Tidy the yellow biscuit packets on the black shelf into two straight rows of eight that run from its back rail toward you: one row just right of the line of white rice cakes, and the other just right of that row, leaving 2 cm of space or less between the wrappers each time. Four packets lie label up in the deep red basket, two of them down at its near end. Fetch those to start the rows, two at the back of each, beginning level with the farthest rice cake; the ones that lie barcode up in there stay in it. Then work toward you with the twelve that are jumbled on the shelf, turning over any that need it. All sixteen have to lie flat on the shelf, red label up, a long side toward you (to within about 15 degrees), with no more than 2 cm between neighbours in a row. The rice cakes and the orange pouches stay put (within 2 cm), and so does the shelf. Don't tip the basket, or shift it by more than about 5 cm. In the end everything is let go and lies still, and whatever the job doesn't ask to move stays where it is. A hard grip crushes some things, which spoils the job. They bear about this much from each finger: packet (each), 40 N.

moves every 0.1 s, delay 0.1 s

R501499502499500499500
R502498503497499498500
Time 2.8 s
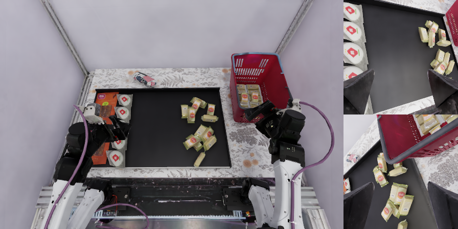C559 R584671349499545589575560471087 L448669338531535588590458485087

R504495507494498495495
R506489511492497491495
R509481516490494487492
R510479518488493484495
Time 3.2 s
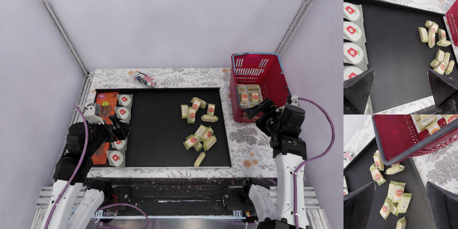C559 R585673350498551586575557468083 L448669338531535588590458485087

R512481517485492482492
R512485515483491481495
R512487512482490481492
R513486510482489481494
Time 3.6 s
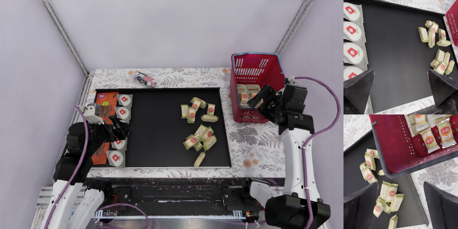C559 R588667359500564577585541467074 L448669338531535588590458485087

R513487509482488482491
R512489508481487482495
R514491511483488483494
R515492515485488484500
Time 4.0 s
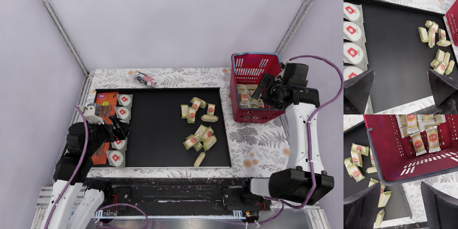C559 R591662366503575567593522471065 L448669338531535588590458485087

R522494527491490486500
R527495537496491487500
R533496552503493488500
R538495562508494488500
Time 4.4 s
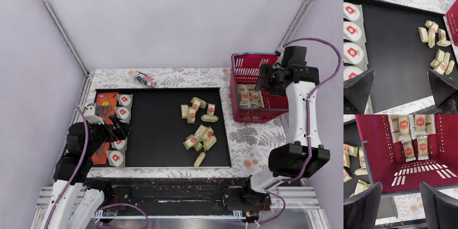C559 R596661376505580560597509479063 L448669338531535588590458485087

R542493569512496488500
R543490574516497488500
R537497567514497490500
R533505559511497491500
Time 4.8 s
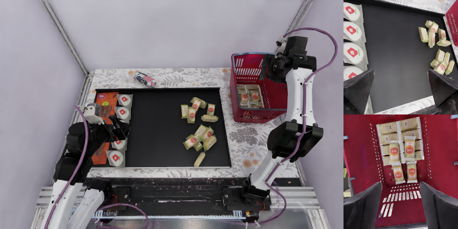C559 R606664393509576564598504482063 L448669338531535588590458485087

R525524543504497494500
R518539531498498497500
R511556519492498500500
R507568511488499502500
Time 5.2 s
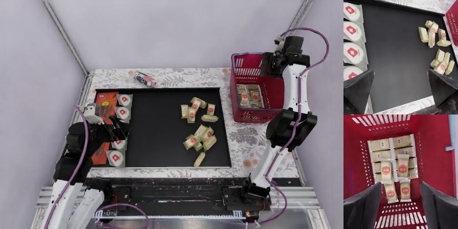C559 R613674407511575565599500484063 L448669338531535588590458485087

R505571506486499502500
R504570503486499503500
R504552503489499502500
R504537502493499501500
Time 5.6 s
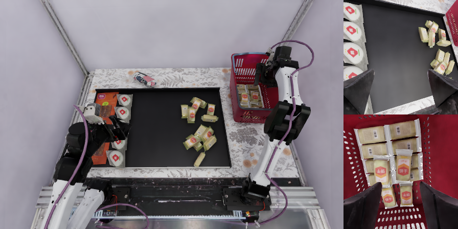C559 R614696409507585553599501484062 L448669338531535588590458485087

R504517502497499499500
R504504502
R504499502
R504499502
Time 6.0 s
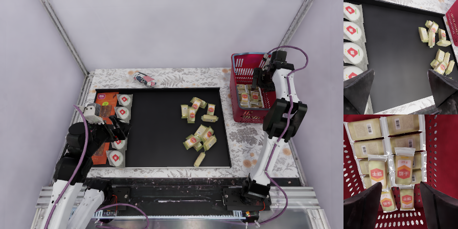C559 R614703409506587548599502484062 L448669338531535588590458485087

R504499502
R504499502
R503499502
R503499501
R502499501
hold
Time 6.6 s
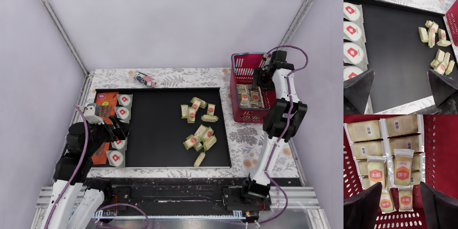C559 R614703409507587549599500485062 L448669338531535588590458485087

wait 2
R501502500
R501505500500501501500
R502512500500503501500
R503519499500504501500
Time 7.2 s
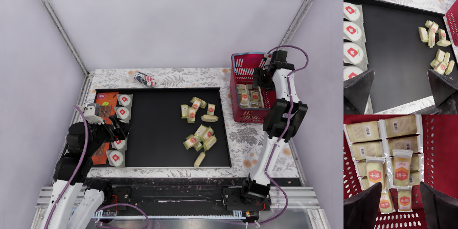C559 R615703409508587550599500485062 L448669338531535588590458485087

R502525498499505501500
R502525498500506501500
R502518501501506501500
R502514502502506501500
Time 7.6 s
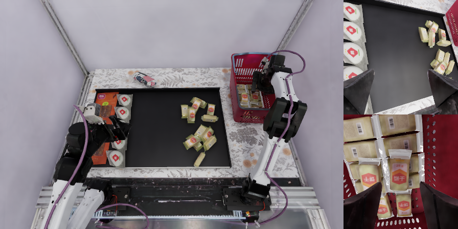C559 R616710408509587548599499483062 L448669338531535588590458485087

R501506502502505501500
R501504502501504501500
R500503500500503502500
R499502499500503502500
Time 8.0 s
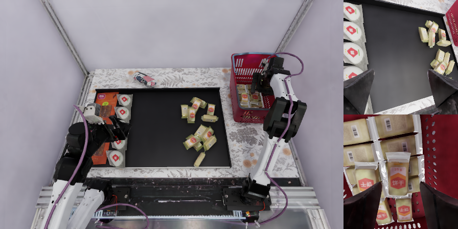C559 R616712409510587549598499481062 L448669338531535588590458485087

R499502499500503502500
R498502499
R498502500
R498502499
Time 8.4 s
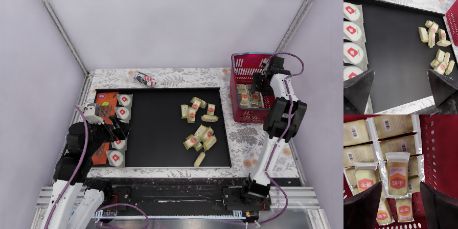C559 R617712409510587549598500479062 L448669338531535588590458485087

R499504499
R499505499
R499509499
R499512499
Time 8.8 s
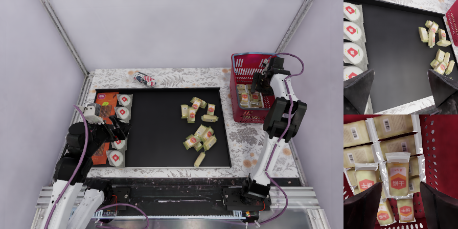C559 R616712409510587549597501478062 L448669338531535588590458485087

R499516499
R499518500
R500517501
R500517502
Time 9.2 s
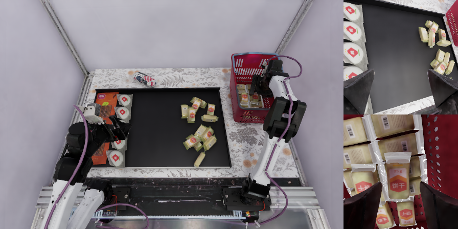C559 R616715408510587548597501477062 L448669338531535588590458485087

R500513502
R500510501
R499506501
R499504500
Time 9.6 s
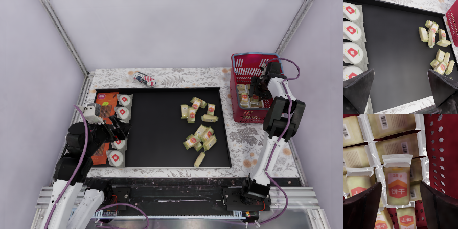C559 R616719409510587548597501477062 L448669338531535588590458485087

R499503500
R499503499
R499503499
R499503499
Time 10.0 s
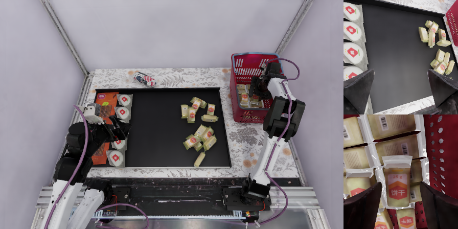C559 R616720409510587549597501477062 L448669338531535588590458485087

R499502499
R499502499
hold
hold
hold
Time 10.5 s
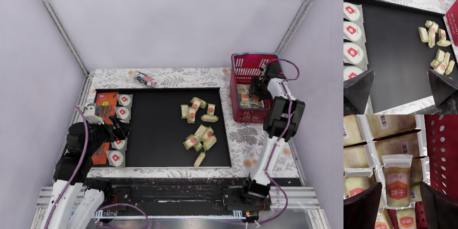C559 R616720408510587548597501477062 L448669338531535588590458485087

hold
R500500501500499500493
R500500501500499500493
R500500501500499500486
R500499501500499499486
R500497501501499499486
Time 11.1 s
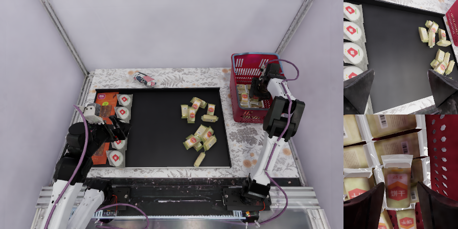C559 R616721408510587548597501477050 L448669338531535588590458485087

R500497501501499499486
R501497501501500500486
R500497500501500500486
R500498500500500500486
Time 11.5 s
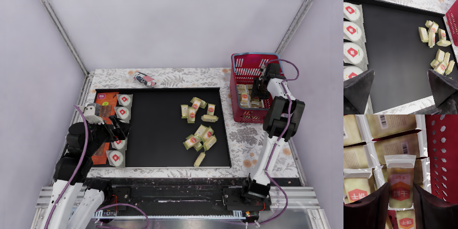C559 R616721409510587548598501478036 L448669338531535588590458485087

R500498500500500500493
R500498500500500500493
R500495500500500500493
R500493500
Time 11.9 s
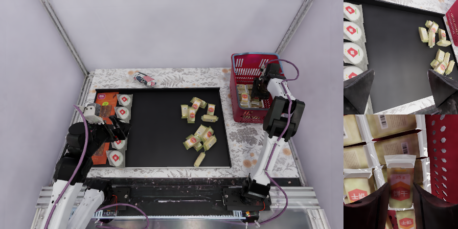C559 R616721409510587548598501478036 L448669338531535588590458485087

R500485500
R500477500
R499462499501500500490
R498448500503500499490
R495431498507500498490
R492415496510500497490
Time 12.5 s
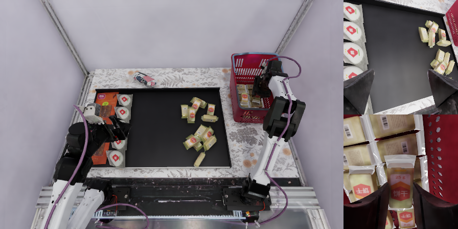C559 R616716409510588547598501478036 L448669338531535588590458485087

R489395494514500496490
R486381495518500495490
R478383493518500496490
R471394488516499497490
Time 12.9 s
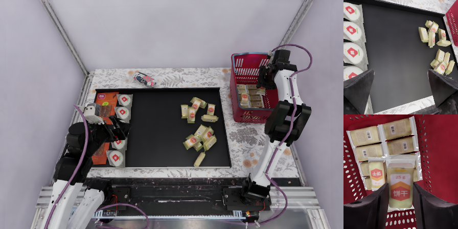C559 R615693408512582557598500479036 L448669338531535588590458485087

R458419480509497499490
R448440473503495501490
R433463465496491502490
R423475461492489503490
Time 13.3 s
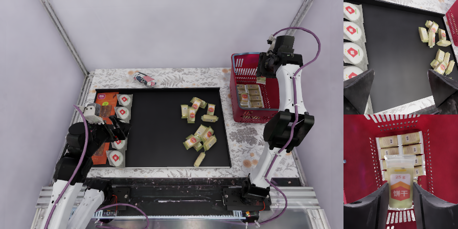C559 R602671405510575565599500486036 L448669338531535588590458485087

R418482457490488502490
R417485455488488502490
R419489454488487500490
R422491454488486499490
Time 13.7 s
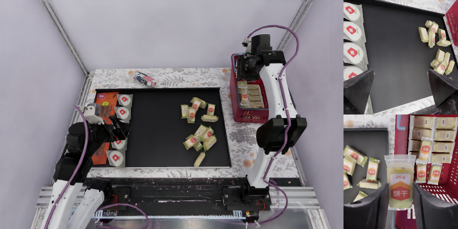C559 R576669395498582557600500504036 L448669338531535588590458485087

R426499455490481498490
R429506457491476498490
R432519460494468497490
R434529460495461498490
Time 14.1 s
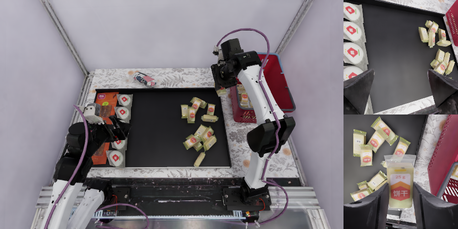C559 R550672384488588545596499527036 L448669338531535588590458485087

R432534463498454499490
R428532470502450502490
R425530475505448505490
R423529475505447507490
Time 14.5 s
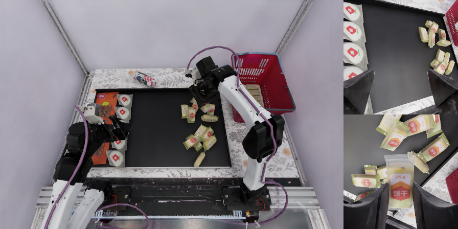C559 R531687371476593529576500565036 L448669338531535588590458485087

R422531475505447508490
R421536475504447509490
R428546477503452507490
R436551478501457506490
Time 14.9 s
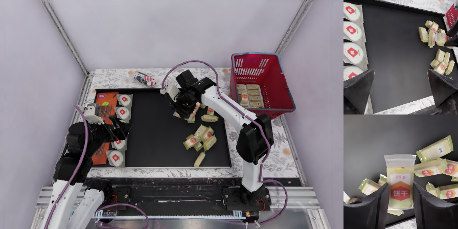C559 R508696363459590516535500594036 L448669338531535588590458485087

R454548483501468506490
R466541489501476506490
R479535494500485506490
R485531497500491505490
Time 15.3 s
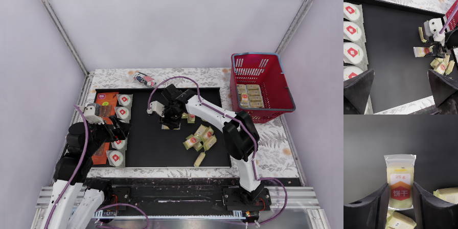C559 R495711357455589502504500600036 L448669338531535588590458485087

R490527498499495504490
R493524497499497503490
R494517498498498503490
R495513497498498503490
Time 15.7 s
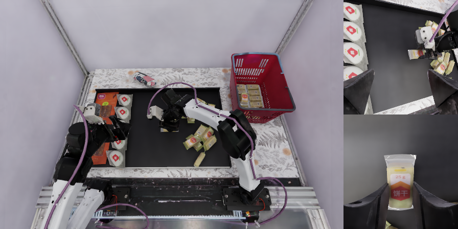C559 R494719358453588501500498600036 L448669338531535588590458485087

R495509497498499502490
R496507495497499502490
R497506494497499501490
R498506494496499501490
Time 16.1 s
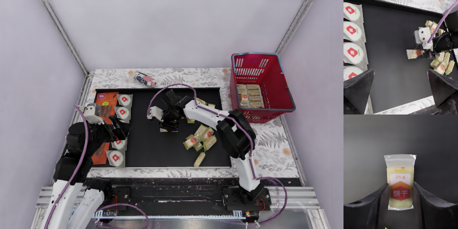C559 R493720358452588502499497600036 L448669338531535588590458485087

R498507493496499501490
R499507493496499501490
R499506494496499500490
R499504495497499500490
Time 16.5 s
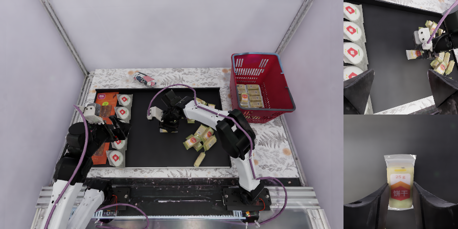C559 R493721358451587501499498600036 L448669338531535588590458485087

R499501497
R500498499
R500497499
R500497500
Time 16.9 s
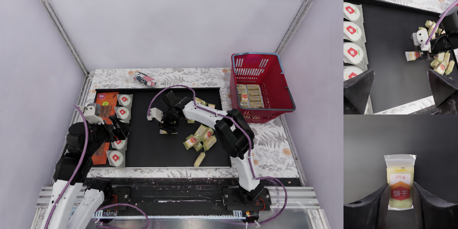C559 R493722357451587499498500600036 L448669338531535588590458485087

R500497500
R500497500
R500497501
R499497502
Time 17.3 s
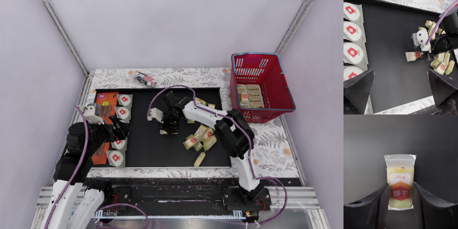C559 R493722356451587498498501600036 L448669338531535588590458485087

R499497502
R499497502
R499496502501500501522
R499496502501500501522
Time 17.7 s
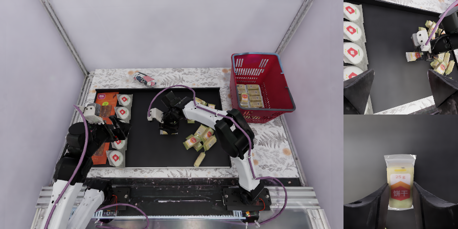C559 R493723356452588498498501600037 L448669338531535588590458485087

R499497502501500501519
R499497502
R499497501
R499498501
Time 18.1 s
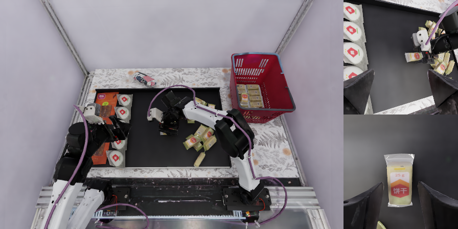C559 R493722356452587498498501600057 L448669338531535588590458485087

R499498501
R499497501
R499495501
R499492501
R500488500
R501482499 L503502501499502502500
R502477498 L506504502498504504500
R504468499500502500500 L513510505497509509500
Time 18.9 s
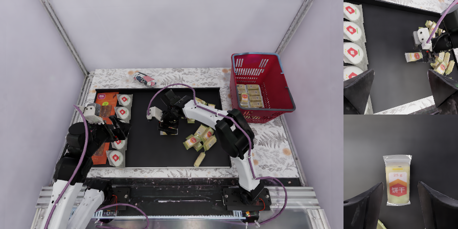C559 R492720357451587499498500600057 L448669338531535588590458485087

R506461499500503500500 L520513507496514513500
R515453502499511499500 L526516510495520518500
R524449505498518498500 L530515513496523521500
R539448512496531496500 L531513514498526522500
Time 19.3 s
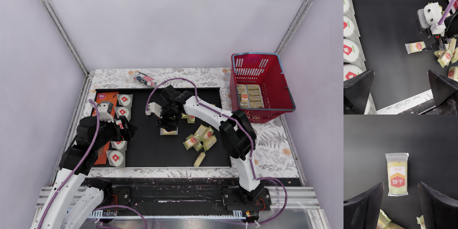C559 R492710358450587500500500600057 L455676339539547580591467475087

R552450518495540495500 L532513513499528522500
R560452521495548495500 L531512513501529521494
R564454521494552495500 L532512512501530520494
R563455521494554497500 L533511510501532518494
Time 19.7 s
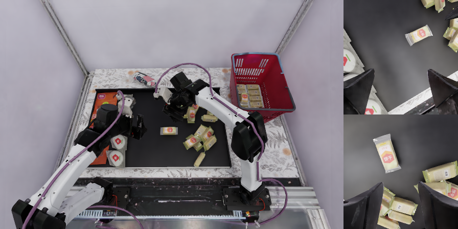C559 R504695364453587514532503595057 L464684344545562565588484455084

R562454521495555498500 L534512509500533516500
R562456520496556500500 L534514508499534515500
R563456519497556500500 L534514506499534514500
R563457519498555502505 L535515505499535513500
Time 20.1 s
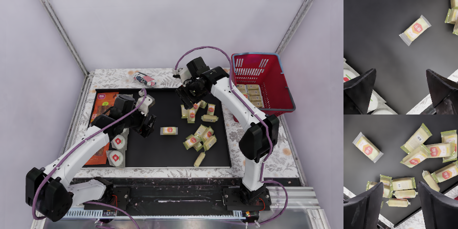C559 R520681372464588531573506568057 L473690349549571550574496432081

R564458520499554503505 L534515504498536512500
R568466521501548504500 L534515504498536511500
R572473522502543504500 L533516503497536510500
R577486526503534503500 L533516501497536509495
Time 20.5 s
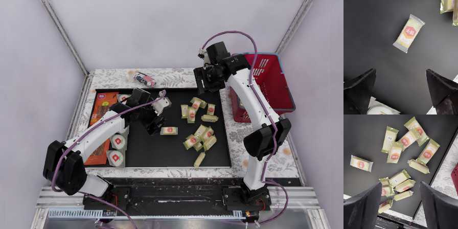C559 R537668380476586546595511529061 L482696354551579533550503414081

R580490529506527502500 L532516499496536508495
R581493533509521501500 L529515497496533507495
R580493537512517501500 L525513495495531505500
R578495539514513500500 L519509492495525503500
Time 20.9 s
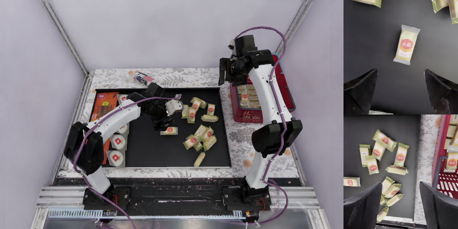C559 R559666388487584552599513504061 L490701358551584518526505404076

R577497541514510499500 L514505490495520502500
R573504541512508497500 L509501488495513501500
R569511542510507497500 L506498487496509500500
R556530539505506497500 L505498487496507499500
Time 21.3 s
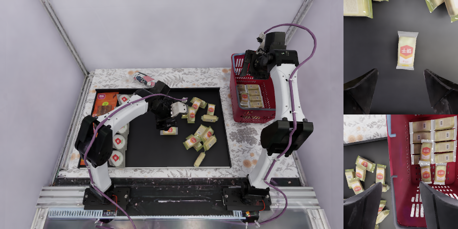C559 R587663398496576564598515489061 L494705359549587508508505400075

R546544535501504498500 L505498488496505498500
R529563525494502499500 L505498488495505498500
R518579518489501500500 L505498488495504498500
R508587512486500501500 L504497490496504499500
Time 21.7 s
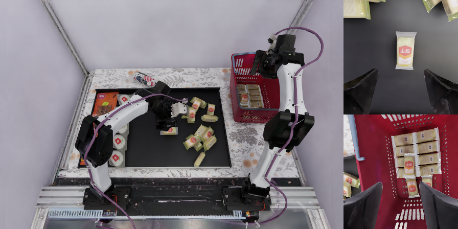C559 R600673406500576565598514484061 L494705358549587506505504400075

R506586507485500501500 L504498493497502499500
R505568506489501500500 L502499497
R505550505492501500500
R505532504496501499500
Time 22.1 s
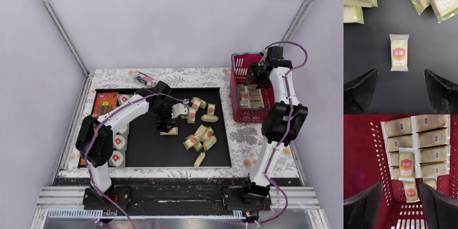C559 R600694407497585553597514483061 L496704356550586502502501400075

R505522504
R504517503 L499500502
R504517502 L500499502
R504518501497501499500 L499499502
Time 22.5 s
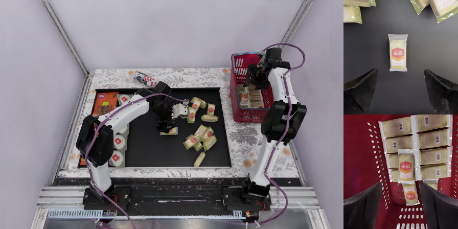C559 R600696408497585553597514483061 L496704355550587501502500400075

R504518501497501499500 L499499502
R504517500497501499500 L499499502
R503513499 L500499502
R503507498
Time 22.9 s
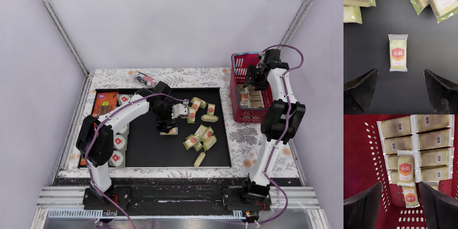C559 R601699408497586551597514482061 L496704355550587501502500400075

R502501500
R502498500
R502498500
hold
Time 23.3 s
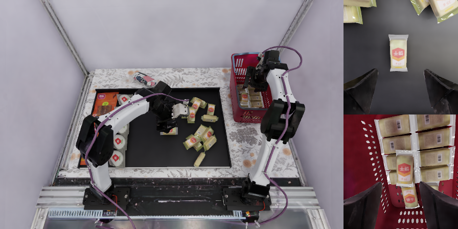C559 R601701408497586551597514482061 L496704355550586501502500400075

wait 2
R500502499 L500504501
R500506499 L501507502
R500515500 L502516503
R500521500 L503525504
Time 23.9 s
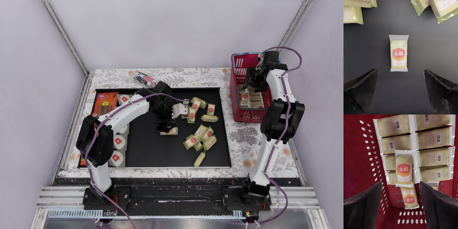C559 R601702408498586550597513482061 L496704356551586502502501400075

R500525502 L503535503
R500526504 L502542501
R500524506503500499500 L501541499
R500522507504500499500 L501537500
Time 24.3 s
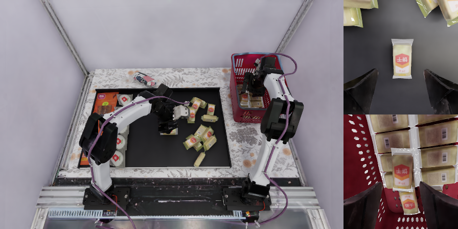C559 R601711407497587548597513481061 L497711357551586502502501400075

R499520507503500499500 L501530499
R498518506 L501526499
R498513506 L500522498
R498511505 L499519497
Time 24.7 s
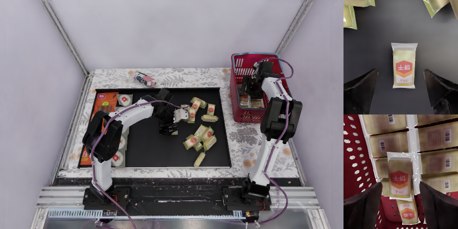C559 R601716407498587550597513481061 L498718358551586502502501400075

R499508503 L498515495
R499506502 L497513494
R498505501 L497512494
R498504500 L497511493
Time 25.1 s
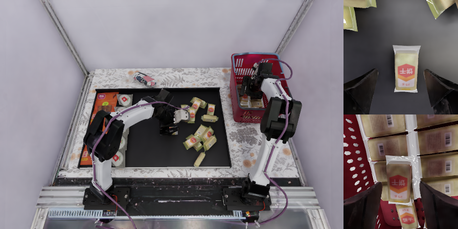C559 R601718408499586551597512481061 L498720359552586503502502400075

R498505500 L496511493
R498505500 L496511493
R498504500 L496510493
R498502500 L498506496
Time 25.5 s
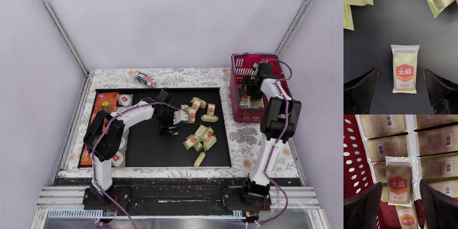C559 R601719408499586551597512481061 L498722358551586502502501400075

L500503498
R498498500
R499498500
R499498500
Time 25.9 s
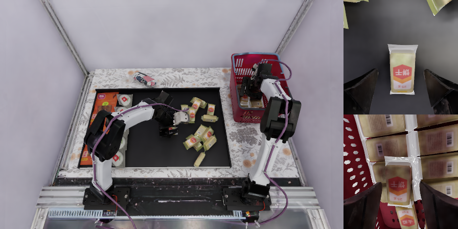C559 R601719408499586551597512481061 L497723357550586502503500400075

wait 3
R499499500500501500493 L499500500501500500493
R500499500500501500493 L500500500501500500493
R500499500500501500486 L500499500501500500486
R500499500500500500486 L501497501501500500486
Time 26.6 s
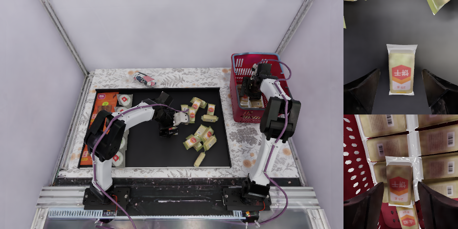C559 R601719408499586551597512481056 L497723357550587502503500400069

R500499500500500500486 L501497501501500499486
R500499500500500500486 L501497501501500499486
R500499500500500500486 L501497502501500499486
R500499500500500500486 L501497501501500500486
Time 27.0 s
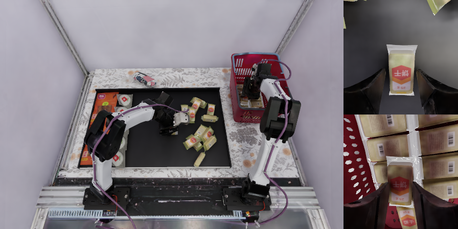C559 R601719408499586551597512481037 L497723357550587502503501400048

R500499500500500500486 L500497500500500500486
R500499500500500500493 L500497500500500500486
R501499500500500500493 L500497501500500500486
R501499500501500500493 L500497500500500500493
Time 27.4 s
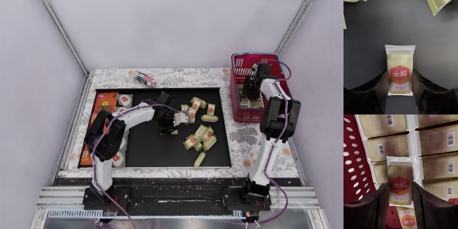C559 R601719408499586551597512481037 L497723357550587502503501400036

L500497501500500500493
R500496500 L500495500500500500493
R501494500 L500493500
R501486499 L500485500
R501479499 L500478500
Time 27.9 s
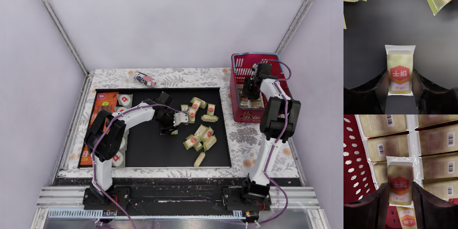C559 R601719408499586551597512481037 L497723357550587502503501400036

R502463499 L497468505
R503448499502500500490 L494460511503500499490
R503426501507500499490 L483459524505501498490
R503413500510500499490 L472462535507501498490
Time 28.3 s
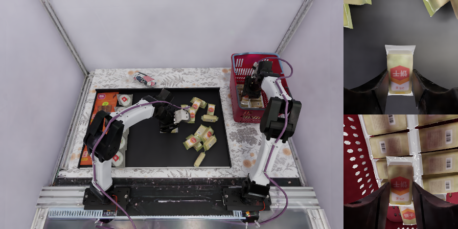C559 R601714408499587549597512481032 L497718358549587502503500400036

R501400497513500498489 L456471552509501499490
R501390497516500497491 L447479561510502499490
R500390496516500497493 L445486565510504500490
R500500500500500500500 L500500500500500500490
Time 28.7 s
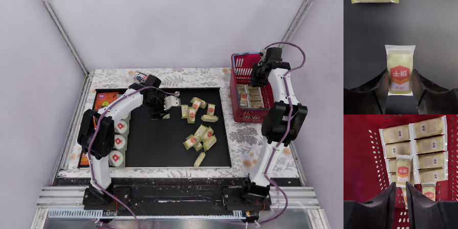C559 R601690410501581559598512482018 L484707375550586514507512401036

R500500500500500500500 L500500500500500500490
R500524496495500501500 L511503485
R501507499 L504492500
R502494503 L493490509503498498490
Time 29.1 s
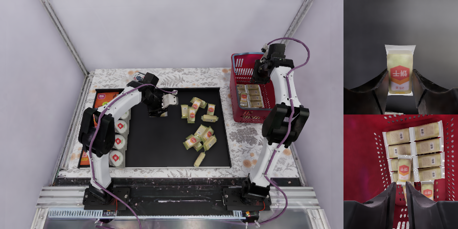C559 R601687409501580560598512483018 L484708375549586512505511401036

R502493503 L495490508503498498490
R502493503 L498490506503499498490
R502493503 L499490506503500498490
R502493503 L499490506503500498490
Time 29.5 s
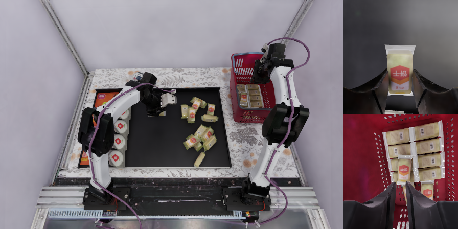C559 R601687409501580560598512483018 L482708376549586513507511401036

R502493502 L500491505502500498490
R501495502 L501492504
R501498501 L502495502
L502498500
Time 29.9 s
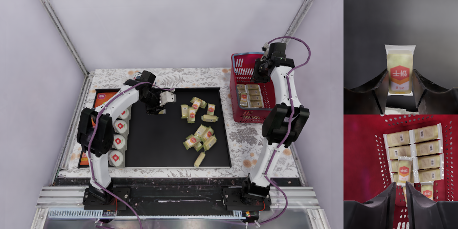C559 R601686410501579561598512483018 L481706378549586516508513401036

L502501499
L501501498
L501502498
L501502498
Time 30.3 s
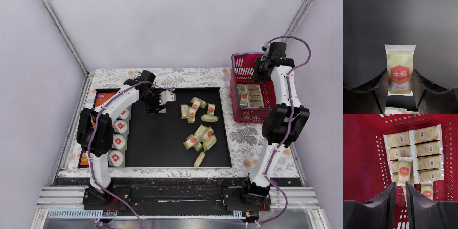C559 R601685410501579561598512483018 L482705378550585516508514401036

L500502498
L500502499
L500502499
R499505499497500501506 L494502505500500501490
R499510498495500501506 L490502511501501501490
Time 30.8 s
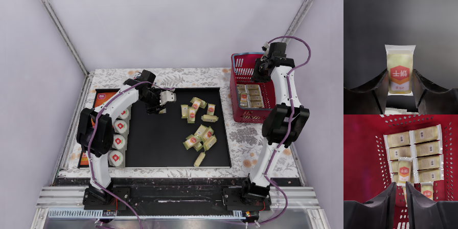C559 R601685410501579561598512483018 L482705378550585516507514401036

R498520497490500502519 L477502526503501502490
R498533495484500504515 L467505539504502502490
R497544492479501505527 L456511551504503503490
R496550488475501506517 L450517557504505504490
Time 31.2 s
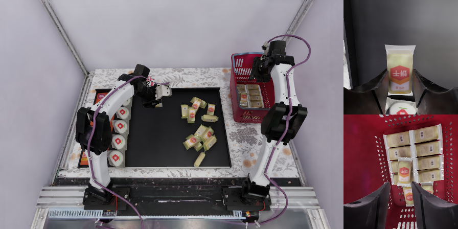C559 R601686411501581559598512482037 L477701385551584520508519402036

R494550483477501505520 L454524550502506505490
R495546482480501505509 L461527541502507505490
R494543482484501503507 L476535523499506504490
R495539487489500502500 L487540512498506503490
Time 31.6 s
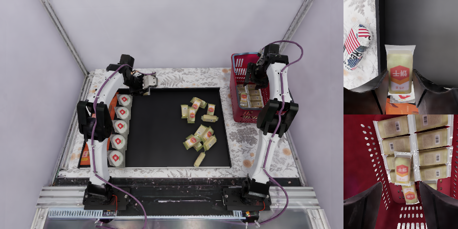C559 R601700410497591542597513479061 L459703406548583528506528404036

R496538492493500502500 L497544502497505502490
R495541494495500501500 L501545500497503501490
R496536498 L502544500497502500490
R496529502 L502543499497501500490
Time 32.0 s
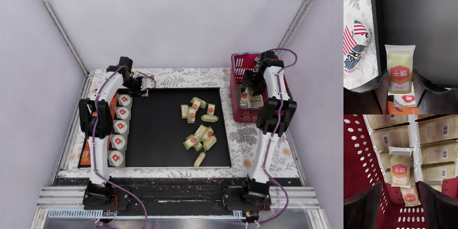C559 R601711407496594534597513478062 L457710407548584526502528404036

R496520504 L502538500
R495516504 L502534499
R495512503 L502529499
R495508502 L502526498497500500490
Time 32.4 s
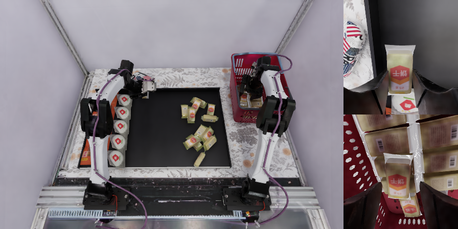C559 R600718407496594534597513478062 L457714408548584526501529404036

R496504500 L502526496496500500490
R496503498 L501526495496500500490
R496502497 L501525495495500501490
R496501497 L501525494495500501490
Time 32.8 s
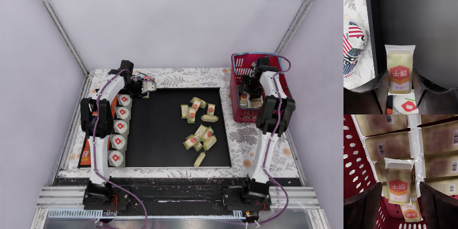C559 R600719409496593536597513478062 L457714409548583527501530405036

R496501496 L501522495496500501490
R496501496 L500516496497500500490
R498499497 L499506499
R500495500 L500498502
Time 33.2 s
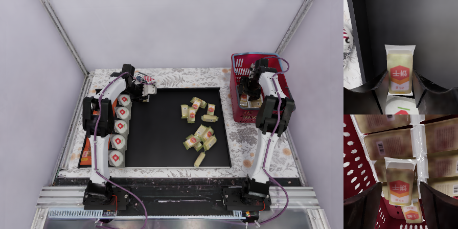C559 R599722407495594534597513478062 L457721407548585523501525403036

R501492502 L501496502
R502492502 L501496501
R501493502 L500496501
R501495501 L500497501
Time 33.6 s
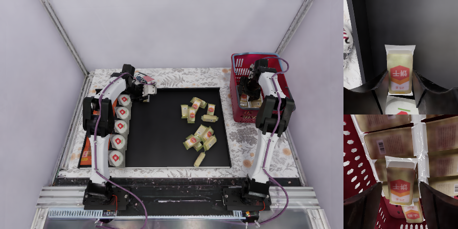C559 R599721407496594534597513478062 L457721407548585523501526403036

R501498501 L500497501
L500497501
L500497501
L500497501
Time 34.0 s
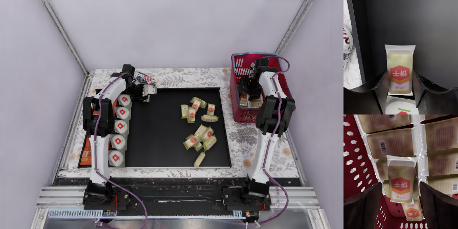C559 R599720408496593536597513478062 L457721407548585523501526403036

L501497501
R501501500500500500493 L500497501500500500522
R500501500500500500493 L500497501500500500522
R501501500500500500486 L500497501500500500519
R500501500500500500486
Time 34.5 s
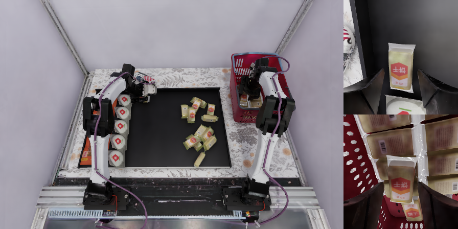C559 R599720408496593536597513478055 L458720408548584524501526404056

R500501500500500500486 L500501497
R500501500500500500486 L499502497
R500501500500500500486 L499502498
R500501500500500501486 L499502498
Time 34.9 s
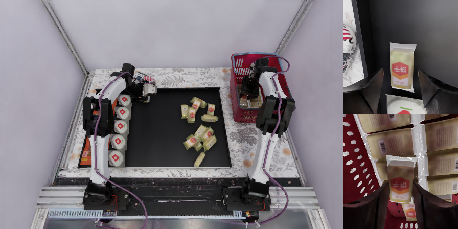C559 R599720408496593536597513478038 L458720408548584523501526403057

R500501500500500501486
R500501500499500501493
R499501500499500500493
R500498500499500500493 L500500500
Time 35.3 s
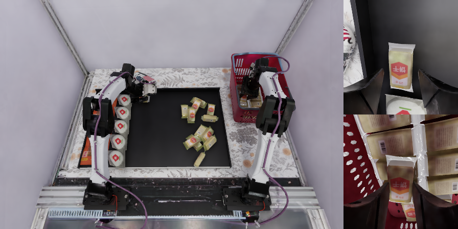C559 R599720408496593536597513478037 L457720407548584523501526403057

R500496500 L500498499
R501488499 L500494499
R501483498 L500491500
R501472497500500501490 L500484500
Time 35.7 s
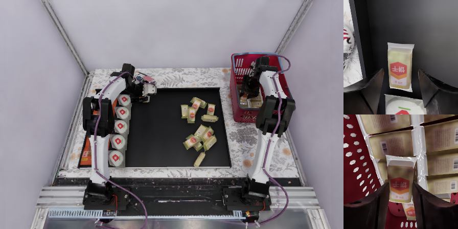C559 R599717409496593537597513478037 L457720407548585522501525403057

R501463496501500500490 L500477501
R500450494504500500490 L500470500
R500436493508500499490 L500463499
R500417494515500498490 L500458498
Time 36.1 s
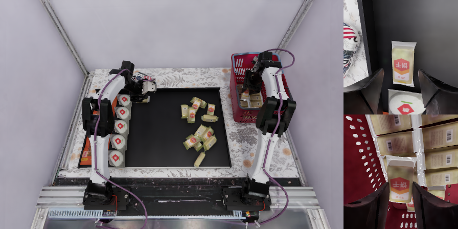C559 R599710409496592538597513479037 L457716407548585522501525403057

R501402496521500497490 L499457497
R500395497525500496490 L499465495
R499398498526500496490 L499473493
R488415495521499498490 L499487492
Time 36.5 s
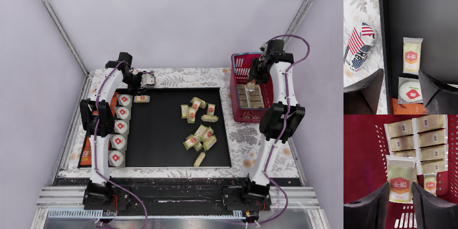C559 R599686408499585553597513481037 L458704409549584525501528404057

R478430493517498500490 L499495493
R457455485509496503490 L499500495
R440472477502494505490 L499500497
R423486468496493506490
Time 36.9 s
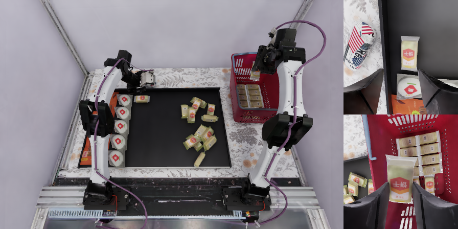C559 R594661405500573569598515484037 L457701407548584523501526403057

R417497462491493507490
R419505459488495506490
R422509458486497505490
R425510457486498503490
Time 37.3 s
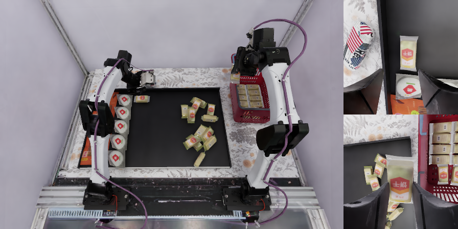C559 R566657395487575565598521495037 L457701407548585523501525403057

R426509457486498502490
R428507457487497500490
R430504459489497498490
R437511466490492495490
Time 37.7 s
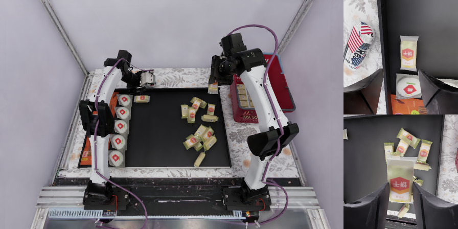C559 R541657381480581555597523501037 L457700407548585523501526403057

R444527472489487491490
R456547478488477486490
R464556482490469483490
R469559485494460483490
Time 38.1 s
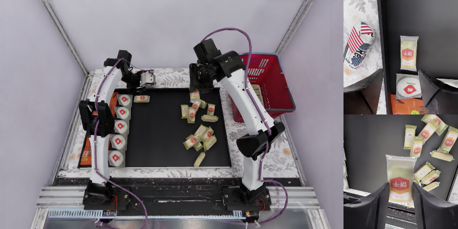C559 R522660371476585546597519516037 L457700407548585523501526403057

R468561487495453484490
R464562490497448486490
R461560491499445489490
R460562490500444490490
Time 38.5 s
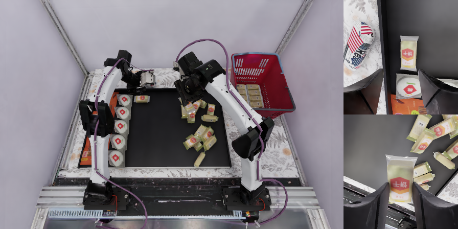C559 R514674365474591532585507552037 L457700407548585523501526403057

R460563488500443492490
R460562489500443494490
R460562488500443495490
R464562489500448497490
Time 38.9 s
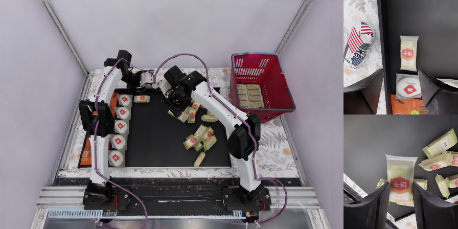C559 R503689361469593517549501587037 L457700407548585523501526403057

R468563488500453498490
R476561490499463499490
R482557494499472500490
R487552496498482500490
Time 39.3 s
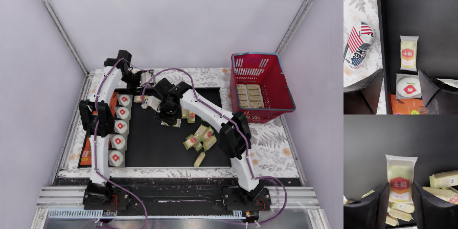C559 R495703358467594505512499599037 L457700407548585523501526403057

R491549498498488500490
R493543497497492500490
R494539496497494500490
R495533495497495500490
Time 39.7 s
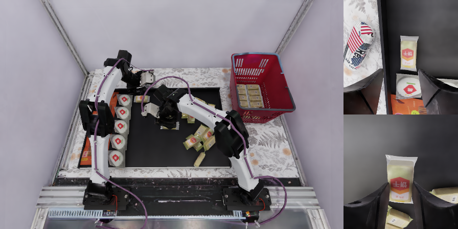C559 R494713358467594503502497600037 L457700407548585523501526403057

R495529494496496500490
R496525493496496500490
R497522492495496499490
R498521491495496499490
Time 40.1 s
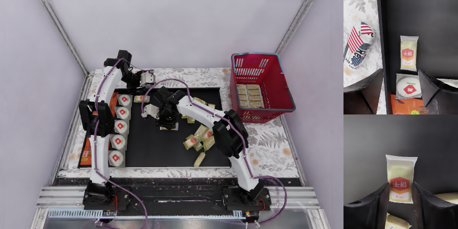C559 R493715359465594504502496600037 L457700407548585523501526403057

R499520490495496498490
R499520490495496498490
R500520490495496498490
R500519491495497498490
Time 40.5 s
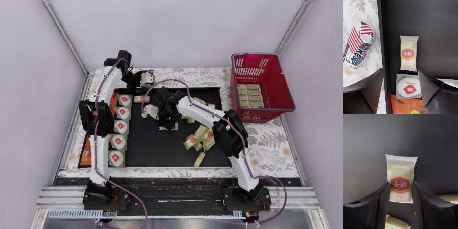C559 R493716359465594504501497600037 L457700407548585523501526403057

R501514493496498498490
R500505497
hold
R500496500
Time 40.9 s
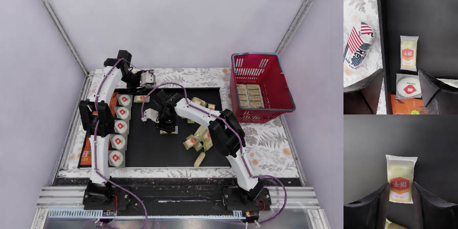C559 R493722357467594499499501600037 L457700407548585523501526403057

R500496500
R500497500
R500497500
R500497500
R500497500
R500497500
R500497501
R500497501
R500497501
R499497502
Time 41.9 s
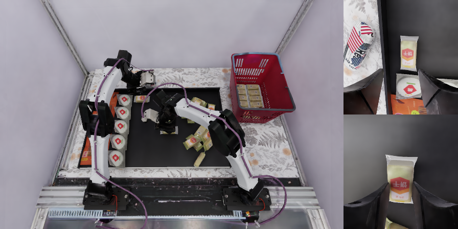C559 R493722356467595498498501600037 L457700407548585523501526403057

R499497502
R499497502501500501522
R499497502501500501522
R499497502501500501519
R499497502
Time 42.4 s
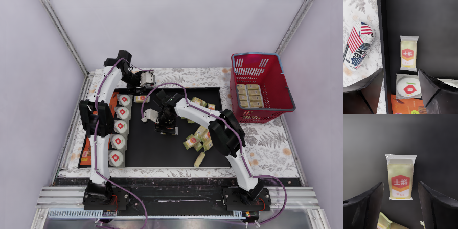C559 R493722356467595498498501600057 L457700407548585523501526403057

R499497502
R499497502
R499497502
R499496502
R499495501
R500491501
R501488500
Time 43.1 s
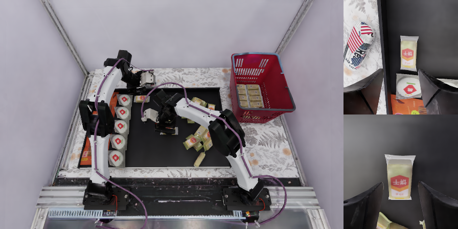C559 R493721357467594499498501600058 L457700407548585523501526403057

R501481500
R502475499
R507466499499503500500
R513460498499505499500
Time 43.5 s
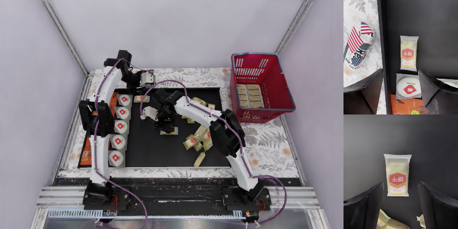C559 R492717358466594500498500600058 L457700407548585523501526403057

R528454500498514498500
R540450502498522498500
R560449508498535497500 L504501495
R574449513498544496500 L507501490499500500500
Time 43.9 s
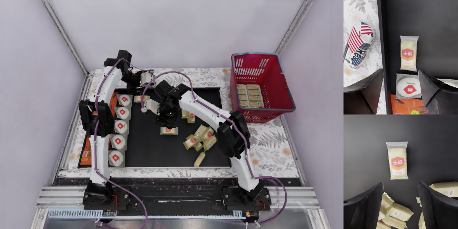C559 R494705358465594502504500600058 L457700407548585523501526403057

R582452514497551496500 L516503477497500500500
R586458511496554496500 L526499464496500499500
R586463509495555497500 L540492450495500498507
R584465508495555498500 L548486443496500498507
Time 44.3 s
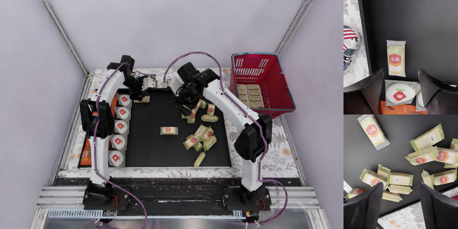C559 R518684365468592521551498586058 L461706400548586516500518402057

R583464509496554499500 L552486438495498497509
R581460510498554500500 L551492435494497498500
R583465511499549500500 L549497435492496499506
R584471509499544500500 L548500435492495499500
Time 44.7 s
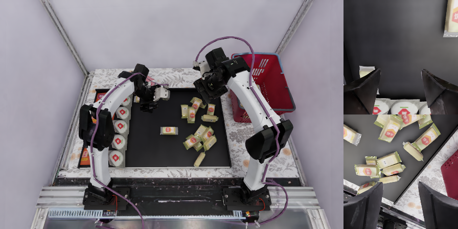C559 R542671371479592533586501551058 L477704380550586508497512401067

R588485509499536499500 L542501442493495500505
R589494510498530499500 L536501447493494501500
R590502512499525498500 L525498463496494501500
R589503515500521498500 L517498474497494501500
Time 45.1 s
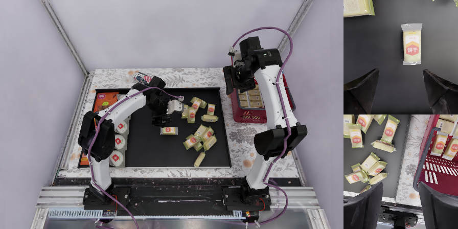C559 R565664375490591540598502519058 L491705363550586501495503400072

R585509518500517498500 L506498486499494501500
R581515521499514497500 L500498493500495501500
R568529520496510498500 L497498496501496501500
R556539518494507499500 L497497496501497501500
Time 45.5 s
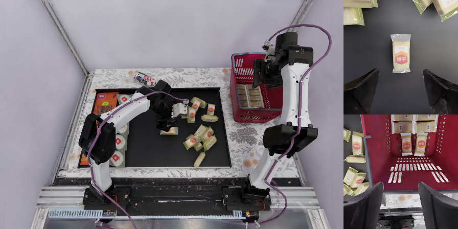C559 R596661380503589546600500493058 L496705357550586499499500400072

R539555515493503500500 L497497496
R528566514494501500500 L497497496
R520584513493499501500 L498497497
R519587513495499500500 L499498498
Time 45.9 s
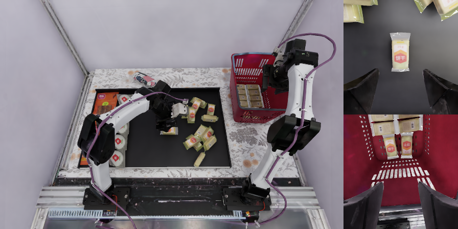C559 R608676381504592538599500487058 L495705357550587500501500400072

R520578516499499499500
R521571517501500499500
R518558516
R514551513
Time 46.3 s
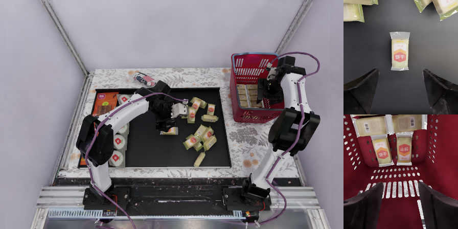C559 R611696382503594534599501487058 L495704356550587501501501400072

R510540509
R507530506
R505523503
R504522499496499501500
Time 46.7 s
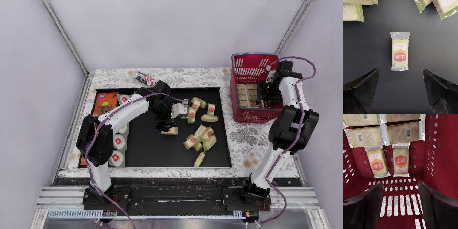C559 R613702385504593536599500487058 L495704356550587502501501400072

R504523497495499501500
R503523496495500501500
R503521496495500501500
R502514497497500500500
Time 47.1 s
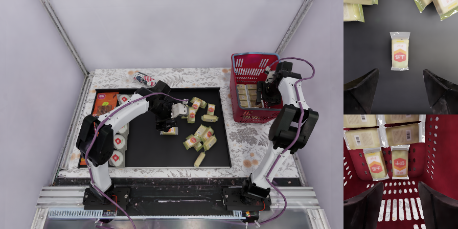C559 R614705386504594535599501488058 L495704356550587502501501400072

R501505498
hold
R501498500
R501497500
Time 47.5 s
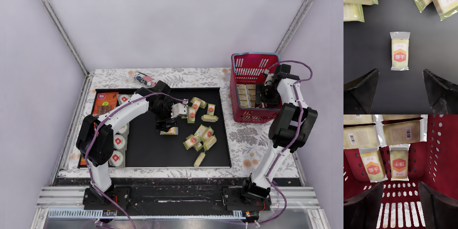C559 R614709385503594533599501488058 L495704356550587502501501400072

R500497500
R500497500
R500497500
R500497500
R500498500
R500498500
R499497500
R499501500 L501504500
R500504500 L502507500
R500511500 L504516501
R500517501 L506525502500501500500
R500521502 L507532502
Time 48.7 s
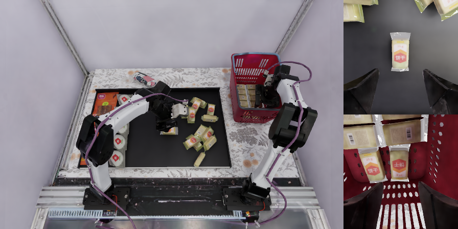C559 R614710385503594533599501488058 L495706356550587502501501400072

R501522503 L508537503
R502520505 L507535504
R502518505 L506531505
R501513505 L505526505
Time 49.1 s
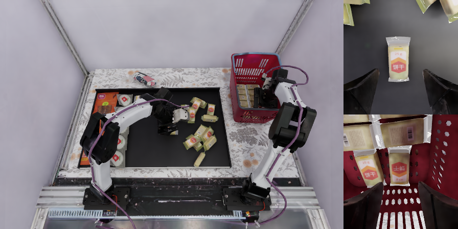C559 R614715384503594533599501488058 L496715356549587500500500400072

R501512503 L504522505
R500511501 L503518504
R500511500 L503515503
R500511499 L502511502
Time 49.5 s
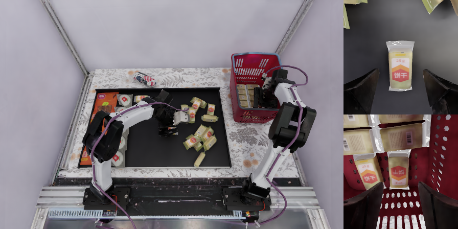C559 R614715386504593535599500488058 L497720357550587501500501400072

R499511499 L501508501
R499510499 L500507500
R499508499 L500507499
R500505499 L500507499
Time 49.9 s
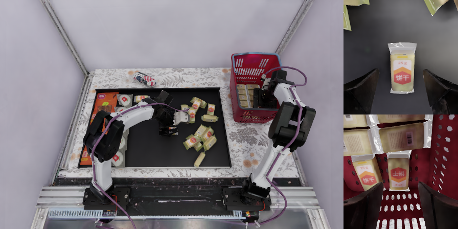C559 R614717385503594534599501488058 L498721358550586502500502400072

R500503500 L500507499
R500505501 L500506499
R500507501 L499505499
R500512501 L499502499
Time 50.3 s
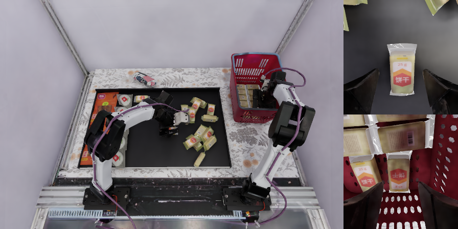C559 R614719385503594533599501488058 L498722358550587501500502400072

R500515501
R500515501
R501513502
R501508503
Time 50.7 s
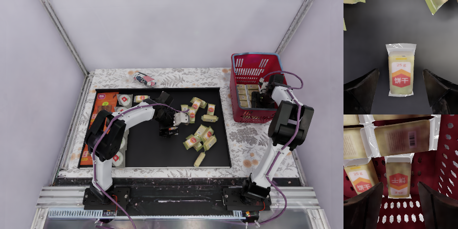C559 R614724384503595532599501488058 L497723357550587501500501400072

R501505504
R501502504
R501500502
hold
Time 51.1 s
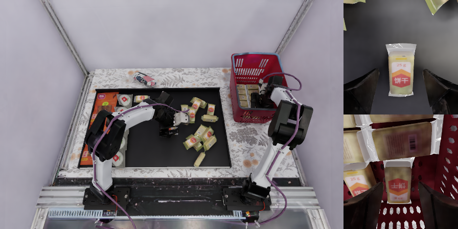C559 R614726385503594533599501488058 L497723357550587501500501400072

hold
hold
R500499500500500500493 L500499501500501500493
R500499500500500500493 L500499501500501500493
R500499500500500500486 L500499500500501500486
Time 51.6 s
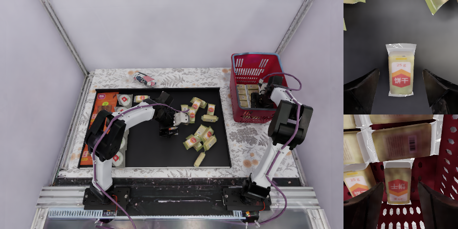C559 R614726385503594534599501488054 L497723357550587501500501400068

R500499500500500500486 L500499500500501500486
R500499500500500500486 L500499501500501500486
R500499500500500500486 L500499501500501500486
R500499500500500500486 L500499500500500500486
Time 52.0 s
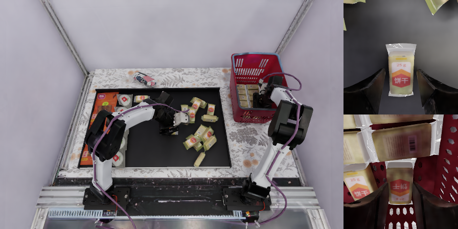C559 R614726385503594534599501488037 L497723357550587501500501400050

R500499500500500500486 L500499500500501500486
R500499500500500500493 L500499500500500500486
R500499500500500500493 L500499500500500500486
R500499500500500500493 L500499501500500500486
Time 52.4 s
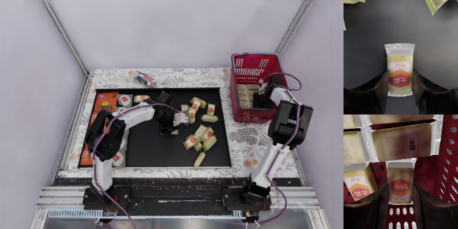C559 R614726385503594534599501488036 L497723357550587501500501400036

L500499501500500500493
L500499501500500500493
R500497500 L501497500500500500493
R500494500 L501494501
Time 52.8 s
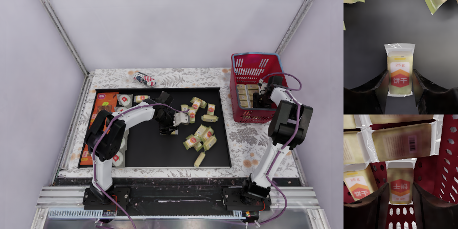C559 R614726385503594534599501488036 L497723357550587501500501400036

R500486500 L501487501
R500479500 L501480501
R499463500 L497472505
R498448502 L492466508
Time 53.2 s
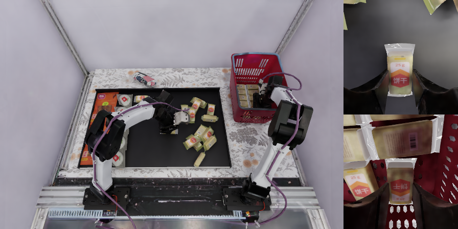C559 R614725384503595532599501488036 L497721357549587500500500400036

R496429502504500499490 L478464519
R493415499505500499490 L466465527502500500490
R489401496505501499490 L449470540
R485393494505501499490 L439477546
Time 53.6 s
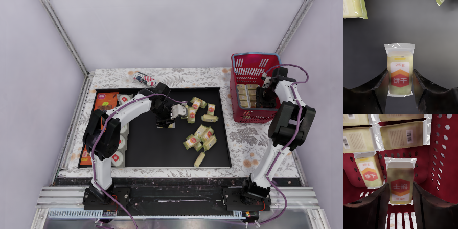C559 R614711386503595532599501488036 L492713364548588502501502400036

R482399491504501499490 L436486547498502500490
R479409485 L435496545496503500490
R473428478499499501490 L443504536495504500490
R468442476497498501490 L451505530495504499490
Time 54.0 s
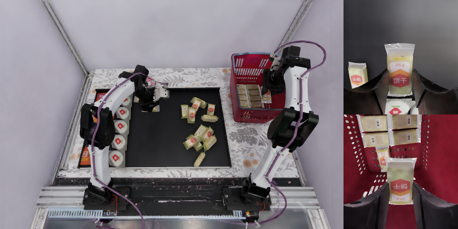C559 R612685388505592540599500490036 L473707381547588507505505400036

R452469474494493502490 L466511519495505498490
R438482473492489502490 L478516512496504497490
R423492473493484502490 L492524503496504497490
R415491471495481501490 L500528499496503497490
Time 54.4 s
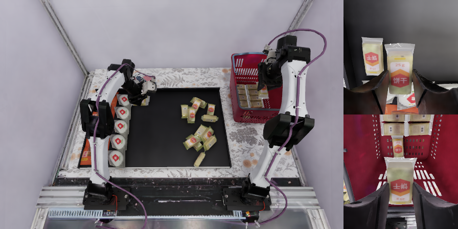C559 R598672384500593537600500499036 L457710393546589505504504400036

R412488470498479501490 L503525501498502497490
R413486472500479500490 L503525502499501496490
R417495474501476500490 L503522503499501496490
R419506475500474500490 L503519504499500497490
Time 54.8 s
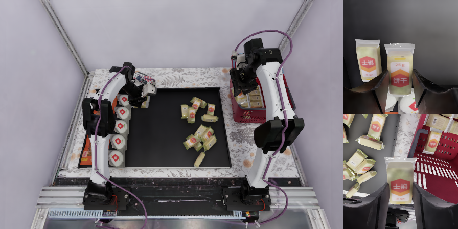C559 R569672376491595531597501525036 L457716393546589502501502400036

R423519477500469500490 L504515505499500497490
R423524483502464501490 L504510506499500497490
R423527486505459502490 L503505506500500497490
R421527488506456504490 L503501506501500497490
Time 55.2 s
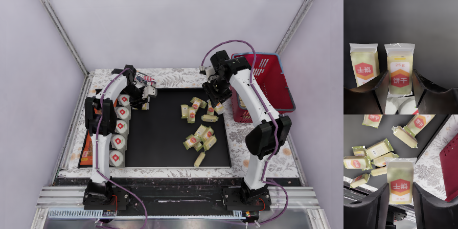C559 R545681368486597521584501555036 L457721394546589501501500400036

R419530490506455505490 L503499503500500497490
R417533490505454506490 L503499502500500497490
R416540491503454505490 L503499502500500497490
R416546489501453505490 L503500500499500497490
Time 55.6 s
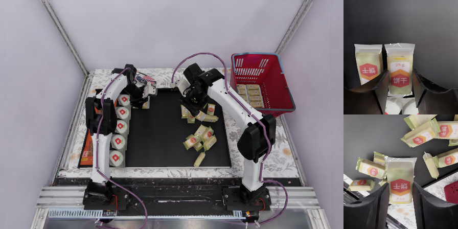C559 R525688363477596516557500582036 L458721396546589502501502400036

R424546489501457505490 L502501499499500497490
R430540491502461507490
R445531497504471508490
R457527501504478508490
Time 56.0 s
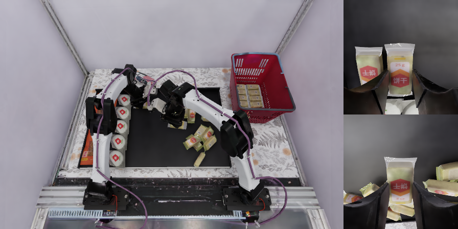C559 R503706357474596502518503598036 L459721396548588501500501400036

R472525503504487507490
R482526503502492506490
R489525501501496505490
R491523500500497504490
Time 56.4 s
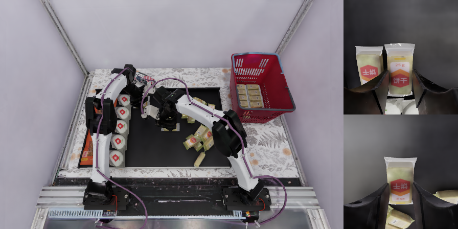C559 R495714357470595500501500600036 L458721396549587501500501400036

R491517500500498504490
R491512500499498504490
R492508499499498503490
R494506498498498503490
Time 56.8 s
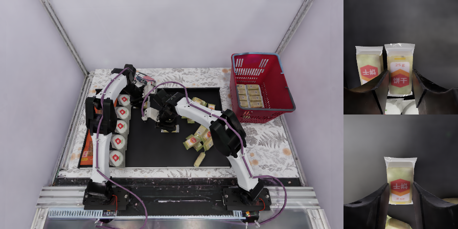C559 R494720358469595501500499600036 L458721396549587501500501400036

R495505496498498502490
R495504496498498502490
R495504495498498502490
R496504496498498502490
R496504496498499502490
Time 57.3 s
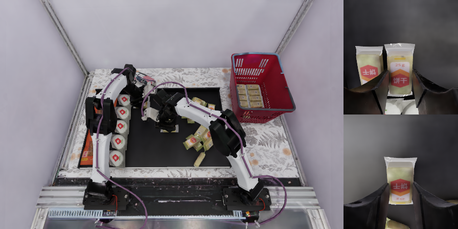C559 R493720358468595501500499600036 L458721396549587501500501400036

R497503496
R498502498
hold
hold
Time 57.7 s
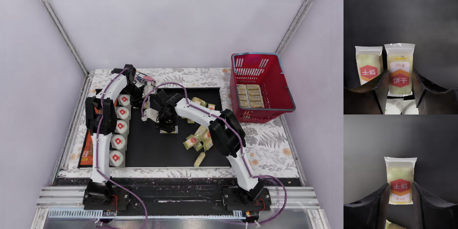C559 R493721357466594499499500600036 L458721396549587501500501400036

hold
hold
R500499500500500500522 L500499500500500500514
R500500500500500500522 L500499500500500500510
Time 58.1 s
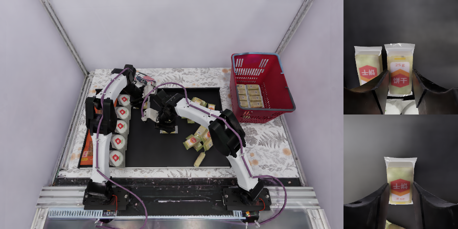C559 R492721357466594499499500600037 L458721395549587501500501400036

R500500500500500499519 L500499500500500500508
R500499500
R500499500
R500499500
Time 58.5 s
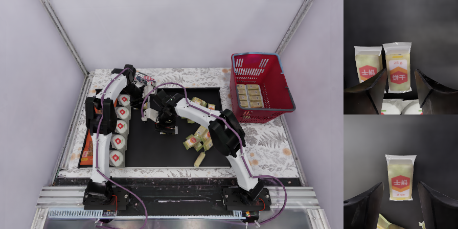C559 R492722357466594499499501600057 L458721395549587501500501400046

R500498500
R501496500
R501494501
R501491501
R500487502
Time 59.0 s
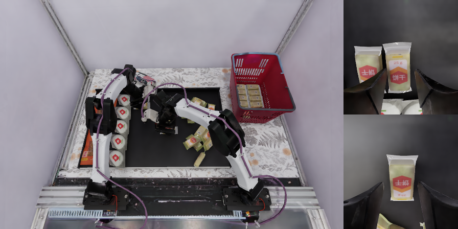C559 R493722357467594498499501600057 L458721395549587501500501400046

R500481502 L500498501
R500475501 L500497501
R503467502501502500500 L500492501
R507461501501504500500 L500489502
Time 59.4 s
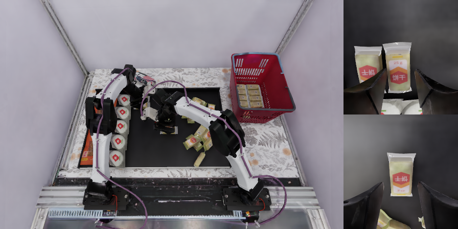C559 R492718357467594498499501600057 L458721395549587501500501400046

R518452503500512500500 L500481502
R528445506500519499500 L501475503
R543435510500532499500 L500467502
R555426517502541500500 L500462500
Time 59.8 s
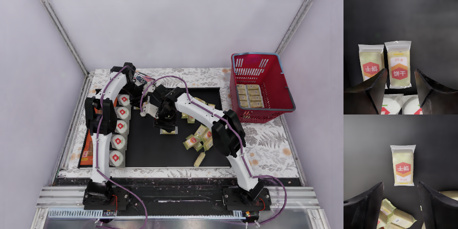C559 R494711357469595498505504600057 L458717396549587501500501400046

R565423519503549500500 L502461496
R569424519503553500500 L504463492
R568428517502555501506 L509475483497499500500
R568433514502555501506 L513481479497499499500
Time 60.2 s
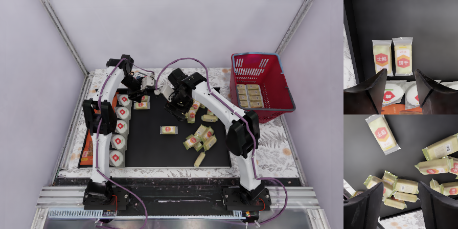C559 R511693363471595512546503589058 L458705397549587504501504400046

R569436512502555502506 L523490471498499498507
R570437511502554502500 L533486467501499496507
R574443511504549502500 L544482464506499494511
R577449511505545502500 L551479466509498491506
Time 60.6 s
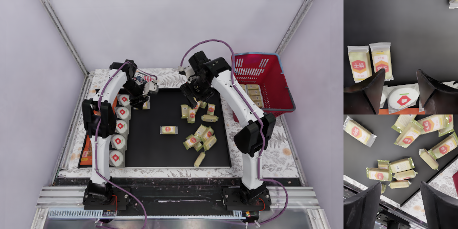C559 R526679369477595523579505561064 L461708387548587495500494400051

R583464510505536500500 L557483463510497489511
R586472512507529499500 L561486461508497487508
R588478514510522498500 L563491461507497486512
R590481516511517497500 L563492462506497486507
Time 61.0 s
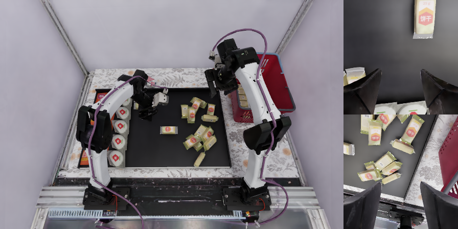C559 R552669376487594533597505524064 L477706368553585496498496400065

R589485519512513495500 L555498471506496487508
R588486524513510494500 L546501480505496488500
R580495524511508493500 L534507495505496489500
R574502523508506493500 L524511504505496491500
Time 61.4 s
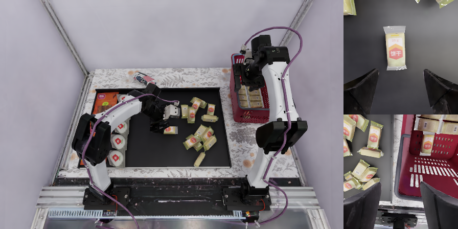C559 R580667381496592540600502507064 L491710355559581496498496400073

R557521521503504494500 L518513509505496493500
R545540519497502495500 L515515509505498494500
R527562515491501498500 L514517507504499495500
R517576510486500500500 L512521505503499496500
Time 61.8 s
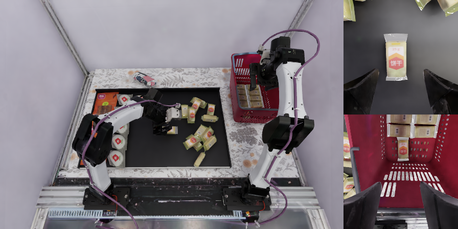C559 R597674385501592540600498501064 L493715356562579500500499400073

R510581508485500501500 L511521504502499496500
R508580507486500501500 L510518503502499497500
R507569506490500500500 L511512504502500497500
R506559506493500500500 L511508504502500497500
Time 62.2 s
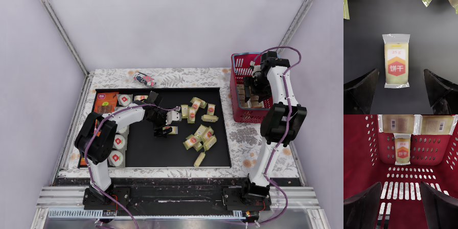C559 R598699385499598521600501501064 L493721356562578500501500400073

R506546506 L510506503502500497500
R507537506 L509504502501500497500
R507531505 L508503501501500497500
R507528505503500498500 L508502500
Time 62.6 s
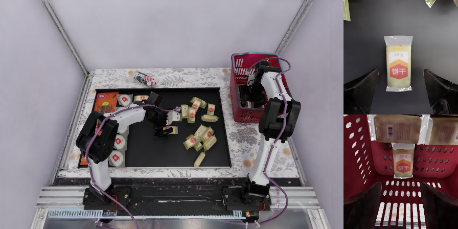C559 R598714385497599514600502501064 L494722357563578501501500400073

R506526506503500498500 L508502500
R506526504 L507502500
R506523504 L507502500
R506521503 L505502500
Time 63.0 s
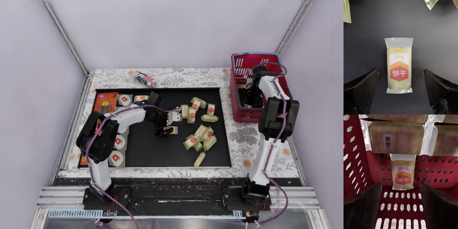C559 R598721386498599516600502501064 L495722357564577501501501400073

R506516502 L503501500
R506513501
R506509500
R505507499
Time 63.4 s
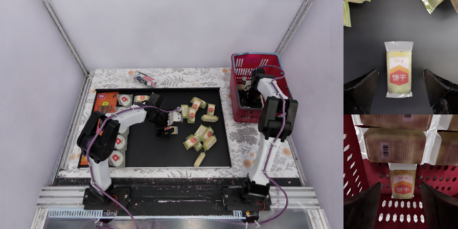C559 R598725387498599517600502501064 L496723357564576501501501400073

R505506498
R505505497
R505505497
R505504498
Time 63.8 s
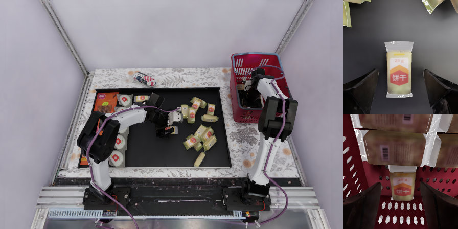C559 R598725387498598517600502501064 L496723357565576501501501400073

R505504498
R504502499
R503501499
R503501499
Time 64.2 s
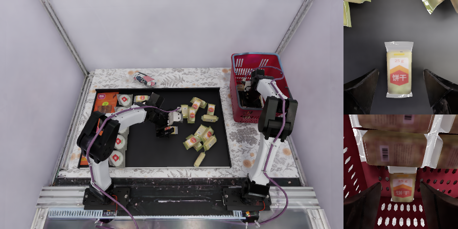C559 R599726387498598517600502502064 L496723357565576501501501400073

R502500499
R502500500
R502500500
hold
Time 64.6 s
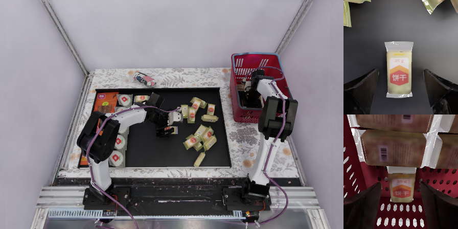C559 R599726387498598517600502502064 L496723357565576501501501400073

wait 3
R500499500500500500493 L499500500500500500493
R500499500500500500493 L499500500500500500493
R500499500500500500486 L499500500500500500486
R500499500500500500486 L499500500500500500486
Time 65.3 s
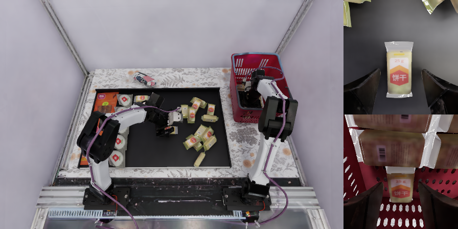C559 R599727387498599517600501502056 L496723357565576501501501400066

R500499500500500500486 L500500500500500500486
R500499500500500500486 L499500500500500500486
R500499500500500500486 L499499500500500500486
R500499500500500500486 L500500500500500500486
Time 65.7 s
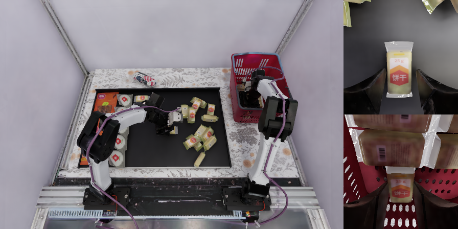C559 R599727387498599517600501502038 L496723357565576501501501400046

R500499500500500500486 L500499500500500500486
R500499500500500500493 L500499500500500500486
R500499500500500500493 L500499500500500500486
R500499500500500500493 L500499500500500500493
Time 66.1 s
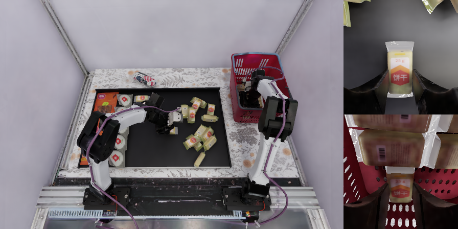C559 R599727387499599517600501502036 L496723357565576501501501400036

L500499500500500500493
R500497500 L500497500500500500493
R500494500 L500495500
R500486500 L500488500
R500479500 L500482500
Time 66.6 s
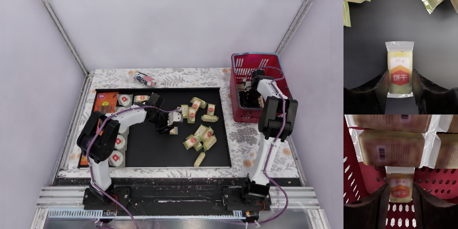C559 R599726387498599517600501502036 L496723357565576501501501400036

R500464501502500500490 L499472504
R500451502504500499490 L498462509502500500490
R500434500508500499490 L496456526506500498490
R500417500512500498490 L494454541510500497490
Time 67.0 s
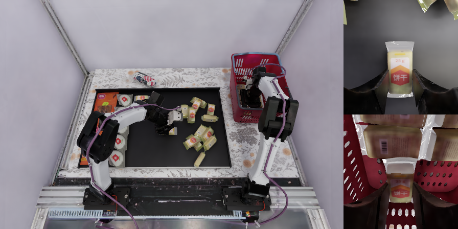C559 R599722387498599516600501502036 L495721356563578498501497400036

R500398500517500497490 L486460560513500497490
R500386501521500496490 L480469572514500498490
R497386499522499496490 L478482578513501499490
R495392495521499496490 L477493578512502501490
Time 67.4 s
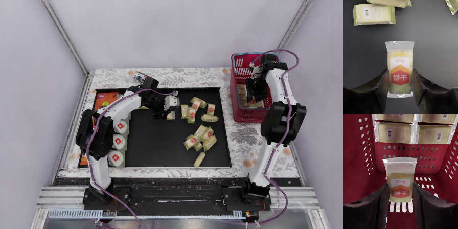C559 R600697389501596529600499502036 L491707374565575510503510401036

R481411489516498498490 L479496572511503501490
R469427484512496500490 L481493569511503501490
R447450477507494502490 L485496557510503501490
R427464474504491504490 L488502546509503501490
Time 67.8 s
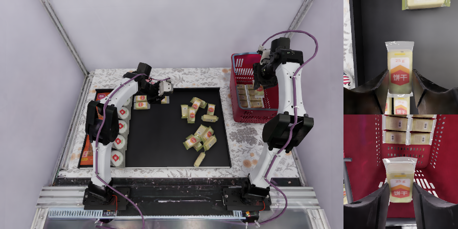C559 R597673388503590544600496503036 L484707397564575518504520402036

R413475472502491505490 L492514528506503501490
R409483469500491506490 L495522518504503501490
R412490469498492506490 L499524512503502500490
R415493470497493505490 L500523512504501499490
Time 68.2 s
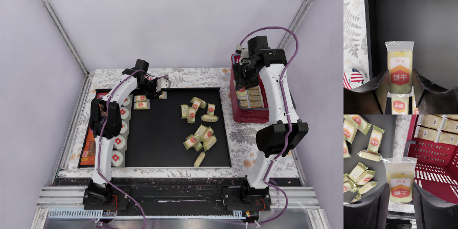C559 R571667381493590543598499518036 L481711405563575519502523403036

R420500471496490503490 L501521511504501499490
R423505472496486501490 L501520510504501499490
R430517476496477498490 L501516511504500499490
R435529480495470495490 L500512510504500499490
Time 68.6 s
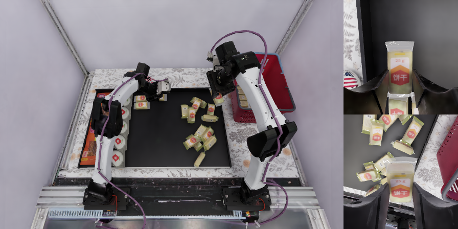C559 R548668373486592538595502531036 L481716405563576518501523403036

R439544484494463492490 L500508510504500499490
R439553487494456491490 L500505510504500499490
R438555488496451492490 L500504509503500499490
R437553488497449493490 L500505508503500499490
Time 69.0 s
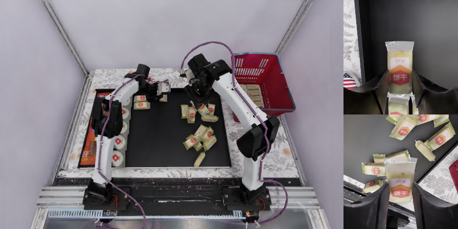C559 R527680365484596523576497564036 L482718406563575519501524403036

R436550487497448496490 L500505508
R435550487497447497490 L500504507
R440549488497451498490 L499503505
R444544491498455501490 L499501503
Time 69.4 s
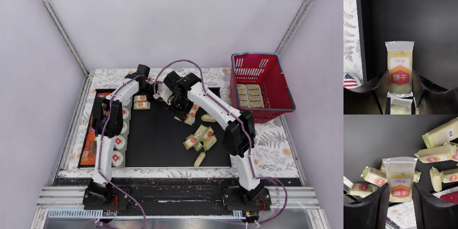C559 R510698360485599508536498593036 L482719407563575521501526403036

R457538494499466503490
R467534497500475504490
R477529499501485505490
R484530499500491505490
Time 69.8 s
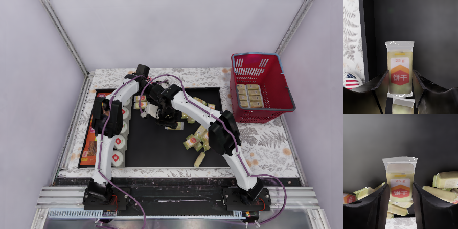C559 R499711357486599501504500600036 L481720408564574521501527404036

R490529498499495504490
R491525498499497504490
R490518498499497504490
R490514497499498504490
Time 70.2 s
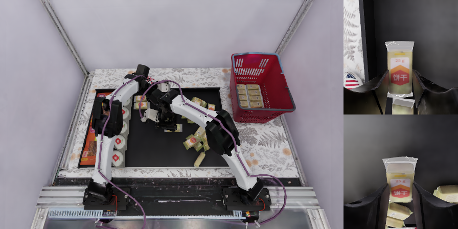C559 R498719358486599500500500600036 L481719408564574521501527404036

R491509497499498503490
R492508495498498503490
R493506494498499502490
R494505494498499502490
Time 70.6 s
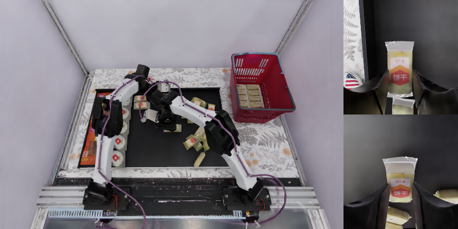C559 R498720358484599501499499600036 L481719408564574521501527404036

R494505494498499502490
R495505494498499502490
R496505494498499502490
R497503495
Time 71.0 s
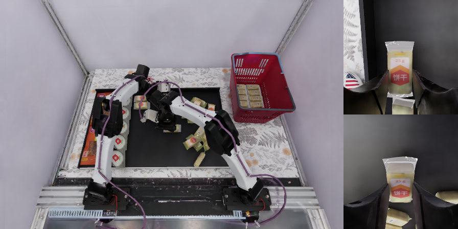C559 R497721358484599501499499600036 L481719408564574521501527404036

R497501497
R497498498
R498498499
hold
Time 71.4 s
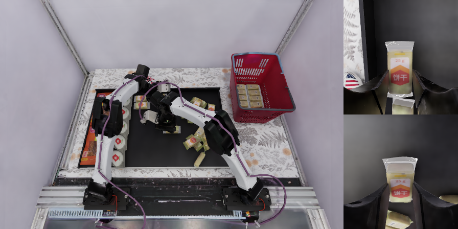C559 R496722357483598499499501600036 L481719408564574521501527404036

hold
hold
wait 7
R501499501500500500522 L500499500500500500522
R501499501500500500522 L500499500500500500522
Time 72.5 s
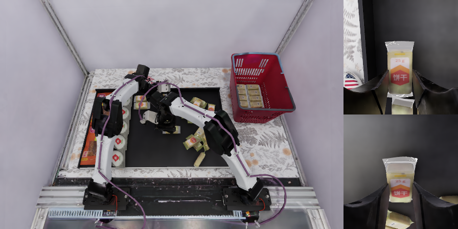C559 R496722357482598499499501600037 L481720408564574521501527404037

R501499501500500500519 L500499500500500500519
hold
hold
hold
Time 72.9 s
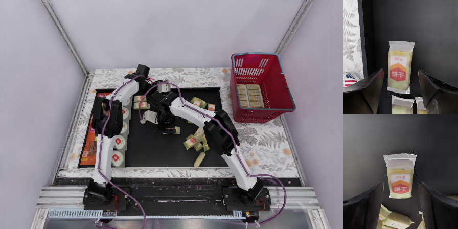C559 R496722357482598499499501600057 L481720408564574521501526404056

hold
R500497500
R500496500
R500492500
R499489500
R498482501
R497475502
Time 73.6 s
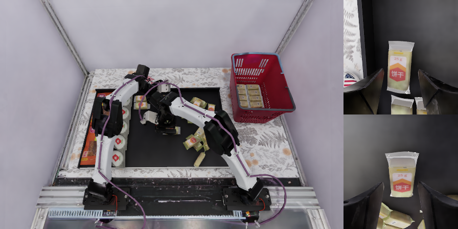C559 R497721356483599498498502600057 L481720408564574521501526403057

R500468503
R504465502
R517466504500501501500 L500498500
R529467506499502502500 L500496501
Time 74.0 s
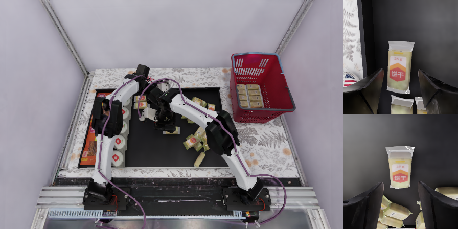C559 R496715357483599499498501600057 L481720408564574521501526403057

R549472513499504504500 L500492501
R565476518499505506500 L501488501
R576482520500505507500 L501480501
R575487525502504509500 L501473502
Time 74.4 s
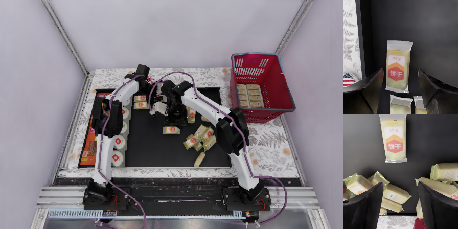C559 R512709360482598496503504600057 L481719407563575520501525403057

R572491526504503511500 L501466499
R570493527505502512500 L502461495501500499500
R562494524506501511500 L507460481499500499500
R554494523506500510500 L510458469498500499500
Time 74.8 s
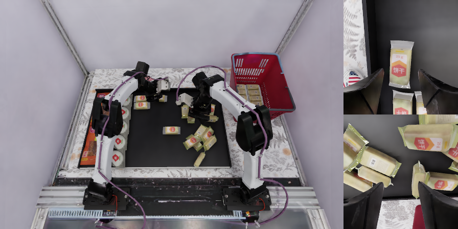C559 R538708367475597498512505599057 L481715407563575519501524403057

R536494517506498508505 L518461450495500498507
R524494512505497507505 L526470433492500498507
R508494506504496506500 L530482420489499498510
R500494502503497505500 L532489417488499498505
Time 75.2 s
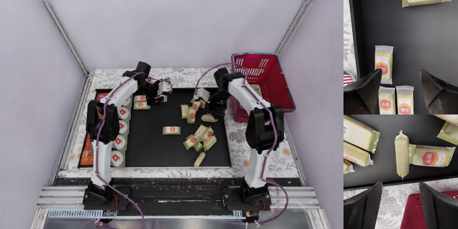C559 R553708373470596502514503599061 L485707392563576513499518402063

R496493501503498504500 L531492423490497498507
R497493501503499503500 L530491430492496498500
R498494501502500503500 L526496445494496498506
R498494501502500503500 L522501458496495498500
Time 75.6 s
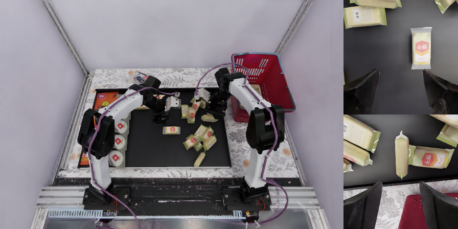C559 R552708373469595502512502599061 L494707365563577501497503400071

R498495500502500502500 L515511478499495499500
R499496501 L509520491500495499500
L506522502503496499500
L506522507504496499500
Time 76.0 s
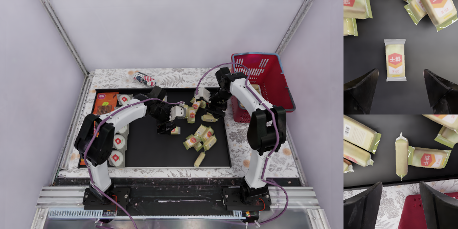C559 R552706373467594503511500599061 L498711355564577497498497400073

L505523508504497499500
L505526507503497500500
L504527505502498501500
L503526504502498501500
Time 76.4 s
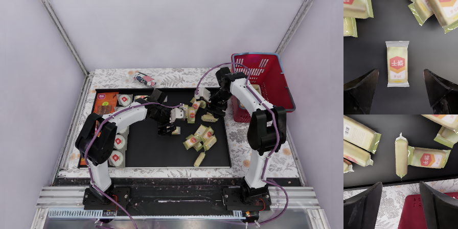C559 R552706373467594504511500599061 L499716356565576499500499400073

L502521503502498501500
L502516503502498501500
L502512503502498502500
L502510503
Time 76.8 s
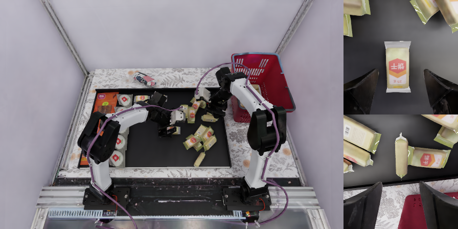C559 R552706373467594504511500599061 L499720356566576500500500400073

L501510502
L500509501
L500509502501498502500
L500508501
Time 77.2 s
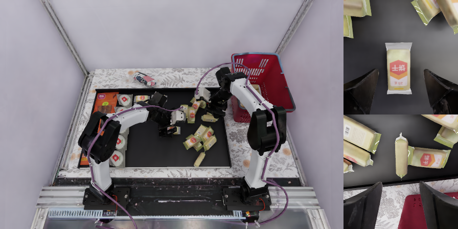C559 R552706373467594504511500599061 L500721357565576500500500400073

L499506501
L499504501
hold
hold
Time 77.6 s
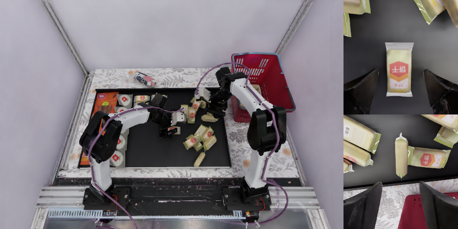C559 R552706373467594504511500599061 L500722357564577502502501400073

hold
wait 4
L500500499500500500493
L500499499500500500493
L500499499500500500486
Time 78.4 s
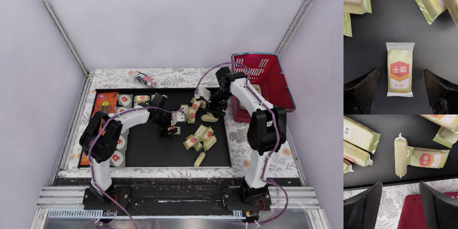C559 R552706374467594504511500599061 L500723357564577502502501400072

L500499500500500500486
L500498500500500500486
L500499500500500500486
L500499500500500500486
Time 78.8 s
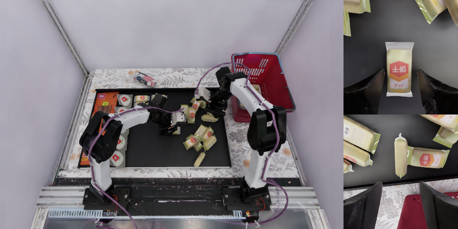C559 R552706374467594504511500599061 L500723357564577502502501400052

L500498500500500500486
L500499500500500500486
L500499500500500500486
L500499500500500500486
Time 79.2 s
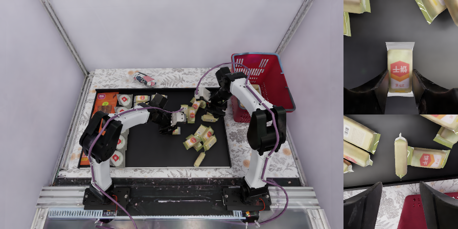C559 R552706373467594504511500599061 L500723357564577502502501400036

L500499500500500500493
L500499500500500500493
L500496500500500500493
L500494500
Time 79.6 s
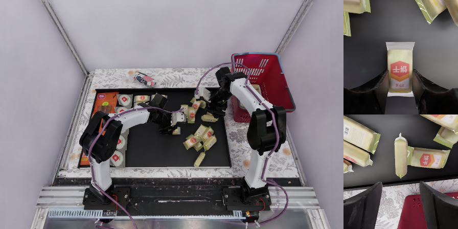C559 R552706373467594504511500599061 L500723357564577502502501400036

L500487500
L500481500
L498471504
L497461508
L491455524
L484454536504501499490
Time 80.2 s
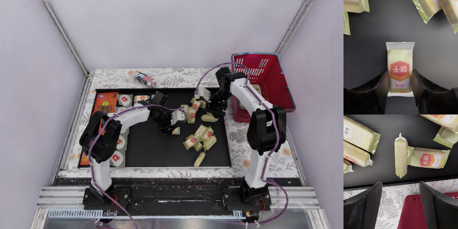C559 R552706373467594504511500599061 L499719357563578499502498400036

L473461551503501499490
L465473558
R497500500499500497500 L463490555498503501490
R495500500498500494500 L463500547495504502490
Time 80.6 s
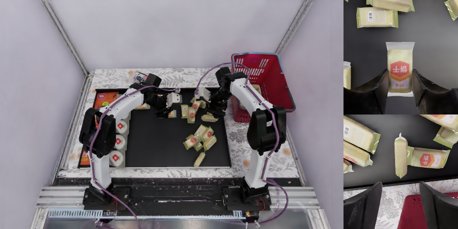C559 R552706374467594504511500599061 L493706375563577508505505400036

R488500501496500487500 L471504535495506501490
R482501499494501481500 L478503528496506499490
R478505497494501477500 L486509517497506498490
R479509493494502474500 L490516510497505497490
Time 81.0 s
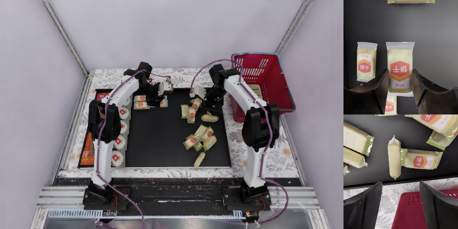C559 R548705377477597503510499599061 L483708390561579506505504400036

R490516491495503478500 L496522504497504497490
R498520492497504482500 L499524504498503496490
R504522493498504488500 L502520505499503496490
R505521495499503492500 L502518507500503496490
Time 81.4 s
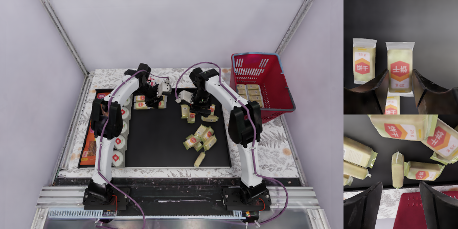C559 R541710376495600500509500600061 L481715392560580502503500400036

R504521496499502495500 L501516508500502496490
R502520496498502497500 L501513509501502496490
R502515496 L500507510502502496490
R501511496 L501502511502502496490
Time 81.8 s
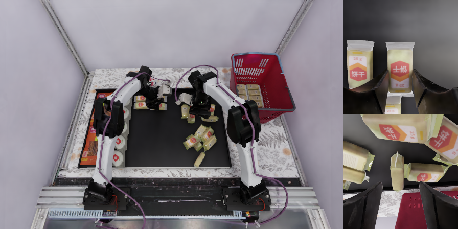C559 R542714376499600500511500599061 L481720392560580500502499400036

R501508495 L501499511502501496490
R502507495 L501498511502501495490
R502507494 L500497507501501496490
R502507494 L500496506501501496490
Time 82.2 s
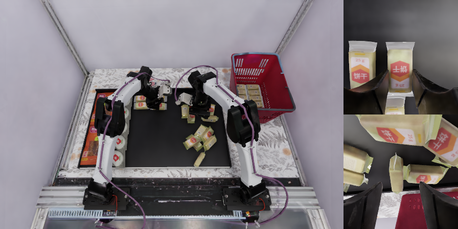C559 R542714377499600501511500599061 L481721394560580501502499400036

R501506495 L500496506502501496490
R501504497 L500497505501501496490
R500503499 L500497504501501496490
R500504499 L500498504501501497490
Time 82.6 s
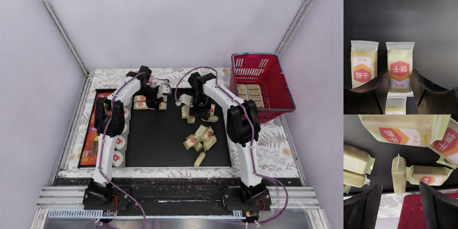C559 R542716375500600499512501599061 L481721395561579501502500400036

R499507499 L501499502
R499509500 L502499500
R499513500 L502500499
R498516501
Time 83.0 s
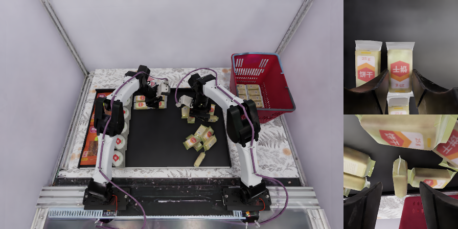C559 R542717375500600499513501599061 L481720396563578501501501400036

R498516501
R498515502
R498511502
R499511502
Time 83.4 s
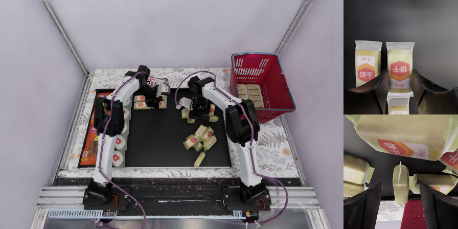C559 R543721375501600498513501599061 L481720396563577501501501400036

R498510502
R497510502
R496510502
R496510502
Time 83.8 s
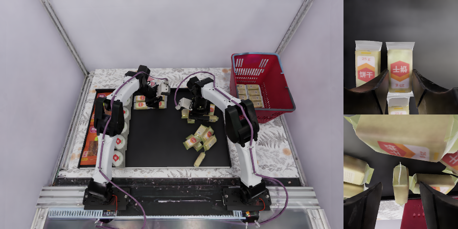C559 R543721375503600499512500599061 L481720396563577501501501400036

R496510502
R497510502
R496510502
R496510501
R496510501
R496510501
R496510502
R497510501
R496509501
R496510501 L500500500500500500514
R496510502 L500500500500500500510
R497510502 L500501500500500500508
R497510502
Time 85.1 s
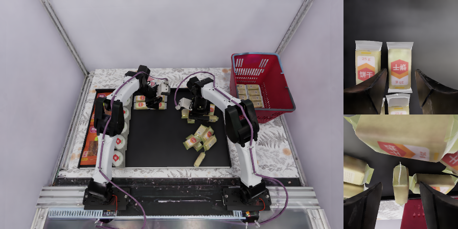C559 R543721375503600499513500599061 L481720396563577501501501400046

R496509502
R496510501
R496508501 L499499499
R496506501 L499497499
R497503501 L500493499
R497499501 L500489499
R496491501 L500481499
R497483501 L499473499
R497472501 L497461499
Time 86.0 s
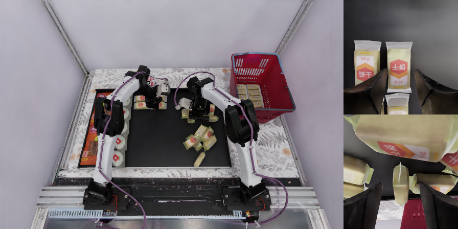C559 R543721375503600499513500599061 L481720395563578501501500400046

R497461501500499503500 L495454498501499501500
R495454497499497504500 L486450490500497501500
R494451490497495506500 L477448484500496502500
R488455476494488511500 L461442477501493503500
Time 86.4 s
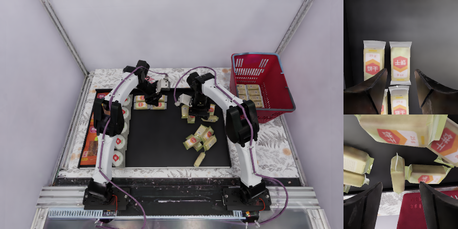C559 R542714376502600500512500599061 L481711395563577501501500400046

R483459465492482517500 L448438473503491504500
R474464450491474525506 L438437468503489505500
R468467440491468532506 L434438466503488506500
R460472433492464538508 L432441464502488506500
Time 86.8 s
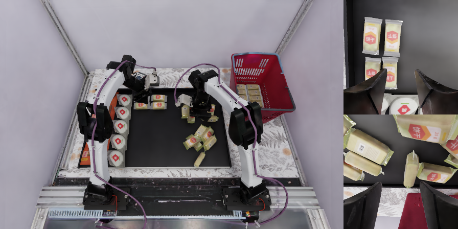C559 R539708367491599491500509600065 L467695389562578509511502401046

R453476433494462543500 L431445461501489507500
R451479440496465543505 L436451461500490507500
R452480448499468543500 L442456461499491507500
R459480463501475537500 L457466467498494506500
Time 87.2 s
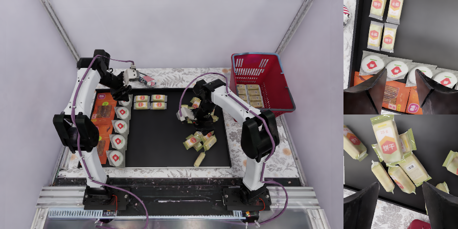C559 R531705347467590473467515593071 L446679381557580520525506403046

R466481472503481531500 L469472473499497506500
R474481485504487523500 L483479482500499505500
R480482491503492517500 L491484486500501504500
R485482496503494513500 L495486490501501503500
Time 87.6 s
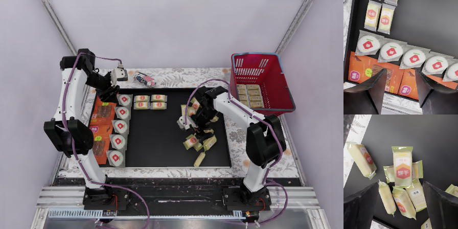C559 R525704339454582466451508587072 L437674375554582521530505405046

R488483496502496510500 L496487493502501503500
R490484496502497509500 L496488494502501503500
R491484496502497508500 L497488494502500503500
R492485496502497507500 L497489495502500502500
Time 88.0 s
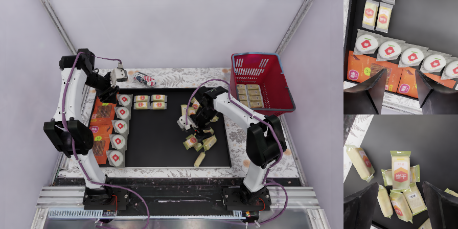C559 R523704339451580466449505586072 L437673374553582520529504404046

R494489497501498505500 L498491496
R497494498500499503500 L499495498
R499498499
hold
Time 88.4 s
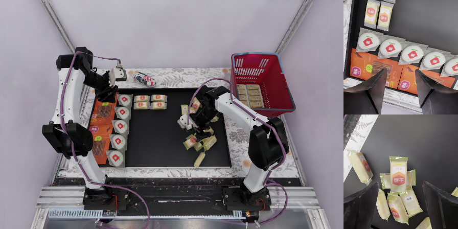C559 R521700338446577466446499584072 L436670372552583521529507404046

L500502501
L500502501
L500502501
L500502501
L500502501
L500502501
L500502501
L500502501
L500502501
L500502501
L500502501
R501505500499500500500 L501502501
R501508500499500502500
R502516499498501505500
R502524497496501508500
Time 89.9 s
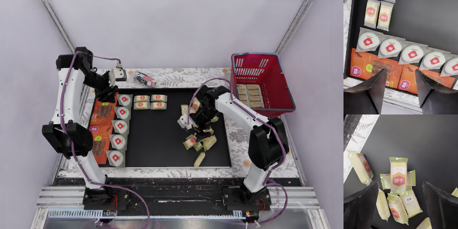C559 R521700338445576466446499584072 L436670372552583521529507404046

R503532496495501510500
R501533498496501512500
R498532500498500511500
R496532500498499509500
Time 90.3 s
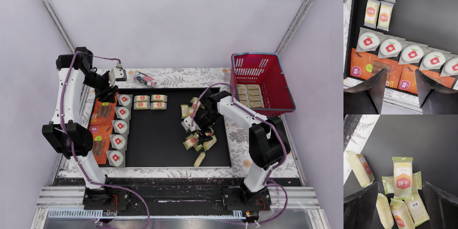C559 R523706337440572464448500586072 L436670372552583521529507404046

R495529501499499507500
R496526501499499505500
R497522500499499504500
R498518499499499503500
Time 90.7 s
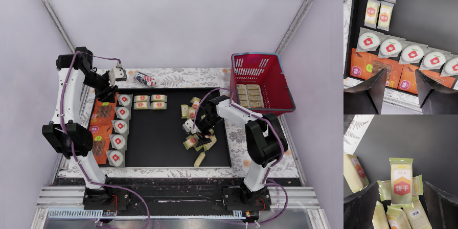C559 R522712337437569463448498585072 L436670373552583521529507404046

R499515497
R500512496
R501511495
R501511495497500502500
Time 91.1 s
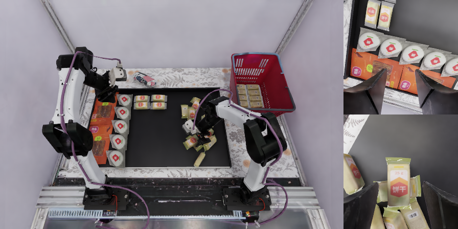C559 R522714338437569464448496585072 L436670373552583521529507404046

R501511495497500502500
R501510495
R500505498
hold
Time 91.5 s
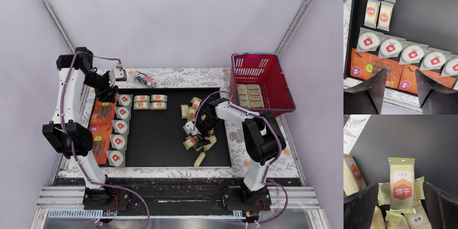C559 R522717337436567462448498585072 L436670373552583521529507404046

hold
hold
hold
hold
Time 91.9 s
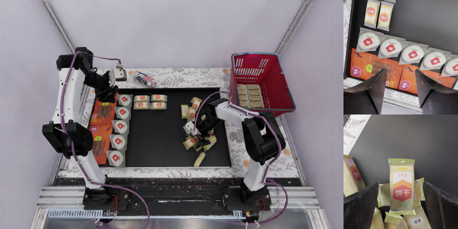C559 R522717337435566462448497585072 L436670373552583521529507404046

R501500500500500499493
R501500500500500499493
R501500500500500499486
R500500500500500499486
R500500501500500499486
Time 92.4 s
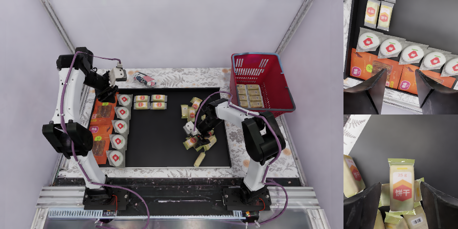C559 R522717337435566462448497585060 L436670373552583521529507404046

R500500501500500499486
R500500501501500500486
R500500501501500500486
R500500501500500499486
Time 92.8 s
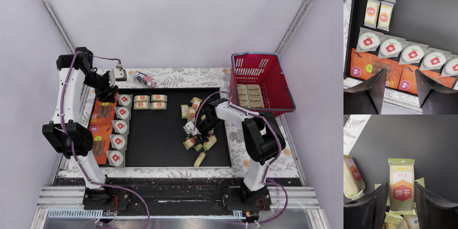C559 R522717337435566462448497585040 L436670373552583521529507404046

R500500500500500499486
R500500500500500499486
R500500501500500500493
R500500501500500500493
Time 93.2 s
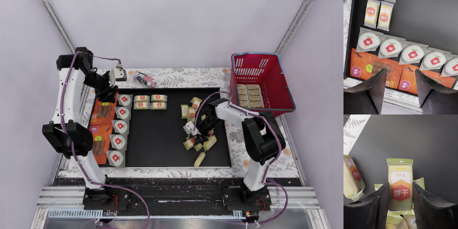C559 R522717337435566462448497585036 L436670373552583521529507404046

R500497501500500500493
R500495501
R500488500
R501481500
R499472501500501499490
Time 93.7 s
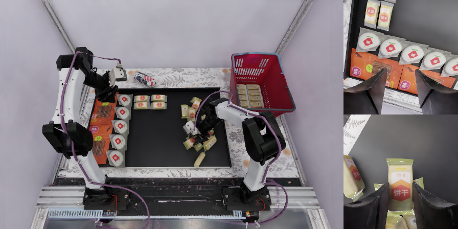C559 R522716337435566462448497585036 L436670373552583521529507404046

R496465503
R486464512502505498490
R478466520502508497490
R463475532502513495490
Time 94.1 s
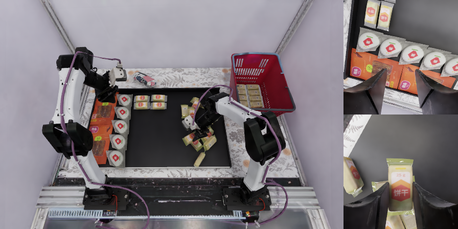C559 R520709341435567464450497586036 L436670373552583521529507404046

R451484542501517495490
R442497553499522495490
R439507560498526496490
R438508564498528499490
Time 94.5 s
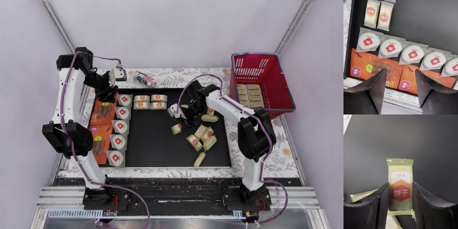C559 R505704352433570473460497592036 L436670373552583521529507404046

R437503566499529502490
R441501562500527505490
R446503558500524507490
R459510545500519507490
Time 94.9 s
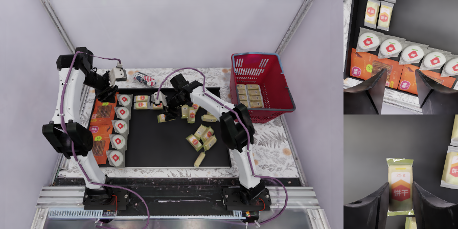C559 R487708369429569487483500599036 L436670373552583521529507404046

R469515537500515506490
R480519526502510505490
R485518521503506504490
R488514518505504504490
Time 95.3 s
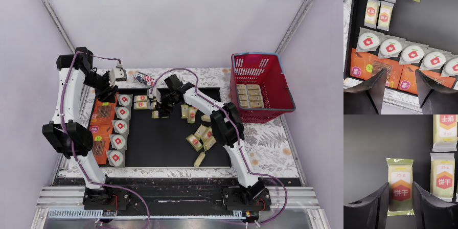C559 R480715377426567494496505600036 L436670373552583521529507404046

R491513515505502503490
R493510515505502503490
R495509514504501502490
R496506514504501502490
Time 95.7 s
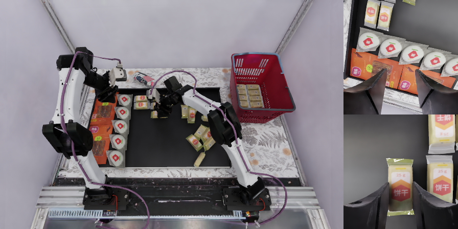C559 R478720379425566496497504600036 L436670373552583521529507404046

R495503514504501502490
R494497513505501503490
R494494514505501503490
R495494512505501503490
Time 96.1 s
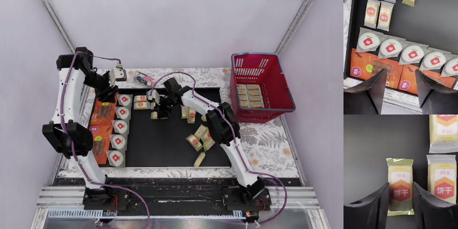C559 R478723380426567495497505600036 L436670373552583521529507404046

R495494512505501503490
R495494511505501502490
R495494511505501502490
R496495510505501502490
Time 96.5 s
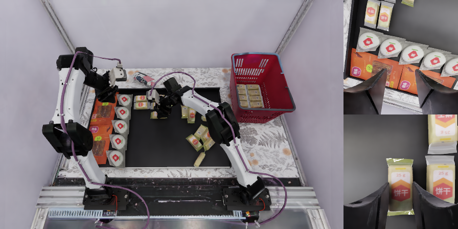C559 R478722380425566496497504600036 L436670373552583521529507404046

R497496508504501502490
R499498505
R500500502
hold
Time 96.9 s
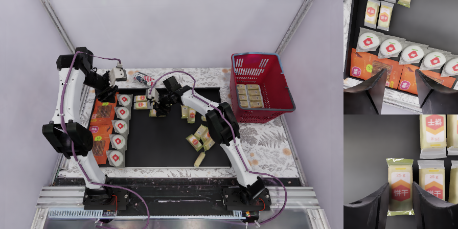C559 R476721383424565499498499600036 L436670373552583521529507404046

R502502499
R502502498
R502502498
R502502498
R502502498
R502502498
R502502498
R502501498
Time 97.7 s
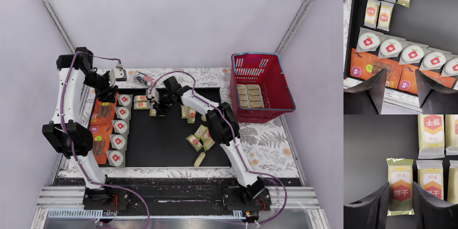C559 R476721383424565499498499600036 L436670373552583521529507404046

hold
hold
R500498499
R500498499
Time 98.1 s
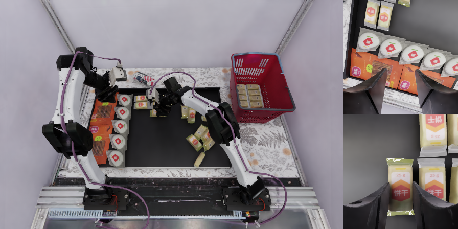C559 R477722383424565499498500600036 L436670373552583521529507404046

R500498499
R500498500
R499496500
R499496500
R499496500500499500514
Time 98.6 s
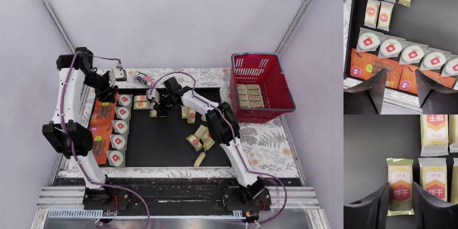C559 R477722383424565499498500600036 L436670373552583521529507404046

R499496500500499500510
R499496500500499500508
R498496502
R498495503
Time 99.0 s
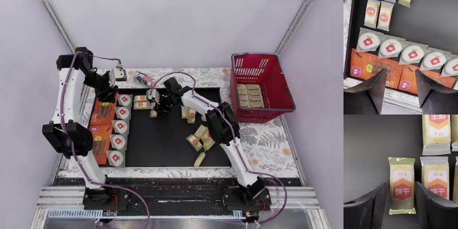C559 R477723382425566498498501600045 L436670373552583521529507404046

R498496502
R499499501
R500500499
R500496499
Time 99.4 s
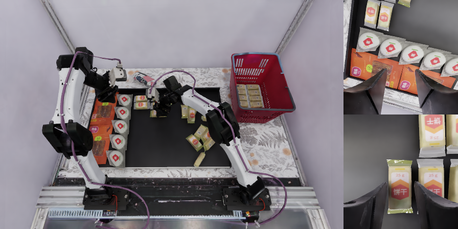C559 R477721383424565499498500600045 L436670373552583521529507404046

R500493500
R500486499
R499480500
R502472499500501500500
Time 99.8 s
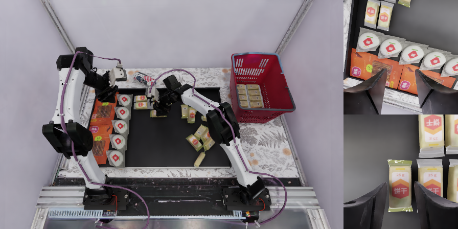C559 R477719383425566498498501600045 L436670373552583521529507404046

R505466499500503499500
R517463499498510496506
R527456500497517494506
R543453504496528491512
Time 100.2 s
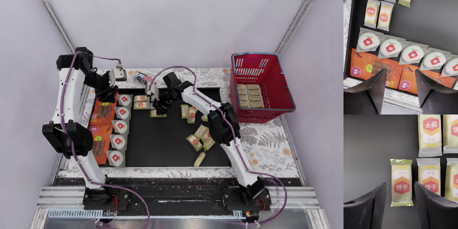C559 R478714382426567499501503600048 L436670373552583521529507404046

R556456505494537489508
R567471504492544488510
R572485505490549487505
R574497505491552488500
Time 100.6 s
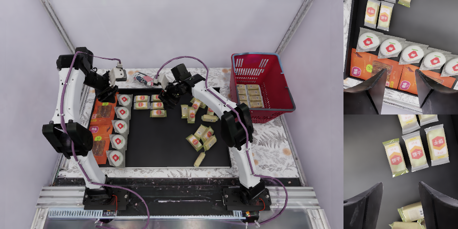C559 R493700384434573517531505595060 L436670373552583521529507404046

R573501507493554489500
R573502507496555491500
R571498510500556493500
R571496512504556495500
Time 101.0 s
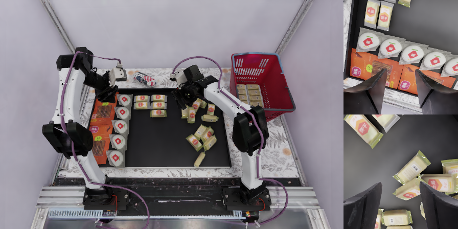C559 R514701384458583535572507569062 L436670373552583521529507404046

R571497513506557496500
R571501513509556497500
R571505513511556498500
R564510512512550498500
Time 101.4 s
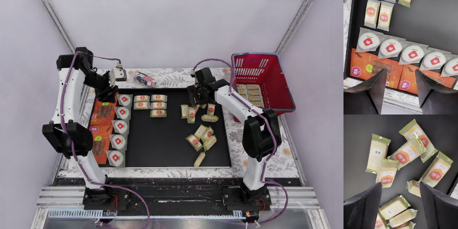C559 R534702385484585551596503526062 L436670373552583521529507404046

R556512513513544498500
R541515514513533498500
R530518513512525499500
R519517512510516499500
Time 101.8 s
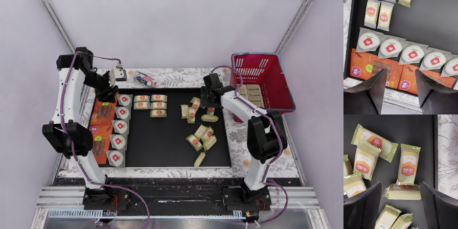C559 R549708387506582557599500489062 L436670373552583521529507404046

R512517511509511499500
R508515510507507498500
R507515508505506498500
R507514505503505497500
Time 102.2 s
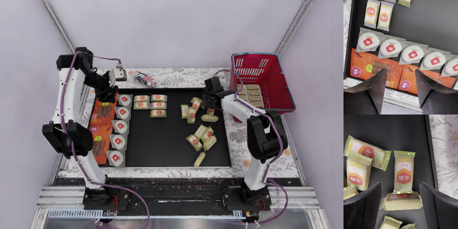C559 R551711389510579561598502482062 L436670373552583521529507404046

R508514503502505497500
R509514501501505496500
R509514500500505496500
R509514500500504496500
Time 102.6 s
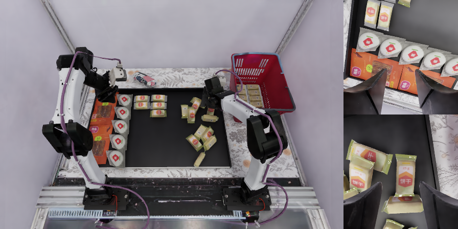C559 R550711390509577563598503481062 L436670373552583521529507404046

R508514500500504497500
R507514499500504497500
R505511499500503498500
R503508501
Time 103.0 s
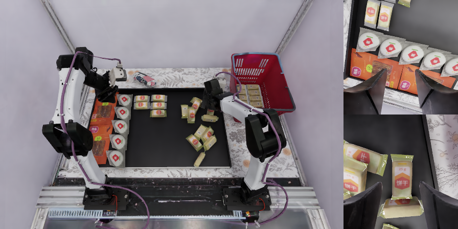C559 R552715389513578562598501479062 L436670373552583521529507404046

R501508502
R500512502
R500516501
R500516501
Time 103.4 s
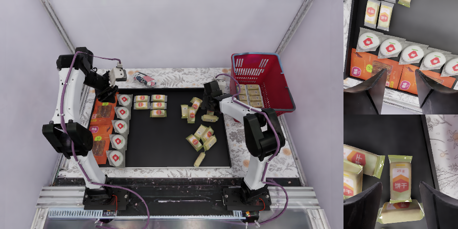C559 R553717390514577562597500478062 L436670373552583521529507404046

R500513502
R500508503
R499505503
R500502502
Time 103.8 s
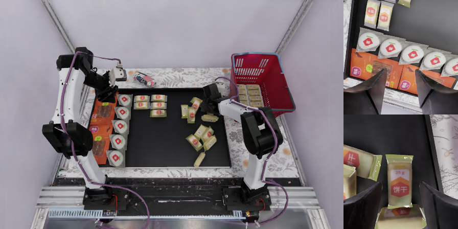C559 R553722389514578561597500478062 L436670373552583521529507404046

hold
hold
hold
hold
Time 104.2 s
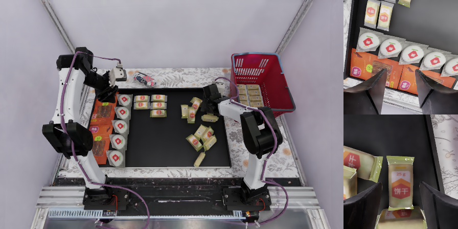C559 R552723390514577562597500478062 L436670373552583521529507404046

hold
R501501500500500500493
R500500500500500500493
R500500500500500500486
R500500500500500500486
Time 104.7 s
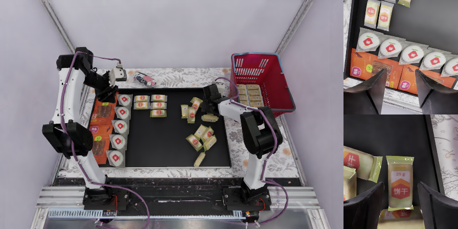C559 R553723390514577562597500478055 L436670373552583521529507404046

R500500500500500500486
R500500500500500500486
R500500500500500500486
R500500500500500500486
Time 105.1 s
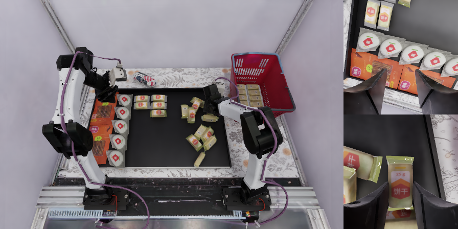C559 R553723390514577562597500478037 L436670373552583521529507404046

R500500500500500500486
R500500500500500500493
R500500500500500500493
R500497500500500500493
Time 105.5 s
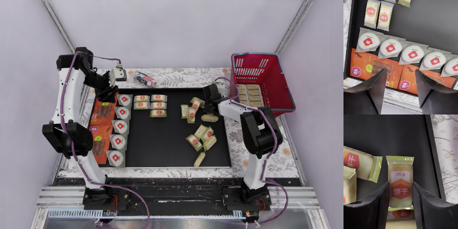C559 R553723390514577562597500478036 L436670373552583521529507404046

R500495500
R500487500
R500479500
R500467500
R500454500
R495443500501497500490
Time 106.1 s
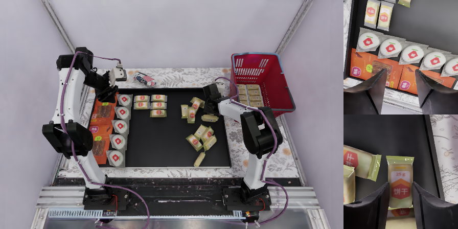C559 R553722389515579560597499477036 L436670373552583521529507404046

R489433500502493501490
R476435495500484500490
R463442489497474500490
R446456481493462499490
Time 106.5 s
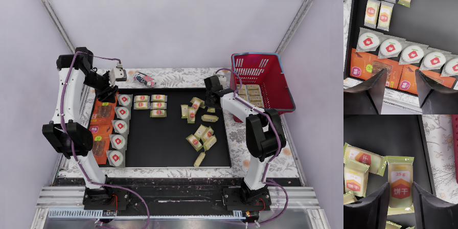C559 R552711390514578561598499479036 L436670373552583521529507404046

R432465474490452498490
R424472470491446499490
R422478470492443499490
R423487470493442500490
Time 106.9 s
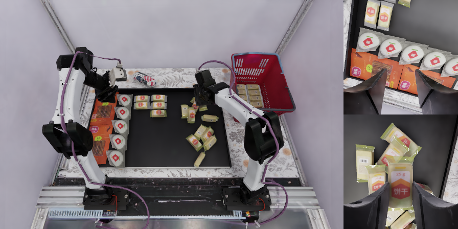C559 R534700386491582557598497519036 L436670373552583521529506404046

R424494470493441500490
R423498470495441501490
R423497469497441503490
R422499468499440505490
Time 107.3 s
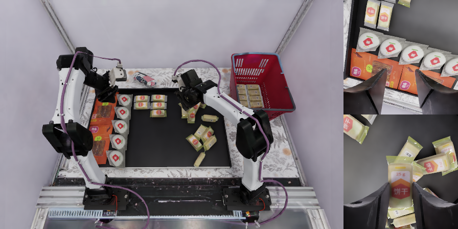C559 R516700380471585544580497559036 L436670373552583521529506404046

R421501468500440508490
R425508470501443510490
R429514470502446511490
R443519474502455511490
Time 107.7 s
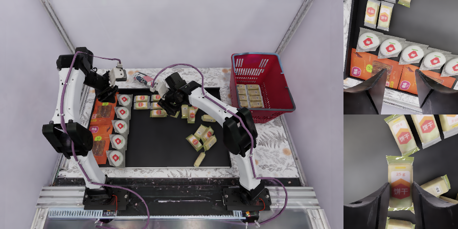C559 R493705373449584520536500593036 L436670373552583521529506404046

R452520480502463511490
R465517488502474510490
R473514496502483510490
R479508500502488510490
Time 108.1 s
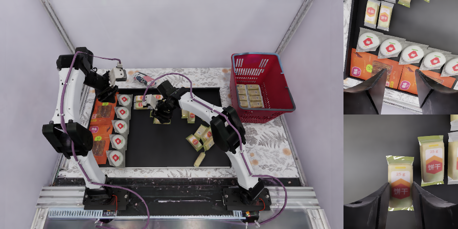C559 R483717369444583503508502600036 L436670373552583521529506404046

R482506500502491509490
R485505499501492508490
R487507497499493506490
R489505496498493505490
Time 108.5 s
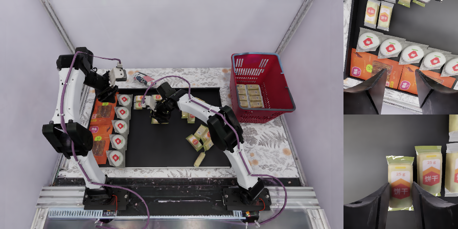C559 R481720371441581504504498600036 L436670373552583521529506404046

R490501496498493505490
R490496497498494505490
R490494498499494505490
R490494497499494505490
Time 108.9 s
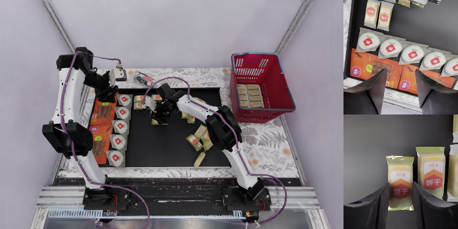C559 R480723371441581502503499600036 L436670373552583521529506404046

R490494496499494505490
R491494496499495505490
R491494496499495505490
R491494496499495504490
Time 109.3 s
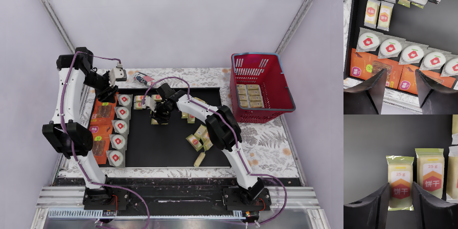C559 R480723371440580502502499600036 L436670373552583521529506404046

R492494497499496504490
R495494498499498503490
R498495497
R500496498
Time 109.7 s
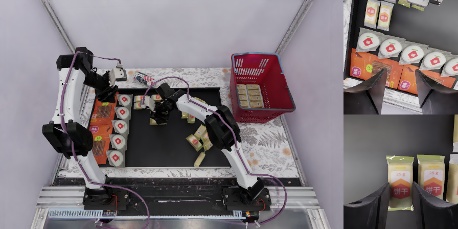C559 R478722371437578499498500600036 L436670373552583521529506404046

R501497499
R501497499
R501497500
R501497500
R501497500
R501497500
R501497500
R500497500
R500497500
R500497500
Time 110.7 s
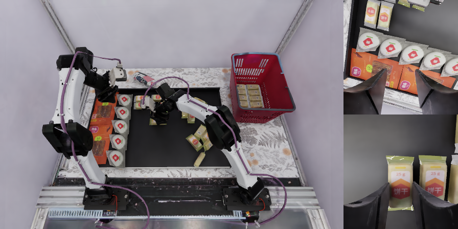C559 R478722370437578498498501600036 L436670373552583521529506404046

R500497501501500500514
R500497500501500500510
R500497501501500500508
R500497501
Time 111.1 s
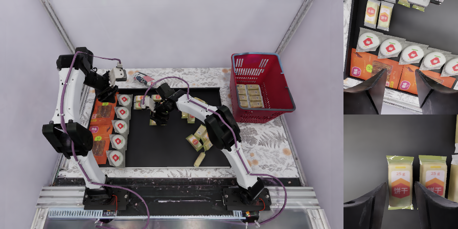C559 R478722370437578498498501600046 L436670373552583521529506404046

R500497501
R500497501
R500496501
R501494501
R500490501
R500487501
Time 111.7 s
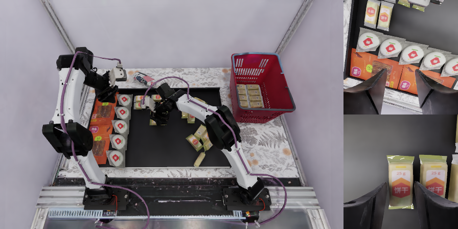C559 R478722370437578498498501600045 L436670373552583521529506404046

R499480501
R500475502
R505469501501501499500
R510466501501502497500
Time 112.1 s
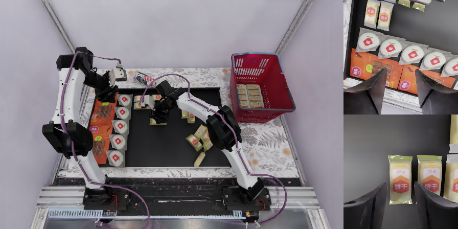C559 R478717370437578498498500600045 L436670373552583521529506404046

R528470501501504491510
R545474502501505487510
R569486503500507480514
R587495506500508474507
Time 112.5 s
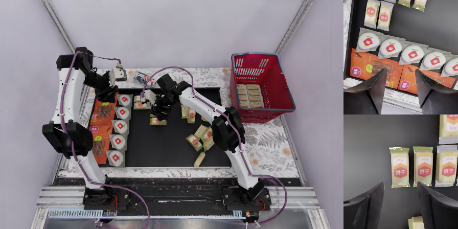C559 R481707370440580501500499600054 L436670373552583521529506404046

R599504506499508470506
R604512502497507466500
R606517497494505465500
R605518496492503464500
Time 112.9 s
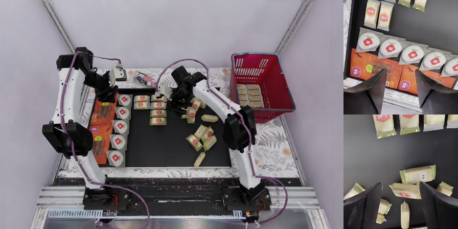C559 R509702375462592509511495599061 L436670373552583521529506404046

R595519494491501467500
R586519494490499470500
R563525493491497477500
R546532492491497482500
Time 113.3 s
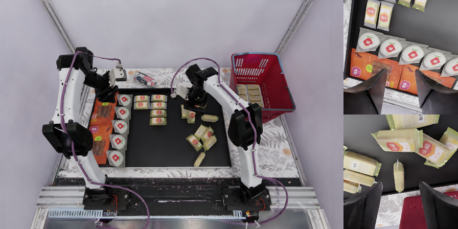C559 R535703377488599507515495599061 L436670373552583521529506404046

R527538492492496488500
R515540493493497491500
R507536497495497494500
R505532499496498496500
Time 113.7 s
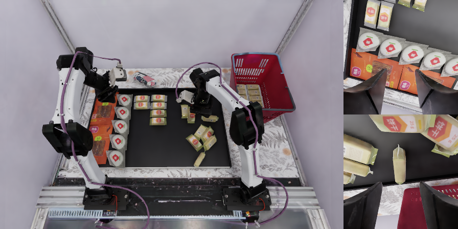C559 R542709375497600503513497599061 L436670373552583521529506404046

R504528499496498496500
R505526497495498496500
R505524496495498496500
R505524495494498496500
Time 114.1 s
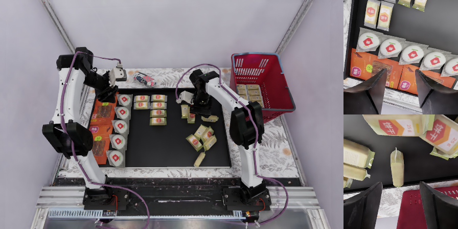C559 R542710376497600505513496599061 L436670373552583521529506404046

R505524495494498496500
R505523495494498496500
R505524495494499496500
R504521496495499497500
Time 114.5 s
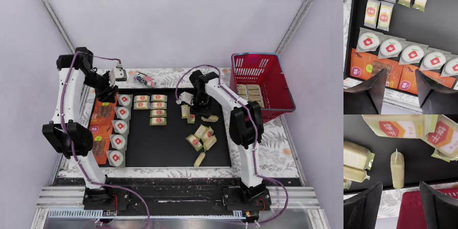C559 R542711376497600504513497599061 L436670373552583521529506404046

R502516497497499498500
R501511500
R500513501
R500516501
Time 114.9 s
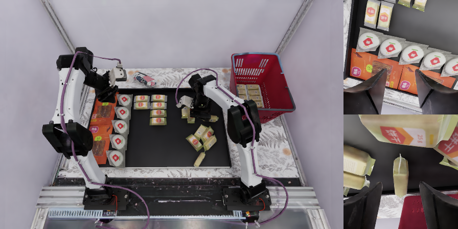C559 R543718375500600499512501599061 L436670373552583521529506404046

R500517501
R500517501
R500514501
R499511501
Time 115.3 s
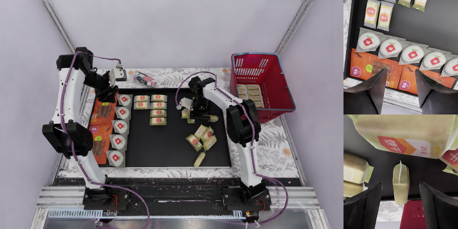C559 R543722375500600499511501599061 L436670373552583521529506404046

R499507501
R500504501
R500503500
R501503499
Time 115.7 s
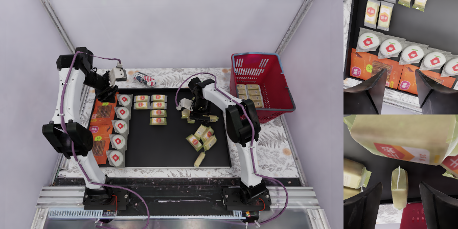C559 R543723375500600500511500599061 L436670373552583521529506404046

R500503499
R500502499
hold
hold
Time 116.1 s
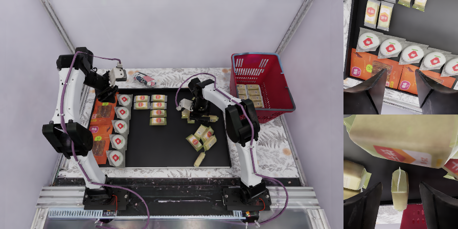C559 R543724375500600499511501599061 L436670373552583521529506404046

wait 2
R500499500500500500493
R500499500500500500493
R500499500500500500486
R500499500500500500486
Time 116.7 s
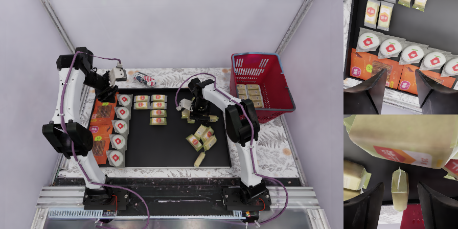C559 R543724375500600499511501599054 L436670373552583521529506404046

R500499500500500500486
R500499500500500500486
R500499500500500500486
R500500500500500500486
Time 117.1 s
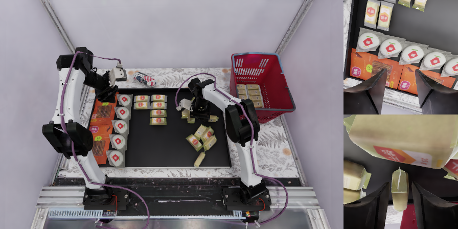C559 R543724375500600499511501599035 L436670373552583521529506404045

R500500500500500500486
R500499500500500500486
R500500500500500500487
R500500500500500500493
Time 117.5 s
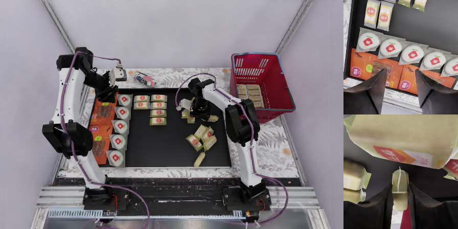C559 R543724375500600499511501599023 L436670373552583521529506404045

R500499500500500500493
R500497500500500500493
R500494500
R500487499
R500479500
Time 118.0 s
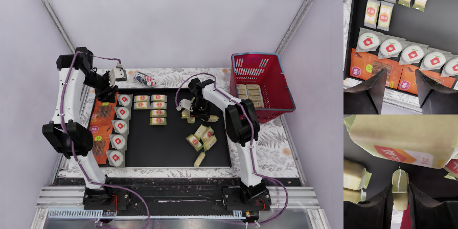C559 R543724375501600499511501599023 L436670373552583521529506404045

R499467501
R499456503
R499450501502502501490
R499446497501504501490
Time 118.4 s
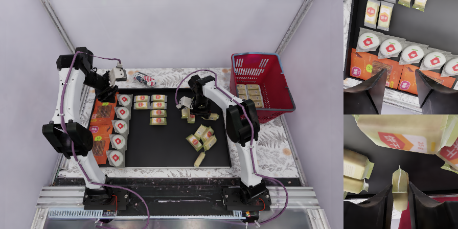C559 R543718375501600498511502599023 L436670373552583521529506404045

R496451492499513503490 L504501497501502503500
R493457487498521504490 L508503495501503506500
R488469482495533506490 L518506489503507513500
R483480476492542508490 L528506485505510520500
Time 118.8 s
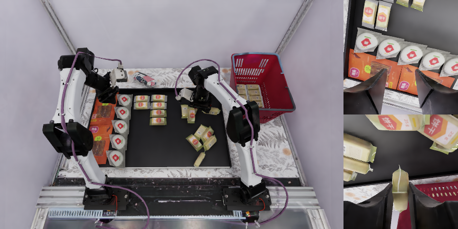C559 R542705376499600500520500598023 L437672372551584519527505404045

R479487475490549509490 L536504480511513526508
R476493474488554509490 L538501480516513530508
R473495476486556509490 L536503481520511531510
R472494477486557509490 L533504487523509531505
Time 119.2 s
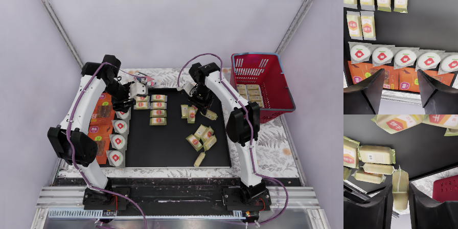C559 R538702370493600495557508582023 L452676363536592513506512401053

R471493479485557508490 L531505491526506529507
R471492480484558508490 L531504495528505527505
R472491479482558507490 L533502496532504524507
R473491478481557506490 L536499496535504521505
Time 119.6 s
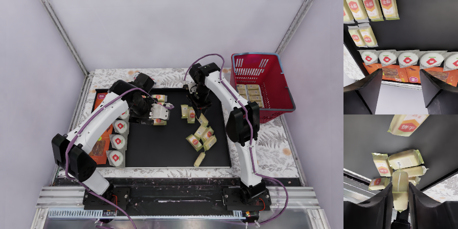C559 R531702364484598488588520543023 L467682354514596524483526405061

R472487481482557505490 L539498495538503517508
R470482483483556505490 L542495495541503513505
R469476485484556505490 L548494494545503509509
R469474486484556505490 L553493492548503506506
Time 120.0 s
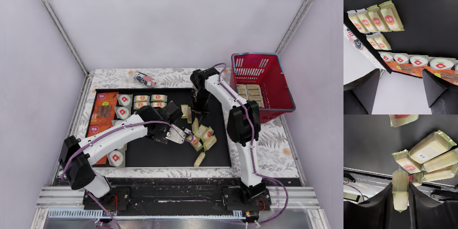C559 R526705357479595478598521497023 L480687347501590543465540416069

R469474486482555504490 L558493490550503501510
R469476487480555503490 L562496489551502497506
R470478489481550503490 L556496491547501493508
R472479490481546502490 L550491492544500489500
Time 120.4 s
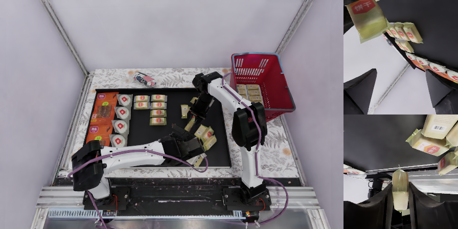C559 R520702352469592475584514448023 L498691339503570572450563441079

R476479493485537503490 L537484496536498486500
R479479495489529503490 L527479499530497487500
R484481497494519504490 L514478502522495489500
R488482498497512504490 L505479503516495492500
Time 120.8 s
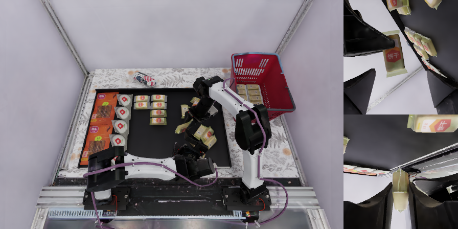C559 R515701349462589473558500418023 L513695335512544589452581466083

R491483499499507505490 L499483502512495495500
R493484498500504505490 L497486501510495498500
R493484497500503505490 L496488501509496499500
R494484497501503504490 L496489500509496499500
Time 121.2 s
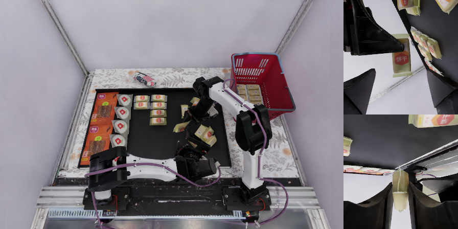C559 R514700349460588474553499415023 L514692336513539591456585470083

R495486497501502504490 L497490500508496499500
R496490498501501503490 L497492500506497499500
R498496499 L497495501504498500500
L497497501
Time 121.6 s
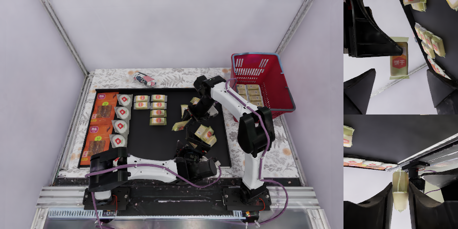C559 R513696349456587476551502414023 L514690335511533594457587474083

R500504500 L498499501
R500504500
R501503500
R501503500
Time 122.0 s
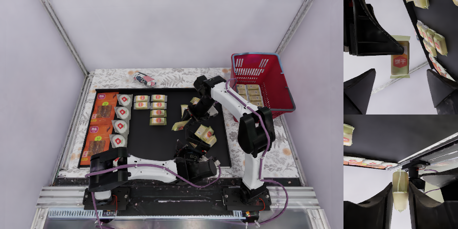C559 R512696349456586476551502414023 L513690336510532594457587476083

R501503500
R500503500
R501503500
R501503500
R500502500
R500502500 L499500502
R500502500 L498500503
R500502500 L496500507
R500502500 L495499510
R500502500 L492497515
R500502500 L491495519499500497500
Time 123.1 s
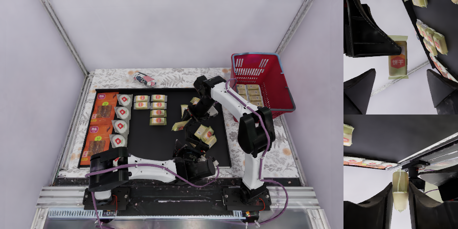C559 R512696349456586476551502414023 L512691337509532594455586476083

R500502501 L492492519499501496500
R501502501 L495489519499501495500
L497489517499502495500
L498490515500502495500
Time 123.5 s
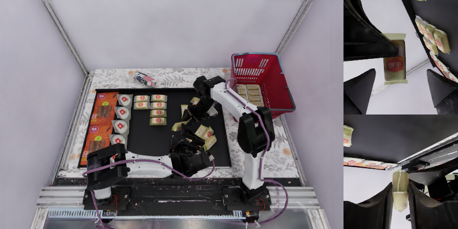C559 R512696349456586475551501414023 L508692342507532594454585475083

L499491511500503495500
L501492508500503495500
L503491505500503495500
L504490504500502495500
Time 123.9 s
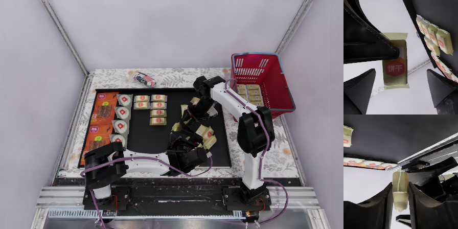C559 R512697349456586475551501414023 L506692345507532594453585475083

L503491502499502495500
L502491502499501495500
L502491502499501495493
L502491502499501495493
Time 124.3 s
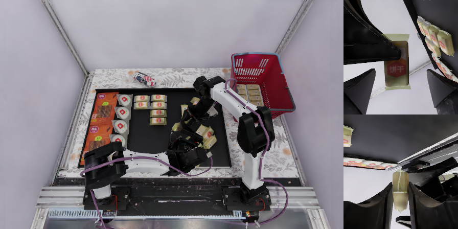C559 R512697349456586475551501414023 L507691346509532594454585475083

L502492502500501496486
L502494501500501497486
L502498501500500498486
L502500500500500499486
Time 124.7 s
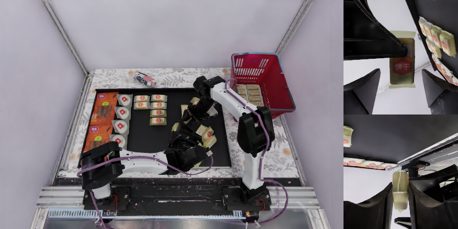C559 R512697349456586475551501414023 L507689346510532594456587475065

L501500500500500499486
L501500501500500499486
L501500500500500499486
L501500500500500500486
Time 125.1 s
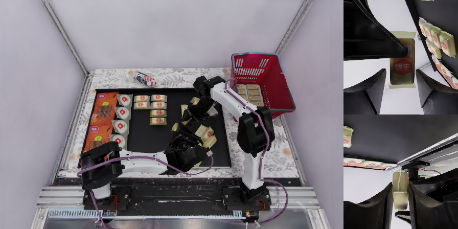C559 R512697349456586475551501414023 L507689346511532594457587475046

L500500500500500500486
L501499500501499499486
L501498500501499499486
L501498500501499499493
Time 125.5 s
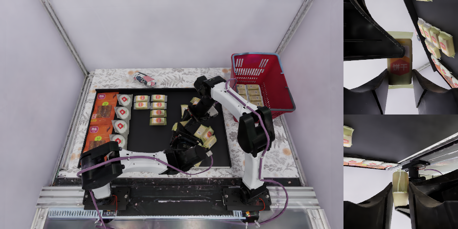C559 R513696349456586475550501414023 L507690346511533594456586475036

L501498500501499499493
L501498500501499499493
L501498501
L500498501
L500498501
L501498501
L501498501
L501498501
L501498500
L501498500
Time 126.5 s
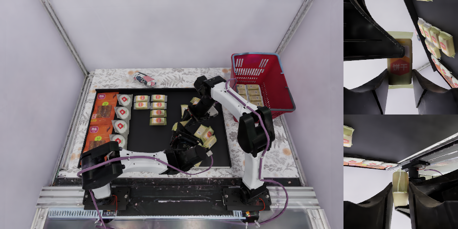C559 R513696349456586475551501414023 L507690346511533594456586475036

L500498500
L500498501
L500498501
L500498500
R499500499500500500530 L500498500
R499500499500500500530 L500498500
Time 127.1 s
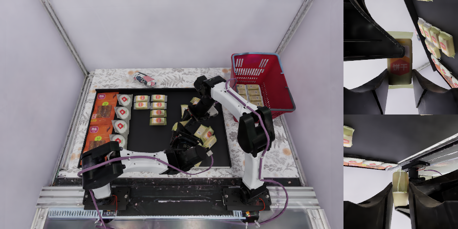C559 R513696349456586476551502414025 L507690346510533594457586475036

R499500499499500500526
R502499502 L497506498498501503490
R503499503 L496510498498502505490
R502499503 L496510498498502505490
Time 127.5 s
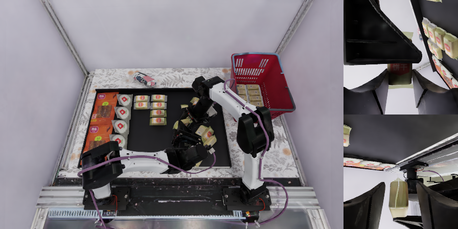C559 R512697348457587475552501415052 L508687347510530595461589476036

R501499502 L496510498498502505490
R503498503 L495511497498502505490
R504496504 L495510497498502504490
R507492505 L492511496497502504490
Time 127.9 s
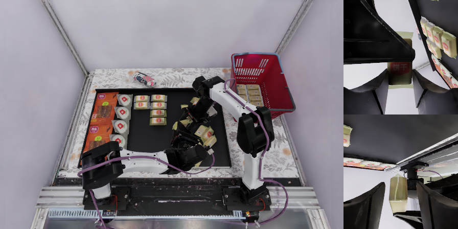C559 R512696349457587476552502415052 L507689347510530595459588476036

R510490505 L489512496496502503490
R516483504500499501500 L481514500491502504490
R522477503501497501500 L474514504485502505490
R526472500502496501500 L466513513475502505490
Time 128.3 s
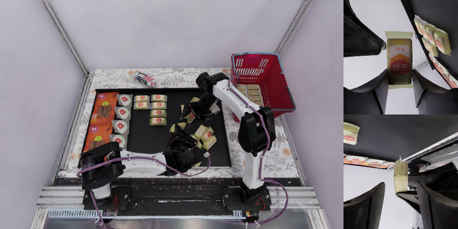C559 R515693352456587478550503414052 L503693346509535593455585473036

R528467497504494501500 L458514520467502505490
R524470493504494501500 L455518523459502504490
R521472490504493501500 L458519522454503501490
R514478490504494501500 L464518519452503495490
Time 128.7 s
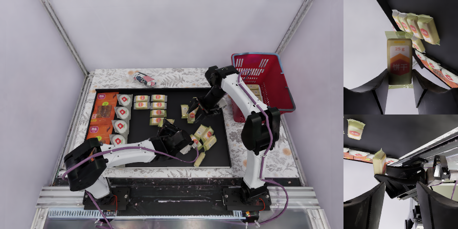C559 R522686354455587479551506414052 L489696355504559581454573449036

R508482490504495500500 L467518514451504491490
R505486492504496500500 L469519509452504486490
R503488493504497500500 L472520506454504483490
R502488494504498500500 L475524504455502478490
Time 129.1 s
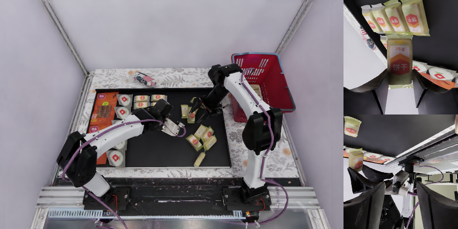C559 R524684353455587477554506416052 L474697366507584554465552422036

R502488495504498500500 L476525502456501474490
R502489495503498500500 L479521502459499468490
R501493497 L481515504463497463490
L486512503468495460490
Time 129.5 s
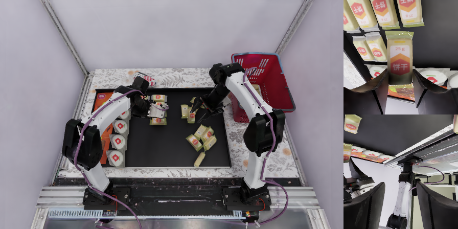C559 R525681352456587480555509417052 L460703373523594523483527405035

R500502500 L491510502472494459490
R500503501 L500510499479496463490
R500503501 L507509498484497468490
R499503501 L514509497490500476490
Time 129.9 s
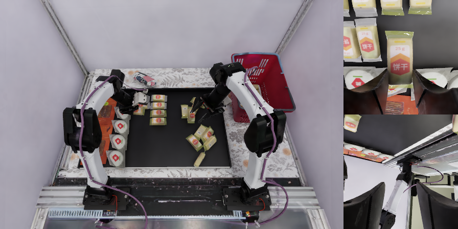C559 R525680351456587480556509417052 L449709378549587508501508400036

R499503501 L519509498493502481490
R499503501 L518510500496503486490
R500503501 L515512500497503489490
R500503501 L514514502498503490490
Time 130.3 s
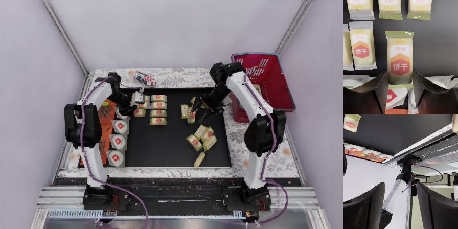C559 R525680351456587480556509417052 L450714378558582503503502400036

R500503501 L513515503499502491490
R499503501 L512515502498502491490
R499503501 L512515501498502491490
R499502501 L512513501497502492490
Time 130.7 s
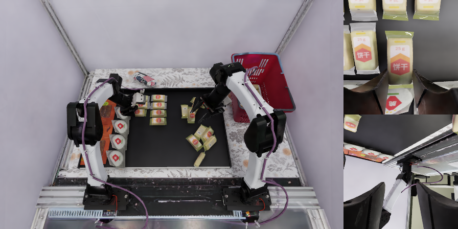C559 R525680351456587480556509417052 L450718381558581504503503400036

R500502500 L512511502497502492490
R500502500 L511507502497502492490
R500502500 L511503504498502492490
L511499505499502492490
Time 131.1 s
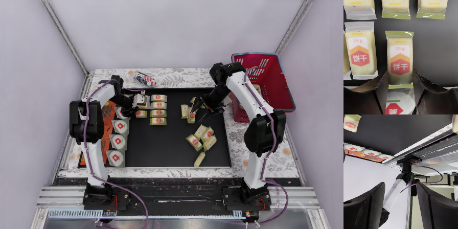C559 R525680351456587480556509417052 L451722381558581502503501400036

L512496506500502492490
L511496503499502492490
L511496501499502492490
L511497500499502492490
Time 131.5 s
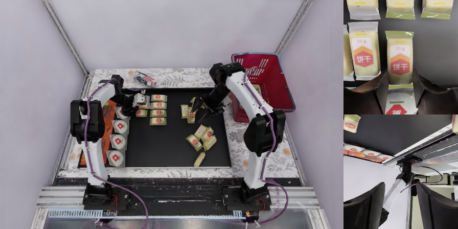C559 R525681351456587479556508417052 L451722383559581503503502400036

L511497499498502492490
L511497499498502492490
L510497499498502492490
L508497497498501494490
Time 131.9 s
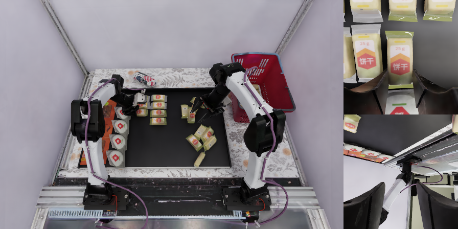C559 R525681351456587479556508417052 L451722384560580503502502400036

L506496496499501495490
L503497497
L501498498
L499499498
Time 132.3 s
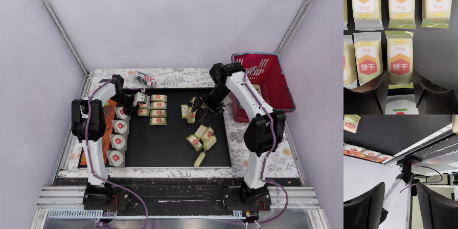C559 R525681351456587479556508417052 L454722384564576502501502400036

hold
hold
hold
hold
L499500500500500501514
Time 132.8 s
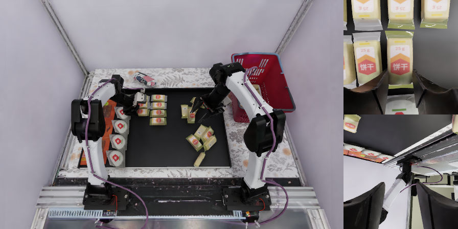C559 R525681351456587479556508417052 L454722383565576501501501400036

L499500500500500501510
L499500500500500501508
hold
hold
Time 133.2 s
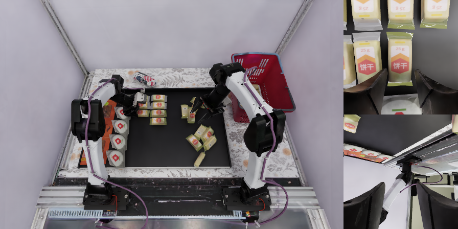C559 R525681351456587479556508417052 L454722383565576501501501400045

hold
R500503496501499497500 L499499500
R501506491501497493500 L499498500
R503513479503494484500 L499494500
R504517470506491476500 L499491500
R507523459512488467500 L499484501
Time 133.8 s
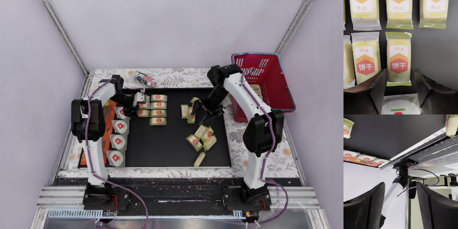C559 R526683349461589477557504418052 L454722383565576501501501400045

R510522455519486463500 L499477503
R513522457527486463506 L499468503
R514522462532487466506 L499460502
R515523471537489471506 L499455500
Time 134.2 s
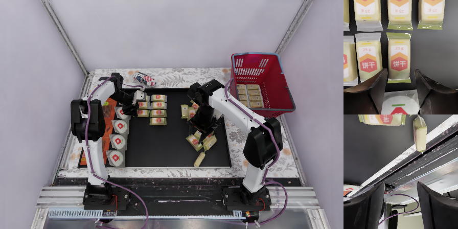C559 R525694329499598482573488432056 L454718383565576500501499400045

R513522478540491476500 L499452499
R510520487540492483500 L499457498
R506517492539493488500 L499464496
R504517501534496493500 L499476495
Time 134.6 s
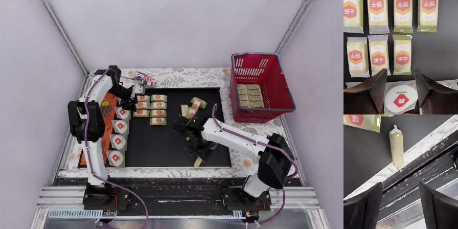C559 R529703314524596512581487443059 L454707384565576501501501400045

R502518506530498497500 L499484495
R500519513523500500500 L499488497
R498519517518501502500 L499489499
R496518519514502504500 L499489501
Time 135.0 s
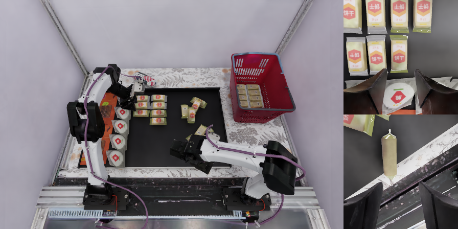C559 R531712310529590532584492446059 L454705383565576499501498400045

R495518517511501504500 L499489502503500501500
R495518515509501503500 L499489502503500501500
R495518514508501502500 L499491502
R495516513507500501500 L499495501
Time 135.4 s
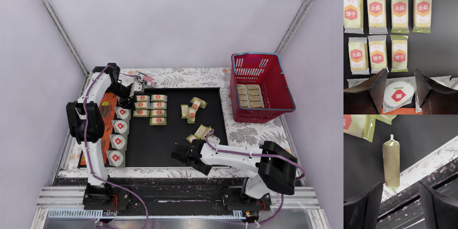C559 R531718312527589536583497445059 L454702383565576501501500400045

R497515512507500500500 L500500500
R497510511506500500500 L500503500
R498507511506500500500 L500504500
R499503511506500500500 L500504500
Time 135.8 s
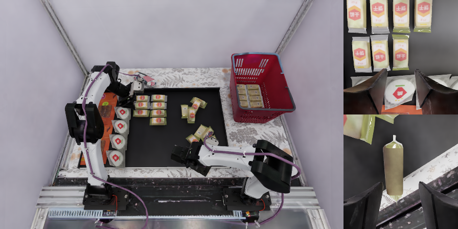C559 R530723312526589537583499445059 L453701383564576502501502400045

R500501509506500499500 L500503500
R501499509506500498500 L500503500
R501498509505500498500 L500503500
R502498509505500498500 L500503500
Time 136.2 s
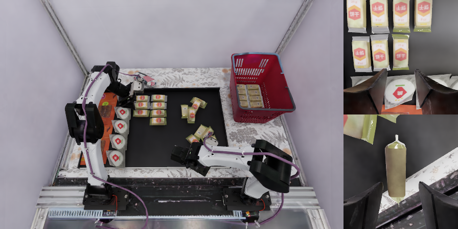C559 R530724312525589537583500445059 L453701383564577502501502400045

R502498509505500498500 L501503500
R501498508505500499500 L500503500
R500498506504500499500 L500503500
R500499504 L500503500
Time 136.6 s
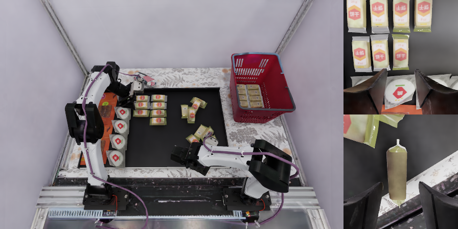C559 R530724314526588540583500445059 L453701383564577502501502400045

R499499502 L500503500
L500503500
L500503499
L500503499
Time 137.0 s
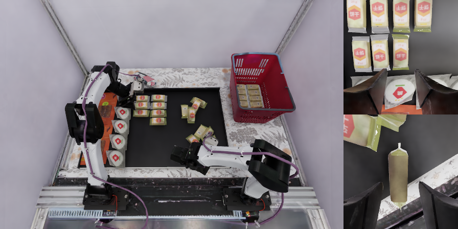C559 R531724315527587542583501445059 L453701383564577502501502400045

L500502499
L500502499
L500502499
R499499499499500501493 L500502499
R499499500499500501493 L501502499
R499499499499500501486 L501502500
R498499499499500501486 L501502500
R498499499499500501486 L500502499
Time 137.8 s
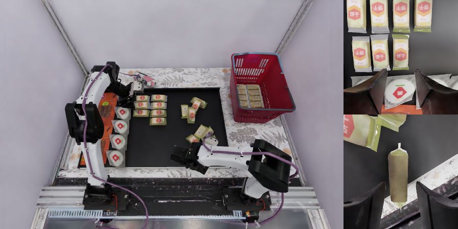C559 R531724315527587542583501444047 L453701383564577502501502400045

R498499499499500501486 L500502499
R499500499499500501486
R499500499499500500486
R499500499499500500486
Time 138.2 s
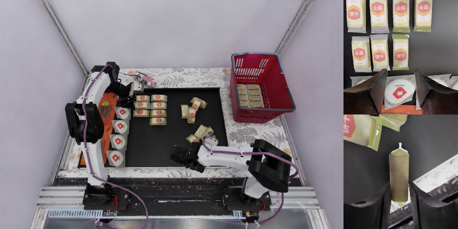C559 R530724315527587542583501444027 L453701383564577501501501400045

R500500499500500500486
R501500499500500500487
R501501499500500500493
R501501499500500500493
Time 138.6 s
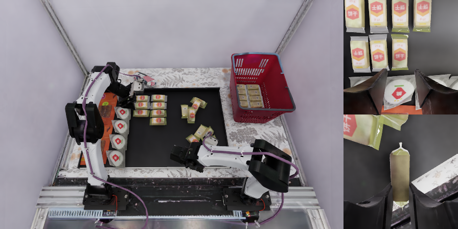C559 R530723315526587542583501444023 L453702383564577501501501400045

R502498499500500500493
R501496499
R502488499
R502481499
R501469500
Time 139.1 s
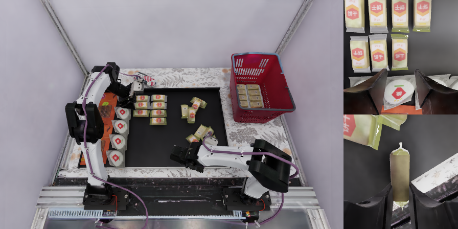C559 R530723315527587541583500444023 L453702383564577501501501400045

R500460500
R502450500
R505444499499499500490
R506436499497498499490
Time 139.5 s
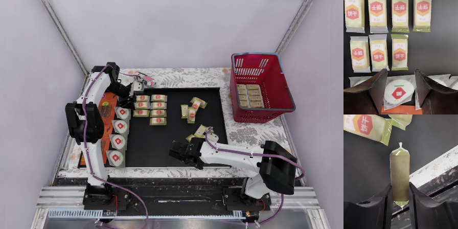C559 R528712315524587542583504444023 L453702383564577501501501400045

R507431499495497499490
R504434502489492500490
R502441504484487500490
R496460507476479501490 L502498497502501499500
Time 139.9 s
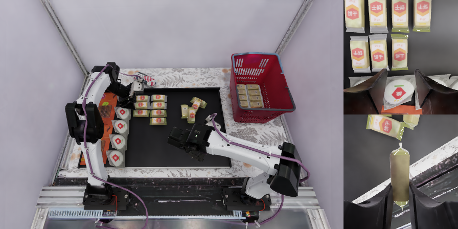C559 R525691318518590540584507446023 L453702383564577501501501400045

R489477509471472502490 L504497494503502498500
R480496510468464506490 L510493487507504496505
R474504511467459511490 L516482484514506494505
R469503512471455520490 L524469479522510491510
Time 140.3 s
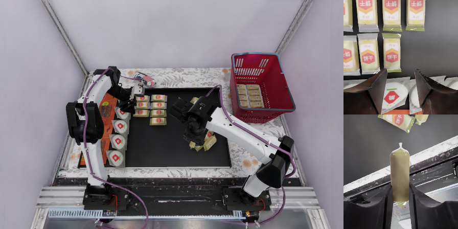C559 R521682325508598520592500461023 L453706378564577497501495400047

R465499513475453526490 L532459478528513488507
R463497514481453532490 L538457477531516486511
R460495516486454537490 L540461475532517484507
R460495517492455540490 L541464472532519483512
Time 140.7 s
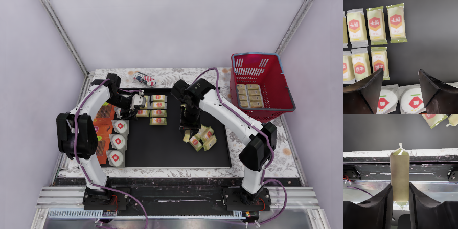C559 R514683331489599497599510490023 L458701368568573502493509401057

R459494519497457544490 L542464470532519482508
R458498521503460545490 L544461469533521481513
R457502522507463546490 L546459467534521480508
R459509522510469543490 L544459467533521480512
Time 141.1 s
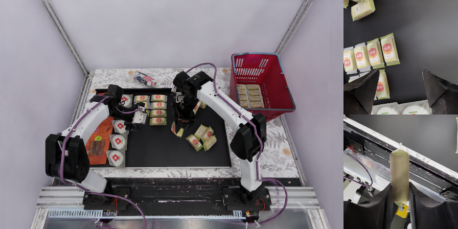C559 R506684336462590479588542522023 L468696355577564506480532407070

R461515522511474539490 L541461469531520481507
R469518518509481531490 L534465478526516483507
R475520515507486524490 L527470486522513486500
R482514510505491517490 L519477495516509490500
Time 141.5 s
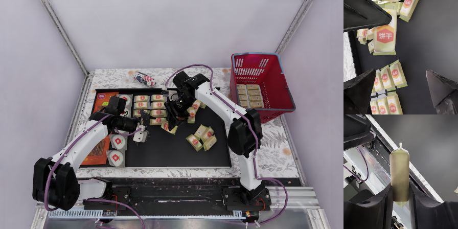C559 R497690342441575472561565545023 L479688343587550505471558424083

R486506506504494513490 L513481500512506492500
R490500504502495510490 L509484502509505494500
R492499502501496509490 L508486501507504495500
R493499501501497508490 L507486501507504495500
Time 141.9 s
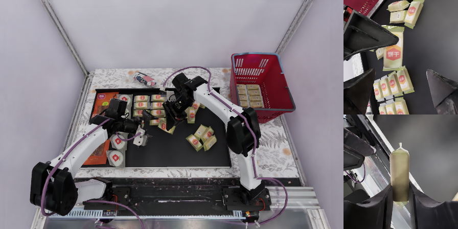C559 R494692344437572472555567549023 L482687342589546505471564429084

R493499501500497507490 L507487501506503496500
R495500501500498506490 L506488500506503496500
R497499500500498504490 L504490500504502497500
L502494500503501498500
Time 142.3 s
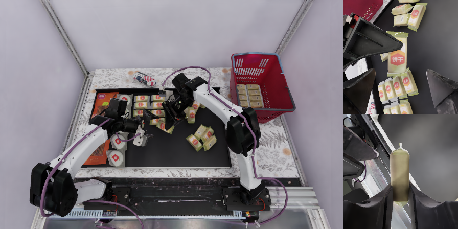C559 R493692344434569471550570551023 L483684342590543504471567432084

hold
R500502499
R501502499 L499502500
R501502499 L499502500
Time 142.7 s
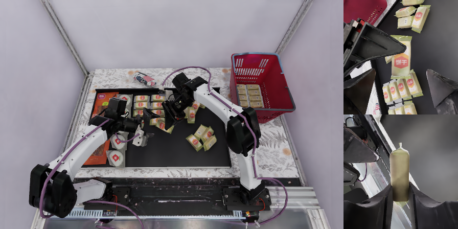C559 R492691344432567471548571552023 L484683342591541505472570434084

L499503500
L499502500
L499502500
L499502500
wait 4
L501503501
L502505503
L505509506
L508512510
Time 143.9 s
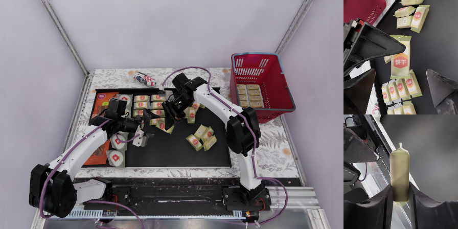C559 R492692344432567470548571551023 L484683342591541504471569434084

L511517513
L512519516
L512517517
L511514518
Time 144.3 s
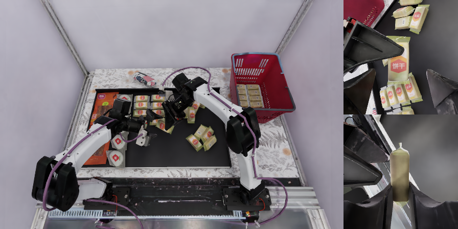C559 R492692344432568470548571551023 L487688344591541502471569434084

L508511516
L506509514
L503506510
L502505508
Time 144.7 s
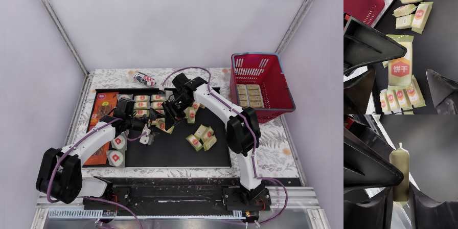C559 R493692344433568470549571551023 L489690347591541502471569434084

L500504506
L500505505499498502500
L500505505499498502493
L500505505499498502493
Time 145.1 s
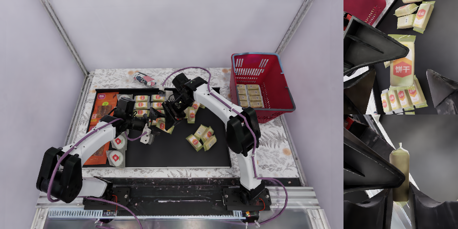C559 R493692344433568470549571551023 L490690348591540503471570435083

L500504504499498502486
L500501503500498501486
L500499503500499500486
L500498502501500500486
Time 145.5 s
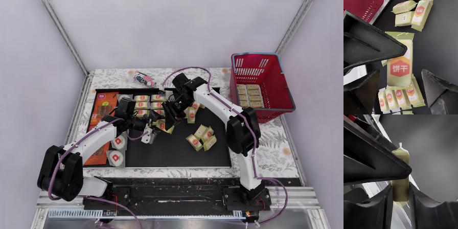C559 R493692344433568470549571551023 L489692348591542504471568433066

L500498501500500500486
L500498501500500500486
L500498501500500500486
L500498501500500500486
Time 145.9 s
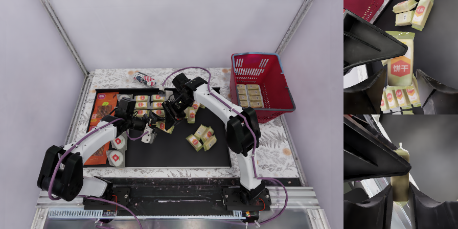C559 R493692344433568470549571551023 L489692348591542504471568433047

L500498501500500500486
L500498501500500500486
L500498501501500500486
L500498501501500500493
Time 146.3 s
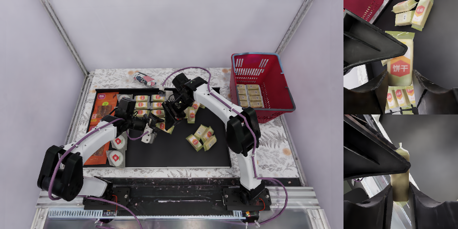C559 R493692344433568470549571551023 L489692348591542504471568433036

L500498501501500500493
L500498501501500500493
L500498501
L500498501
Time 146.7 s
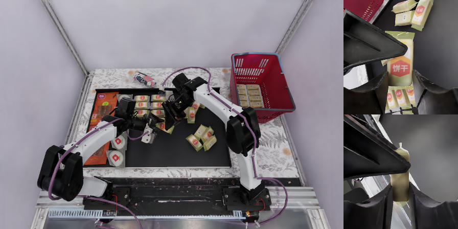C559 R493692344433568470549571551023 L489692348590542504471568433036

L500498501
L501498501
L500498501
L501498501
L500498501
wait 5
R500500501500500500530
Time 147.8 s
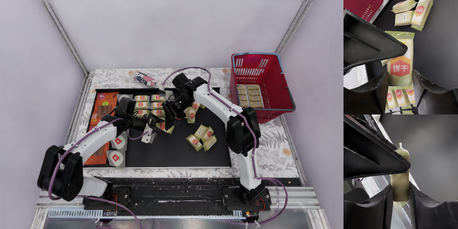C559 R493692344433568470549571551023 L489692348590543504471568433036

R500500501500500500530
R500500501500500500526
L500502498
L500503498
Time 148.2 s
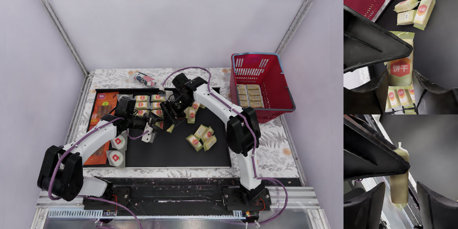C559 R493692344433568470549571551052 L490691349590543505471569434036

L500503497
L500503497
R500499502 L499505496
R501497503 L497507494
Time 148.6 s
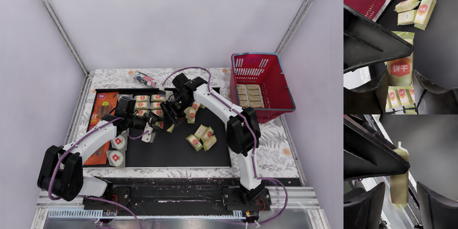C559 R493692344433568470549571551052 L490691350590542505471569434036

R504492506 L493511492497500501490
R507488509 L488516491496499501490
R512486514503502500500 L478520496490494505490
R516488517504503499500 L468523500485490508490
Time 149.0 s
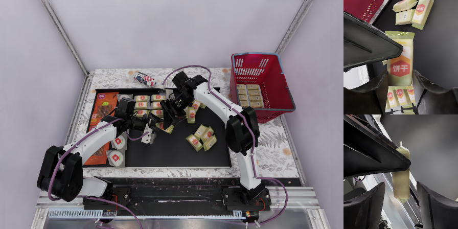C559 R493690346433568470550571550052 L489693349590543505471569433036

R521494520508507497500 L456525510476483513490
R524498523512510496500 L448527517469479517490
R528504528518516495500 L445526524464476520490
R531504532523522496500 L442529522460475521490
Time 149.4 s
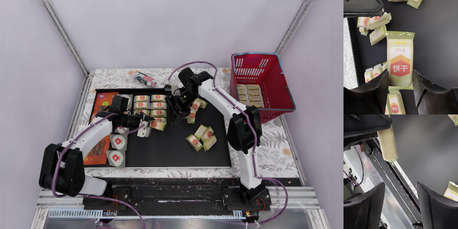C559 R499692351434572477556567549052 L477697355584552512477555419036

R531500539528528498500 L444532514458476520490
R529497547533532500500 L447532508458478518490
R527498553534535503500 L456531500463482515490
R527500557534537505500 L465529495469486512490
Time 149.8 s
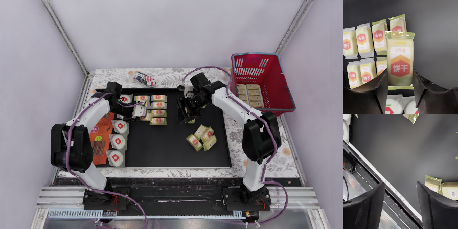C559 R509696356437578501569555546052 L463702365573567512489529405036

R526499558534538508505 L478528490476490508490
R526495560534539510505 L486527489482494505490
R523489556533536512500 L492526491487496503490
R520481554532533513500 L494525494491497502490
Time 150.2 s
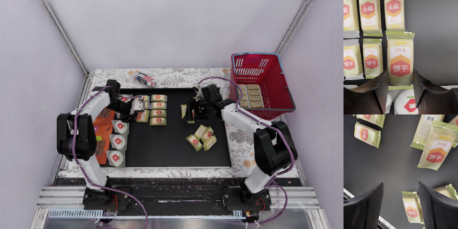C559 R519705365444574537583546533056 L455710367565575506498509400036

R514475546528526513500 L495524496492497501490
R510471539524520512500 L496525498494498501490
R506468529520513509500 L496526497493498501490
R503470521516509507500 L496526497493498501490
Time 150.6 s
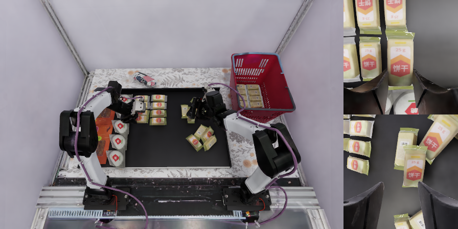C559 R524708375453561563586547519057 L455715369565576504499506400036

R502474514512506505500 L496523497493498500490
R502477510510504504500 L496520498494498500490
R502479507509503504500 L496516498494498500490
R502480506508503504500 L496513500494498500490
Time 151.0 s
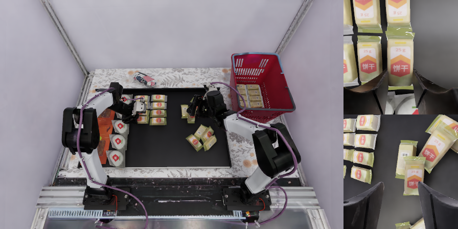C559 R524706378454557568586548518057 L455719370564576504499505400036

R502482506507503503500 L497510499495498500490
R501486506506502502500 L497508500495498500490
R501493504503501501500 L497505499496498500490
L497504498495498500490
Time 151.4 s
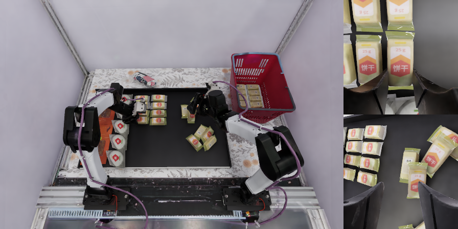C559 R524701379454550573585549520057 L455721371564576503499505400036

R501503499 L497505497495498500490
R501504499 L497505497495498500490
R500504498 L497505495495498500490
R500504498 L498503495496499500490
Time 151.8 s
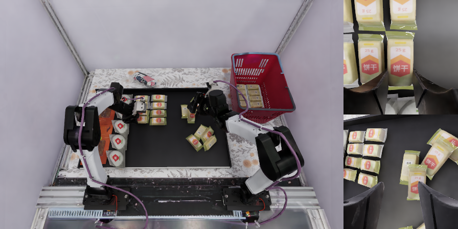C559 R525700380454550574585549520057 L454722372564577503500504400036

R500503498 L499501496
R500503499 L500500497
R500502499 L500500497
R500502499
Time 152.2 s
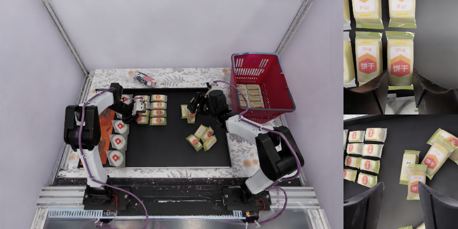C559 R525700380454550574585549520057 L454722371564577502501502400036

R500502499
R500503499
R499502499
hold
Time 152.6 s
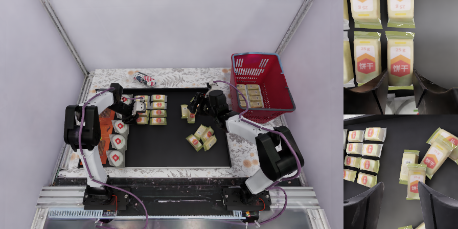C559 R525701380454550574585549519057 L454722371564577502501501400036

hold
hold
hold
hold
L500500500500500500514
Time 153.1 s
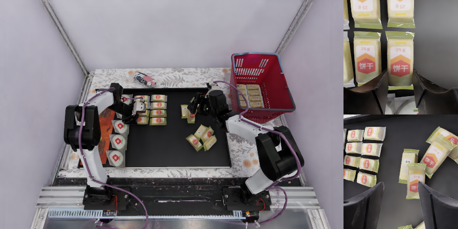C559 R525701379455551573585549519057 L454722371564577502501501400036

L501500500500500500510
L501500500500500500508
hold
hold
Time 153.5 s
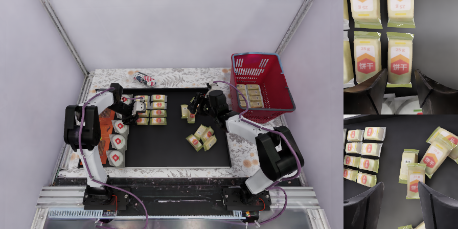C559 R525701379455551573585549519057 L454722371564577502501501400045

hold
R501500500500501498506 L500498500
R502500500500503496506 L500497500
R504502500500504492511 L500494500
R506504501501506489507 L500490500
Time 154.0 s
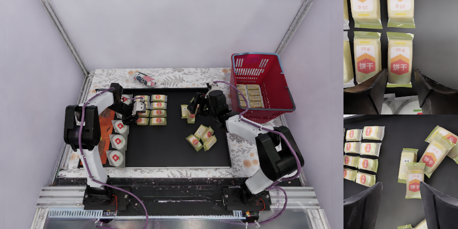C559 R526702379456552573586548518063 L454722371564577502501501400045

R505507502502506488510 L500483500
R506511504503505488505 L501476501
R506517506503504490500 L500467501
R505523507502503492500 L499459500
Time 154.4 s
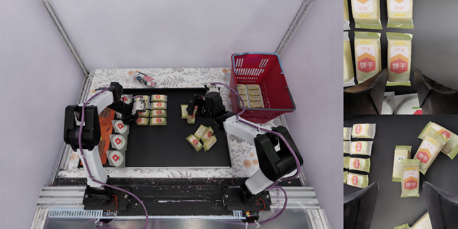C559 R526705378464556575590541513073 L454720371564577500501500400045

R502524507503502495500 L495448496503497501500
R499524505503501496500 L491439492504494502500
R497522503504500497500 L483431486506489503500
R495519502504500498500 L476427483506485505500
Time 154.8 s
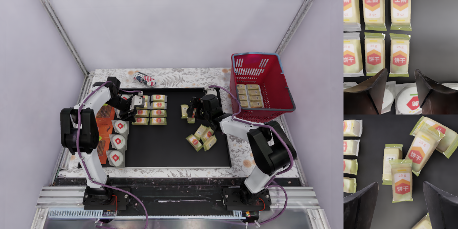C559 R527712380468558575592537511073 L453709370564577503503501400045

R495515502504500498500 L470425479507481506500
R496513502504500499500 L467424477506478506500
R497509502504500499500 L466424474506476506500
R499507501503500499500 L465423474507475506500
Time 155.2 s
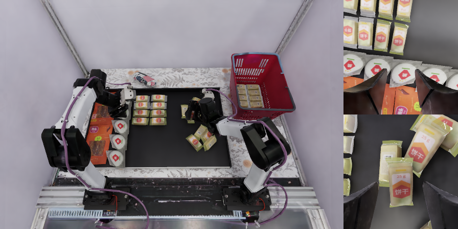C559 R525717380468558575592536512073 L445687365559578520520510402045

R499505501503500499500 L464423473507474505500
R500503501503500499500 L464424472506473505500
R500503500 L467432473505475504500
R501503499 L471441475504477503500
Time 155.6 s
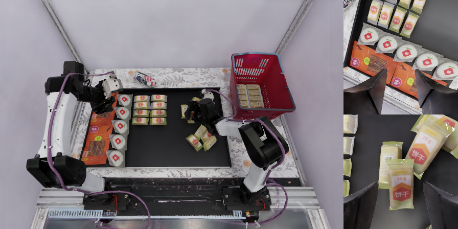C559 R524718380467556576592537512073 L435662359549577541542521412045

R501503498 L478459478502482502500
R501504498 L483471483500486502500
R501503498 L489485488499491502500
R501502500 L493491493500494502500
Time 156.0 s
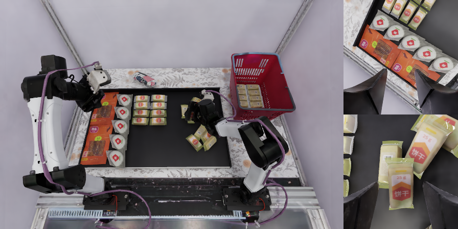C559 R524719380467556576592537513073 L429649353541576551555524420045

L495497497500496501500
L495497499501496501500
L495497500502497502500
L496496501502497502500
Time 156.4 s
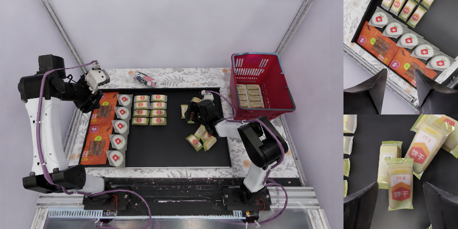C559 R525719380468555577593536513073 L428648352539577551557523421045

L496496501502498502500
L498496501
L499496501
L499496501
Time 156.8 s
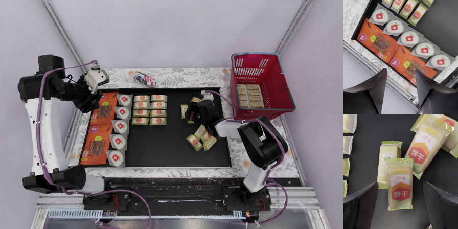C559 R525719380468555577593535513073 L428648351537577551558523422045

L500497502
L500498503
L500499504
L500500503
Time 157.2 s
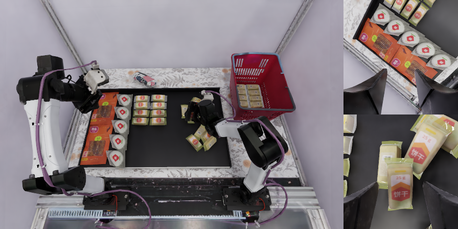C559 R525719380468555577593535513073 L427647351537577552559524423045

L500500502
hold
hold
hold
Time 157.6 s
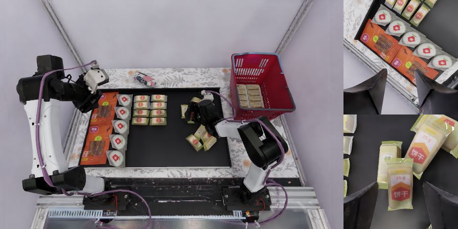C559 R525719380468555577593535513073 L427647352537576553559525423045

R500500500499500500493
R500500499499500500493
R500500500499500500486
R500500500499500500486
R500500500500500500486
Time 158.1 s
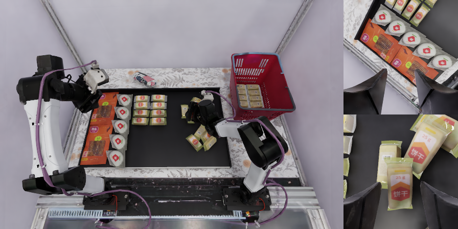C559 R525719380468556577593535513061 L427647352537576553559525423045

R500499500500500500486
R500499501500500500486
R500499501500500500486
R499498501500500500486
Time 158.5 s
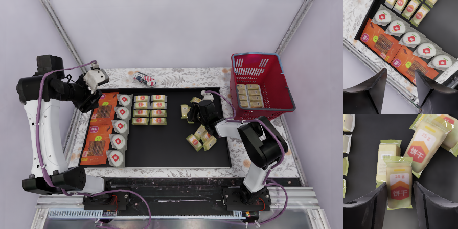C559 R525719380468556576593535513041 L427647352537576553559525423045

R499498501501500500486
R499498501501500500486
R500498501501500500493
R500498501501500500493
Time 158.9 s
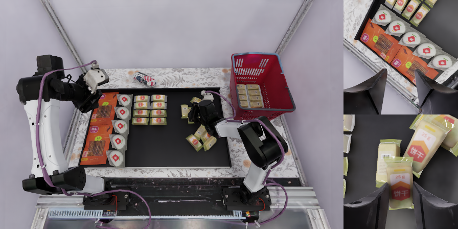C559 R525719380468556576593535513036 L427647352537576553559525423045

R500496501500500500493
R500493501
R502487501
R503480501
R505469501
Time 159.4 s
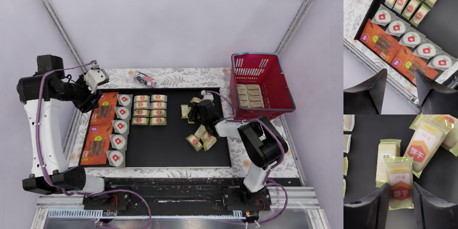C559 R525719380469557576593535512036 L427647352537577553559525423045

R505457501
R503446503503498501490
R501442503504496500490
R493452497502490496490
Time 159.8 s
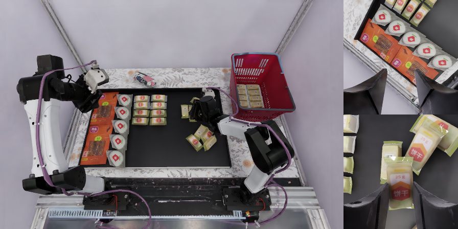C559 R526711379469558575593534512036 L427647352537577553559525423045

R485465490499484491490
R472480482496474485490
R462490475495466481490
R452499469495458478490
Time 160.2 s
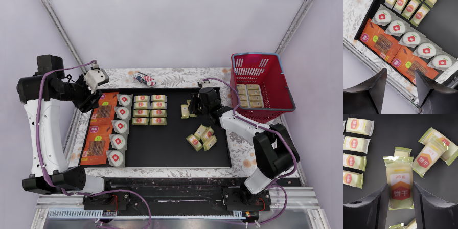C559 R522701379465561571594526524036 L427647352537577553559525423045

R449510466494455476490
R452518465494453476490
R454517464495452477490
R454513465496451480490
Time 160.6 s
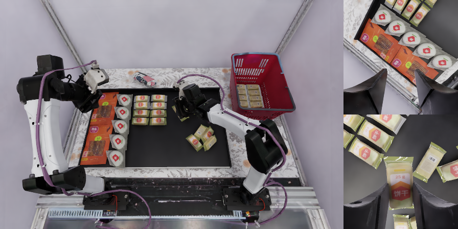C559 R506702372453572552580509560036 L427647352537577553559525423045

R453509465497450482490
R452508465497449485490
R454510463496449486490
R461514465496454489490
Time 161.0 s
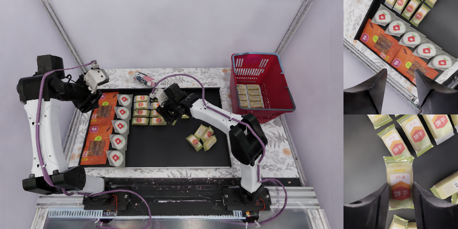C559 R490704364448581528545498589036 L427647352537577553559525423045

R467518467495458490490
R479523473495468493490
R486525481495475495490
R494527487496484498490
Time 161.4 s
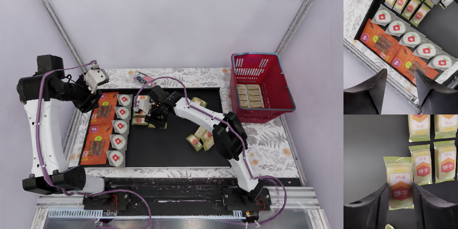C559 R479710358450586508510497599036 L427647352537577553559525423045

R497526493497490500490
R496521497497494502490
R496520499498496502490
R496519500497497502490
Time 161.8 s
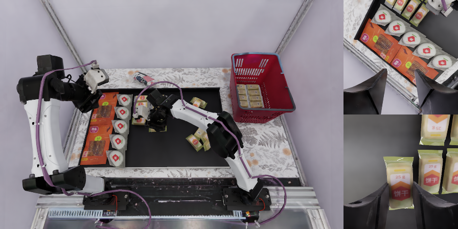C559 R478717357452588502501498600036 L427647352537577553559525423045

R497517499497498502490
R498513499497498502490
R499509500497498502490
R499507500497498502490
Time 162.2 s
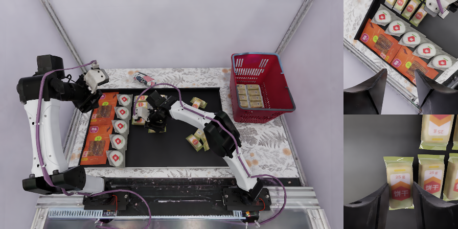C559 R477720358452588502500497600036 L427647352537577553559525423045

R500507500496498502490
R500505499497499502490
R499502499497499502490
R498500498497499502490
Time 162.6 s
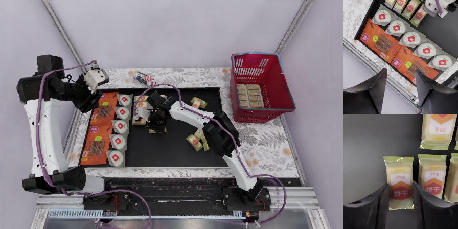C559 R478722358452588501499498600036 L427647352537577553559525423045

R498500498497499502490
R498500498498499502490
hold
hold
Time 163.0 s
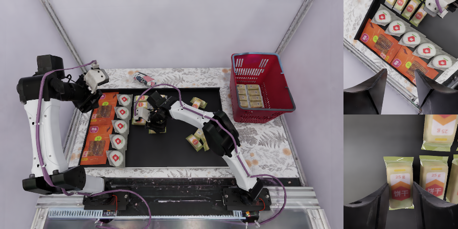C559 R478723358451587500499500600036 L427647352537577553559525423045

hold
hold
hold
hold
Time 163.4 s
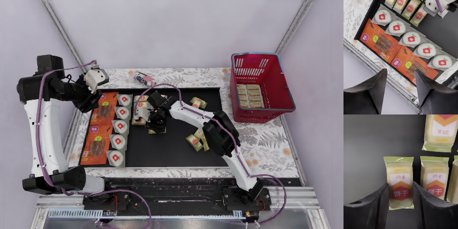C559 R477722358451587498498501600036 L427647352537577553559525423045

R500499501500500500514
R500499501500500500510
R500499501500500500508
hold
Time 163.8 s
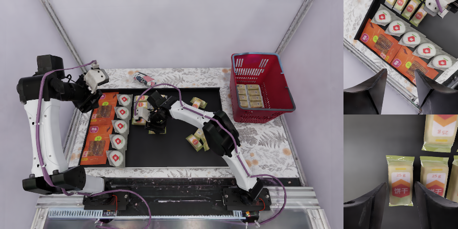C559 R477722358450587499498501600046 L427647352537577553559525423045

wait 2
R501499500
R501498499
R501495499
R502492498
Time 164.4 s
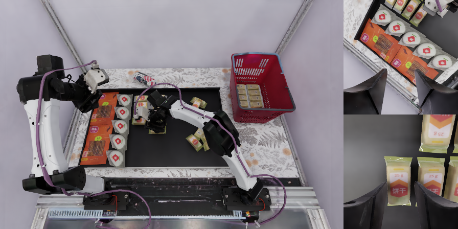C559 R477721358450586499498500600046 L427647352537577553559525423045

R502486497
R503480497
R505473498499502498500
R508469498499504498500
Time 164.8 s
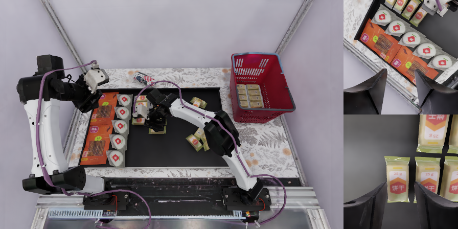C559 R476718359450586499498500600046 L427647352537577553559525423045

R516469503499512495500
R524471506500521493500
R535475514501533490505
R542476520503543489505
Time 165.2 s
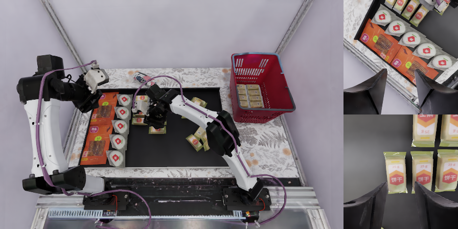C559 R478713360453588502506501600046 L427647352537577553559525423045

R547475525506550490508
R551474527509554492505
R553477526510556494506
R551480528513558495500
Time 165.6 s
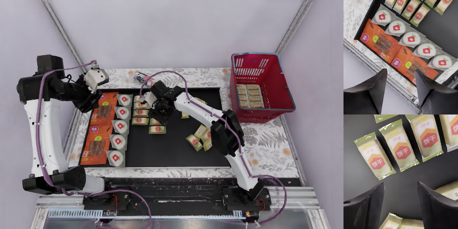C559 R488710366465592518539497592054 L427647352537577553559525423045

R549481530516558498506
R548481531518558499500
R549480531521557502507
R549477533524557503500
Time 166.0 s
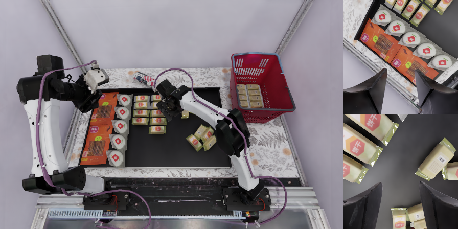C559 R502710374487591540581487557061 L427647352537577553559525423045

R550475532527556505506
R550474533530555506500
R550473532533554506506
R550473532535553507500
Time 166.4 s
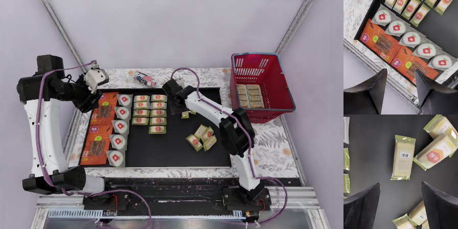C559 R515709382509583556598482511067 L427647352537577553559525423045

R547472530535549507505
R545472527534544507500
R537472521530535505500
R531473516526528503500
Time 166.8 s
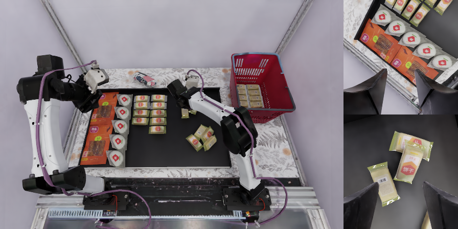C559 R525708390530570565594490468072 L427647352537577553559525423045

R522474509520519501500
R516476505515513500500
R514479502512509499500
R514480500510508498500
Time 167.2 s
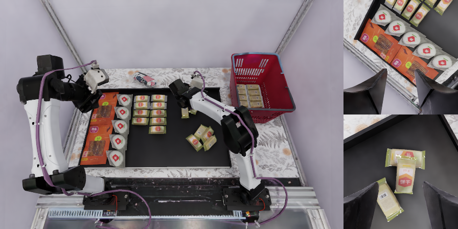C559 R528706393537563568589497455072 L427647352537577553559525423045

R513481499509507498500
R513480499508506498500
R511481499507505498500
R509484500506504498500
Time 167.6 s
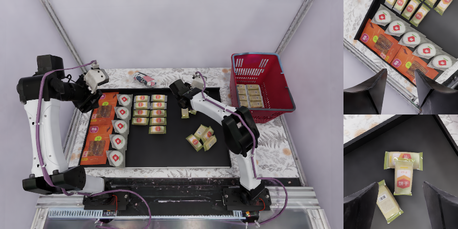C559 R530705393539560570587500451072 L427647352537577553559525423045

R506491501504503498500
R504500500
R501505499
R500506499
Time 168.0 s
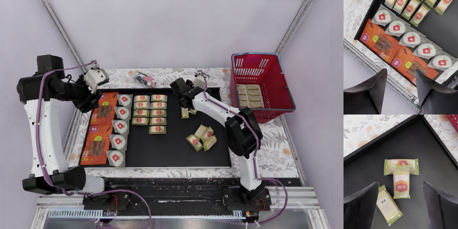C559 R532700393542556572586502448072 L427647352537577553559525423045

R499506499
R499506499
R499505499
R499505500
R498504500
R498504500
R499504500
R499508500
R499511501
R499520502500499501500
R500529502500498502500
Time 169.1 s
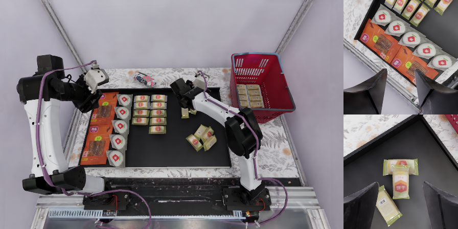C559 R532701393542555572585502448072 L427647352537577553559525423045

R500536503500498502494
R499536505501498502494
R496532508502498503495
R496530508501498503500
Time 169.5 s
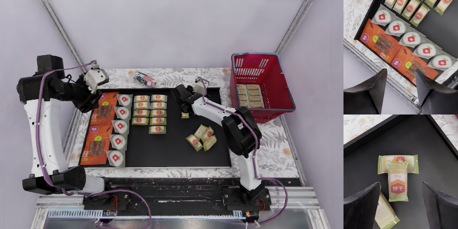C559 R533710392542555572585502448067 L427647352537577553559525423045

R496525507501498503500
R496522506500498502500
R497518504
R497514504
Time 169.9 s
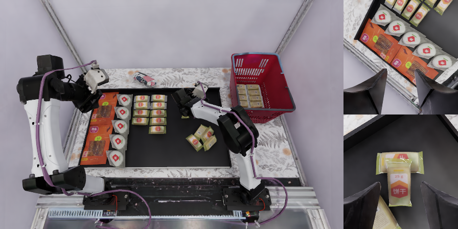C559 R532717394541555573585504448067 L427647352537577553559525423045

R498511502
R498508501
R499507501
R499508500498498500500
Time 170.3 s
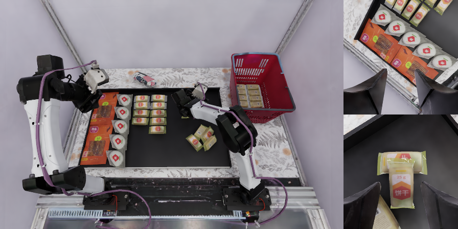C559 R532718394541554573585505448067 L427647352537577553559525423045

R499508500498498500500
R500507500
R500505500
R500502500
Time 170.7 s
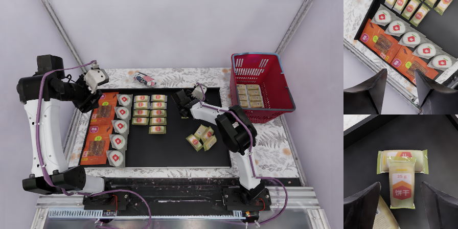C559 R532720394540555573586504449067 L427647352537577553559525423045

hold
hold
hold
R500499500500500500493
R500499500500500500493
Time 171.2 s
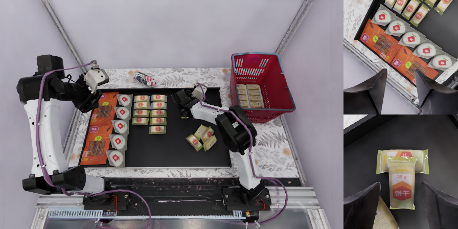C559 R532720394540556573586504450066 L427647352537577553559525423045

R500499500500500500486
R500499500500500500486
R500499500500500500486
R500500500500500500486
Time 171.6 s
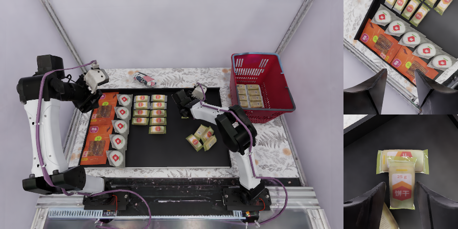C559 R532720394540556573586504450048 L427647352537577553559525423045

R500500500500500500486
R500500500500500500486
R500500500500500500486
R501499500500500500493
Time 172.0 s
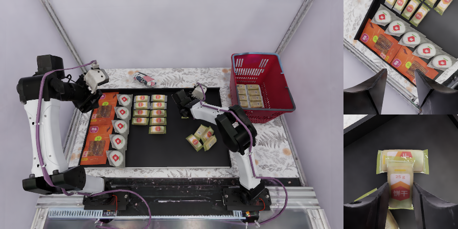C559 R532720394540556573586504450036 L427647352537577553559525423045

R500500500500500500493
R500497500500500500493
R501495500
R501487499
R501480499
R500469498499499500490
R499459496498497500490
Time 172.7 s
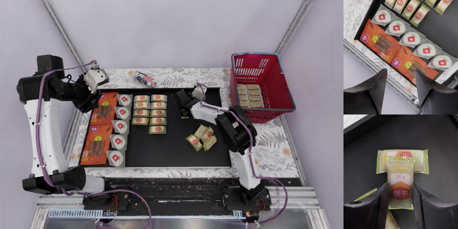C559 R532720394540556573586504450036 L427647352537577553559525423045

R492453491495491499490
R483448488493486499490
R472453481489476498490
R463463473484468497490
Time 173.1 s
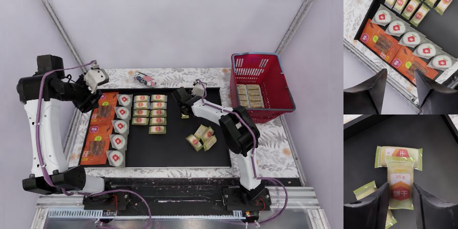C559 R531714392537561571590497456036 L427647352537577553559525423045

R456475463480460495490
R451481459479455494490
R449482458480452495490
R449480459482450496490
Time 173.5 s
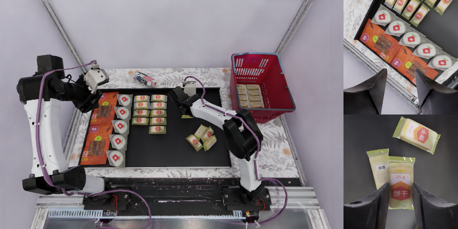C559 R521712382517573566598485491036 L427647352537577553559525423045

R449477460484449498490
R448475460486448499490
R448474459488447501490
R448474458489446502490
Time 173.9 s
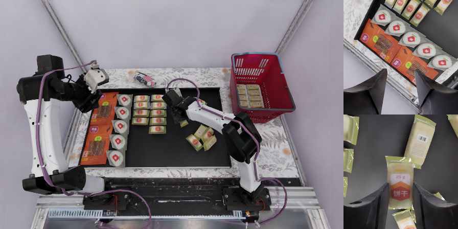C559 R511714371497584554593482533036 L427647352537577553559525423045

R448475457491445504490
R448475457492445506490
R447477456493445508490
R447479455494445509490
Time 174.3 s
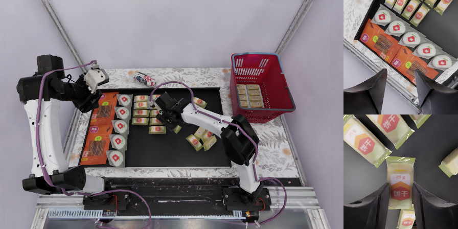C559 R498713359476591535566489575036 L427647352537577553559525423045

R450484458495449510490
R454492461495452511490
R463505469495462509490
R471515477496470508490
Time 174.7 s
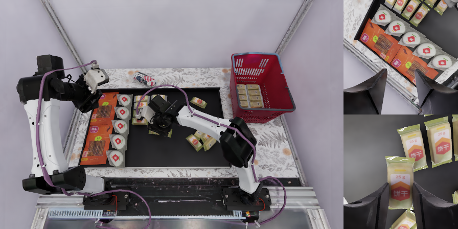C559 R486709348458590515525495597036 L427647352537577553559525423045

R478519486497480506490
R482520493498487506490
R485520496499492506490
R488520498499494505490
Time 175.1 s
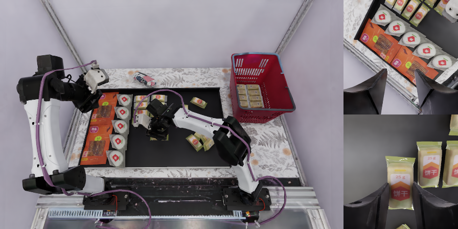C559 R481716345454589502503499600036 L427647352537577553559525423045

R489515500499496505490
R489509502499497505490
R489504502499497505490
R490502501498497504490
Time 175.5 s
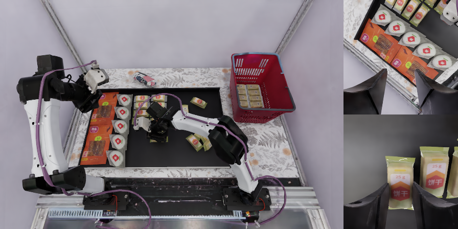C559 R480722345453588501500499600036 L427647352537577553559525423045

R492501501498497504490
R492499501498498504490
R491495501499498504490
R491494501499498504490
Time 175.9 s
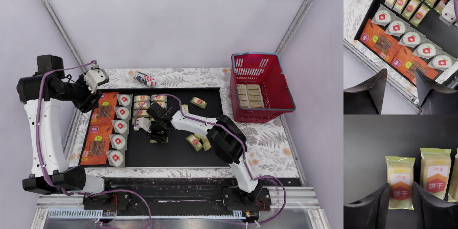C559 R480724345454589500499500600036 L427647352537577553559525423045

R490494500499498504490
R490494500499499504490
R491494500499499504490
R493495500499499504490
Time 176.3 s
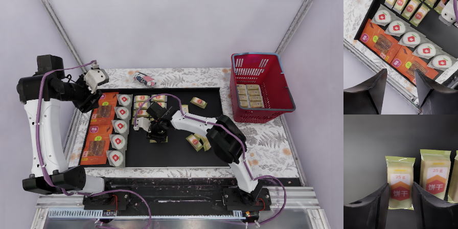C559 R479723345453588499498500600036 L427647352537577553559525423045

R495495501
R497497501
R499498502
hold
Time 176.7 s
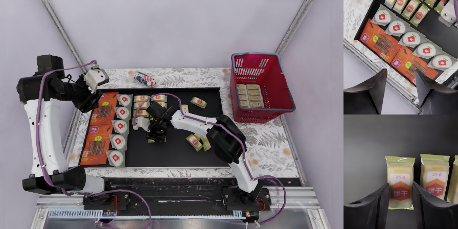C559 R478722345450587498497501600036 L427647352537577553558525423045

hold
hold
hold
hold
R500500500501500499514
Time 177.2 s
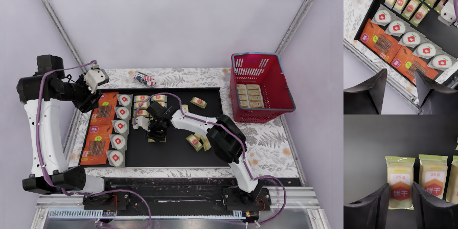C559 R478722345450586498498501600036 L427647352537577553558525423045

R500500500501500499510
R501500500501500499509
hold
hold
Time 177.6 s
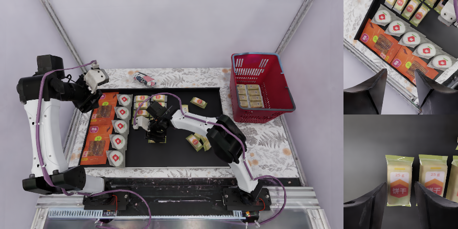C559 R478722345450586498498501600046 L427647352537577553558525423045

hold
R500498500
R501497500
R501492500
R501489500
R502481499
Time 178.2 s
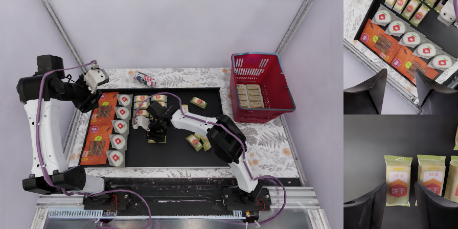C559 R478722346450586499498500600046 L427647352537577553558525423045

R503475498
R507469500499503498500
R510464501499506498500
R519464509498515497500
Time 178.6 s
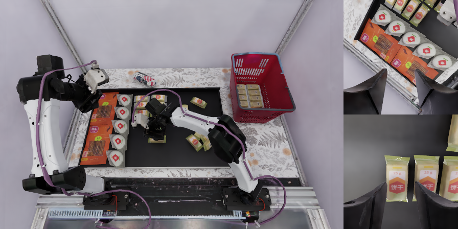C559 R477717347450587499498500600046 L427647352537577553558525423045

R527465515497524496500
R539470527497537495508
R546474535497546494508
R550478539498553495511
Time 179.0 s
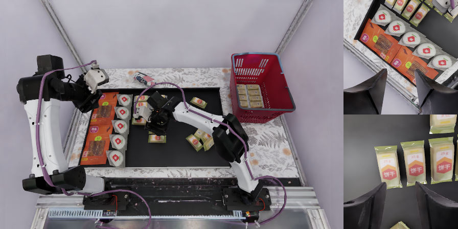C559 R482712352454589506517502598051 L427647352537577553558525423045

R551481540499556496506
R550482540501557498509
R550481540502558500506
R549481539504558502509
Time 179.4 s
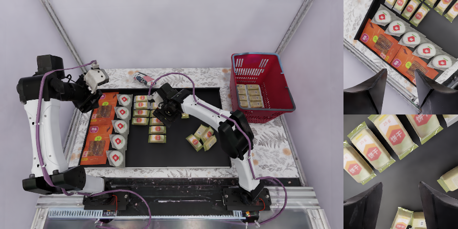C559 R496710365467591524562501579062 L427647352537577553558525423045

R550481540505558503506
R545484537507553503508
R540488534508548504500
R529495527508538503500
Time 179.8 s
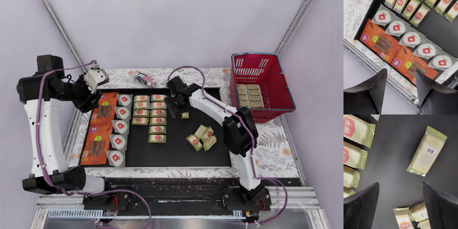C559 R509710377484591539592500539071 L427647352537577553558525423045

R520503522508529503500
R513512515506519502500
R509520509504512501500
R508522505502508500500
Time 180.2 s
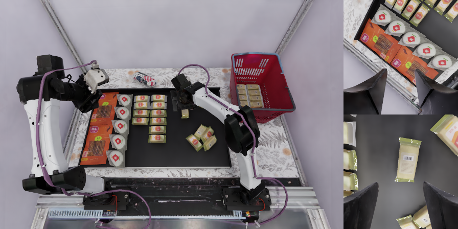C559 R514710383491588547599501516072 L427647352537577553558525423045

R507519504501506499500
R507514504501505499500
R508513503500505498500
R509512501500505498500
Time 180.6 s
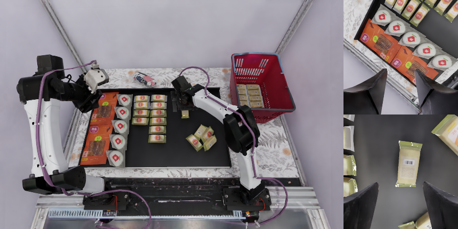C559 R513713384491587549599503514072 L427647352537577553558525423045

R510512500499505497500
R510512499499505497500
R510512499499505497500
R509513498499504497500
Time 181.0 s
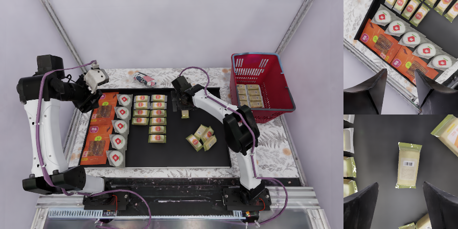C559 R514713384492587549599503513072 L427647352537577553558525423045

R506511499499503498500
R503509500
R500509501
R500512501
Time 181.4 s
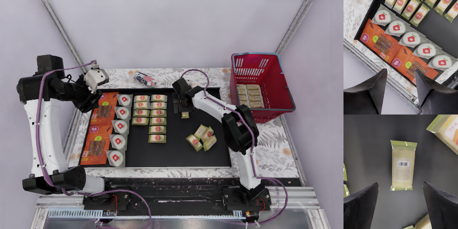C559 R516717384495587548600501510072 L427647352537577553558525423045

R500516501
R500516501
R500514501
R499509502
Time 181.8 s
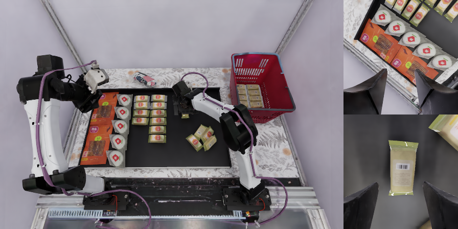C559 R516722383495588548600500509072 L427647352537577553558525423045

R499505502
R499502502
hold
hold
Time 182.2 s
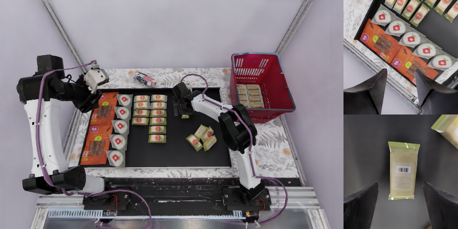C559 R516724384495587548600501509072 L427647352537577553558525423045

hold
hold
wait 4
R500500500500500500493
R500500500500500500493
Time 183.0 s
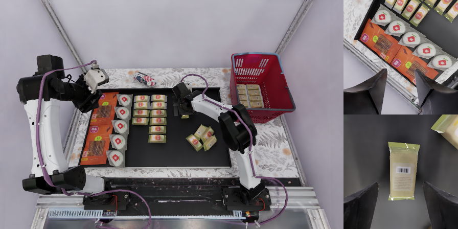C559 R516724384495587549600501509072 L427647352537577553558525423045

R500500500500500500486
R500500500500500500486
R500500500500500500486
R500500500500500500486
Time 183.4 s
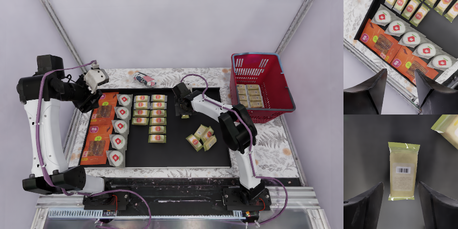C559 R516724384495587549600501509057 L427647352537577553558525423045

R500500500500500500486
R500500500500500500486
R500500500500500500486
R499500500500500500486
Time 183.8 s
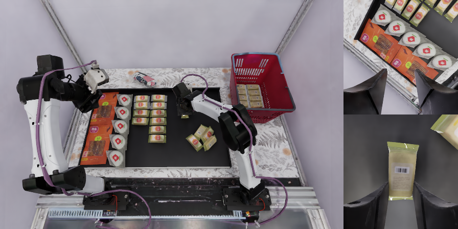C559 R516724384495587549600500509038 L427647352537577553558525423045

R499500500500500500486
R499500500500500500493
R499500500500500500493
R500497500500500500493 L503502501502501500500
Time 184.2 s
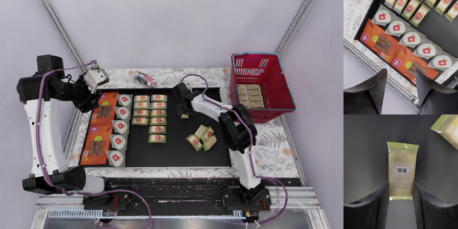C559 R516724384495587549600500509036 L427647352537577553558525423045

R500495500 L506503501504503499500
R500488500 L513507503509506499500
R500480500 L519509504514508499500
R499469499500500502490 L528510507521513498508
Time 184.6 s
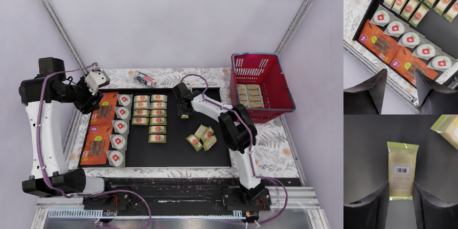C559 R516724384495587549600500509036 L428650351538576553558525422045

R498458499500500504490 L535509511527516498508
R493449498501502512490 L539509516531519497511
R489441495501503520490 L541508520534520497505
R483437490500504533490 L543507523536522496508
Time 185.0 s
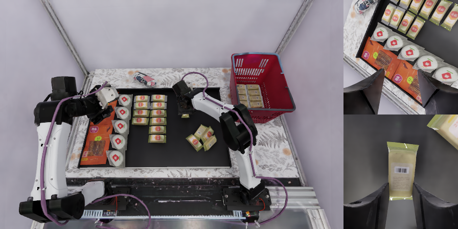C559 R516721383496589546600500508036 L436656349546567558549535420053

R478437486499505543490 L545506524538522496506
R473443480496504550490 L546504523539523496509
R467447480494502554490 L547502522540523495506
R460447481493498556490 L545498521540523495508
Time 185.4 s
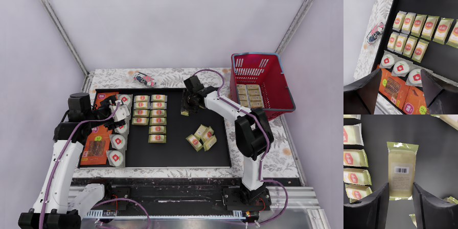C559 R515709379471585545594534498036 L450667352563547562533557425064

R456442480492495558490 L544496519540522495505
R455436479491491558490 L542494516539521495508
R455430478491488559490 L541493513538520495505
R456424475489482557490 L538494511536519495507
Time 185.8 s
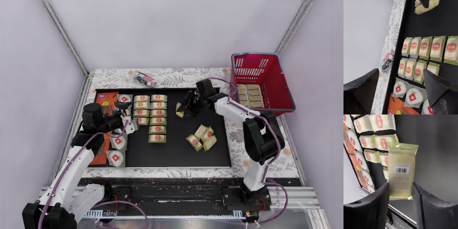C559 R508703374437569536569571486036 L462673356577527558521575437073

R458421471489477555490 L535493509534517495500
R463423470489473549490 L532491506533516495506
R469433469489471542490 L530490504531515495500
R478452471490473531490 L529489503529513495500
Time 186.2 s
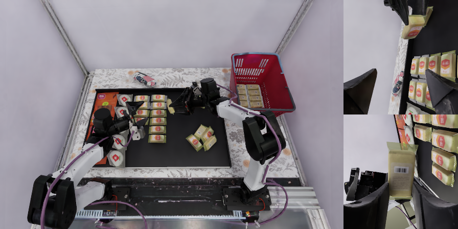C559 R497687369409535520531593481036 L472678359587512548515587453080

R484462474493476522490 L528490502527512496500
R491467480498482515490 L528489503523510496500
R494471484502486511490 L527489504520507496500
R495474488504489508490 L527488507515504497500
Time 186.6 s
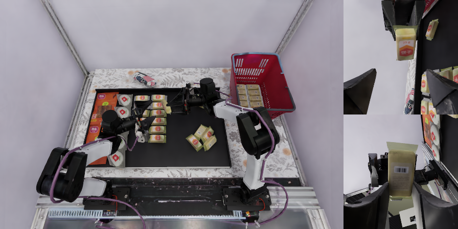C559 R494682365402519505517595473036 L481680362592502538512594467081

R495479490505491506490 L527485511512502497500
R495482491505492505490 L522481514510499497500
R495484491505493505490 L518482516509497497500
R496486492504494504490 L511488514506496498500
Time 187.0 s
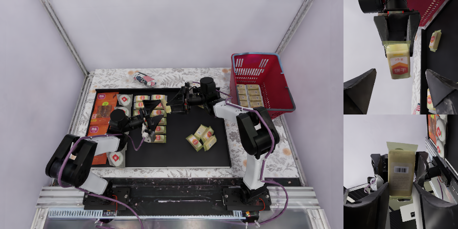C559 R494680365401516502515595473036 L489679362595498532511595472081

R498491494503496503490 L508491512504495498500
R500495497 L504492509504495499500
R501498500 L502492507503496499500
L501493507503496499500
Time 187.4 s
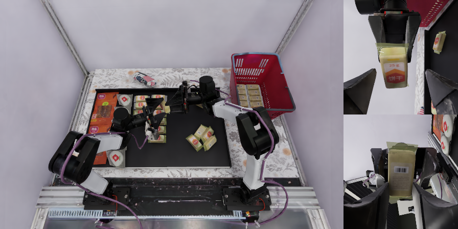C559 R492676362401512497512597478036 L492678364595497532512596475081

L500493507503496498500
L500494506502496499493
L500495506502496499493
L500494505502497499486
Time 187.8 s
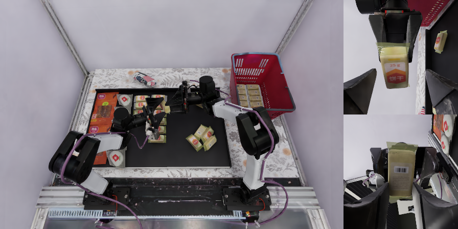C559 R492676362401512496512597478036 L492678365594497533512596475080

L500495504502498499486
L500497502502499499486
L500498500501500499486
L500500499500500500486
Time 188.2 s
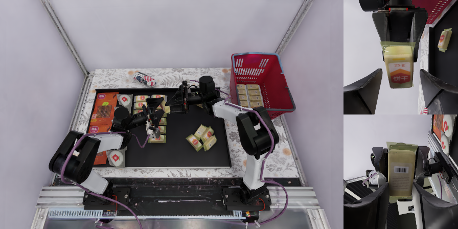C559 R492676362401512496512597478036 L492676366593495535513597478059

L500500499500500500486
L500501499500500500486
L500501499500500500486
L500501499500500500486
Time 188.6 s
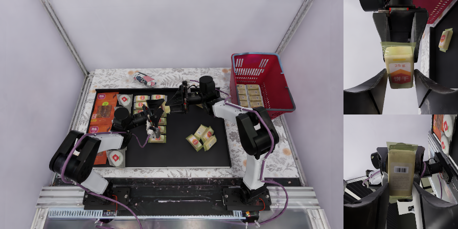C559 R492676362401511496512597478036 L492676366593495535514597478040

L500500499500500500486
L500500499500500500486
L500500499500500500493
L500500499500500500493
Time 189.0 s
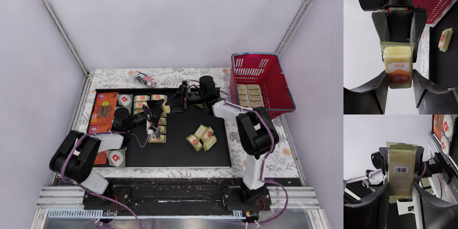C559 R492676362401511496512597478036 L492676367593495535514597478036

L500500499500500500493
hold
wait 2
R500501499499500499530
R500501499499500499530
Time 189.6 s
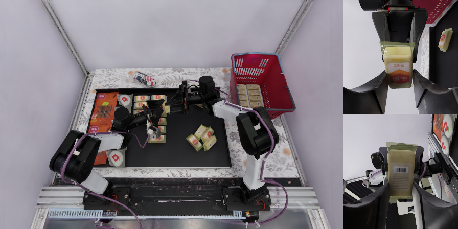C559 R492676363401512497512597478038 L492676367593495536514597478036

R500500499500499500525
R500498499
R500497499
R500497499
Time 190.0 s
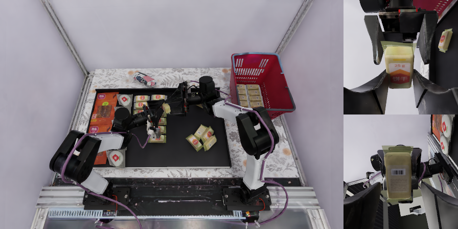C559 R492677363401513497513596476065 L492676366593495535514597478036

R500497499
R502497500 L496500499
R504497501 L494500498
R510497503 L488501496499500500490
R514497504 L484501494498500501490
R521498505499501498500 L479504493493497502490
R526500504496503496500 L478508491488496503490
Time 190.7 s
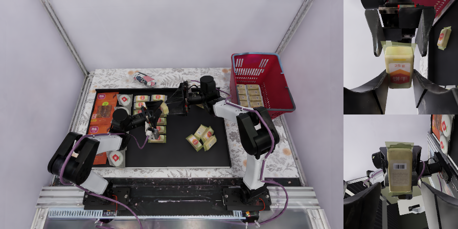C559 R494677363401512497513596477065 L489676365593495537514597478036

R527504497489507490500 L479518490479494506490
R527504490485511486500 L479528492471491509490
R527509482480516479500 L478537494464488512490
R527519478475520472500 L476544495460486514490
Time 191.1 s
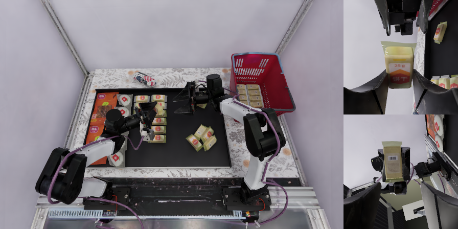C559 R501676364402520503518593469065 L484675362591502542512594469036

R529530477472522465500 L475545496458484516490
R532539476470524460500 L473543496457483518490
R534543475472523456495 L471544492456483521490
R535539474475522453495 L468545488455482523490
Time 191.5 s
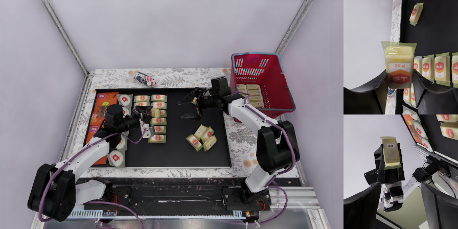C559 R507678360411543513531580449065 L478682361584525549507584446036

R535533474481520450494 L466547483453482527490
R536531471484518448500 L464551479452483530490
R540531470487517446500 L464553475451485532490
R544531470490516445500 L462551471452486534490
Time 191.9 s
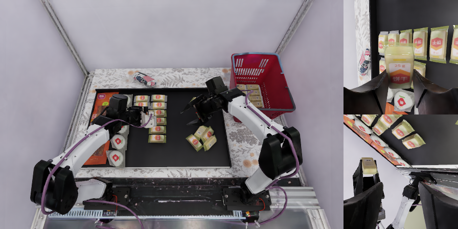C559 R515687353444581517551550430059 L470691362564562545502557418036

R548531472494514444500 L463546469456488534490
R550531473497512443500 L464540468459490534490
R551533476501509441495 L468534470465493529490
R552532477504507440495 L472529473470495525490
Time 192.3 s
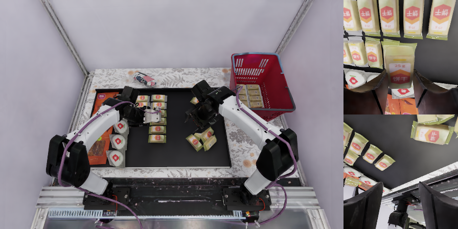C559 R522691345486597518563523425058 L462704359537590522500524403036

R553528479509503441495 L479525479478496517490
R553522482513499442500 L485523483485497512490
R551516486516496448500 L491521488490498507490
R550514488516494452500 L495521492492498504490
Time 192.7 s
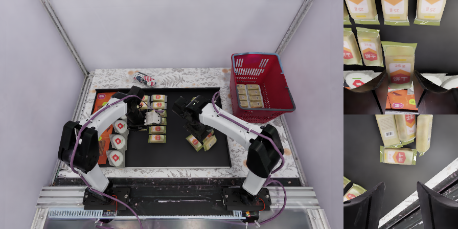C559 R528699339526593524568500427053 L456711356521597507500507400036

R546511491513494460500 L497524493493499503490
R539505496512495467500 L498527494493499502490
R531501501509497476500 L498526495494499502490
R526499502506499482500 L498523497494499501490
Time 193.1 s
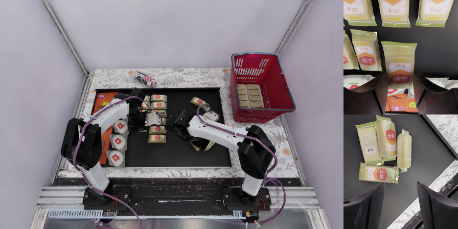C559 R535703335551577538571486431053 L456716356519598506500506400036

R522499501503500485500 L498520499495499501490
R521499500502500486500 L497517500495499501490
R520500498501500487500 L497514500494499501490
R519500498501499487500 L497511500494499501490
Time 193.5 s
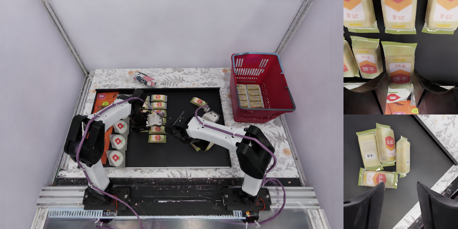C559 R537703336555572541571486431053 L456720358519598506500506400036

R517500498500499489500 L497508499494499501490
R512499498500499492500 L497505501496499500490
R507498499500499495500 L497501502497499500490
R503498500 L498501501497499500490
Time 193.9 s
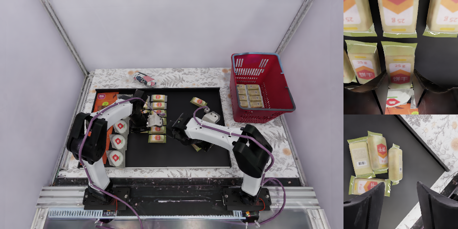C559 R541703335562567542569479431053 L456723358518598504500504400036

L498501500496500500490
L498501499496500500490
R498501499 L498501499496500500490
R498501499 L498501498496500500490
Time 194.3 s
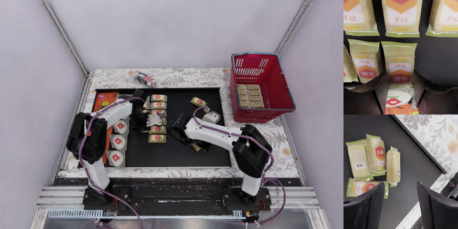C559 R542703335563565542569478431053 L456723359518598504501504400036

R498501500 L498501497496500500490
L498501495496500500490
L499501493497500500490
L500501495
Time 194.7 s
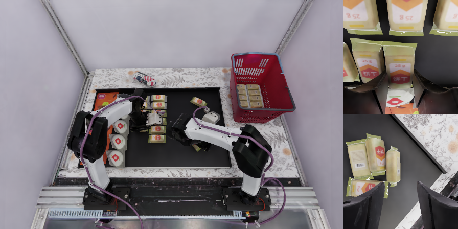C559 R542703335563565543569478431053 L455723359518598503501503400036

L501500496
L502500498
L502500498
hold
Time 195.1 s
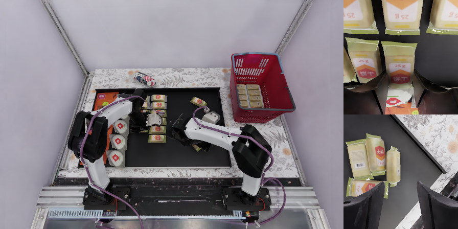C559 R542703335563565543569478431053 L455723359517598502501501400036

hold
hold
L500500499500500500514
L500500499500500500510
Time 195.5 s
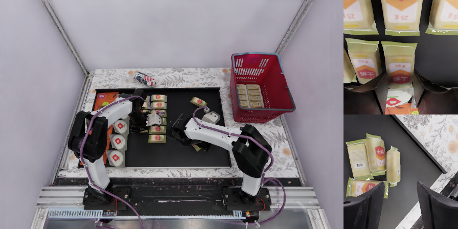C559 R542703335563565543569478431053 L456723359518598501501501400036

L499500499500500500509
hold
hold
hold
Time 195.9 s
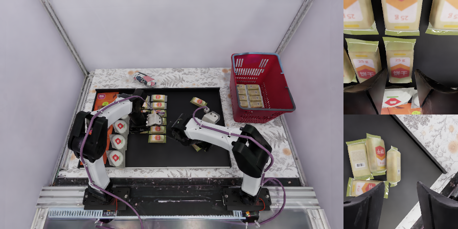C559 R541703335563565542569478431053 L456723359518598501501501400046

R499500500497501502500 L500499499
R499500501494502502500 L500498499
R498499503488504505500 L500494499
R498499505482505506500 L499491499
R499501505475506508500 L500484500
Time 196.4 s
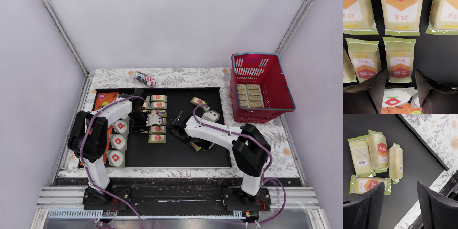C559 R540703336561570538569478431053 L455723359518598501501501400046

R500502502470505509500 L500477501
R501508499470503508500 L501466503
R501512496472501507500 L502456506503500499500
R501516494477499503500 L502452506503500499500
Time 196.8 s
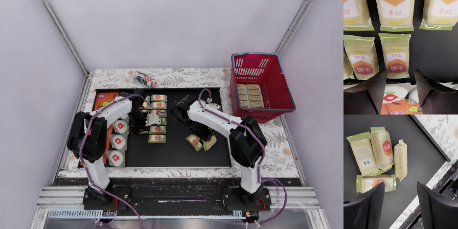C559 R539704341555582516566469431053 L455719357517599499501499400046

R500517494481498500500 L501452504
R500513495487498499500 L500460500
R501509496490499498500 L499466498
R503502496494500499500 L499476498
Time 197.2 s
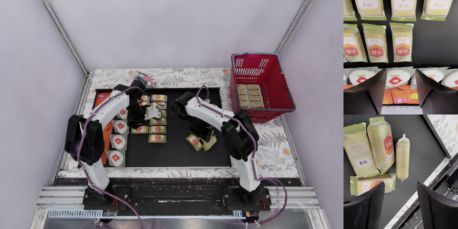C559 R538710341555584504566460437053 L456709359518598501501501400046

R503498497496500499500 L499483499
R504497497497500499500 L500488501
R504497497 L501489502
R504497497 L501489504503500499500
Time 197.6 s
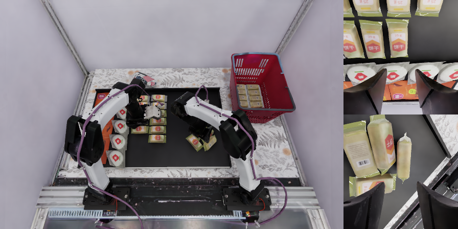C559 R538711340555584501566458439053 L455706358517599499501499400046

R504497497 L502489505503500499500
R504497497 L501489505503500499500
R503498498 L502492504503500499500
R502500498 L500496501
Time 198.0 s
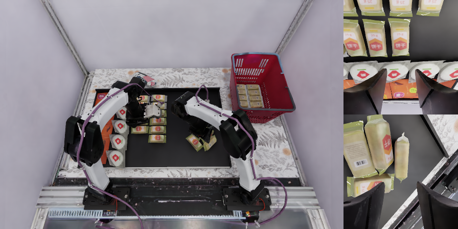C559 R539711340555583500566456439053 L455704359518598501501501400046

R501502498
R502506498 L500502500
R503509497 L500503499
R505514495 L500503499
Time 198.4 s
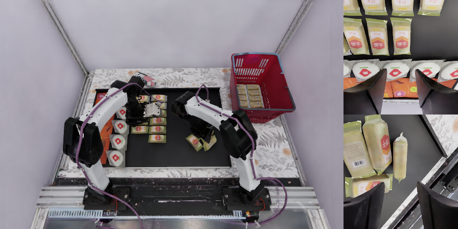C559 R539711340556583499566455440053 L455702359518598502501502400046

R506519494 L499503499
R506520495 L499503499
R505520496503500502500 L499503499
R503517498503500502500 L500503499
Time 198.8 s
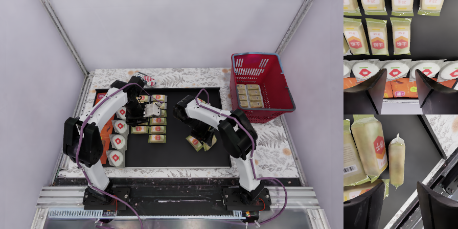C559 R542715337558582497565452441053 L455702359518598502501502400046

R502514499504500503500 L500503499
R500509501504500503500 L499503498
R500507501504500503500 L499503499
R500503502504500503500 L499503499
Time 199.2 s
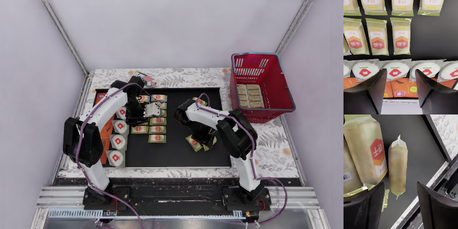C559 R543720336558582497565452441053 L455702359518598502501502400046

R500502501504500503500 L500503498
R499500501504500503500 L500502498
R499499501504500503500 L499503499
R499498502504500503500 L499502499
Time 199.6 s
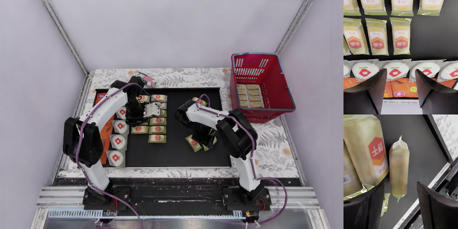C559 R543721336558582497565452441053 L455702359518598502501502400046

R499498502504500503500 L499502499
R498498502503500502500
R499498502
hold
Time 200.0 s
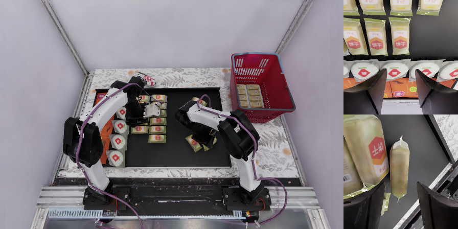C559 R543721336556583499566455440053 L455703358518598501501501400046

hold
hold
hold
R501499499500500500493
R501499499500500500493
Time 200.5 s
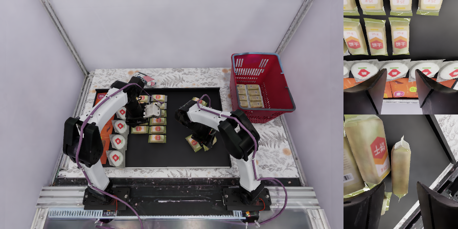C559 R543721336555583499566455440052 L455703358518598501501501400046

R501499499500500500486
R500500500500500500486
R500500500500500500486
R500500500500500499486
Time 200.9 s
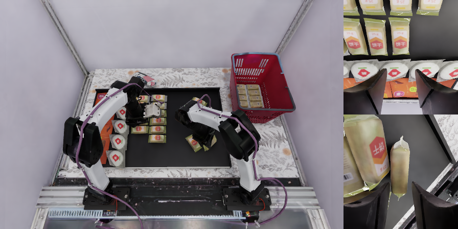C559 R543720336555583499566456439035 L455703358518598501501501400046

R500500500500500499486
R500500500500500500486
R500500500500500500486
R500500500500500500493
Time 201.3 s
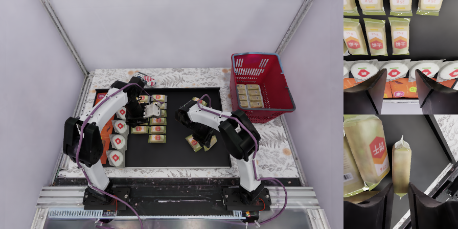C559 R543720336555583499566456439024 L455703358518598501501501400046

R500500500500500500493
R500498500500500500493
R499496501
R498489502
R497482503
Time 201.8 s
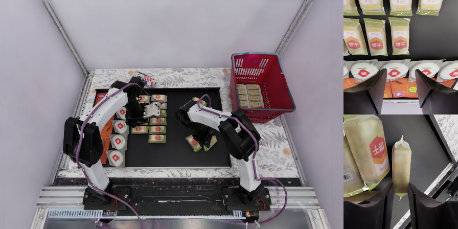C559 R543720336555583499566456440024 L455703358518598501501501400046

R495471505501500501490
R493462506502500501490
R491456506502499505490
R489451505500497508490
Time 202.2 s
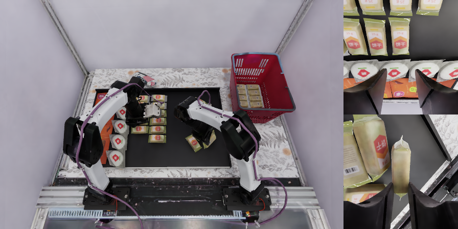C559 R541714338554584501567457439023 L455703358518598501501501400046

R483451503497493516490
R478452501494489522490
R472459500490482529490
R466464500488476534490
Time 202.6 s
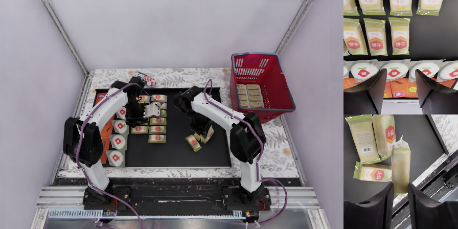C559 R536701341541591504575468442023 L455703358518598501501501400046

R460473500486470536490 L503498499501501497500
R455480501485465538490 L507496497502503494500
R451488504486462539490 L515490492505508486507
R449493505486460539490 L523483490510512479507
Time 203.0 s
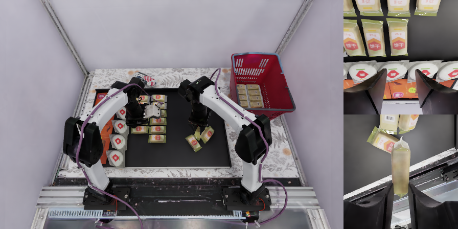C559 R528692340512599497593488465023 L456704357519598499500499400046

R447500507488460539490 L534471488517517470513
R447505507490459540490 L541461489523521463509
R447505507494460542490 L547458490527525459514
R448501508499461544490 L551459490528528457509
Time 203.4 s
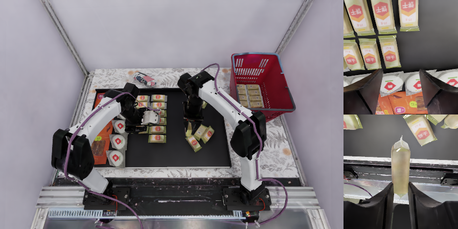C559 R518691341487598485599512494023 L461701350536593502490506401059

R447498511504463546490 L553459490530530458514
R448497512508465548490 L553458490532531458509
R451497512511469546490 L549457492532529461512
R455498512512472543490 L546456493532527463507
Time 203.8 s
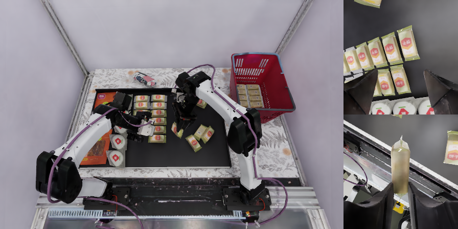C559 R506691342457587474582549528023 L473694343571571507472536411076

R463500510510478535490 L537460497528521470507
R469500508508482529490 L530465499523517476500
R476501507505488522490 L521470502518512483500
R482503505502492516490 L515474503513508488500
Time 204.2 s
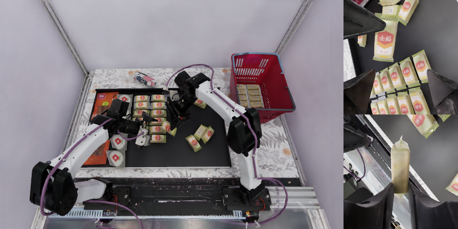C559 R498690343441575471560565547023 L481689341586551505469559425083

R486504504501495511490 L510480502510505491500
R488504504500496509490 L508483500507504493500
R488504504500497508490 L507485500507504494500
R489504504499497508490 L506485500506503495500
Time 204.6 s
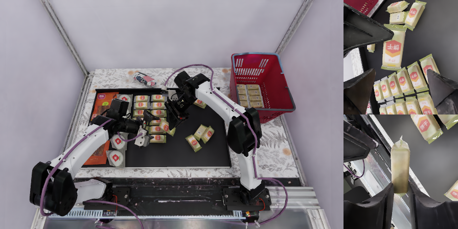C559 R497690343438573470555567550023 L483687342589546504470564429083

R490504504499498507490 L505487500505503496500
R493504502499498505490 L504491500504502497500
R496501501499499503490 L503495500
R499498500 L502498500
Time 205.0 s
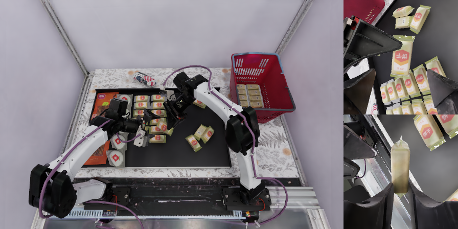C559 R495691344435569468550570551023 L484683342590543504471568433083

R500498500
hold
hold
hold
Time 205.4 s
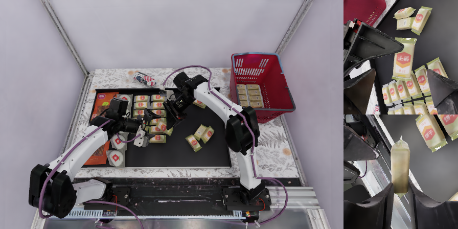C559 R494691344434568468548571551023 L485683342591542504471569434083

L500502501
L501504502
L502507504
L504511507499500501500
L506516509
L508522511497500502500
L509523512497500502500
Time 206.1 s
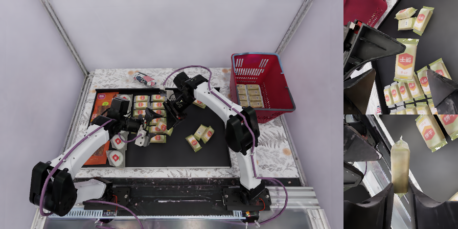C559 R494691344434568468548571551023 L486683343591541504471570435083

L509523513498499502500
L507521512498498502500
L506519511498498502500
L503517510498497502500
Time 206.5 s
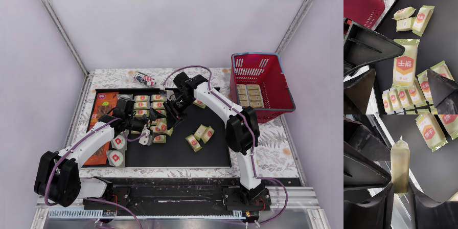C559 R494691344434568468548571551023 L489688345591541501469570436083

L502515509498497503500
L500513507497496503500
L499512505497496503500
L497512505497496503500
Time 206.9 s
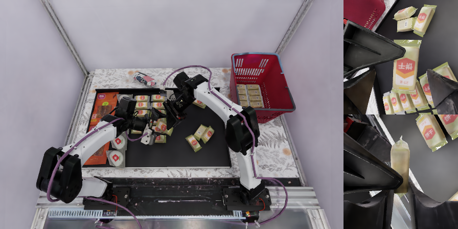C559 R494691344434568468548571551023 L491689347591541501469571436083

L496512504497496503500
L496513504497496504493
L496512504496496504493
L497511504497497503486
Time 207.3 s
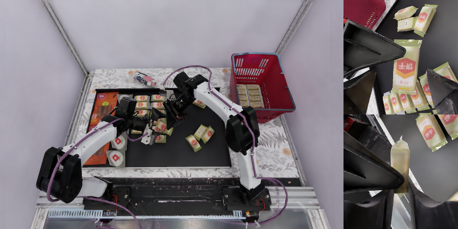C559 R494691344434568468548571551023 L491690347591541502470570436080

L498508503497498502486
L498504501499499501486
L499501501500499501486
L499499500500500500486
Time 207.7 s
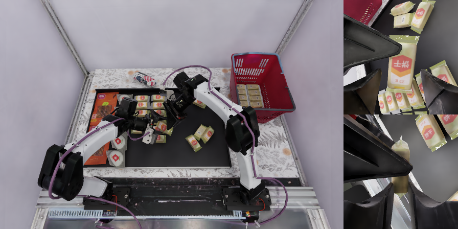C559 R494691344434568468549571551023 L491692348590543502469568433062

L499499500500500500486
L500498499500500500486
L500498500500500500486
L500498500500500500486
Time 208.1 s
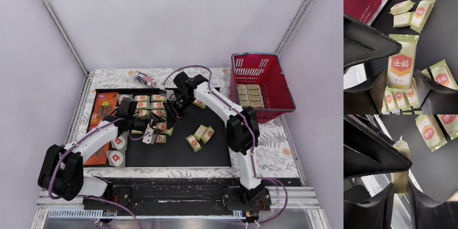C559 R494691344434568468549571551023 L490693348590544503469568433042

L500498500500500500486
L500498500500500499486
L500498500500500499493
L500498500500500499493
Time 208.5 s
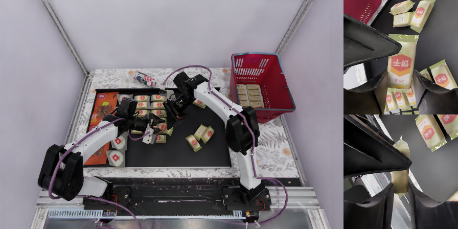C559 R494691344434568468549571551023 L490693348590544503469568433037

L500498500500500500493
hold
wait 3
R500500500500500500530
R500500500500500500530
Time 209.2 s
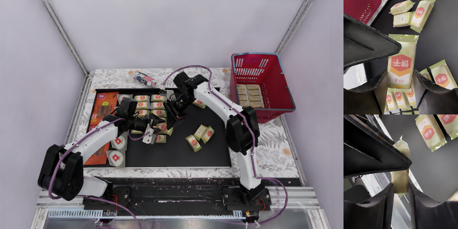C559 R494691344434568468549571551025 L490693348590544503469567433037

R500500500500500500525
L500498500
L500498501
L501498501
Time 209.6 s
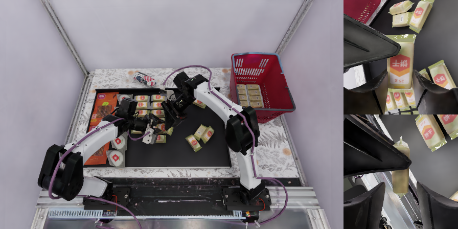C559 R494691344434568468549571551052 L490693347590544502469567432036

L501498501
R501498501 L500499499
R502496502 L498501498
R504492506 L494506495
R507490508 L490511492499499501490
R514491515502500499500 L481520488493495504490
R520493519505499499500 L472525487488491508490
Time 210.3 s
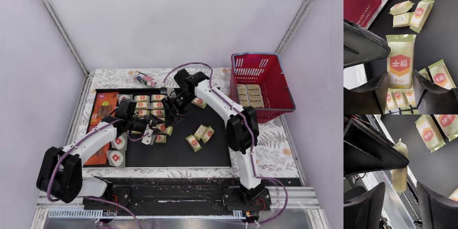C559 R495688347433568470549571551052 L489693347590544503470567433036

R529501530511497497505 L460528487479484513490
R536508539517496496505 L451530486472479518490
R544518551523495494508 L443533485465475521490
R549526558528495491505 L440532485462473523490
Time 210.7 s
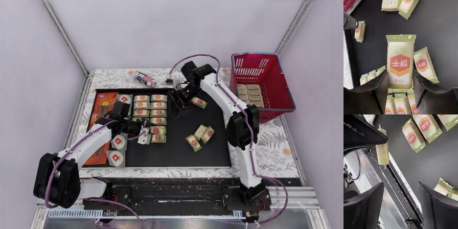C559 R500686355433570476550566556056 L481696345586551508474557422036

R552530564531494489508 L442528487463474522490
R551531569534493487505 L445530485462476521490
R550532573535492486508 L455534484466481517490
R550532575535492484505 L464534484471485514490
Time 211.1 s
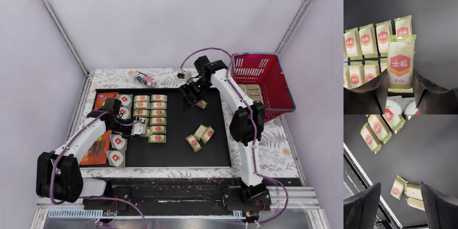C559 R517694375441580496554544571065 L463703344571570510492522403036

R545529571532493484507 L477531487481491510490
R542525566529494484500 L487528493488495507490
R531518552524494486500 L493527498493498504490
R523513541519495488500 L495529499495499503490
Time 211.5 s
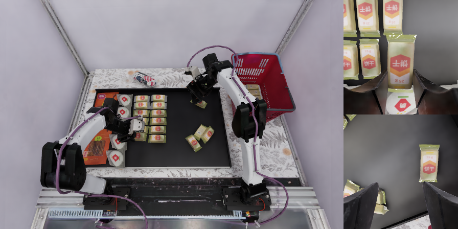C559 R531702393452586515556517581072 L456710342564577504500505400036

R513506528514496492500 L496530500496499502490
R507502519510497495500 L496530500497499502490
R504500513507497497500 L497528501497500501490
R502500509505498498500 L497526502
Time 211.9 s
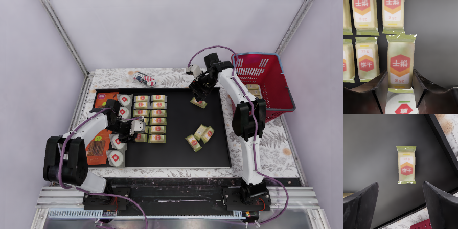C559 R535705399457587523554505584072 L456715343563577503501503400036

R502501508504498498500 L497523503
R502501507503499499500 L497521503
R501501505 L497518502
R500500503 L497515503
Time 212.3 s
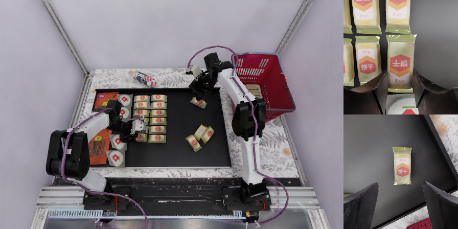C559 R535705401458587525553501585072 L456719345563577503501502400036

R500498501 L498512503
R500497500 L498510503
R499498499 L498508503
L498506503
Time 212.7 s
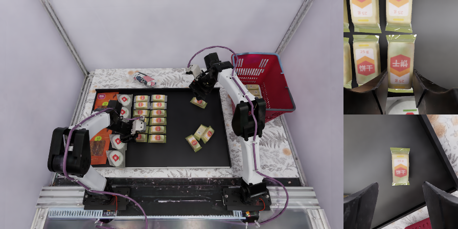C559 R535705402458587526553500585072 L455721345563578501502500400036

L499506502
L499506502
L499506502
L499505502
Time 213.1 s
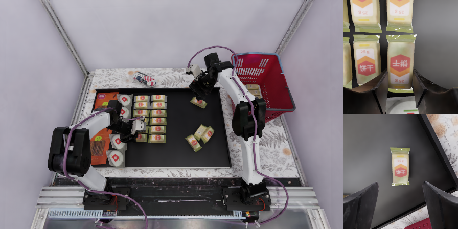C559 R535705402458587526553500585072 L455721345563578501502500400036

L499503501
L499501501
hold
hold
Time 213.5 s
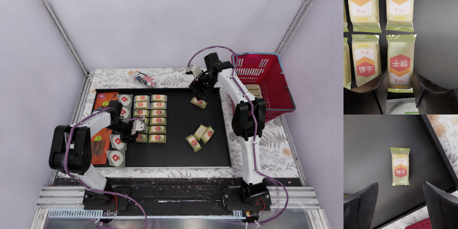C559 R535705402458587526553500585072 L455723346563578501501500400036

hold
hold
L500500500500499500514
L500500500500499500510
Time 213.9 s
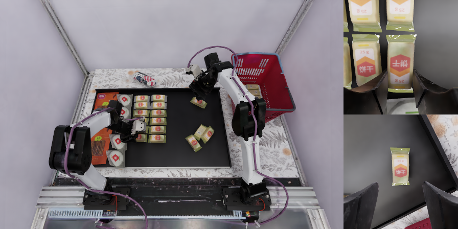C559 R535705402458587526553500585072 L455723346563578501500501400036

L500500500500499500508
hold
hold
hold
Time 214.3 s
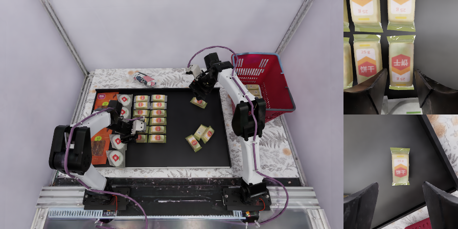C559 R535705402458587526553500585072 L455723346563578501501501400045

R500503500 L500498498
R499506500 L500497498
R498515500 L500493498
R497524501 L500489498
R497534500 L500482498
R497537501 L500474499
R497535503 L498464499
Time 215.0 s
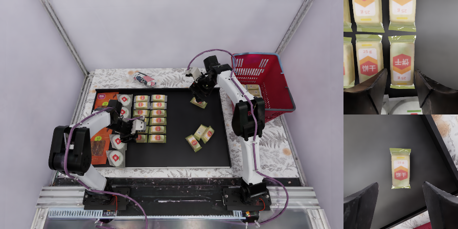C559 R535709402458587525553501585072 L455722347563578502501502400045

R497533504 L496458497499498501500
R497530504 L489448495499494502500
R498531502 L484441494499491503500
R499528500 L474431494500485504500
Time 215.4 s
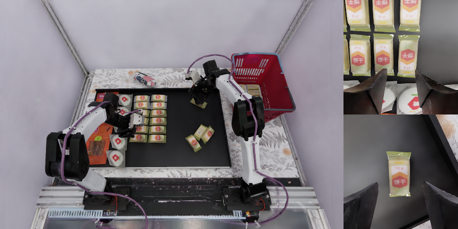C559 R535716402458587526553500585072 L454711349563578506502506400045

R499527499 L468426494500481505500
R500524498 L463424494500478505500
R500521497 L462425492499476505500
R500521496 L462428492498476505500
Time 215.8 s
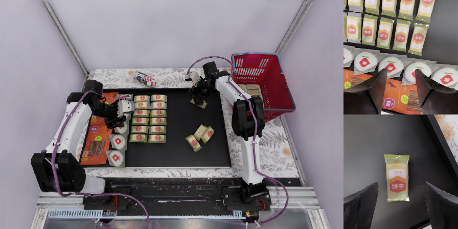C559 R535718403457586528553499585072 L445687352558579522518514403045

R500521495497500499500 L463430491498475505500
R500521495497500499500 L467439490497477504500
R500519495497500499500 L471449490496479503500
R500513496 L479469491494484501500
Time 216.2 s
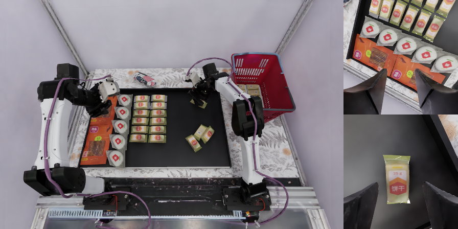C559 R535720403458586528553499585072 L433662354546578542540524411045

R499504499 L485484492492488500500
R499498501 L493497492492493499500
R499495502 L497502493493496499500
R499496501 L499504495495498500500
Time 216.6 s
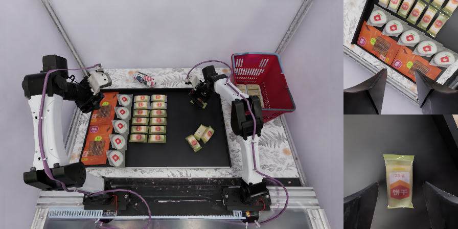C559 R535725402458587526553501585072 L428652353539579546551523417045

R499496500 L500503497496498500500
R499496500 L499502499497499500500
R500496500
R500496501
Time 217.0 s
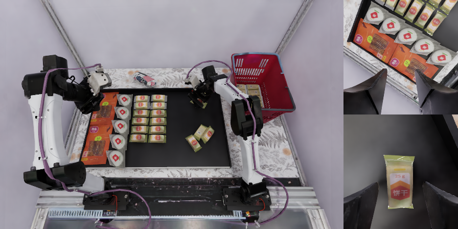C559 R535725402458587526553500585072 L427652352539581545552521417045

R501496501
R501496501
R501496501
R501497501
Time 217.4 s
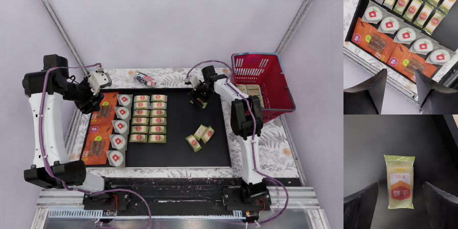C559 R535725402458587526553500585072 L427653352539581543552519417045

R501497501
R500497501
R500497501500500500493
R500497501500500500493
R500497501500500500486
R500497501500500500486
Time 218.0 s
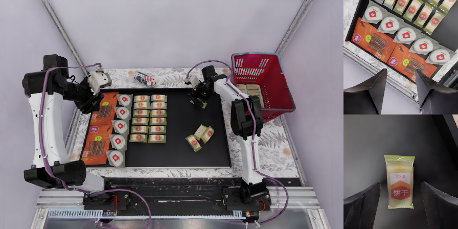C559 R535724402458587526553500585065 L427652352539581543552519417045

R500498500500500500486
R500499500500500500486
R500500499500500500486
R500500500500500500486
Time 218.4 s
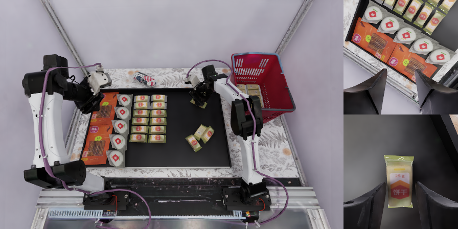C559 R535724402458587526553500585045 L427652352539581543552519417045

R500500500500500500486
R500500500500500500486
R500500500500500500486
R500500500500500500493
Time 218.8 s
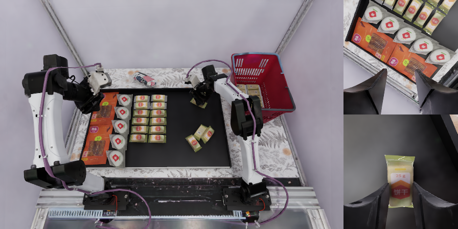C559 R535724402458587526553500585036 L427652352539581543552519417045

R500500500500500500493
R500498500500500500493
R500495500
R500488500
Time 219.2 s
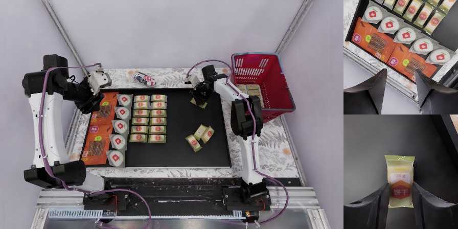C559 R535724402458587526553500585036 L427652352539581543552519417045

R500481500
R496473497
R493468492501498500490
R480467480500496500490
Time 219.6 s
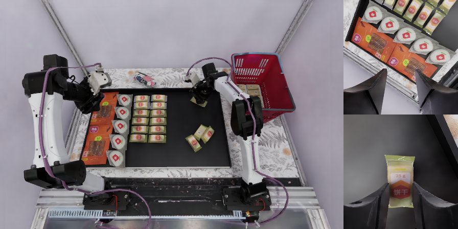C559 R535720402458587525553501585036 L427652352539581543552519417045

R467465470501493500490
R450469457502490501490
R440477446501488501490
R437489438499487500490
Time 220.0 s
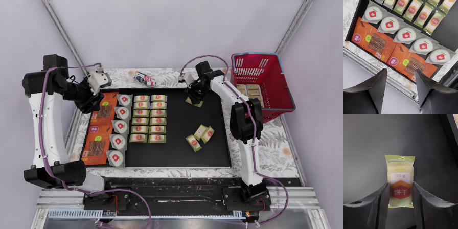C559 R525712394457587523546500589036 L427652352539581543552519417045

R436496440500488500490
R438499443500489501490
R439498445501490501490
R438494447502490502490
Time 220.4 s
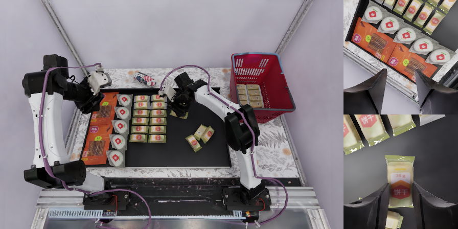C559 R504711373455588513531502595036 L427652352539581543552519417045

R437492447502490502490
R438492446502490502490
R438492446502490502490
R436490448502490503490
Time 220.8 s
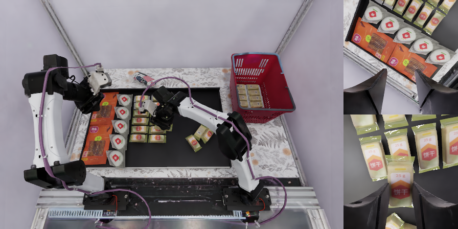C559 R484710354454588506516501599036 L427652352539581543552519417045

R434492449501490503490
R441504453500491500490
R450520457498492497490
R467534469497495495490
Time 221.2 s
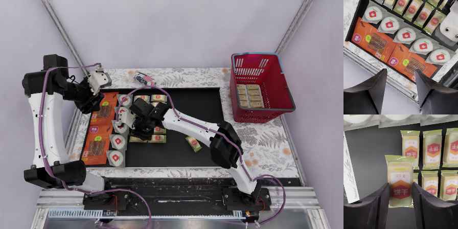C559 R462702337447585503502498600036 L427652352539581543552520417045

R478539480497497495490
R490541493498500496490
R494539504
R495535509
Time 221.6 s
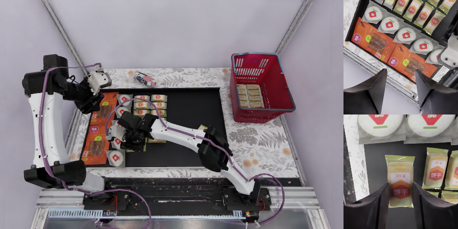C559 R455711328451587498496500600036 L427652352539581543552520417045

R497536509
R499536510
R500534511
R501529512
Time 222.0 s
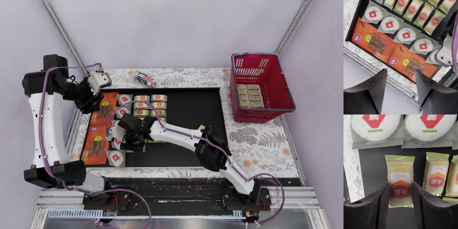C559 R454715329450586499497499600036 L427652352539581543552520417045

R502525511
R502522509
R501520507
R501520506
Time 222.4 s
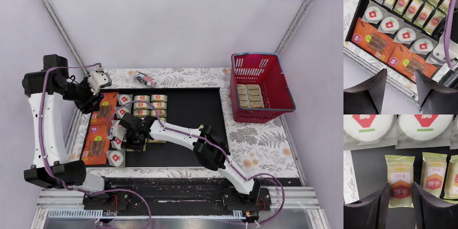C559 R454717331450586499498499600036 L427652352539581543552520417045

R501520505
R501520505
R501519505
R501518505
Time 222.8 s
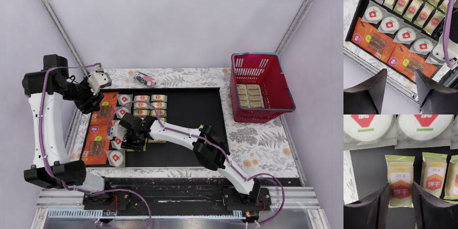C559 R454717332450587499498500600036 L427652352539581543552520417045

R501517504
R502512502
R501506500
R500501498
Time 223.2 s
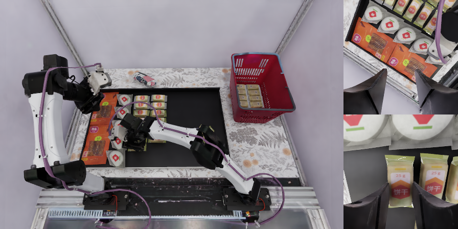C559 R454722333451587499499500600036 L427652352539581543552520417045

R499499498
R500499498
R500499498
R500499498
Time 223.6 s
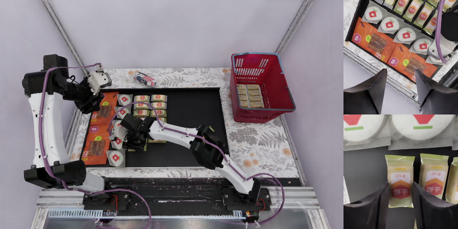C559 R454722333451587499498500600036 L427652352539581543552520417045

R500498498
R500498498
R500498498
R500498498
R500498498
R500498499500500500514
R500499499500500500510
R500498500500500500508
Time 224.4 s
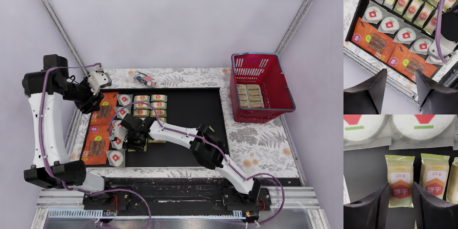C559 R454722333451587499498500600036 L427652352539581543552520417045

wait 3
R501497500
R500496500
R501492500
R500488500
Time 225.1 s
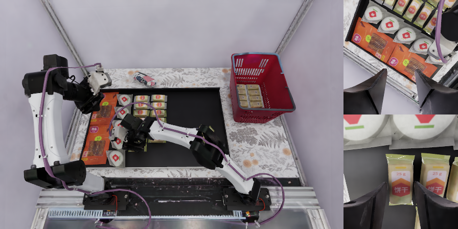C559 R455722333451587499498500600045 L427652352539581543552520417045

R499480500
R497471501
R499462503501502502500
R502458504500504502500
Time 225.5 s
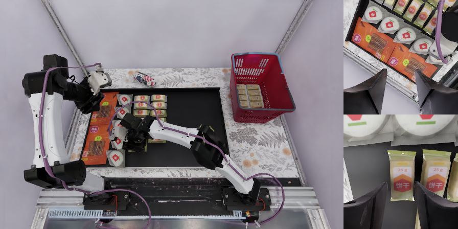C559 R455720333453588498498501600045 L427652352539581543552520417045

R516461507498512499500
R527460510497520498500
R543464518495533496500
R556469526495542495500
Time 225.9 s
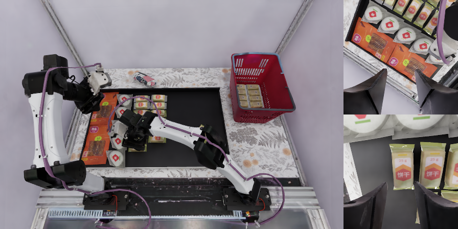C559 R458714333455589499505504600045 L427652352539581543552520417045

R566479529494549493500
R570487530494553492500
R569491529495555493504
R569493527495556493500
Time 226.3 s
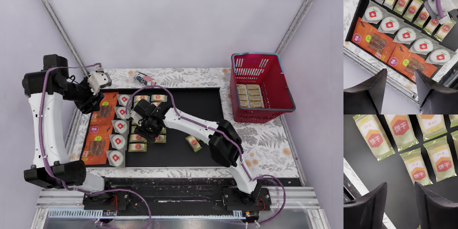C559 R477709340463592510545509589045 L427652352539581544552520417045

R569491527497556494500
R569489528498557495500
R570490529500557495500
R571491528501557495500
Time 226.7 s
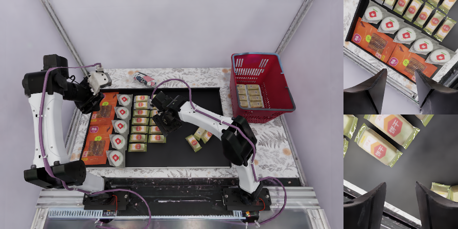C559 R496708348476595519583510555048 L427652352539581544552520417045

R572492527502556494500
R573493526502556494500
R574493525503556494505
R575494525504556493505
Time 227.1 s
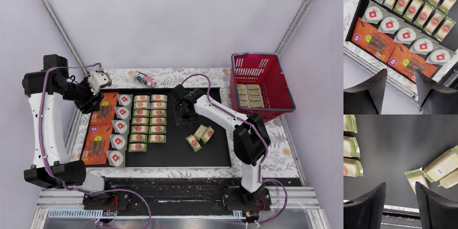C559 R516707356492596525600507507049 L427652352539581544552520417045

R570494522505552493505
R565494519506547493500
R551494513505537493500
R540494509505529494500
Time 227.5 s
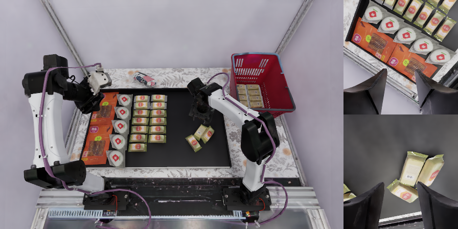C559 R533706363506596527594504465054 L427652352539581544552520417045

R526494505504519494500
R518494502504512495500
R514494501503508495500
R513494500503506495500
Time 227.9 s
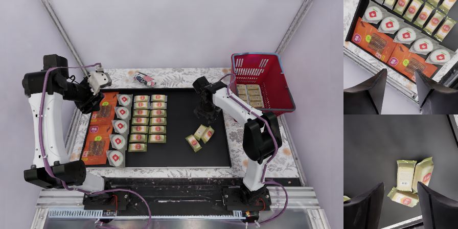C559 R539706365513596526585503447054 L427652352539581544552520417045

R513494500503505495500
R513494500503504495500
R512495500502504495500
R509497500501503496500
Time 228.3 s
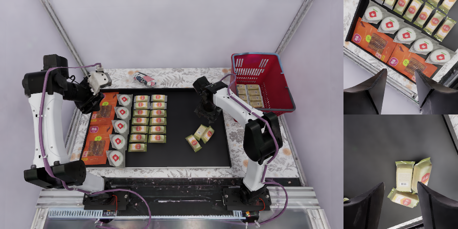C559 R541705365516595527583502444054 L427652352539581544552520417045

R505500500
R502501500
hold
hold
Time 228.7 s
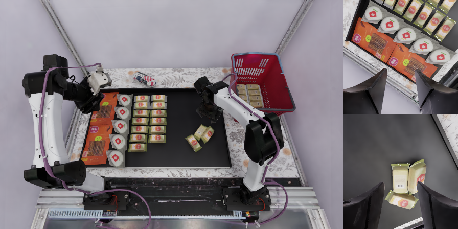C559 R543705365519594528582500442054 L427652352539581544552520417045

R498501501
R498501501
R498501501
R498501501
R498501501
R498501501
R498501501
R497501498501496501500
R495501495501492502500
R491501488503483502500
R488499480505475503500
R482495473509465504505
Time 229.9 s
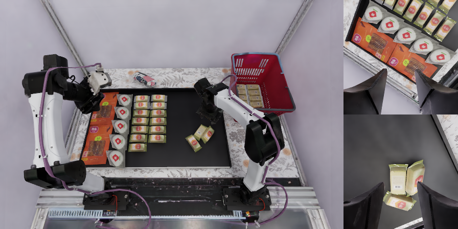C559 R544707363519594528585499447054 L427652352539581544552520417045

R474492471513457505505
R470492470516452505506
R468494472517449504500
R468495473519449503500
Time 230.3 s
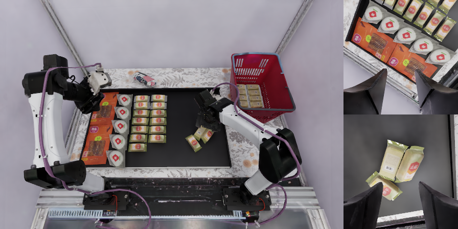C559 R540706351504591540598504480060 L427652352539581544552520417045

R468496474520449502500
R470496476520453502500
R471494480520457502500
R475494488517466503505
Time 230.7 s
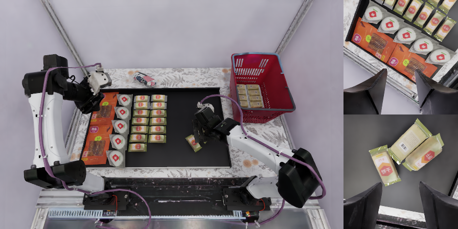C559 R534706340483585550597504525061 L427652352539581544552520417045

R478494492514474503505
R483496498510483503500
R486497500506489502500
R489498501504492503500
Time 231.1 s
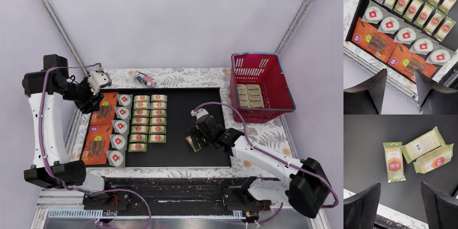C559 R531705337472579554589500546065 L427652352539581544552520417045

R490498501503494503500
R491499501503494503500
R491499500503495503500
R492499500502496503500
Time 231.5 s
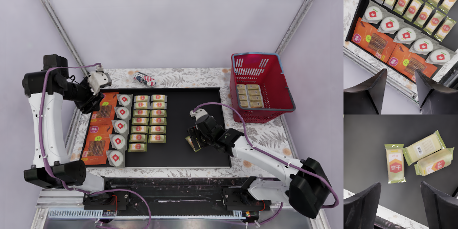C559 R530705338470578555587500549065 L427652352539581544552520417045

R494499500501497502500
R496498500
hold
hold
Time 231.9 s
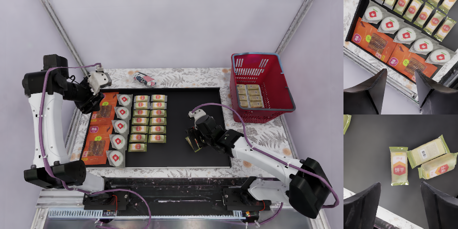C559 R528704338467577555586501552065 L427652352539581544552520417045

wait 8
R501505500498500499500
R501508500497500498500
R500518500493500496500
R499527500490499493500
R498534500488499492500
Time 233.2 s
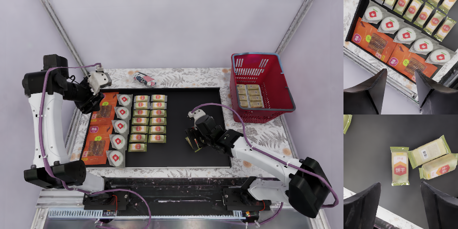C559 R528706337467578553585501552065 L427652352539581544552520417045

R496533501488499493500
R495526504492499497500
R493521506496499499500
R493515508
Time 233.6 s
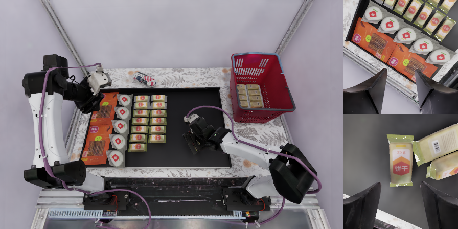C559 R528718335474587542585499553065 L427652352539581544552520417045

R494514509
R497514506
R499514504
R499510504
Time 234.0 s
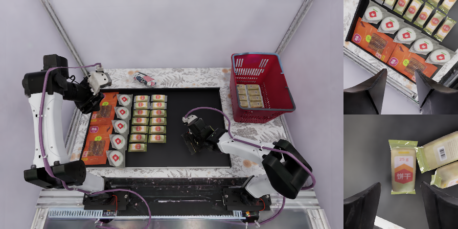C559 R527721336473587542585500553065 L427652352539581544552520417045

R499506504
R500504503
R501505502
R501505502
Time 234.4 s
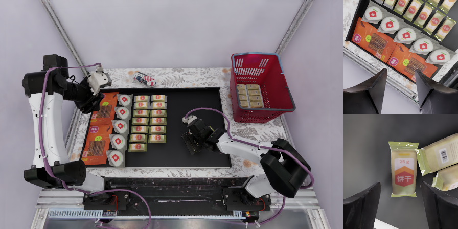C559 R526722337473586543585500553065 L427652352539581544552520417045

R501505502
R501504502
R501503501
hold
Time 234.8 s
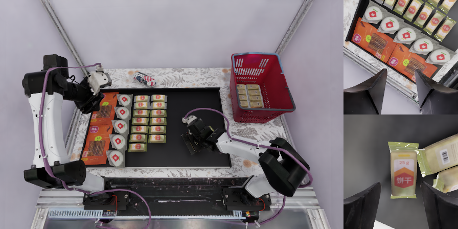C559 R526723337473587542584500554065 L427652352539581544552520417045

hold
hold
R500500500500500500493
R500500500500500500493
R500500500500500500486
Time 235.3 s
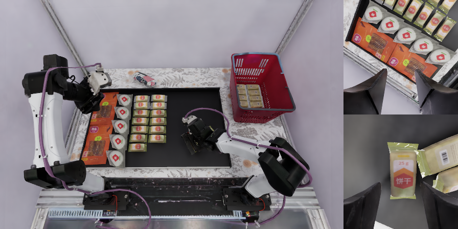C559 R526723337473587542584501554062 L427652352539581544552520417045

R500500500500500500486
R500500500500500500486
R501500500500500500486
R500500500500500500486
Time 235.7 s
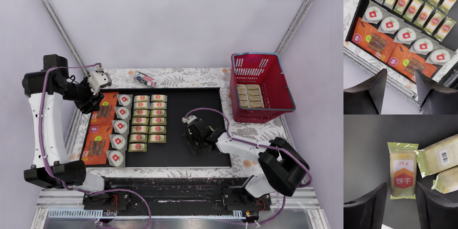C559 R526723337473587542584501554043 L427652352539581544552520417045

R500500500500500500486
R500500500499500500486
R500500500500500500493
R500500500500500500493
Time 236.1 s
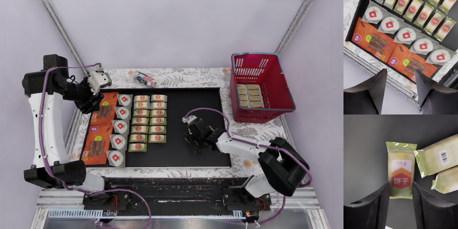C559 R526723337473587542584501554036 L427652352539581544552520417045

R500498500500500500493
R500495500
R500488500
R500480500
R500468500
R499456500
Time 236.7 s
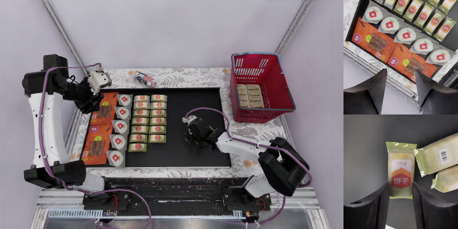C559 R527723337474587541584500554036 L427652352539581544552520417045

R491443501501495501490
R485437499501491501490
R472441493499480499490
R463448486498472497490
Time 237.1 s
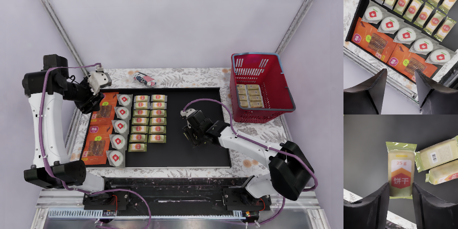C559 R524709339471586541583501556036 L427652352539581544552520417045

R450461480497461495490
R442476477496454494490
R439496476496451494490
R438507477497449496490
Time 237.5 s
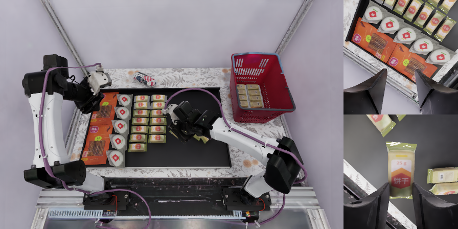C559 R507697337460587530559499581036 L427652352539581544552520417045

R442518479499452499490
R445525482500455502490
R456529488501465504490
R462530494502472506490
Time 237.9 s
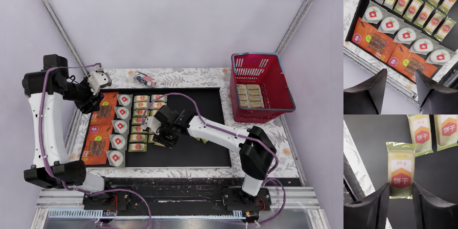C559 R492706331457590507519501598036 L427652352539581544552520417045

R471524500502482507490
R478521503502489507490
R485518502502493506490
R490517501501495505490
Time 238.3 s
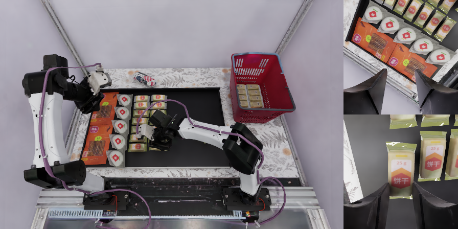C559 R485716332454589501502500600036 L427652352539581544552520417045

R493514502500497503490
R493509503500497503490
R493505503499498503490
R495502503499498503490
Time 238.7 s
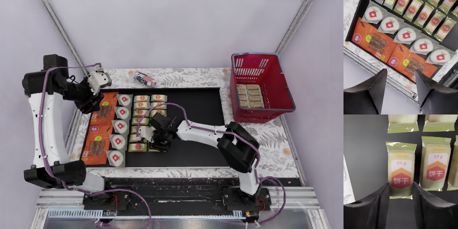C559 R484721332453588500499499600036 L427652352539581544552520417045

R496500502
R497499502
R496499500
R496499499
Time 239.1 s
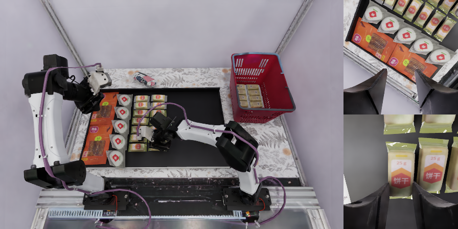C559 R484722334452588500499499600036 L427652352539581544552520417045

R497498498
R497498498
R497497498
R497497499
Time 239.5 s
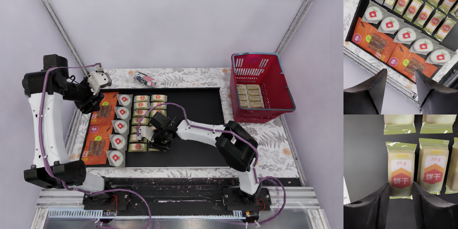C559 R483722334452588500499499600036 L427652352539581544552520417045

R498498499
R498498500
R498498500
R499498501
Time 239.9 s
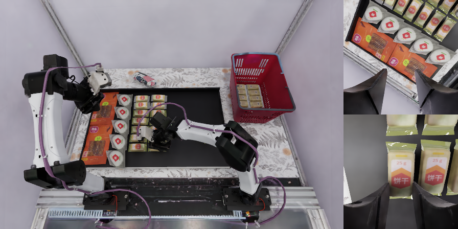C559 R483722333451587498498501600036 L427652352539581544552520417045

R499498501
R499498501
R499498501
R499498501
R499498501
R499498501
R499498501
R499498501501500500514
R499498501500500500510
R500499501500500500509
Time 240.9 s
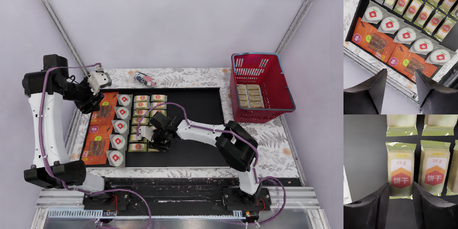C559 R483722333451587498498501600041 L427652352539581544552520417045

hold
R502502499
R502502499
R502501499
R502499499
R502496499
R502492499
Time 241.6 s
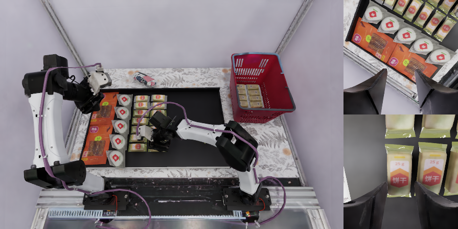C559 R482721334450587499498500600046 L427652352539581544552520417045

R501485499
R501478499
R501470500500500501500
R501464500500501503500
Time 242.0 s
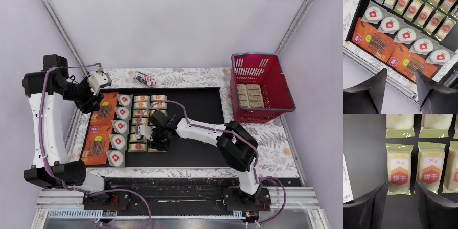C559 R482719334451587498498501600046 L427652352539581544552520417045

R499458504498501510506
R497452508496502517506
R491450515495501529515
R486450521494500537511
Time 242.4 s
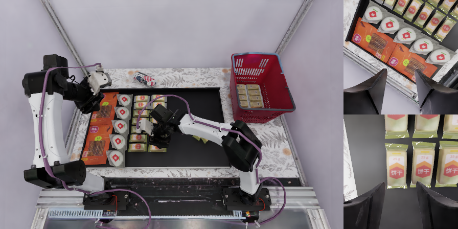C559 R482711336446584497499503600053 L427652352539581544552520417045

R482457520495498541516
R480463517495495540509
R479469509497494533510
R480469504499493527500
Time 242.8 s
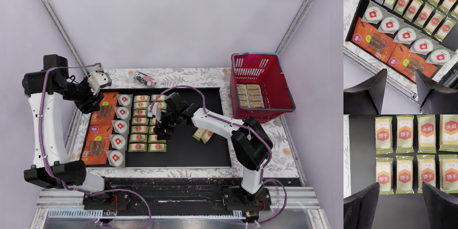C559 R481703345422562494500508600070 L427652352539581544552520417045

R484475498500494519500
R490484495500496512500
R495491494499498507500
R498495494498499504500
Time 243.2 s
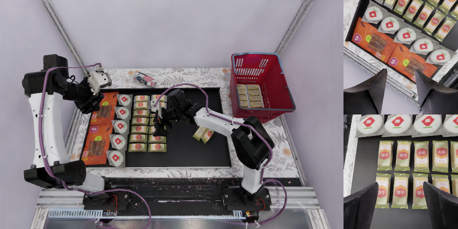C559 R476697347413548491493507600073 L427652352539581544552520417045

R499496494498500503500
R500497494
R501497495
R500495497
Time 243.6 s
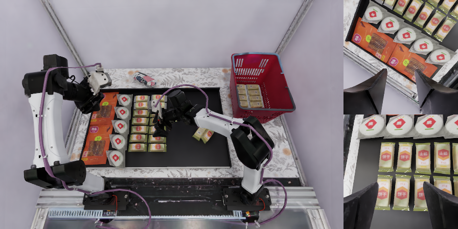C559 R476698346412546490493508599073 L427652352539581544552520417045

R499492499
R499492499
R500495499
hold
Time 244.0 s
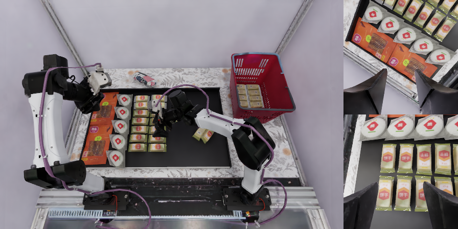C559 R476696346411545490493508599073 L427652352539581544552520417045

R500502499
R501504499
R500503500
R501503500
R500503500
R500503500
R500503500
R500503500
R501503500
R503503500497502497500
R506504501494505495500
R513505501488513490500
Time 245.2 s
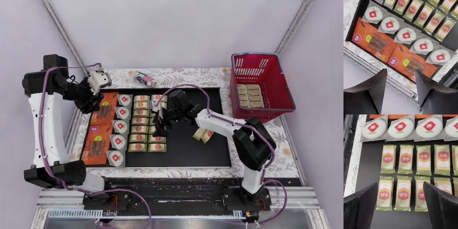C559 R476696345411544490493508599073 L427652352539581544552520417045

R519505502483520486500
R527504504478530481500
R533500505475536478500
R537497507475541477495
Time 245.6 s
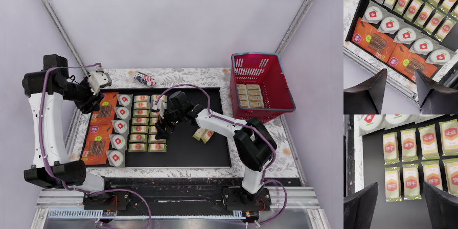C559 R481700344417555495511525596073 L427652352539581544552520417045

R538496509475545477495
R541498509477548477494
R543501509478550476500
R544501508481551476500
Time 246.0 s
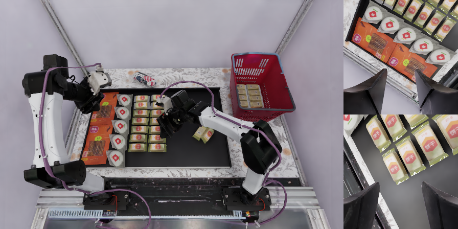C559 R491701344432573508551540577068 L427652352539581544552520417045

R545500509484553476500
R547499509488554477495
R548498508491555477495
R549497508496556477494
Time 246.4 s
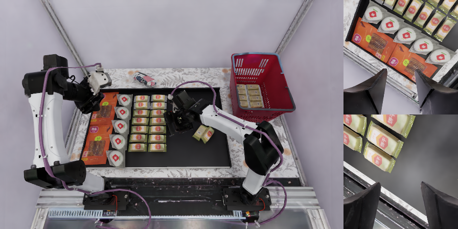C559 R502704344457588518586534538064 L427652352539581544552520417045

R549496509500556477500
R551497508505556477495
R553496508509556477500
R550495507514551478500
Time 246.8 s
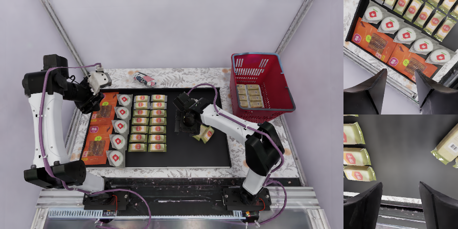C559 R514706345488595527598516490059 L427652352539581544552520417045

R549494507516547479500
R542494507516537482500
R537495505514529484500
R529495504511518488500
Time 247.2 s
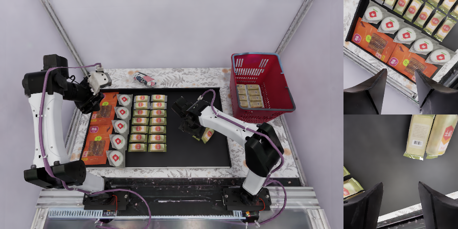C559 R522706346512593535590505456058 L427652352539581544552520417045

R523496502508511490500
R518496502506506491500
R516494502505504492500
R514494501504503493500
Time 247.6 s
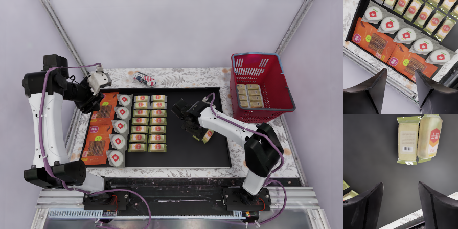C559 R526706347522590538583504444058 L427652352539581544552520417045

R514494501504502493500
R512495501503501494500
R509496501503501495500
R506498501501500496500
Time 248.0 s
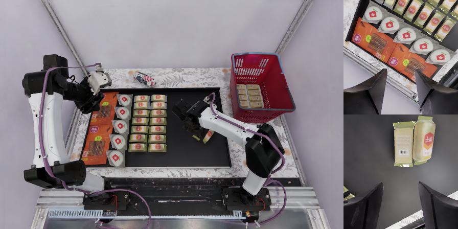C559 R529705347526588540582502442058 L427652352539581544552520417045

R503500500
hold
hold
R498501501
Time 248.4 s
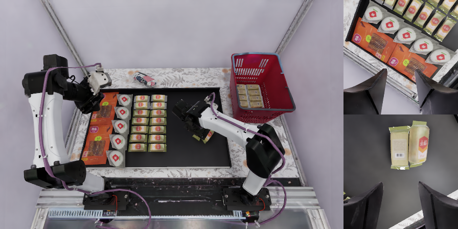C559 R530705347529587540582500442058 L427652352539581544552520417045

R498501501
R498501501
R498501501
R498501501
R498501501
R498501501
R497504500
R497507500
R496515499
R495523497
R495530495
R495534494
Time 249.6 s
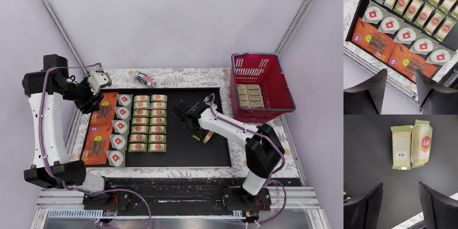C559 R529707347528587541582501443058 L427652352539581544552520417045

R495529496
R495523498
R496515499
R498511499
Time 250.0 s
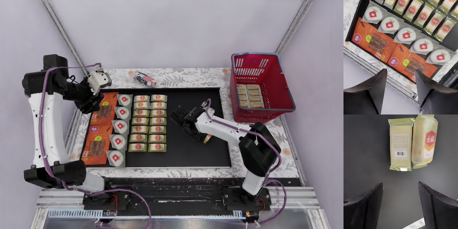C559 R528713345528587541583499444058 L427652352539581544552520417045

R500509498
R501509497
R501510497
R501511497
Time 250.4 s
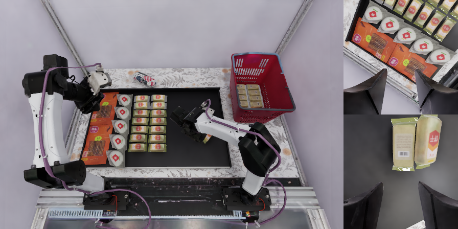C559 R528714346527587541582501443058 L427652352539581544552520417045

R501514497
R501516498
R501519498
R500521499
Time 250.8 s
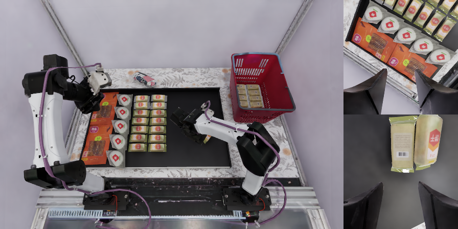C559 R528716345528587541582500443058 L427652352539581544552520417045

R499520499
R499519500
R499515499
R499512499
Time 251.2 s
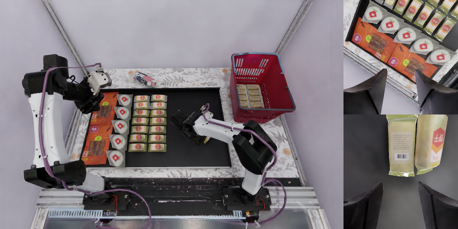C559 R528721345528587541582500443058 L427652352539581544552520417045

R500509501
R502507502
R506506505
R509506508
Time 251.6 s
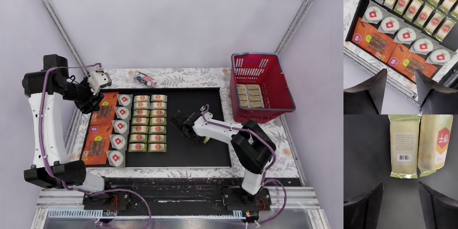C559 R527722346528587541582501443058 L427652352539581544552520417045

R512505511
R516505515
R516505515
R514505513
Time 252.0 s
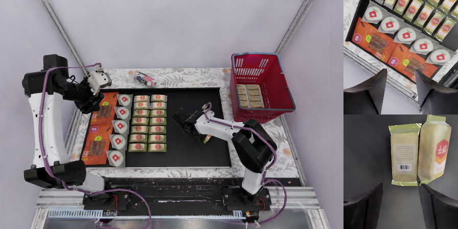C559 R529722349528587542581502442058 L427652352539581544552520417045

R510505510
R506505507
R504505504
R502505502
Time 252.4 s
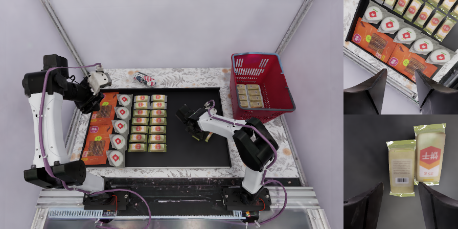C559 R533722352529586541581501442058 L427652352539581544552520417045

R501504501
R502504501
R502504501
R501504501
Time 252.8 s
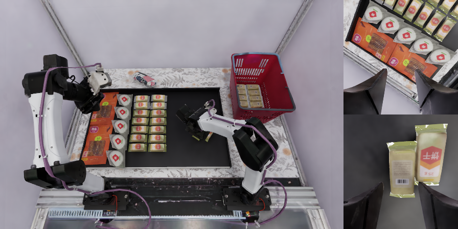C559 R533722353528586542582501443058 L427652352539581544552520417045

R501503500
R500502499
hold
hold
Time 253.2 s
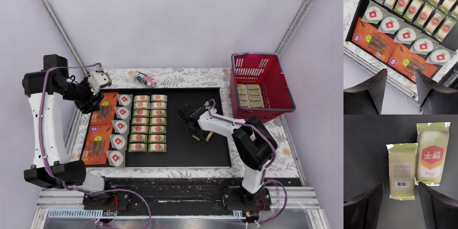C559 R533723353528587541582500443058 L427652352539581544552520417045

hold
hold
R500500499501500500493
R501500499501500500493
R500500500501500500486
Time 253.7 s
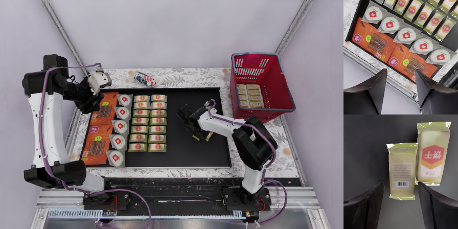C559 R533724353528587540582500443054 L427652352539581544552520417045

R499498501501500501486
R499497502501500501486
R499497501501500501486
R499497501501500500486
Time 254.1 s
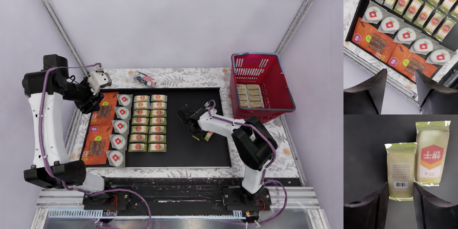C559 R533724353528587540582500443037 L427652352539581544552520417045

R499497501501500500486
R500497501501500500493
R499497501501500500493
R499495501501500500493 L503501500502500500500
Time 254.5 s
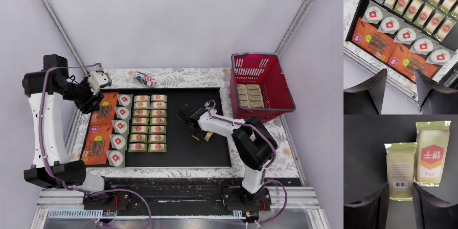C559 R533724353528587540582500443036 L427652352539581544552520417045

R499493501 L506503501504501499500
R500486501 L513506502510503498500
R500479501 L520507503515504497500
R500468501 L531506505522507494508
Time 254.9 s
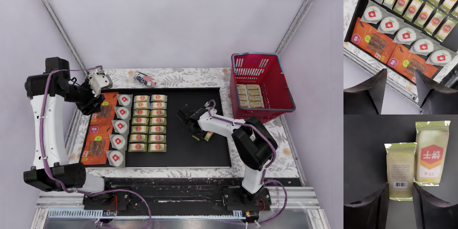C559 R534724352528587540582499443036 L428656351539581544552521417045

R498458502 L537503510527510492508
R496452503500501505490 L541504516531512490511
R495451501499501508490 L544503520533513489506
R489456500496501516490 L546503522534514488509
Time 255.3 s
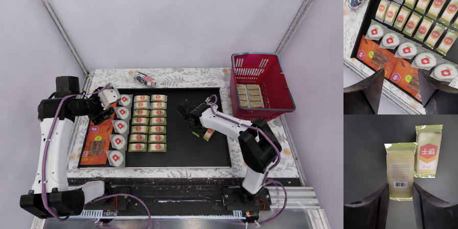C559 R532714354526587541582503443036 L437662350547569555545534418055

R484460500493501523490 L548500523536515487505
R475465501491500533490 L547497523536516487508
R466467503490498541490 L547495522536517486505
R458468503490495547490 L545491520535518487508
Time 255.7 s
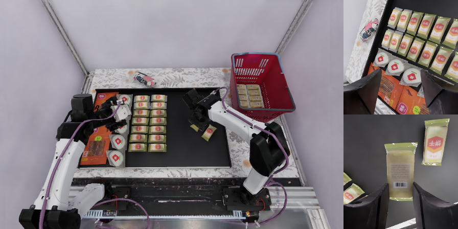C559 R529703355509593537578516440036 L450670352562549562537551423064

R450465506492492551490 L544489517534518487505
R445462508494488553490 L542487514533518487508
R443460507496485554490 L541486512532517487505
R443460506498482554490 L538487510530517488507
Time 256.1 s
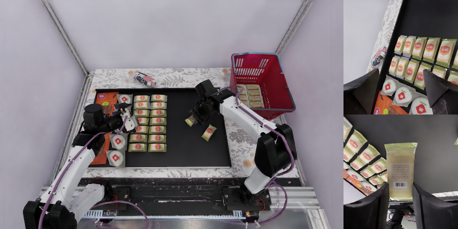C559 R520696358468591528566542438036 L462676356575527560531566431073

R444459505499479555490 L536488508528516489500
R444457506500476554490 L533486506527515490506
R445458507500474553490 L531485504527514490500
R451462506501474547490 L529484502525513491505
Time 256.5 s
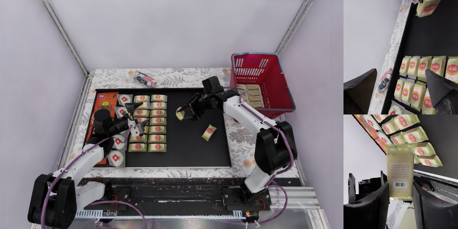C559 R507687360428567519549568446036 L472679359585510551526576440080

R457461504502474543490 L528485501523512491500
R468462502504478535490 L528483502520510492500
R475462501505481529490 L529484504517508493500
R484467500505486520490 L528484506513505495500
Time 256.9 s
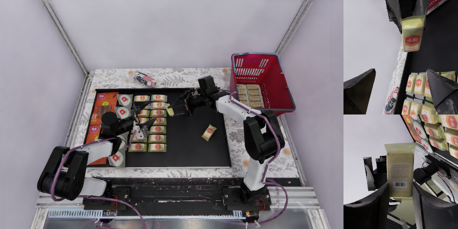C559 R496683363408540504533581451036 L480681361591499542524583450083

R490473499504489514490 L528481511510503495500
R493481498503492510490 L524478514509500496500
R495487497501493507490 L520480516507498496500
R495491497500494506490 L513486514504497497500
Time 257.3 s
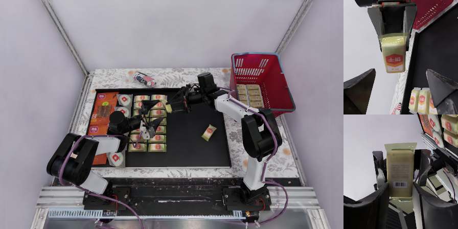C559 R494677363405530499527586456036 L489680363594494534522586454083

R495493497500494505490 L508489513503496497500
R496494498500495505490 L504490510503496498500
R497495498501497503490 L502490508503496498500
R498496498 L502490506503497498500
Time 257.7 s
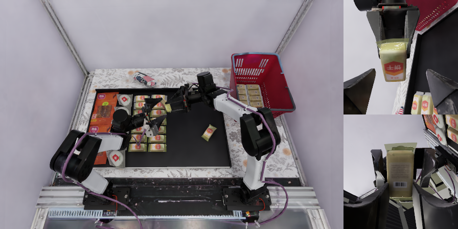C559 R493677363404527496526586456036 L491679364594493535523586454083

R499497499 L501490506503497498500
L501490506503497498493
L501490506503497498493
L501491505503498498486
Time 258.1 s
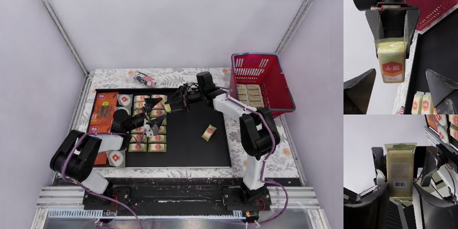C559 R493676363403525494525587457036 L492679365593493535524586455080

L501494504502498498486
L500497502501499499486
L500500501500500500486
L500500500499500500486
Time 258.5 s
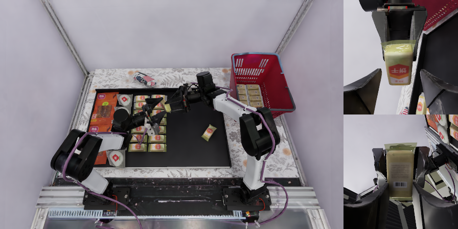C559 R493676363403525494525587457036 L492677366592491537526587458061

L500500500499500500486
L500500499499500500486
L500501499499500500486
L500501499499501500486
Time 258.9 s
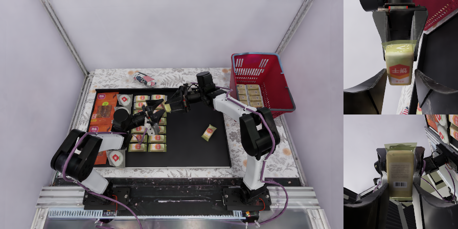C559 R493676363403525494525587457036 L492677366592491537526587458042

L500501499499501500486
L500500499499500500486
L500500499499500500493
L500501499499501500493
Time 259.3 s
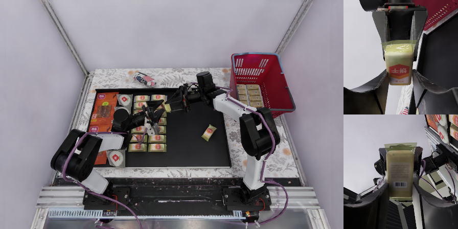C559 R493675363403525494525587457036 L492677366592491537526587458036

L500501499499500500493
hold
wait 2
R500500500500500500530
R500500500500500500530
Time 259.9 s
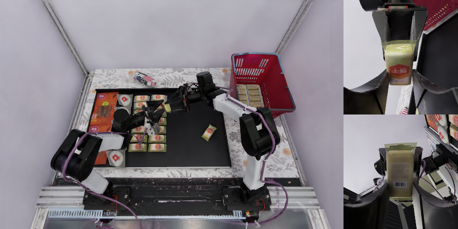C559 R493676363403525494525587457037 L492677366592491537526587457036

R500500500500500500526
hold
hold
hold
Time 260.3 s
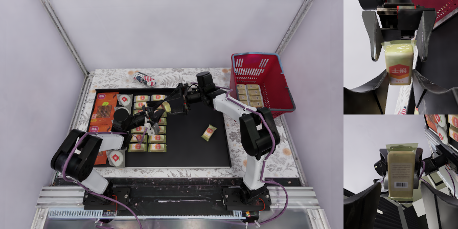C559 R493676363403525495525587457065 L492677366592491537526586456036

hold
R503499500 L497499499
R505499501 L495499498
R510498503 L489501495
R514497503 L484504493499500501490
R517498504504498501500 L480509488494499502490
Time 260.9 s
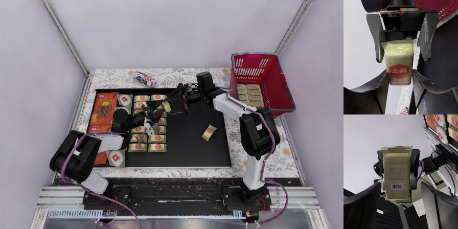C559 R493676363404526495526586456065 L491676365592490537526587457036

R518499503508496501500 L478512485491499503490
R511503497516493500500 L480516481485498504490
R503506492523490500500 L482522478480497506490
R494512486533486499500 L483529477475496508490
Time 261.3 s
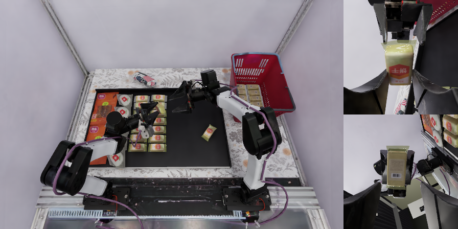C559 R497676365404527496527590464065 L486675361591493540526585454036

R488517483539484498500 L482535477471495510490
R482518481545482498500 L480541476468493512490
R479520481549481498500 L479547476465492515490
R479521483550481498505 L477549474464491517490
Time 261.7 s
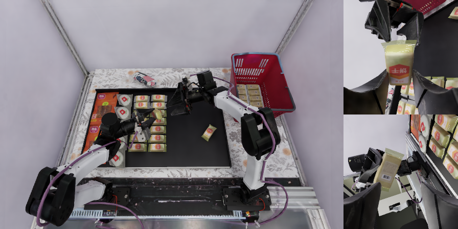C559 R494680360405530492530595500065 L482677353590506543523577440036

R481520486551482498505 L477546473465492519490
R482520487552482499500 L475542470466492522490
R482519487552482499500 L474541465466492525490
R483518486552481500500 L472543458464493529490
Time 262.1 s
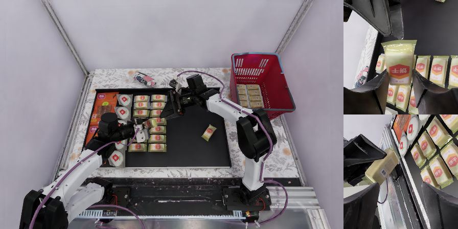C559 R487686355407536489527585546069 L475685346583532546520559422036

R483520487552481500500 L469545453463493533490
R483521488552480500500 L465546449462494538490
R482522489552480501500 L461547446463495542490
R484519491548481501500 L459547445464497545490
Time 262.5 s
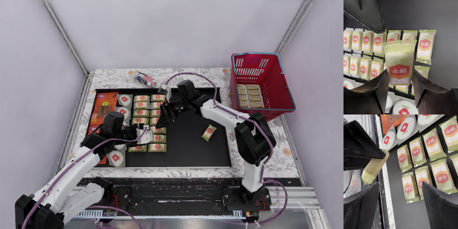C559 R481691349410541488514555582069 L469694335566566535512537408036

R486516492544482502500 L456544444467497546490
R490511497535487502500 L460538453473498541490
R493507499528490502500 L464533462478498535490
R496504502519494502500 L472528477485498524490
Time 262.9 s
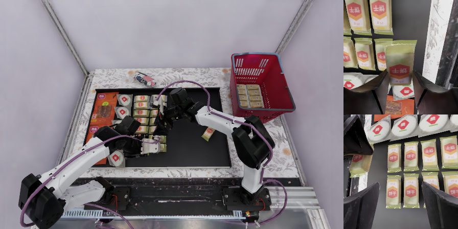C559 R477696345411545488498522598069 L461706320534593511501512401036

R499502502512497502500 L481524488491498516490
R500501501508498501500 L488523495494498509490
R501501500505499501500 L492527496495499506490
R501501499504499501500 L495529498495499504490
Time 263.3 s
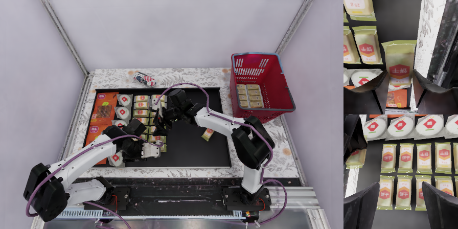C559 R476696346411545489494511599069 L456711317519598505501505400036

L497528501496500503490
L498524504497500502490
L498522505
L497520505
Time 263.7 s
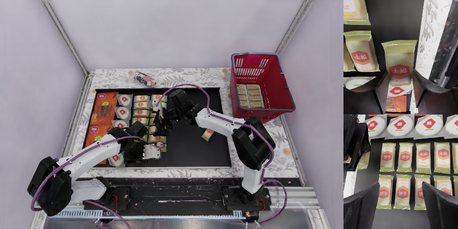C559 R477697346411545490493509599069 L456717318517598503501503400036

L496518506
L496515506
L496513505497501501490
L496511503497501501490
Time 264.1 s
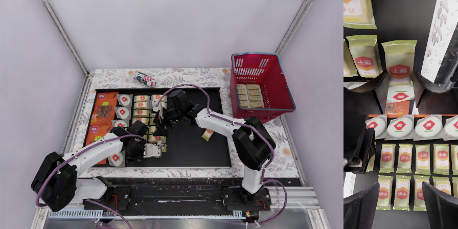C559 R476696346411545490493507599069 L456720320517598504502504400036

L497509502497502501490
L497508500497502501490
L497508498497502501490
L497507498497502501490
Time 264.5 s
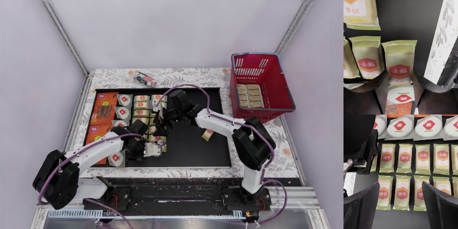C559 R476696346411545490493508599069 L456721322517598504502504400036

L496507497497501501490
L496507497496501502490
L496506497496501501490
L498505496497501501490
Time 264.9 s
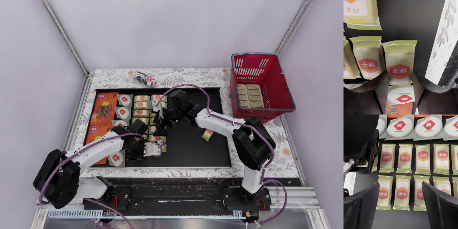C559 R476696346411545490493508599069 L456721322517598504502504400036

L499502497
L501501497
L501501497
L501501497
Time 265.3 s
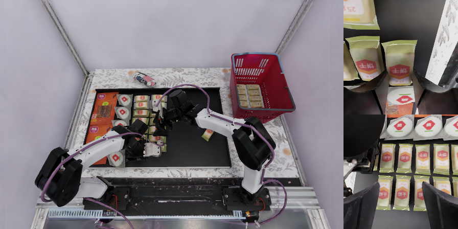C559 R476696346411545490493508599069 L455723322516599502501502400036

L501500497
hold
hold
hold
hold
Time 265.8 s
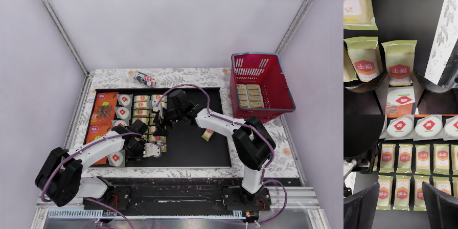C559 R476696346411545490493508599069 L455723321516599502501502400036

L500500500500500500514
L500500500500500500510
L499500500500500500508
hold
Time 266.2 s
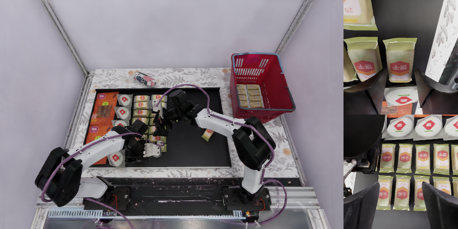C559 R476696346411545490493508599069 L455723321516599502501501400046

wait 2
R504495502499501499500 L500498499
R509489504 L500496499
R515480507499502499500 L500492500
R518470511501503499500 L499488500
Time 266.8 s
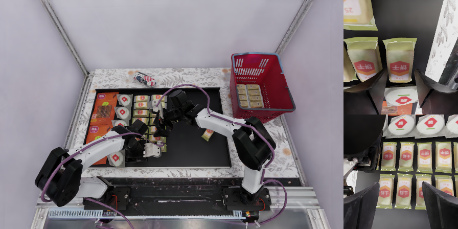C559 R477697345412546489493510599069 L455723321516599501501501400045

R518466514502503501500 L500480501
R516465515503502501500 L501472502
R510475511 L500460507502499499500
R505484506 L497453509503498499500
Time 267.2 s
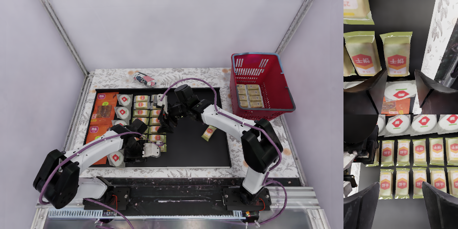C559 R483690348412547493497510599069 L454719320516599501501500400045

R502491504 L486444516504496499500
R501492503 L476439521505494499500
R499490505502498502500 L464434529507492499500
R499490505503498503500 L457431533508491500500
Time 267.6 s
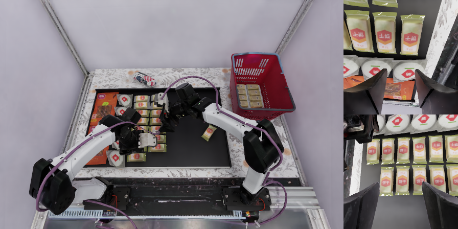C559 R484689348413548493498511599069 L451703327518598508508506401045

R498490505503499503500 L453430535509491501500
R499494503502499502500 L453430536509491502500
R499496502 L457438532508493503500
R498496501 L461447529506494504500
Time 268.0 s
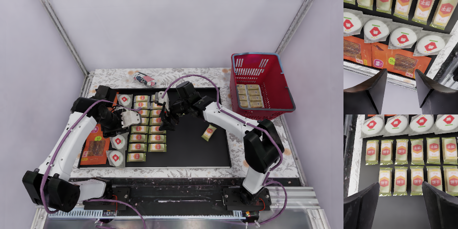C559 R484687349412548493497509600069 L437681340518596523523519405045

R499498501 L470461520503496504500
L478471514502497504500
L487484507500499504500
L492492503499500503500
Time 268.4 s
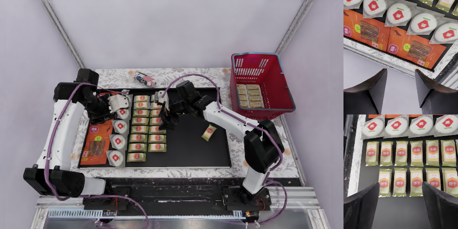C559 R483686349412547493496508600069 L428669347515594529529524407045

L494495502500500503500
L494496503
L494495504501500503500
L494495504501500503500
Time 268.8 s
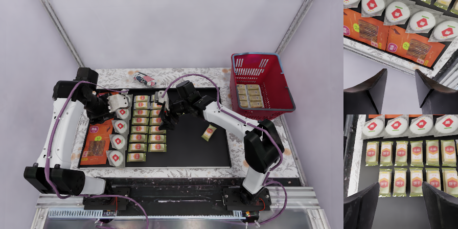C559 R483686349412547493496508600069 L428669346515595528528523407045

L495495504
L496497503
L498499501
hold
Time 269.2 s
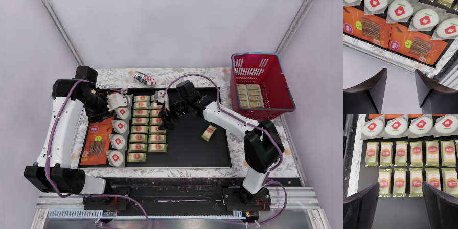C559 R483686349412546493496508600069 L427668347513595529528524407045

hold
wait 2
R496507497
R492513495499499500500
R485521492499498501500
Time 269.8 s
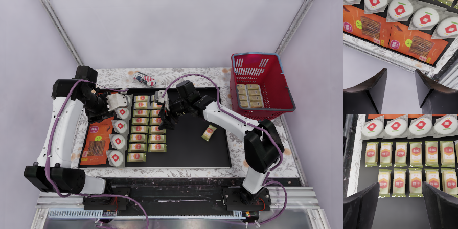C559 R483686350411546493496507600069 L426668347512595528528524407045

R482531489
R480536487497498499500
R480537487496498499500
R486530493496500498500
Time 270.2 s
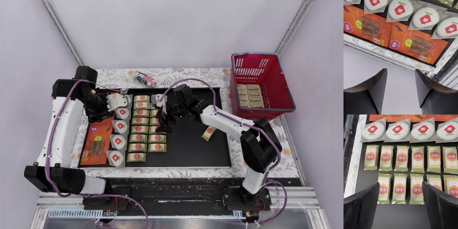C559 R479690347410544491493505600069 L426668347512595528528524407045

R492521497497501498500
R496516499497502498500
R498515498497502497500
R499516497497501497500
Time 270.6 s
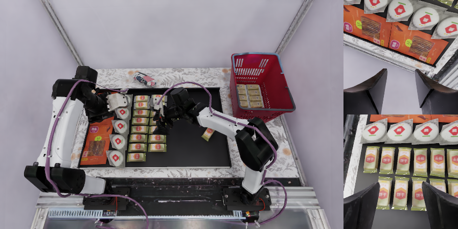C559 R477692347410542490492505600069 L426668347512595528528524407045

R499517497496501496500
R499516497497501496500
R500513497497501497500
R501507498
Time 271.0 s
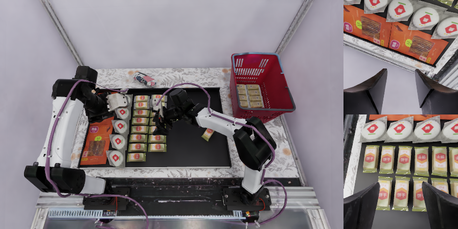C559 R476695346411544490492507599069 L426668347512595528528524407045

R501502499
hold
R500498501
R500498501
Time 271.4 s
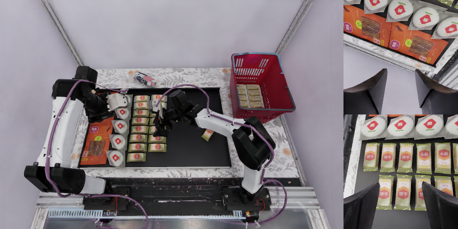C559 R476697346411545490493509599069 L426668347512595528528524407045

R500498501
R500498501
R500498501
R500498501
hold
R500498500
R501498500500502497500
R503498499499504495500
R508498498498509487500
R511496496497513481500
R515492495498519473493
R520489494499523468493
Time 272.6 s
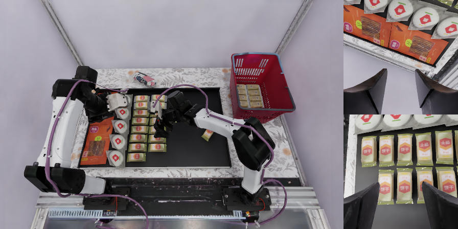C559 R478699345417555495502512599069 L426668347512595528528524407045

R524489494501523467489
R528491495502523467494
R528494497503519472494
R527497498502516477500
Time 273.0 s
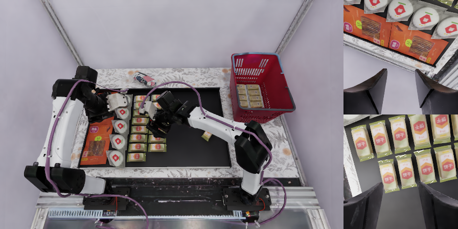C559 R480696343435575509521507598058 L426668347512595528528524407045

R522501499501511484500
R517503500500507489500
R510502500500504493500
R505499501500503496500
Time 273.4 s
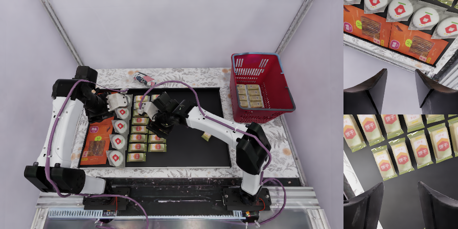C559 R485696343447584516531501595056 L426668347512595528528524407045

R502498501500502497500
R501498501
hold
hold
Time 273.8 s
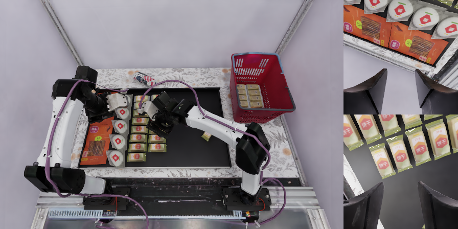C559 R486696343449585517532500595056 L426668347512595528528524407045

hold
hold
hold
hold
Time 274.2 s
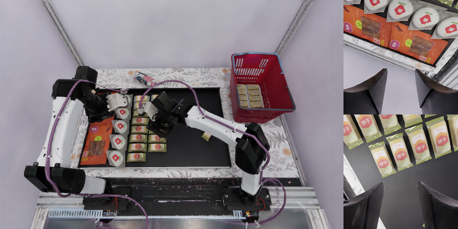C559 R486696343451585517533500594056 L427668347512595528528524407045

hold
R492499501500498504500 L500494503502499500500
R486499502500497507500 L500488505504498499500
R469499503499493514505 L500480508506497499500
R453499505498489521505 L499477508506496499500
R435499507498484529511 L500478507505495499500
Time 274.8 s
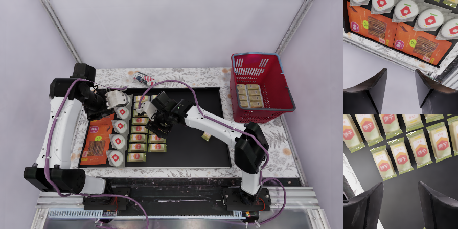C559 R483697344447583515531502595058 L427663349512593534528529409045

R422497508499480534508 L499482505504495499500
R422491509500479535510 L499491501501496499500
R426485508502478535505 L498497498499496500500
R442480506503482529505 L499501497498497500500
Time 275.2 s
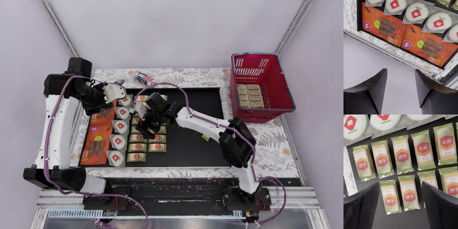C559 R465702345428569503516513598070 L427657352513591540530535411045

R456478504504484524500 L499502497498497500500
R472479502504489517500 L498502498498497500500
R483481501504492513500 L498501498499497500500
R490486500503494509500 L498501498
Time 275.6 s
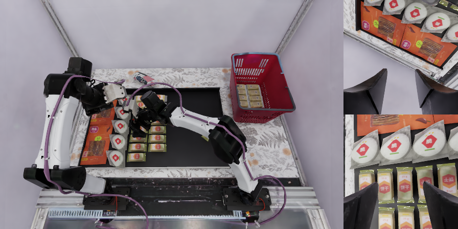C559 R454700347417556495504514599073 L427657351513591539531534411045

R494489500503495507500
R496491500502496505500
R497492500502496505500
R497494500502497504500
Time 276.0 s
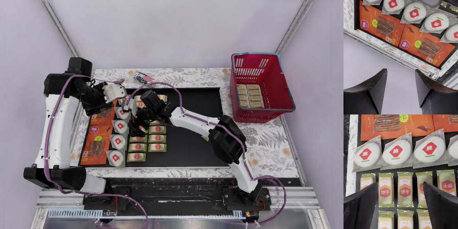C559 R452698346415552494501514599073 L427657351512591539533533412045

R498496500502497503500
R499498500
hold
R502501500
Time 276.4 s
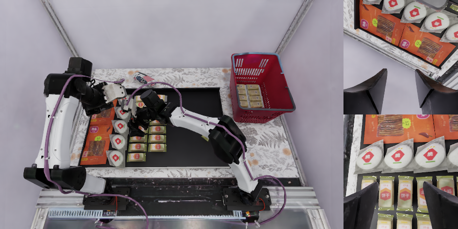C559 R450697346413549492497512599073 L427657351512591539533533412045

R502502500
R502502500
R502502500
R502502500
R502501500
R502502500
R502502500
R504502500499503496500 L500492500502499500500
R505501499499505493500 L500484501505498499500
R510501498498510487494 L500470501509495498500
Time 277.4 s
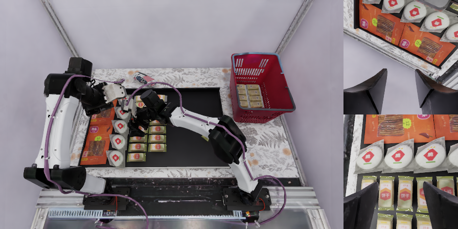C559 R451697346413549491497512599073 L426657351511591539533533412045

R513499496498514481494 L500457502513493497500
R517493496500519475489 L500455502514493497500
R519489493501521470493 L500460501512493497500
R522493492501521468491 L500476500507495498500
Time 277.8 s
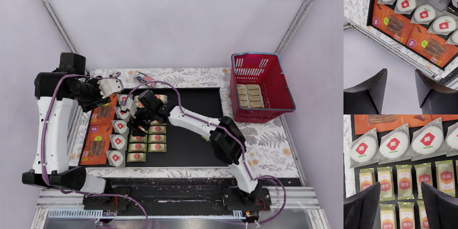C559 R454697346422563500509511599064 L426647352511586550538542418045

R526502493501521468495 L501487500504497498500
R528515495500518471495 L501495501
R529524496499515474500 L501496502
R523520497498511481500 L501496502
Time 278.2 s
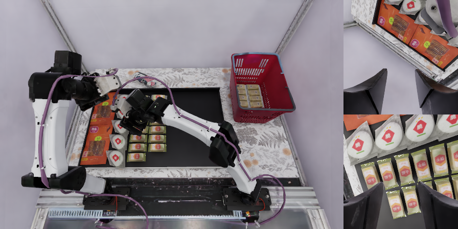C559 R456692344438577513525503597057 L426643351510584553541545420045

R515511499499508488500 L501496502
R509504500500506493500 L502496502
R504501500500504496500 L501496502
R502500499500504497500 L501497502
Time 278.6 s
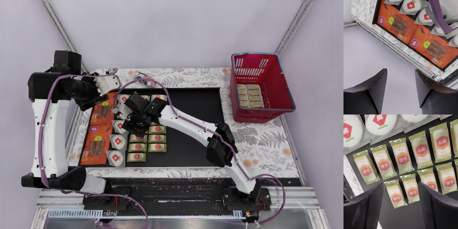C559 R461696344448584515529502596056 L426643351510584553541545421045

R500500499500503498500 L501499502
R500502498 L501500502
R500503499
R500502500
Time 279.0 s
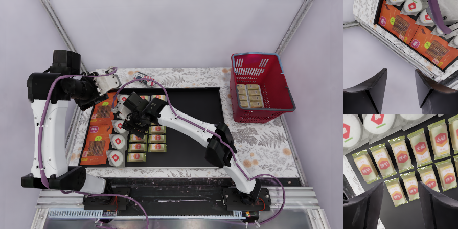C559 R461696343450585517533501595056 L426642351510583554542546422045

L501501501
L501501501
R499498501
R499498501
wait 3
R498499501500498504500
R496499502499497506500
R492500503498493512505
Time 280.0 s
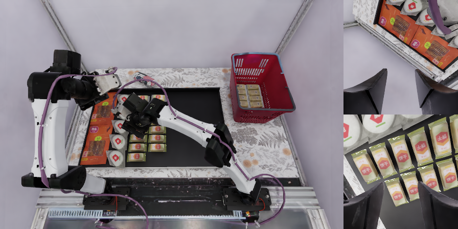C559 R461697343451586517533501594056 L426642352510583554542546421045

R488497502497489518505
R484492506498484527511
R478481509500480536507
R473470509504478540510
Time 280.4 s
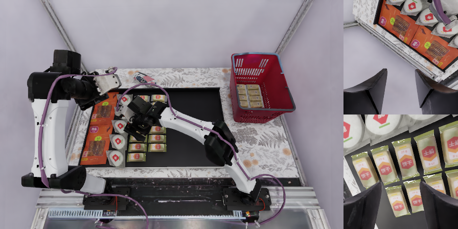C559 R460705343442581507527510596064 L426642352510583554542546421045

R469464507506478540505
R471463503508480534506
R476465499508482528500
R484468497507487520500
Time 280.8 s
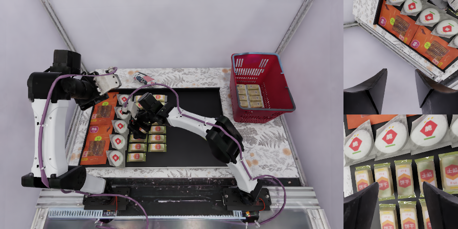C559 R454704347422562497510516598073 L426642352511583554542546421045

R491473497506490514500
R497478497504493510500
R500482497503495507500
R502484498503496506500
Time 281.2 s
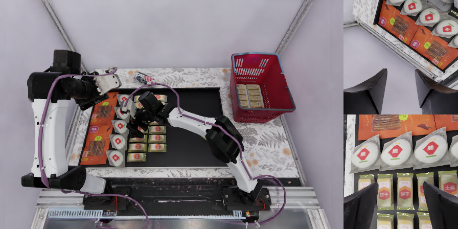C559 R450701346416553493501514599073 L426642352511583554542546421045

R503486498503497505500
R503486498503497504500
R501485499503498503500
R499487500502499503500
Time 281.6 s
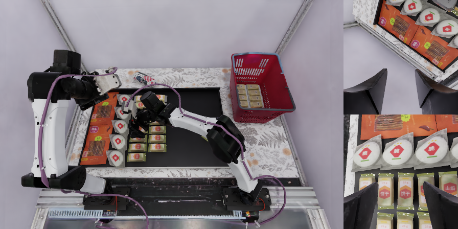C559 R451700346415551492499513599073 L426642352511583554542546421045

R499494500
hold
R501505500
R501506500
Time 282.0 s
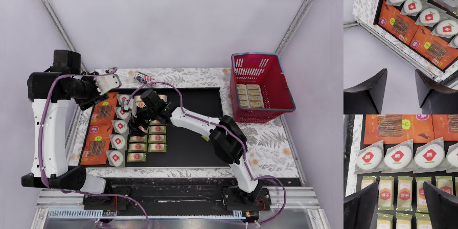C559 R451696346413549492497511599073 L426642352511583554542546421045

R501506500
R501505500
R501505500
R501505500
R501505500
R501505500
R501505500
R501504500
R500503500
R500503501
R500502501
R500502501
R500502500
R500502501
R500502501
R500502500
R500502500
R500502500
R500502500
hold
R505502501498503498500
R510503501496506496500
R524504503492514492500
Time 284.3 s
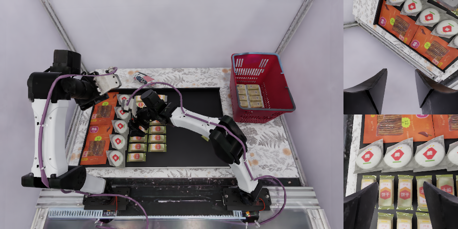C559 R451697346414550493499512599073 L426642352511583554542546421045

R537504504488521489500
R553500505484530486500
R561489507483537486500
R565482509484542487500
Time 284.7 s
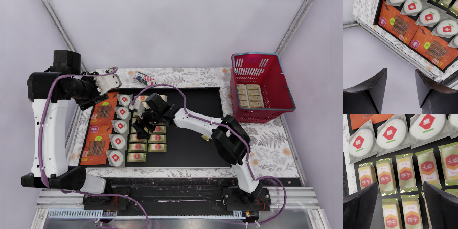C559 R462704347421562501520524595073 L426642352511583554542546421045

R566484509484544487500
R569491508484546486500
R571498507484547485500
R574502506485549484500
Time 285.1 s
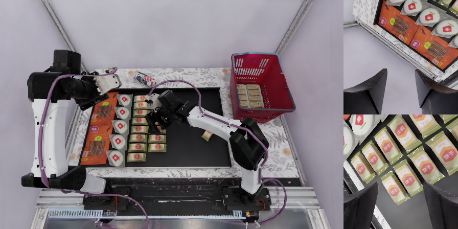C559 R478701350433572519555531578073 L426642352511583554542546421045

R576502506486549485500
R577501505489550485500
R579500505491551485500
R580501504494552485500
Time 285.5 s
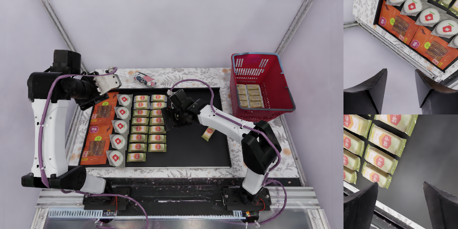C559 R501703353460586533589528535073 L426642352511583554542546421045

R581501503496552484500
R584502503499552484500
R586501503501551483500
R581500502503547483500
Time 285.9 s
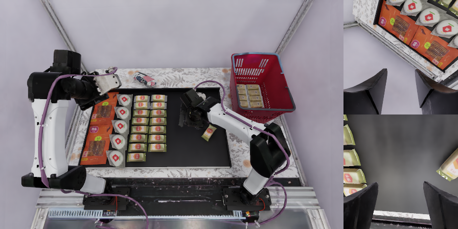C559 R523705355491591540598515487073 L426642352511583554542546421045

R575499502505543484500
R559497500505533486500
R547497498505525488500
R531494497504515491500
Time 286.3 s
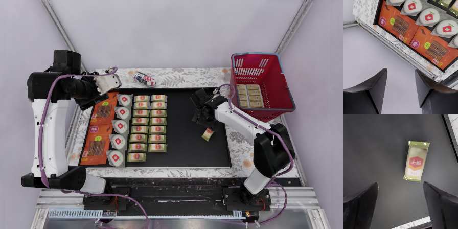C559 R541707357518590539587504450073 L426642352511583554542546421045

R521494496504508494500
R515493496503504495500
R512493496502503496500
R510493498502502496500
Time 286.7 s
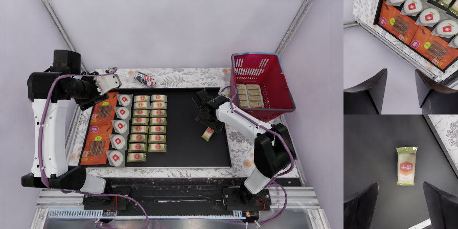C559 R545707357525589539582502443073 L426642352511583554542546421045

R510493497502502496500
R509493498502501497500
R507495498
R504498498
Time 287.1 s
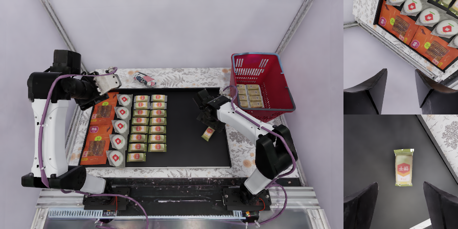C559 R547705357527587541581502442073 L426642352511583554542546421045

R502502498
R500504498
R499503499
R499503500
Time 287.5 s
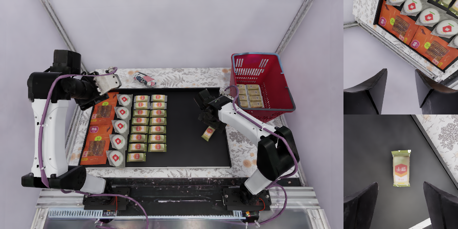C559 R548704356528587541581501442073 L426642352511583554542546421045

R499502500
R499502500
R498502500
R499502500
R499501500
R499501500
R499501501
R499501501
R499501501
R499505501
R499508501
R498518501
R498525501
R498531502
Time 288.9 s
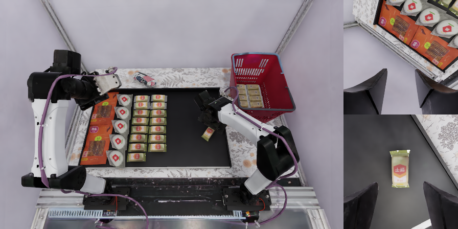C559 R548706356528587541581501442073 L426642352511583554542546421045

R497533504
R495529506
R494526507
R494521507503500502500
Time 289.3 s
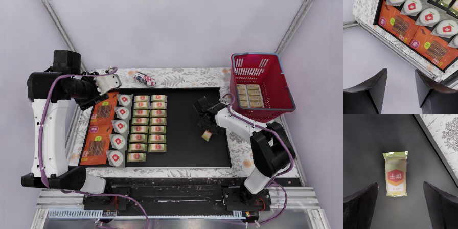C559 R549716355530587538581498442073 L426642352511583554542546421045

R495518507503500502500
R495514506
R495510505
R496506504
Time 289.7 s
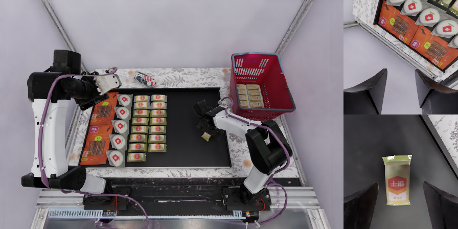C559 R549722355529587539581499442073 L426642352511583554542546421045

R497503503
R497502502
R497502502
R498502501
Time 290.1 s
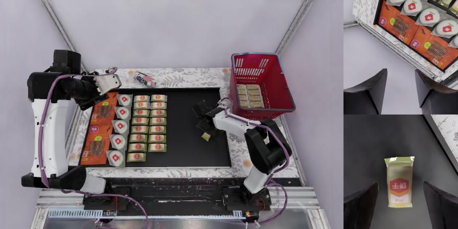C559 R548723356528587540581501442073 L426642352511583554542546421045

R499502501
hold
hold
hold
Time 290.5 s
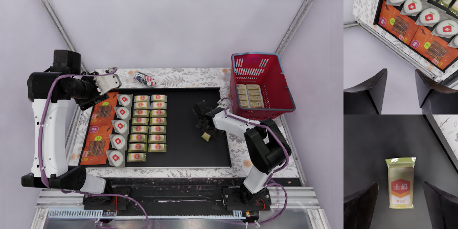C559 R548723356528587541581501442073 L426642352511583554542546421045

hold
R500500500499500500493
R500500500499500500493
R500500500499500500486
R499499500500500500486
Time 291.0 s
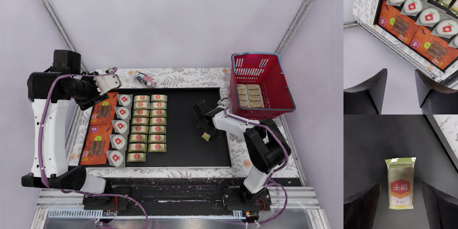C559 R548724356528587541581501442067 L426642352511583554542546421045

R499498500500500500486
R499498500500500500486
R500498500500500500486
R500498500500500500486
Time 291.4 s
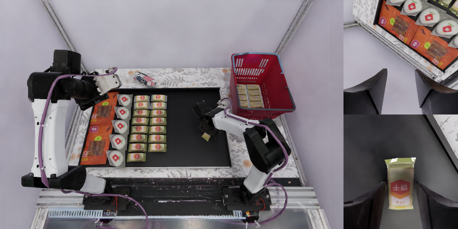C559 R548724356528587540581501442047 L426642352511583554542546421045

R499498500500500500486
R499498501500500500486
R499498501500500500486
R500498501500500500493
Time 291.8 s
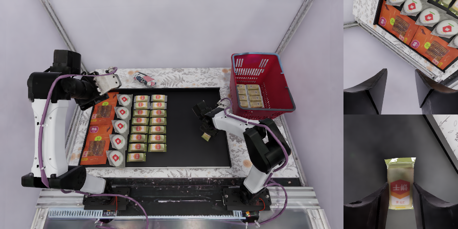C559 R548724356529587540581500442036 L426642352511583554542546421045

R499498502501500500493
R499496502501500501493
R498493502
R499487502
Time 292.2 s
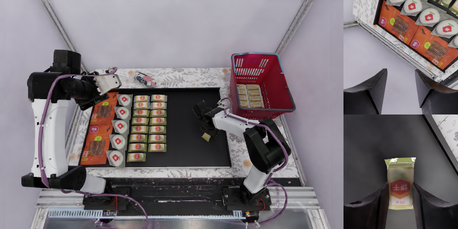C559 R548724356529587539581499442036 L426642352511583554542546421045

R499480502
R496472499500498501490
R493466497500495501490
R483465490498486502490
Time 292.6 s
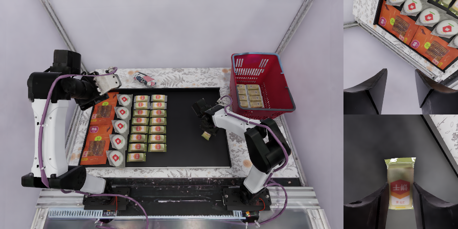C559 R548720356529587539581499442036 L426642352511583554542546421045

R475467484496478502490
R462476475493466502490
R454484470491457502490
R449489468491451502490
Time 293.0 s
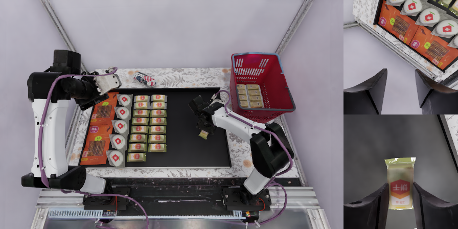C559 R540713353521589540591498458036 L426642352511583554542546421045

R446490468492448502490
R445488470494447503490
R443487472496446504490
R443488472497445505490
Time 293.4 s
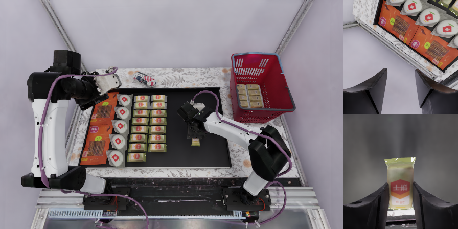C559 R526712343502593536600496503036 L426642352511583554542546421045

R442490473498445506490
R441492474500445507490
R440495474501445507490
R440496474502445507490
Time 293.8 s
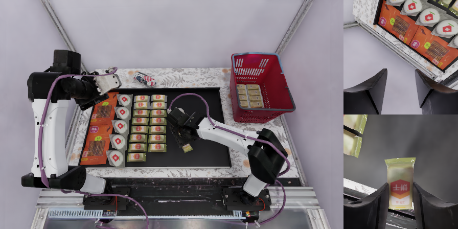C559 R510709333483594529586500551036 L426642352511583554542546421045

R439496474503444508490
R439494474504444510490
R439494474505444511490
R443497476505448512490
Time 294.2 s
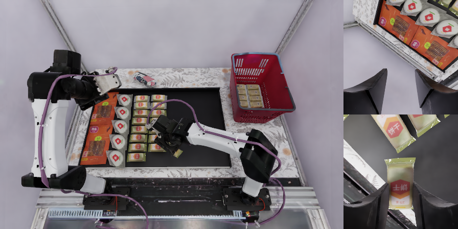C559 R496709325468593517551502586036 L426642352511583554542546421045

R446500478506452513490
R456509485505462512490
R464515490504470511490
R472520497503480509490
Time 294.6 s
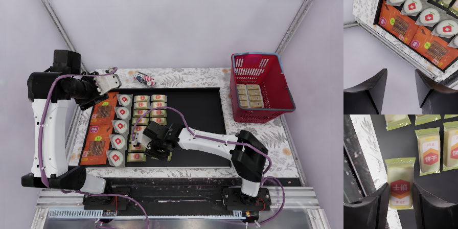C559 R485710319459591505516502599036 L426642352511583554542546421045

R479524501502487508490
R485524501501491507490
R490523501500493506490
R492519502500494505490
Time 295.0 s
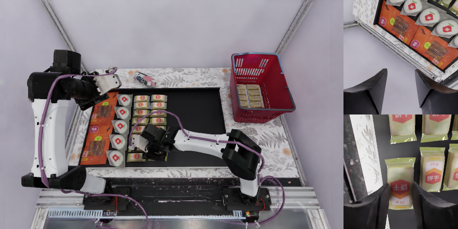C559 R480717319455589501503500600036 L426642352511583554542546421045

R491514503500495505490
R492510503500495505490
R494508504499496504490
R495507504499496504490
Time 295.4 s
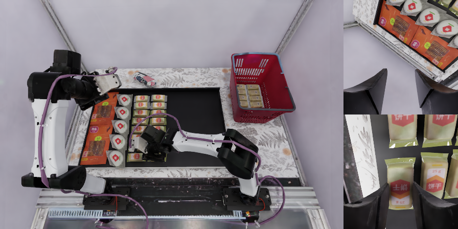C559 R479720320454589501501499600036 L426642352511583554542546421045

R496506503499496504490
R495505501499496504490
R494503499499496504490
R494503499499497504490
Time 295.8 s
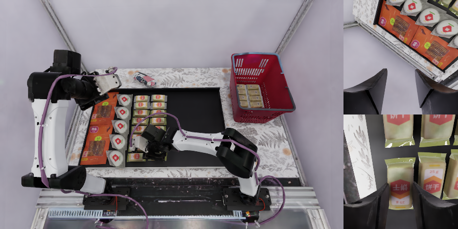C559 R479721321454589501501500600036 L426642352511583554542546421045

R494503499499497504490
R494503499499497504490
R496503499499497504490
R498504499499498502490
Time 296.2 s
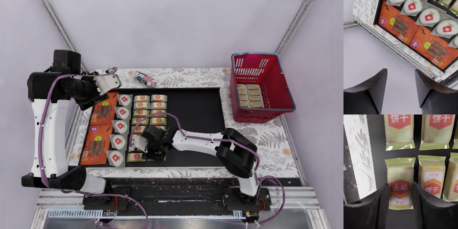C559 R478721321452588500500500600036 L426642352511583554542546421045

R500503499
hold
hold
hold
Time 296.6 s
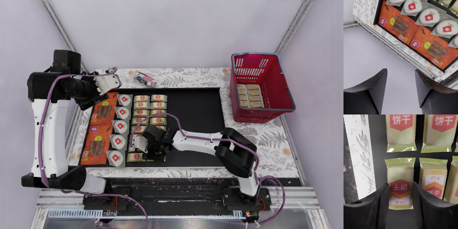C559 R477722321451587498498501600036 L426642352511583554542546421045

hold
hold
R501500500501500500514
R501500500500500500510
R501500500500500500509
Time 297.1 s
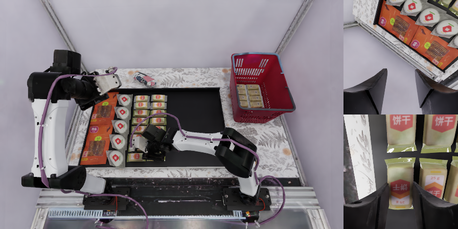C559 R477722321451587498498501600041 L426642352511583554542546421045

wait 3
R501498500
R501496500
R501492500
R501488500
R501480500
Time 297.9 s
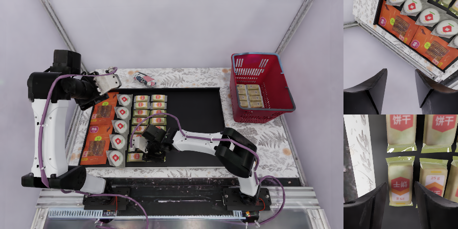C559 R477722321451587498498501600046 L426642352511583554542546421045

R500472500
R501460502501501501500
R501450504502503503500
R511444508503507505500
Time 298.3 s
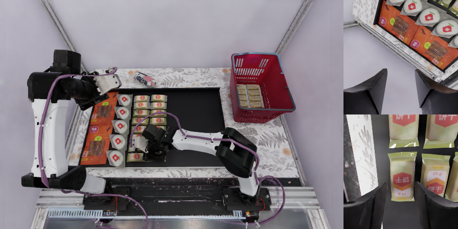C559 R479720320454589497498502600046 L426642352511583554542546421045

R521442511504512505500
R536446516504519506500
R549454519503525506500
R560464520502530505500
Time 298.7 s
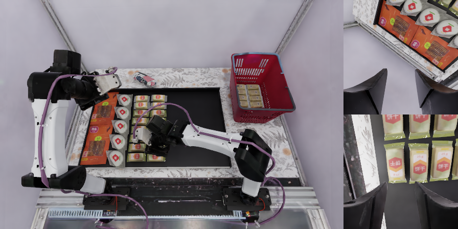C559 R484705324448585504506499600046 L426642352511583554542546421045

R562467523503533505500
R563465524503535506500
R565463525504536507500
R570462526504538509500
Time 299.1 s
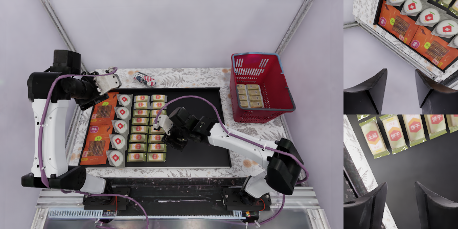C559 R503695330446581522535498594046 L426642352511583554542546421045

R574462527505539509500
R570466524504537508500
R565469521503534508500
R548479515502526506500
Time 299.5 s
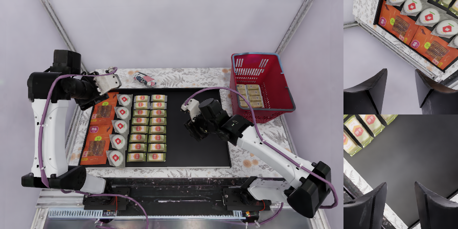C559 R524683340450573546565498576046 L426642352511583554542546421045

R537487509500520504500
R520495503499513502500
R511499500499508500500
R505499499499505500500
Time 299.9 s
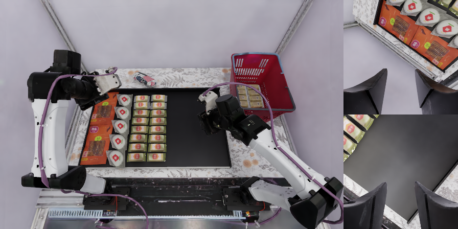C559 R534679343455571555578500563046 L426642352511583554542546421045

R505499500500505500500
R504498500500505500500
R504498500500504500500
R504498500500504500500
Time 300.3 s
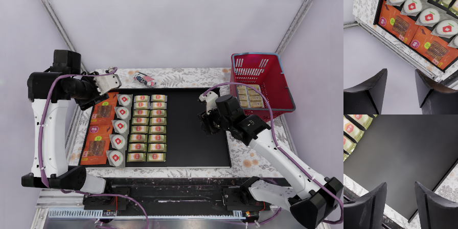C559 R534679343456571555579500562046 L426642352511583554542546421045

R503498500
R501498500
hold
hold
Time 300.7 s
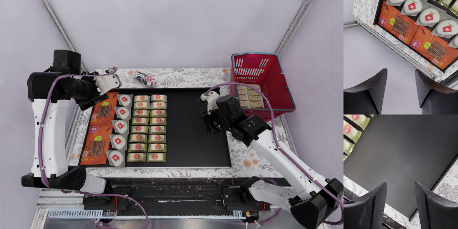C559 R535679343458571557581500559046 L426642352511583554542546421045

hold
hold
hold
hold
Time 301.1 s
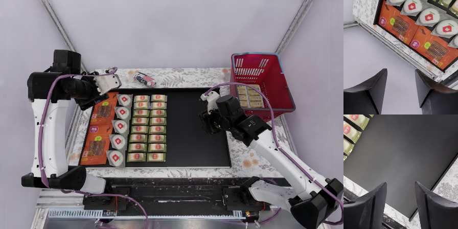C559 R536679343458571557581500559046 L426642352511583554542546421045

hold
hold
hold
hold
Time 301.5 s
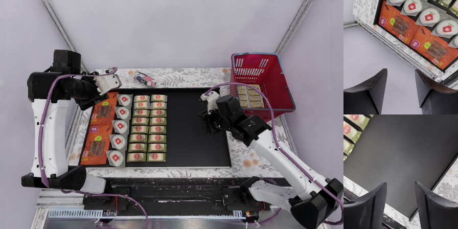C559 R536679343458571557581500559046 L426642352511583554542546421045

hold
hold
hold
hold
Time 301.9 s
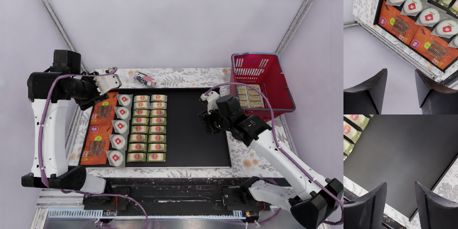C559 R536679343458571557581500559046 L426642352511583554542546421045

done
